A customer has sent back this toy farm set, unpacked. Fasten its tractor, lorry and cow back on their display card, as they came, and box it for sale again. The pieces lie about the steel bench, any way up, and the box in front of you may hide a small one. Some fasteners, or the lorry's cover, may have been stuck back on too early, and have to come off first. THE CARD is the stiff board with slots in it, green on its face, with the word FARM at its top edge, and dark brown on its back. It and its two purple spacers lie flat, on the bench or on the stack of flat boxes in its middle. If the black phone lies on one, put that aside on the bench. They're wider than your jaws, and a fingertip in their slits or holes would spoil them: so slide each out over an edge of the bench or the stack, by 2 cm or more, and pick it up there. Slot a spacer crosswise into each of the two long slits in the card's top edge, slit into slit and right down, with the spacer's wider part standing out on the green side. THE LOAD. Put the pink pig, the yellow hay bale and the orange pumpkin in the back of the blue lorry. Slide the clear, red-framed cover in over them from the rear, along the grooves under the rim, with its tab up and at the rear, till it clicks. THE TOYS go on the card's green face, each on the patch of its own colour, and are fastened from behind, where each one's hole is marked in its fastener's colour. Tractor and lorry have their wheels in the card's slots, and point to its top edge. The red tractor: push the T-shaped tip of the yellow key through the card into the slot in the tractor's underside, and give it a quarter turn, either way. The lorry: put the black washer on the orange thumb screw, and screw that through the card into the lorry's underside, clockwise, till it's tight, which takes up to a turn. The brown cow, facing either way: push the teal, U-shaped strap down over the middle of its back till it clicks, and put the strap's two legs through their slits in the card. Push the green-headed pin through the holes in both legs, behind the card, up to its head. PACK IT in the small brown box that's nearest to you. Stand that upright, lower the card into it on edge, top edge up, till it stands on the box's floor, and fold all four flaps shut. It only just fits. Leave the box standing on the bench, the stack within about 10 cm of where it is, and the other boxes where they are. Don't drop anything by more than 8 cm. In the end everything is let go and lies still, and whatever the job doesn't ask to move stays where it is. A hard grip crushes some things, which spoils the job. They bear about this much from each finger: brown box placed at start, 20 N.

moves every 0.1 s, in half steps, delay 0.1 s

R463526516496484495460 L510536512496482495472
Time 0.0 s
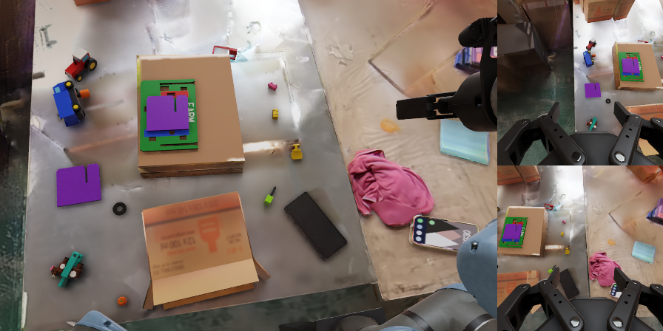C568 R580623326493590544599500514088 L402620295494587548599499514088

R428550530493468492460 L524572525494464490472
R415560536492462491460 L530592532491454487473
R431548527493470492470 L528584529491458487487
R420556532494466490484 L533602535487448485500
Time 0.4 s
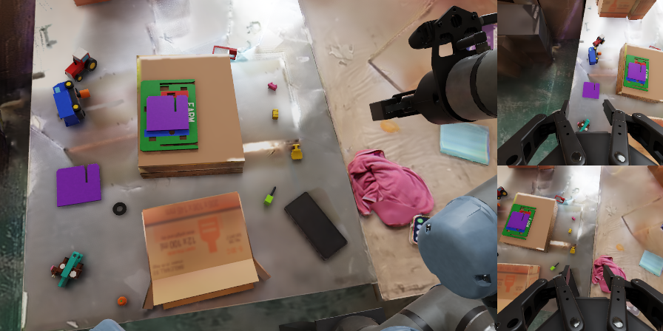C568 R569631330490591539595497531052 L406632299489590543594494535060

R399570542491456487495 L541624541486438480500
R381582549488448486500 L546642548485430479500
R384582549488448486500 L545640546486430480500
R383580548488448486500 L548640546486430480500
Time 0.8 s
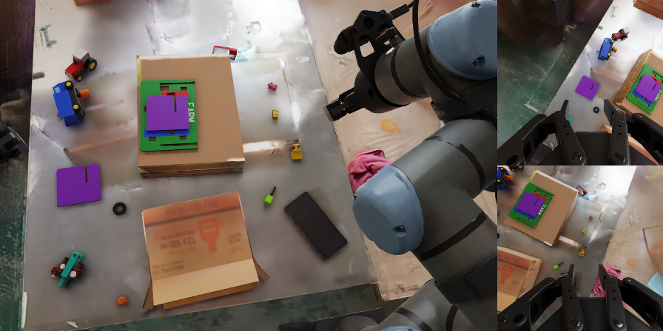C568 R551644338488594531582493556042 L413654307486594530572489569060

R384580549490448485500 L546638545486430480500
R381580549490448488500 L548640546485430479500
R381580549490448488500 L546640548483430480500
R383580548490450488500 L546638548485430479500
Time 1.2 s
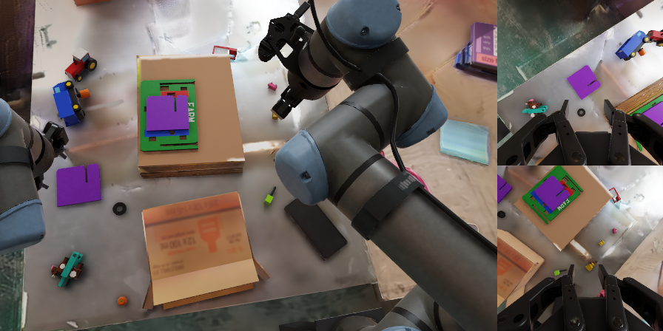C568 R529659347488597520558491581042 L421680315489598514533490594060

R384580549490448485500 L546636548486430480500
R384582549490448485500 L542632543487436482500
R383580548490448485500 L538628538487444485500
R384582546488450486500 L521578521493468492500
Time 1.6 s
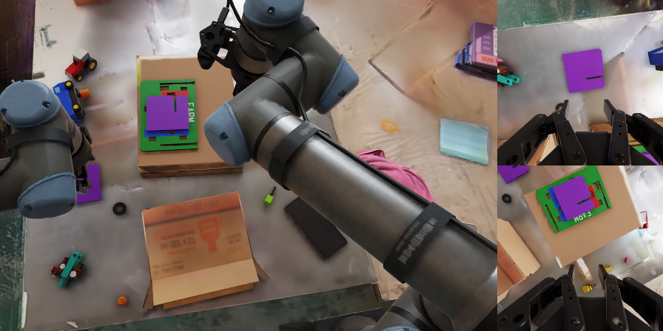C568 R511671355491599511532493594042 L428703322496600503494497600060

R386582548488450486500 L511532509497488497500
R397584543490454488500
R411584537491460489500
R449554520495478494500
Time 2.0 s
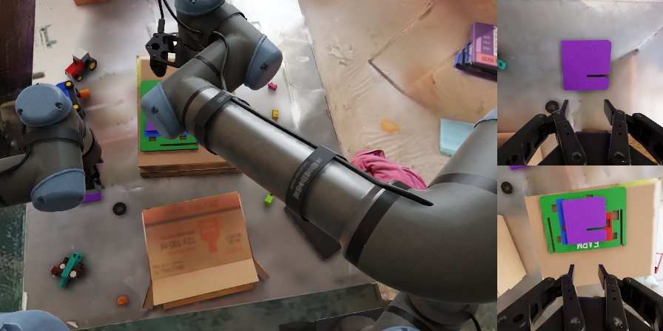C568 R488688364498600501498499600042 L431712325500600500480500598060

R478524508497490497500
hold
hold
hold
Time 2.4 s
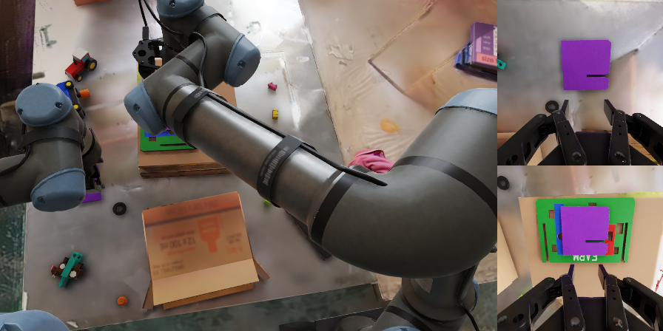C568 R483693366500600500490501600042 L431712325500600500480500598060

R507536499 L505536503
R513574500 L510574505
R511576501 L508576503
R507550502 L504550499
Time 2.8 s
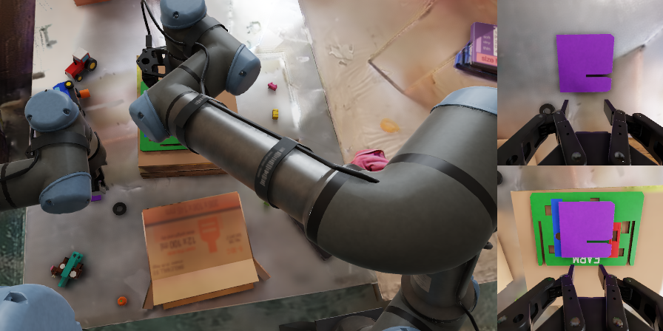C568 R484699366500600500490500600042 L432718326500600500480500598060

R503520500 L502520499
R503512500 L500510497
R493504501 L492502497
R486502502 L484500493500502500500
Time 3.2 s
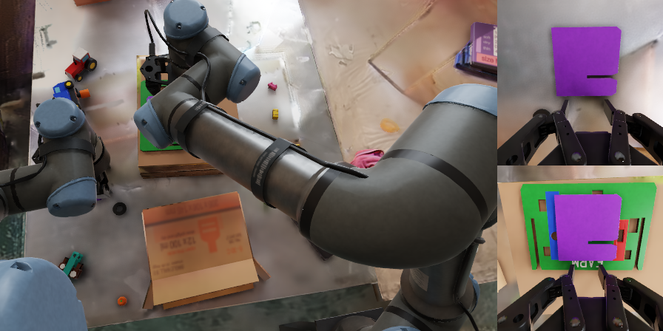C568 R485705366500600500490500600042 L432724326500600500480500598060

R473502499500496500500 L469500492500504500500
R467502499500492500500 L462500490502506499500
R458502497500494500500 L451500489
R452502496 L447500487
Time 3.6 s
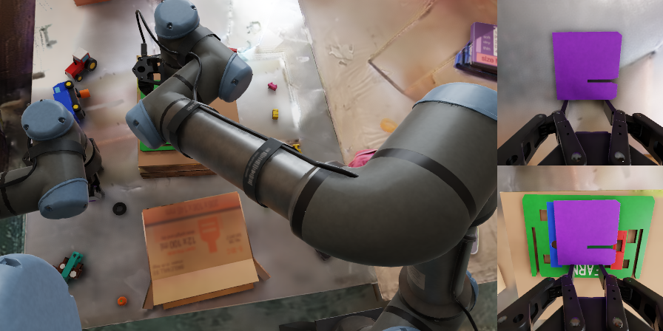C568 R481705366500600500488500599042 L428724325500600500483500598060

R454502495 L443498489
R458504494 L444500490
R466504495 L444498490
R469504495 L446500489
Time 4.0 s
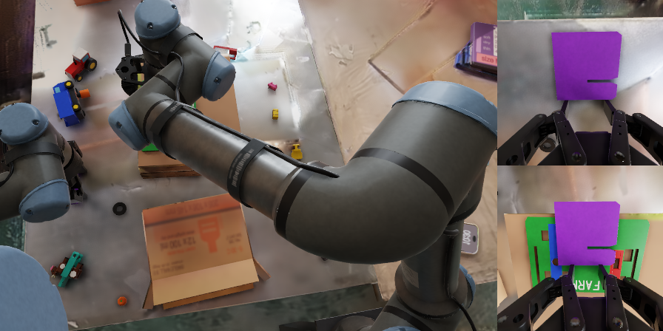C568 R472704365500600500487500599042 L417724323500600500483500599060

R483504496 L451500489
R492504497 L457500492
R499504498 L464500494
R499504498 L466500495
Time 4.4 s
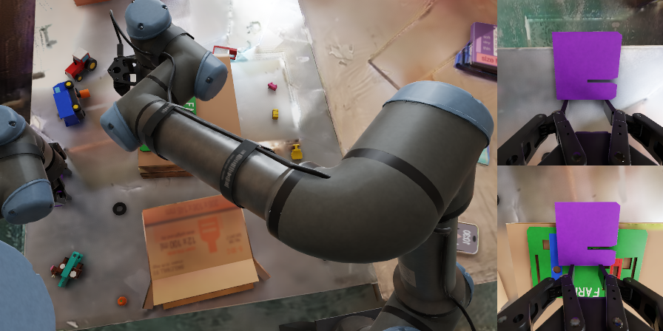C568 R469704364500600500487500599042 L409724321501600500483500599060

R499504498 L480500496
L490500498
hold
hold
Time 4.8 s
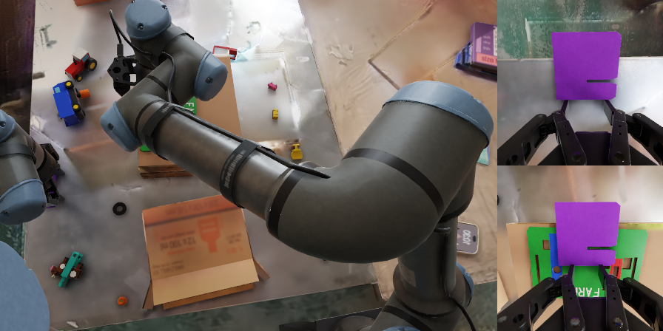C568 R469704364500600500487500599042 L405724321500600500483500599060

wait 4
R499474498 L511470501
R499444498 L524440503
R500402500 L534436518512514495475
R498384501 L534456531524526488475
R498418501 L531478534528532484475
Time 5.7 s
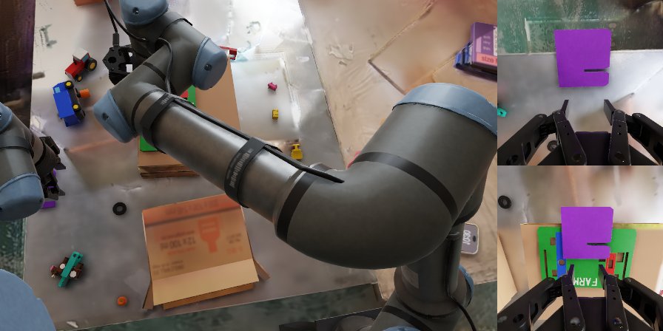C568 R469693364501600499487501599042 L409716323502600504488496599052

R498466501 L526482528525528486490
L535482538534540481500
L544474552547552475500
L552470561555562469500
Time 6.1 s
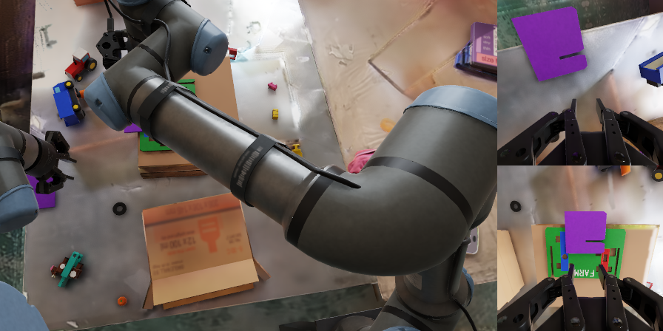C568 R469686364500600500487500599042 L415712329517596522509476597035

L551472559555562469500
L552472558555562469500
L551470559555562469500
L554468559555562469500
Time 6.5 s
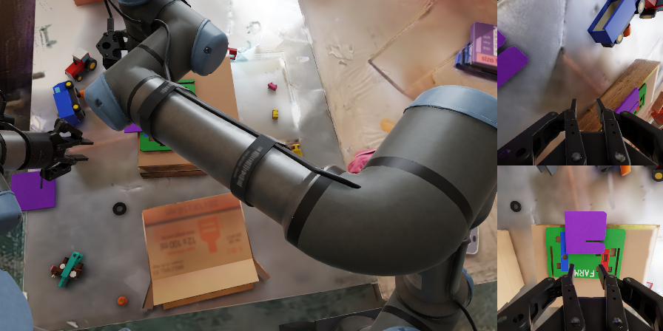C568 R469686364500600500487500599042 L424707339543581539533445577035

L551470559555562469500
L551470556555562469500
L549470558556562470500
L534480537536538480500
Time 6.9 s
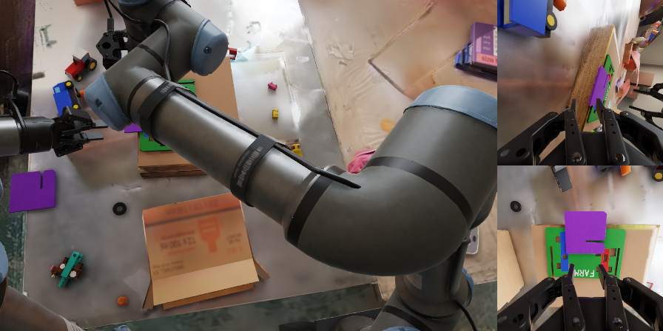C568 R469686364500600500487500599042 L434701351577551538541414530035

L516492515515516493500
hold
hold
hold
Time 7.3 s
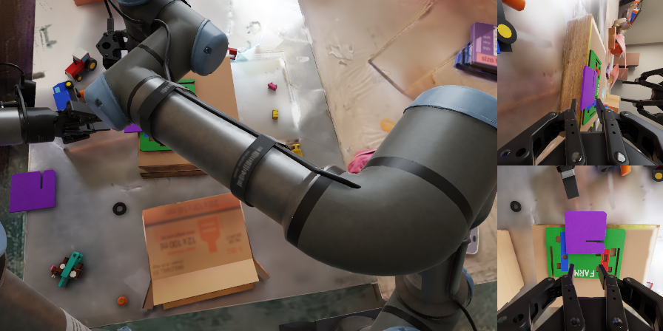C568 R469686364500600500487500599042 L437699354584542534539409516035

hold
L518512508
L533524517
L543530519
L537524516
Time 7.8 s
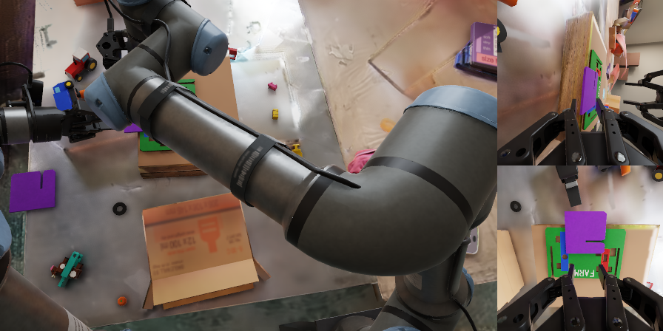C568 R469686364500600500487500599042 L441701356584542534540409516035

L534520513
L534518513
L526502509
L517484504
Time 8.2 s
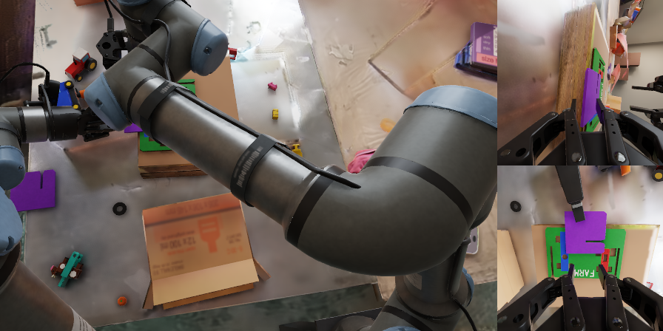C568 R469686364500600500487500599042 L447705359584542534539409516035

L507470502
L505466503
L505468503
L505468503
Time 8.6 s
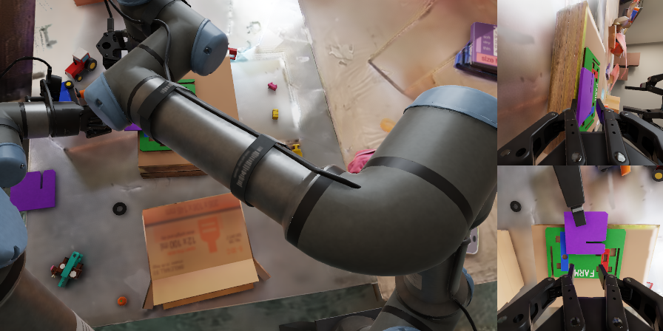C568 R469686364500600500487500599042 L449700359584542533539409516035

L505466503
L507466505
L505478503502500499465
L501490502502500499465
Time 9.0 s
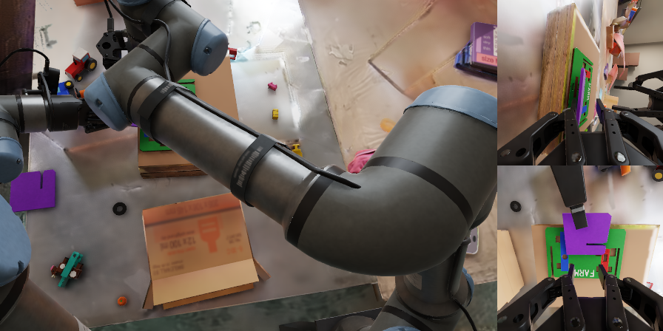C568 R469686364500600500487500599042 L450695360584542533539409516035

L500498500500500500466
L499500498500500500480
L500500500500500500494
L500500500500500500494
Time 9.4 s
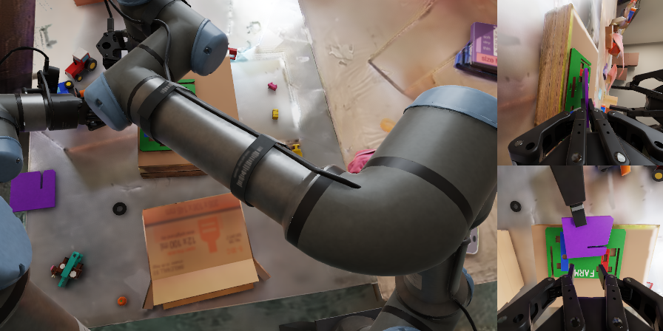C568 R469686364500600500487500599042 L450693360584542534539409516006

L500502500498498501494
hold
hold
hold
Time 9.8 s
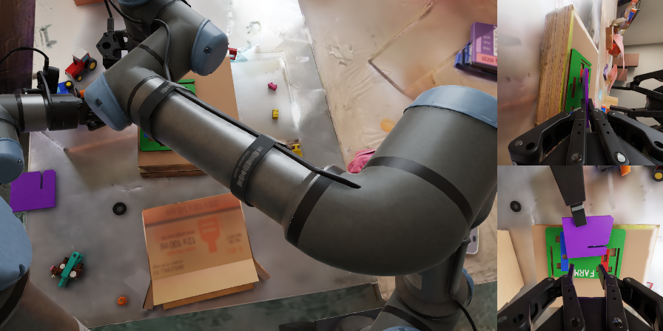C568 R469686364500600500487500599042 L450694360584542534539409516006

hold
hold
R493502498500500500538 L459482493498502504495
R487506498500500500538 L420466484497502508495
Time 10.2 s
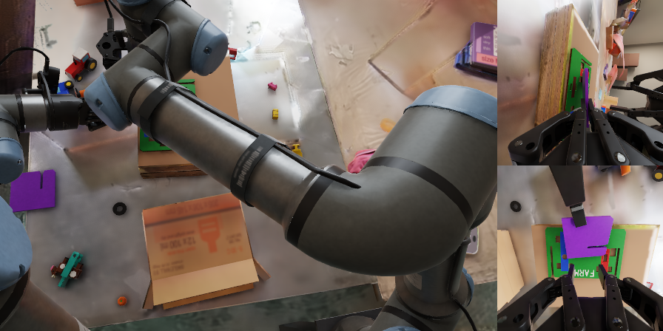C568 R469686364500600500487500599042 L450694360584542534539409516006

R459520495500502500538 L390454479496502511495
R438532492500504500526 L392456479495500512495
R423550490500504500514 L391454480495502512495
R426558490500504500500 L392454479493502511495
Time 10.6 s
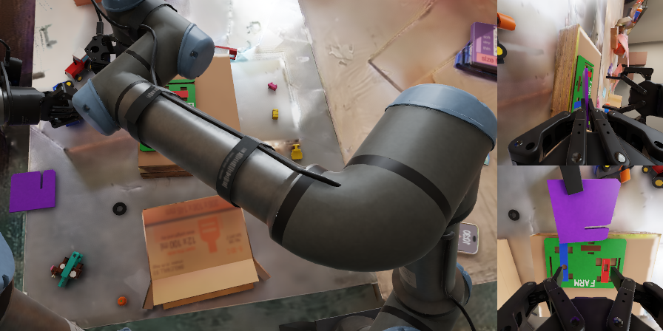C568 R463689364500600500489500599078 L434687357582548532545412518006

R451542495 L430472486497500505495
R479518497 L471490493
hold
hold
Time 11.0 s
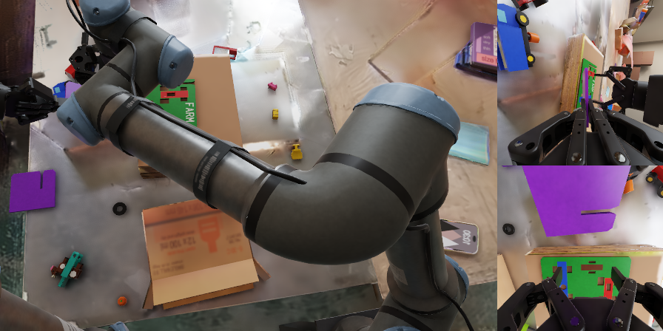C568 R454696363500600500490500600081 L421681354579553530549415520006

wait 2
R483526499
R466550497
R458564497
R463556497
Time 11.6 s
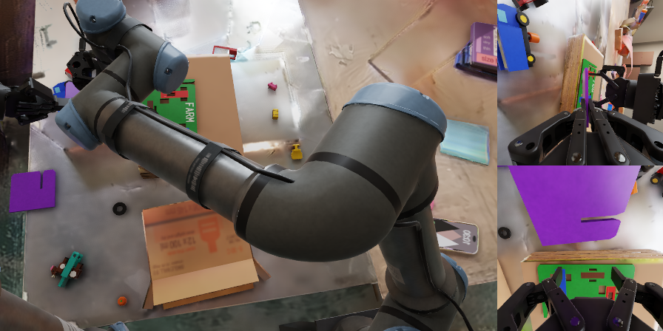C568 R451701362500600500490500600081 L420681354579553530549415520006

R479542497
R490530498
R499514498
R500508500
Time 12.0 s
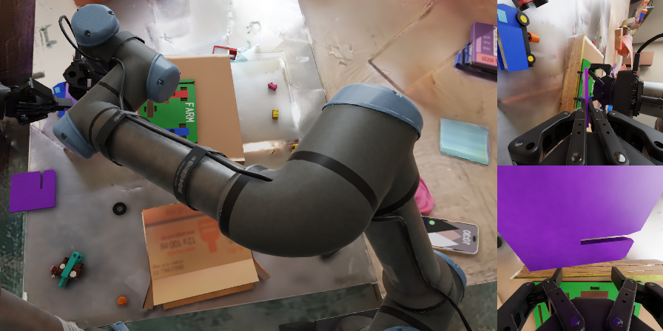C568 R447708362500600500490500600081 L420681354579553530549415520006

R510502499
R517502498
R531502500500496500500
R538498502500492500500
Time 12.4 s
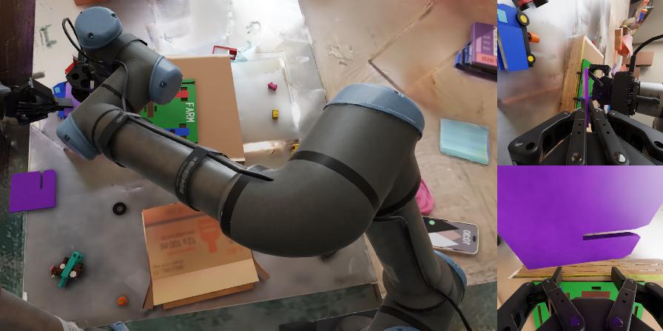C568 R449709362500600500490500600081 L420681354579553530549415520006

R549500505500494500500
R553498507
R557498509
R556498507
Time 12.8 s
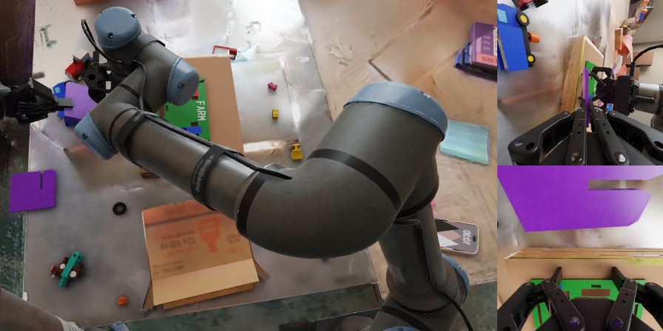C568 R457709363500600500487500599081 L420681354579553530549415520006

R556498507
R556498507
R556498507
R555498508
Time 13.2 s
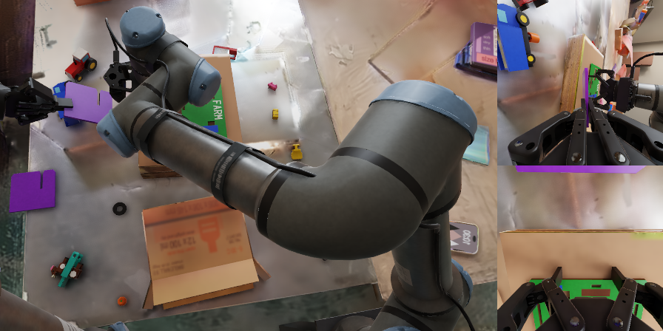C568 R467709364500600500487500599081 L420681354579553530549415520006

R555498508
R556498510
R552498508
R546498508
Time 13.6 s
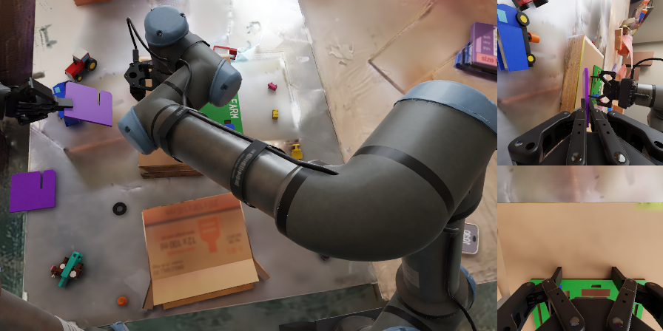C568 R476709365500600500487500599081 L420681354579553530549415520006

R536498506
R534498505
R521498503
R510498502
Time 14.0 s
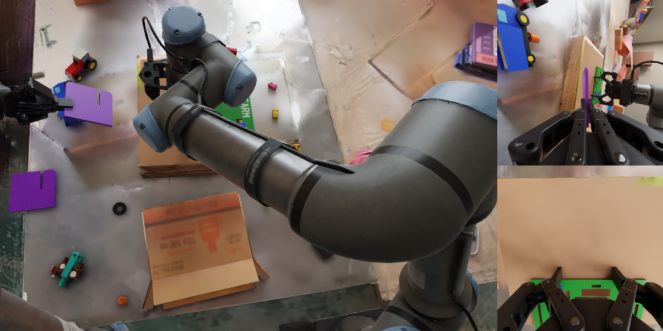C568 R484709366500600500487500599081 L420681354579553530549415520006

hold
hold
R489466499
R475434498
R487420498489516509460
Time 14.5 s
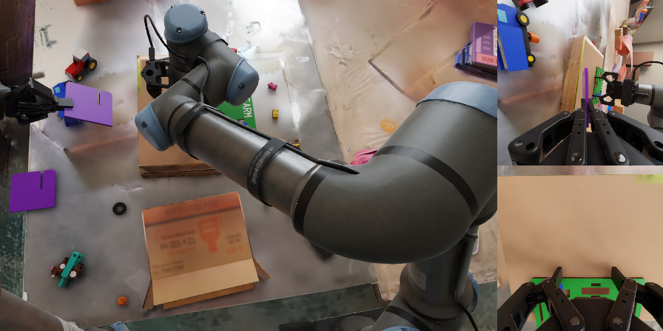C568 R484706366500600500487500599081 L420681354579553530549415520006

R510430499479530518460
R531446502471540522460
R531456502473538521470
R555470506465550527485
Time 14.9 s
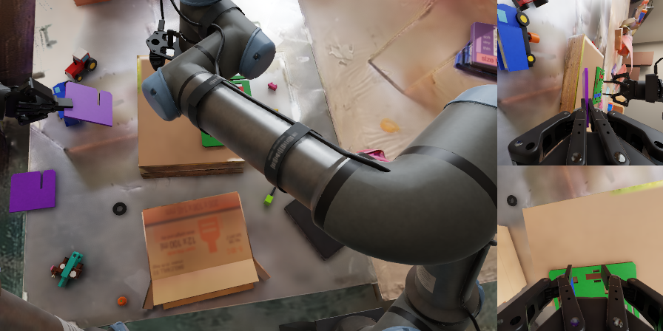C568 R485694366489599488504513599045 L420681354579553530549415520006

R577474510458562534495
R598486513450570537500
R600492512449570539500
R601498513449570539500
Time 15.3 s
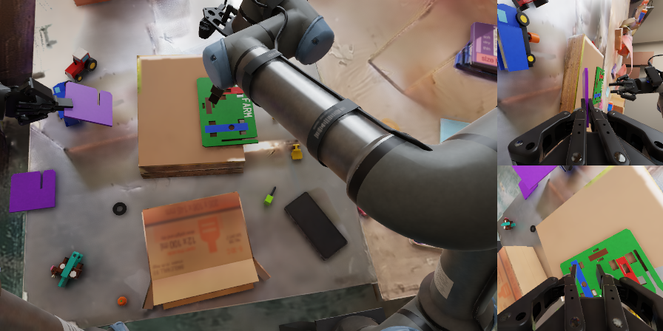C568 R499689368461588472535542584035 L420681354579553530549415520006

R602500515449570539500
R594516514450570537500
R587528512450570537500
R567558511449570539500
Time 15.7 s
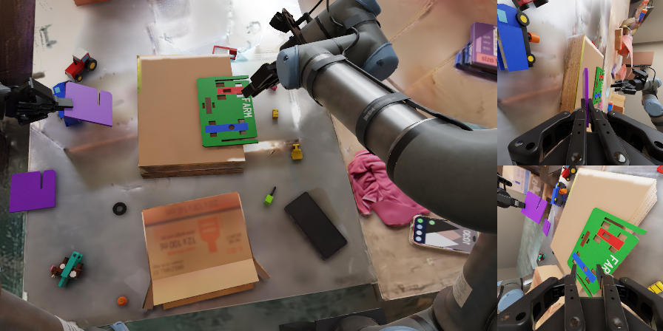C568 R516689370432567471549571550034 L420681354579553530549415520006

R556576510449570539500
R531558505466544524500
R513524500485518510500
hold
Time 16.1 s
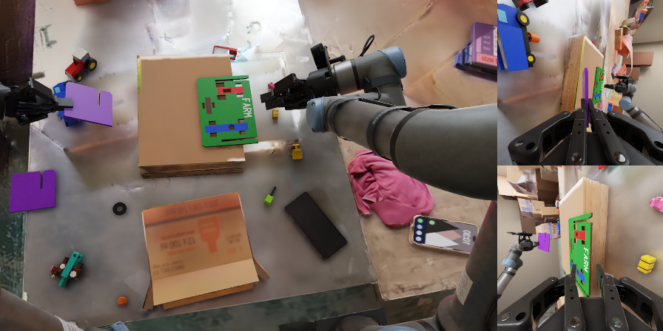C568 R527700372410542488542591506034 L420681354579553530549415520006

hold
hold
hold
R479514497
R458526494
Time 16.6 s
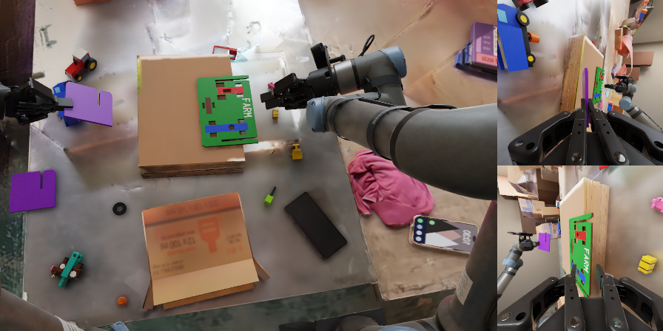C568 R526700372410542489542591506034 L420681354579553530549415520006

R447532493
R452528493
R458522494
R459520493
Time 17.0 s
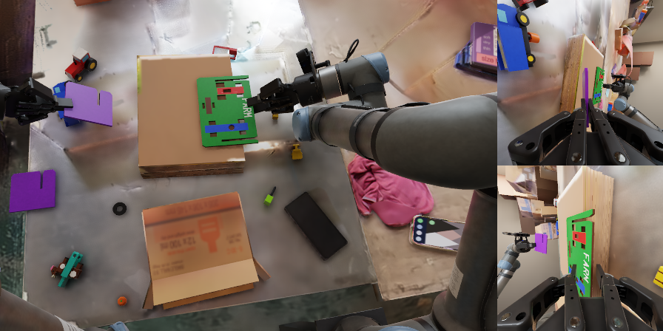C568 R518705371410542488542591506034 L420681354579553530549415520006

R472500495
R483480499
R493466501
R492462499
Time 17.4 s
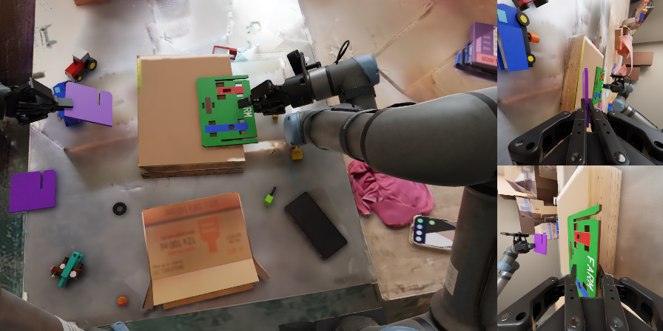C568 R513704370410542488542591505034 L420681354579553530549415520006

R492462499
R492462499
R494462500
R493462501
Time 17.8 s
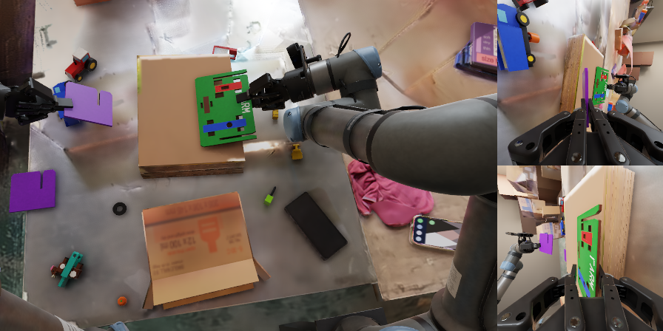C568 R511698370410542488542591505034 L420681354579553530549415520006

R496474501502500499466
R496488501502500499466
R500496500500500500467
R500498500500500500481
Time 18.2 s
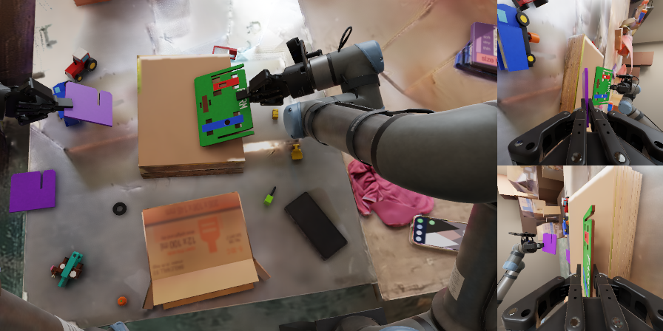C568 R511694370410543488542590505013 L420681354579553530549415520006

R500498500500500500494
R501498502500500500494
R500498500500500500494
hold
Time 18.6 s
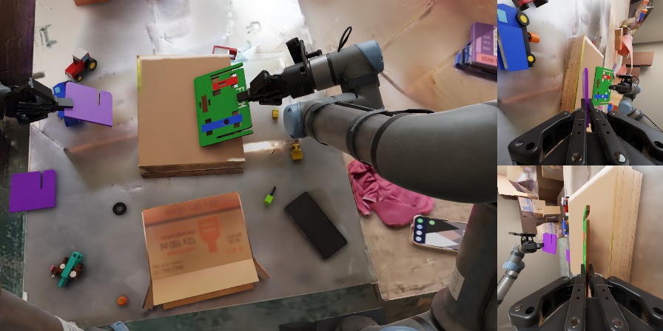C568 R511694370410543488542590505006 L420681354579553530549415520006

R500464500 L513472521474484488495
R500434500 L525446539448468476495
R475418495504496486494 L537428555427456467495
R449432493508492472494 L537432555429456466495
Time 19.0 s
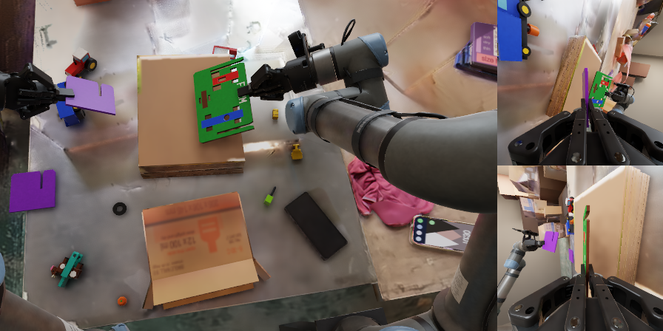C568 R510687370411543488543590505006 L423675358580551530537417543006

R406448483515486447494 L538432557429456466495
R382460480518484432494 L537430555429458466495
R364464474520482422494 L537430555429458466495
R367466474519482423494 L537430555429456466495
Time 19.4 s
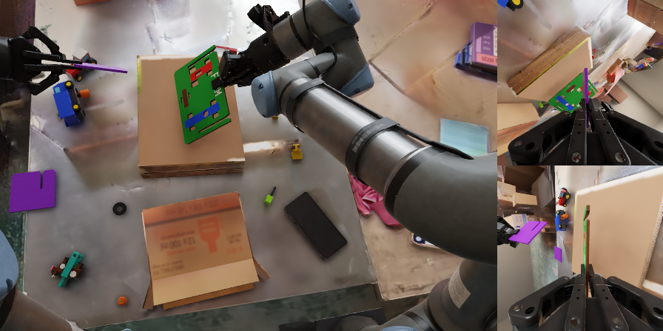C568 R493677367432572487570569518006 L430662368583548530503443582006

R367466474519482423494 L537432555429456466495
R367464474520482422494 L537432555429456466495
R410508485514488449494 L546456545445468473495
R454548492506494474494 L557480533462476483495
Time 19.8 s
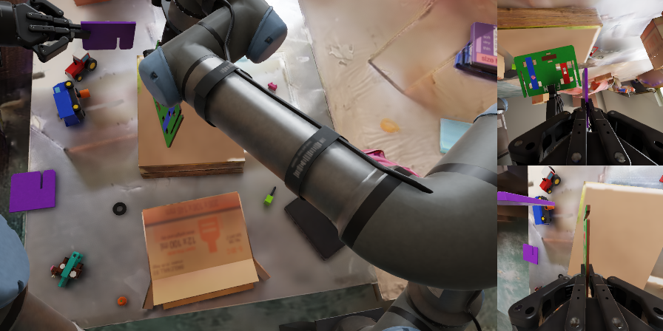C568 R470671363474596492591527533006 L436650378584544533470486594006

R493554498 L571512518484490493495
R495524497 L577528510493496498495
R500504497 L552522503
L523510502
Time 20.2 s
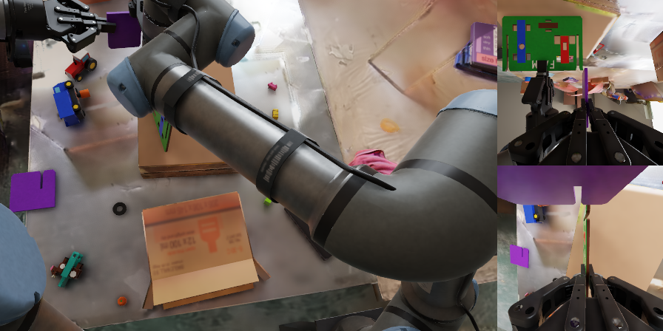C568 R466677362481598493592520534006 L448651382583544534463499593006

hold
hold
R500506500 L503508492500500497495
R500510500 L507516481
R500512503 L506514482
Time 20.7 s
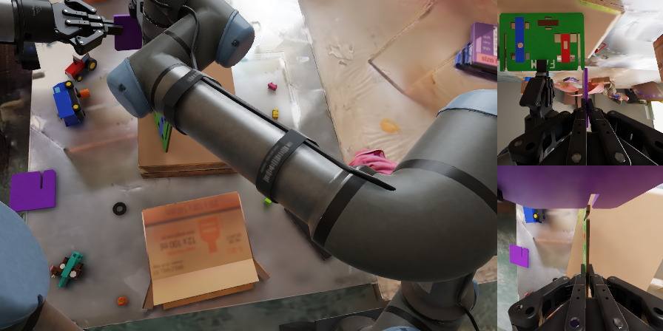C568 R466677362481598493592520534006 L450652381584543534463499593006

R500512503 L502506493
R500508503 L497510500
R500506500 L494518500
L493528498
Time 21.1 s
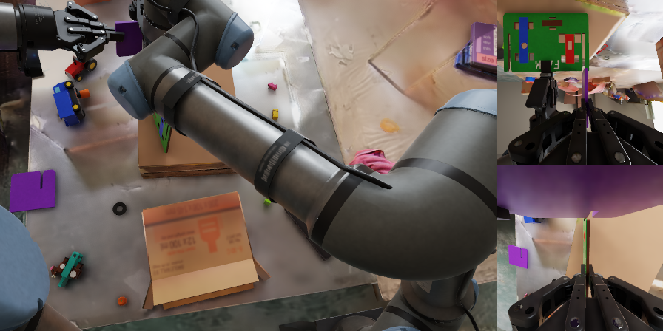C568 R466679362481598493592520534006 L450654379584543534463499593006

L493530498
R498500501500500500514 L495534497
R497500500500500500506 L493538498
R497500500500500500506 L492540497
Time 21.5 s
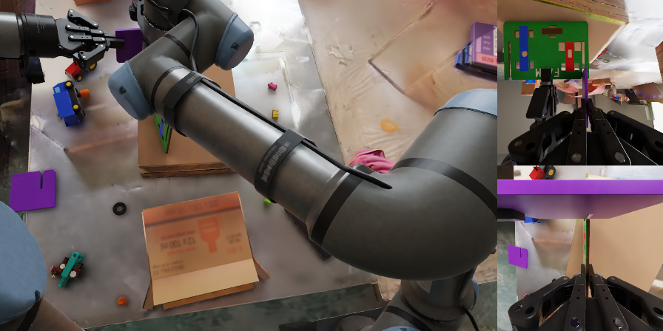C568 R466679362481598493592520534011 L449659379584542534463499593006

L492540497
L495526497
L497514500
hold
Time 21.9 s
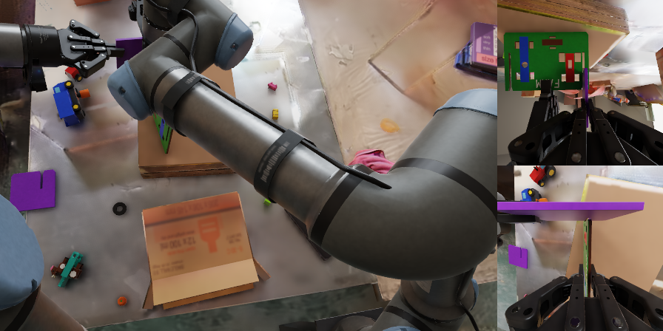C568 R466679362481598493592520534012 L448665378584542534463499593006

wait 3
L500506500
L500510497503498503495
L497516497
L497518497
L496518498
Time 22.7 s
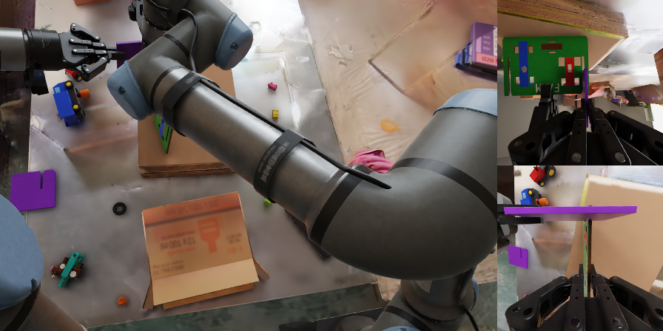C568 R466679362481598493592520534012 L448667378583543535462498593006

L497522497
L496520498
L496520498
L496520498
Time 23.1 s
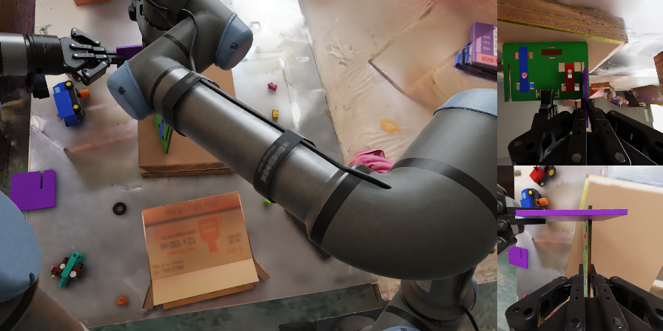C568 R466679362481598493592520534012 L447671378583543535462497593006

L496522498
L496520498
L496520498
L497520497
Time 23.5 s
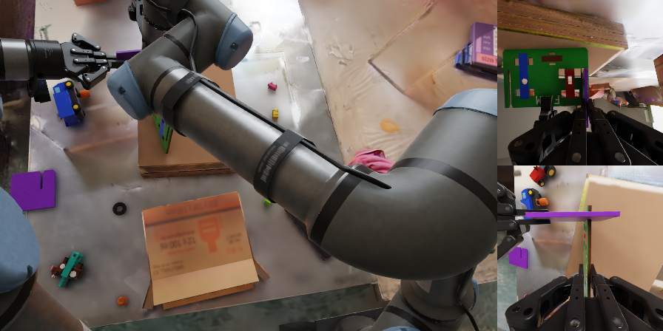C568 R466679362481598493592520534012 L446674378583543535462497593006

L496520498
L496520498
L496520498
L497522497
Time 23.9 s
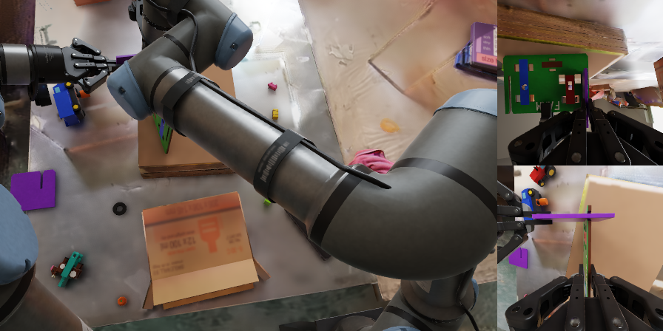C568 R466679362481598493592520534012 L445677377583543535462497593006

L495522497
L496522495
L497524497
L500500500
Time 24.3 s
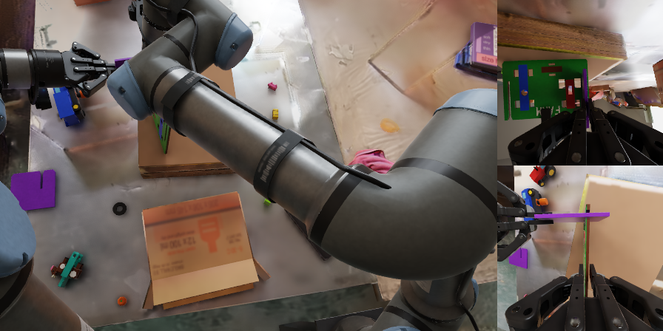C568 R466679362481598493592520534012 L444681377583543535462497593006

L500500500
hold
L502504499
hold
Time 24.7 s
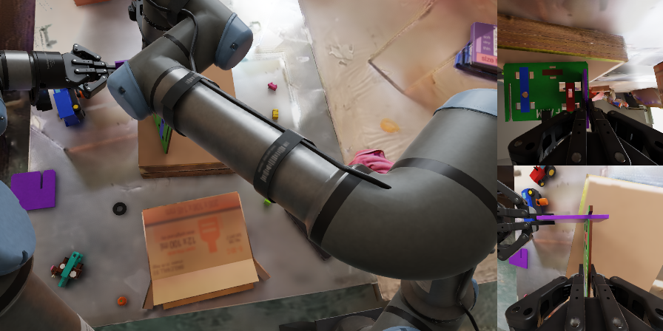C568 R466679362481598493592520534012 L444682377583543535462497593006

hold
L500500500500500500514
L500500500500500500514
L500500500500500500514
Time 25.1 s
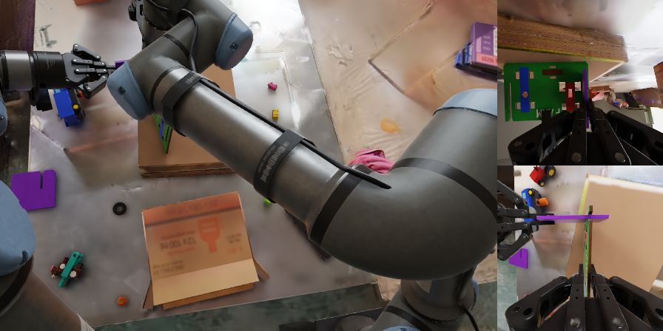C568 R466679362481598493592520534012 L444682377583543535462497593006

L500500500500500500506
hold
hold
L507474502
L511446504
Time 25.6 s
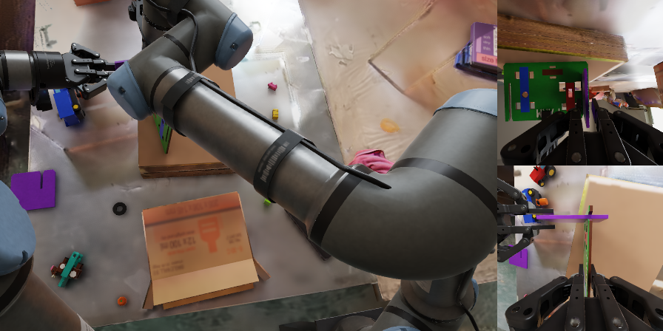C568 R466679362481598493592520534012 L444681377583543535462498593020

L516424507
L516422507
L528452511500500500480
L539480514500500500480
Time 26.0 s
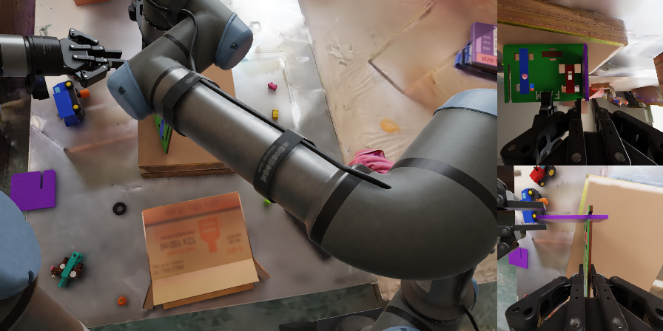C568 R466679362481598493592520534012 L447670378583543535462498593020

L550504518501500502481
L550512518502500499495
L540516513
L529516509
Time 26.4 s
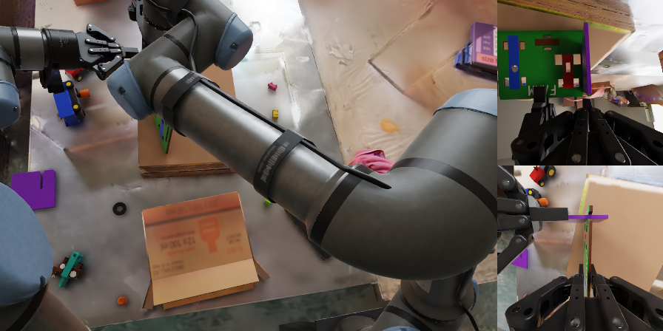C568 R466679362481598493592520534012 L455670381583543535462497593000

L515510505
L507504502
hold
hold
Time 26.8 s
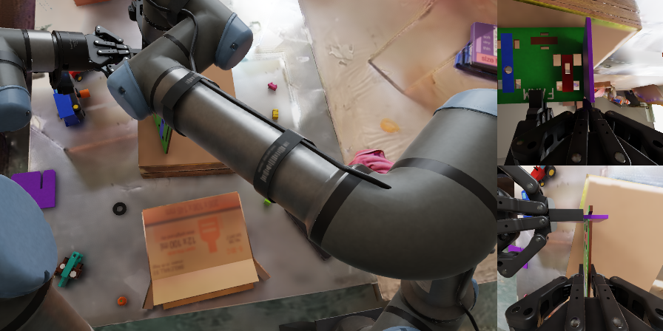C568 R466679362481598493592520534012 L458672382583543535462498593000

L501502502
L501508502
L501512502
L503512500
L502514499
L502518499
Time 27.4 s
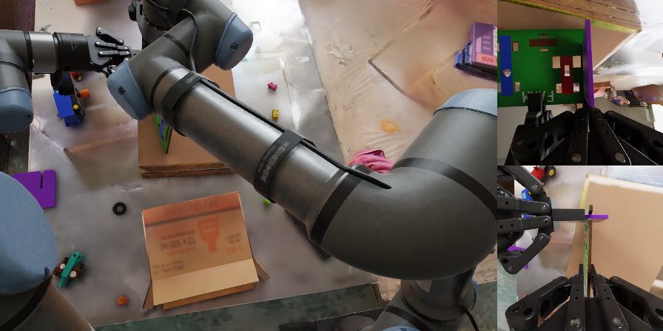C568 R466679362481598493592520534012 L458673382583543535462497593000

L499520498
L497524497
L497522497
L496518498
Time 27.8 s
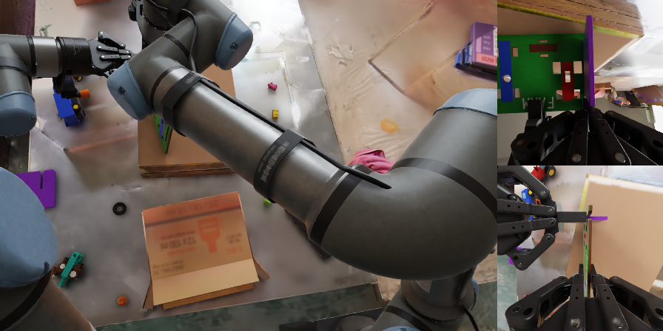C568 R466679362481598493592520534012 L458676382583543535462498593000

L497512500
L497506500
hold
hold
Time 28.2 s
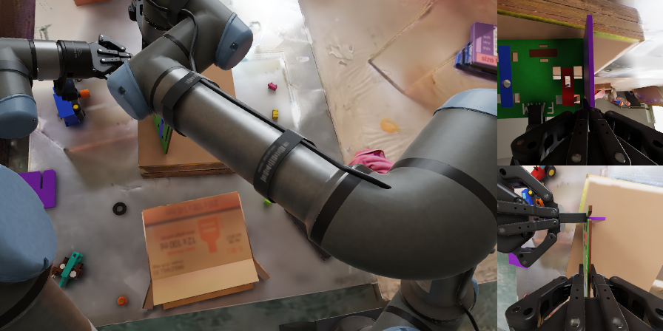C568 R466679362481598493592520534012 L458678382583543535462497593000

hold
L478476493
L457450484
L436446468508502503500
L432464458517504504500
L434500451525504505526
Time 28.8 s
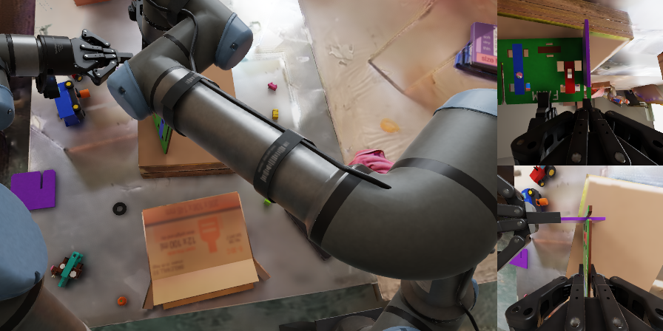C568 R466679362481598493592520534012 L450671378583543535463495593000

L441518450528506505526
L441536443535506507525
L434538438538508507514
L421548426546508508500
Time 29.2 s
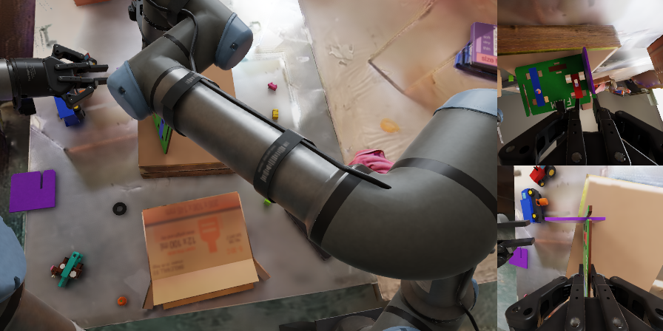C568 R466679362481598493592520534012 L440674370583539539467479592024

L411552418550510510500
L405556410556510510500
L402558410554512511500
L403562409554512511500
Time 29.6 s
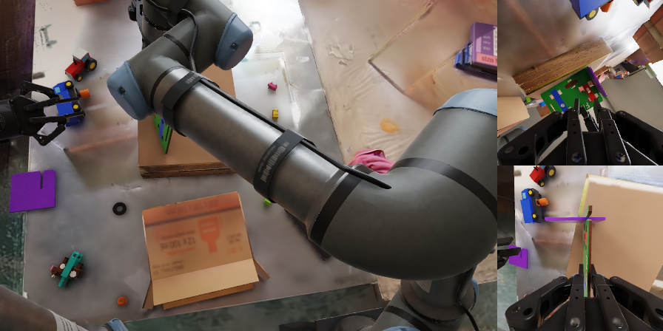C568 R466679362481598493592520534012 L422685353584529546475446581026

L403562409554512511500
L403558412556510510500
L402558410556510510500
L403560409556510510500
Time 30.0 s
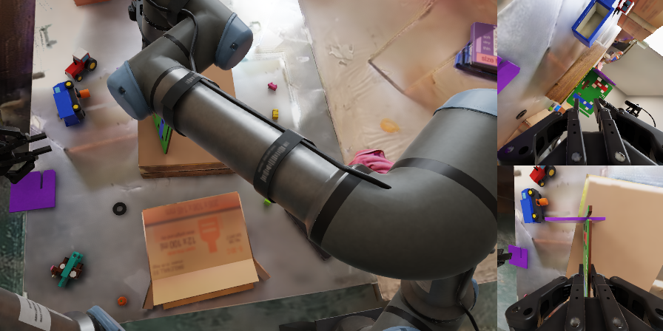C568 R466679362481598493592520534012 L404696336586518548485420558026

L403560409554512511500
L403560409554512511500
L403560409554512511500
L403562409555510508500
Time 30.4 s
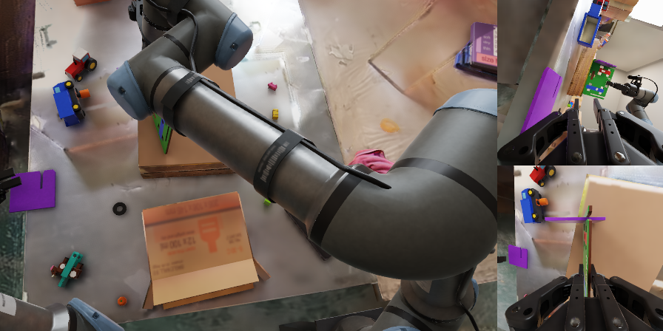C568 R466679362481598493592520534012 L389706321588509546493405532026

L403562409553510510500
L439540444534506505500
L475516477514504504500
hold
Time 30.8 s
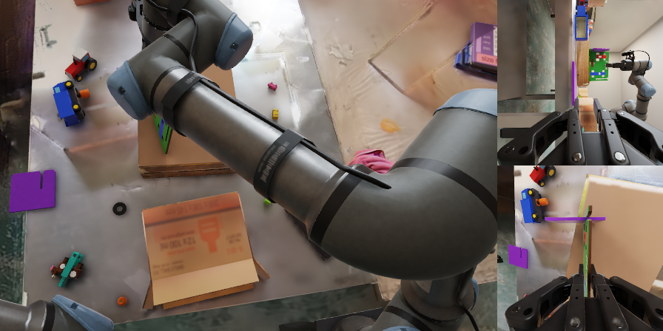C568 R466679362481598493592520534012 L372717305591500542500400500026

hold
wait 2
L511516507
L522532513
L533538517
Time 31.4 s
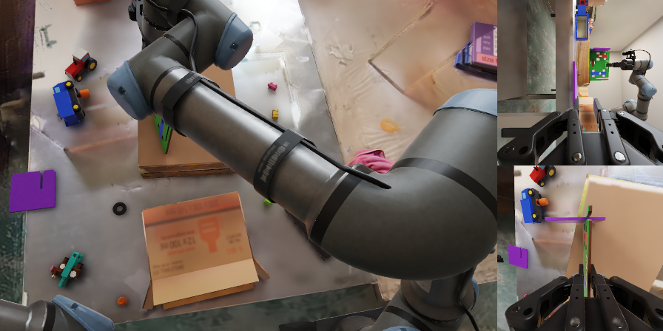C568 R466679362481598493592520534012 L373718306591500542500400500026

L534530515
L534516515
L534508515
L533498514
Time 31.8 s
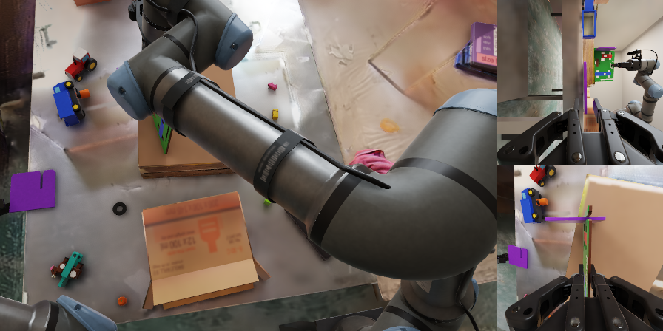C568 R466679362481598493592520534012 L378723309591500542500400500026

L530494514
L518494508500500500474
L508498503500500500474
L500498500500500500475
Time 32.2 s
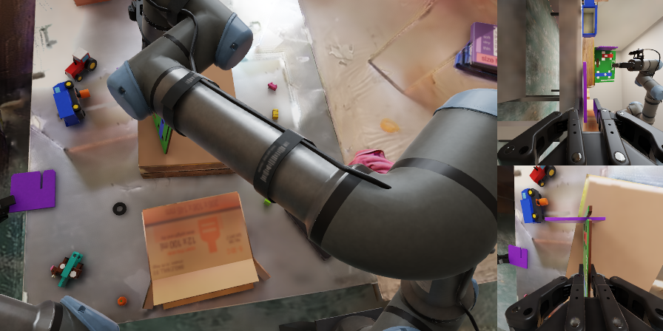C568 R466679362481598493592520534012 L383722311591500542500400500026

L500498500500500500489
L500498500500500500494
L500500500500500500494
L500500500500500500494
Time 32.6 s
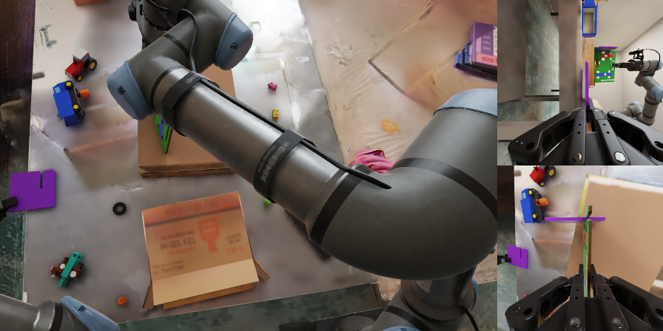C568 R466679362481598493592520534012 L383722311591500542500400500006

L500464500
L500428500
L526400506485496497494
L553402513469494495494
L589402521448488492494
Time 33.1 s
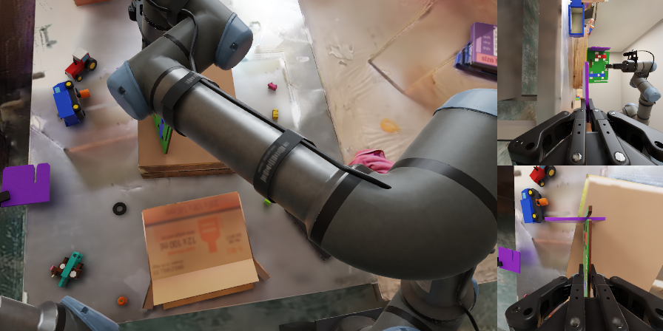C568 R466679362481598493592520534012 L386709312590501543499400505006

L604404526440486491494
L617402529431486490494
L615402530431486490494
L617402529431486490494
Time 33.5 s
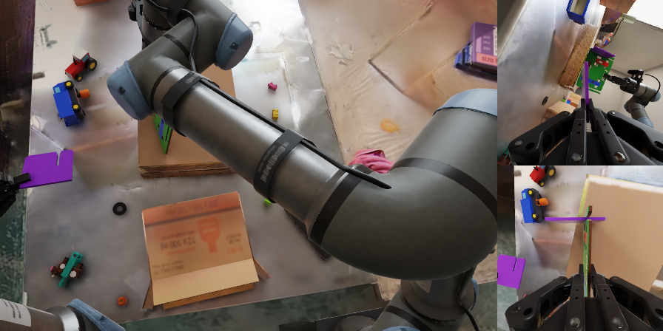C568 R466679362481598493592520534012 L405691316587514547492410543006

L617402529433484489494
L617402529433486489494
L617402529433486489494
L618402528431486490494
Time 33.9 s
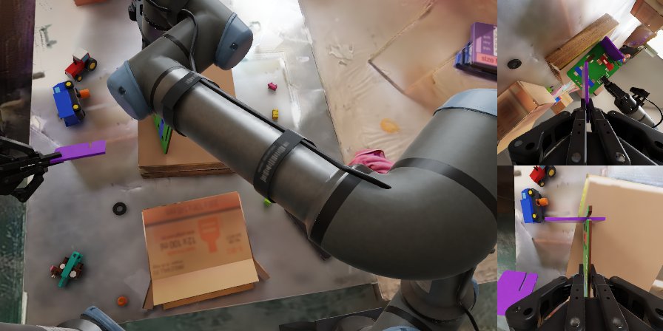C568 R466679362481598493592520534012 L426673322584529546481437575006

L618402528431484490494
L618402528431484490494
L617400529433486489494
L605428531445488492494
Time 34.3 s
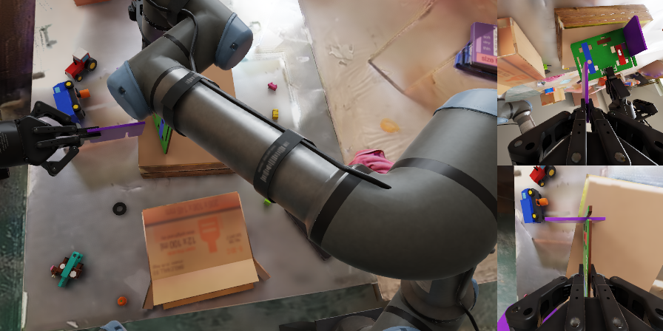C568 R466679362481598493592520534012 L448655327582542538470477592006

L597456536458492494494
L580502542479496497494
L570526548493498498494
L540528531
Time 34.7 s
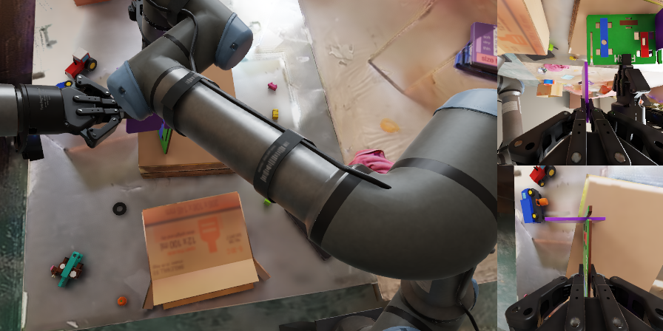C568 R466679362481598493592520534012 L465648334582548531465500594006

L517514514
hold
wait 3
L495500512500498500494
L491500526501494502494
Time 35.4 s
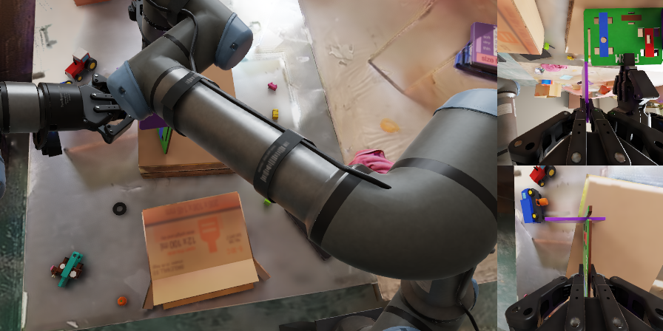C568 R466679362481598493592520534012 L469651337582547532464500593006

L493500522501494502494
L498502510
L499512498
L497520497
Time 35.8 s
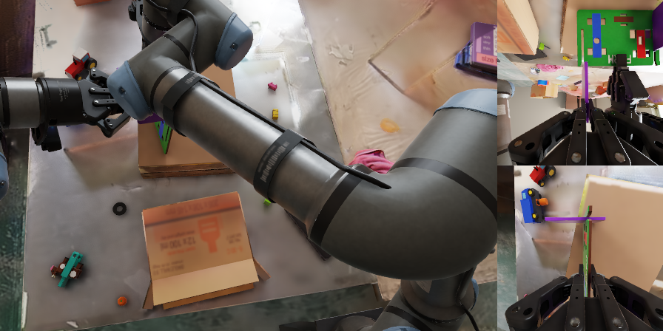C568 R466679362481598493592520534012 L468651340581548534462499592006

L495528497
L495528497
L492534497
L492540497
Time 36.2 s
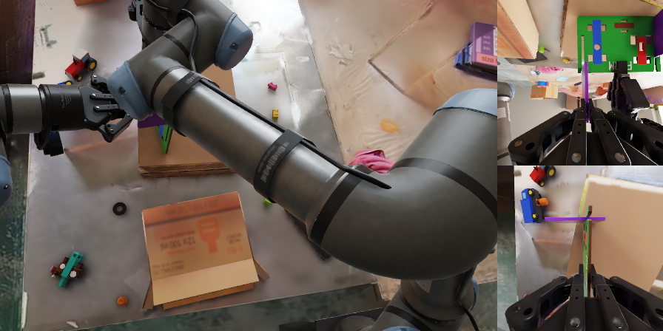C568 R466679362481598493592520534012 L467656340581548534462499592006

L489544496
L489544496
L492528497
L496514498
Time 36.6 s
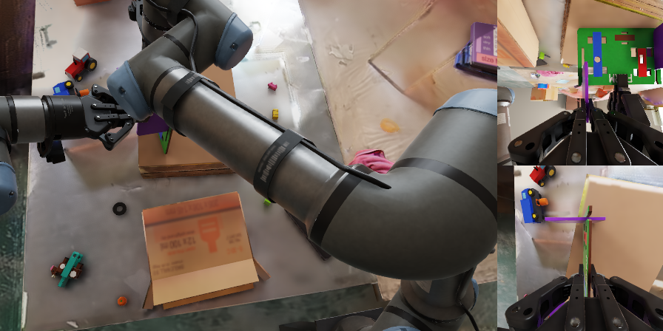C568 R466679362481598493592520534012 L465663339581548534462499592006

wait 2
L499506498
L499512498
L496518498500500497494
L493520498
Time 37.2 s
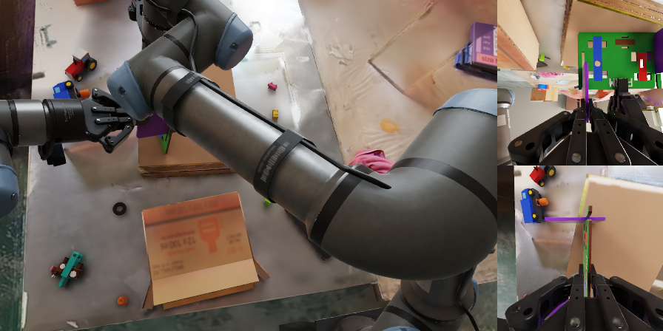C568 R466679362481598493592520534012 L465665339581548534462499592006

L493518498
L495518497
L495520497
L493522498500500497494
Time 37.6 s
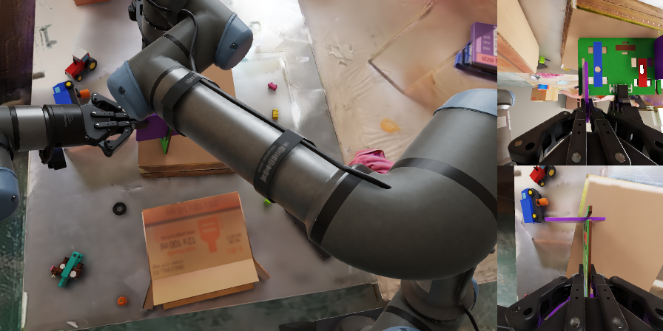C568 R466679362481598493592520534012 L464669338582547534462499592006

L494522500
L496520498
L496520498
L496520498
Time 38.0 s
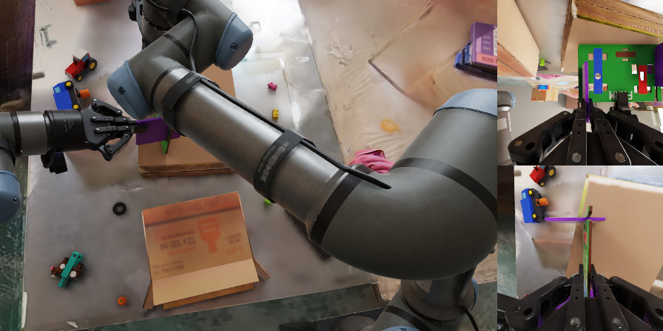C568 R466679362481598493592520534012 L463672338582546534462499592006

L496520498
L496520498
L496522498
L496522498
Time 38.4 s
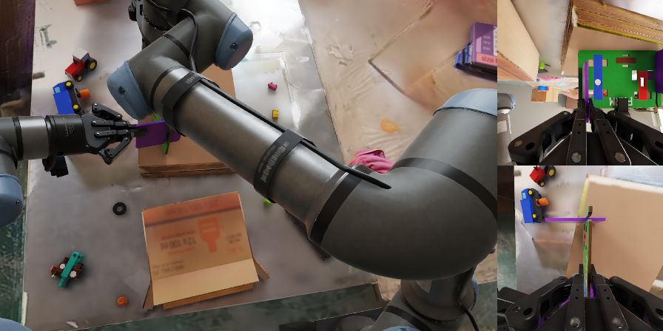C568 R466679362481598493592520534012 L462676338582546534462499592006

L496522498
L496520498
L496522498
L496522498
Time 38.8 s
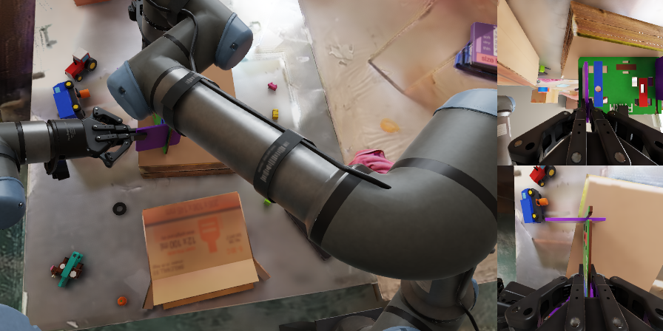C568 R466679362481598493592520534012 L461680337582546534462499592006

L496522498
L496520498
L496512498500500500514
L499506498500500500514
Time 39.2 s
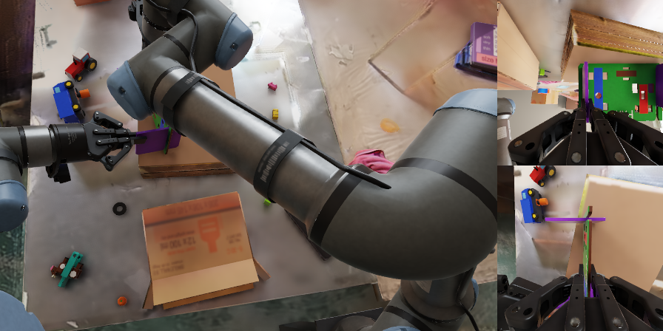C568 R466679362481598493592520534012 L460683337582546534462499592006

R500500500500500500488 L500500500500500500514
R500500500500500500488 L500500500500500500506
R500500500500500500488
R500500500500500500494
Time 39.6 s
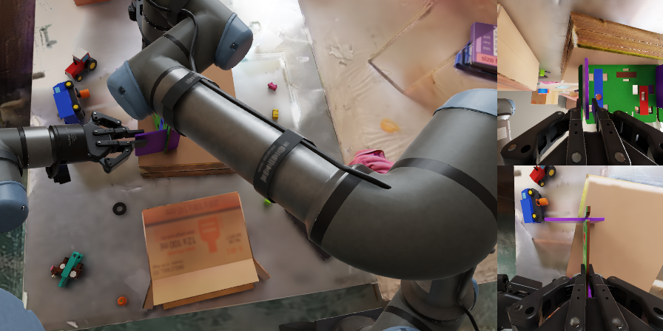C568 R466679362481598493592520534006 L460684337582545534462499592020

R500500500500500500494
R500500500500500500494
L471484488
L442468476
L426474500512518511500
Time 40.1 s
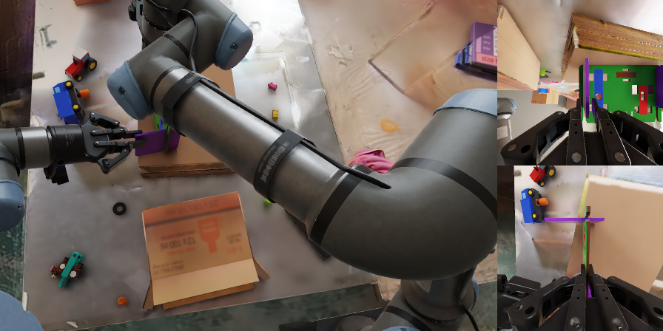C568 R466679362481598493592520534006 L458683336582545534462500592020

L435492532524536522500
L454508548528542523533
L472510538521534519533
L468518551528544523532
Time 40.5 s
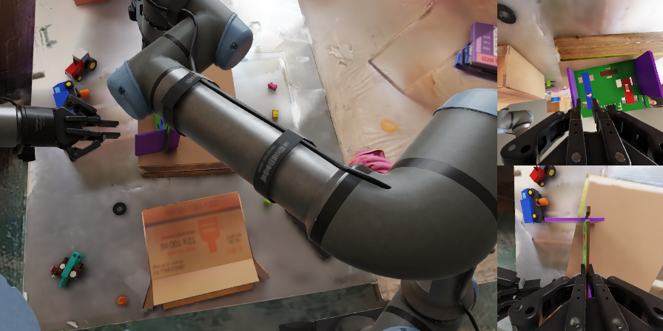C568 R466679362481598493592520534006 L447681340583551524481484597026

L456522572539558533521
L445528587547570539509
L446530588545572540500
L445530589545572540500
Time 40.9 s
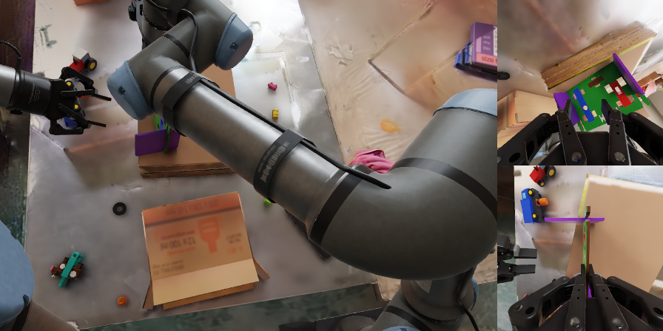C568 R466679362481598493592520534006 L439684351578562511516464592052

L443530591545572540500
R500466500 L444528588545572538500
R500434500 L443528591545572540500
R498434501504472502494 L443528591545572540500
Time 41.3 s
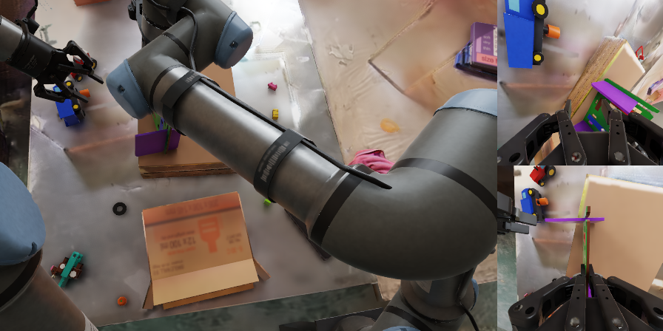C568 R466676362482598493592520534006 L427690370559581498568451555052

R498462501507442502494 L443530593545572540500
R500488500508418501494 L443530593547572539500
R501498502508414501494 L443528593547572539500
R501500502510410502494 L445528592547572539500
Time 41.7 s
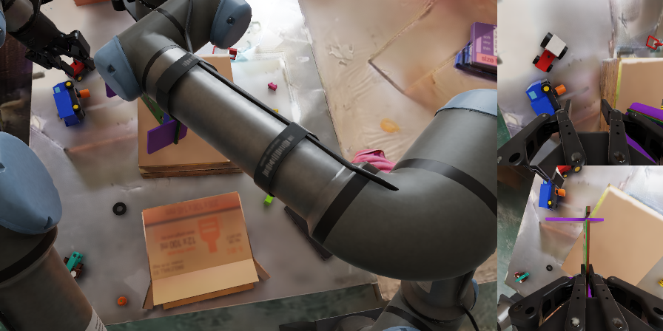C568 R466670362484598490573518566006 L416695387536593503593464503052

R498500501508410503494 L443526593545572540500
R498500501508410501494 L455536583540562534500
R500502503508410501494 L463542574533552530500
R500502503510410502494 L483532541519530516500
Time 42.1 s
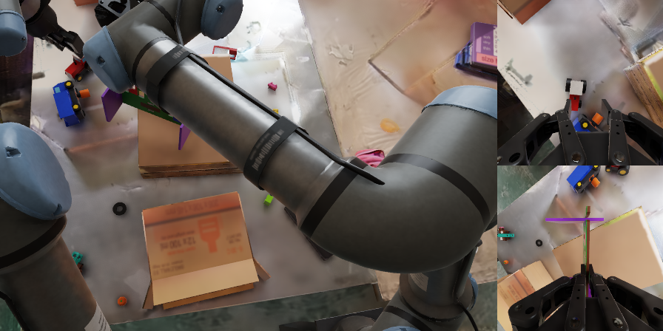C568 R466670362489599488525515596006 L407700404517597518590493456052

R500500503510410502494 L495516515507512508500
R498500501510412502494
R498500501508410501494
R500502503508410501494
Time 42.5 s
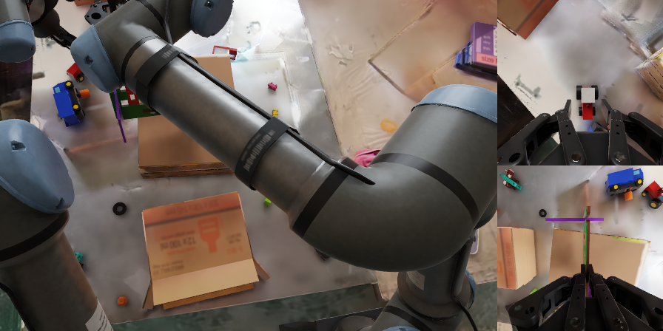C568 R466670362494599489475509596006 L405703407514597522586500448052

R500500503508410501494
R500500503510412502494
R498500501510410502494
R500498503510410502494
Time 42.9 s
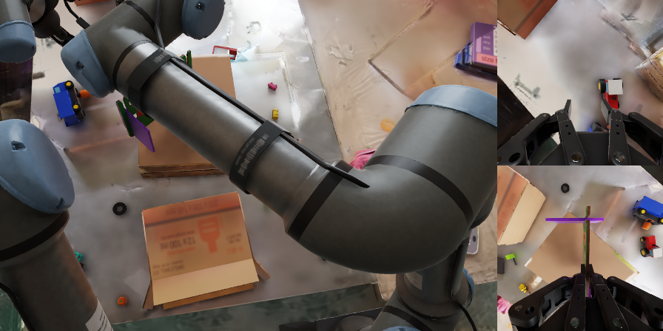C568 R466670363499600492426505567006 L405703407514597522586500448052

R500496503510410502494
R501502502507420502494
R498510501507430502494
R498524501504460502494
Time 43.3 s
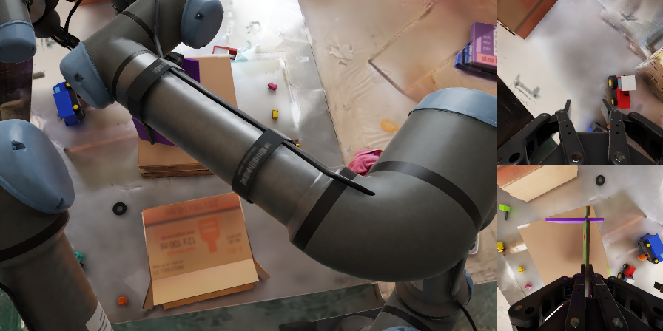C568 R466671363501600498401501512006 L405703407514597522586500448052

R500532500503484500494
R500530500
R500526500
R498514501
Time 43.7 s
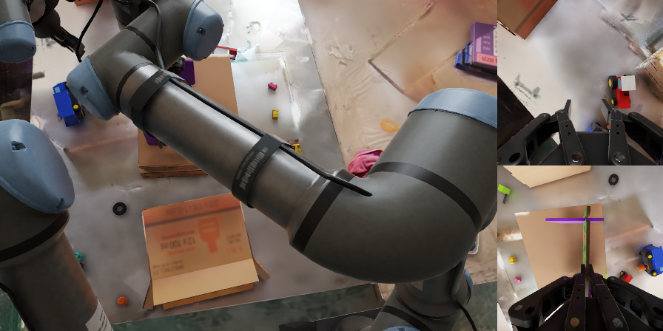C568 R466676363501600500400501500006 L405703407514597522586500448052

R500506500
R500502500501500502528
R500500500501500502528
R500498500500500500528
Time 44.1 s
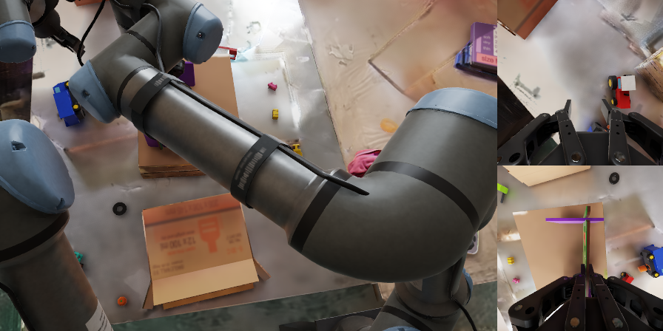C568 R466678363500600500400500500012 L405703407514597522586500448052

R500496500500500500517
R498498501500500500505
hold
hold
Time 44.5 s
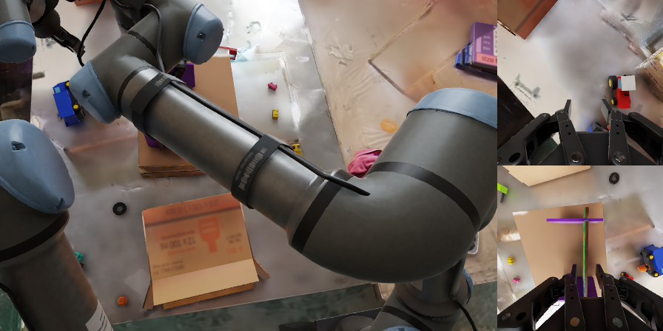C568 R466677363500600500400500500034 L405703407514597522586500448052

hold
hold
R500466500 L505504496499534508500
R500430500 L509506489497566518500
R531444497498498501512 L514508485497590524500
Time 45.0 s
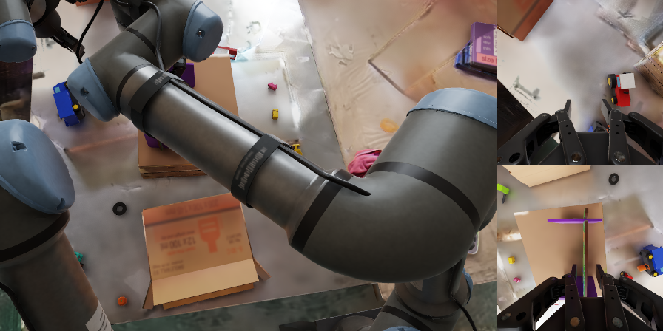C568 R466674363501600500400501500034 L406703407513597520579502439052

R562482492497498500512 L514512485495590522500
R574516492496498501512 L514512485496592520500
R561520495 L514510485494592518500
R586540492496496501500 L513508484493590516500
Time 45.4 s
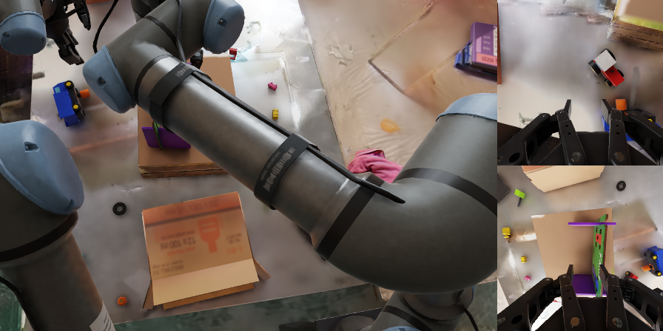C568 R476671362501600498400501499046 L408705404509599512531509405052

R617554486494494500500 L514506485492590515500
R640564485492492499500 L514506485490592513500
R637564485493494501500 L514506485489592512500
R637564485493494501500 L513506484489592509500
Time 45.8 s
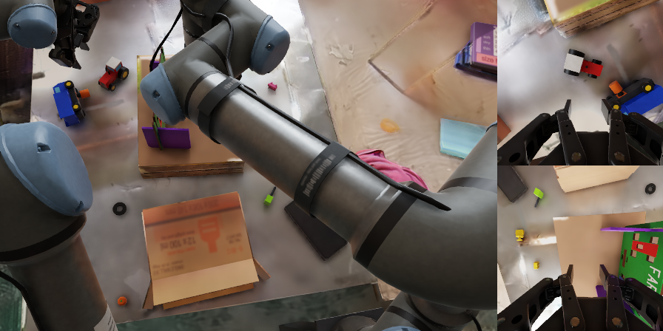C568 R494680360501600495400501496046 L411705401504600504480505402052

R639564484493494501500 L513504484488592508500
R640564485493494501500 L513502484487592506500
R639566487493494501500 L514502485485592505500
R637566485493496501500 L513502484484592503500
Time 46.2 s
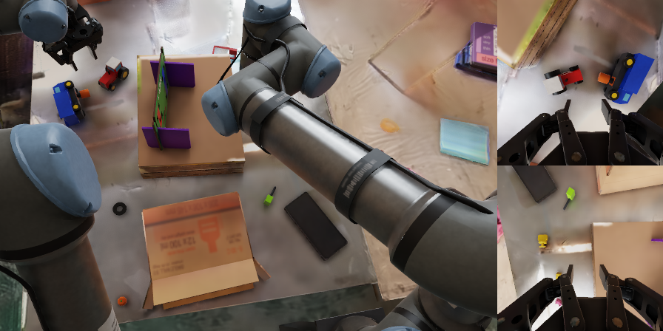C568 R522694357501599489400500491046 L413705398498600495423495436052

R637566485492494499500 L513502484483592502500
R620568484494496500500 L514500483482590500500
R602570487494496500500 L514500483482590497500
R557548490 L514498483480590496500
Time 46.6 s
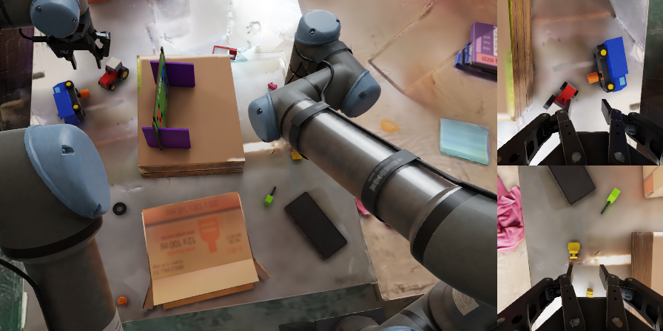C568 R546707354502599485401500488046 L416705395492599487401490490052

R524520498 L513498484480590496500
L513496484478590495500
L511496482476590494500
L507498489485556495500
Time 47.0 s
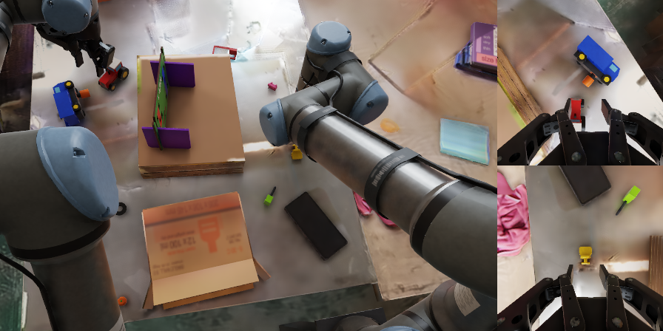C568 R551711353502599483401500488046 L418704392485597481412496547052

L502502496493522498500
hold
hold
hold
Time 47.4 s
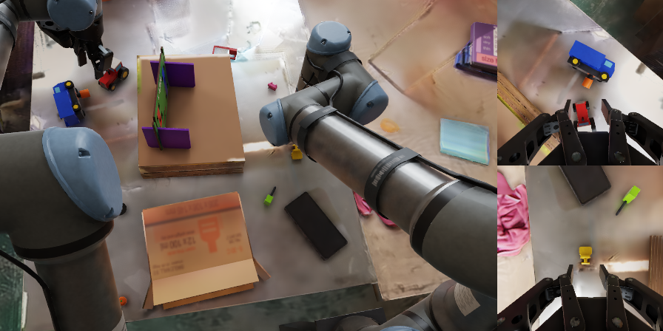C568 R551711353502599483401500488046 L419703391483596479421499561052

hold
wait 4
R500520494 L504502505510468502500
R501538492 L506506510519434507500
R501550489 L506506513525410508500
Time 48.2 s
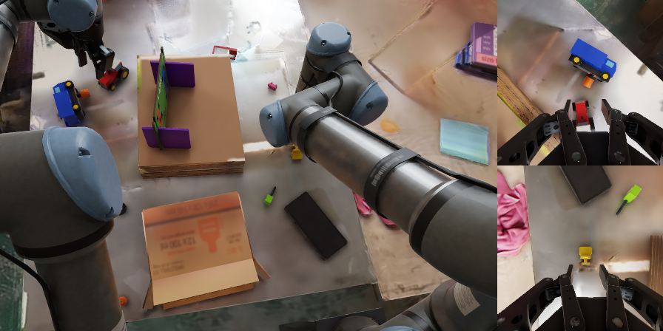C568 R551711353502599484401500488046 L419704391484597479419499558052

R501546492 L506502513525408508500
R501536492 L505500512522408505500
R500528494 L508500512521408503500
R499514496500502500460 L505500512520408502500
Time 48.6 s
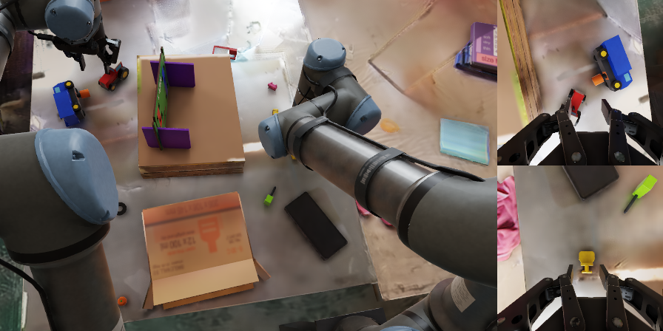C568 R551720352502599484401500488046 L420705394490599487401489495052

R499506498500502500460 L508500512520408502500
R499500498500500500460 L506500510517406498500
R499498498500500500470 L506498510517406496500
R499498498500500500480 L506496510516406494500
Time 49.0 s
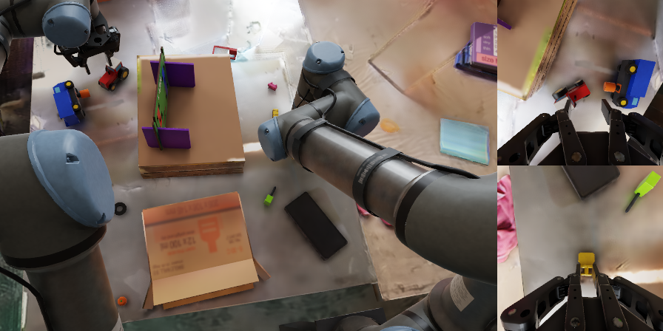C568 R551722351502599484401500488021 L422706396495600495421493439052

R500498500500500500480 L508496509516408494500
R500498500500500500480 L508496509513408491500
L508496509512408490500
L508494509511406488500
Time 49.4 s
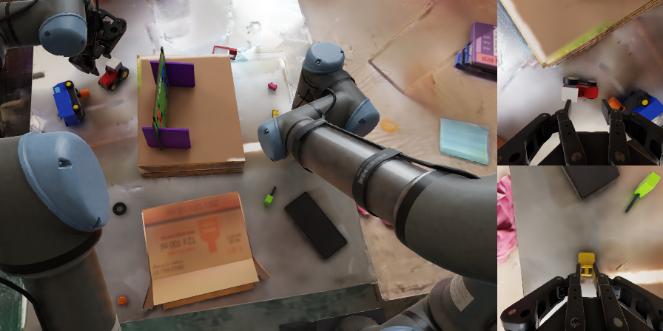C568 R551722351502599483401500488021 L423706398500600503469503405052

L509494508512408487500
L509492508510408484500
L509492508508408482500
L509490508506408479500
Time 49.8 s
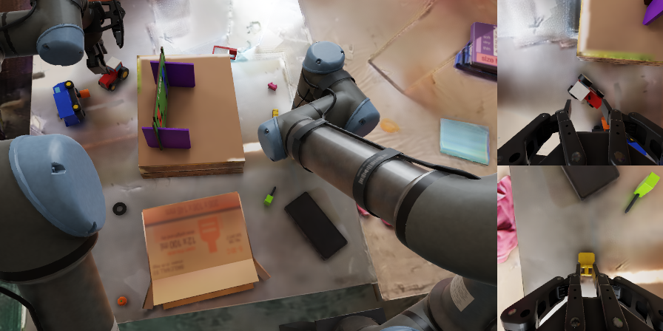C568 R551722351502599483401500488021 L425705399505599511529509405052

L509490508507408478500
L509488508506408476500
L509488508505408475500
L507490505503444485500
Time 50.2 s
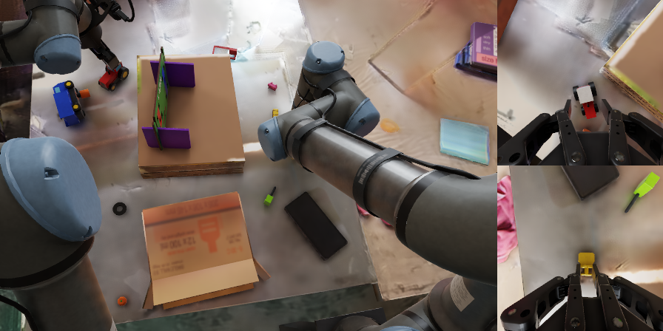C568 R551722351502599483401500488021 L427704401510597520578504438052

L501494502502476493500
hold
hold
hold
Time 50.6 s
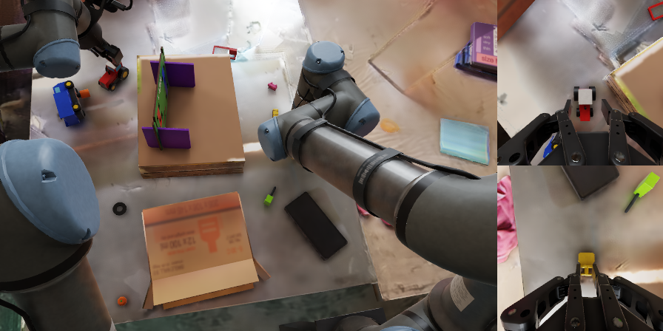C568 R551722351502599484401500488021 L428704401512597522588500453052

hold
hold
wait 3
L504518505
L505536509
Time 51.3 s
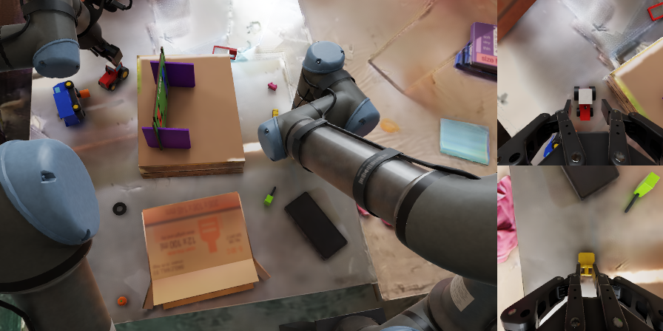C568 R551722351502599484401500488021 L428703401512597523588501453052

L506550510
L508550509
L507540508
L505532506
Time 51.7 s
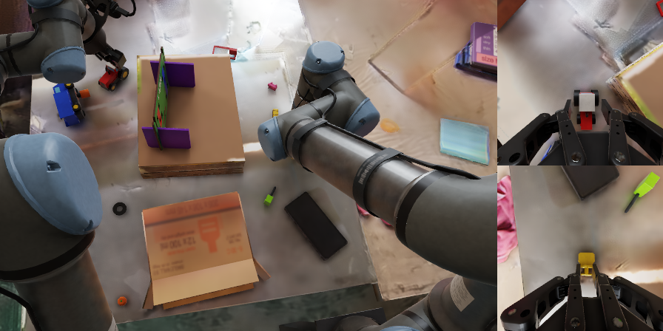C568 R551722351502599484401500488021 L428710403512597523588501453052

L503516503498500501460
L503508503498500501460
L503502500498500501460
L503504500500502500462
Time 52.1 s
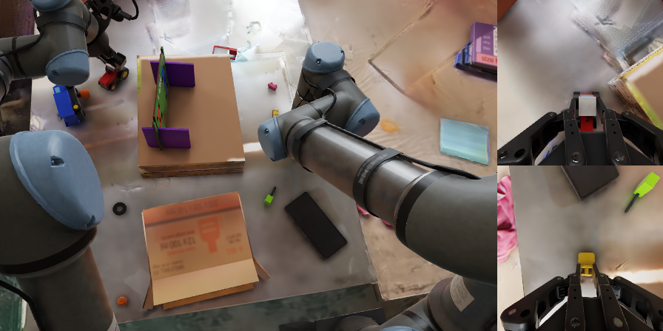C568 R551722351502599484401500488021 L429713404511597523588501453033

L503504500500502500471
L503504500500500500471
L502504499500500500471
L502504499
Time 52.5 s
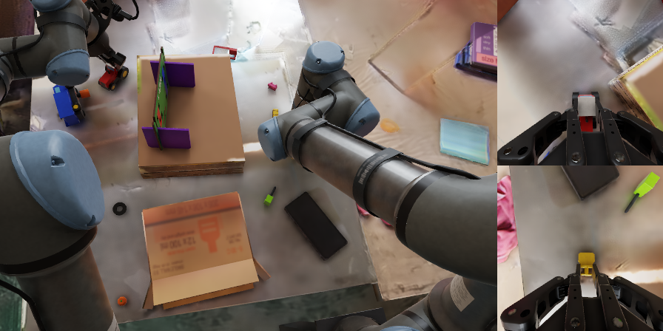C568 R551722351502599484401500488021 L429713404511597523588501453029

L502504499
L502504499
L502504499
L499468496
L499434493
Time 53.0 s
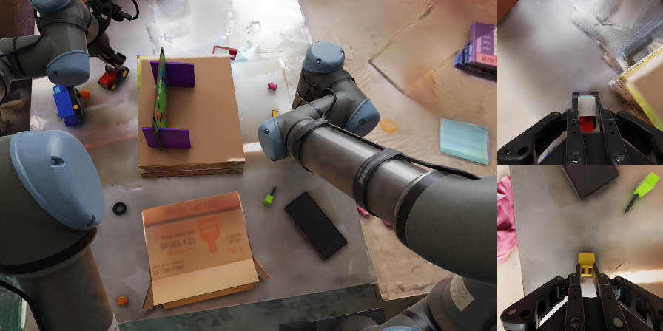C568 R551722351502599484401500488021 L429713404511597523588501452029

L517390504494474500490
L536374514490448501490
L579392519489424502490
L611420516490418503490
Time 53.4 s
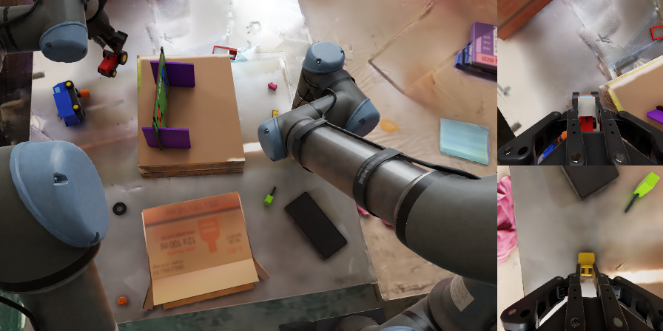C568 R551722351502599484401500488021 L431697404508597521594499466029

L641464511493416504490
L648488507497420505490
L653502500502422506490
L653498498507424505490
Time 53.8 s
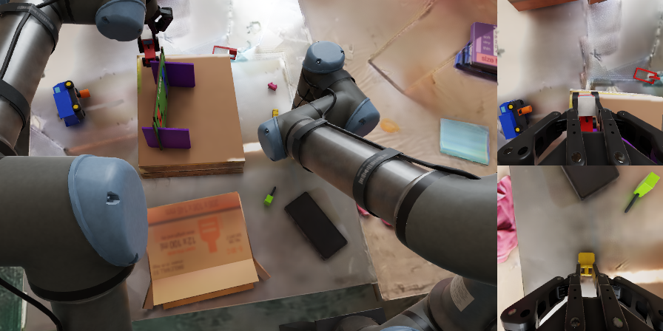C568 R551722351502599484401500488021 L458687406494598517597502524029

L654496489511426504490
L653494485514428507490
L600526488510452505490
L549558495505476503490
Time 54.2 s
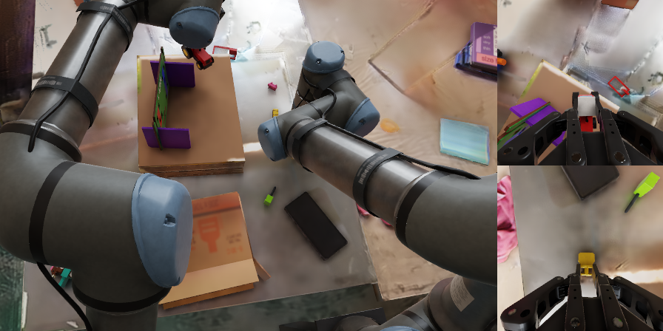C568 R551722351502599484401500488021 L485686405483597518576502565029

L507562499
L506540500
L503518500
L502510499
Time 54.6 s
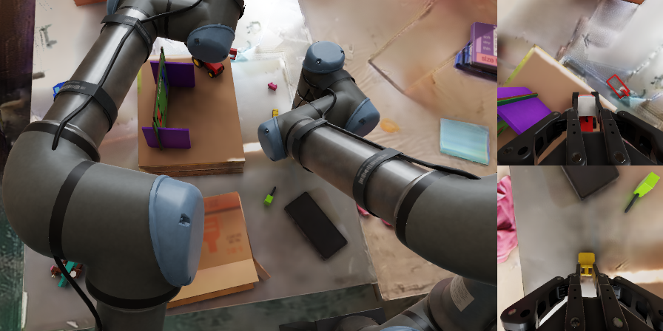C568 R551722351502599484401500488021 L488695404481596518572501570029

L502504499500500500514
L502502499500500500512
L501500502500500500512
L502500499500500500508
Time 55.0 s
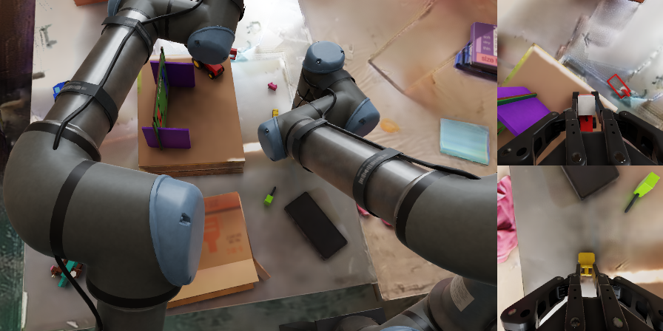C568 R551722351502599484401500488021 L488695404481596518571501570032

hold
hold
hold
hold
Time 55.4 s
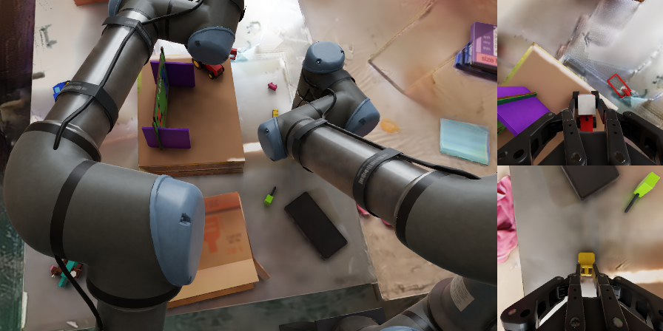C568 R551722351502599484401500488021 L489696404481596518571501570041

R498468501 L506464495
R500434503 L514430488
R468422530508520506490 L503414482490486488479
R438436553518542511490 L486424478479472476479
R403446575523564520490 L474446482477468473479
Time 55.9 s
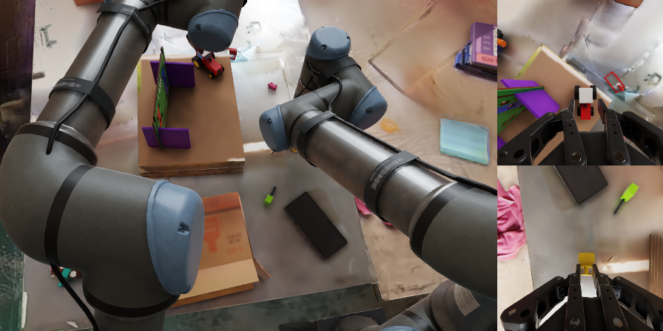C568 R548711354499599486400498495021 L490684402484598514568501573033

R393444578524570525490 L475466487480472477494
R386438579520574533490 L469464485471460469500
R387436574517574535490 L456448477461442457500
R387426565510570539490 L451438474452430454500
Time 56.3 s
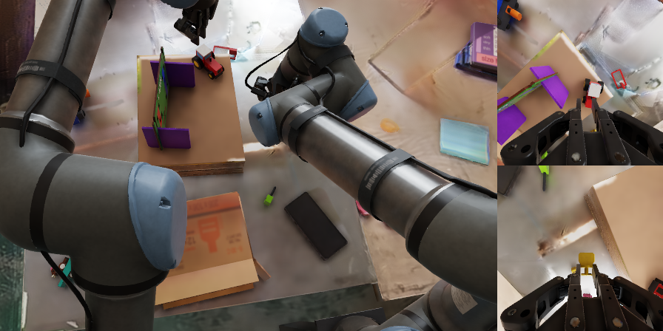C568 R529700368480598505410480538021 L485675398502600496549503587020

R388422559507568542490 L452438472452430457500
R391414551501564547490 L454438477451430458500
R392410546498562549490 L454438477451430458500
R395402537493558553490 L453442479451428461500
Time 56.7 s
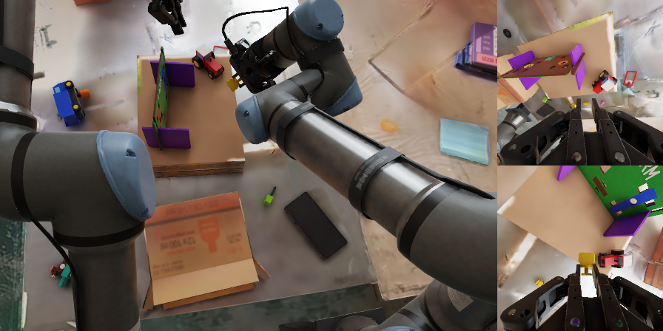C568 R508685379460589522443457570021 L476663393537589474510523597020

R395400532490556556490 L456442480451428461500
R400394522484550558490 L455440481449428462500
R402390515480546559490 L456434480449430462500
R406384504477542562490 L455434481448432463500
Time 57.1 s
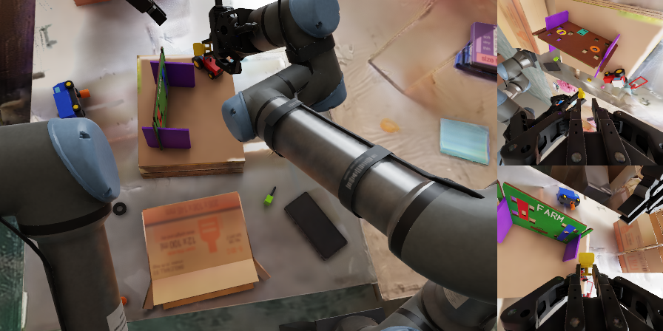C568 R489665385440572534488450586021 L468652389569567473478554581020

R408382497474538565490 L456436480446432462500
R444426496483522541490 L476452484454444468500
R476472500490508516490 L498470486464454473500
R500506500 L508486493483476486500
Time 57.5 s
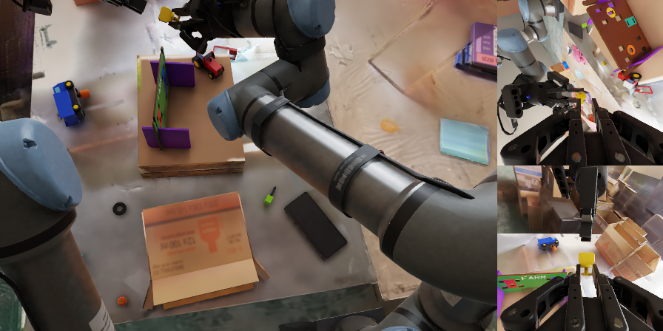C568 R476647385426555539521463591021 L463642386590543488467582548020

R500504500 L500494497493490495500
R500504500
L497504500
hold
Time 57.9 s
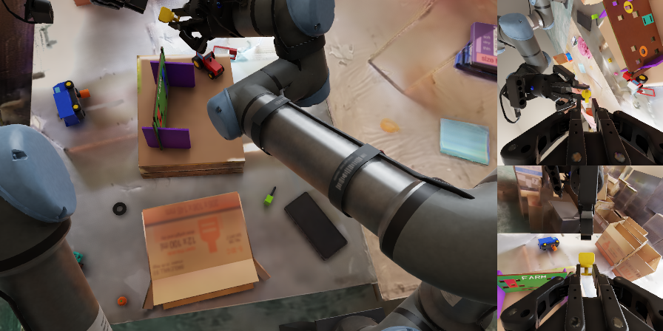C568 R476647385426555539520463591021 L463640385592539492467585541020

hold
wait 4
L513510500
L527518501
L537520497
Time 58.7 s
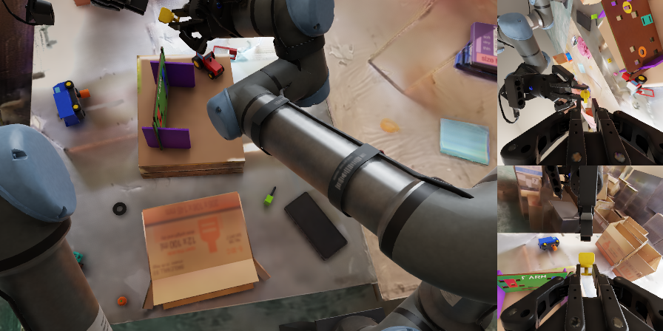C568 R476648385426556539520464591021 L464642385592539492467585541020

L536510496
L533508495
L534508497
L521504497500500500480
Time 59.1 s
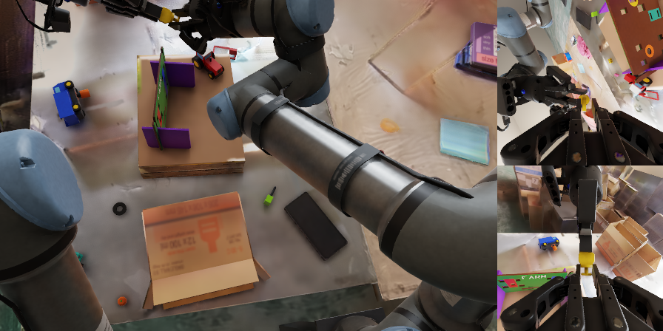C568 R476648385426556539520464591021 L470645385592539492467585541020

L511498498500500500480
L502494499502500499481
L502496499502500499493
L502496499502500499493
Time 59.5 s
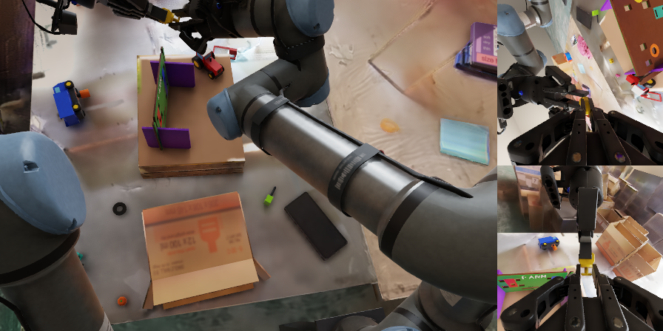C568 R476648385427556539520464591021 L472646385592538492468586540007

L502496499500500500493
L502496499
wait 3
R500500500500500500514
R500500500500500500513
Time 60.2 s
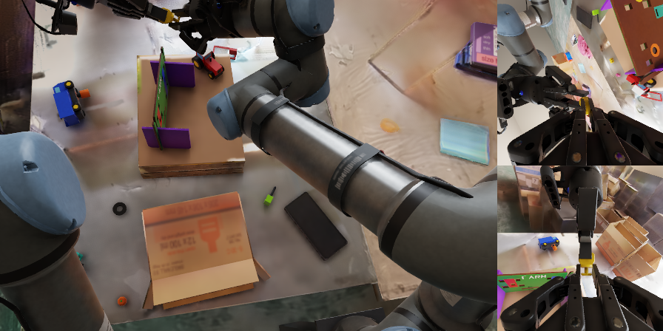C568 R476648385426556539520464591021 L472646385592538493468586540007

R500500500500500500513
R500500500500500500507
R516486491
R533474483
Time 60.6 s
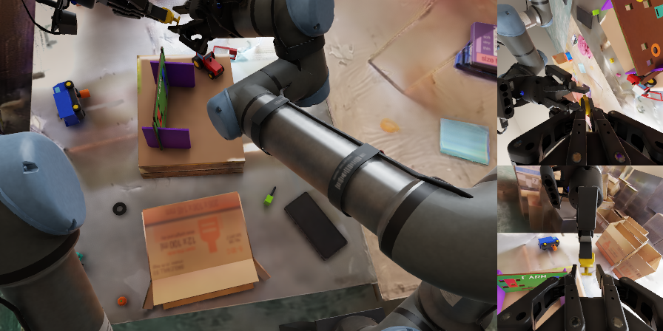C568 R476648385426556539520464591034 L472645385592538492468586541007

R547464475
R547464475
R530476485
R512490492
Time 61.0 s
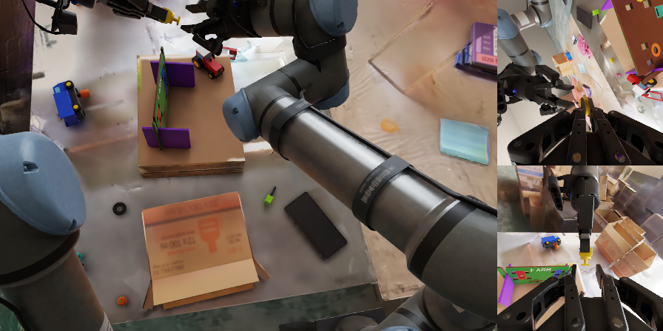C568 R483642381427556539520464591034 L472645385592538492468586541007

hold
hold
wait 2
R507520505496508501513 L476534484470488499493
R515542508491516502513 L453566467438478498493
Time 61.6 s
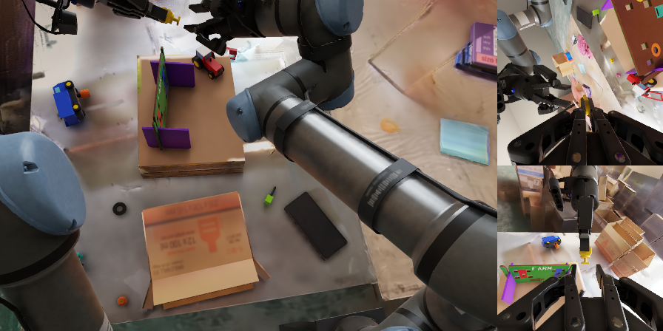C568 R484642381427556539521464591034 L472646384592538492468586539007

R527572516483526502512 L436588450415472496493
R531588518479530503500 L439584444414474495493
R542614525471538503500 L445584439414474492493
R550630528470544505500 L447580438413474493493
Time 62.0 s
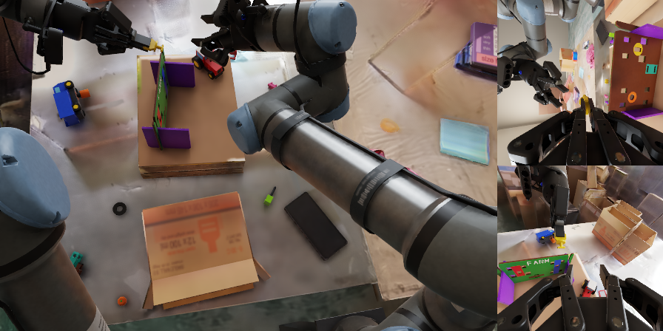C568 R489655383432559544536474590047 L462659376594531490468594488007

R556640531467548505500 L451574434414476492493
R554640530467550505500 L453568430414478492493
R540630531469542503500 L460562426413480490493
R529620533476536502500 L465558425411482489493
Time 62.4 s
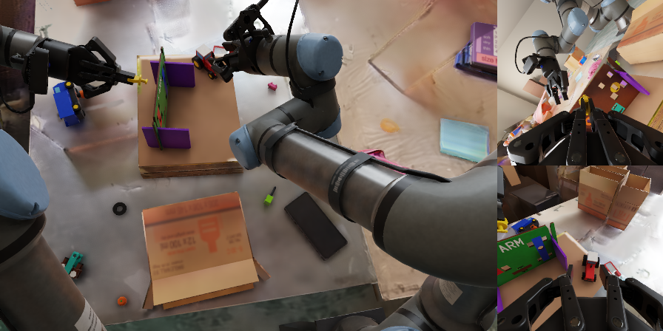C568 R498679388445567550562493578047 L453672363597521490478574436007

R512570524486518502500 L468550422412484486493
R506530510496508501500 L470546423412484486493
L475538421413486485493
L479534420413488485493
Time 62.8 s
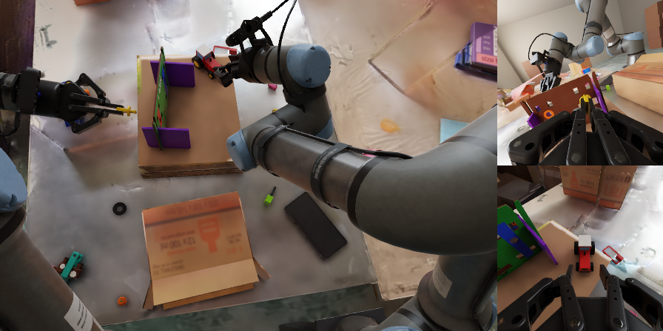C568 R501691392450571550570500571047 L448681349599508492490529405007

L487520448446494489493
L495510478476498494493
hold
hold
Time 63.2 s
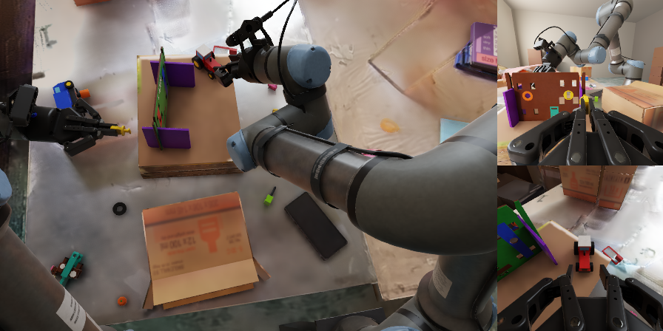C568 R501691392450570550570500571047 L446684341600500495495499400007

hold
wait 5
R489512509
R477526517
R470534523
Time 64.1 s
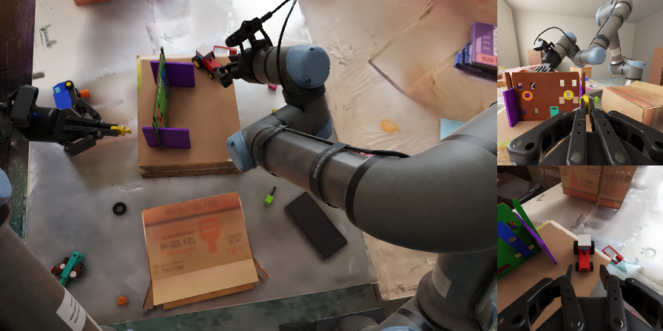C568 R501692392450571550571500571047 L446684341600499495495499400007

R473532523
R480524520
R485518516
R491508508500502500460
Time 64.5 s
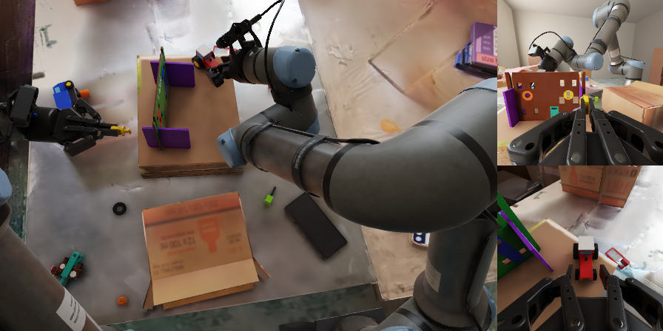C568 R496699397450571550570500571047 L446684341600499495495499400007

R494502505500502500460
R497496503500500500460
R498496501500500500470
R498496501500500500478
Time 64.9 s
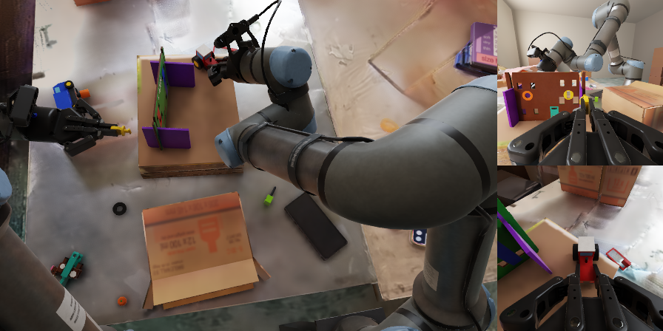C568 R495700397451571550571500571023 L446684341600499495495499400007

R500496500500500500478
R500496500500500500478
hold
hold
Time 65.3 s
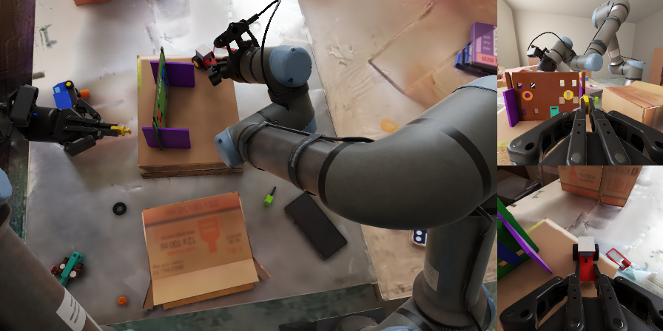C568 R495700397451571550571500571023 L446684341600499495495499400007

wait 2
R518474490477522510490 L520500536
R534450479454546521490 L543498571
R546430471438562526490 L561508561
R545434472438562526490 L561520525
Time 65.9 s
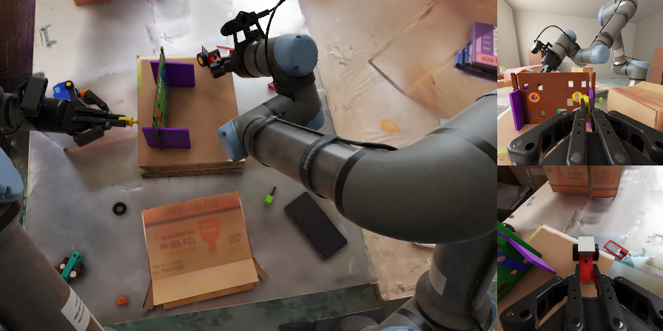C568 R499694395454576545582517555023 L451684348600499495495499400007

R541436470438562526490 L538518499
R536440469438562526490 L516508500
R516454457440562525490
R501464449440562525490
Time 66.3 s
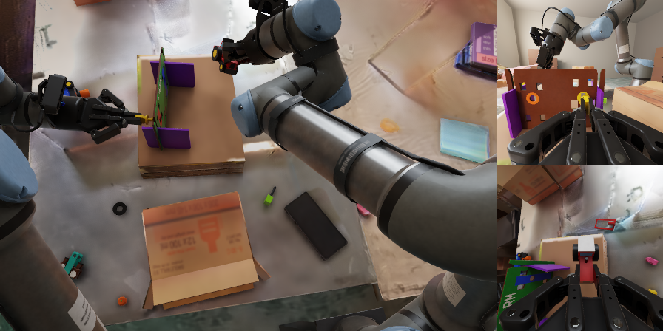C568 R505684390456583533590542514023 L457687350600499495495499400007

R477482436440562525490
R463490432438560526490
R453498427438560526490
R453500424438562526490
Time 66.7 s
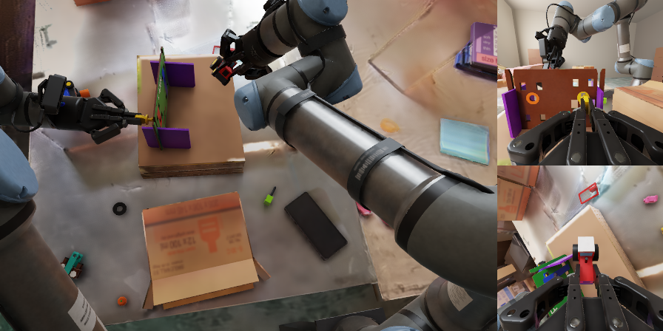C568 R502679378451586516573551455023 L457687350600499495495499400007

R452500423437562525490
R451500424438562526490
R453500424438560526490
R455500423438562526490
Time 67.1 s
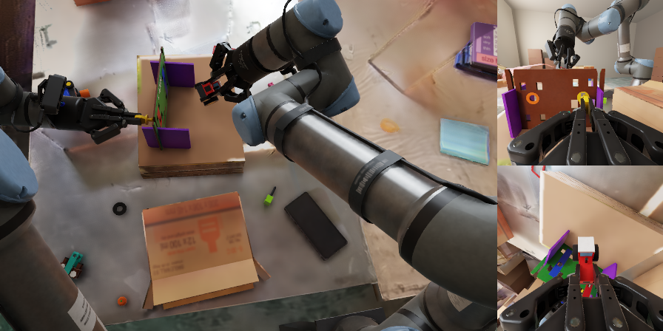C568 R493679364441580504539534414023 L457687350600499495495499400007

R460502426441558524490
R460504429446554523490
R447514456466532513490
R429522482487512506490
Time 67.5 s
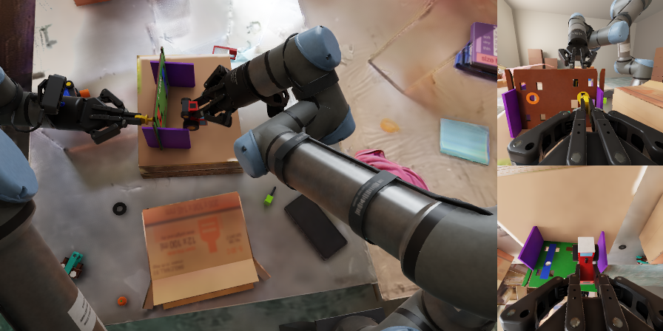C568 R485679351430571501502503400023 L457687350600499495495499400007

R448520500
R479510500
hold
hold
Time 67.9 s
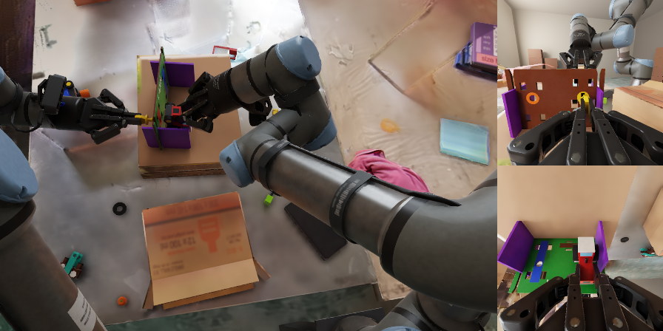C568 R478681350429570500500500400023 L457687350600499495495499400007

R493504501 L507502502500502503493
R486504502 L511504504
R480504501 L511502504
R482502500 L505498503
R486504499
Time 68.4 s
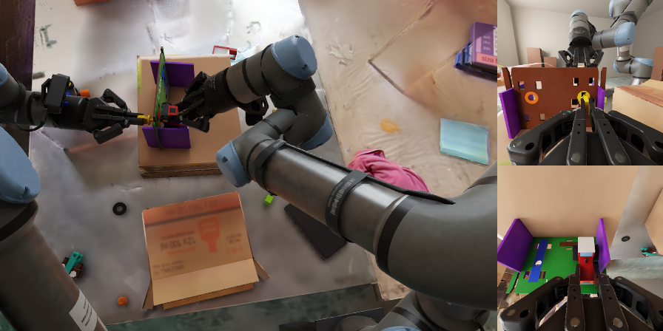C568 R476682350429570500500500400023 L458687350600501494494499400007

R487502500
R493502501
R496502501
R500504500
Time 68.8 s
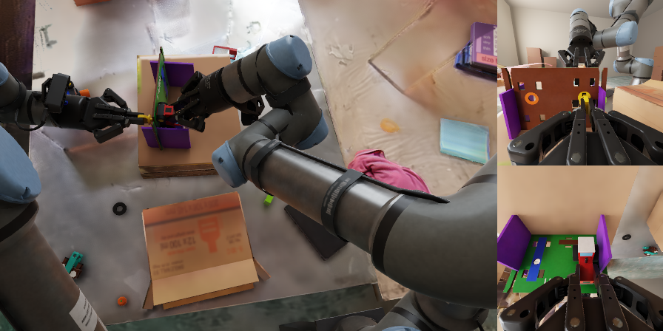C568 R474681350429570500500500400023 L458687350600501494494499400007

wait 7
L502500499
L504500499
L504500499502502499493
L506502500
L506502500
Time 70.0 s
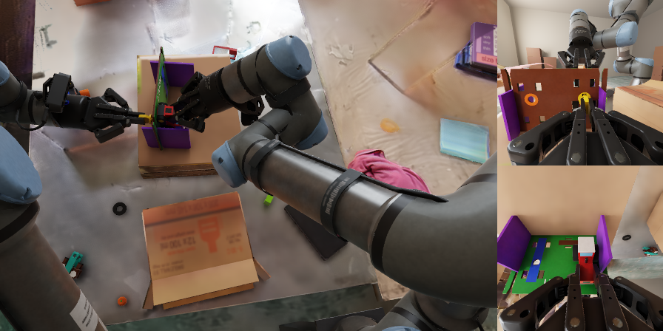C568 R474682350429570500500500400023 L459687350600500494494499400007

L506504498
L504502499
L506502498
L506502500
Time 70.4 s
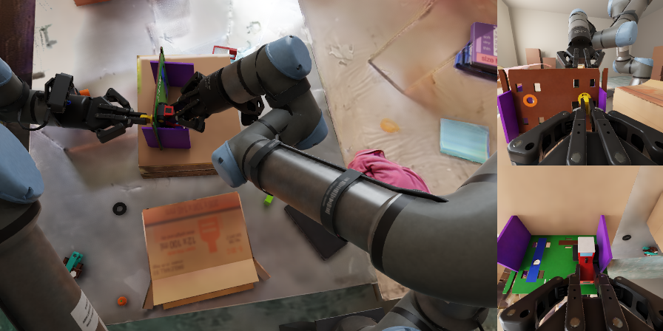C568 R474682350429570500500500400023 L460687350600500493493500400007

L507502499
L506502500
L504502499
L504500499
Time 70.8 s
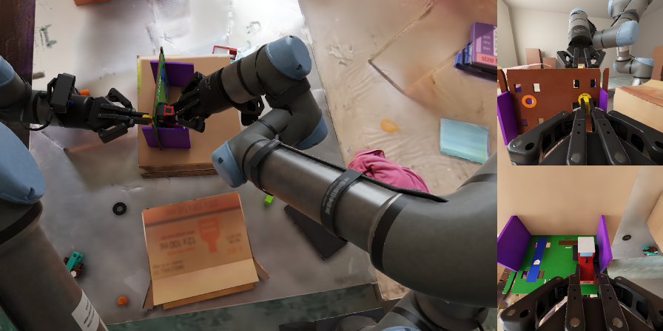C568 R474682350429570500500500400023 L461687350600500493493500400007

L507500499
L507500499
L504502499
hold
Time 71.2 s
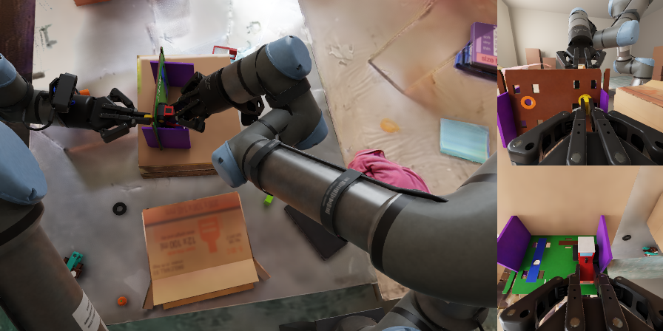C568 R474682350429570500500500400023 L462687350600500493493500400007

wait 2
R497500500 L502502499
L504500499
R497500500 L504500499
R496500501498502501490
hold
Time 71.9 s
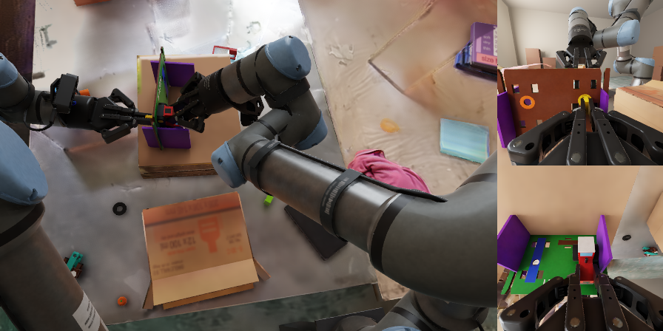C568 R473682350429570500500500400023 L462687350600500493493499400007

R500500500
R500500500 L500500500
R502500499 L497500500
hold
L498500501531500500493
L498500501560500499493
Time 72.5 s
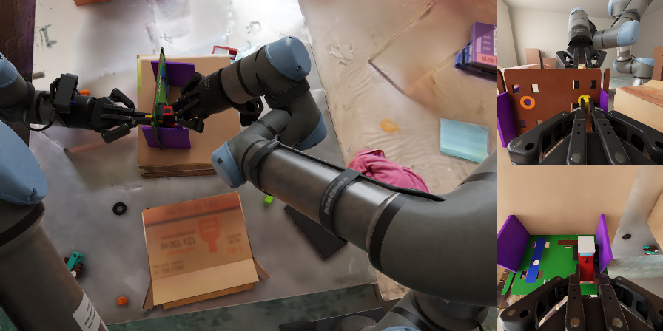C568 R473682350428570500499500400023 L462687350600500493493502400007

L500500500581500499493
L499500498581500499493
L497500500581500499493
L497500500581500499493
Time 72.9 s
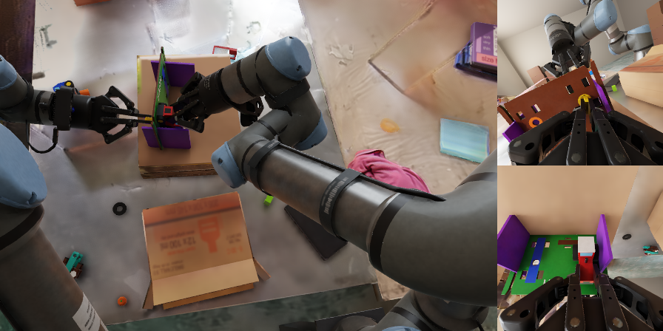C568 R473682350428570500499500400023 L462688350600503494493547412007

L498500501581500499493
L498500501581500499493
L498500501581500499493
L498500501581500499493
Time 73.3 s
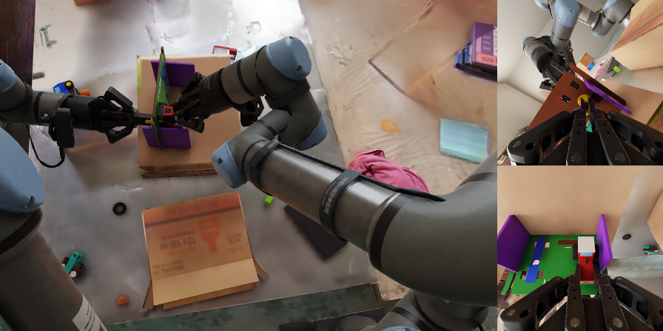C568 R473682350428570500499500400023 L462688350600505495493585447007

L498500501581500499493
L498500501581500499493
L498498501551498498493
L497498503523498499493
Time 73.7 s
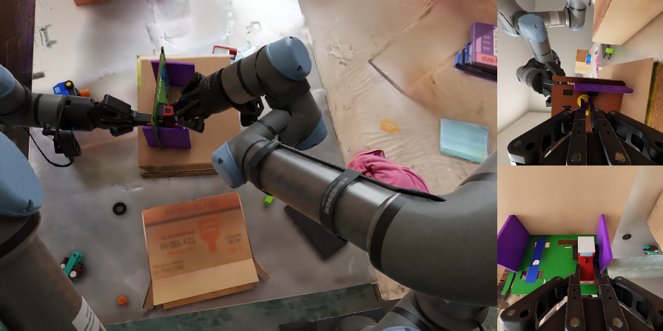C568 R473682350428570500499500400023 L462688350600506498494600495007

hold
hold
hold
hold
R500500500500500500514 L498500501500500500514
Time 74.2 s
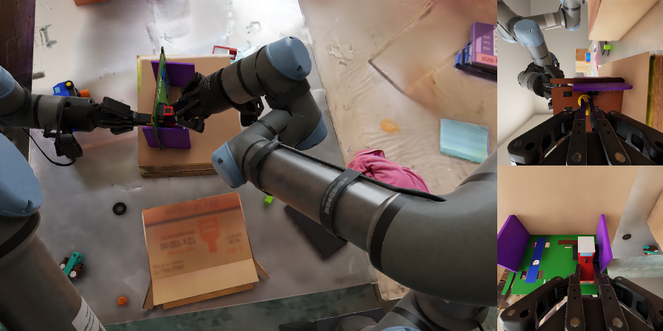C568 R473682350428570500499500400023 L462688350600506499494600500007

R500500500500500500509 L498500501500500500511
R500500500500500500509 L498500501500500500511
hold
hold
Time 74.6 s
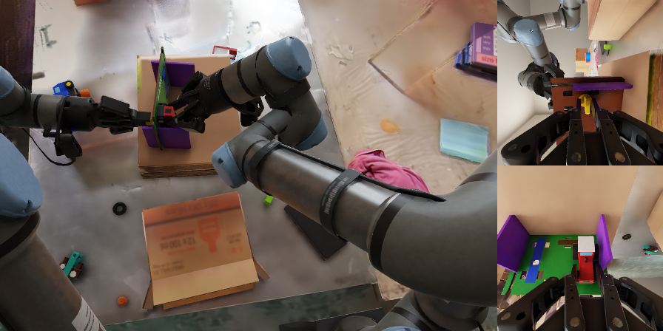C568 R473682350428570500499500400033 L462688350600506499494600500019

hold
hold
R523476502 L466498500
R545454501 L430496502
R551420501 L420504474503502516520
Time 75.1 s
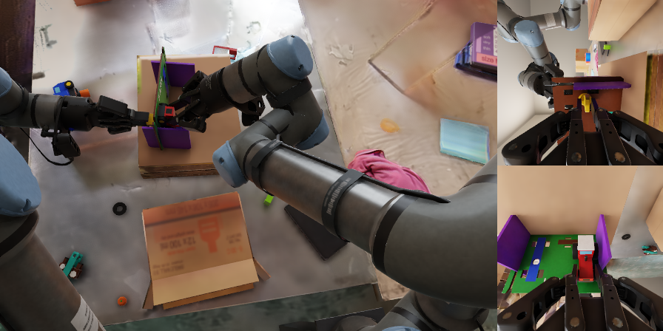C568 R474681350429570500499499400032 L461688350600506499494600500018

R537406500 L436516447505506533520
R515432503 L461518433505508540520
R507470502 L472516443506506534508
L471524414509510550500
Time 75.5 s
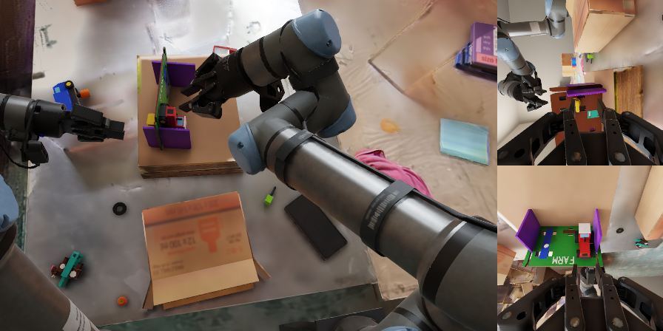C568 R481667350428570500499500400032 L448690342597524496476597503038

L457534382512512569500
L448540360515516585500
L447540361515514582500
L447538361515516585500
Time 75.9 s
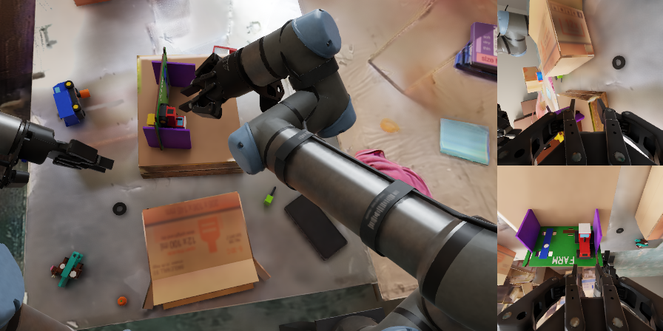C568 R481667350429570500499500400032 L440696321577563492438578514038

L445538362513514583500
L445538362515516585500
L447538364515516582500
L454544382514514572500
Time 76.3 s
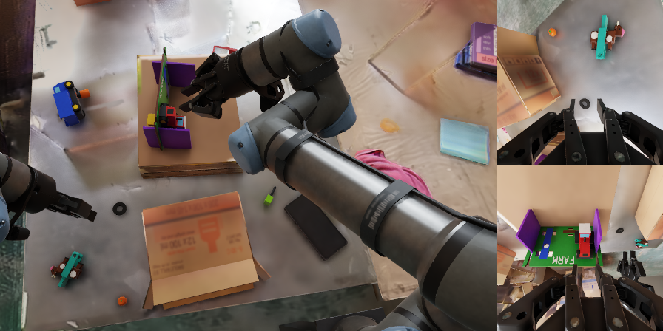C568 R481667350428570500499500400032 L431703299539592493412540525038

L462550401511510559500
L482534445505506533500
L493514477502502514500
hold
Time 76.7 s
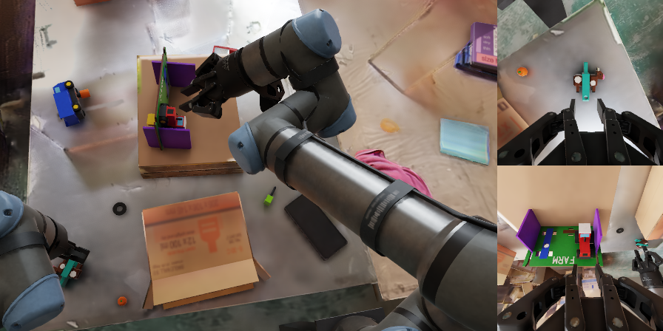C568 R481666350428570500499500400032 L423711280500600498406501534038

hold
hold
hold
L501520502
L501540504
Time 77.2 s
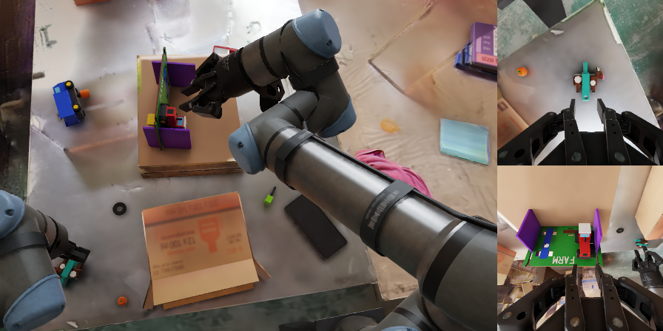C568 R481666350428570500499500400032 L423711280500600499406500533038

L501552504
L501550502
L502540499
L502532499
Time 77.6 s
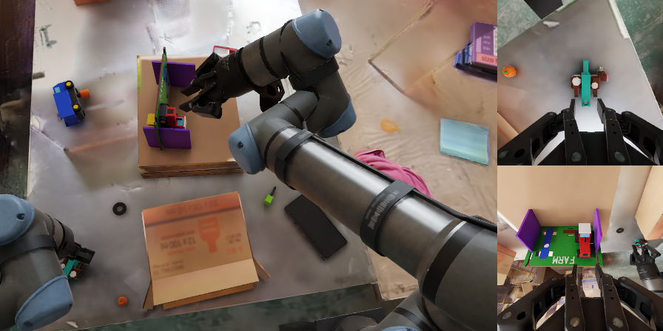C568 R481666350428570500499500400032 L423720280500600499406500533038

L502514499500500500462
L500506500500500500462
L500500500500500500462
L500500500500500500477
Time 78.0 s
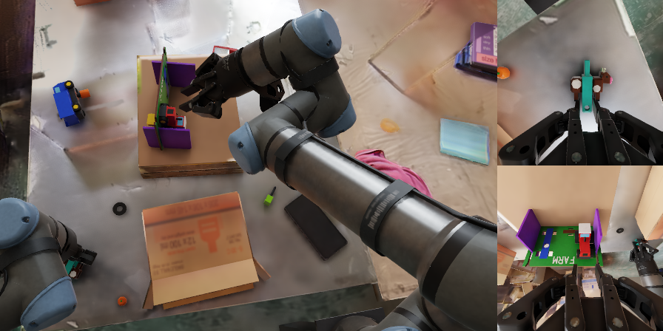C568 R481666350428570500499500400032 L423722280500600499406500533019

L500500500500500500485
L500500500500500500485
R494486502501498502485 L517470535484476485485
R488474505503496503485 L533440572470452471490
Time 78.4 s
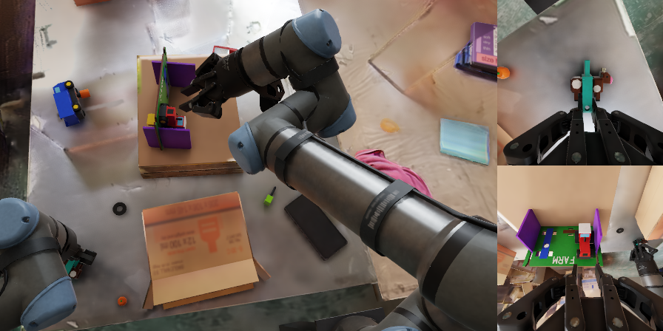C568 R481666350428570500499500400032 L424722281501600498405502532015

R474442509505492509486 L543416603459436461490
R465420511505488512500 L545418598459436461490
R453390516509484516500 L543416600459436461490
R450380519510484518500 L543416600459436461490
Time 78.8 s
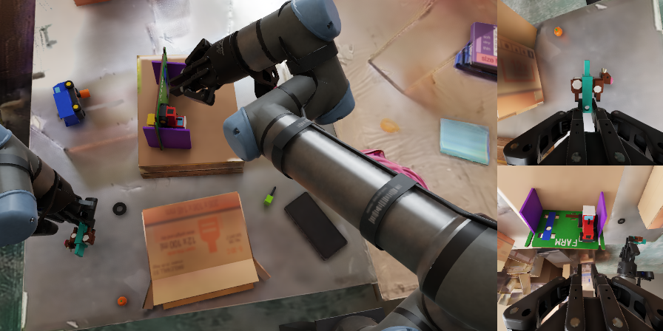C568 R476655352425566498505503400017 L431708297528594479404527491015

R445404516509486516500 L543416600457436463490
R441436511505488512500 L542416601457436463490
R461476504502492506500 L542416601457436463490
R482490500 L540416602459436461490
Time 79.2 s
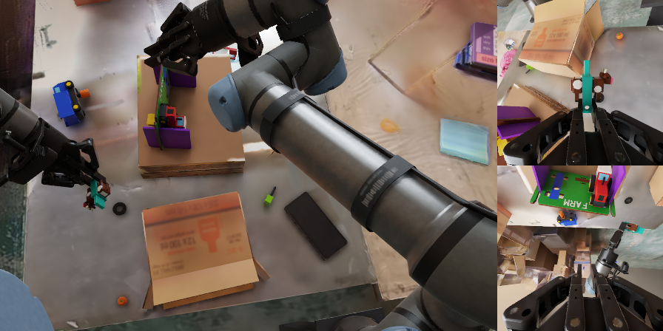C568 R468640355419559495512508401017 L438694314556579474422539451015

L542416604459436461490
L540416605459436461490
L540416605459436461490
L539416604457434463490
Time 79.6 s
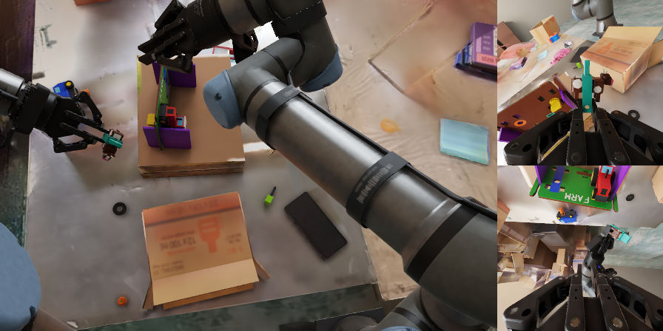C568 R465638355419558494514509401017 L447677335584552487466534413015

L539416604457434463490
L539416604457436463490
L525446566474460475490
L512476526491484489490
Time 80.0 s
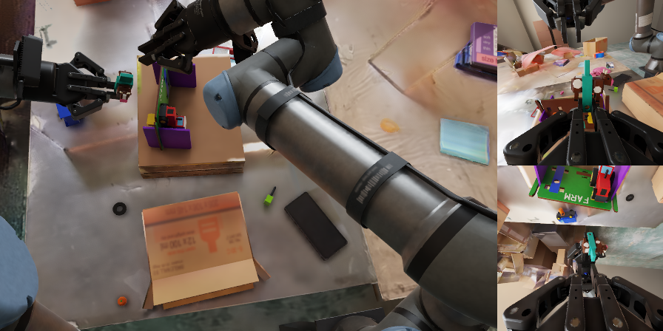C568 R465638355419558494514509401017 L454662354594531513510512401015

hold
hold
hold
hold
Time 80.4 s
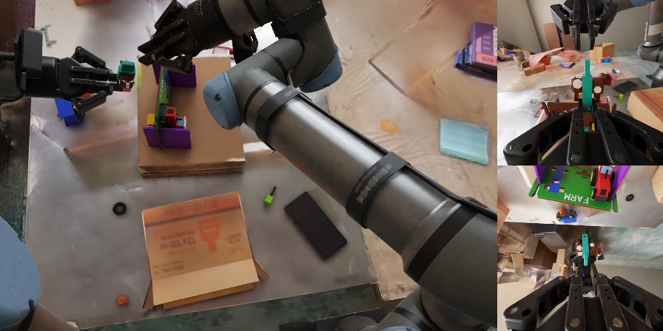C568 R465638355419558494514509401017 L455660355594529516514510401015

R486514499
R472526498501498502500
R463534497
R466530497
R469526498
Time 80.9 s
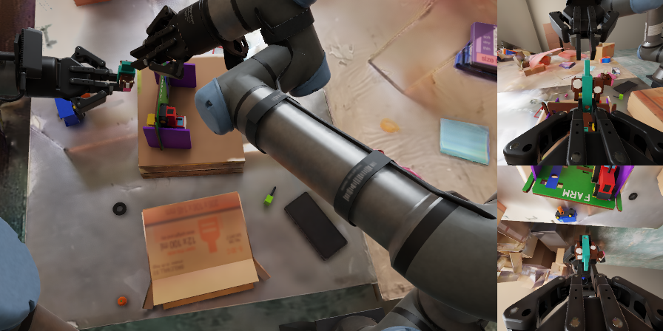C568 R461642354418557494515510402017 L455660355594529516514510401015

R469524498
R482516500500500500483
R493506501500500500483
R500500503500500500484
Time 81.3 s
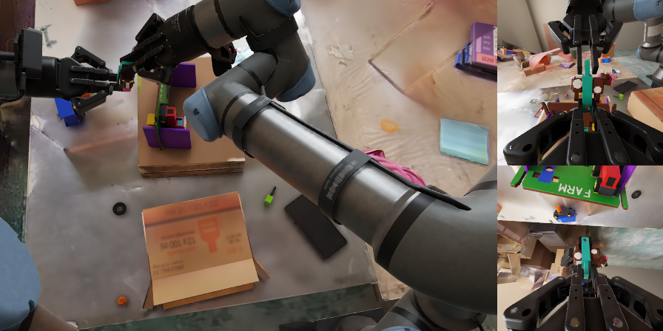C568 R456646354418557494515510402012 L455660355594529516514510401015

R501502502500500500493
R501500502500500500493
R501500502500500500493
R501502502 L500500500500500500514
R500500500 L500500500500500500513
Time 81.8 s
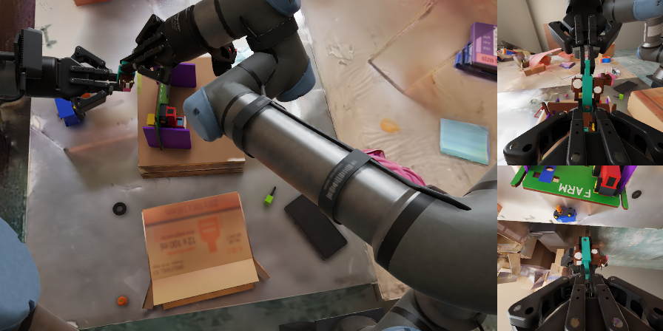C568 R456646354418557494515510402008 L455660355594529516514510401015

R500500500 L500500500500500500513
R498500501 L500500500500500500507
R498500501 L479494497
L457488492
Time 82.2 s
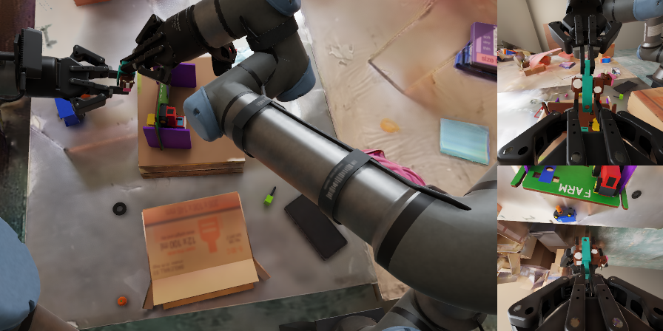C568 R456646354418557493515510402008 L455660355594529516514510401028

R500502500 L441482490
L443484491
L464490494
L483498499
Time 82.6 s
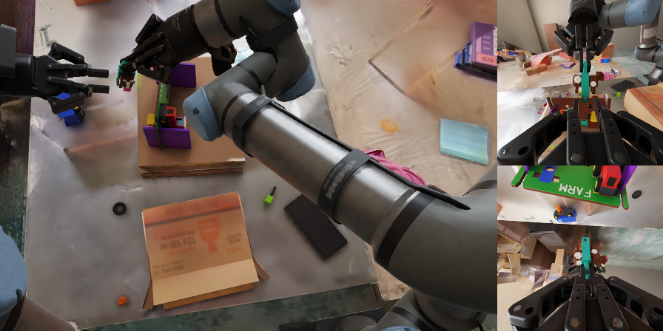C568 R456646354418557494515510402008 L445657354594529516514510401028

hold
hold
R553500510501500492493
R606502520500500482493
R647498524502498475493
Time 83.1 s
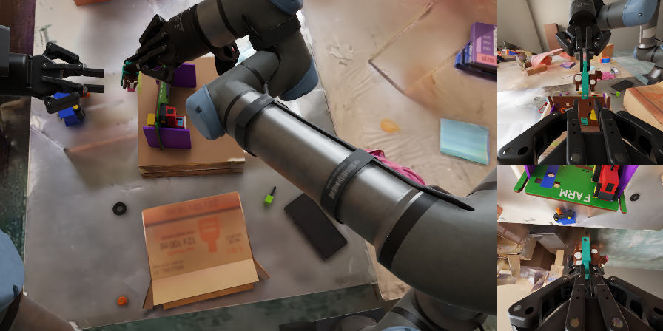C568 R461646355420560493515509402008 L444657354594529516514510401028

R644498524502498475493
R644494524503498476493 L544500481511518509511
R644494527502498477493 L590500460524538519511
R643494525502498477493 L601500455527542522510
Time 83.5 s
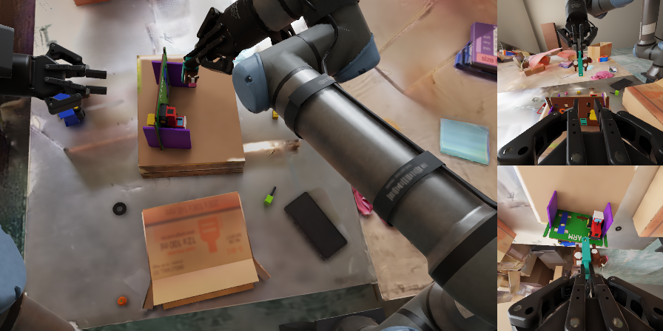C568 R488647359431572493517507402008 L448657352594531511507514401033

R644496527500498476493 L575498465521532516500
R644496524502498475493 L584500462523534517500
R646496525502498475493 L610500450531544524500
R644496524502498477493 L631502441535554528500
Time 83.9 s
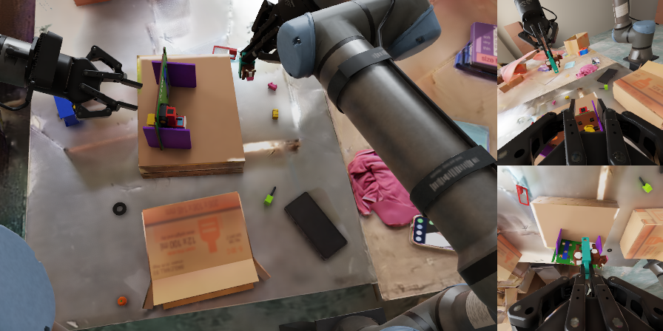C568 R511647364442581492519504402008 L462657346591540497485527405039

R644496527502498477493 L630500439535554528500
R590496515501498486493 L631502441535554528500
R538498507502498493493 L631500441538554528500
L631502441538556528500
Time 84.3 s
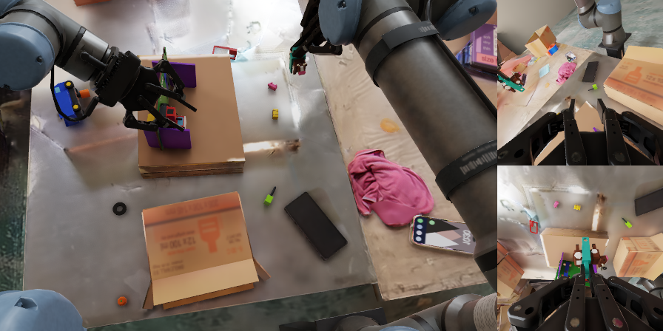C568 R536647368454589492521502402008 L489658334576561478445541427039

L631502441538556528500
L626514444539558530500
L623528444539560530500
L598568455540562531500
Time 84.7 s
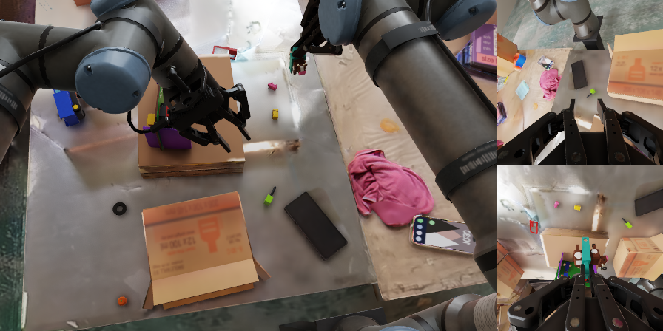C568 R536647368454589493521503402008 L512660323552580471417542464039

L578600465541562533500
L551630477540560531500
L541636480538558528500
L530640485535556528500
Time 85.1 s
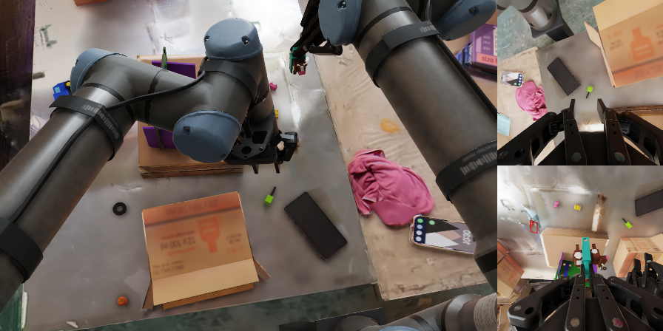C568 R536647368454589493521503402008 L526678318524595479404527509039

L530640485535556528500
L524632488529546525500
L522624489525538520500
L512574492515520511500
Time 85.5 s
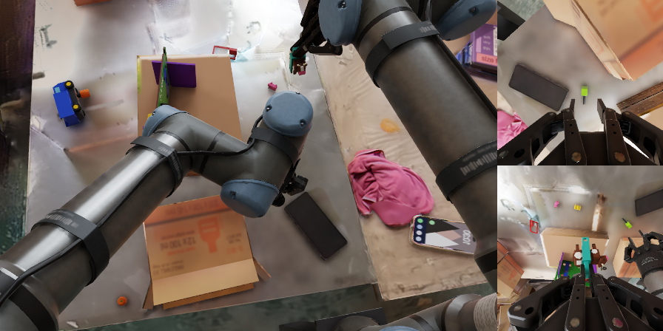C568 R536647368454589493521503402008 L531701316505600494409507541039

L506532495505510503500
hold
hold
hold
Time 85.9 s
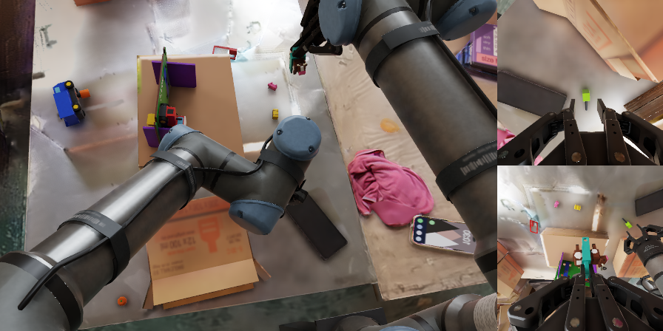C568 R536647368454589493521503402008 L532710315500600500413500550039

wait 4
L497518500500492500500
L497538500500484500500
L498550501500486500500
L498550501
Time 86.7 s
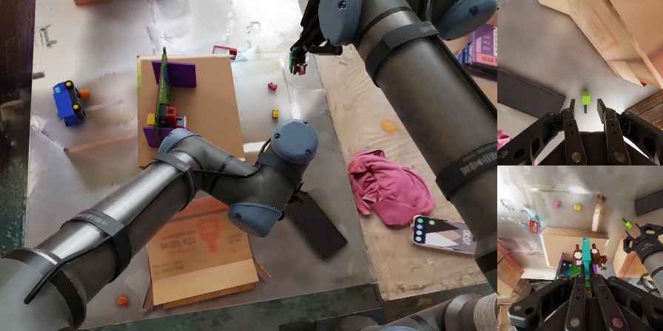C568 R536647368454589493521503402008 L532714315501600500410500545039

L500540500
L500532500
L500516500500500500462
L500508500500500500462
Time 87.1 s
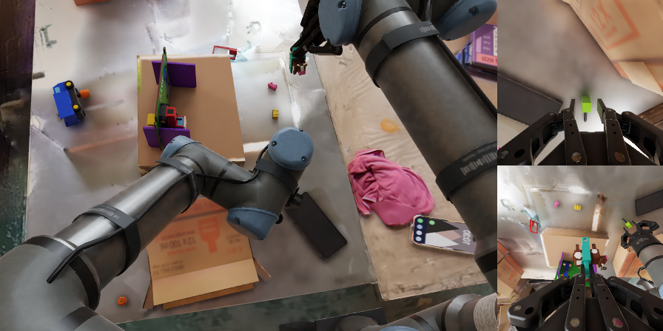C568 R536647368454589493521503402008 L532720315501600500410500543038

L500502500500500500462
L501500502500500500476
L501502502500500500485
L500502500500500500485
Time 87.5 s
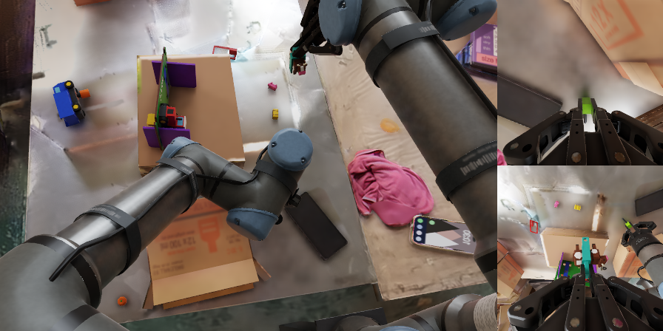C568 R536647368454589493521503402008 L532721315501600500410500543016

L500500500500500500485
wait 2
L500466500
L499432498
L490388506488488492490
L481372511474476485490
R485522497520474502493 L467356520461462476490
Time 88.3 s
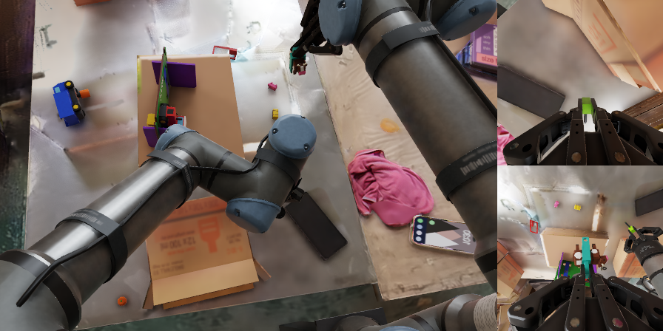C568 R536647368454589493521503402008 L531711315501600498409502542016

R466542495542448503493 L463354518457458474490
R454558492559430505493 L439364521453452469490
R455556494561430503493 L422376520450450469490
R457558492561430503493 L389416518450450469490
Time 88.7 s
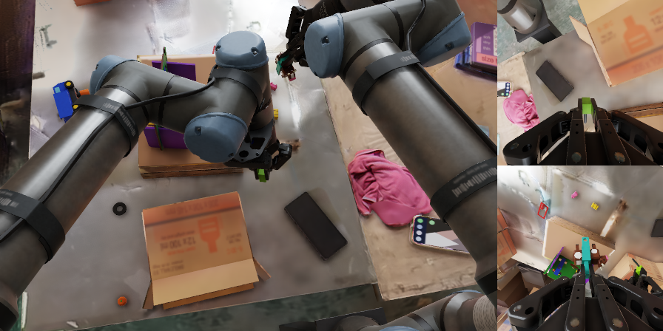C568 R530654367453588501550528418008 L522682318525592471404528508016

R457558492559428502493 L372444517450452469490
R457558492558428503493 L354476514454454471490
R455556494558428503493 L353486513454456471490
R454560492559428505493 L352498511455458472490
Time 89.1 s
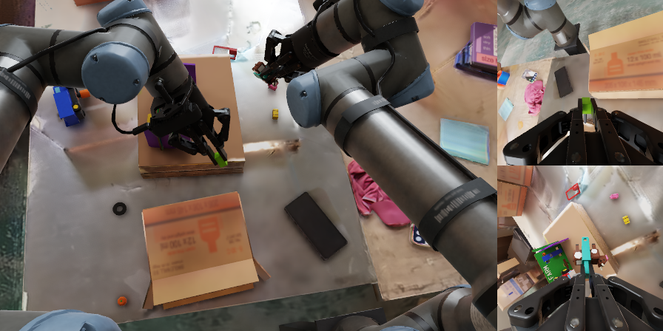C568 R522664366448585512577553464008 L498672321553573456415542468016

R454560492559430505493 L353498513455458472490
R455560491558430503493 L351498517455456472490
R455558491558430503493 L351496520454456474490
R455560491558428503493 L362502539450452469490
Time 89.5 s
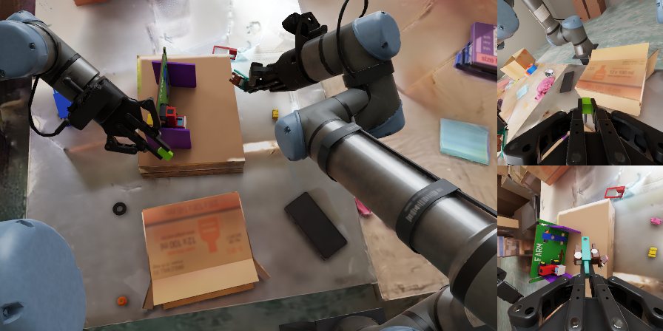C568 R513675364439577518579557523008 L471672324576548456436541435016

R455560491558428503493 L371508558446448467490
R454560489558428503493 L419524599444446466490
R454560489559430505493 L461532626446448467490
R454562489559428505493 L504540646450452469490
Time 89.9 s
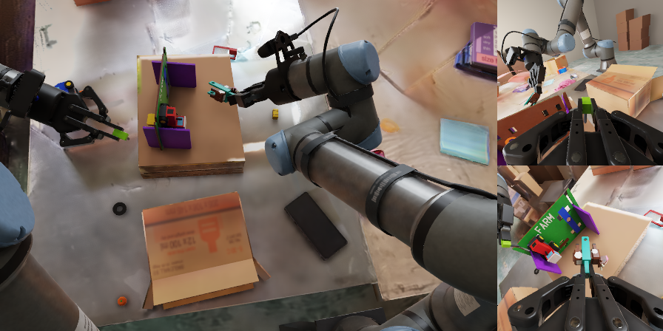C568 R505685362429569515555540574008 L451674337595518473470523408016

R455562491558430503493 L514540646451454471490
R452558491555432503493 L542540601467470480490
R449556493554436504493 L561540556481484490490
R436546497531462502493 L547524512
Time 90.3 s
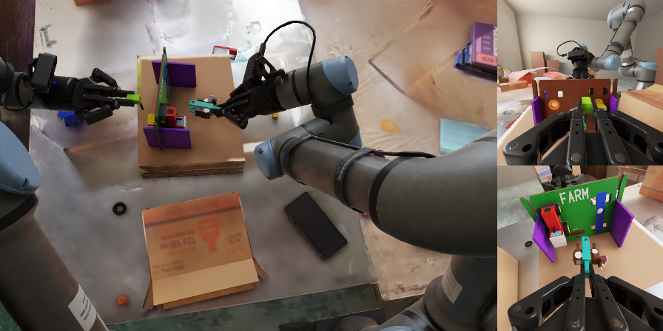C568 R498695361423564507519512597008 L453681359600498496496500400016

R426538500513484500493 L520512504
R448520500
R479510503
hold
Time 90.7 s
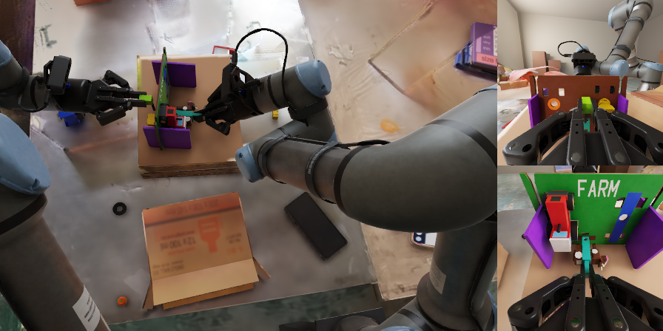C568 R486701360422563503502498600008 L459684361600497497497499400016

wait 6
R496504498501500507493 L507500499
R493510498500500513493 L513502500500500503490
R489508496501500510493 L518502500501500504490
R490504498 L518500500
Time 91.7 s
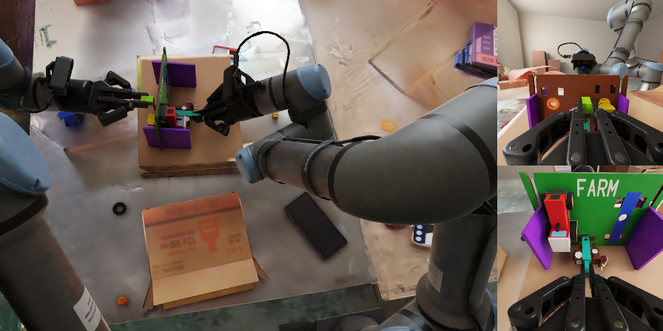C568 R485702360420560503502498600008 L460684361600498497497498400016

R492498499 L520498499501500504490
R494498500 L519500497501500504490
L513498500
L506498500
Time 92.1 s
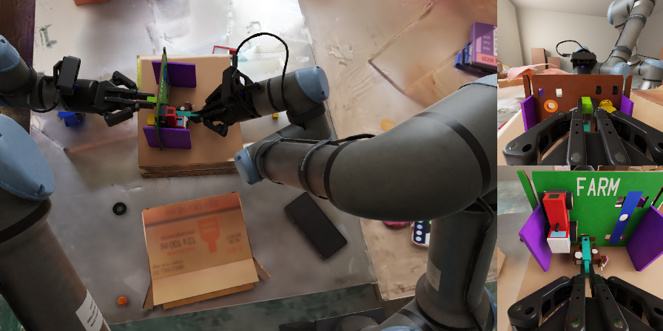C568 R484703360419559503502498600008 L463685360600501497497499400016

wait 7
R499500498
R496500498500502503493
R493500498
R492500499
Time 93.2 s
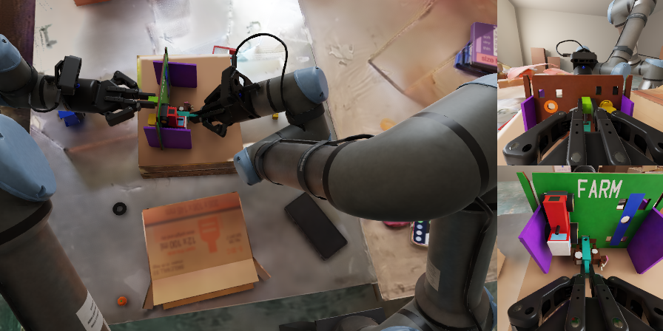C568 R483703360419558504503498600008 L464684360600501497497499400016

R492500499
R490500501
R489500502
R486498502
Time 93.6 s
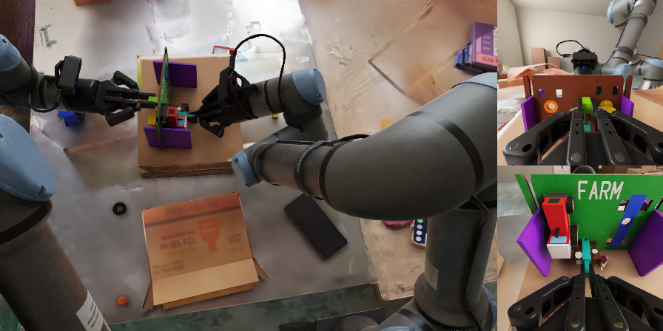C568 R482703360418557504503498600008 L464684360600501497497499400016

R486498502
R484498500
R490500501
R496500501
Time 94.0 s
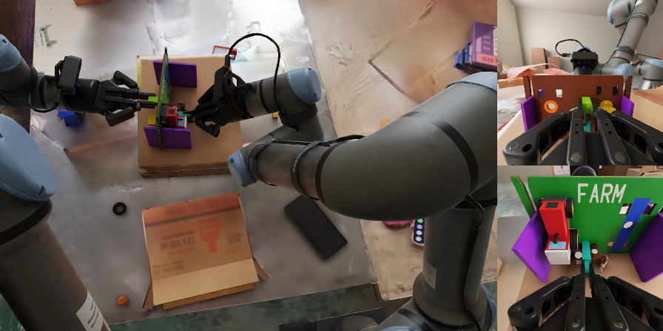C568 R479703360418558504503498600008 L464684360600501497497499400016

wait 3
L500502500
L501504502500500503490
L501508502
L500510500
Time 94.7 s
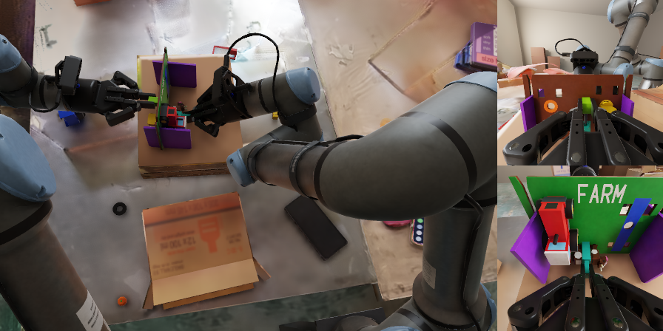C568 R479703360418558504503498600008 L464685361600502497497499400016

L500512500
L500514500
L500518500
L500520500
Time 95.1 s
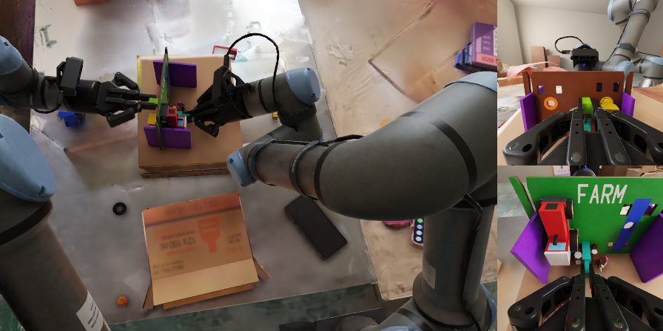C568 R479703360418558504503498600008 L464686361600502497497499400016

L500522500
L500522500
L499522498
L499522498
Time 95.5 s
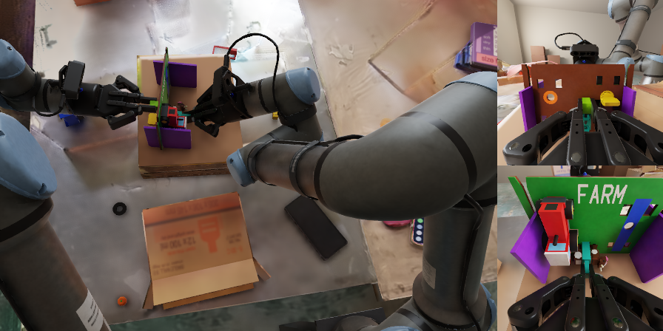C568 R479703360418558504503498600008 L464689361600503497497499400016

L499518498
L500516500
L500514500
L500516500
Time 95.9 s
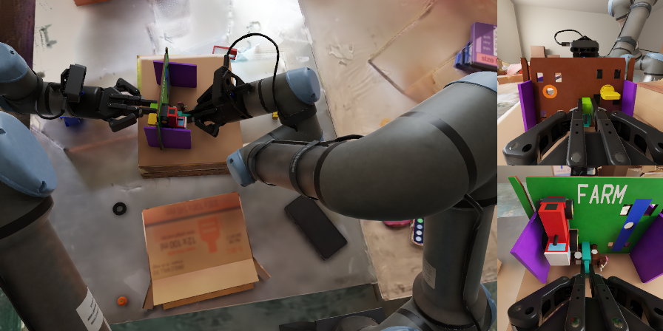C568 R479703360418558504503498600008 L463692361600502497497499400016

L500514500
L500516500
L500510500
L502508499
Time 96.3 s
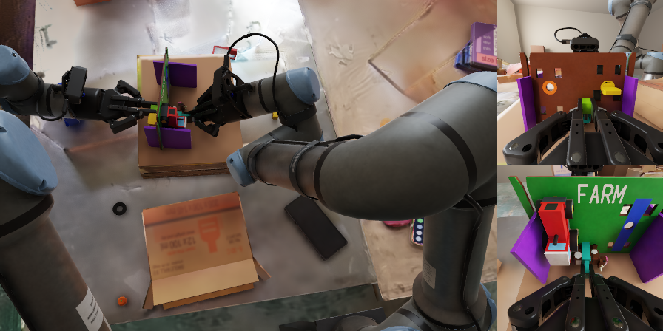C568 R479703360418558504503498600008 L463694361600502497497499400015

L502506499
L502504499
L502504499
L502504499
L502504499
L502504499
R500498500500498500514 L502504499500500500514
R500498500500498500509 L502504499500500500511
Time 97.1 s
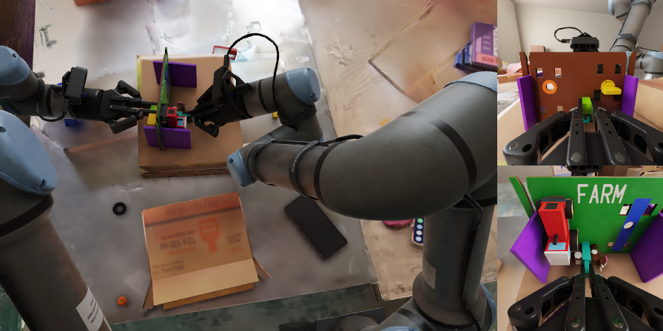C568 R479703360418558504503498600008 L463694361600503497497499400015

R500496500500500500509 L502504499500500500511
L500502500499500498505
hold
hold
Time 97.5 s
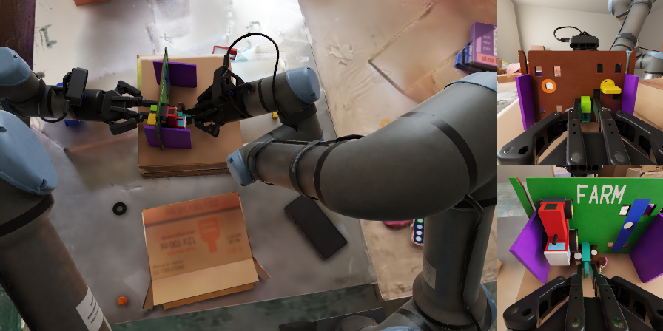C568 R479703360418558504503498600016 L464695360600502497497499400027

hold
hold
R520486499 L464498502
R540472497 L429498503
R551458498 L417500505524508503500
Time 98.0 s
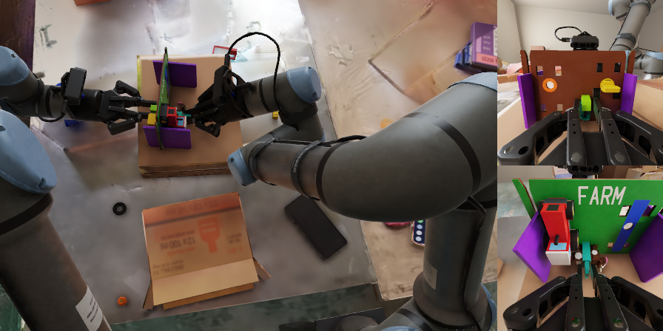C568 R481701360418558503503498600016 L460695361600502497497499400027

R548452498 L434504509548514507500
R530428501 L455506512569522507540
R514406501 L462508514572522507540
R501432502 L471508512572524507540
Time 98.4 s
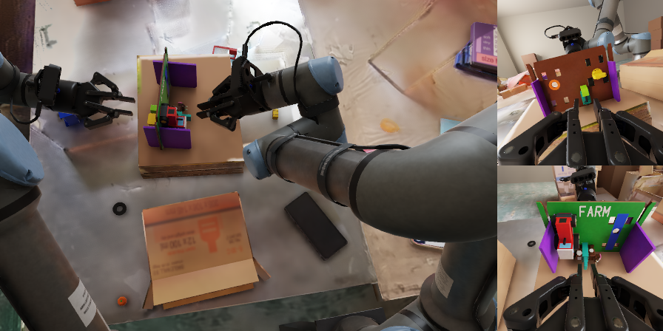C568 R488691359419558503503498600016 L449695362599508489488529405032

R500470500 L472508511571524505535
L469508513576530506523
L466510516583534505511
L463510516586538505500
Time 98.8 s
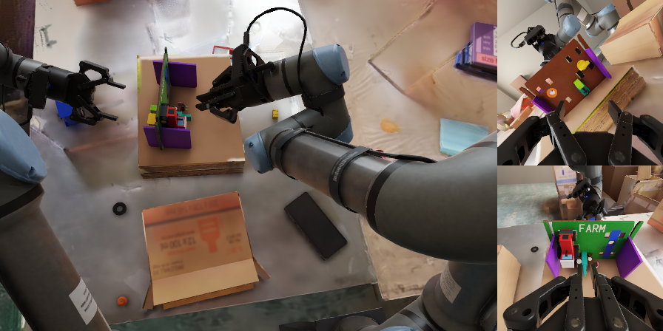C568 R488684359418558504503498600016 L443697365596519479472568432073

L462510517585540504500
L462510517583544505500
L462510517582546503500
L462510517582550503500
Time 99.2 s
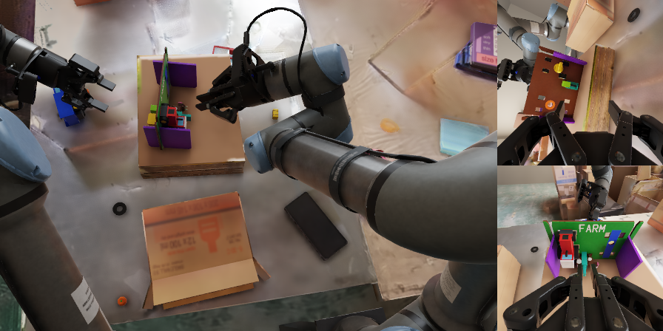C568 R488684359418558504503498600016 L436698368588537470458590487073

L462510517579552503500
L460510518578554505500
L460506518575556504500
L459506520574560503500
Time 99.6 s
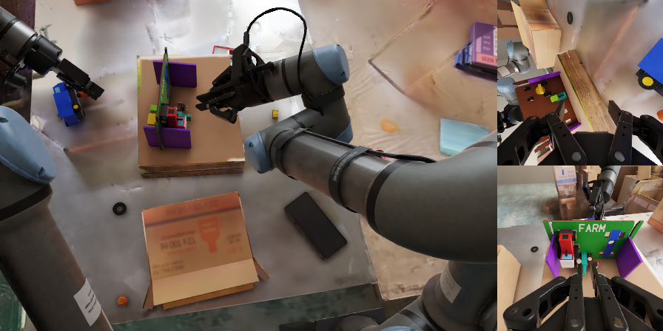C568 R488684359418558504503498600016 L428701371576555466462581545073

L460506521572564504500
L459506520569566507500
L459506520566566509500
L459506520563570512500
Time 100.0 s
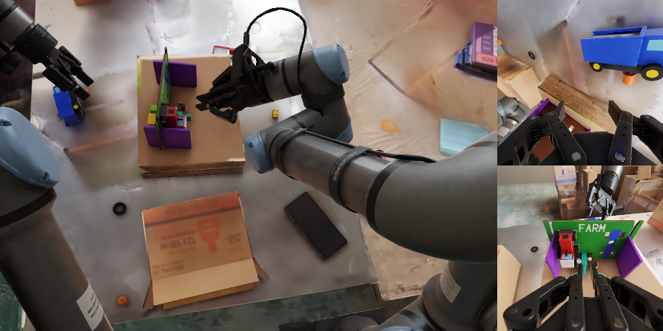C568 R488684359418558504503498600016 L421702375560573467487549586073

L457506521560572512500
L457506521557576514500
L457508521553576515500
L457506521549578521500
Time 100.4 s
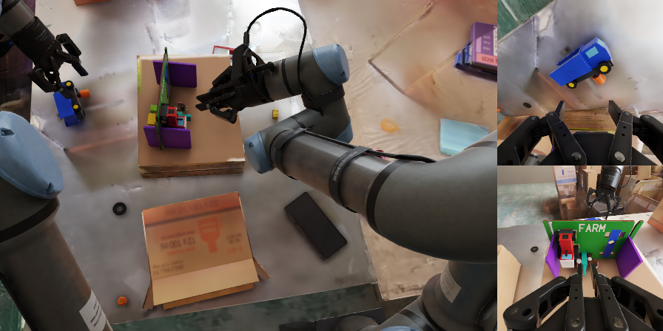C568 R488684359418558504503498600016 L413704379539589475529514595073

L456506522545580522500
L454506521541582526500
L454506523538582528500
L460516518530570529500
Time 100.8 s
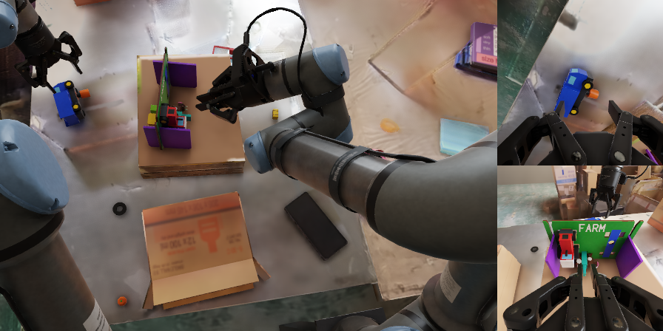C568 R488684359418558504503498600016 L404706383516598488572497569073

L466526516524560525500
L482522507512534514500
L493508504505514506500
hold
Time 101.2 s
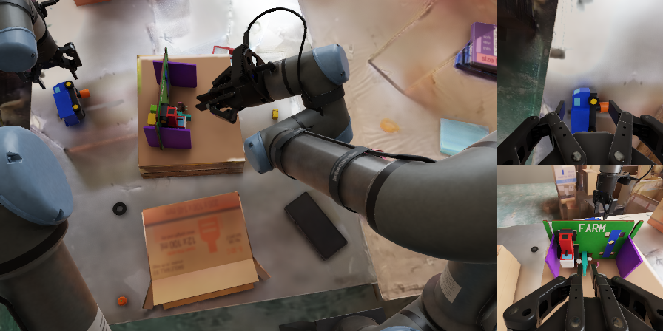C568 R488684359418558504503498600016 L399710386501600499591500542073

hold
hold
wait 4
L498520501
L498540504
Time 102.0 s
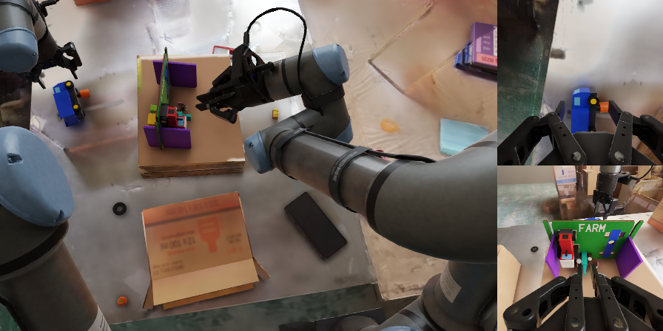C568 R488684359418558504503498600016 L399710386500600499590500543073

L498554504
L500554500
L499544498
L500536500
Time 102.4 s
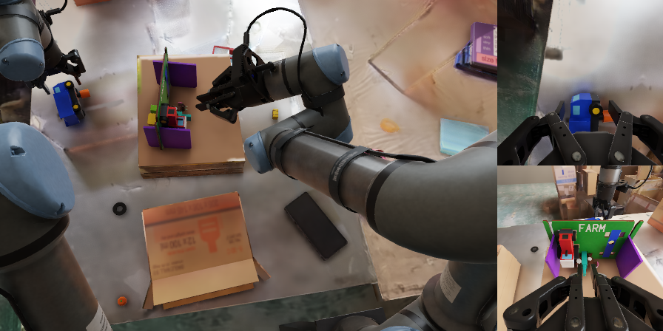C568 R488684359418558504503498600016 L399718386500600499591500542073

L500520500500500500460
L500510500500500500460
L499504498500500500460
L500502500500500500460
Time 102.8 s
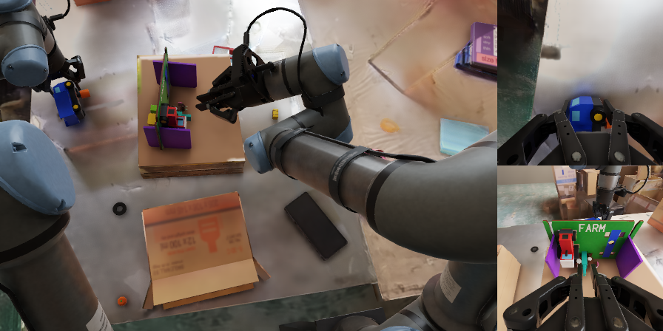C568 R488684359418558504503498600016 L399721386500600499591500542055

L500502500500500500460
L500502500500500500460
L500502500500500500460
hold
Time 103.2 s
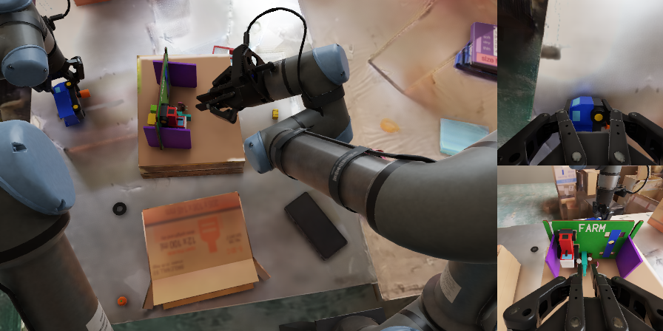C568 R488684359418558504503498600016 L399721386500600499591500542053

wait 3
R494482505515490495540 L500470500
R487462509531482490540 L500438500
R481444511542478488540 L523408493492480494490
R479442510542478488531 L548404488485460489490
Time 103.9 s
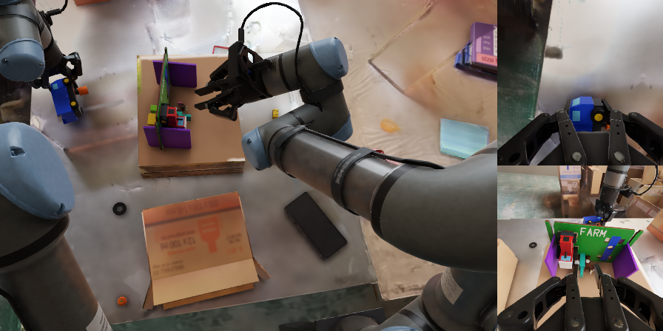C568 R487681360421561505496487599035 L399715386500600498590500543053

R475428514552472484519 L575404480476436484490
R469412516564464479508 L587404475472428482490
R466400519574460476500 L594402475467422480490
R466400519574460476500 L597402475469422479490
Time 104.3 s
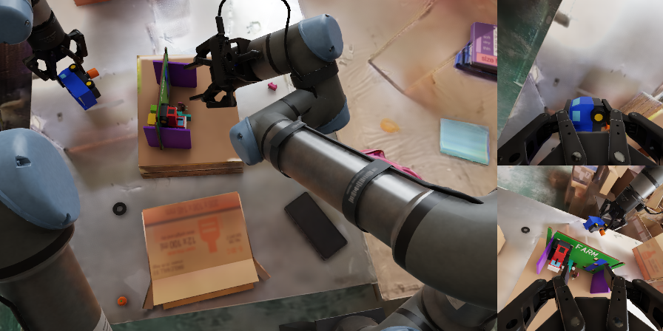C568 R482668363426566513475455586060 L412698382514598485567502574053

R466400519574460476500 L595402476469422479490
R466400519573460477500 L596404473469422479490
R464400520573460477500 L595400476469422479490
R464400520573460477500 L597402475469422479490
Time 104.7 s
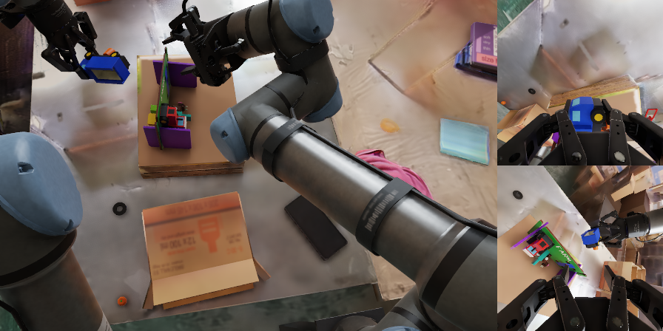C568 R476650367432568526448429548060 L430680377536591478524514596053

R462428520560468480500 L595402476470424481490
R459454522548476485500 L594402475467424480490
R470482515525488492500 L595402476467422480490
R487492506510494497500 L595402476467422480490
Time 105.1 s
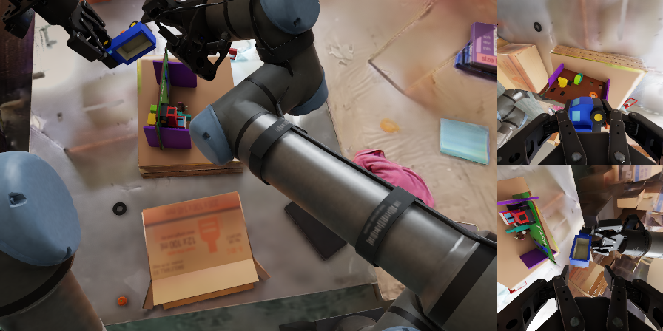C568 R469639371433564537434426510060 L448662372557581484479533592053

L561438485481450487490
L526472493492480494490
hold
hold
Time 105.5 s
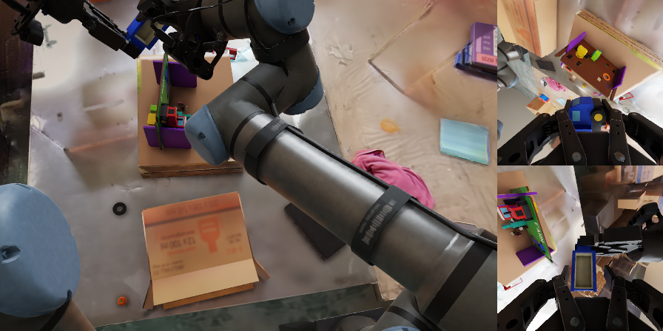C568 R468638371433564538433426507060 L458653370566575492458546578053

hold
hold
R495512510500502503500
R490524516
R483530520
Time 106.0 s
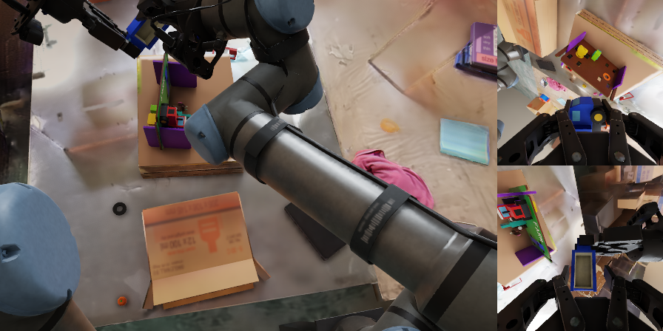C568 R468638371433564538433426507060 L458652370566575492458546578053

R480528514
R476522512
R475522511
R484514509500502500460
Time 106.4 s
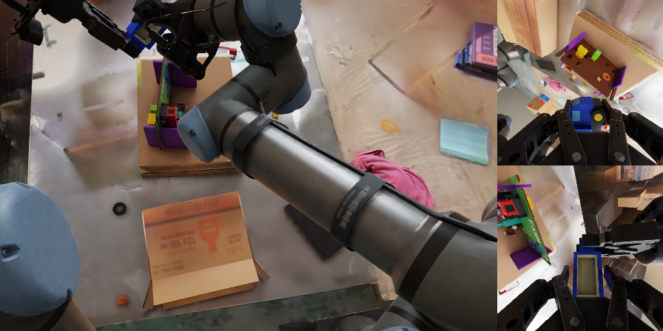C568 R464644375433563538434425508060 L458652370566575492458546578053

R493506504500502500460
R497502500500502500460
R499502498500500500460
R499502498500500500460
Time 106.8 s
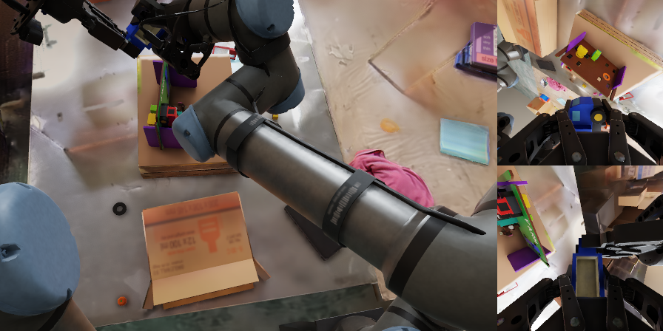C568 R463645376433563539434425508047 L458652370566575492458546578053

R499502498500500500460
hold
L500500500500500500514
L500500500500500500513
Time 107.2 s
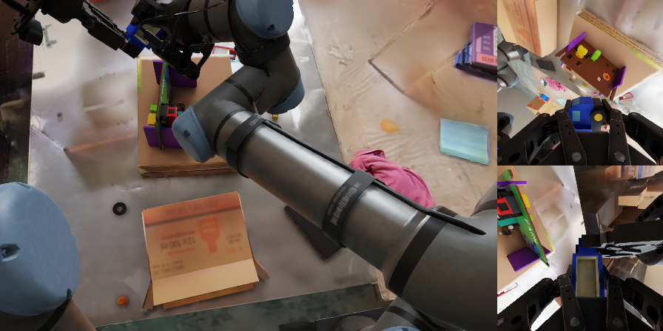C568 R463645376433563539434425508047 L458652370566575492458546578053

L500500500500500500513
L500500500500500500510
L486484502
L470466502
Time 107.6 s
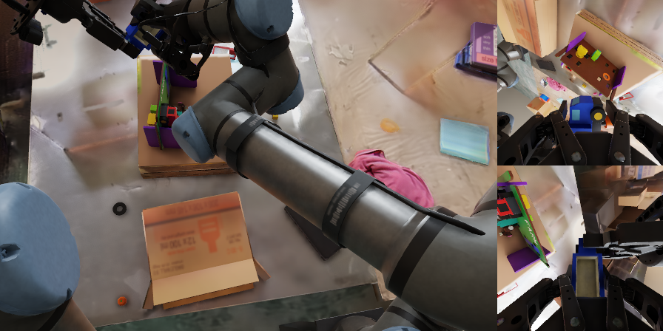C568 R463645375433563539434425508047 L457652370566575492458546578066

L457454505
L457456505
L474474504
L489490499
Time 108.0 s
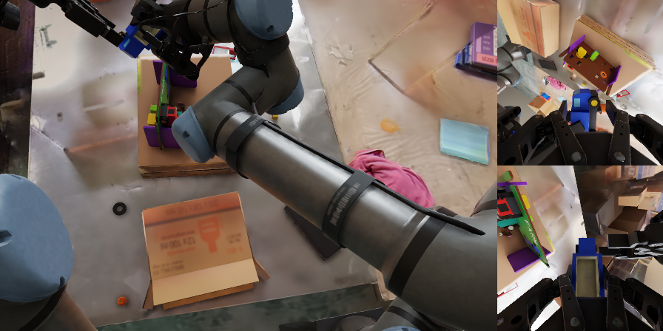C568 R463645375433563539434425508047 L451645371566575492458546578066

hold
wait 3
R503500476521494479490 L488496495509516495500
R508500451543490458490 L477492488518530490500
R508498427556476442490 L479508479530550482468
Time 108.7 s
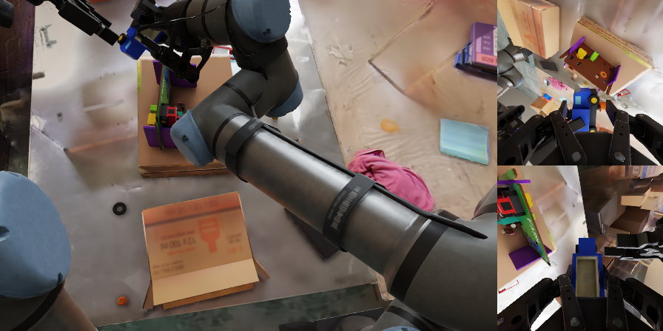C568 R463646373437565543428430502047 L449644370567574491463544582066

R510496426553470442490 L494528471536558477468
R509496424545456445490 L502536469538560473469
R509496421539448448490 L504534470536554472484
R507498423530436456490 L501532467542556466500
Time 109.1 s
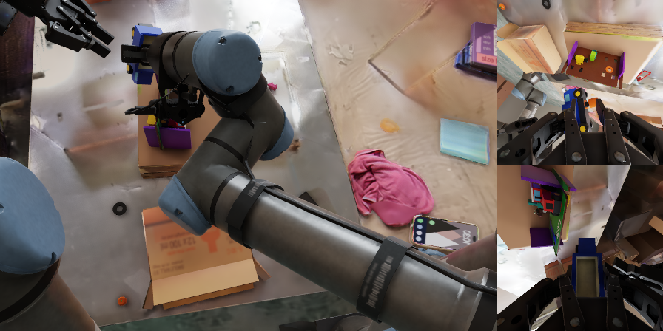C568 R465646360452570553413465466047 L448647365572567482500526596035

R506498421526430462490 L503534463550562460500
R506498424518424474490 L503532461556564455500
R506498424514420480490 L504532462556560452500
R505498429508418491490 L503526463559554449500
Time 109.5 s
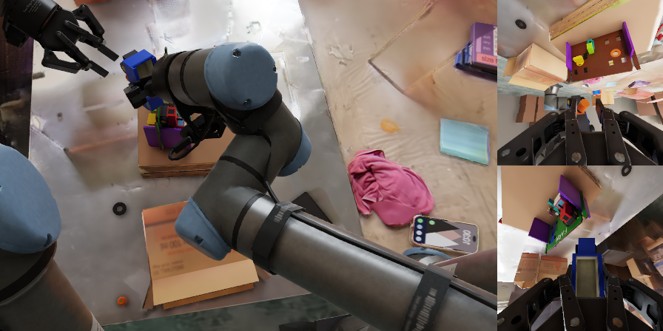C568 R466646347448573544428490431047 L448652359578557473536496593034

R505498432506416498490 L501524465561550445500
R505496459501446502490 L501520467562546444500
R503496485501478502490 L501518467564542443500
L501514470566536441500
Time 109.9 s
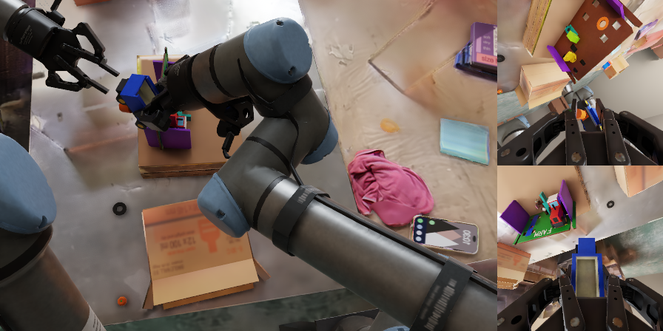C568 R467646335435574517469495405047 L449656352584541465554447566034

L499512472567532440500
L499510474569526439500
L500508476570522437500
L500506479570514437500
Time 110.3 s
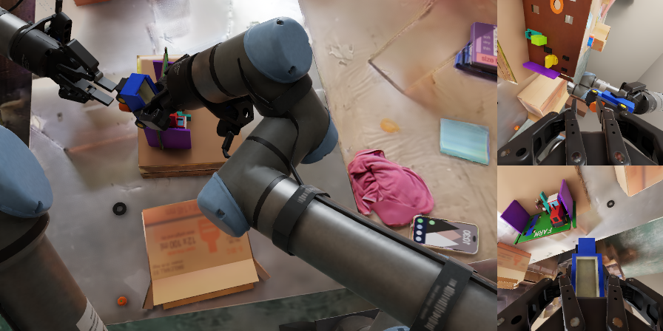C568 R467646335435574517469495405047 L449658347588524460536410523034

L497504481572510436500
L497502484573504438500
L497500487573502438500
L497498490573494440500
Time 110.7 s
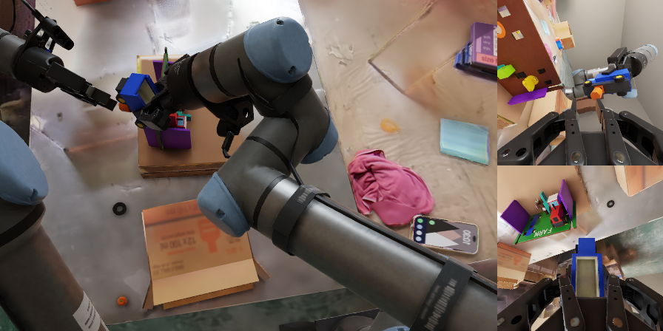C568 R467646335435574517469495405047 L449659342592504460492405471034

L493498492573490440500
L492496497574484442500
L493496498575482443500
L491494502574474445500
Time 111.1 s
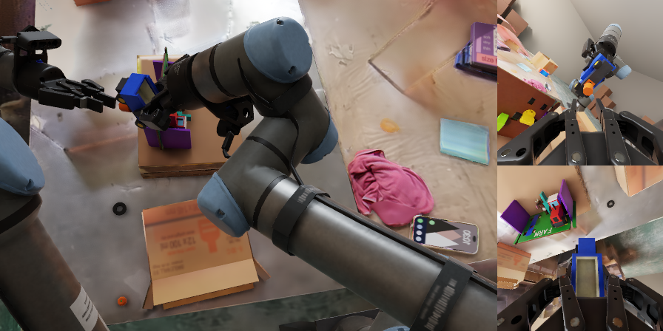C568 R467646335435574517469495405047 L448658341592489463466432435034

L490494503574470445500
L504490502560472456500
L519488497549476466500
L520492496525488484500
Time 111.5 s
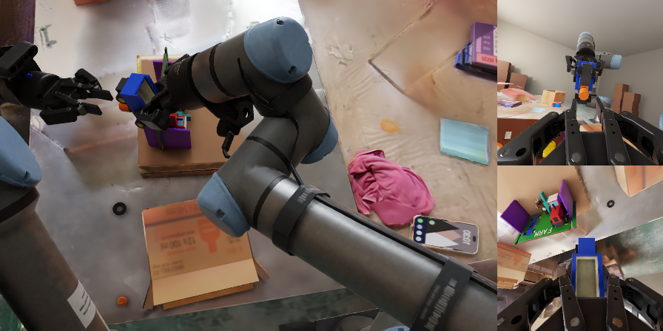C568 R467646335435574517469495405047 L447656341591472471466486407034

L509494498510494494500
hold
hold
hold
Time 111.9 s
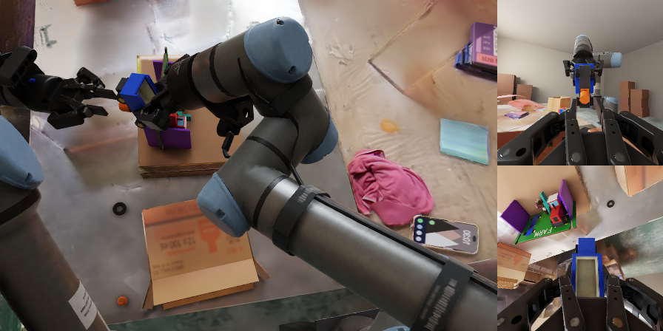C568 R467646335435574517469495405047 L449655341591469473470495405034

hold
L511500498508500491500
L523498496516500481500
L530496492517500480500
L528496492513500484500
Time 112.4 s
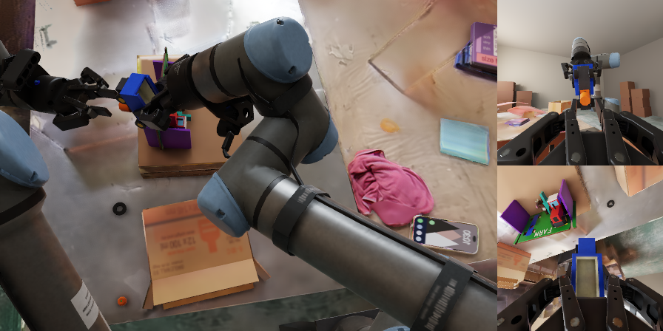C568 R467646335435574517469495405047 L451655340589465471470503405034

L526494491506500492500
L528492492
L526490491
L528488492
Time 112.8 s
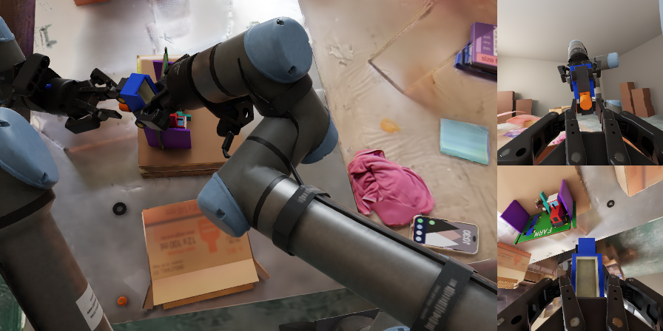C568 R467646335435574517469495405047 L456654339587462469470508405034

L518492493500500500466
L510496497500500500466
L502498499500500500466
L500498500500500500480
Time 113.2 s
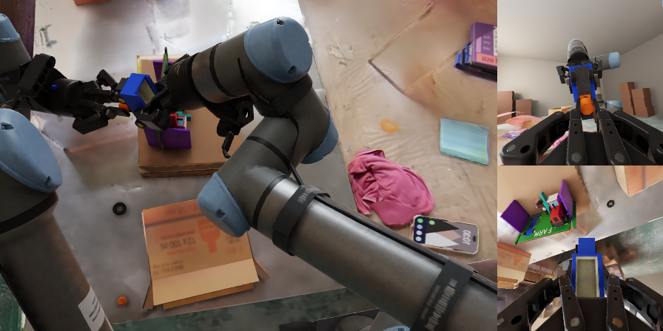C568 R467646335435574517469495405047 L459652338587462469470508405021

L500500500500500500480
L500500500500500500480
L500500500480508507490
L500500500459518517490
L500498500433528526490
L500498500421532531490
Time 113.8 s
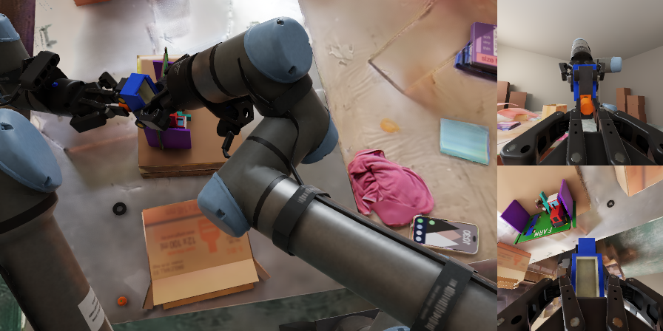C568 R467646335435574517469495405047 L459652338587462470464490407021

L497498500405536537490
L497500500398540538490
L497500500392540540490
L497500500393540539490
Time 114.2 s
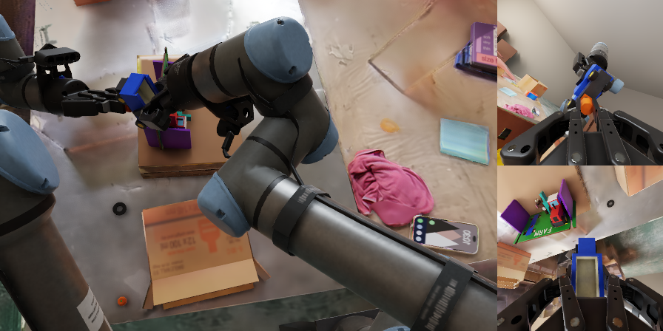C568 R467645335435574517469495405047 L459652338589464471454440435021

L497500500393538539490
L497500500392538537490
L497498500392538537490
L497498500391538536490
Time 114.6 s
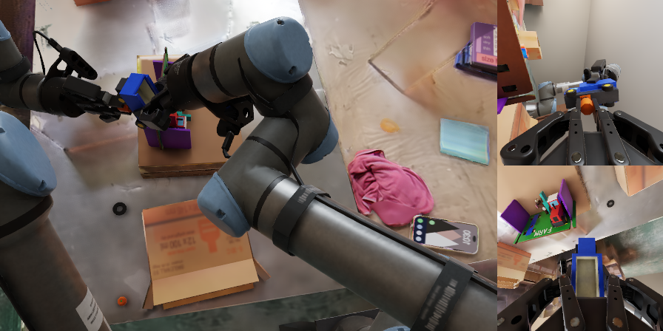C568 R467645335435574517469495405047 L458652338590467472466406502021

L497498500390538534490
L497498500390538534490
L498500501391540533490
L499500498391540533490
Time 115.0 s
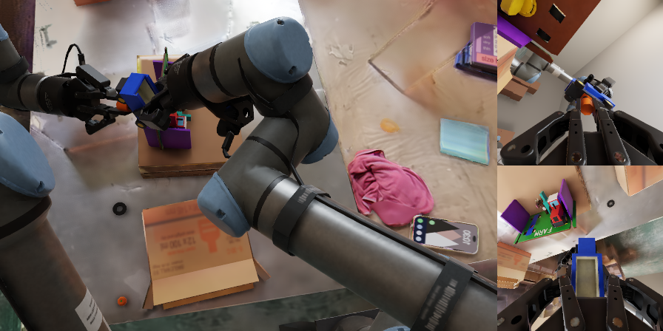C568 R467645335435574517469495405047 L458652338591468473499434575021

L499500498391538533490
L499500498390538534490
L498500501391538533490
L498500501391540533490
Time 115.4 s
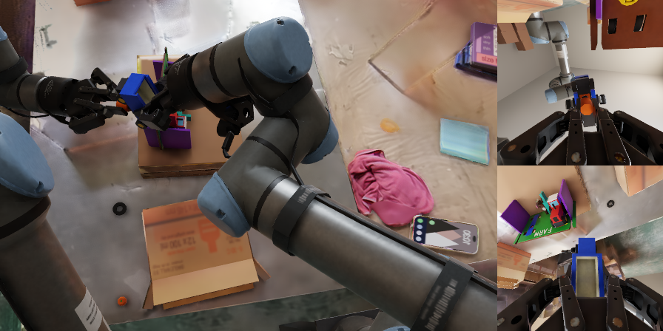C568 R467646335435574517469495405047 L458652338591468473529501596021

L497500500391540533490
L499500498388540533490
L499502498388538533490
L499500498391538533490
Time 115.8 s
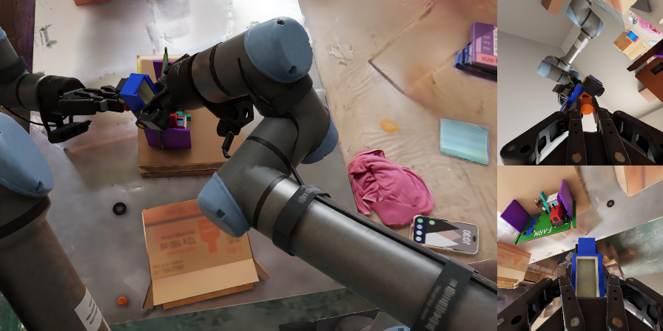C568 R467645335435574517469495405047 L458652338591468473542567561021

L499500498391538533490
L499498498391540533490
L499498498391540533490
L499498498391540533490
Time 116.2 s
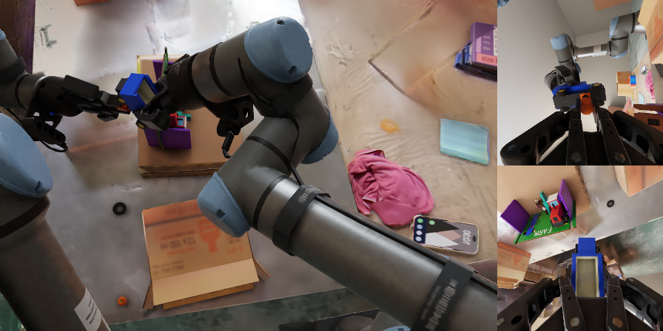C568 R467645335435574517469495405047 L457652338591469473530595492021

L499500498388538533490
L500502500388538533490
L497500500388538533490
L497500500391540533490
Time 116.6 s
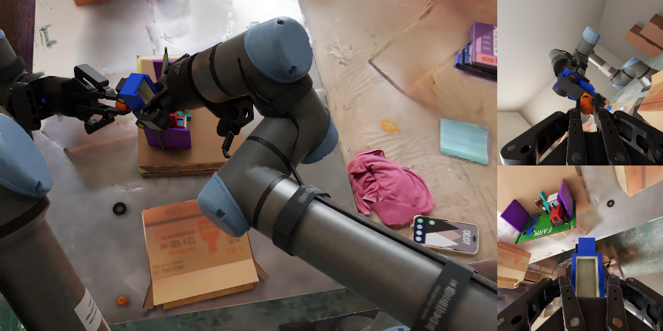C568 R467645335435574517469495405047 L457652338591469473501568427021

L497502500391540533490
L497502500391538533490
L499502498390538534490
L499502498388538533490
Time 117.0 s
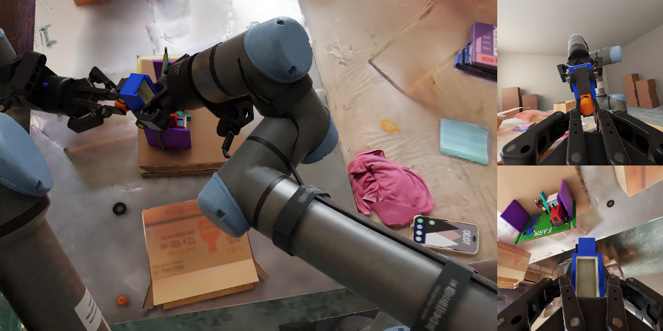C568 R467645335435574517469495405047 L457652338591468472471502404021

L497500500391538533490
L497500500390538531490
L497500500430526520490
L499502498470512508490
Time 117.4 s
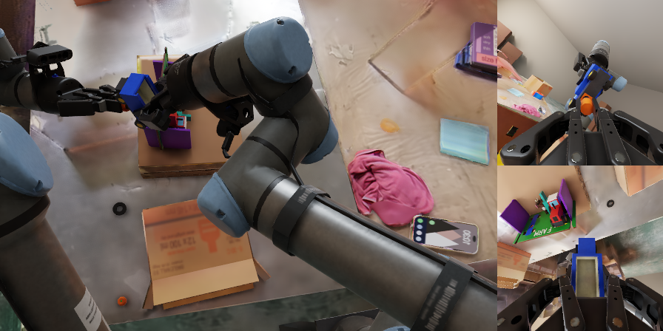C568 R467645335435574517469495405047 L457652338591468473458436435021

hold
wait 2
L493504501
L489506502
L484506503
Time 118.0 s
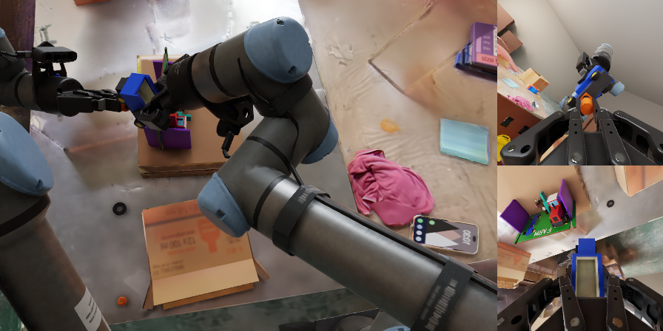C568 R467646335435574517469495405047 L456652338590468472457432441021

L484506506
L488506505
L494504502
hold
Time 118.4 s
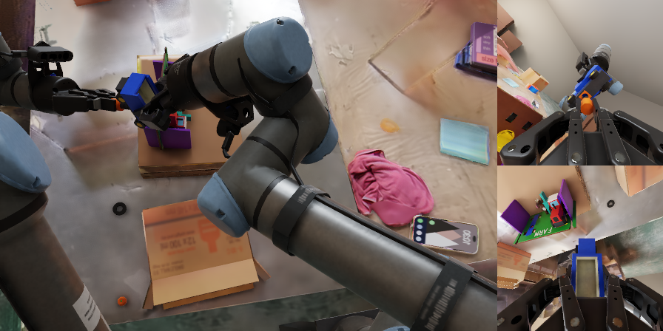C568 R467646335435574517469495405047 L454653339590468472457432441021

hold
R527502498487512498490 L480528523513494502490
R553504497476526494490 L462554545525488505490
R579528500458548491490 L467592578549476511490
R586550505451562489490 L487610593561470513490
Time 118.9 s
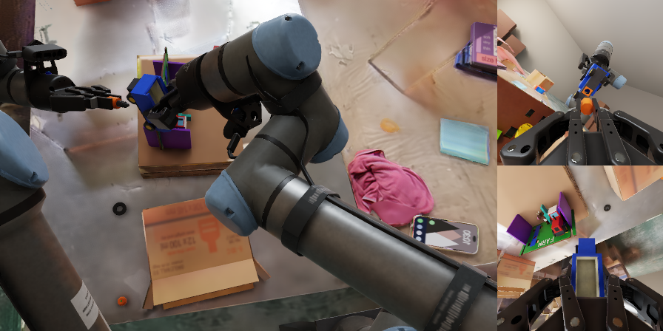C568 R473647335439577516459486410047 L450659344592473473462438432021

R594570509444570487490 L499622603571466515490
R596570507446570486490 L499622603573468514490
R599574508447570485490 L501620602574468516490
R602576508447570485490 L500622605574466516490
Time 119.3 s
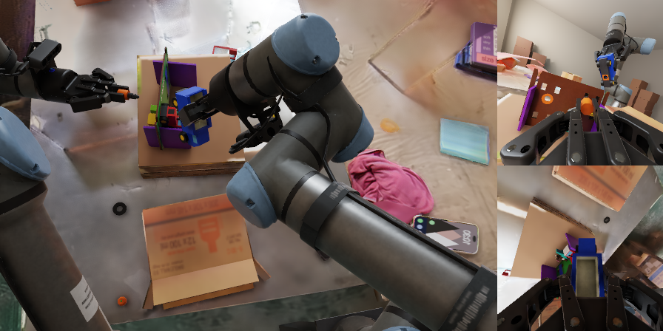C568 R488657336450586512428467438047 L449678360598489483481467408021

R607580508447570485490 L516606571549476511490
R612584507446570483490 L531594536525488505490
R613586506448566482490 L528562505
R614588507448562482490 L513540502
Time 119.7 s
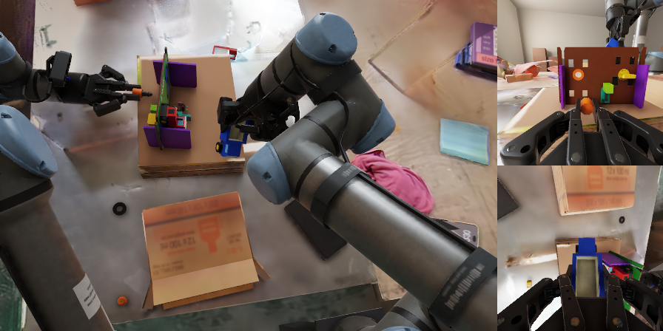C568 R510674338465594499407465496047 L452700374600500497497500400021

R613586509452558484490 L501516502
R614586510452554484490 L501508502
R613586509454548487490 L501502502500500500514
R614586510453544488490 L500500500500500500508
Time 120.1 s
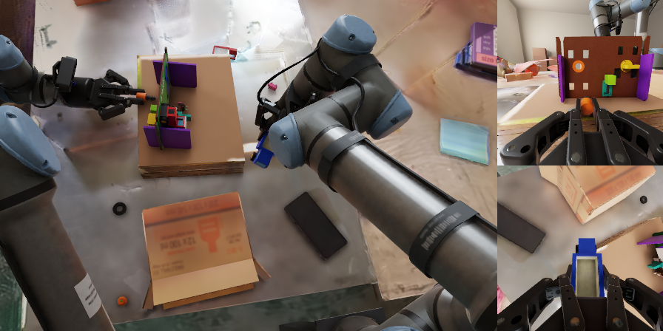C568 R529689339471594483409478535047 L453703374600500497497500400021

R610586508455540494490 L500500500500500500508
R606584510456536495490
R566584507473520499490
R528580505489508499490
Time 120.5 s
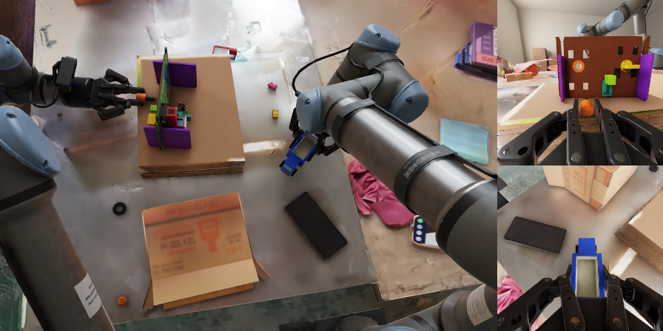C568 R551707340469587462422499563047 L453703374600500497497500400028

R501558502
R500534500
R500512500
R500506500
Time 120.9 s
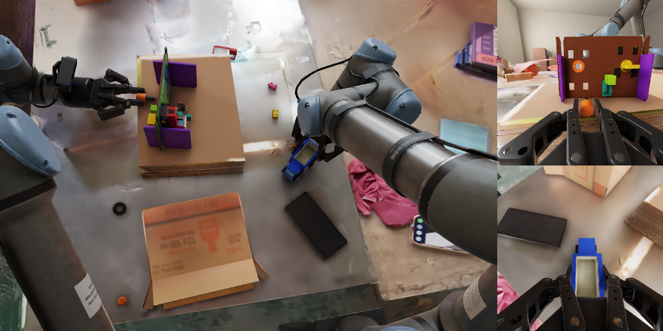C568 R553716341468586460423501564047 L453703374600500497497500400028

R500500500500500500514
R500500500500500500512
R500500500500500500512
R500500500500500500508
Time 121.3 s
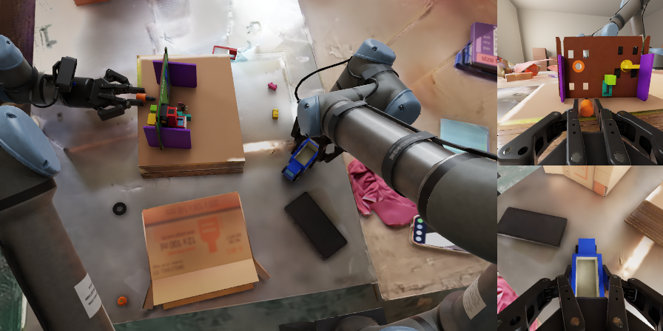C568 R553716341468586460423501564055 L453703374600500497497500400028

hold
hold
R510472512 L469490500
R521442527 L438480501
R515438542507490499481 L433480471505506509500
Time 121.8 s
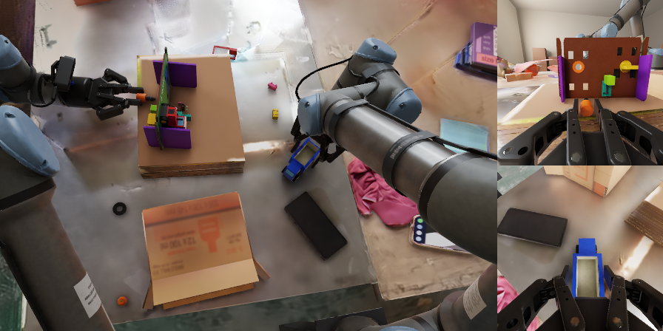C568 R554714341468586460423501564059 L450702374600500497497500400028

R502458546513482497481 L454490437510514518500
R485482544519472494482 L483496422512516524513
R480492544519470494500 L494500431511514519513
R462500564530452492500 L505504414514518525513
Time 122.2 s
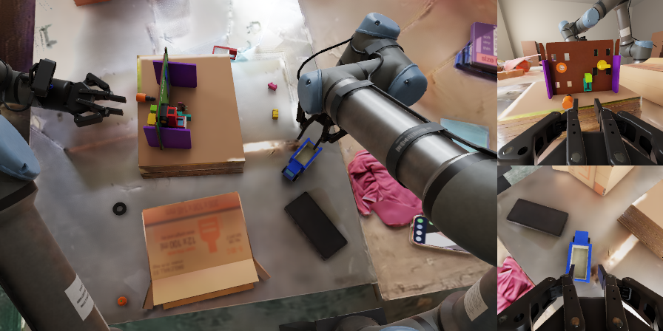C568 R555707348473589463418499557040 L443700365599509491490505401029

R451502587542436490500 L504506388519524531500
R441502603551424488500 L506506363524528540500
R443502602549424487500 L507508357525530542500
R449514588542436488500 L508508353526532543500
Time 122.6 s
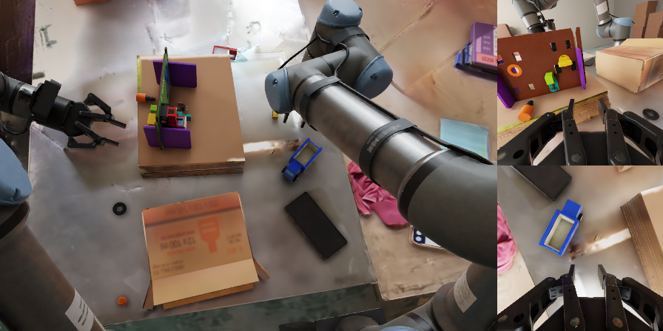C568 R546708365492598482401495516040 L444702343592532478472513405042

R456526575536446490500 L508510353526532543500
R477522541520470496500 L508510353525532542500
R490510516507488499500 L507510354525532542500
L507508354525532542500
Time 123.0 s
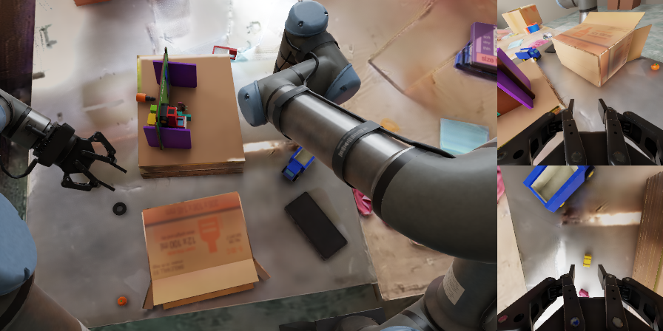C568 R539711377500600500401500486040 L446704316573560468449517416042

L507508354526532543500
L507508354526530543500
L508510356526532543500
L508510356526532543500
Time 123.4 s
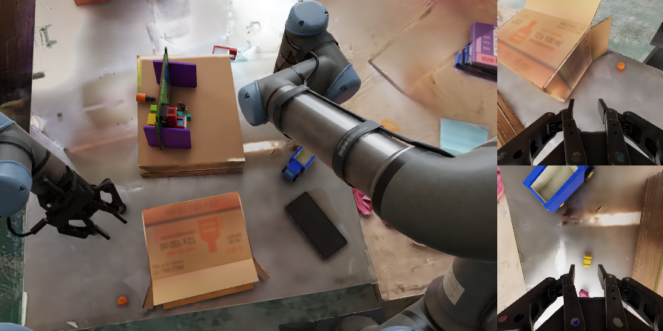C568 R539711377500600500401500486040 L447706289547582468429513431042

L508510356525532544500
L507518373521526537500
L507528391518522530500
L505522441510512515500
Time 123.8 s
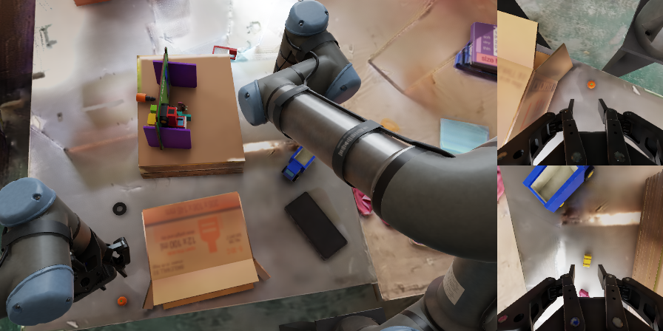C568 R539711377500600500401500486040 L448708266521594474416503445042

L502510475505506506500
hold
hold
hold
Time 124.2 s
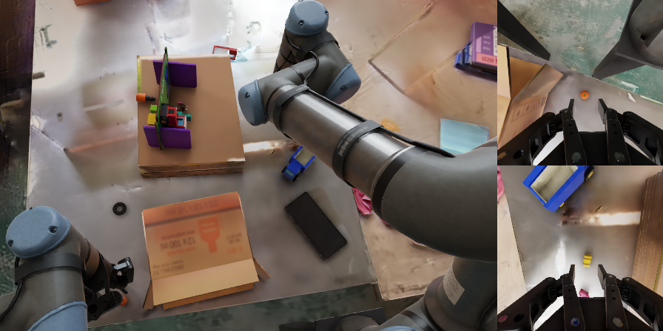C568 R539711377500600500401500486040 L449711258513596477413500450042

hold
R496518498500510500500 L505518496500496500500
R493538498500520500500 L506536492500492500500
R493552498500518500500 L509548489500492500500
R496550498500508500500 L507546489
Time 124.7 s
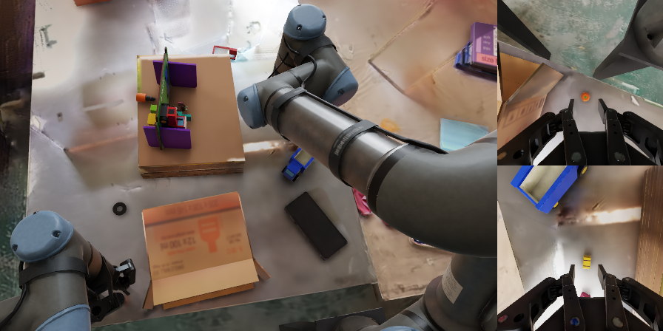C568 R539714377499600500400499492040 L449714258514597478414500448042

R497540497 L506536492
R497530497 L505528493
R499516498499500498460 L503514497498500501460
R499508498499500498460 L502506496498500501460
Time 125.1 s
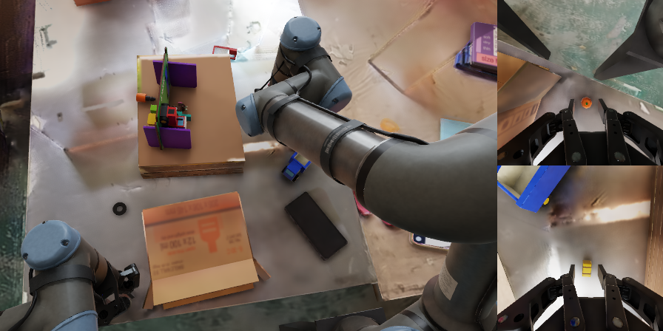C568 R538721377499600500400499496040 L450721256514597478415500447042

R499502498500500500460 L502500499500502500460
R499500498500500500476 L500498500500502500473
R499500498500500500486 L500500500500500500482
R500500497500500500486 L500500500500500500482
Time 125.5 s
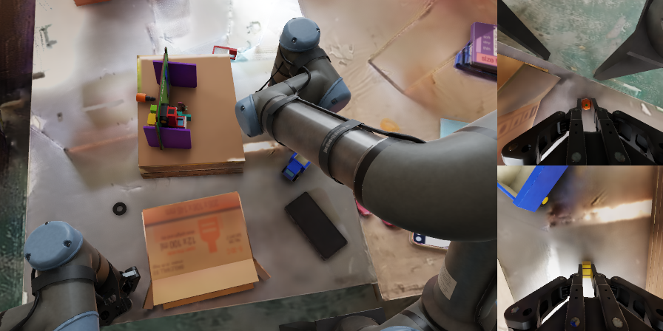C568 R538722377500600500400500496015 L451721256514597478415500447018

R499500498500498500486 L500500500500500500482
hold
hold
hold
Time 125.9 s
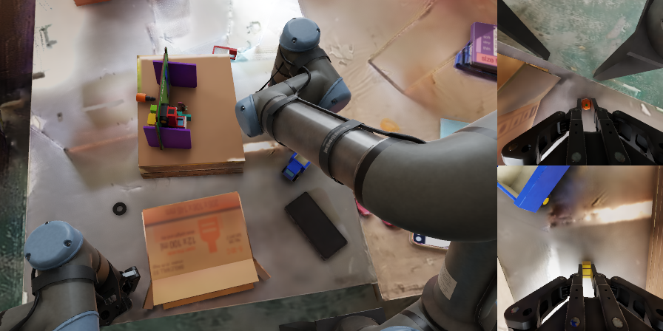C568 R538722376500600500400500496015 L451721256514596478415500447018

hold
R500470500
R500438500
R512424474500480500490
R527436445503462500490
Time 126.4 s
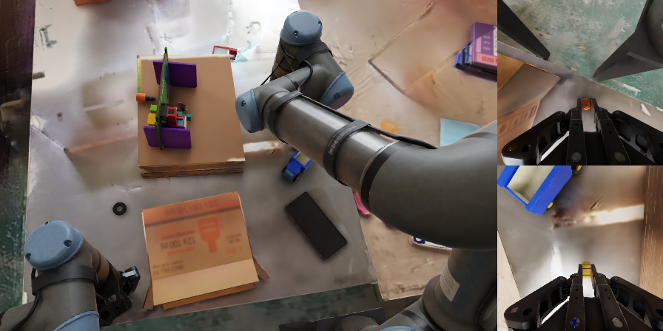C568 R538716376500600499400500494015 L451721256514596478415500447018

R544452407503436500490
R551458393503426500490
R554462382500418500490
R554464385500418500490
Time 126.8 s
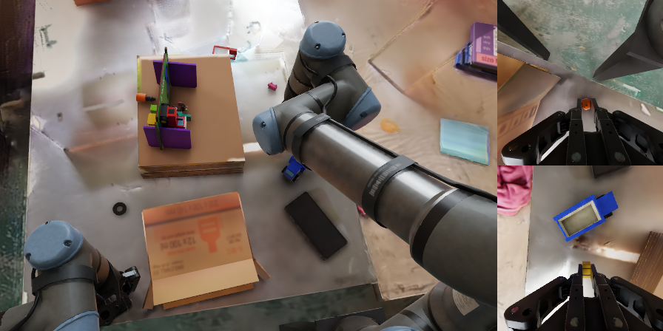C568 R546707359500600500410500456015 L451721256514596478415500447018

R544486404500432500490
R534508426500448500490
R517514464500476500490
R507504486500490500490
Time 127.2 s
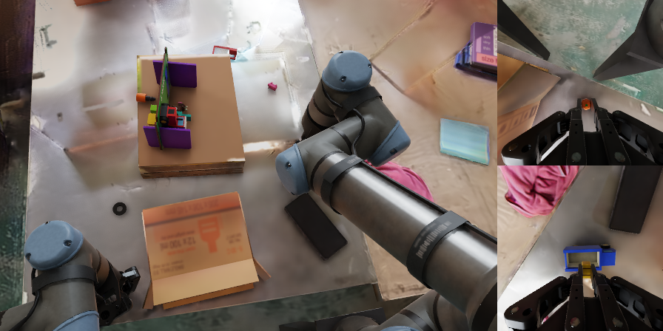C568 R553705344500600500433500426015 L451721256514596478415500447018

hold
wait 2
R501510502
R503522500
R503534500
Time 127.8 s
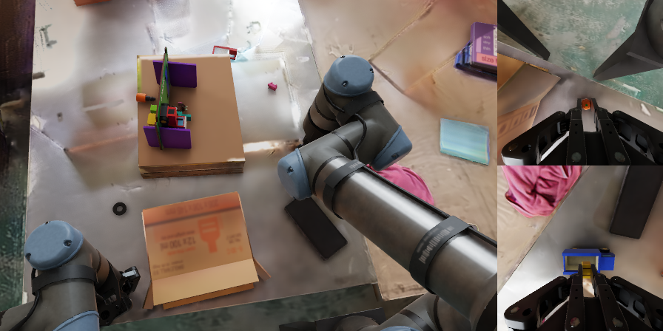C568 R554706342500600500436500423015 L451721256514596478415500447018

R504534499
R502534499
R503534497
R502522499
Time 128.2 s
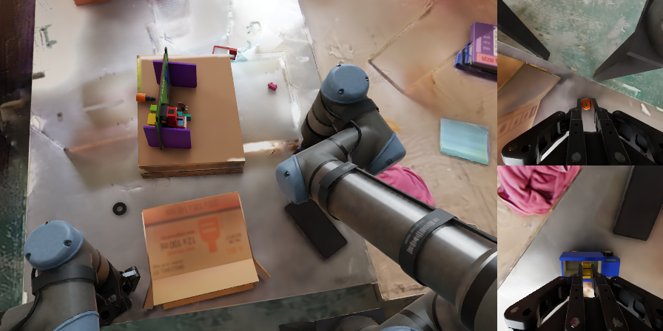C568 R554712342500600500436500423015 L451721256514596478415500447018

R502510499
R500502500501500502514
R500500500
R502500499
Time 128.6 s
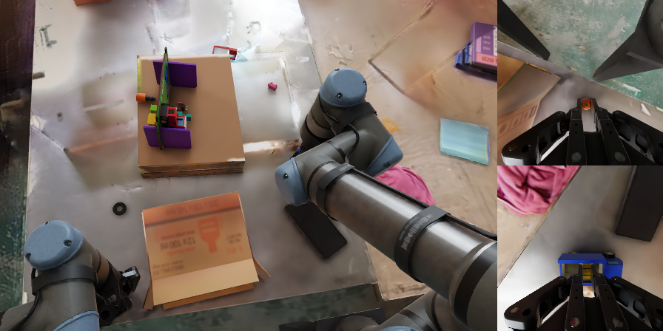C568 R554714342500600500436500423018 L451721256514596478415500447018

R503500500500500500496
R501500502500500500490
R500500500500500500491
hold
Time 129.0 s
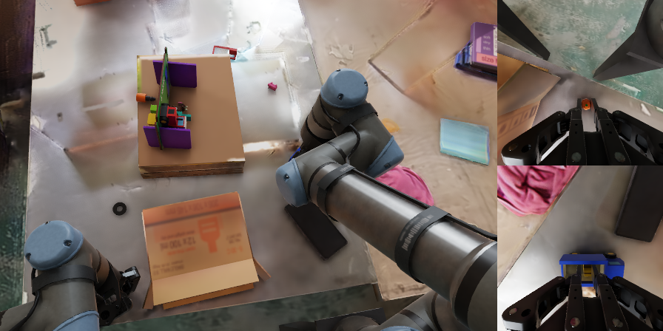C568 R554714342499600500436500423018 L451721256514596478415500447018

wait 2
R513448502498500513500 L489454530506524498490
R525394505495500525500 L480408559509546495490
R571384515494500536500 L482378589512566492490
R609416520494500536500 L490386593510568494490
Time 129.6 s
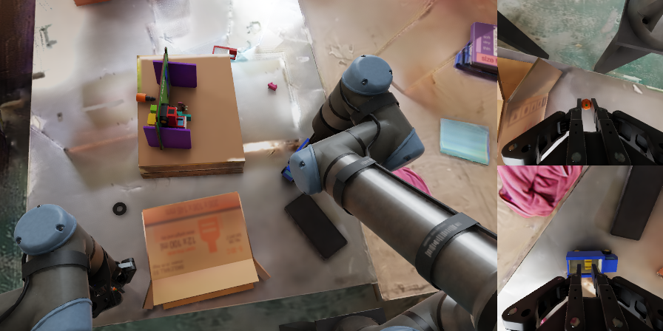C568 R558703343490599498436492423019 L449711263512597479407503463018

R640440525495500534500 L509402608510574494490
R638440526495500534500 L521416616510576494490
R637444525493500532500 L546444624509578492490
R637444525495500534500 L558460626509578492490
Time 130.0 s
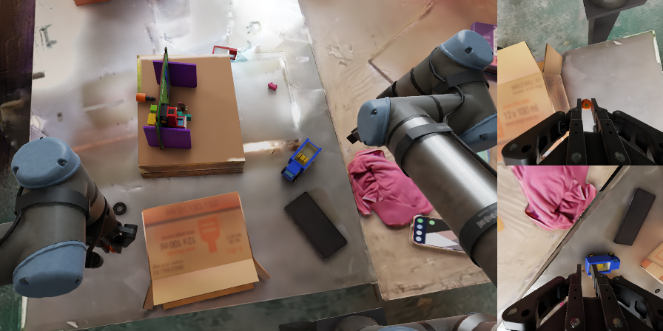C568 R581691347468595494440475424019 L450693283506598481401508510018

R587466515497500521500 L577480626509576492490
R538486507499500508500 L583486624509576492490
L593494615508574493490
L599496610508572493490
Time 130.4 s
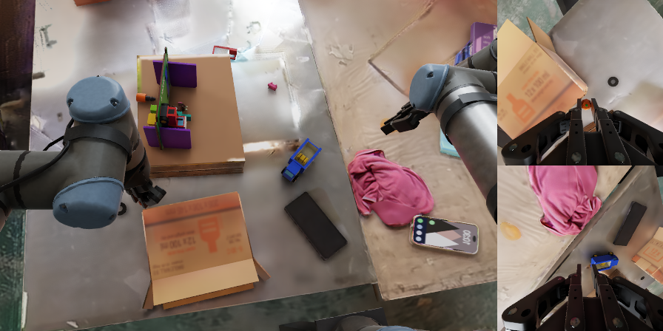C568 R596685349457590492443467425019 L464689306503599485418511556018

L611500602509572495490
L615504597508570493490
L622508587506570495490
L624512580506568495490
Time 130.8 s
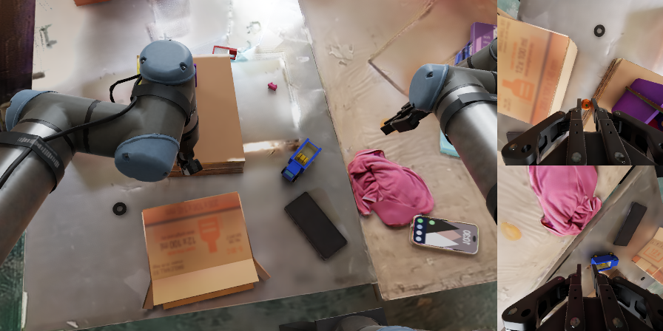C568 R596685349457590492443467425019 L485689325500599489452510587018

L632516568506568498490
L634518564506568498490
L638520553505566496490
L638522548505566496490
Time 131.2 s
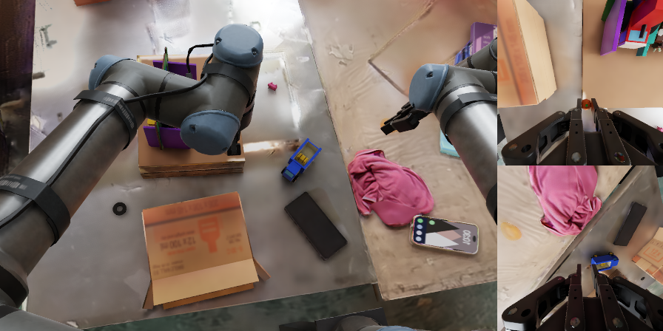C568 R596685349457590492443467424019 L506691337499600493489507599018

L642526536505564496490
L644528532506564498490
L644532521506564498490
L646532514506564498490
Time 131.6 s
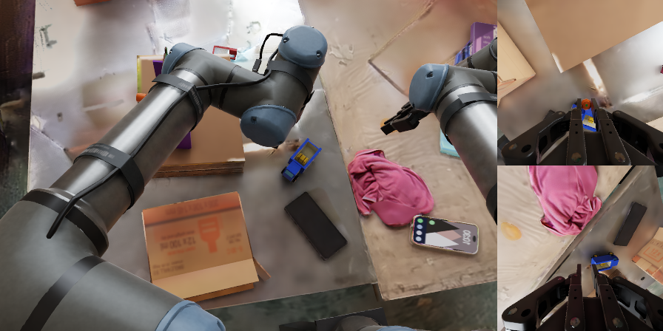C568 R596685349457590492443467424019 L535696345499600497535503593018

L620544505503552497490
L596554502502540499490
L548540501500520500490
L521516500500508500490
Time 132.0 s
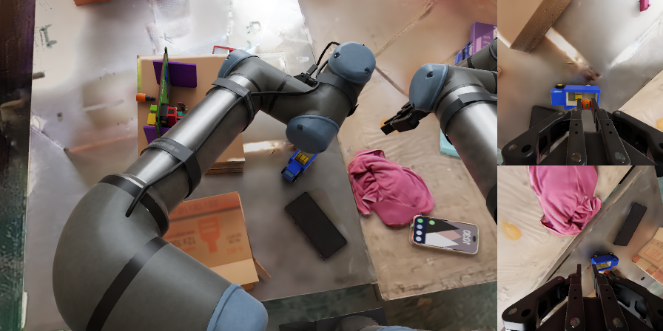C568 R596685349457590492443467424019 L556704346500600500563501578018

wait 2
L497512503
L497524505
L495534504
L498536501
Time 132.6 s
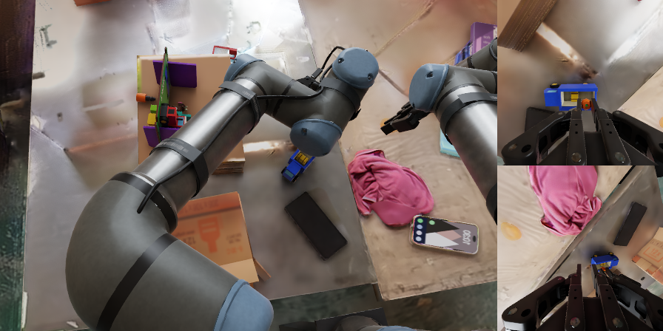C568 R596685349457590492443467424019 L557707347500600500564500577018

L497532497
L497528497
L493516492
L491508489
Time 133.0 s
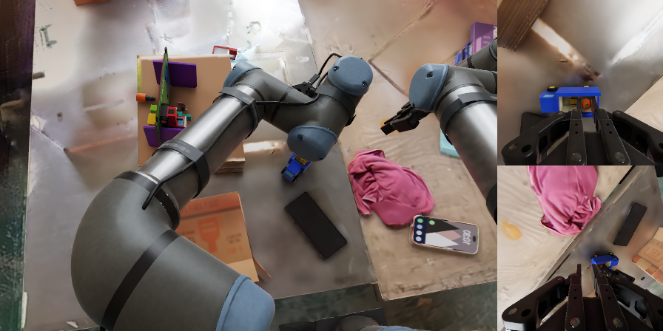C568 R596685349457590492443467424019 L557712346500600500564501577018

L488502486
L488498489
L488498489
L488498489
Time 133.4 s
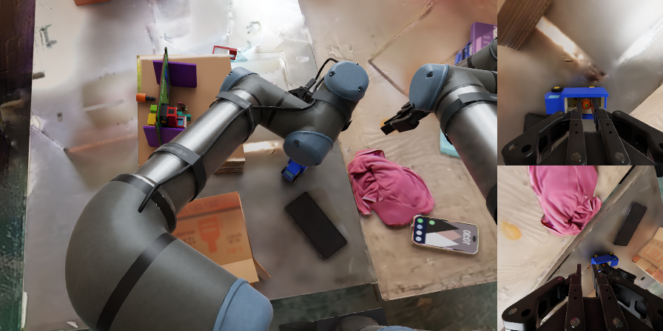C568 R596685349457590492443467424019 L555713344499600499564501577018

L493498492
L496498498
L498498501500500500514
L498496501500500500505
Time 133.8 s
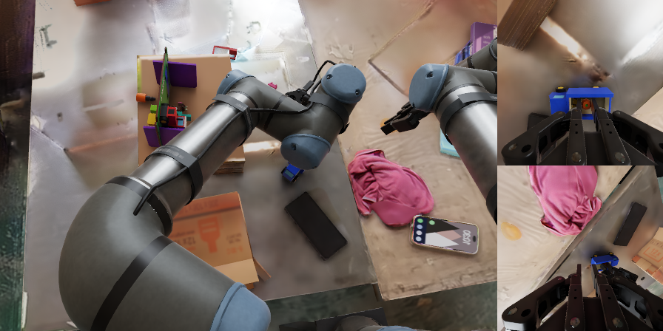C568 R596685349457590492443467424019 L554713343499600499564501577018

L500498500500500500505
hold
hold
hold
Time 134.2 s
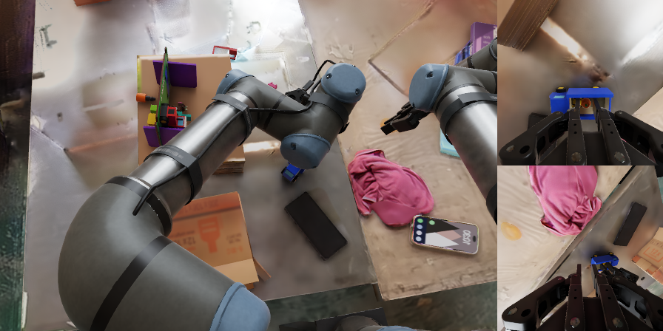C568 R596685349457590492443467424019 L554713343499600499564501577023

hold
hold
R476510521502498496519 L483448496501500492500
R451518542504494489519 L466396495503500485500
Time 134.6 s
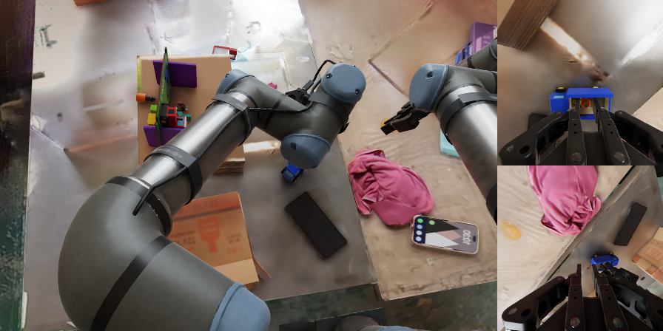C568 R595685350458590493443467424019 L554712343500600499564501577023

R432526556504492486519 L416394485503500479500
R435526553504492486507 L381432478504500480500
R418534567504490483500 L352460472504500480500
R403540583506488479500 L353458473504500480500
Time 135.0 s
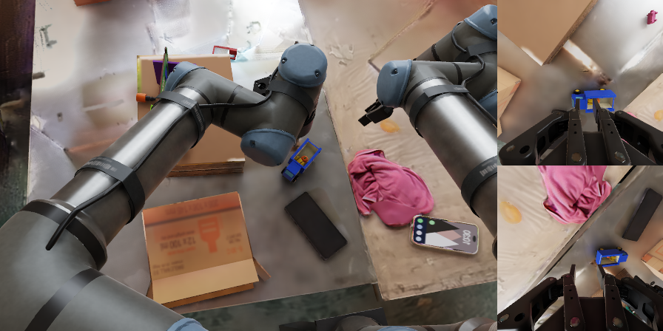C568 R586689358464593493444473421038 L541697341511599501563492577023

R389544592506486476500 L353462473503500482500
R392544590507488478500 L354462475503500482500
R391544591507488478500 L353464473503500482500
R391544591507488478500 L353462473503500482500
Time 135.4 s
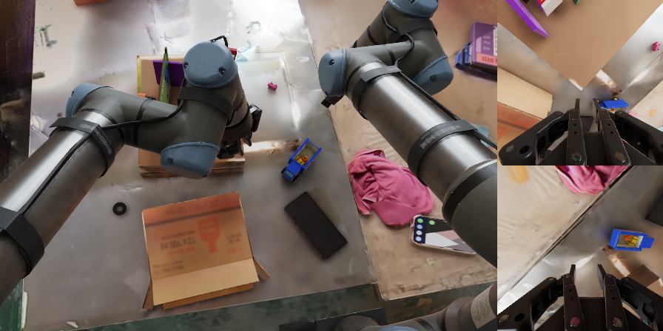C568 R564697375480598495448485416038 L511689335524597504562482577023

R389544592506486476500 L406476483501500489500
R391544591506486476500 L461492491
R406552578504488480500 L502504499
R423558564504490483500 L502504499
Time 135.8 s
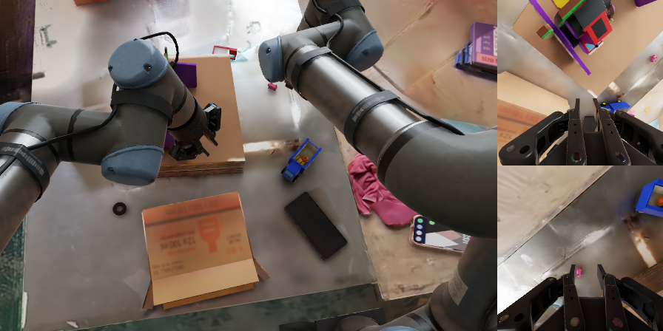C568 R544704392495600499455496411038 L495684333530595505560477576023

R459542535502496490500 L502504499
R482520516
R500504500
hold
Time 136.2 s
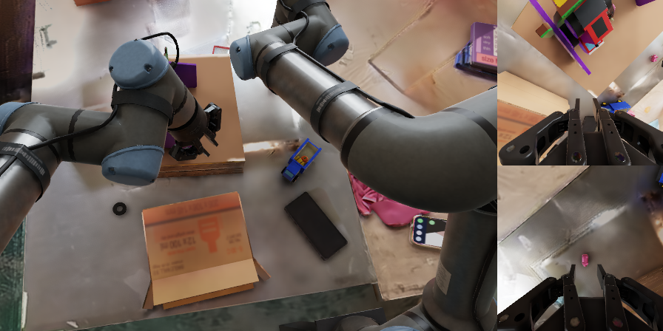C568 R537710399500600500457500410038 L495685333530595505560477576023

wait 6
R500522500498498501500
R498542501
R500556500
R501552502
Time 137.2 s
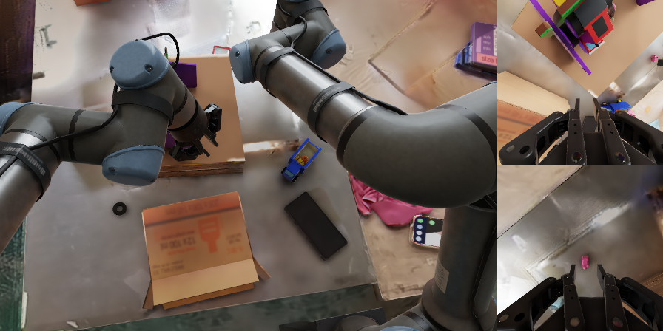C568 R536715399500600500458500409038 L496685333530595505560477576023

R501540502
R501530502
R502516499500498500462
R502506499500498500462
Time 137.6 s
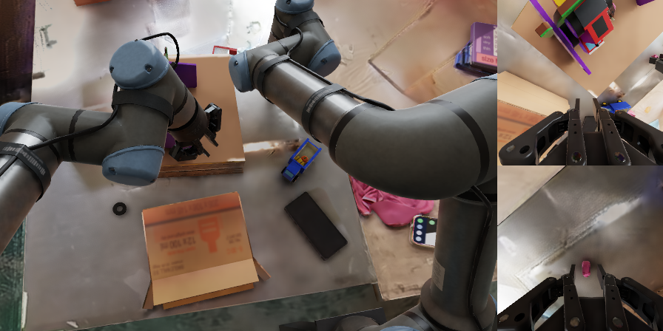C568 R536722399500600500458499409038 L496685333530595505560477576023

R501500502500500500463
R501498502500500500478
R501498502500500500487
R500498500500500500487
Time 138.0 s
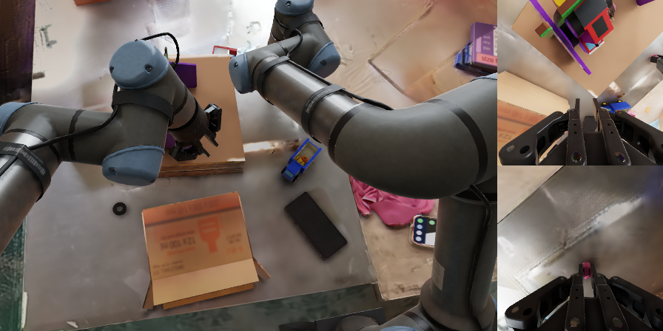C568 R536723399500600499458499409013 L496685333530595505560477576023

R500498500500500500487
R500466500
R500432500
R514424467503506500490
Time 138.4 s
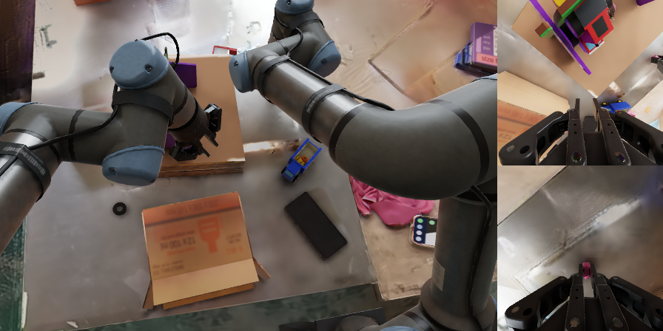C568 R537720398500600499458499409013 L496685333530595505560477576023

R530442430503510500490
R545462390500516500490
R548466377500518500490
R550472368500520500490
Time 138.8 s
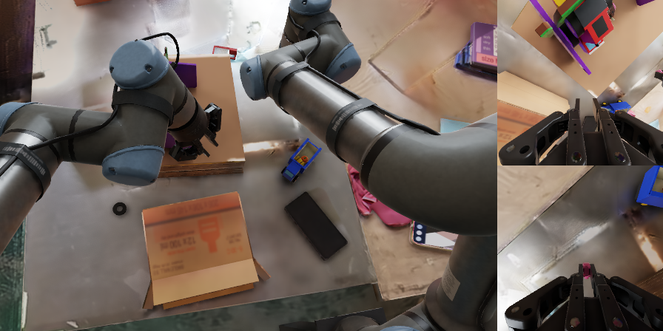C568 R543710385500600499452499412013 L496685333530595505560477576023

R548472369501518502490
R551474369500518500490
R550472368500518500490
R541492391500516500490
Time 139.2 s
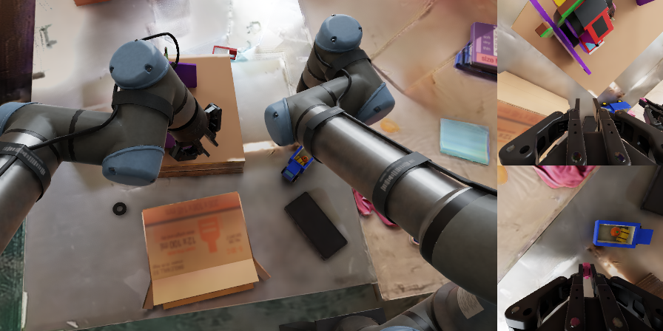C568 R552705360500600499442499419013 L496685333530595505560477576023

R532512415501512502490
R515516459501506502490
R504506483
hold
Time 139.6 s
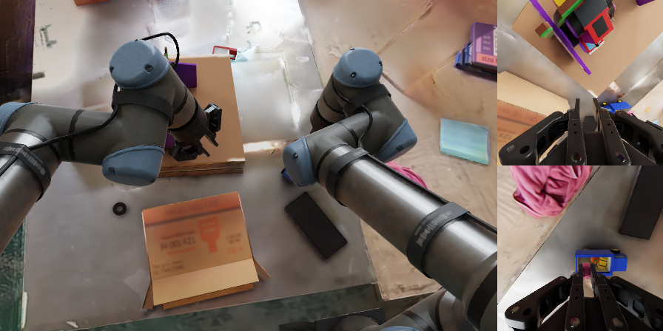C568 R558706346499600499436499423013 L496685333530595505560477576023

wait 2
R500512497
R500524494
R502534493
R500534497
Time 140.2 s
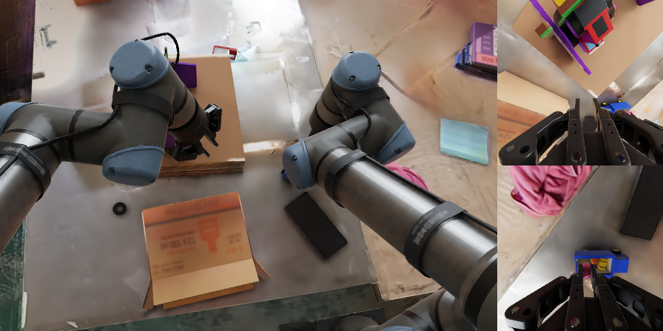C568 R558708346499600500436499423013 L496685333530595505560477576023

R502530499
R502526499
R502514499
R500508500
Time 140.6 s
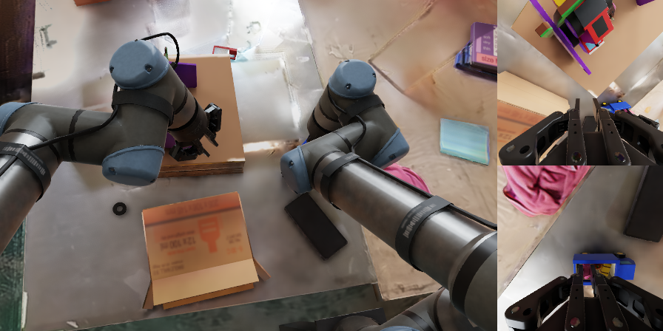C568 R558713346499600500436499423013 L496685333530595505560477576023

R500500500500500500514
R500500500500500500505
R500500500500500500505
hold
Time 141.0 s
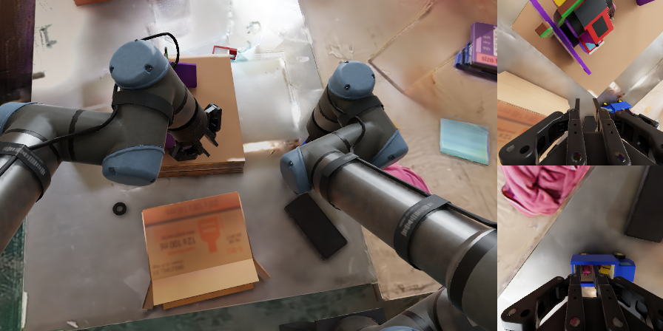C568 R558714346499600500436499423019 L496685333530595505560477576023

hold
hold
hold
R500466500
R500430500
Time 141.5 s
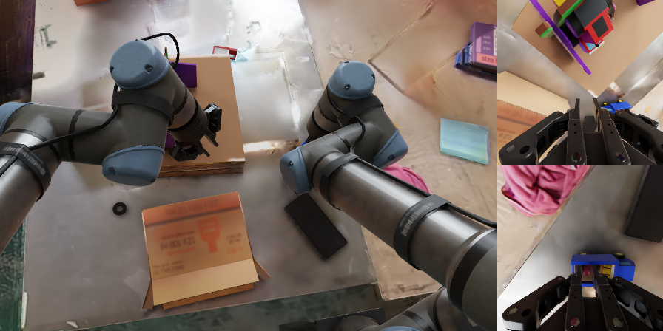C568 R558714346499600499436499423018 L496685333530595505560477576023

R487430525497522503500
R474456549491544505500
R470488557490552503513
R475496545491542502513
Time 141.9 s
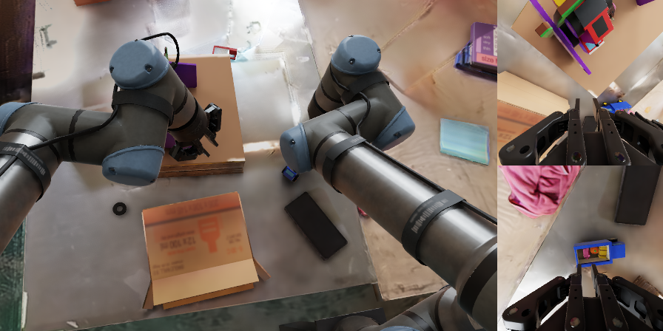C568 R555703351497600497424496435018 L496685333530595505560477576023

R467506557490554503513
R457506579485574507500
R447510595482588507500 L517508496511516504530
R446510597482590507500 L536516493522532507530
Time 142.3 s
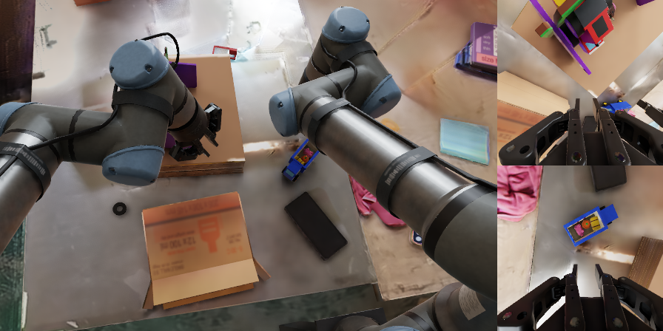C568 R548704363492599491406490469031 L496685333530595505561477576023

R444510598481590506500 L550520491529544509529
R447510598482592507500 L547518494528542511518
R447510598482592507500 L560526490536554514506
R447510598482592507500 L572534489543566516500
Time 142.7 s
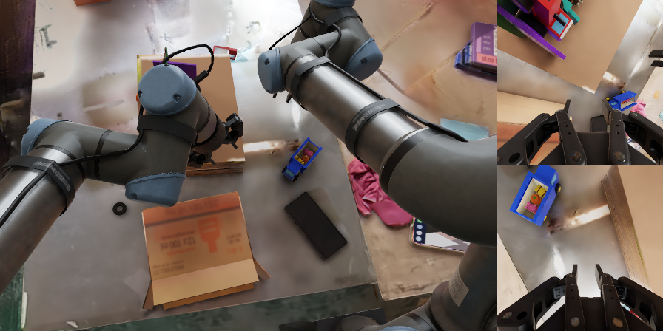C568 R538705381481597488405485528031 L504688331527595514580470553053

R444510601481590508500 L583538487547574518500
R446510599481590508500 L582536488547574518500
R446510599482590507500 L585536485548574519500
R447510601481590506500 L583536487548574519500
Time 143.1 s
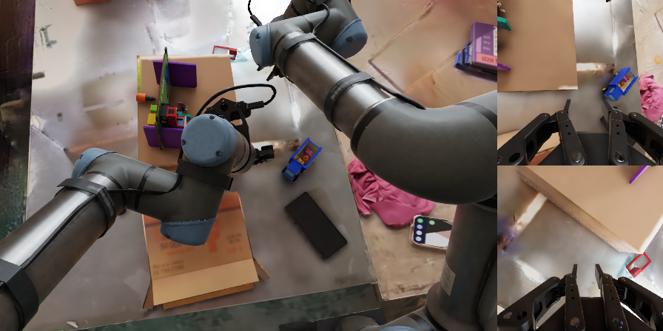C568 R528707400470595491437487577031 L519695329527591530596471502053

R445510602482592507500 L585536485547574518500
R445510602482592507500 L583536487547574518500
R448520587484580506500 L577540492541564515500
R449530573487564506500 L569546501534552513500
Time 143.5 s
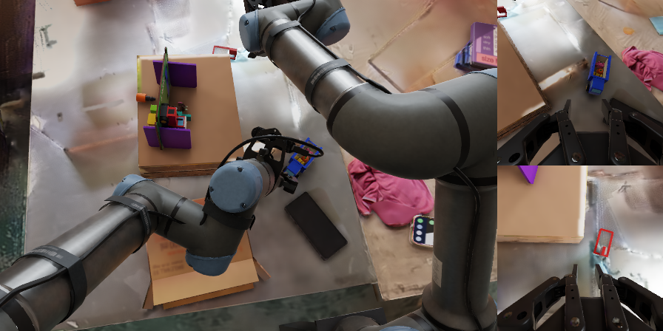C568 R519708416464593499484495599031 L533701327533585542589487456053

R470526539493534504500 L539530503519528507500
R487512516498514501500 L517512501508512503500
hold
hold
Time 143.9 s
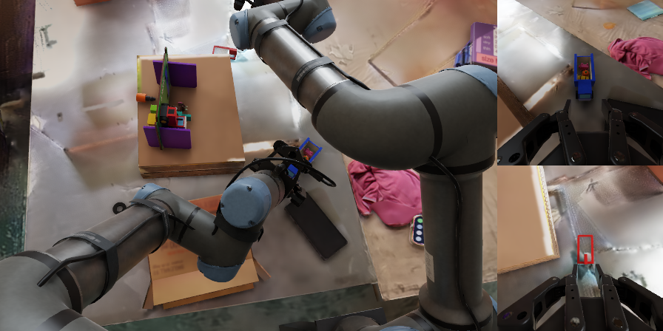C568 R513711425462592504512500599031 L541707327538580546577500436053

hold
hold
R500498500500500500489 L509512513
R500496500500500500489 L518528524
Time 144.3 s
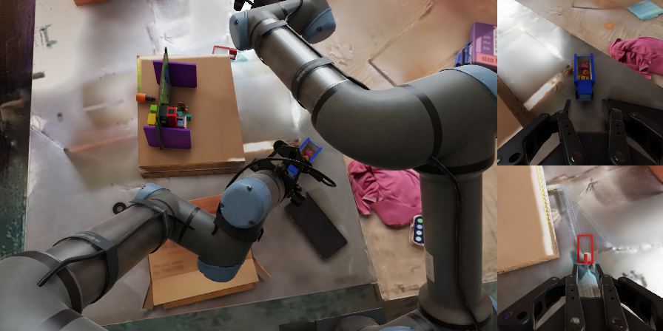C568 R513712425462592505512500599031 L541707327538580546577500436053

R496498501500500500489 L522540529
R491500502 L519542526
R491502502 L514532520
R496504501 L513526515
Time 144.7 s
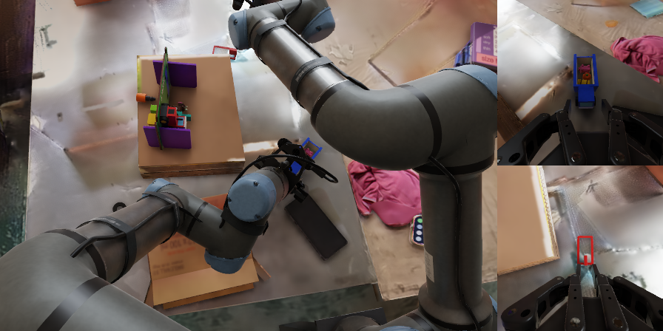C568 R512711425462592505512500599020 L545713332538580546577500436053

L507512508500500500460
L504506505500500500460
L500500503500500500460
R500504500 L500500503500500500462
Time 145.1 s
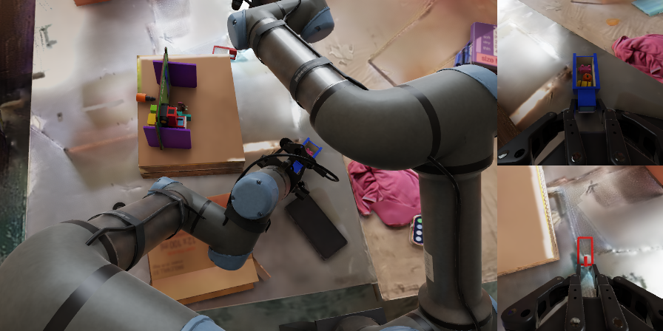C568 R512711426462592505512500599020 L546715333538580546577500436034

L501500502500500500471
L501500502500500500471
L500502500500500500471
hold
R493518501
R486536502
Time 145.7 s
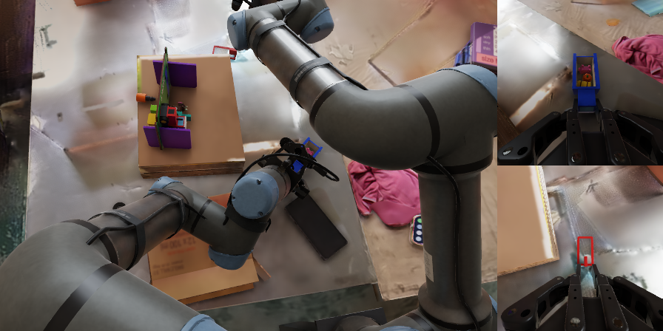C568 R511712426462592505512500599020 L546715333539580546577500436029

R481548503
R483546502
R487536500
R489526502
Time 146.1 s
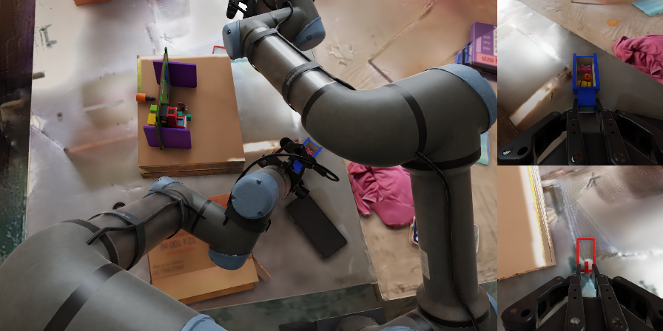C568 R508720426462592505512500599020 L546715333539580547577500436029

R496514501498500501480
R498506501498500501480
R500498500500500500481
R503500500500500500493
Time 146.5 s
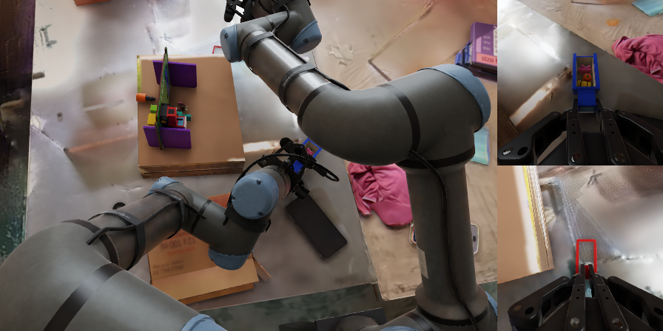C568 R507722426462592504512501599008 L546715333539580547577500436029

R503500500500500500493
R502500499500500500493
hold
hold
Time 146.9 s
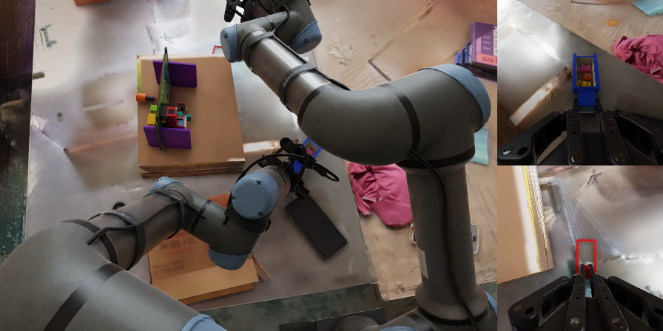C568 R507722426462592504512501599008 L546715333539580547577500436029

hold
hold
R553490476500482494493
R605480450502464490493
R642472429502452490493
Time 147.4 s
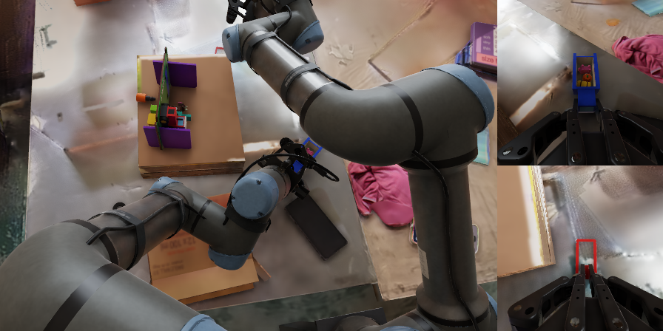C568 R512722424464593502506500600008 L546715333539580547577500436029

R635468427503452492493
R630470418500450494493
R625470412500450494493
R621472404499450498493
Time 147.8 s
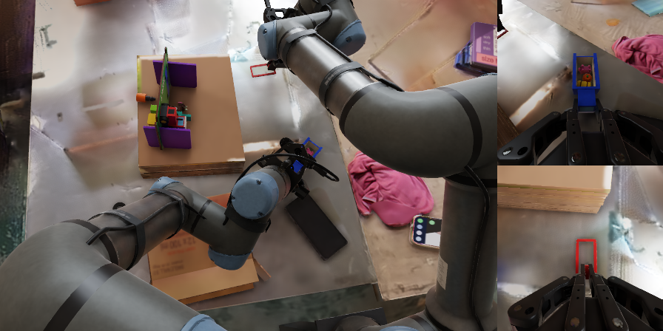C568 R534718411469595494479499598008 L546715333539580547577500436029

R617472400497450500493
R613472392495450504493
R608472389495452504493
R603472383497452508493
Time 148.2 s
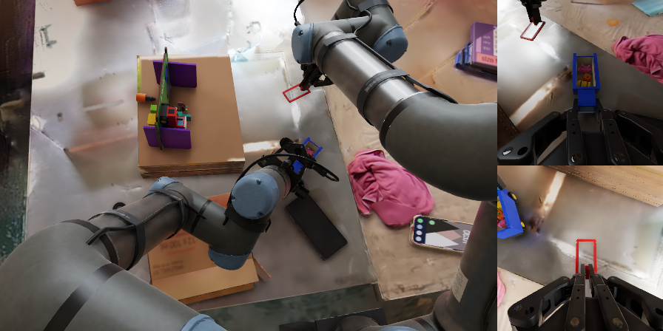C568 R559713390473594481445502584008 L546715333539580547577500436029

R597472383495452510493
R558490392497464508493
R521506408497476505493
R497510447500490503493
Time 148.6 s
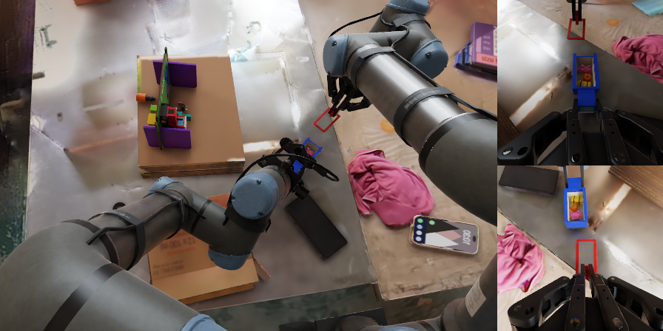C568 R573710369475592471425501566008 L546715333539580547577500436029

R496500480
R498496501
hold
hold
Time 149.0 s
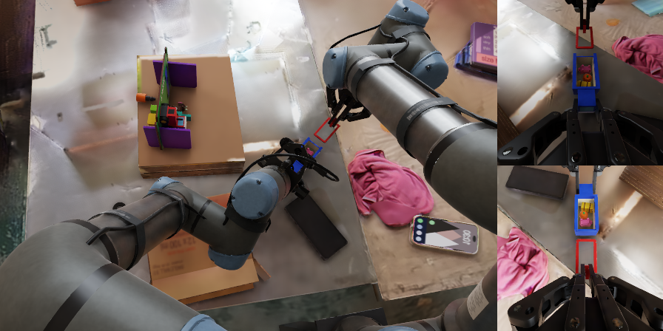C568 R573711365475592470423500564008 L546715333539580547577500436029

R492498494503498497493
R487498488506498495493
R484498485505498496493
R490498488
R493500492
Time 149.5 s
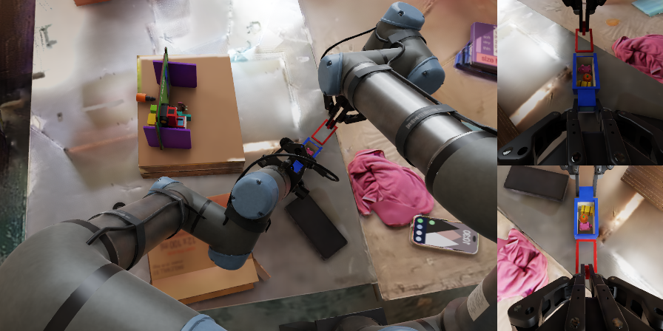C568 R571710363477593472422500563008 L546715333539580547577500436029

R497500497
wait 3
R499500498
R496500495
R495500494
R495500494
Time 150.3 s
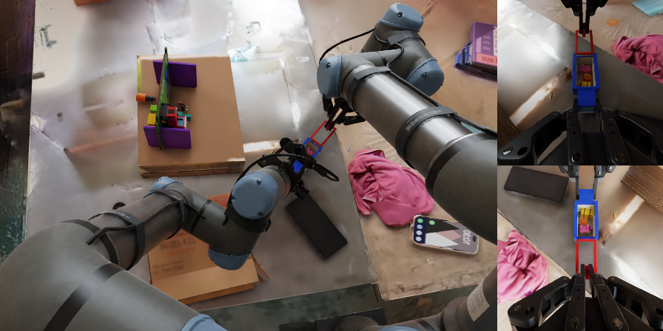C568 R570710362477593472422500563008 L546715333539580547577500436029

R495500494
R495500494
R492500491
R491500489
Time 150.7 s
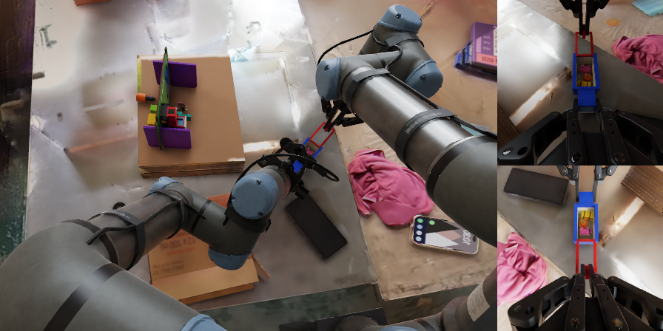C568 R569710361477593472422500563008 L546715333539580547577500436029

R487500485
R489500484
R487500482
R486500483
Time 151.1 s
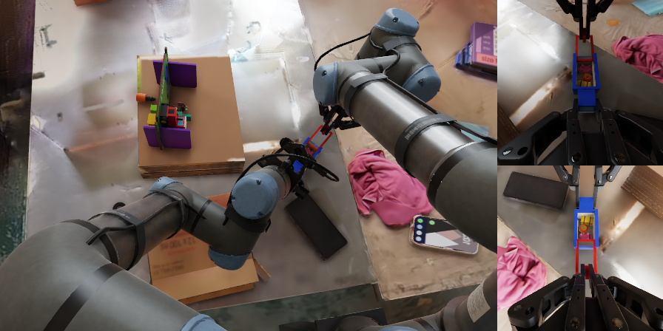C568 R567710358477593472422500563008 L546715333539580547577500436029

R486500483
R486500483
R486500483
R486500483
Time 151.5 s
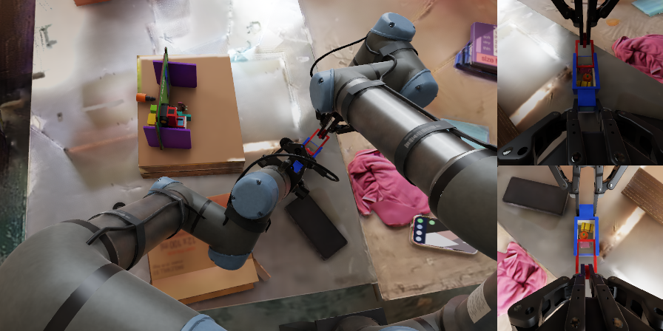C568 R565710356477593472422500563008 L546716333539580547577500436029

R487500485
R489500484
R486502483
R486502483
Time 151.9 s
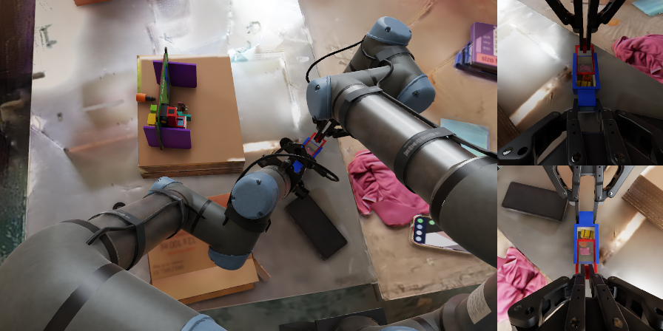C568 R563710352477593472422500563008 L546716333539580546577500436029

R487500485
R490500485
R490500488
R491500489
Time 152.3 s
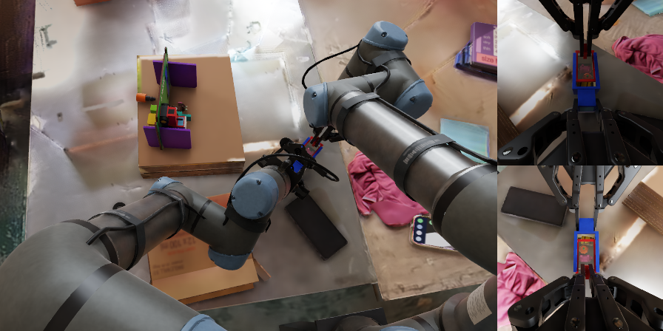C568 R560710350477593472422500563008 L546716333539580546577500436029

R492500491
R492500491
R493502492
R497500497
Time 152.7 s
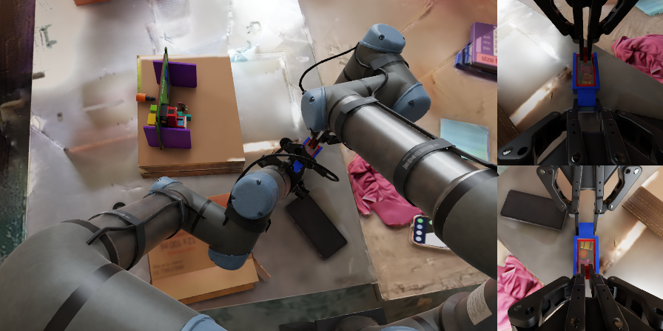C568 R559710348477593472422500563008 L546716333539580546577500436029

R499500498
hold
R499500498500500500514 L500500500500500500514
R500500497500500500512 L500500500500500500512
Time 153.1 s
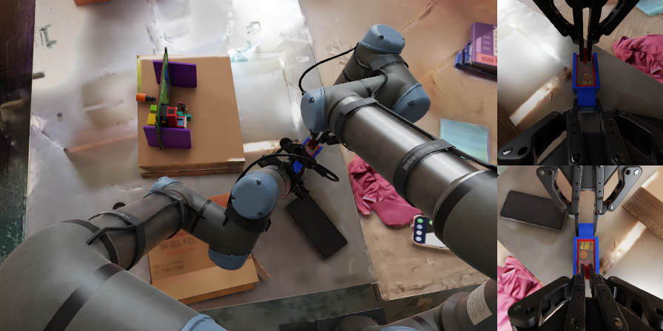C568 R559710348477593472422500563008 L546716333539580546577500436029

R500500497500500500512 L500500500500500500512
L501498502500500500508
hold
hold
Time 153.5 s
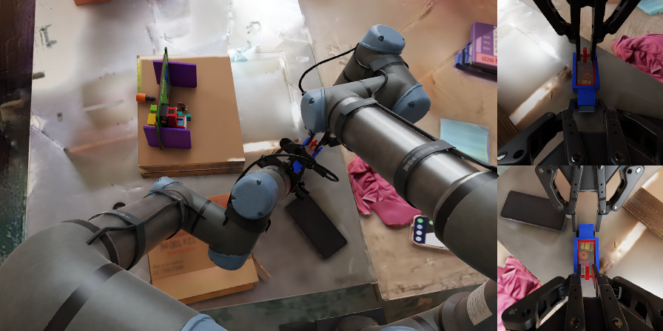C568 R559710348477593472422500563019 L546716333538580546577500436041

hold
hold
R505472509 L487470485
R513444518 L473442468
R485442507503494497500 L437414467502506493500
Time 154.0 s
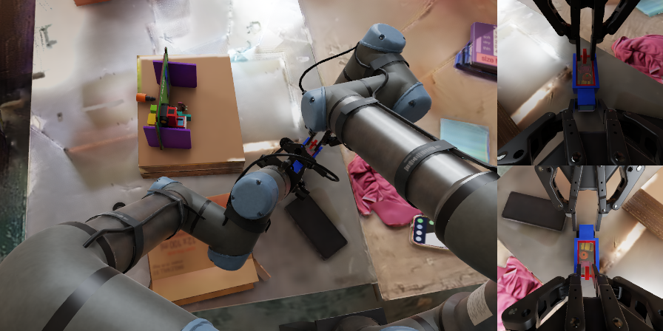C568 R559709348477593472422500563019 L546715333538580546577500436041

R452464491506488498500 L414408479505512485500
R427486476506484498537 L386410490509518479500
R429492476507484499537 L377416489510520478500
R424498473506484498536 L366434491510522478500
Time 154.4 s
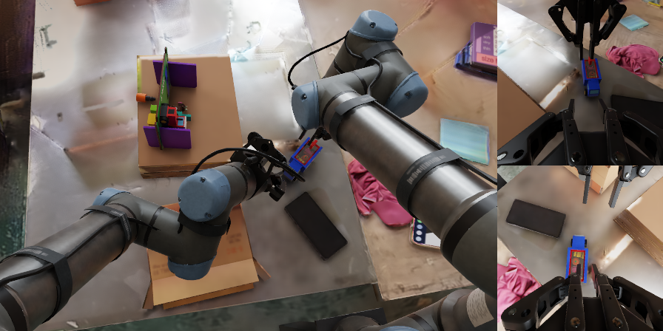C568 R551701347480594473418499557026 L529697328549574546571496430041

R419498470507484499524 L359450489510522478500
R399500462509480498512 L353472489509520479500
R387500457510478497500 L351484489509520479500
R376502456510476497500 L351494489509520479500
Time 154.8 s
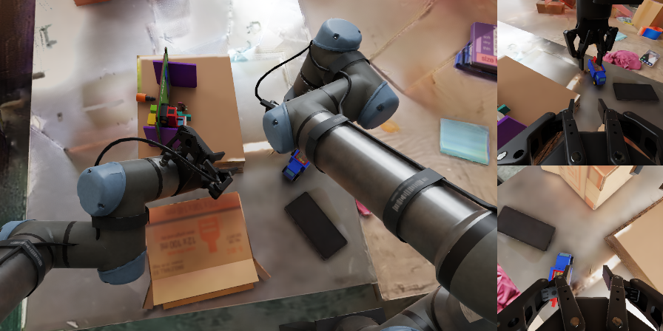C568 R535701341484596476412497547056 L503688326565563542560491420041

R379502457510476497500 L349494490510520478500
R377500455511474498500 L351496489510520478500
R377500455510474497500 L355496490510518481500
R423500471507484499500 L403496494508512488500
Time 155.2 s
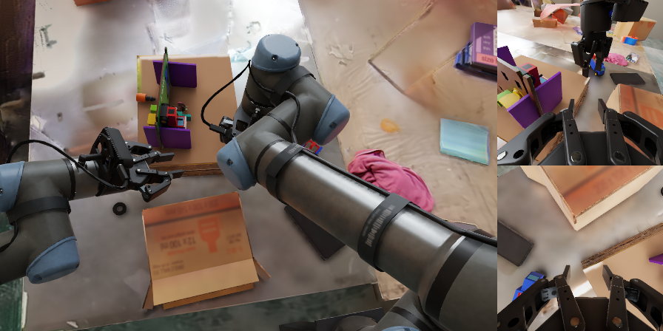C568 R512701332490598481405496532056 L475688324578552536548488413041

R423502474506486498500 L403496494508512488500
R410502469509482498500 L387498491507516484500
R374500455510476497500 L345496491510520478500
R376502456511476498500 L348498488510520478500
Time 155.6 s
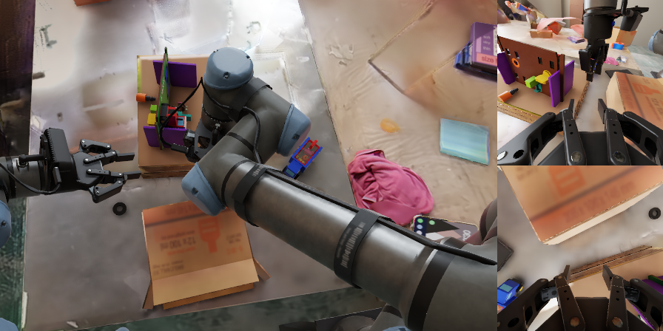C568 R495701326493599485402496521056 L454687322586542530538489408041

R376504456510476497500 L348500488510520478500
R376504456512474495500 L351500489509520479500
R379510457512474495500 L348500488509520479500
R379514457510474497500 L349498487509520479500
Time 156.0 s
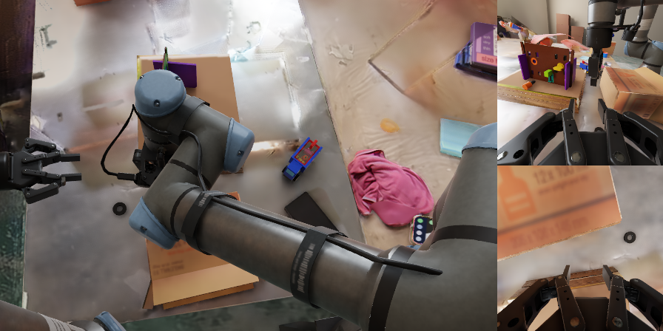C568 R475701319496599490400497507056 L430687320593529522526490404041

R383528458510476497500 L348500488510520478500
R385536459510476497500 L349500487509520479500
R405552466510480497500 L349500487509520479500
R417560471509482498500 L349498487509520479500
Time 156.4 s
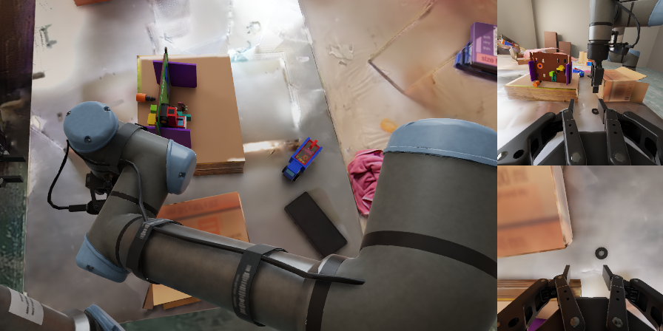C568 R453705311499600497400499491056 L402686318598516511512493401041

R456542485504490499500 L349500487510520478500
R482520494 L349500487510520478500
R500502503 L404502490507512486500
L462502496502504493500
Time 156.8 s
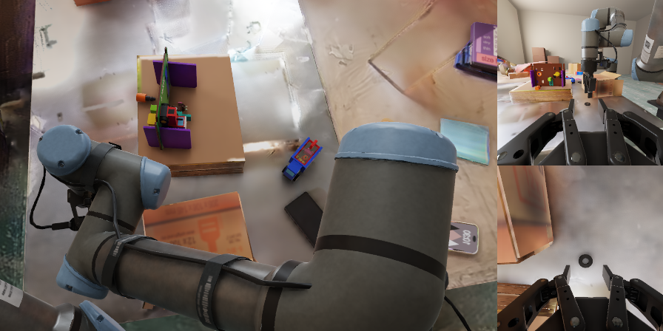C568 R443712307500600500401500483056 L374686316600502498498499400041

hold
hold
hold
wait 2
R500520500500500500484
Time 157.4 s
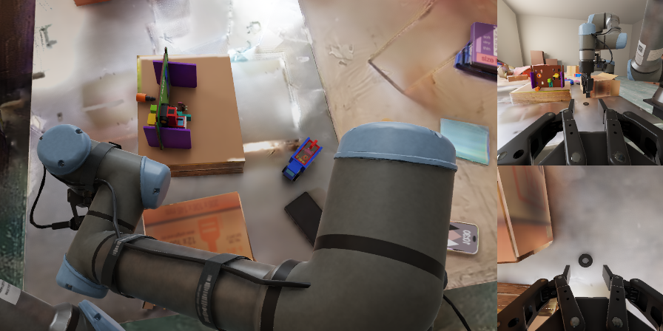C568 R443712308500600500401500483056 L369686316600499496496500400041

R500538500501498502484
R500550500501498502485
R500544500
R499532498
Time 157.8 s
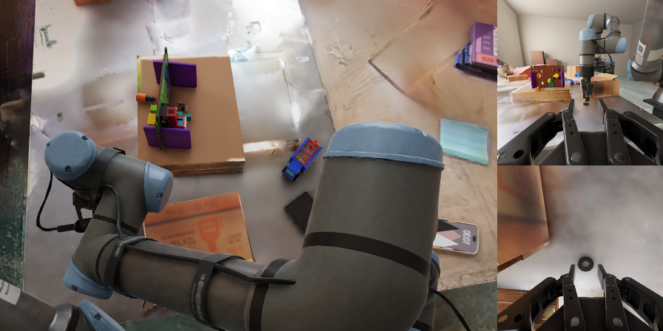C568 R443718308500600501402500482040 L369686316600499496496500400041

R502522499
R502510499
R502506499
hold
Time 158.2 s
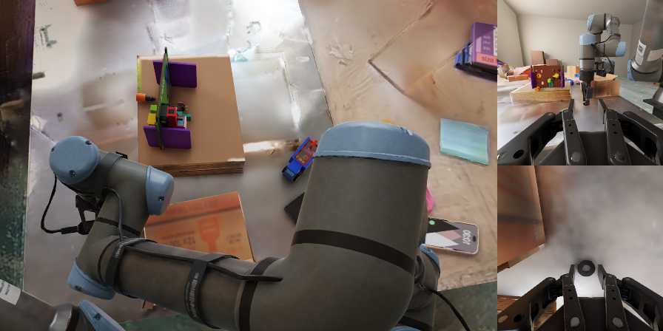C568 R443722308500600501402500482040 L369686316600499496496500400041

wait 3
R499504498
R499504498
R500504500
R500504500
R500504500
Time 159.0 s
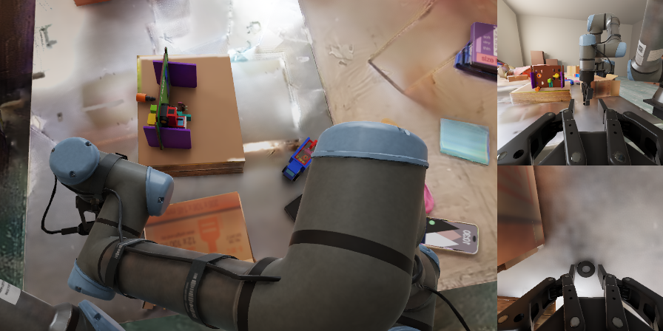C568 R442723308500600501402500482040 L369686316600499496496500400041

R500504500
R502504499
R502504499
R500504500
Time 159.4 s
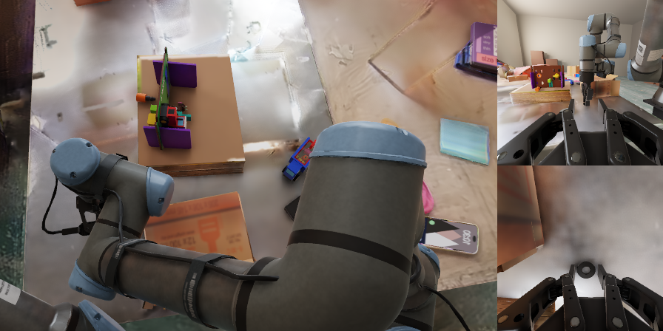C568 R443724308500600501402500482040 L369686316600499496496500400041

R500504500
R500504500
R500500500
hold
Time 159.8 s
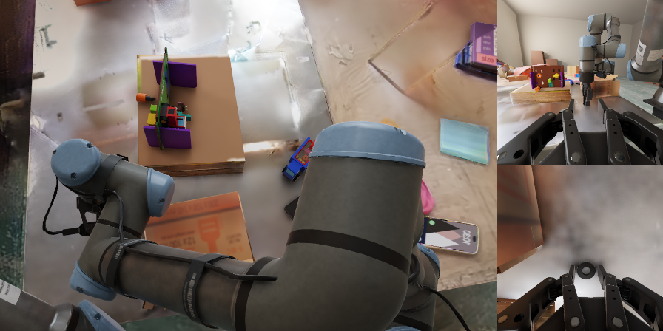C568 R442724308499600501402500482041 L369686316600499496496500400041

R500498500
R500496500
R500494500
R500494500
R498494501500500500460
R497496500501500502460
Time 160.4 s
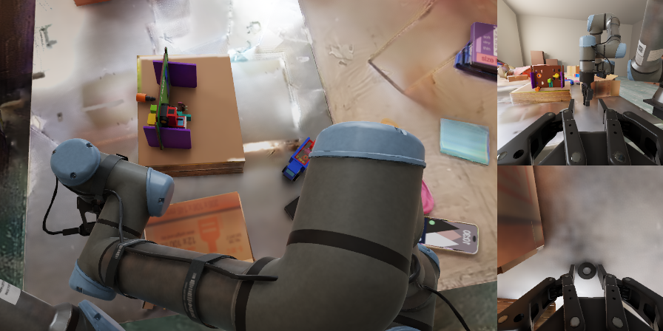C568 R443724308500600501402500482040 L369686316600499496496500400041

R497496500501500502461
R500496500500500500470
R500496500500500500470
R498498501500500500470
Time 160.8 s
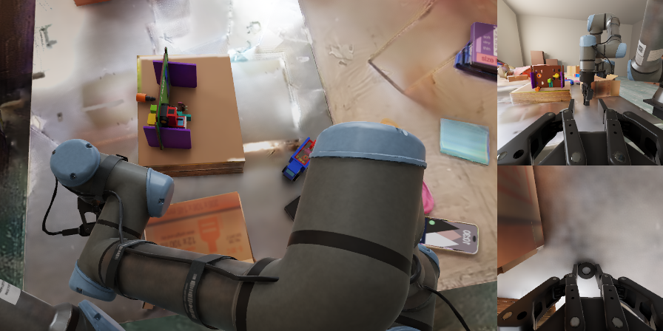C568 R443724308500600501402500482031 L369686316600499496496500400041

hold
hold
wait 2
R529464507500500503490 L528506523500500500493
R558426516500500506490 L554512548500500500493
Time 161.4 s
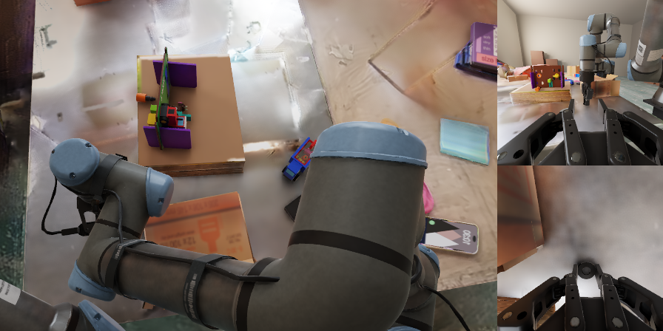C568 R443723308500600501402500482031 L369686316600499497497500400041

R579394522498500507490 L571516561501502502493
R578396520498500507490 L565516555
R578396520498500507490 L580520566
R579396519498500507490 L600524583
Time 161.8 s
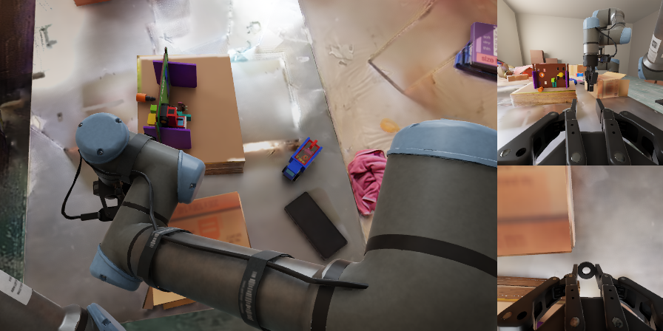C568 R456706311496600500402496482031 L381689326600500496496500400034

R578396520498500507490 L613528595
R579398519498500507490 L613530592
R550436512 L612530594
R522472505 L612530594
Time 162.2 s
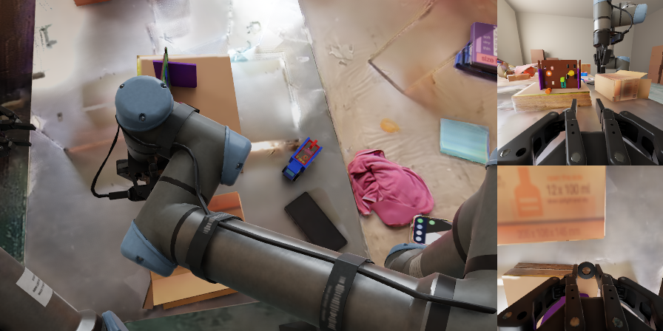C568 R470687315491600499402491482031 L401693342600500496496500400034

L612530594
L613528592
L612528594
L612528594
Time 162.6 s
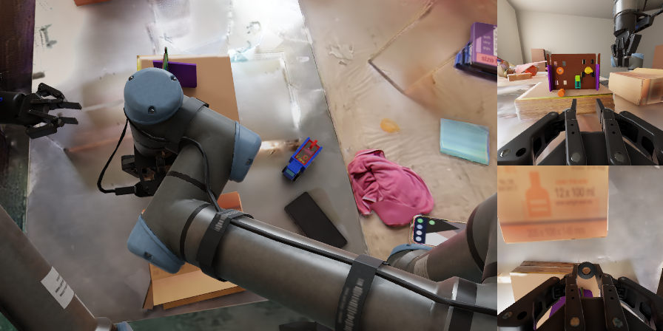C568 R471685315491600499402491482031 L418698358600500496496500400034

L609526581
L607522566
L567514535
L530508514
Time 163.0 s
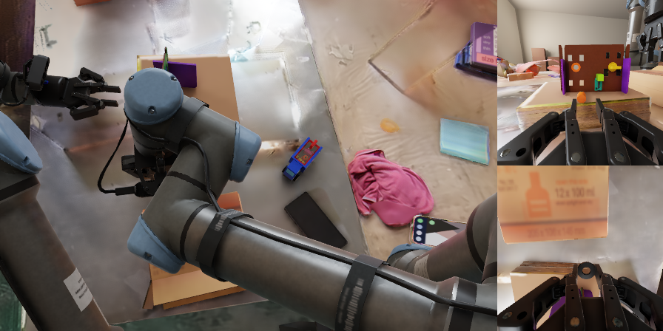C568 R471685315491600499402491482031 L440702374600500496496500400034

L502504499
L500504500
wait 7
L520502499498498501500
L538502499
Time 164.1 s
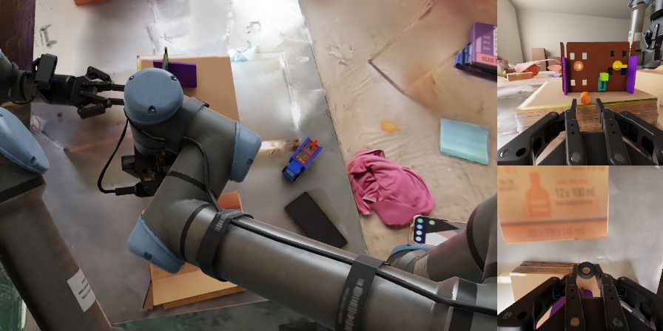C568 R471685315491600499402491482031 L442703375600500496496500400034

L551500498
L548496498
L538496499
L531496500
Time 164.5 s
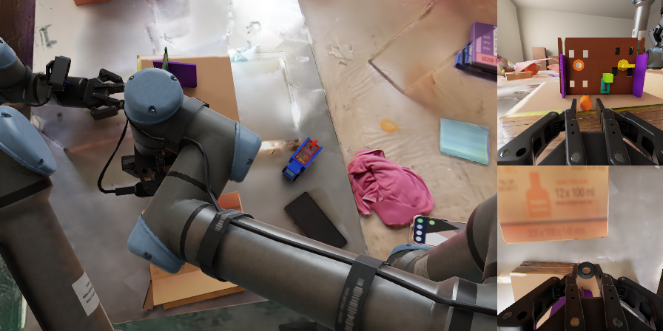C568 R471685315491600499402491482031 L450703374600500497497499400034

L514498501502498499466
L507498499502498499466
L500496500500498500466
L500498500498500501480
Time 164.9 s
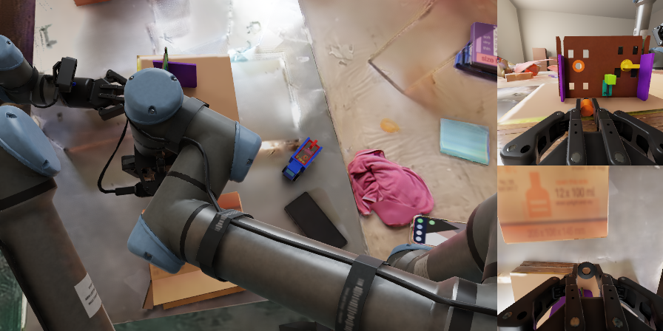C568 R471685315491600499402491482031 L453703374600500497497500400021

L498496501500500500480
L500498500500500500480
hold
hold
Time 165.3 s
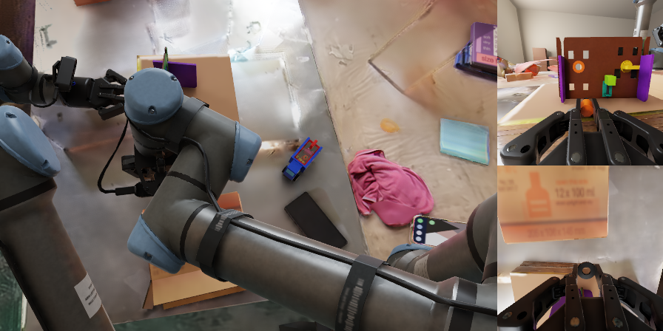C568 R471685315491600499402491482031 L453703374600500497497500400021

hold
hold
R492464515508508530490 L487466500497500500490
R482428531515514561490 L476436500493502501490
R480398544519520581490 L478428490460504500490
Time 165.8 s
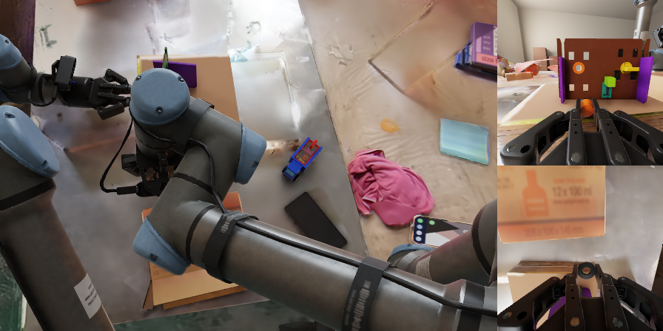C568 R470682317481598502403481484031 L452700374600500497497498400021

R478398542520520578490 L492446481430508502490
R481398543520520578490 L499456474408510503490
R483398541521520580490 L498454473406512504490
R484398543521520580490 L498454473405510505490
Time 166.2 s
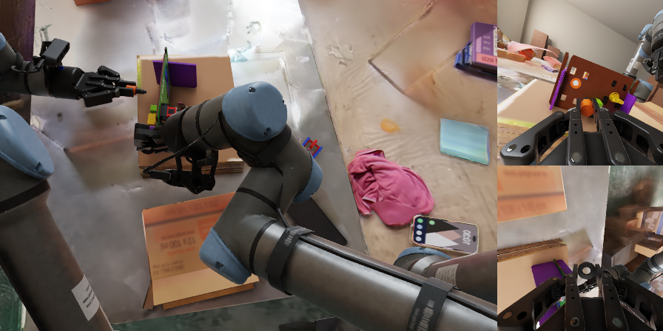C568 R466666323441579516419442489031 L450691371600499494494463407021

R483400541520520578490 L498454473406510507490
R483402541518520579490 L499454474407512508490
R484400543518520579490 L498454473407512508490
R469436540513514555490 L498452473407512511490
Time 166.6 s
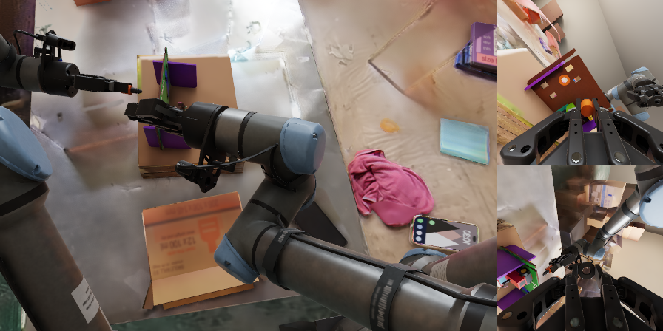C568 R463644332412530535463408487031 L449681366599497487491413452021

R449470539506508529490 L499452472408512513490
R459498522501502507490 L498452473407514514490
R482500510 L498452473408514516490
L496452474408514516490
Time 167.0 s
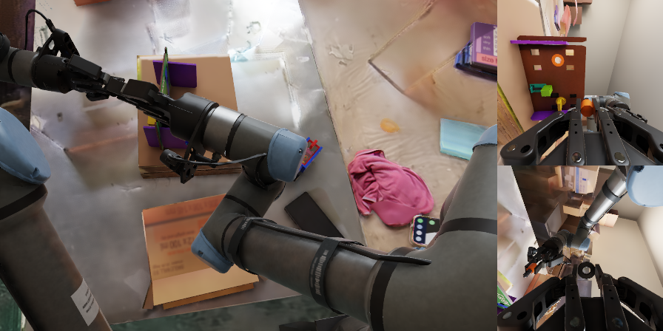C568 R456638337409512541480403484031 L449672361598495481497401510021

L498452473409514517490
L498454473408514518490
L498452473408516521490
L498452473409516523490
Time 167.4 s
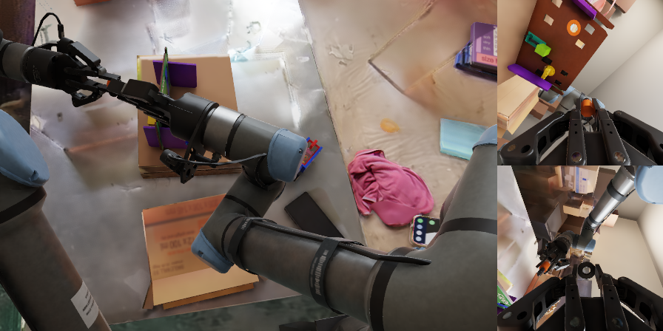C568 R456638337410512541480403484031 L449664357597494476509419558021

L497452471412516523490
L497452471412516523490
L497452471410516524490
L495452473410518527490
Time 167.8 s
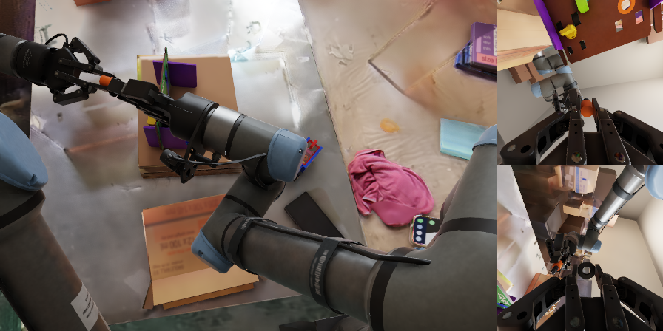C568 R456638337410512541480403484031 L448654351595492470527473593021

L497452471411518529490
L497452471413518530490
L498454470413518530490
L495454470414520532490
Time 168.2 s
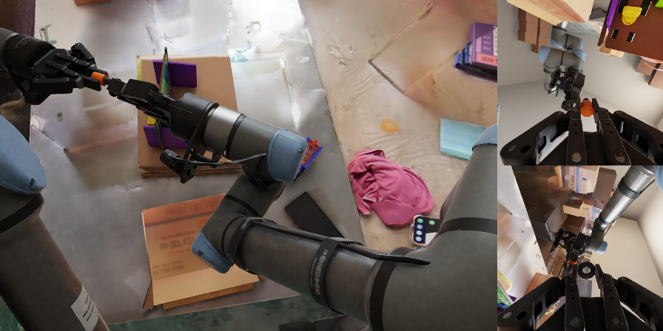C568 R456638337410512541480403484031 L447647347593490465536526590021

L495454470414520532490
L497470481447514521490
L501488492478506508490
L500500500
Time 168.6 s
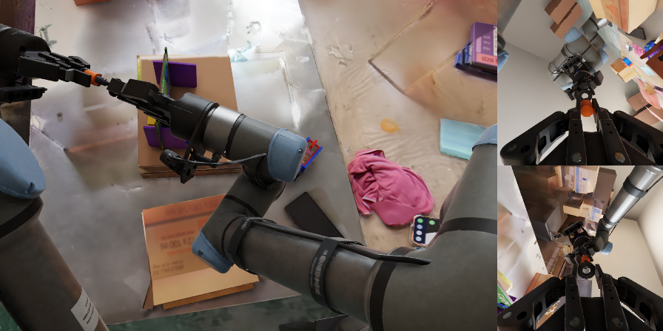C568 R456638337410512541480403484031 L447639342591488460536572559021

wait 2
R495500504503500500490
R490498506
R485498507
R485500507
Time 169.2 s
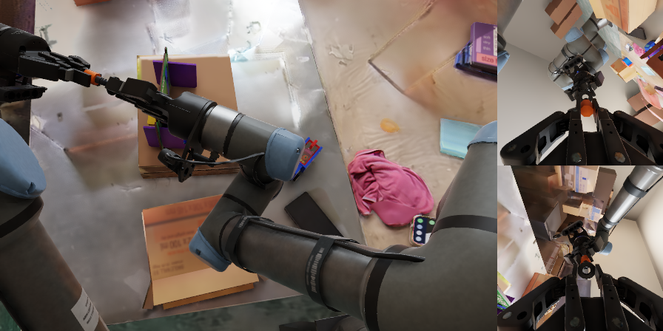C568 R455637338410511541481403483031 L447639342591488459536572559021

R490502503
R494502502
hold
hold
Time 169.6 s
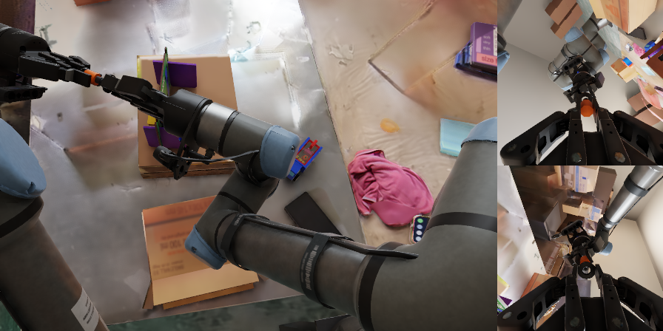C568 R453638339410511541480403483031 L447639342591488459536572559021

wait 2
R499502498500500497490
R499504498499500496490
R497502500478502505490
R494500502457506518490
R490498503443508525490
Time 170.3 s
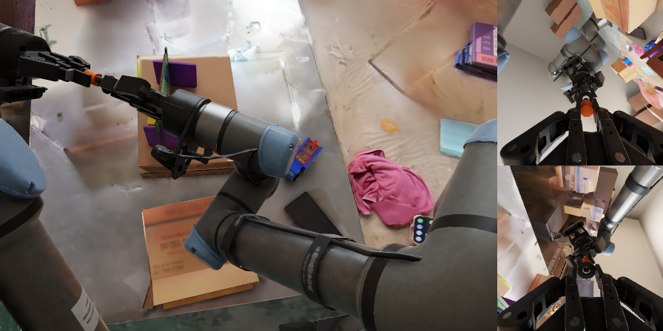C568 R453638339410513541479403486031 L447639342591488459536572559021

R490500506443508525490
R488502505444506524490
R488502505446506523490
R488502505459506517490
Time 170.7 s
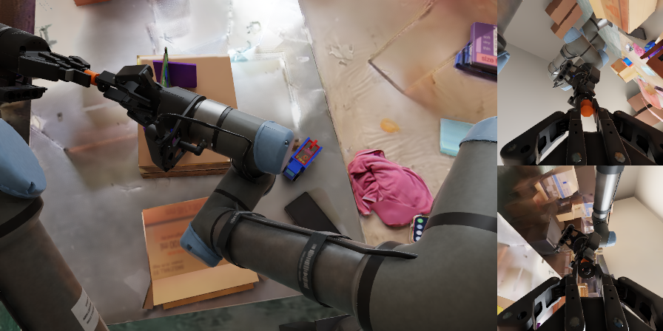C568 R451638340410513540498404527031 L447639342591488459536572559021

R490502506471504512490
R490502506482502507490
R488502505487502506490
R494502502493502504490
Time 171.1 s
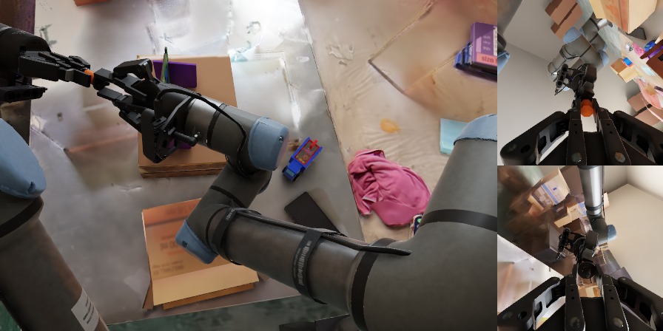C568 R449638341409514540505410543031 L447639342591488459536572559021

hold
hold
hold
R500500500500500500514
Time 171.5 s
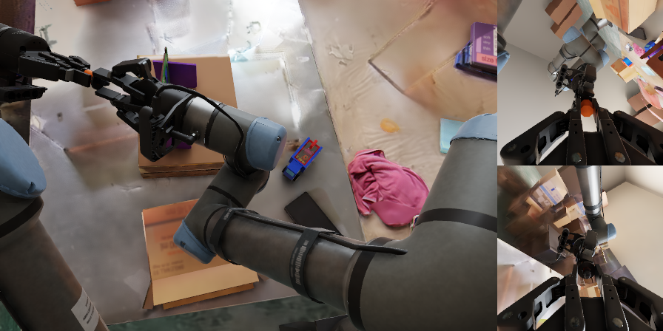C568 R448638341410514541507411546031 L447639342591488459536572559021

R500500500500500500508
R500500500500500500508
hold
hold
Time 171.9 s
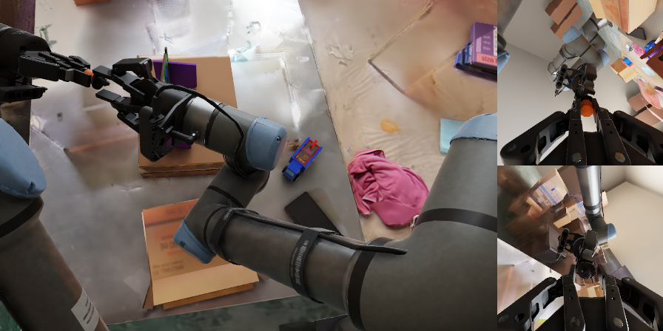C568 R448638341410514541507411546039 L447639342591488459536572559021

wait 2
R531498487497500500500 L501544526487490509490
R562498474493502498500 L500590552473480515490
R581516475465512499514 L500624571464472520490
R576536485439524497514 L497626571466472519490
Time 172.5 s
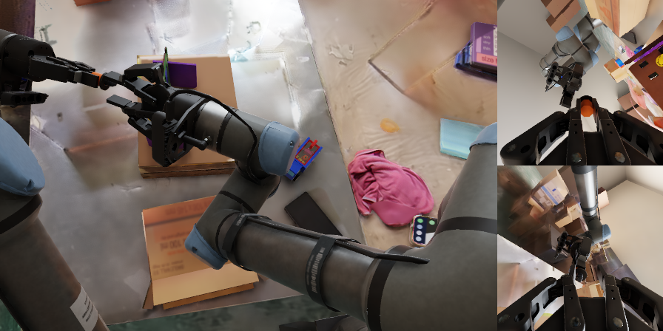C568 R455639338410516541507413549039 L447649347594490468527580554021

R561544495435528498514 L499624569464472520490
R550534494448524497500 L497624571464472520490
R554542493443530498500 L497624571464472520490
R569552491431540496500 L497624571466472519490
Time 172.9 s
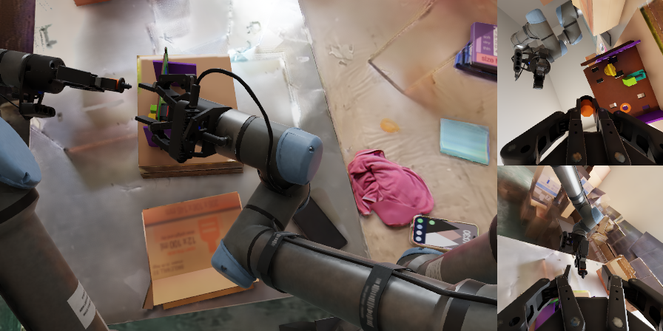C568 R466647336418534545516437576053 L447672361599498486507592538021

R580562489425552496500 L498578544479482513490
R582562488428556496500 L499532517491492505490
R585566488434564496500
R586566490436568497500
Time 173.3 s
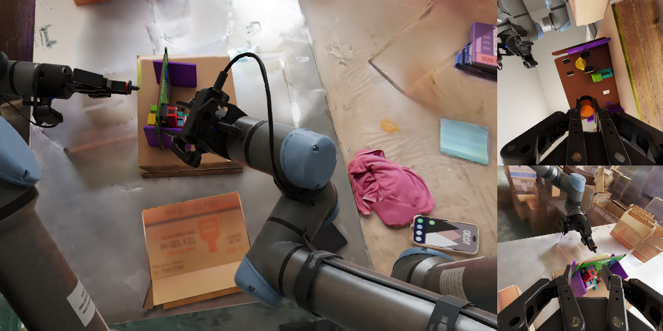C568 R478657335432555548538471588053 L447685368600504496498596526021

R587566488444572496500
R589566487448576495500
R592568487457580492500
R593570489462584493500
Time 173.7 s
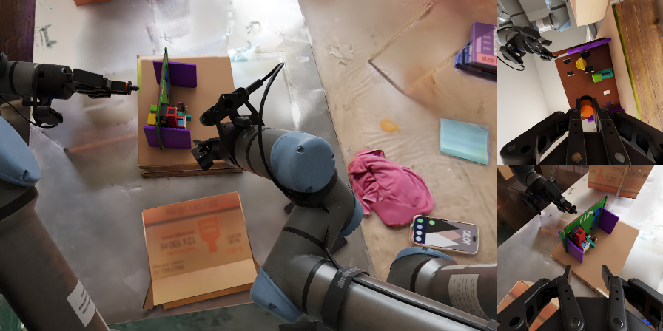C568 R494669333456576548574500567053 L447684368600503496498596526021

R593570489474586491500
R596574486478590490500
R599574486490592488500
R602576487498592489500
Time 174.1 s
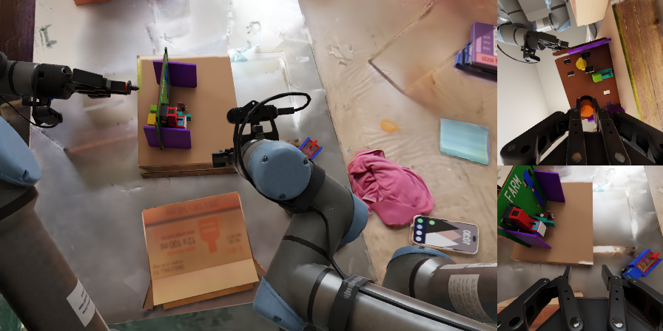C568 R514685330492588547599503510053 L447684368600503496498596526021

R603578488510590487500
R606580485516590489500
R597578493522576489500
R589578500525562489500
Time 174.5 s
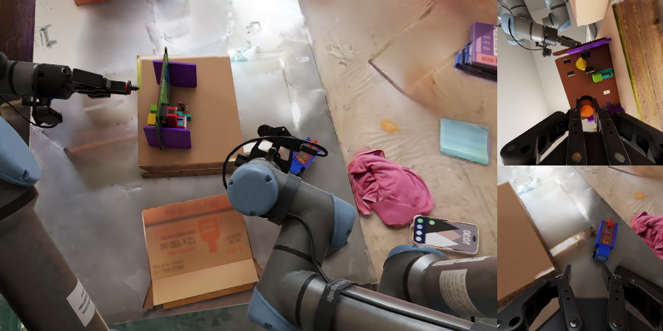C568 R533699328526585546589498454053 L447684368600503496498596526021

R552548505515532493500
R523520502506512498500
hold
hold
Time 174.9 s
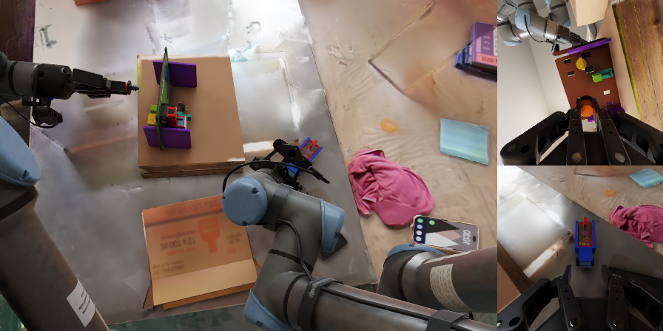C568 R542707328539579547577499437053 L447684368600503496498596526021

hold
hold
R508516509
R516532518
R522542523
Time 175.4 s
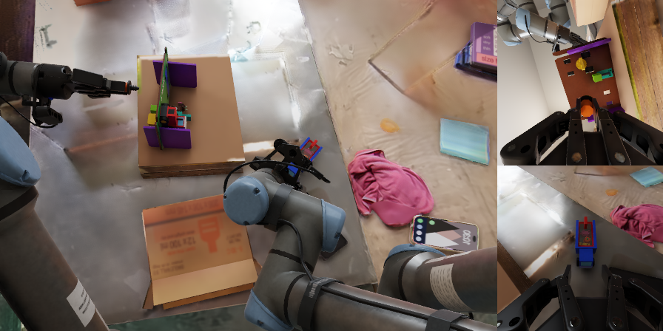C568 R543709329539580547578500437053 L447684368600503496498596526021

R520538523
R516530518
R512524514
R508512506500502500460
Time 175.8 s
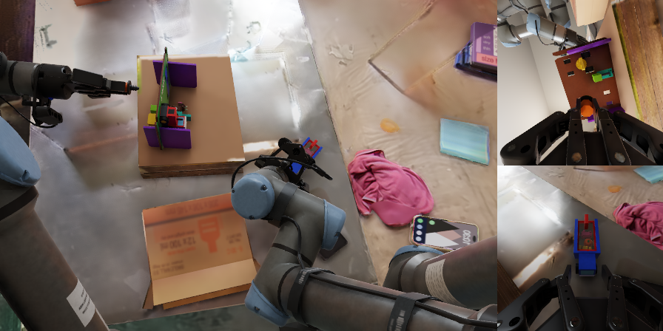C568 R546715333539580547578500437053 L447684368600503496498596526021

R504506502500502500460
R500500500500502500460
R498500501500500500463
R498500501500500500471
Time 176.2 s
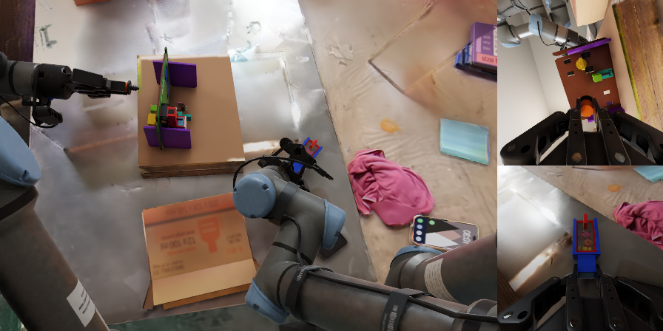C568 R546716333539580546577499436029 L447684368600503496498596526021

R500500500500500500471
R500500500500500500471
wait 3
R496468495 L521498537
R492434491 L541496573
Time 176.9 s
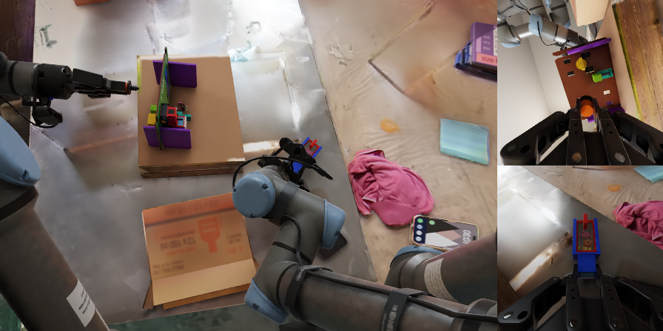C568 R546716333539580546577499436029 L447684368600503497498596526021

R480396498491510521490 L562512563
R472384511483518541490 L563528525
R463372524474528562490 L543524498
R458370528471530567490 L518508500
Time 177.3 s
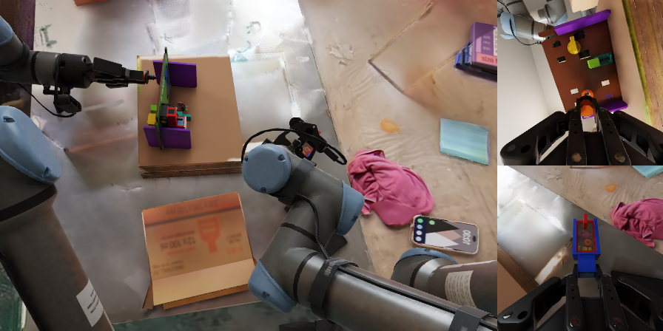C568 R543698333528588538571507430029 L457686377600503497498596526021

R435398548467534573490
R417426563466534574490
R397468583467534573490
R391484588469534571490
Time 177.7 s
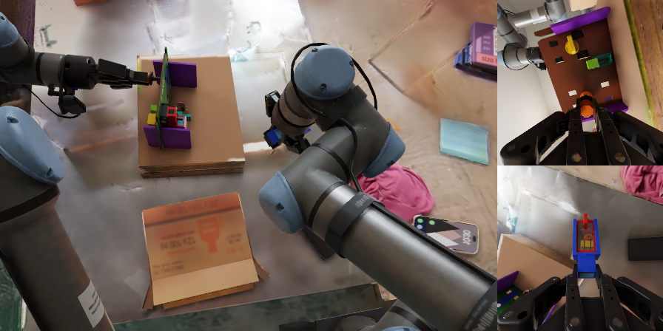C568 R532681341495598518552518416029 L458687376600503497498596526021

R387500592469532569490
R385496593469532569490
R385498593469532569490
R387498592469532569490
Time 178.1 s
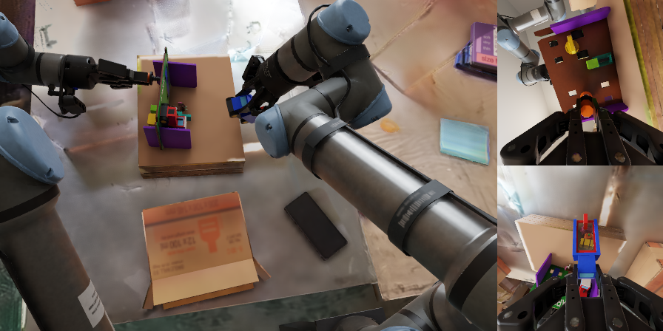C568 R509679360450586504521516404029 L458687377600503497498596526021

R390500587471530564490
R392500582473528560490
R403510549483516536490
R413520522492506515490
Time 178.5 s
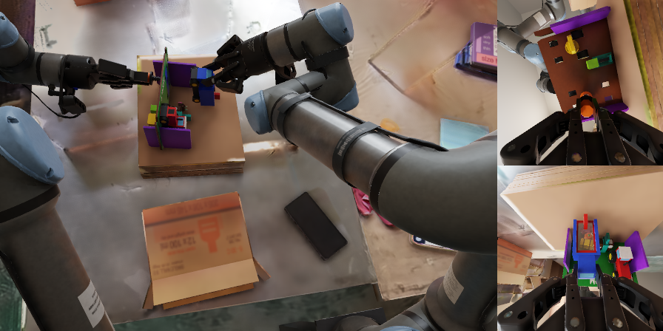C568 R489679375420560503499503400029 L458687377600503497498596526021

R448516500
R477508501
hold
hold
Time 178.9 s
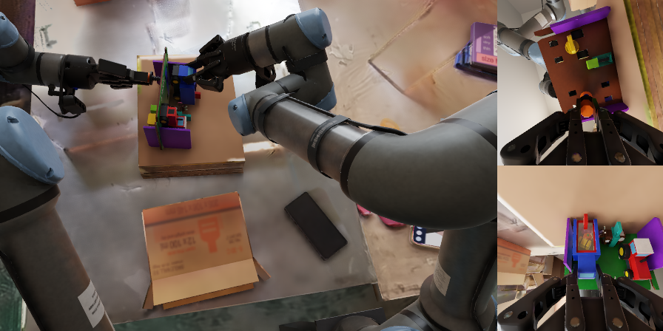C568 R480681377418558503497501400029 L458687377600503497498596526021

R492500499 L507502499
R484500500 L516504500
R482500500 L518504500
R484500500 L517500498
R489500499 L509498498
R489498499 L504498499
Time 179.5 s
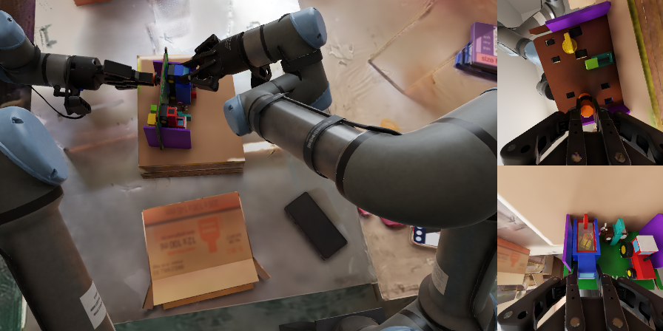C568 R477681377418558503497501400029 L461688377600503497498596526021

R493500501
R496500501
hold
hold
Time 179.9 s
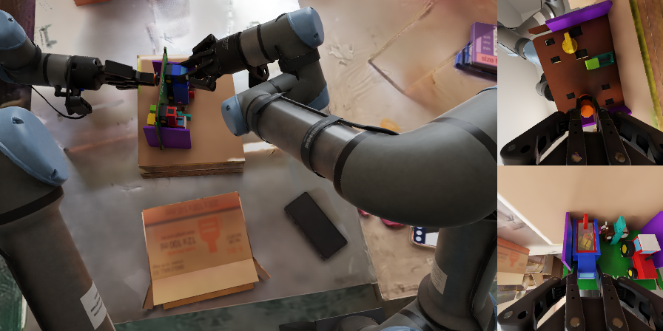C568 R476681377418558503497500400029 L461688377600503497498596526021

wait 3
L502498499
L504498499
L507500499
L506502500
L504502499
L504500499
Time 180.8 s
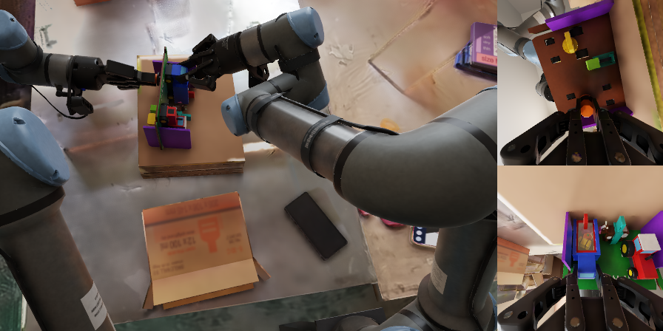C568 R476681377418558503497501400029 L462687377600503497498596526021

L507500499
L506500500
L504502499
L504500499
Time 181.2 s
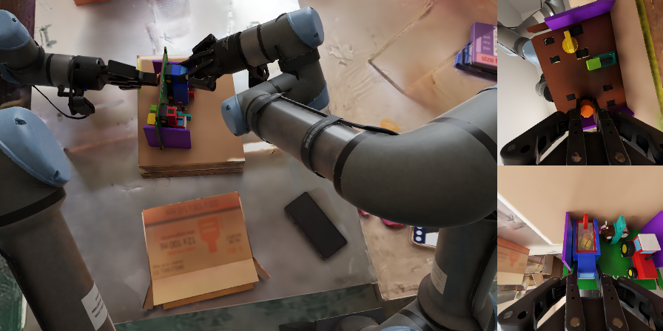C568 R476681377418558503497501400029 L463687377600503497498596526021

L507500499
L506500500
L504500499
L500500500
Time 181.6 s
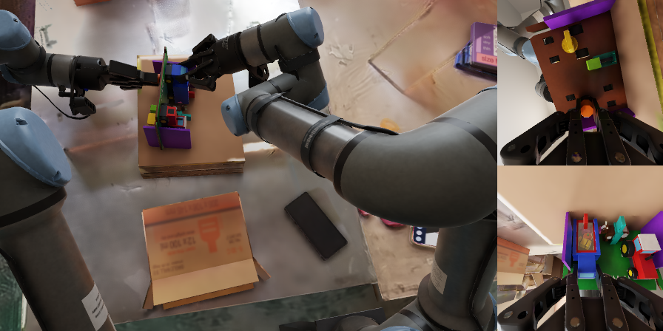C568 R476681377418558503497501400029 L464687377600503497498596526021

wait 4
L500502500534502500490
L500502500568502500490
L501504502604504498490
L503502500614504497490
L503502503622506498490
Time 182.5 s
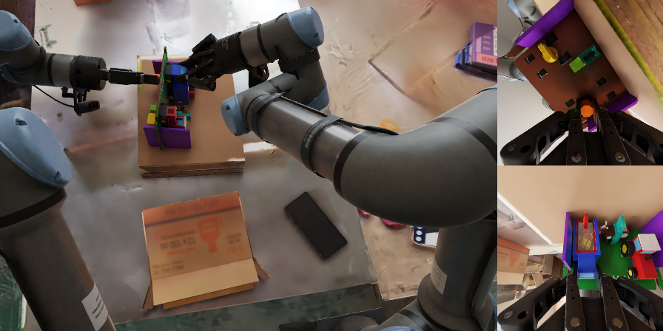C568 R476681377418558503497501400029 L464688377600504497499575566021

L501502502622504498490
L503502503622504498490
L503500503622504498490
L503500503623504500490
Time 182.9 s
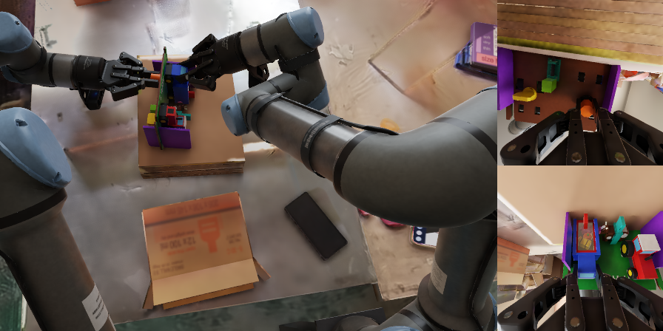C568 R476681377418558503497501400029 L464688377600505498502516599021

L503498503623504500490
L501498502622504498490
L500496503622506498490
L501496502622506498490
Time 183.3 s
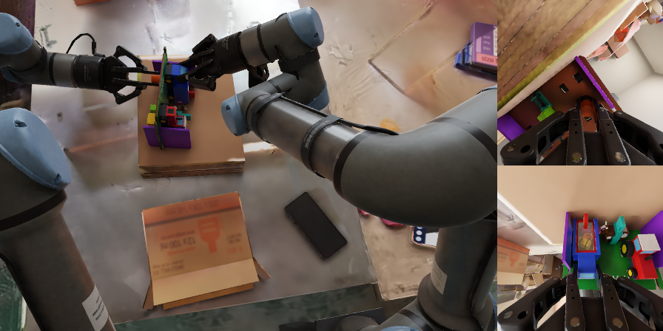C568 R476681377418558503497501400029 L464688378600506499504433574021

L501496502623504500490
L501498502622504498490
L501496502622504498490
L501496502619506498490
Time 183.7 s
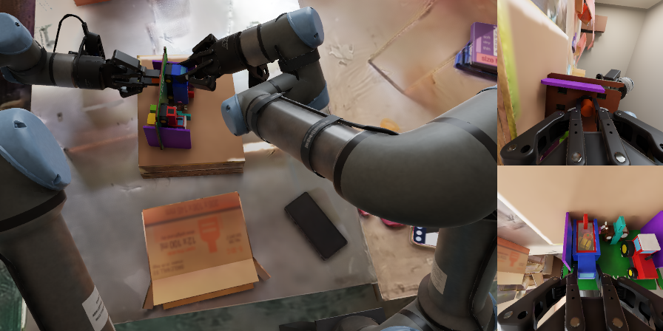C568 R476681377418558503497501400029 L464687378600505500505401514021

L503498500616504498490
L502500499607504498490
L502500499595504497490
L500500497588504498490
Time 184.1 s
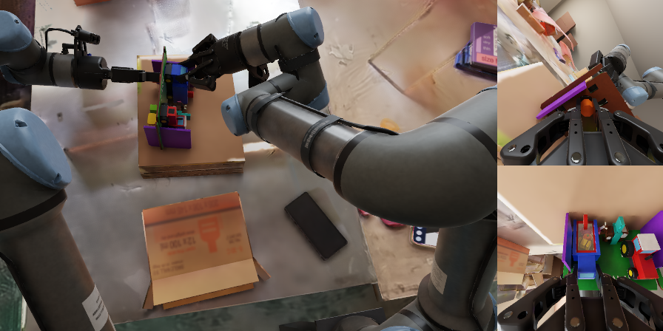C568 R476681377418558503497501400029 L465687378600503501503418443021

L502500499589504500490
R500500500500500500514 L502500496591504498490
R500500500500500500509 L502500496591504498490
R500498500500500500509 L502500496591504498490
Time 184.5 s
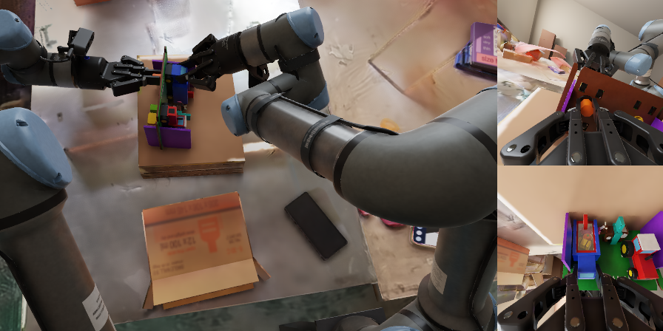C568 R476681377418558503497501400029 L465686378600503500501463407021

L502504499589502500490
L500504497591504498490
L500502497591504498490
L500502497591504498490
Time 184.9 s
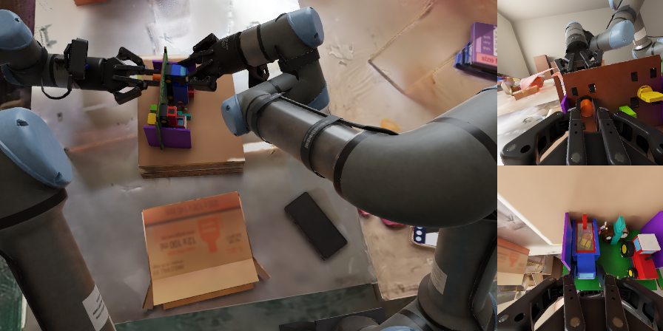C568 R476681377418558502497500400038 L465686377600502499499520402021

R500500500 L500500500500500500490
L500500500500500500490
L500500500490500501490
L500500500523500499490
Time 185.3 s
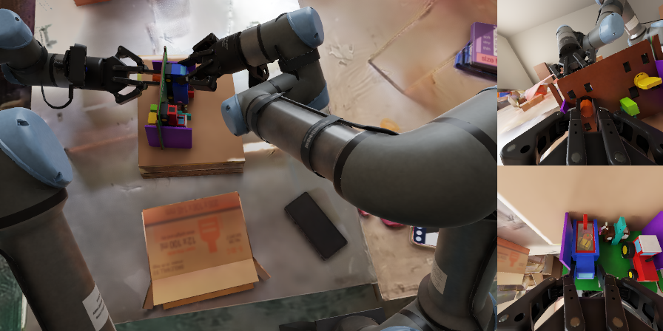C568 R476681377418558503497501400038 L465686377600502499498543410021

hold
hold
hold
hold
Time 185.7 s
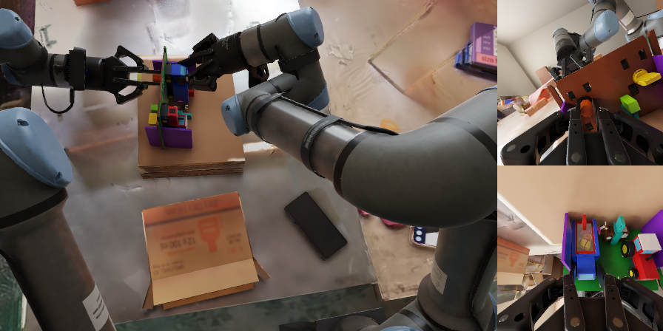C568 R476681377418558503497501400038 L465686377600502499498548412021

L498502501500500500514
L500502500500500500511
L500500500500500500511
L500500500500500500506
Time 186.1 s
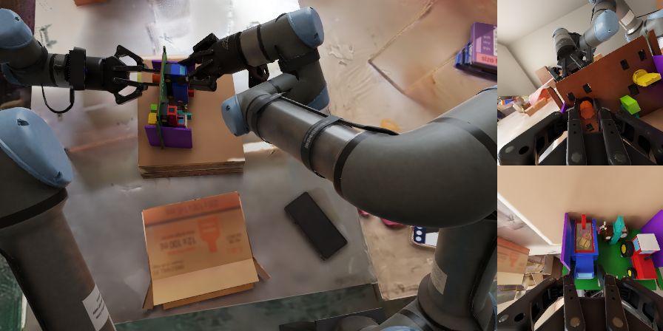C568 R476681377418558503497501400038 L465686377600502499498548412029

hold
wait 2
R528480499 L463500500
R557460499 L429498500
R575466470500498497500 L428506465495496504508
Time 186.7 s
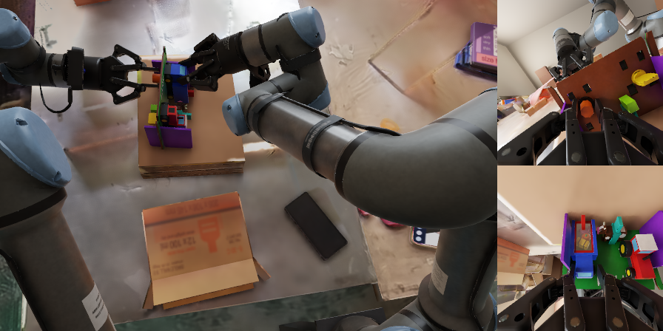C568 R479680377419558502497500400038 L462686377600502499498548412032

R570490443502496496500 L456514430491494508508
R550510436502494496500 L484514416489492509508
R535512452502496496500 L492508433492494507500
R539524429502494493500 L500514408488490508500
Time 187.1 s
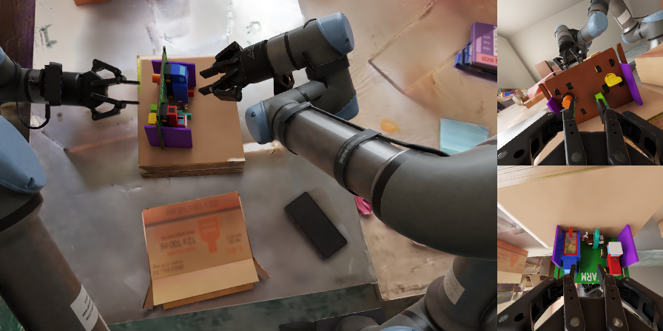C568 R490678368420560501500501400038 L454688366600506502499543410040

R557536398502492490500 L500522374485486510500
R568542376504488489500 L500526347482484513500
R568542376504488489500 L500526350482484513500
R566542375504488489500 L500526350480484514500
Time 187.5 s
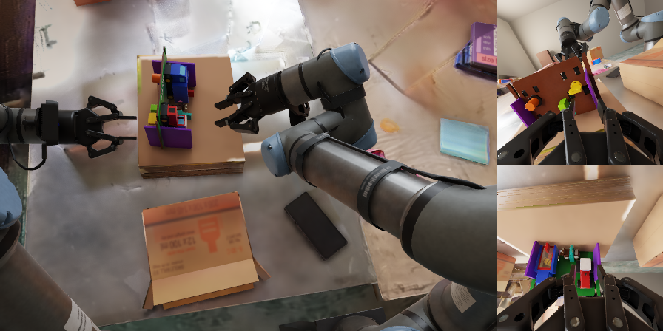C568 R500685349424565497506502400038 L454693343599513510505535406040

R568542373504488489500 L499526348480484514500
R568542376505488490500 L499526348482486516500
R568542376505490490500 L500526350482486516500
R568544376504490489500 L500528350480484514500
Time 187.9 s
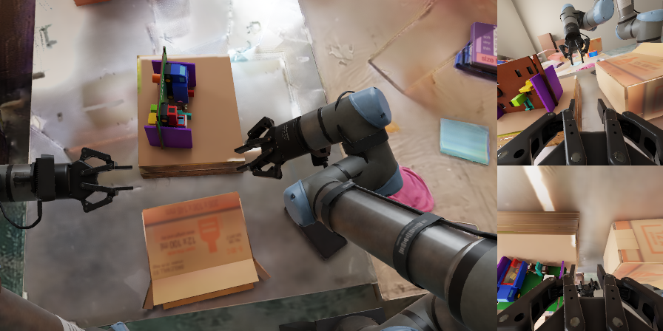C568 R513693326429570493513504401038 L454697315596523517511523403040

R568544376504488489500 L500528350482484513500
R568544376504488489500 L499528348482484513500
R568544376504488489500 L499528348483484514500
R541526422502494493500 L499518406488490510500
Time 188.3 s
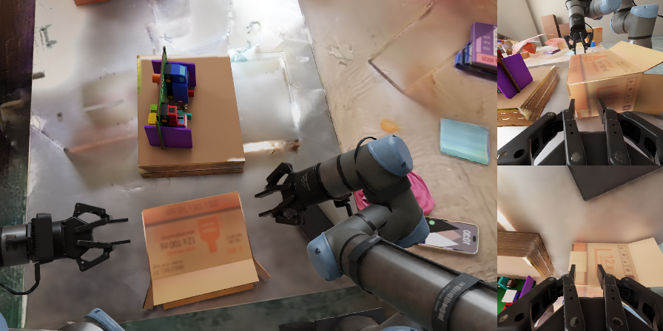C568 R525702303435575490521504402038 L454703287591534523520513403040

R516510470 L500508463495496504500
hold
hold
hold
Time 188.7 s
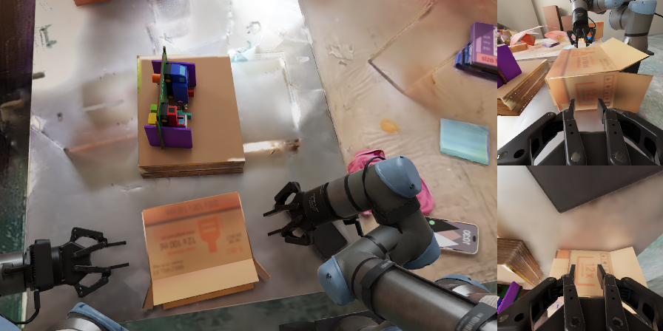C568 R529705296437577489523504403038 L454704279590537524522510403040

hold
R483514496 L515516503
R468530493503500500500 L532532507
R458540488 L543540510
R461536491 L542534509
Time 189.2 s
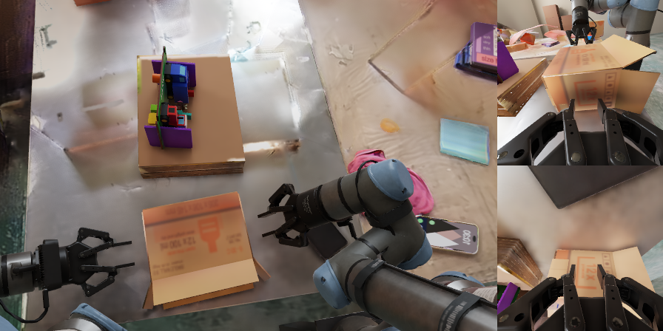C568 R525707295436576490523506403038 L457708280589537525522511403040

R468524490 L535522507
R475514492 L530512504
R486504496 L515504503
R495502497 L508502501
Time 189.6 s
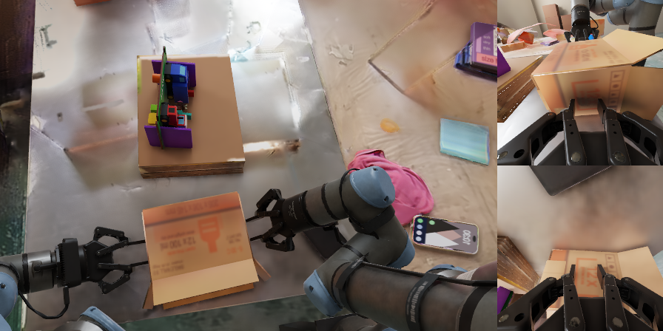C568 R520711294436576490523506403038 L463712281589537525522510403040

R500500500
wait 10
R497500500 L501500502
hold
hold
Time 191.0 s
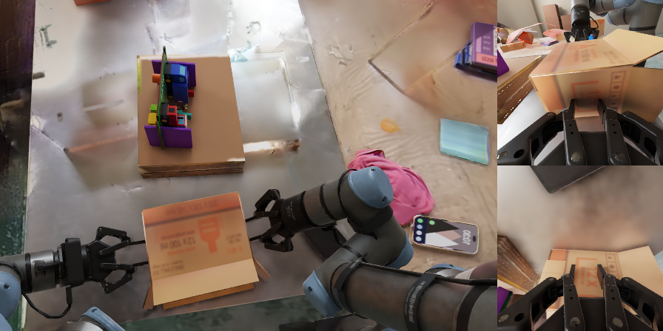C568 R519711294437577490523506403038 L464712281590537524522510403040

R499502498
hold
L500500500
hold
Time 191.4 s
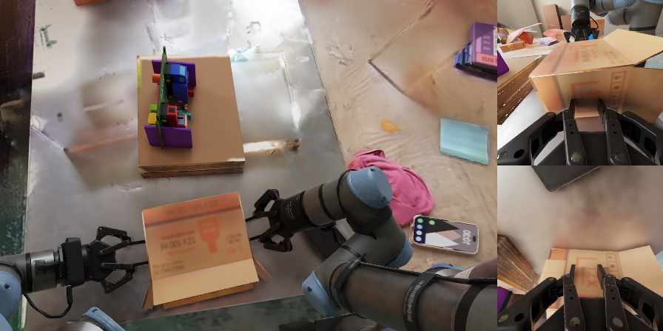C568 R519711294436577490523506403038 L464712281590537524522510403040

L503500500
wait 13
R497500500 L501500502
hold
hold
R497500500 L502500499
hold
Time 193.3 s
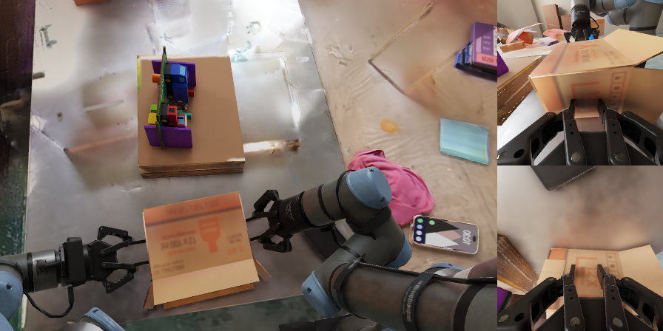C568 R518712294437577490523506403038 L465712282590537524522510403040

hold
hold
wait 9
R500494500 L500496500
R500490500 L500490500
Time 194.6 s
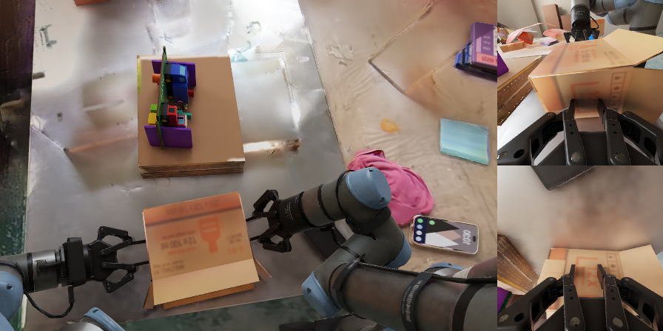C568 R518712294437577490522506403038 L465712282590537525522510403040

R500482500497500500500 L500484500496500498500
R498480501492500499500 L501482502492500499500
R497480503486500499500 L501482502485500497500
R497482503482500497500 L501484502482500497500
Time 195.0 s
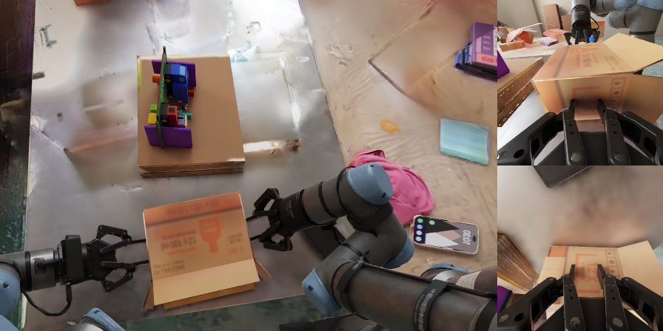C568 R519709294437577487522502403038 L465709282590537523522507403040

R497480503478500495500 L501484502478500495500
R497480503476500494500 L501484502476500494500
R497480503475500495500 L501482502474500494500
R497480503475500495500 L500484500474500494500
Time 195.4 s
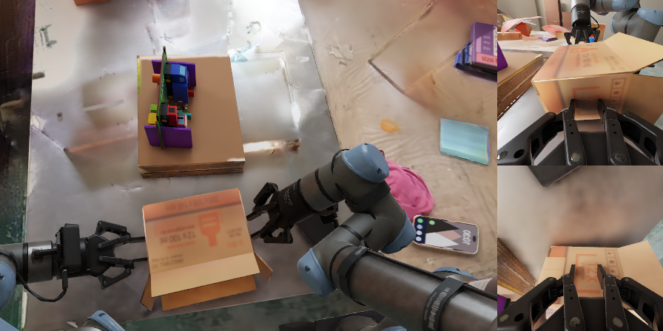C568 R518706294440576476522487403038 L465706282591538518523492403040

R497480503475500495500 L501484502474500494500
R498480504475498495500 L501486502475500492500
R498482504475500495500 L501486502474500494500
R497484503475500495500 L501486502474502494500
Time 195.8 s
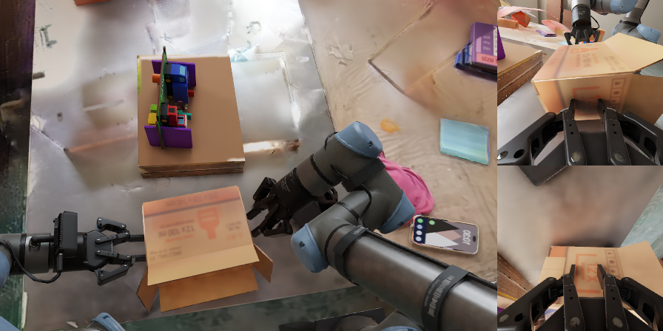C568 R518704294443574465521473406038 L465704282592537513522478405040

R497486503475500495500 L501486502474502494500
R497486503475500495500 L501488502475500492500
R497486505473500497500 L503488500474500494500
R498488504475500495500 L501488502474500494500
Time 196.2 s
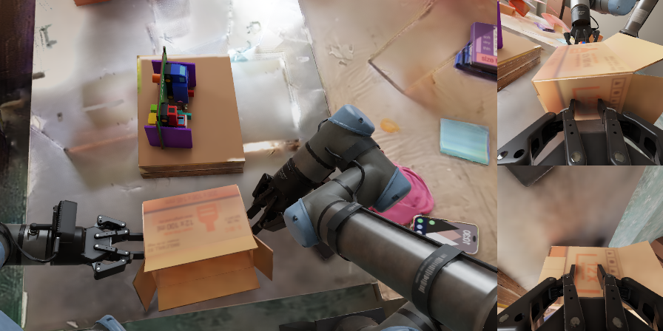C568 R518701295445570453520457412039 L465701283594534507521461410040

R498488504475500495500 L501490502474500494500
R497488503475500495500 L501492502474500494500
R498490504475500495500 L501492502474500494500
R498492504475500495500 L501492502474500494500
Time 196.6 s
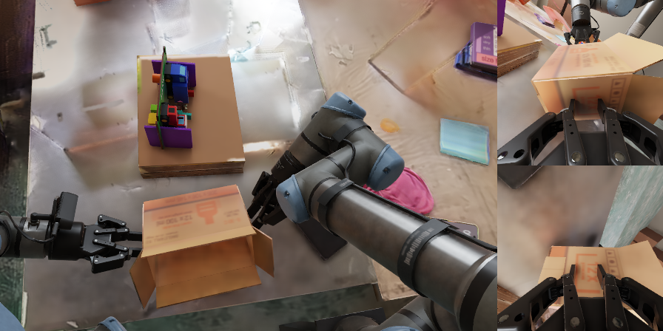C568 R518699295448562441518441422039 L465699283595531501519444419040

R498494504475500495500 L501492502474500494500
R495494504474500494500 L501494502474502494500
R495494504474500494500 L501496502474502494500
R497494505475500495500 L501496502474500494500
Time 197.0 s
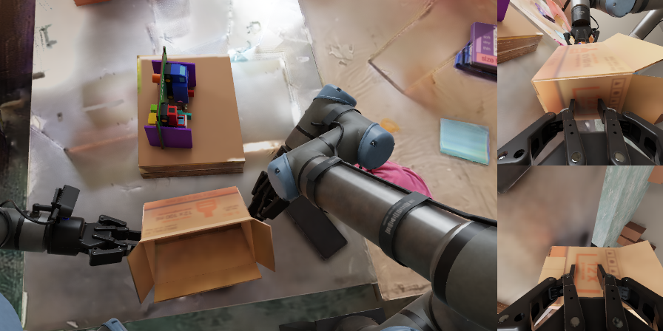C568 R518698296451553431516428433039 L465698283596527496516431430040

R498496504475502495500 L501496502474500494500
R498498504475502495500 L501498502474500494500
R498498504474502494500 L501500502475500492500
R497500505475500495500 L501500502474500494500
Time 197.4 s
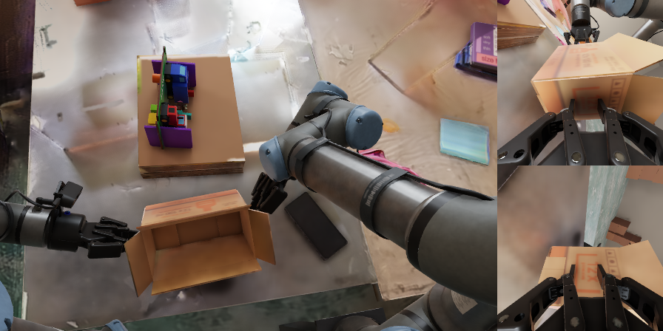C568 R518698296452543424512417445039 L465697284597522491513420442040

R497500505475500495500 L503500503474500494500
R497502505475500495500 L503500503475500495500
R497502505474500494500 L503502503475500492500
R497504505474500494500 L500502503474500494500
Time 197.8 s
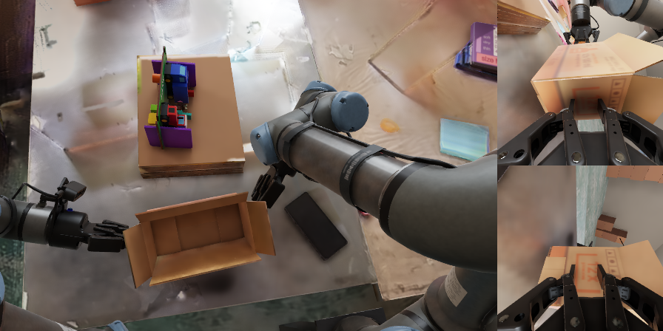C568 R518698297454532417509409460039 L465698284598517489510411456040

R497504505475502495500 L500504503474500494500
R497506505475502495500 L500504503474500494500
R497506505475502495500 L501506504475502492500
R497508505478500495500 L501506504476502494500
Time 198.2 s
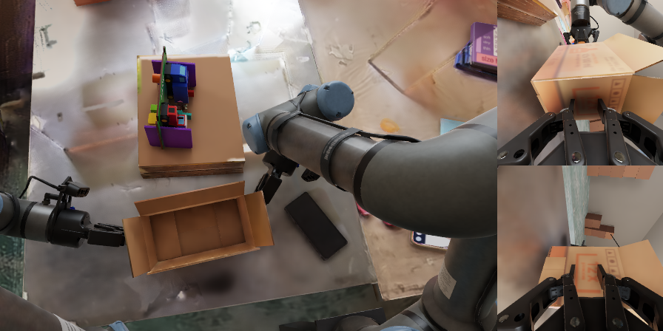C568 R518699297454519413505403475039 L465698285598511486506404471040

R498506504483500496500 L501506502483500496500
R497506503486500496500 L503504500485500497500
R497504503487500498500 L501504502486500496500
R497504503486502499500 L501504502486500496500
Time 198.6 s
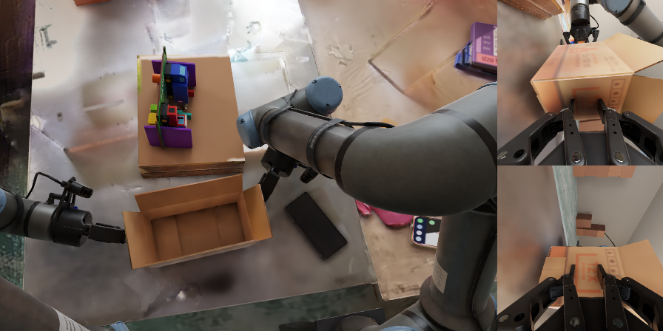C568 R518700298455512411503401485039 L465699285599507485504402481040

R497504505489502499500 L501504502489500496500
R498506504489502496500 L501504502489500499500
R497506503493500498500 L500504503493500498500
R498506501 L501504502
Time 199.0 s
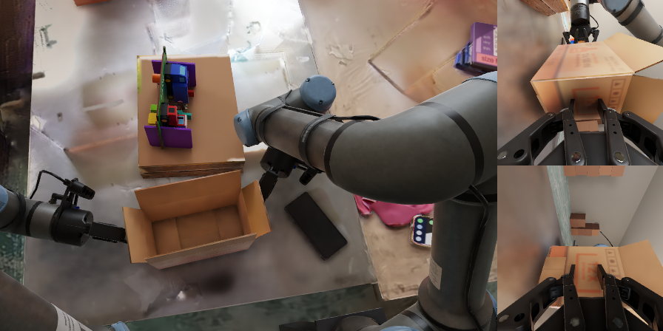C568 R518701298455505411501400494039 L464700286599504484502401489040

R498506501 L501506502
R498506501 L503506500
R497506500 L503506500
R497504500
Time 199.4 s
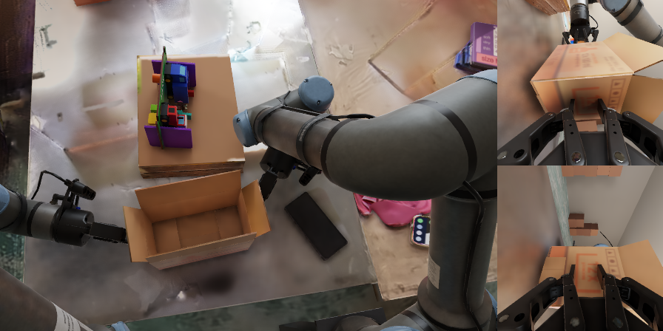C568 R518702298455504411501400495039 L464701286599503484502401490040

R497504500 L503504500
R497504500 L503504500
R497506500 L503506500
R497506500 L503504500
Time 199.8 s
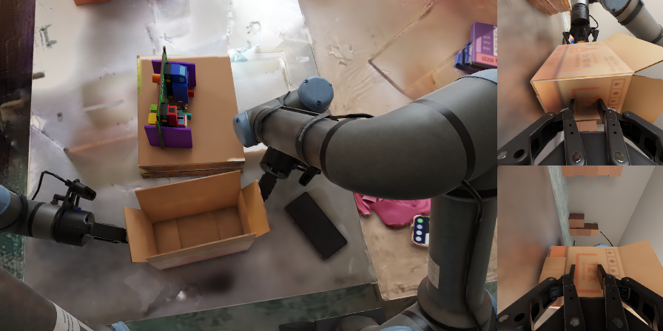C568 R518702298455504411501400495039 L465702286599503484502401490040

R497504500
hold
L502500499
L500500500
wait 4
R500504500 L500502500
R501506502 L497506500
R511506504 L487506498
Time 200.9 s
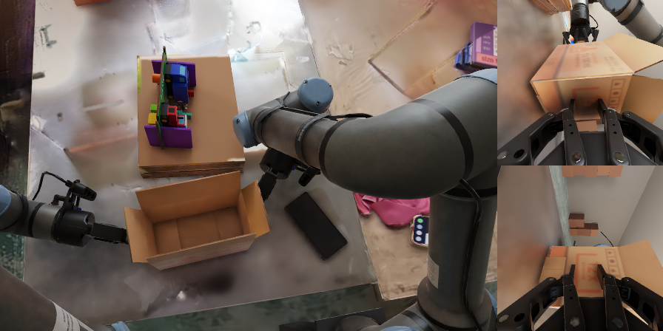C568 R518703298455504411501400495039 L464703286599503484502401490040

R522502505 L479502497
R549490514 L453484506
R571478521 L432468519
R598450522 L427444550501496528500
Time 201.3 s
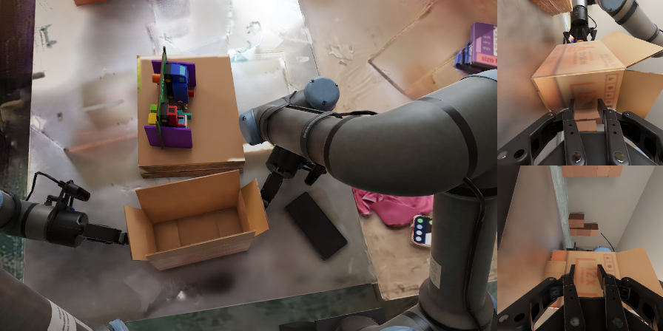C568 R524703300455504411501400495039 L459701286599503484501400490040

R608434515 L436430570501492557500
R605410500 L459416593503490577490
R593402489 L474416602503490577490
R578386478 L494418610503490574490
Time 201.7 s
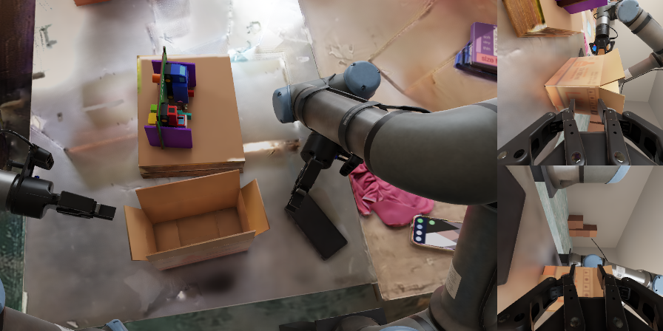C568 R542690301455504411501400495039 L448689299592536489535407490035

R569382475 L501420612503490571500
R552386481 L514426615503490566500
R542394490 L521430616502492564500
R523436499 L532440620502492561500
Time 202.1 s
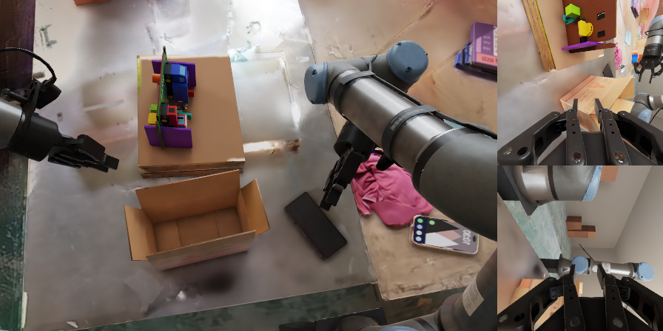C568 R554669298455504411501400495039 L449675320568573495573432492030

R510472499 L536444622501492562500
L544458623502490561500
L549464624502490564500
L553480618502492561500
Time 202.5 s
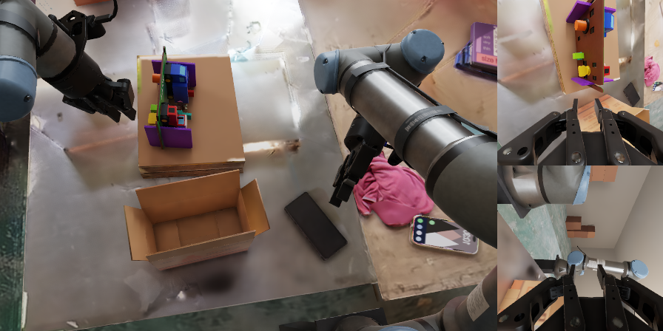C568 R556664298455504411501400495039 L455666339538592498592462496030

L555488611503492558500
L552502592501494541500
L549508579501496528500
L528508545500498513500
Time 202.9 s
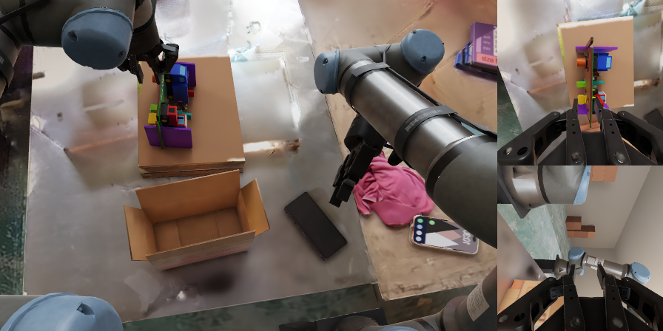C568 R556664298455504411501400495039 L465663362501600501600499501030

L513504518
hold
hold
hold
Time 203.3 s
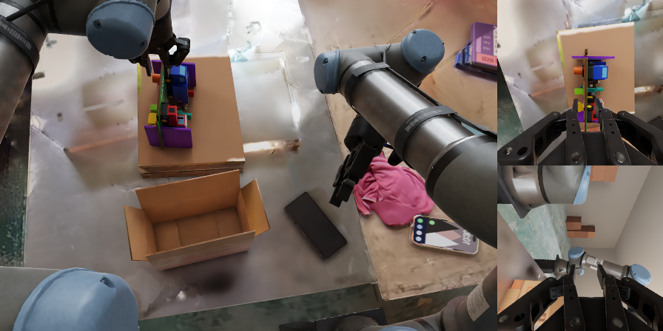C568 R556664298455504411501400495039 L468664365497600501600503501030

hold
L501512502500500497500
L501528502
L501538502
L500540500500502500500
L500536500
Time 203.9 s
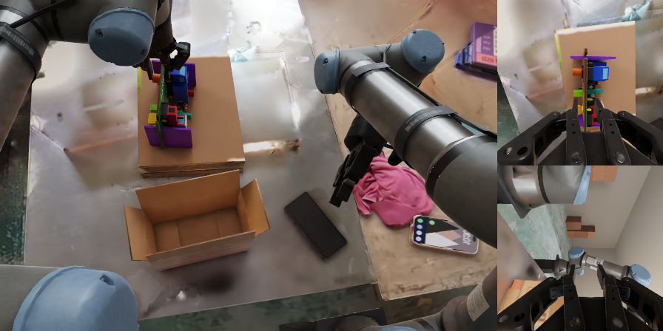C568 R556664298455504411501400495039 L468669366498600501600502501030

L500536500
L500524500499500498470
L500512500499500498470
L500502500500500500471
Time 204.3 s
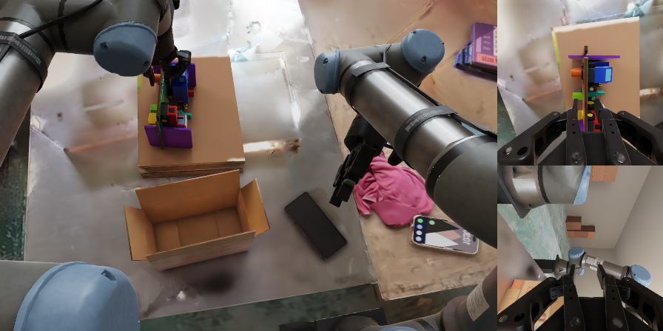C568 R556664298455504411501400495039 L468674366499600501600501501022

L498502501500500500485
L498502501500500500495
L500502500500500500495
L500502500500500500495
hold
L502474499
L502448499
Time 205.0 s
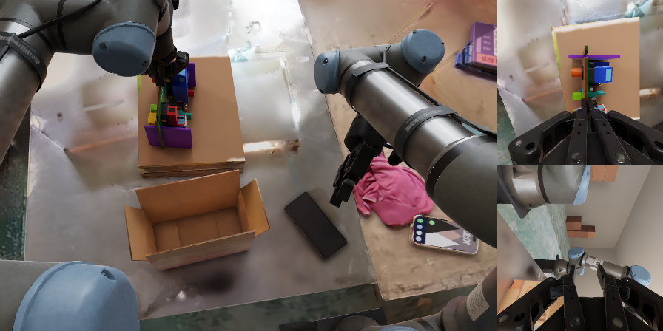C568 R556664298455504411501400495039 L468674366499600501600501501005

L503414495500508500495
L505400490500516500495
L509386477500536500495
L513384466502552499495
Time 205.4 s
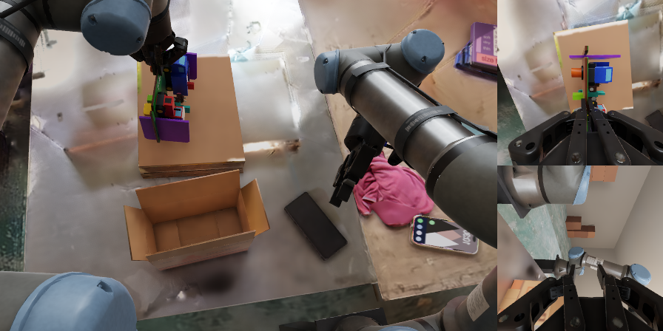C568 R556664298455504411501400495039 L468662365499600500600501496005

L520388446502564499495
L525396434502566499495
L531416416500568500495
L534430405499568498495
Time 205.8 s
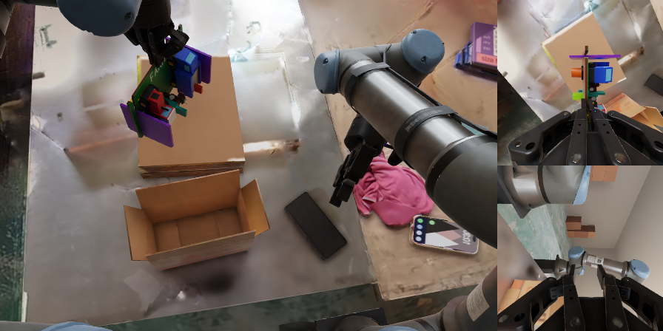C568 R556664298455504411501400495039 L472641354500600501590501456005

L538454391499566498495
L540466387499562498495
L539484382500556500495
L540492384500552500495
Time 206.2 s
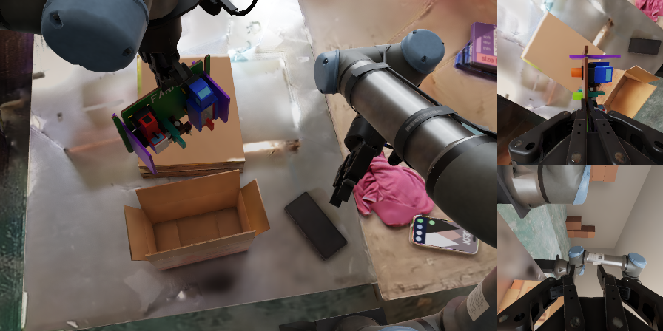C568 R556664298455504411501400495039 L478633335500600500565500424005

L539504382500548500495
L539508385502548499495
L535512396502540499495
L531512410502534499495
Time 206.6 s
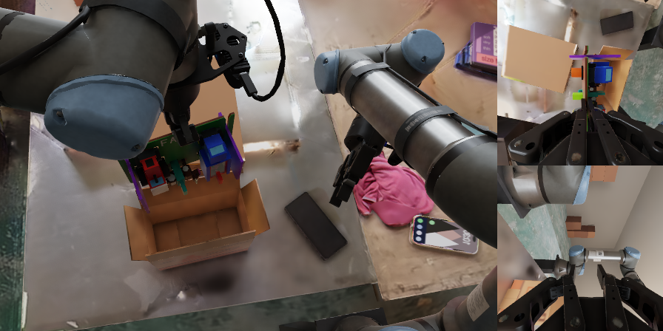C568 R556664298455504411501400495039 L485634313500600499538499407005

L527514424500522500495
L525514428500514500495
L515508456
L507502481
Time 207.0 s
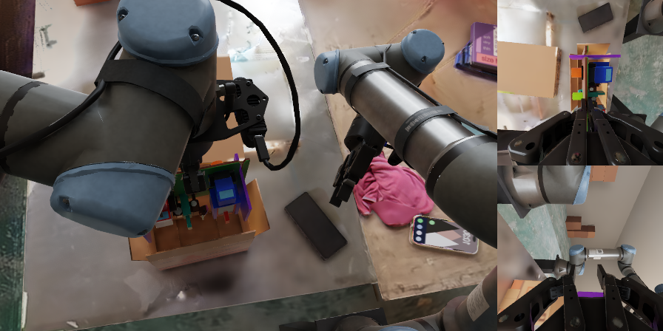C568 R556664298455504411501400495039 L490636299500600499525499403005

hold
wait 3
L498516501
L498534501499502498495
L499548498
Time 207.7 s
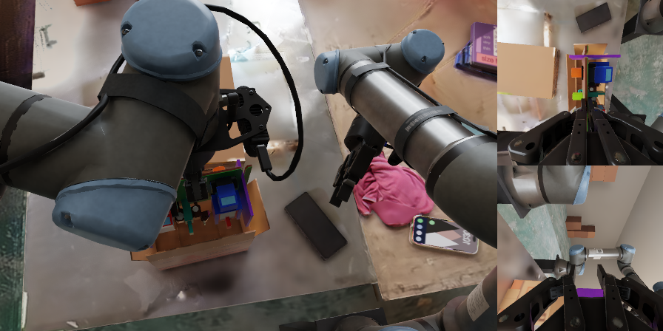C568 R556664298455504411501400495039 L491638298500600499524499403005

L500550497
L499552496
L500552494
L500532497
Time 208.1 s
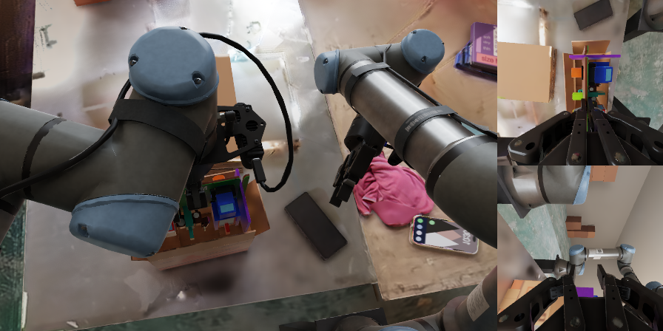C568 R556664298455504411501400495039 L491647298501600499524498403005

L502512499
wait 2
L499502498
L499508498500498500495
L499512498
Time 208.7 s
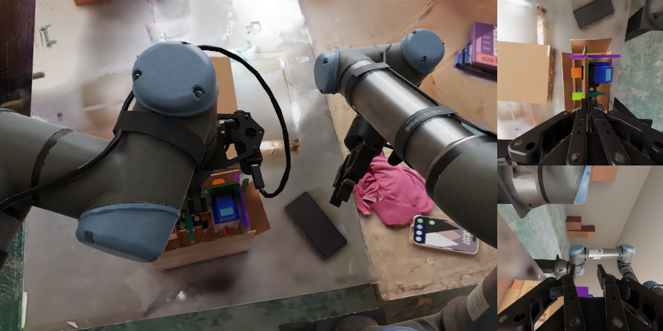C568 R556664298455504411501400495039 L491651297501600499524498403005

L500514500
L500516500
L500518500
L499522498
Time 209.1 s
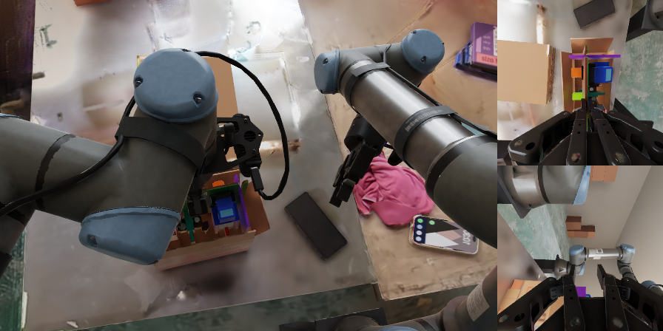C568 R556664298455504411501400495039 L491653297501600499525499403005

L499522498
L500516500
L500506500
hold
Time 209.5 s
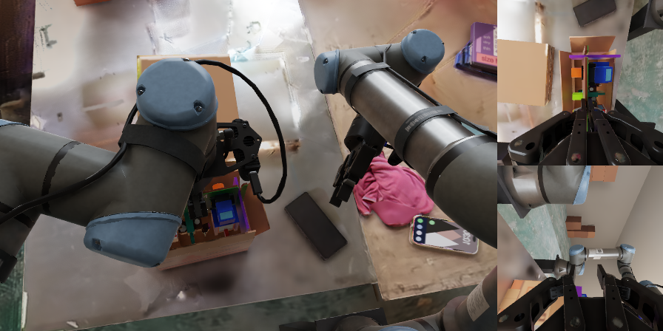C568 R556664298455504411501400495039 L490656297501600499525499403005

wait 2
L500524500
L500546500
L500562500
L500562500
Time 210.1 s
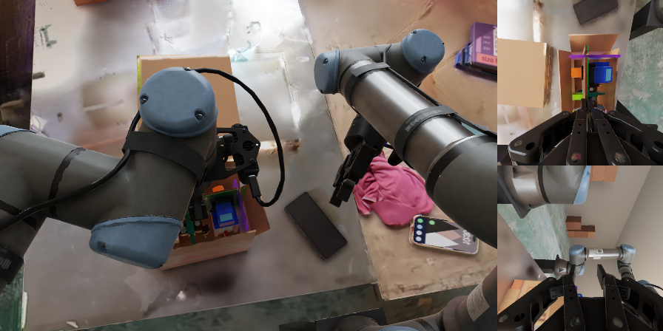C568 R556664298455504411501400495039 L490661297501600499525499403005

L500562500
L500564500
L500562500
L500562500
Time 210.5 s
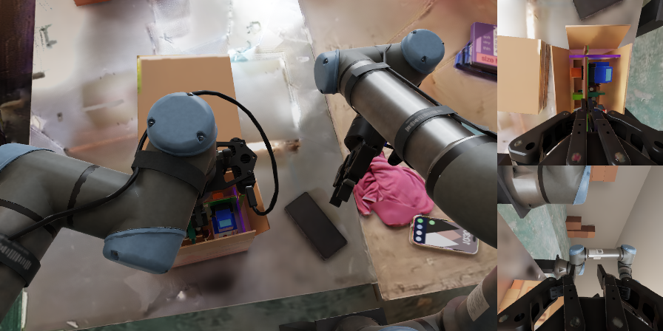C568 R556664298455504411501400495039 L490673297501600499525499403005

L500562500
L500562500
L500546500
L500530500
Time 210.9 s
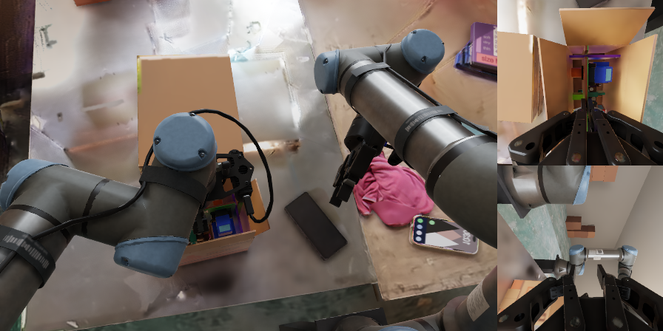C568 R556664298455504411501400495039 L490684297501600499525499403005

L500518500
L502518499
L500512500
L500506500
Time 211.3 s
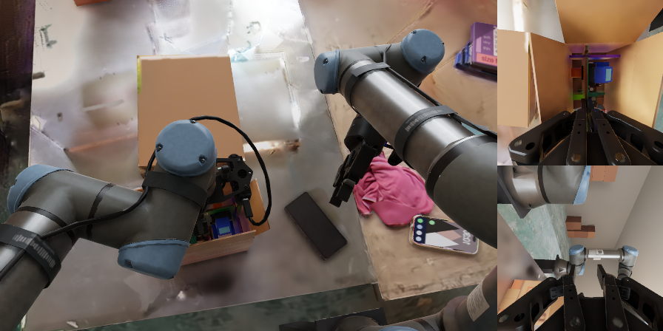C568 R556664298455504411501400495039 L490687297501600499525499403005

L500502500500500500514
L500502500500500500508
L500502500500500500508
hold
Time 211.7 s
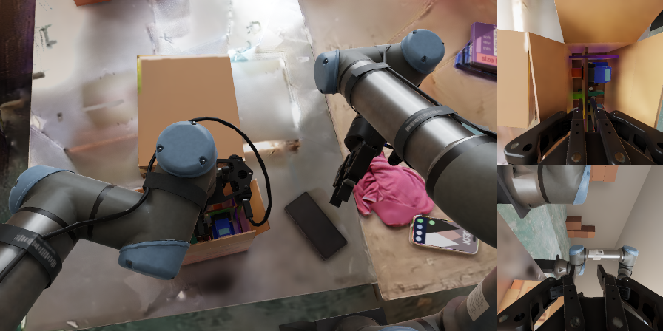C568 R556664298455504411501400495039 L491688297501600499525499403014

hold
hold
hold
L502474496
L503446492
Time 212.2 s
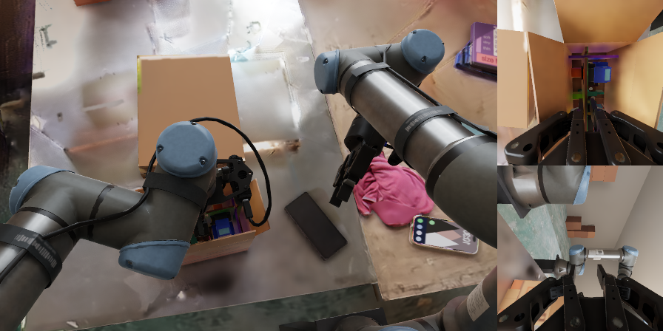C568 R556664298455504411501400495039 L491688297501600499525499403013

L507432478
L510440462
L514460443502500499487
L518474435502500499487
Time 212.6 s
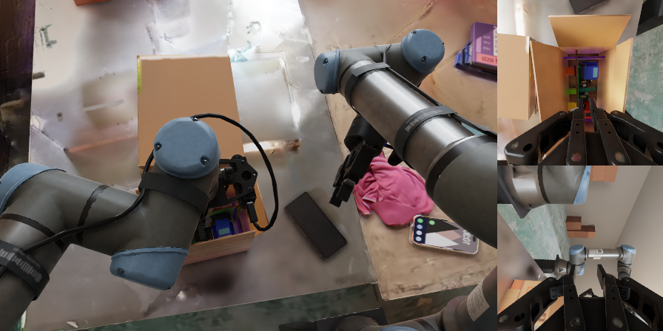C568 R556664298455504411501400495039 L492678292501600498525498403013

L516490439500500500487
L514496451
L509498461
L509500461
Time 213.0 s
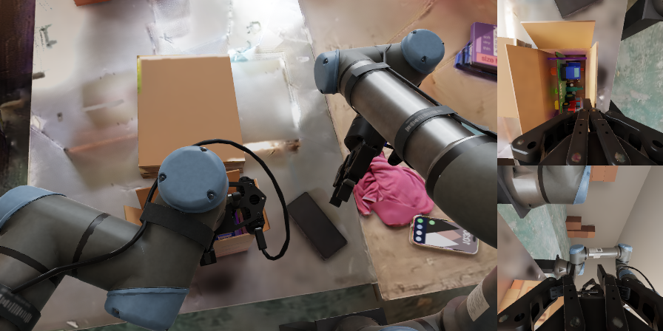C568 R556664298455504411501400495039 L495676282501600499525498403000

L518480493
L527460522
L551456551
L570470551
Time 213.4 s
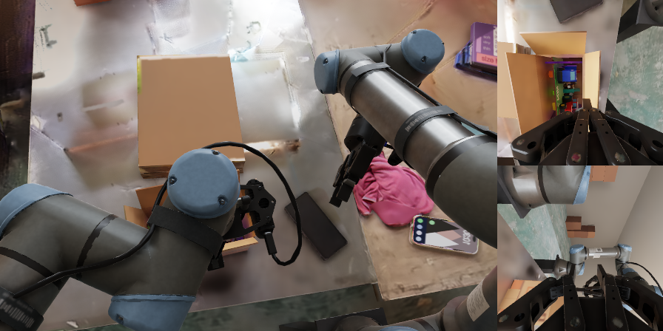C568 R556664298455504411501400495039 L497672281501600499525498403000

L553488534
L522494513
hold
hold
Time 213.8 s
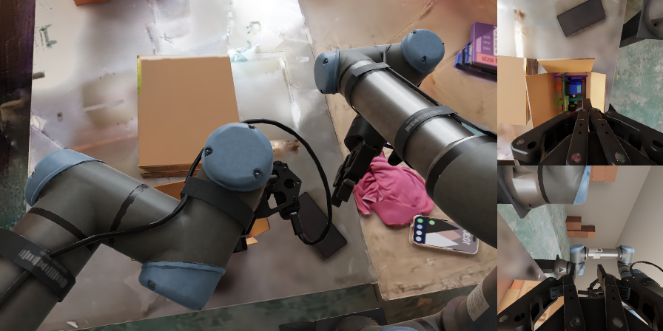C568 R556664298455504411501400495039 L506669287501600499525498403000

R535500507 L541498526501498502500
R569500512 L582498553
R594502517 L620500576
R594502517 L623502579
R560502512 L592526558
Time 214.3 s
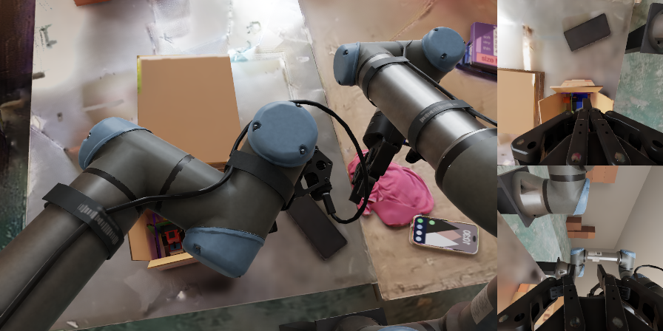C568 R568664300455504411501400495039 L521669296500600499525499403000

R525500505 L556552534
L495552504
L461536491
L432514482
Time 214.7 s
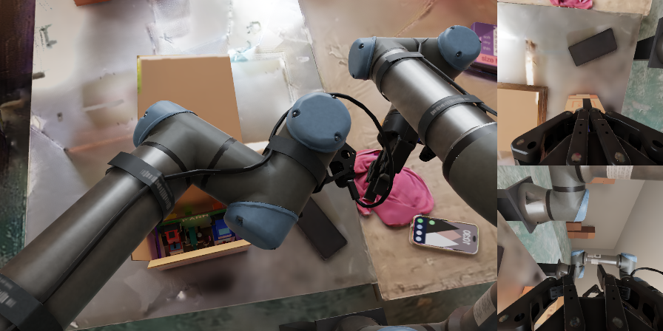C568 R574664301455504411501400495039 L529676302500600499525499403000

L430502483
L433498484
L437498485
L449518486
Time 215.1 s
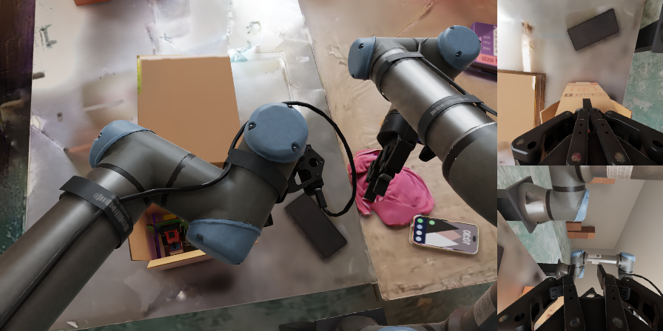C568 R574664301455504411501400495039 L516677299500600499525499403000

L456534488
L472542492
L482536497
L494520500
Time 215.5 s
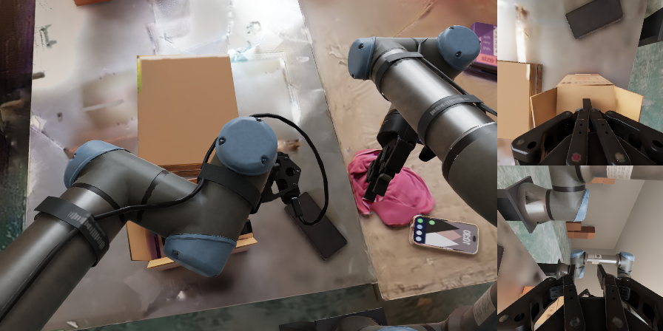C568 R574664301455504411501400495039 L509682297500600499525499403000

L497510500
L498452501
L497404500
L461400491
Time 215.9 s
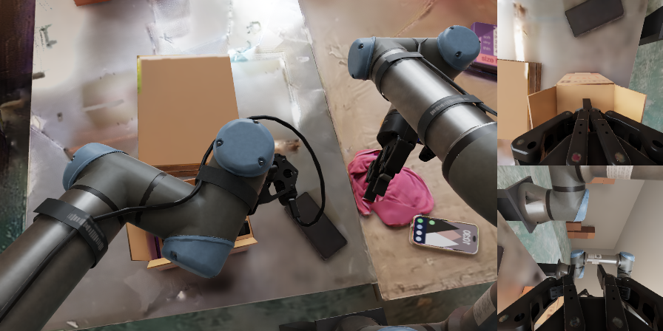C568 R574664301455504411501400495039 L508683296500600499525499403000

L423436481
L379476469
L365490466
L354500462
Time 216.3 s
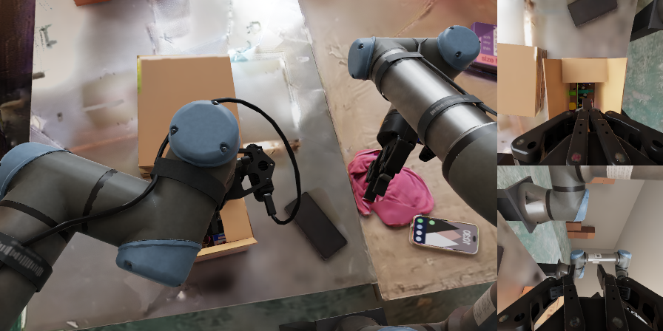C568 R574664301455504411501400495039 L493669293500600499525499403000

L357498462
L356498461
L356500461
L382518470
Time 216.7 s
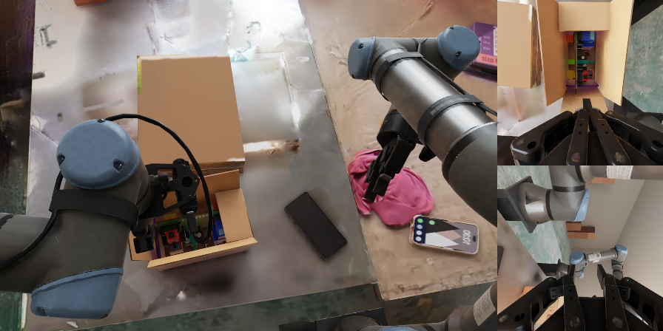C568 R574664301455504411501400495039 L466669286500600499525499403000

L410536477
L476544494
L520540504
L561524516
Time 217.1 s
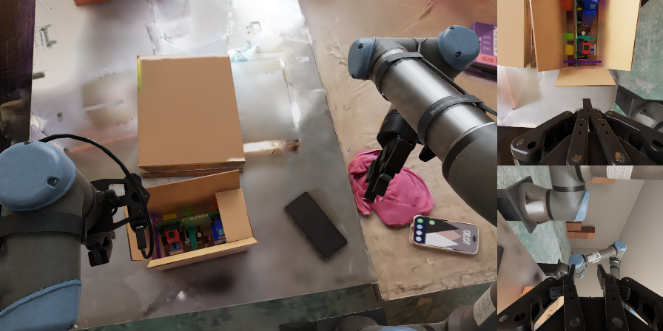C568 R574664301455504411501400495039 L454674282500600499526499403000

L568512518
L571500521
L565500518
L554516517
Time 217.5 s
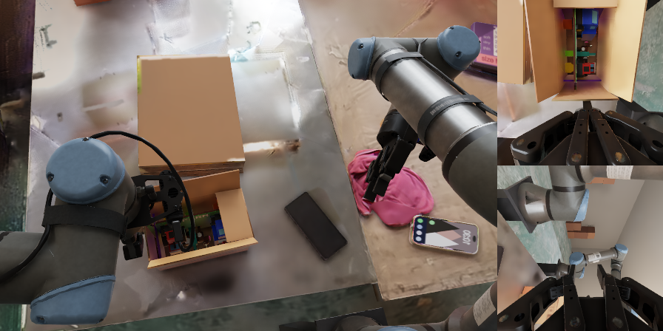C568 R574664301455504411501400495039 L466677285500600499526499403000

L547534512
L531542508
L518540503
L507522502
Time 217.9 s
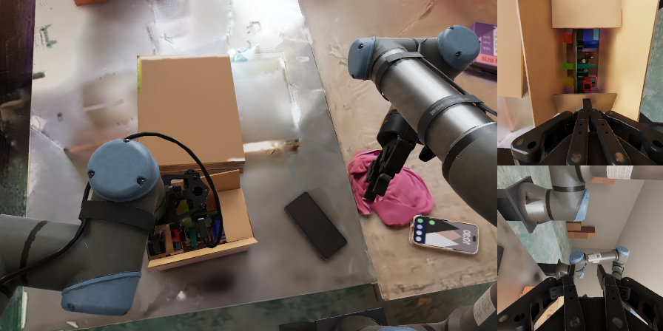C568 R574664301455504411501400495039 L473682287500600499525499403000

L503510500
L504462505
L505424512
L515408542
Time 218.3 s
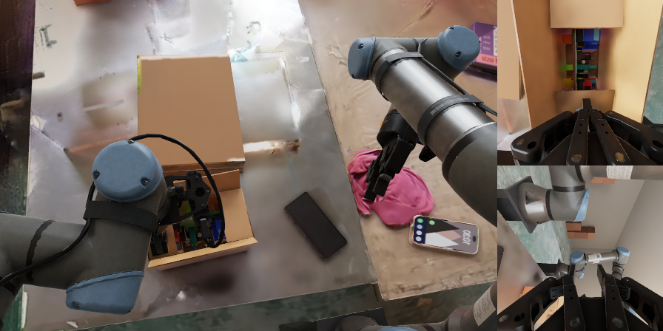C568 R574664301455504411501400495039 L474681288500600499526499403000

L525422566
L520458551
L510482521
hold
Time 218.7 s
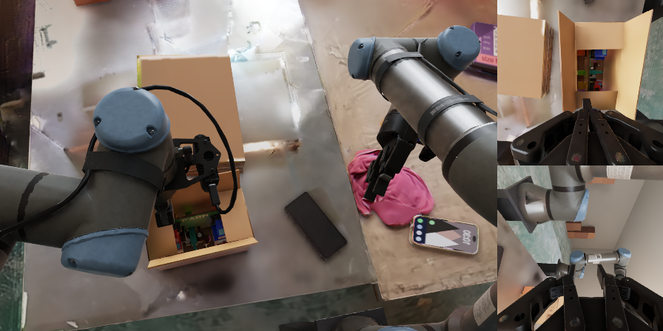C568 R574664301455504411501400495039 L477669297500600499525499403000

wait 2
L518500548
L534502595503502500500
L542510620
L537516608
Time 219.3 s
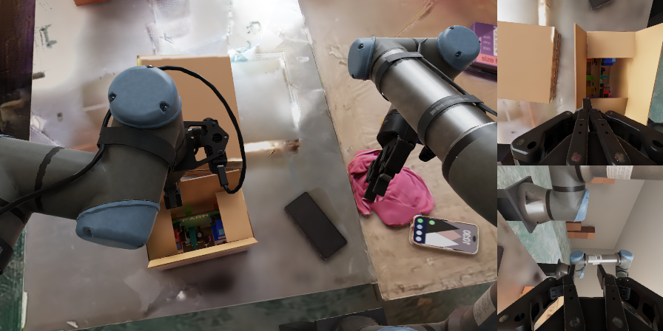C568 R574664301455504411501400495039 L481669307500600500525500403000

L526534554
L515548505
L512538450
L516514433
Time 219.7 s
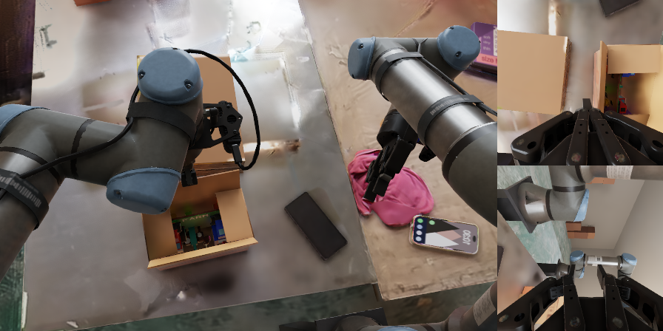C568 R574664301455504411501400495039 L485675315500600500525500403000

L518500426
L516504433
L511520446
L511534454
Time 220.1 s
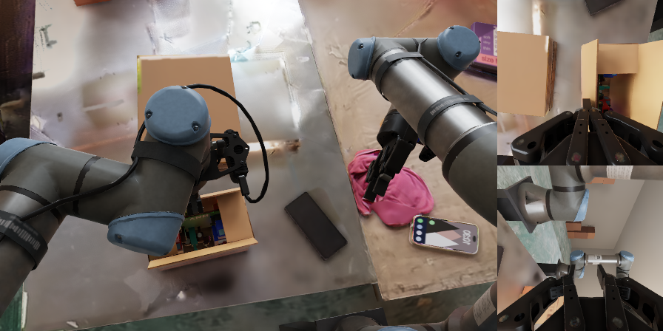C568 R574664301455504411501400495039 L488677303500600500525500403000

L507542471
L506538482
L500522494
L500510497
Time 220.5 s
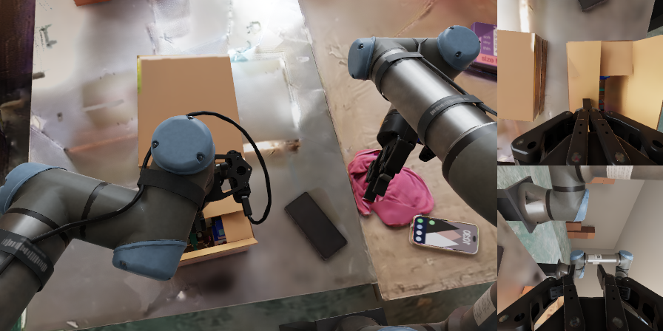C568 R574664301455504411501400495039 L489683298500600500525500403000

L499456498
L500410497
L508404464
L517436430
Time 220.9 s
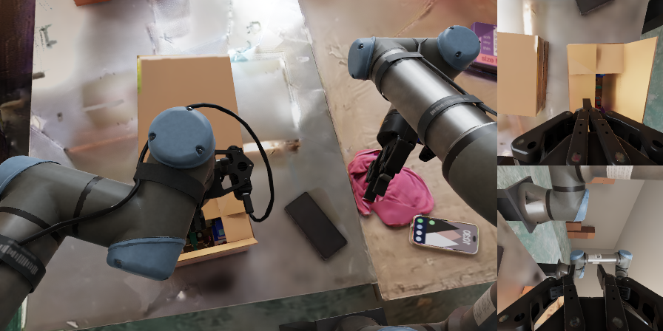C568 R574664301455504411501400495039 L489677297500600500525500403000

L527474390
L531490376
L529508383
L523514407
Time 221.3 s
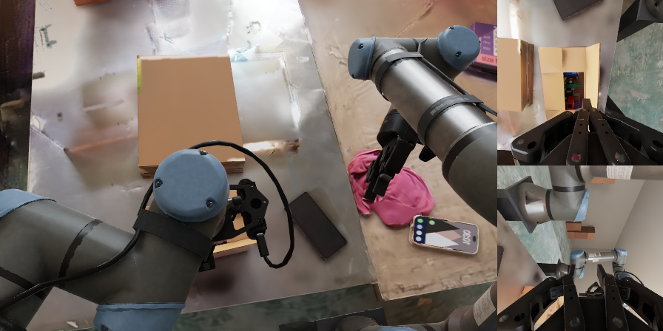C568 R574664301455504411501400495039 L494669277500600500525500403000

L507532462
L498544504
L488536547
L484518561
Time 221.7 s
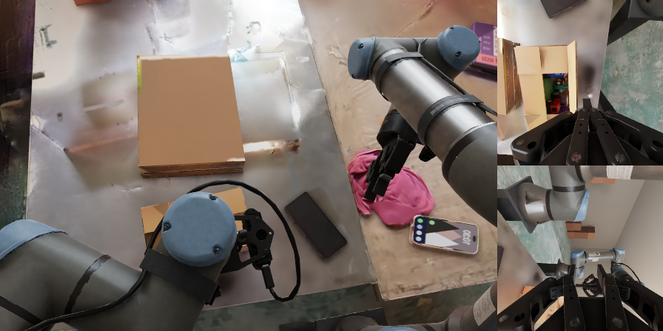C568 R574664301455504411501400495039 L496675271500600500525500403000

L482506568
L484508564
L486522551
L488536544
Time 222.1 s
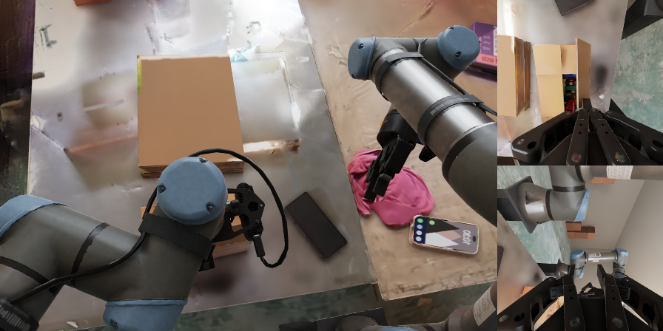C568 R574664301455504411501400495039 L493677281500600500525500403000

L494540526
L496536517
L498520504
L497510503
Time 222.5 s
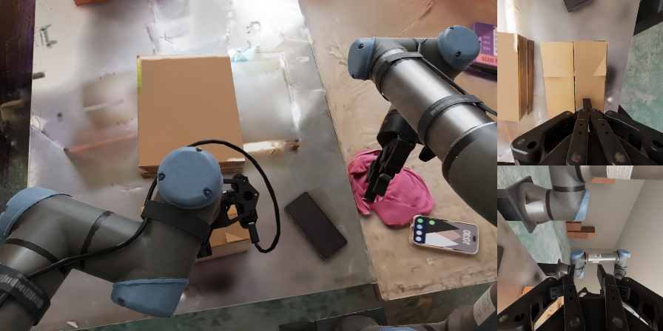C568 R574664301455504411501400495039 L492683287500600500525500403000

L500468500
L500434500
L497408500500500500540
L494410500500500500540
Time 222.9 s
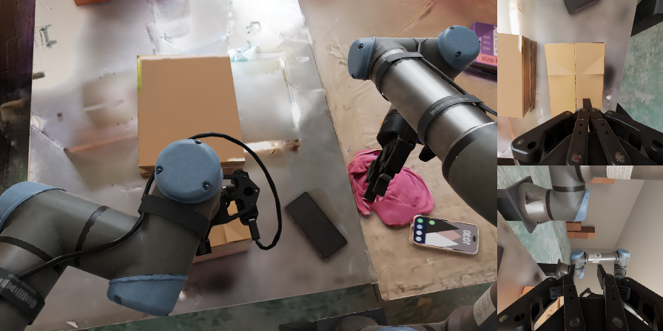C568 R574664301455504411501400495039 L492677287500600500525500403000

L486410499500500500540
L482412500500500500540
L476414497500500500540
L476412497500500500540
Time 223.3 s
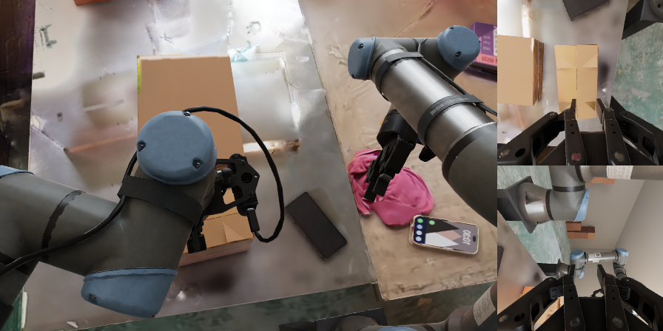C568 R574664301455504411501400495039 L489661287500600500524500403042

L485444497500500500540
L493476501500500500528
L498500501500500500517
L498500501500500500505
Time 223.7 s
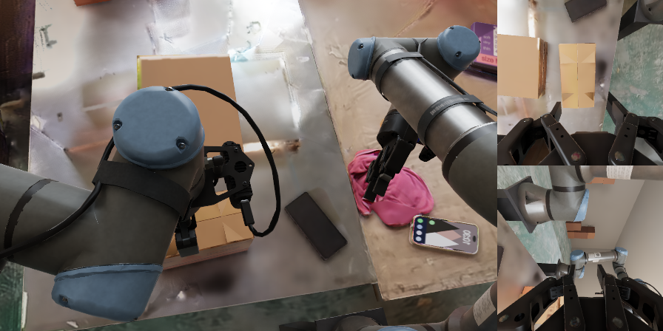C568 R574664301455504411501400495039 L487651286500600500524500403083

hold
hold
L520532511500500500460
L541564520500500500460
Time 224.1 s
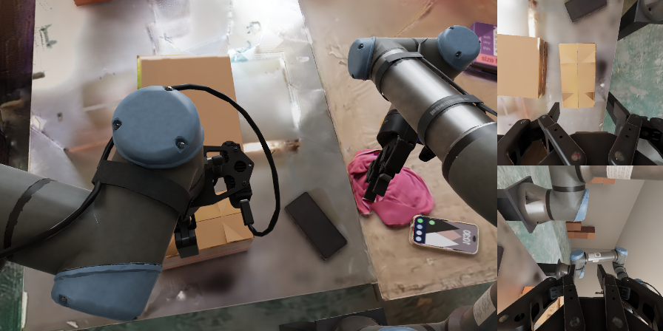C568 R574664301455504411501400495039 L487652287500600500524500403087

L557590527500500500460
L557588527500500500460
L557590527500500500472
L559592526500500500484
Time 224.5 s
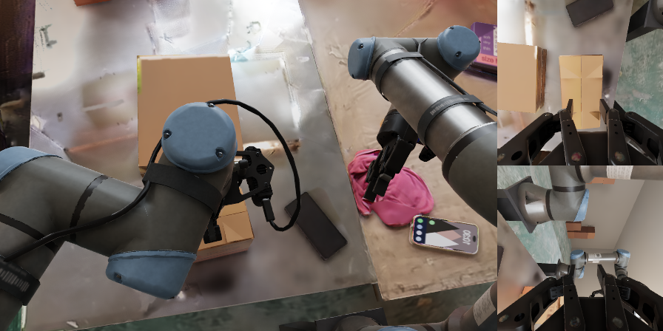C568 R574664301455504411501400495039 L497667292500600500525500403040

L549584521
L541574517
L523552509
L511540504
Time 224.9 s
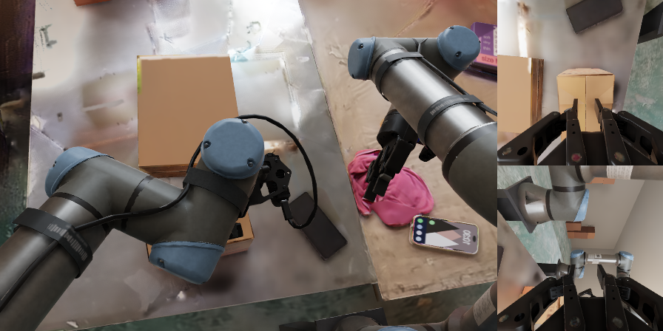C568 R574664301455504411501400495039 L505681296500600500525500403030

L502518499
L499510498
L499500498
L499500498
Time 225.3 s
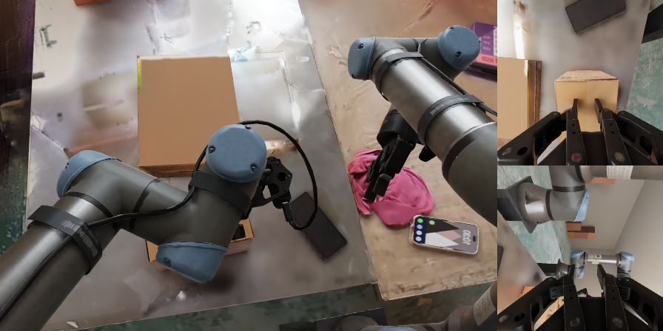C568 R574664301455504411501400495039 L506685296500600500525500403030

L486484496
L472468492
L433472484
L408490476
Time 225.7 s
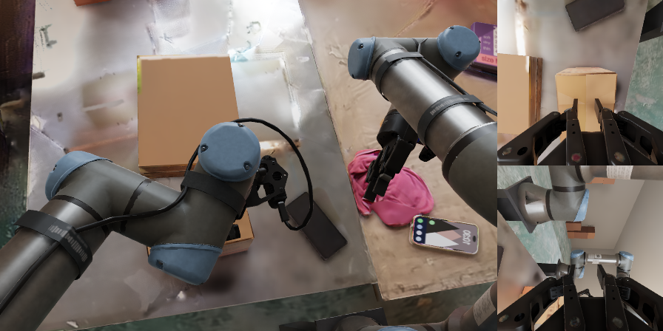C568 R574664301455504411501400495039 L502682295500600500525500403030

L390500473
L392500472
L407504477
L422510480
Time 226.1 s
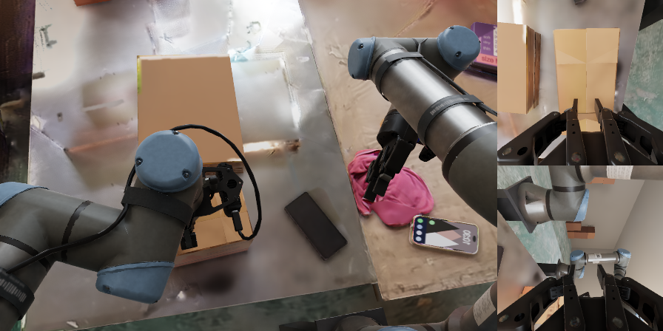C568 R574664301455504411501400495039 L483681290500600500525500403030

L458518488
L482524494
L500518500
L502510499
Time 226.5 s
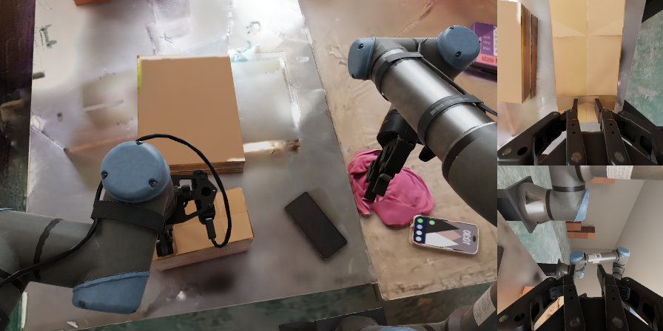C568 R574664301455504411501400495039 L476684289500600500525500403030

hold
hold
L500476500
L500450500
L504420502500500500540
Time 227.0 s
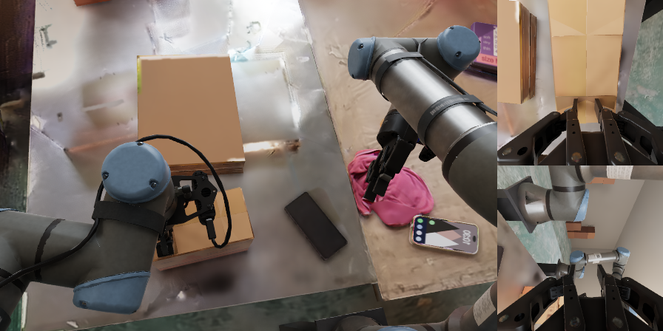C568 R574664301455504411501400495039 L476683288500600500525500403030

L504412502500500500540
L514408504500500500540
L520408504500500500540
L526410506500500500534
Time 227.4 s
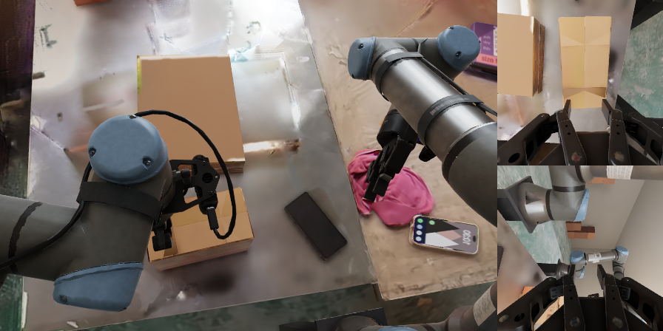C568 R574664301455504411501400495039 L477667289500600500525500403060

L526410506500500500522
L518444506500500500510
L510476502
hold
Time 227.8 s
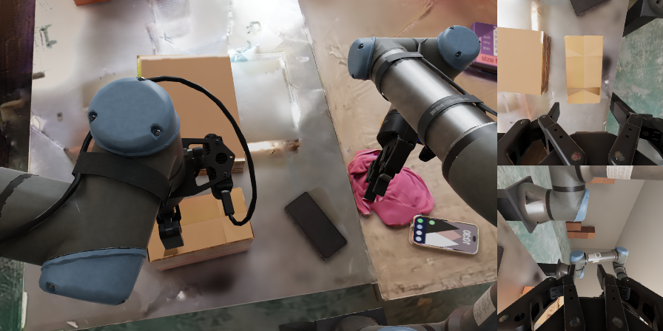C568 R574664301455504411501400495039 L481653290500600500525500403088

hold
hold
hold
hold
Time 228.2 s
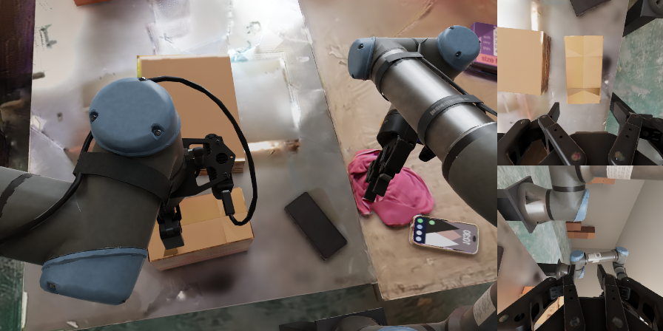C568 R574664301455504411501400495039 L481653290500600500525500403088

hold
hold
hold
hold
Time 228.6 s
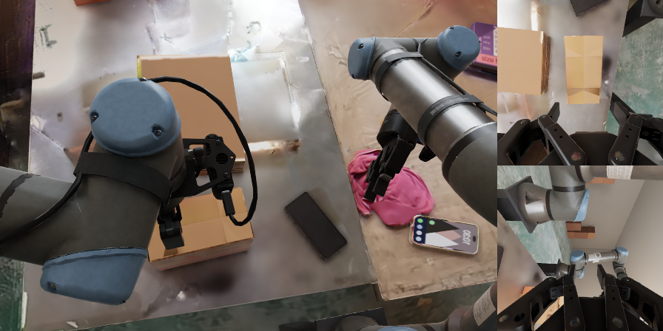C568 R574664301455504411501400495039 L481654290500600500525500403088

hold
hold
hold
hold
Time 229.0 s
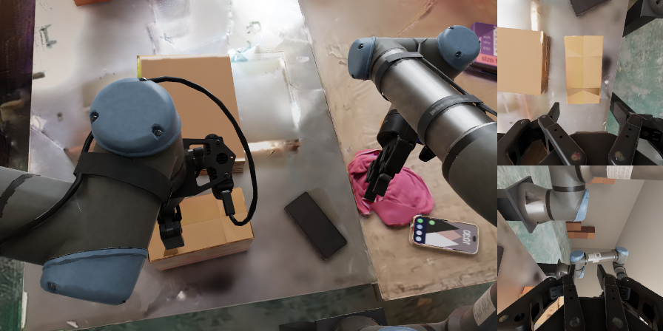C568 R574664301455504411501400495039 L481654290500600500525500403088

done
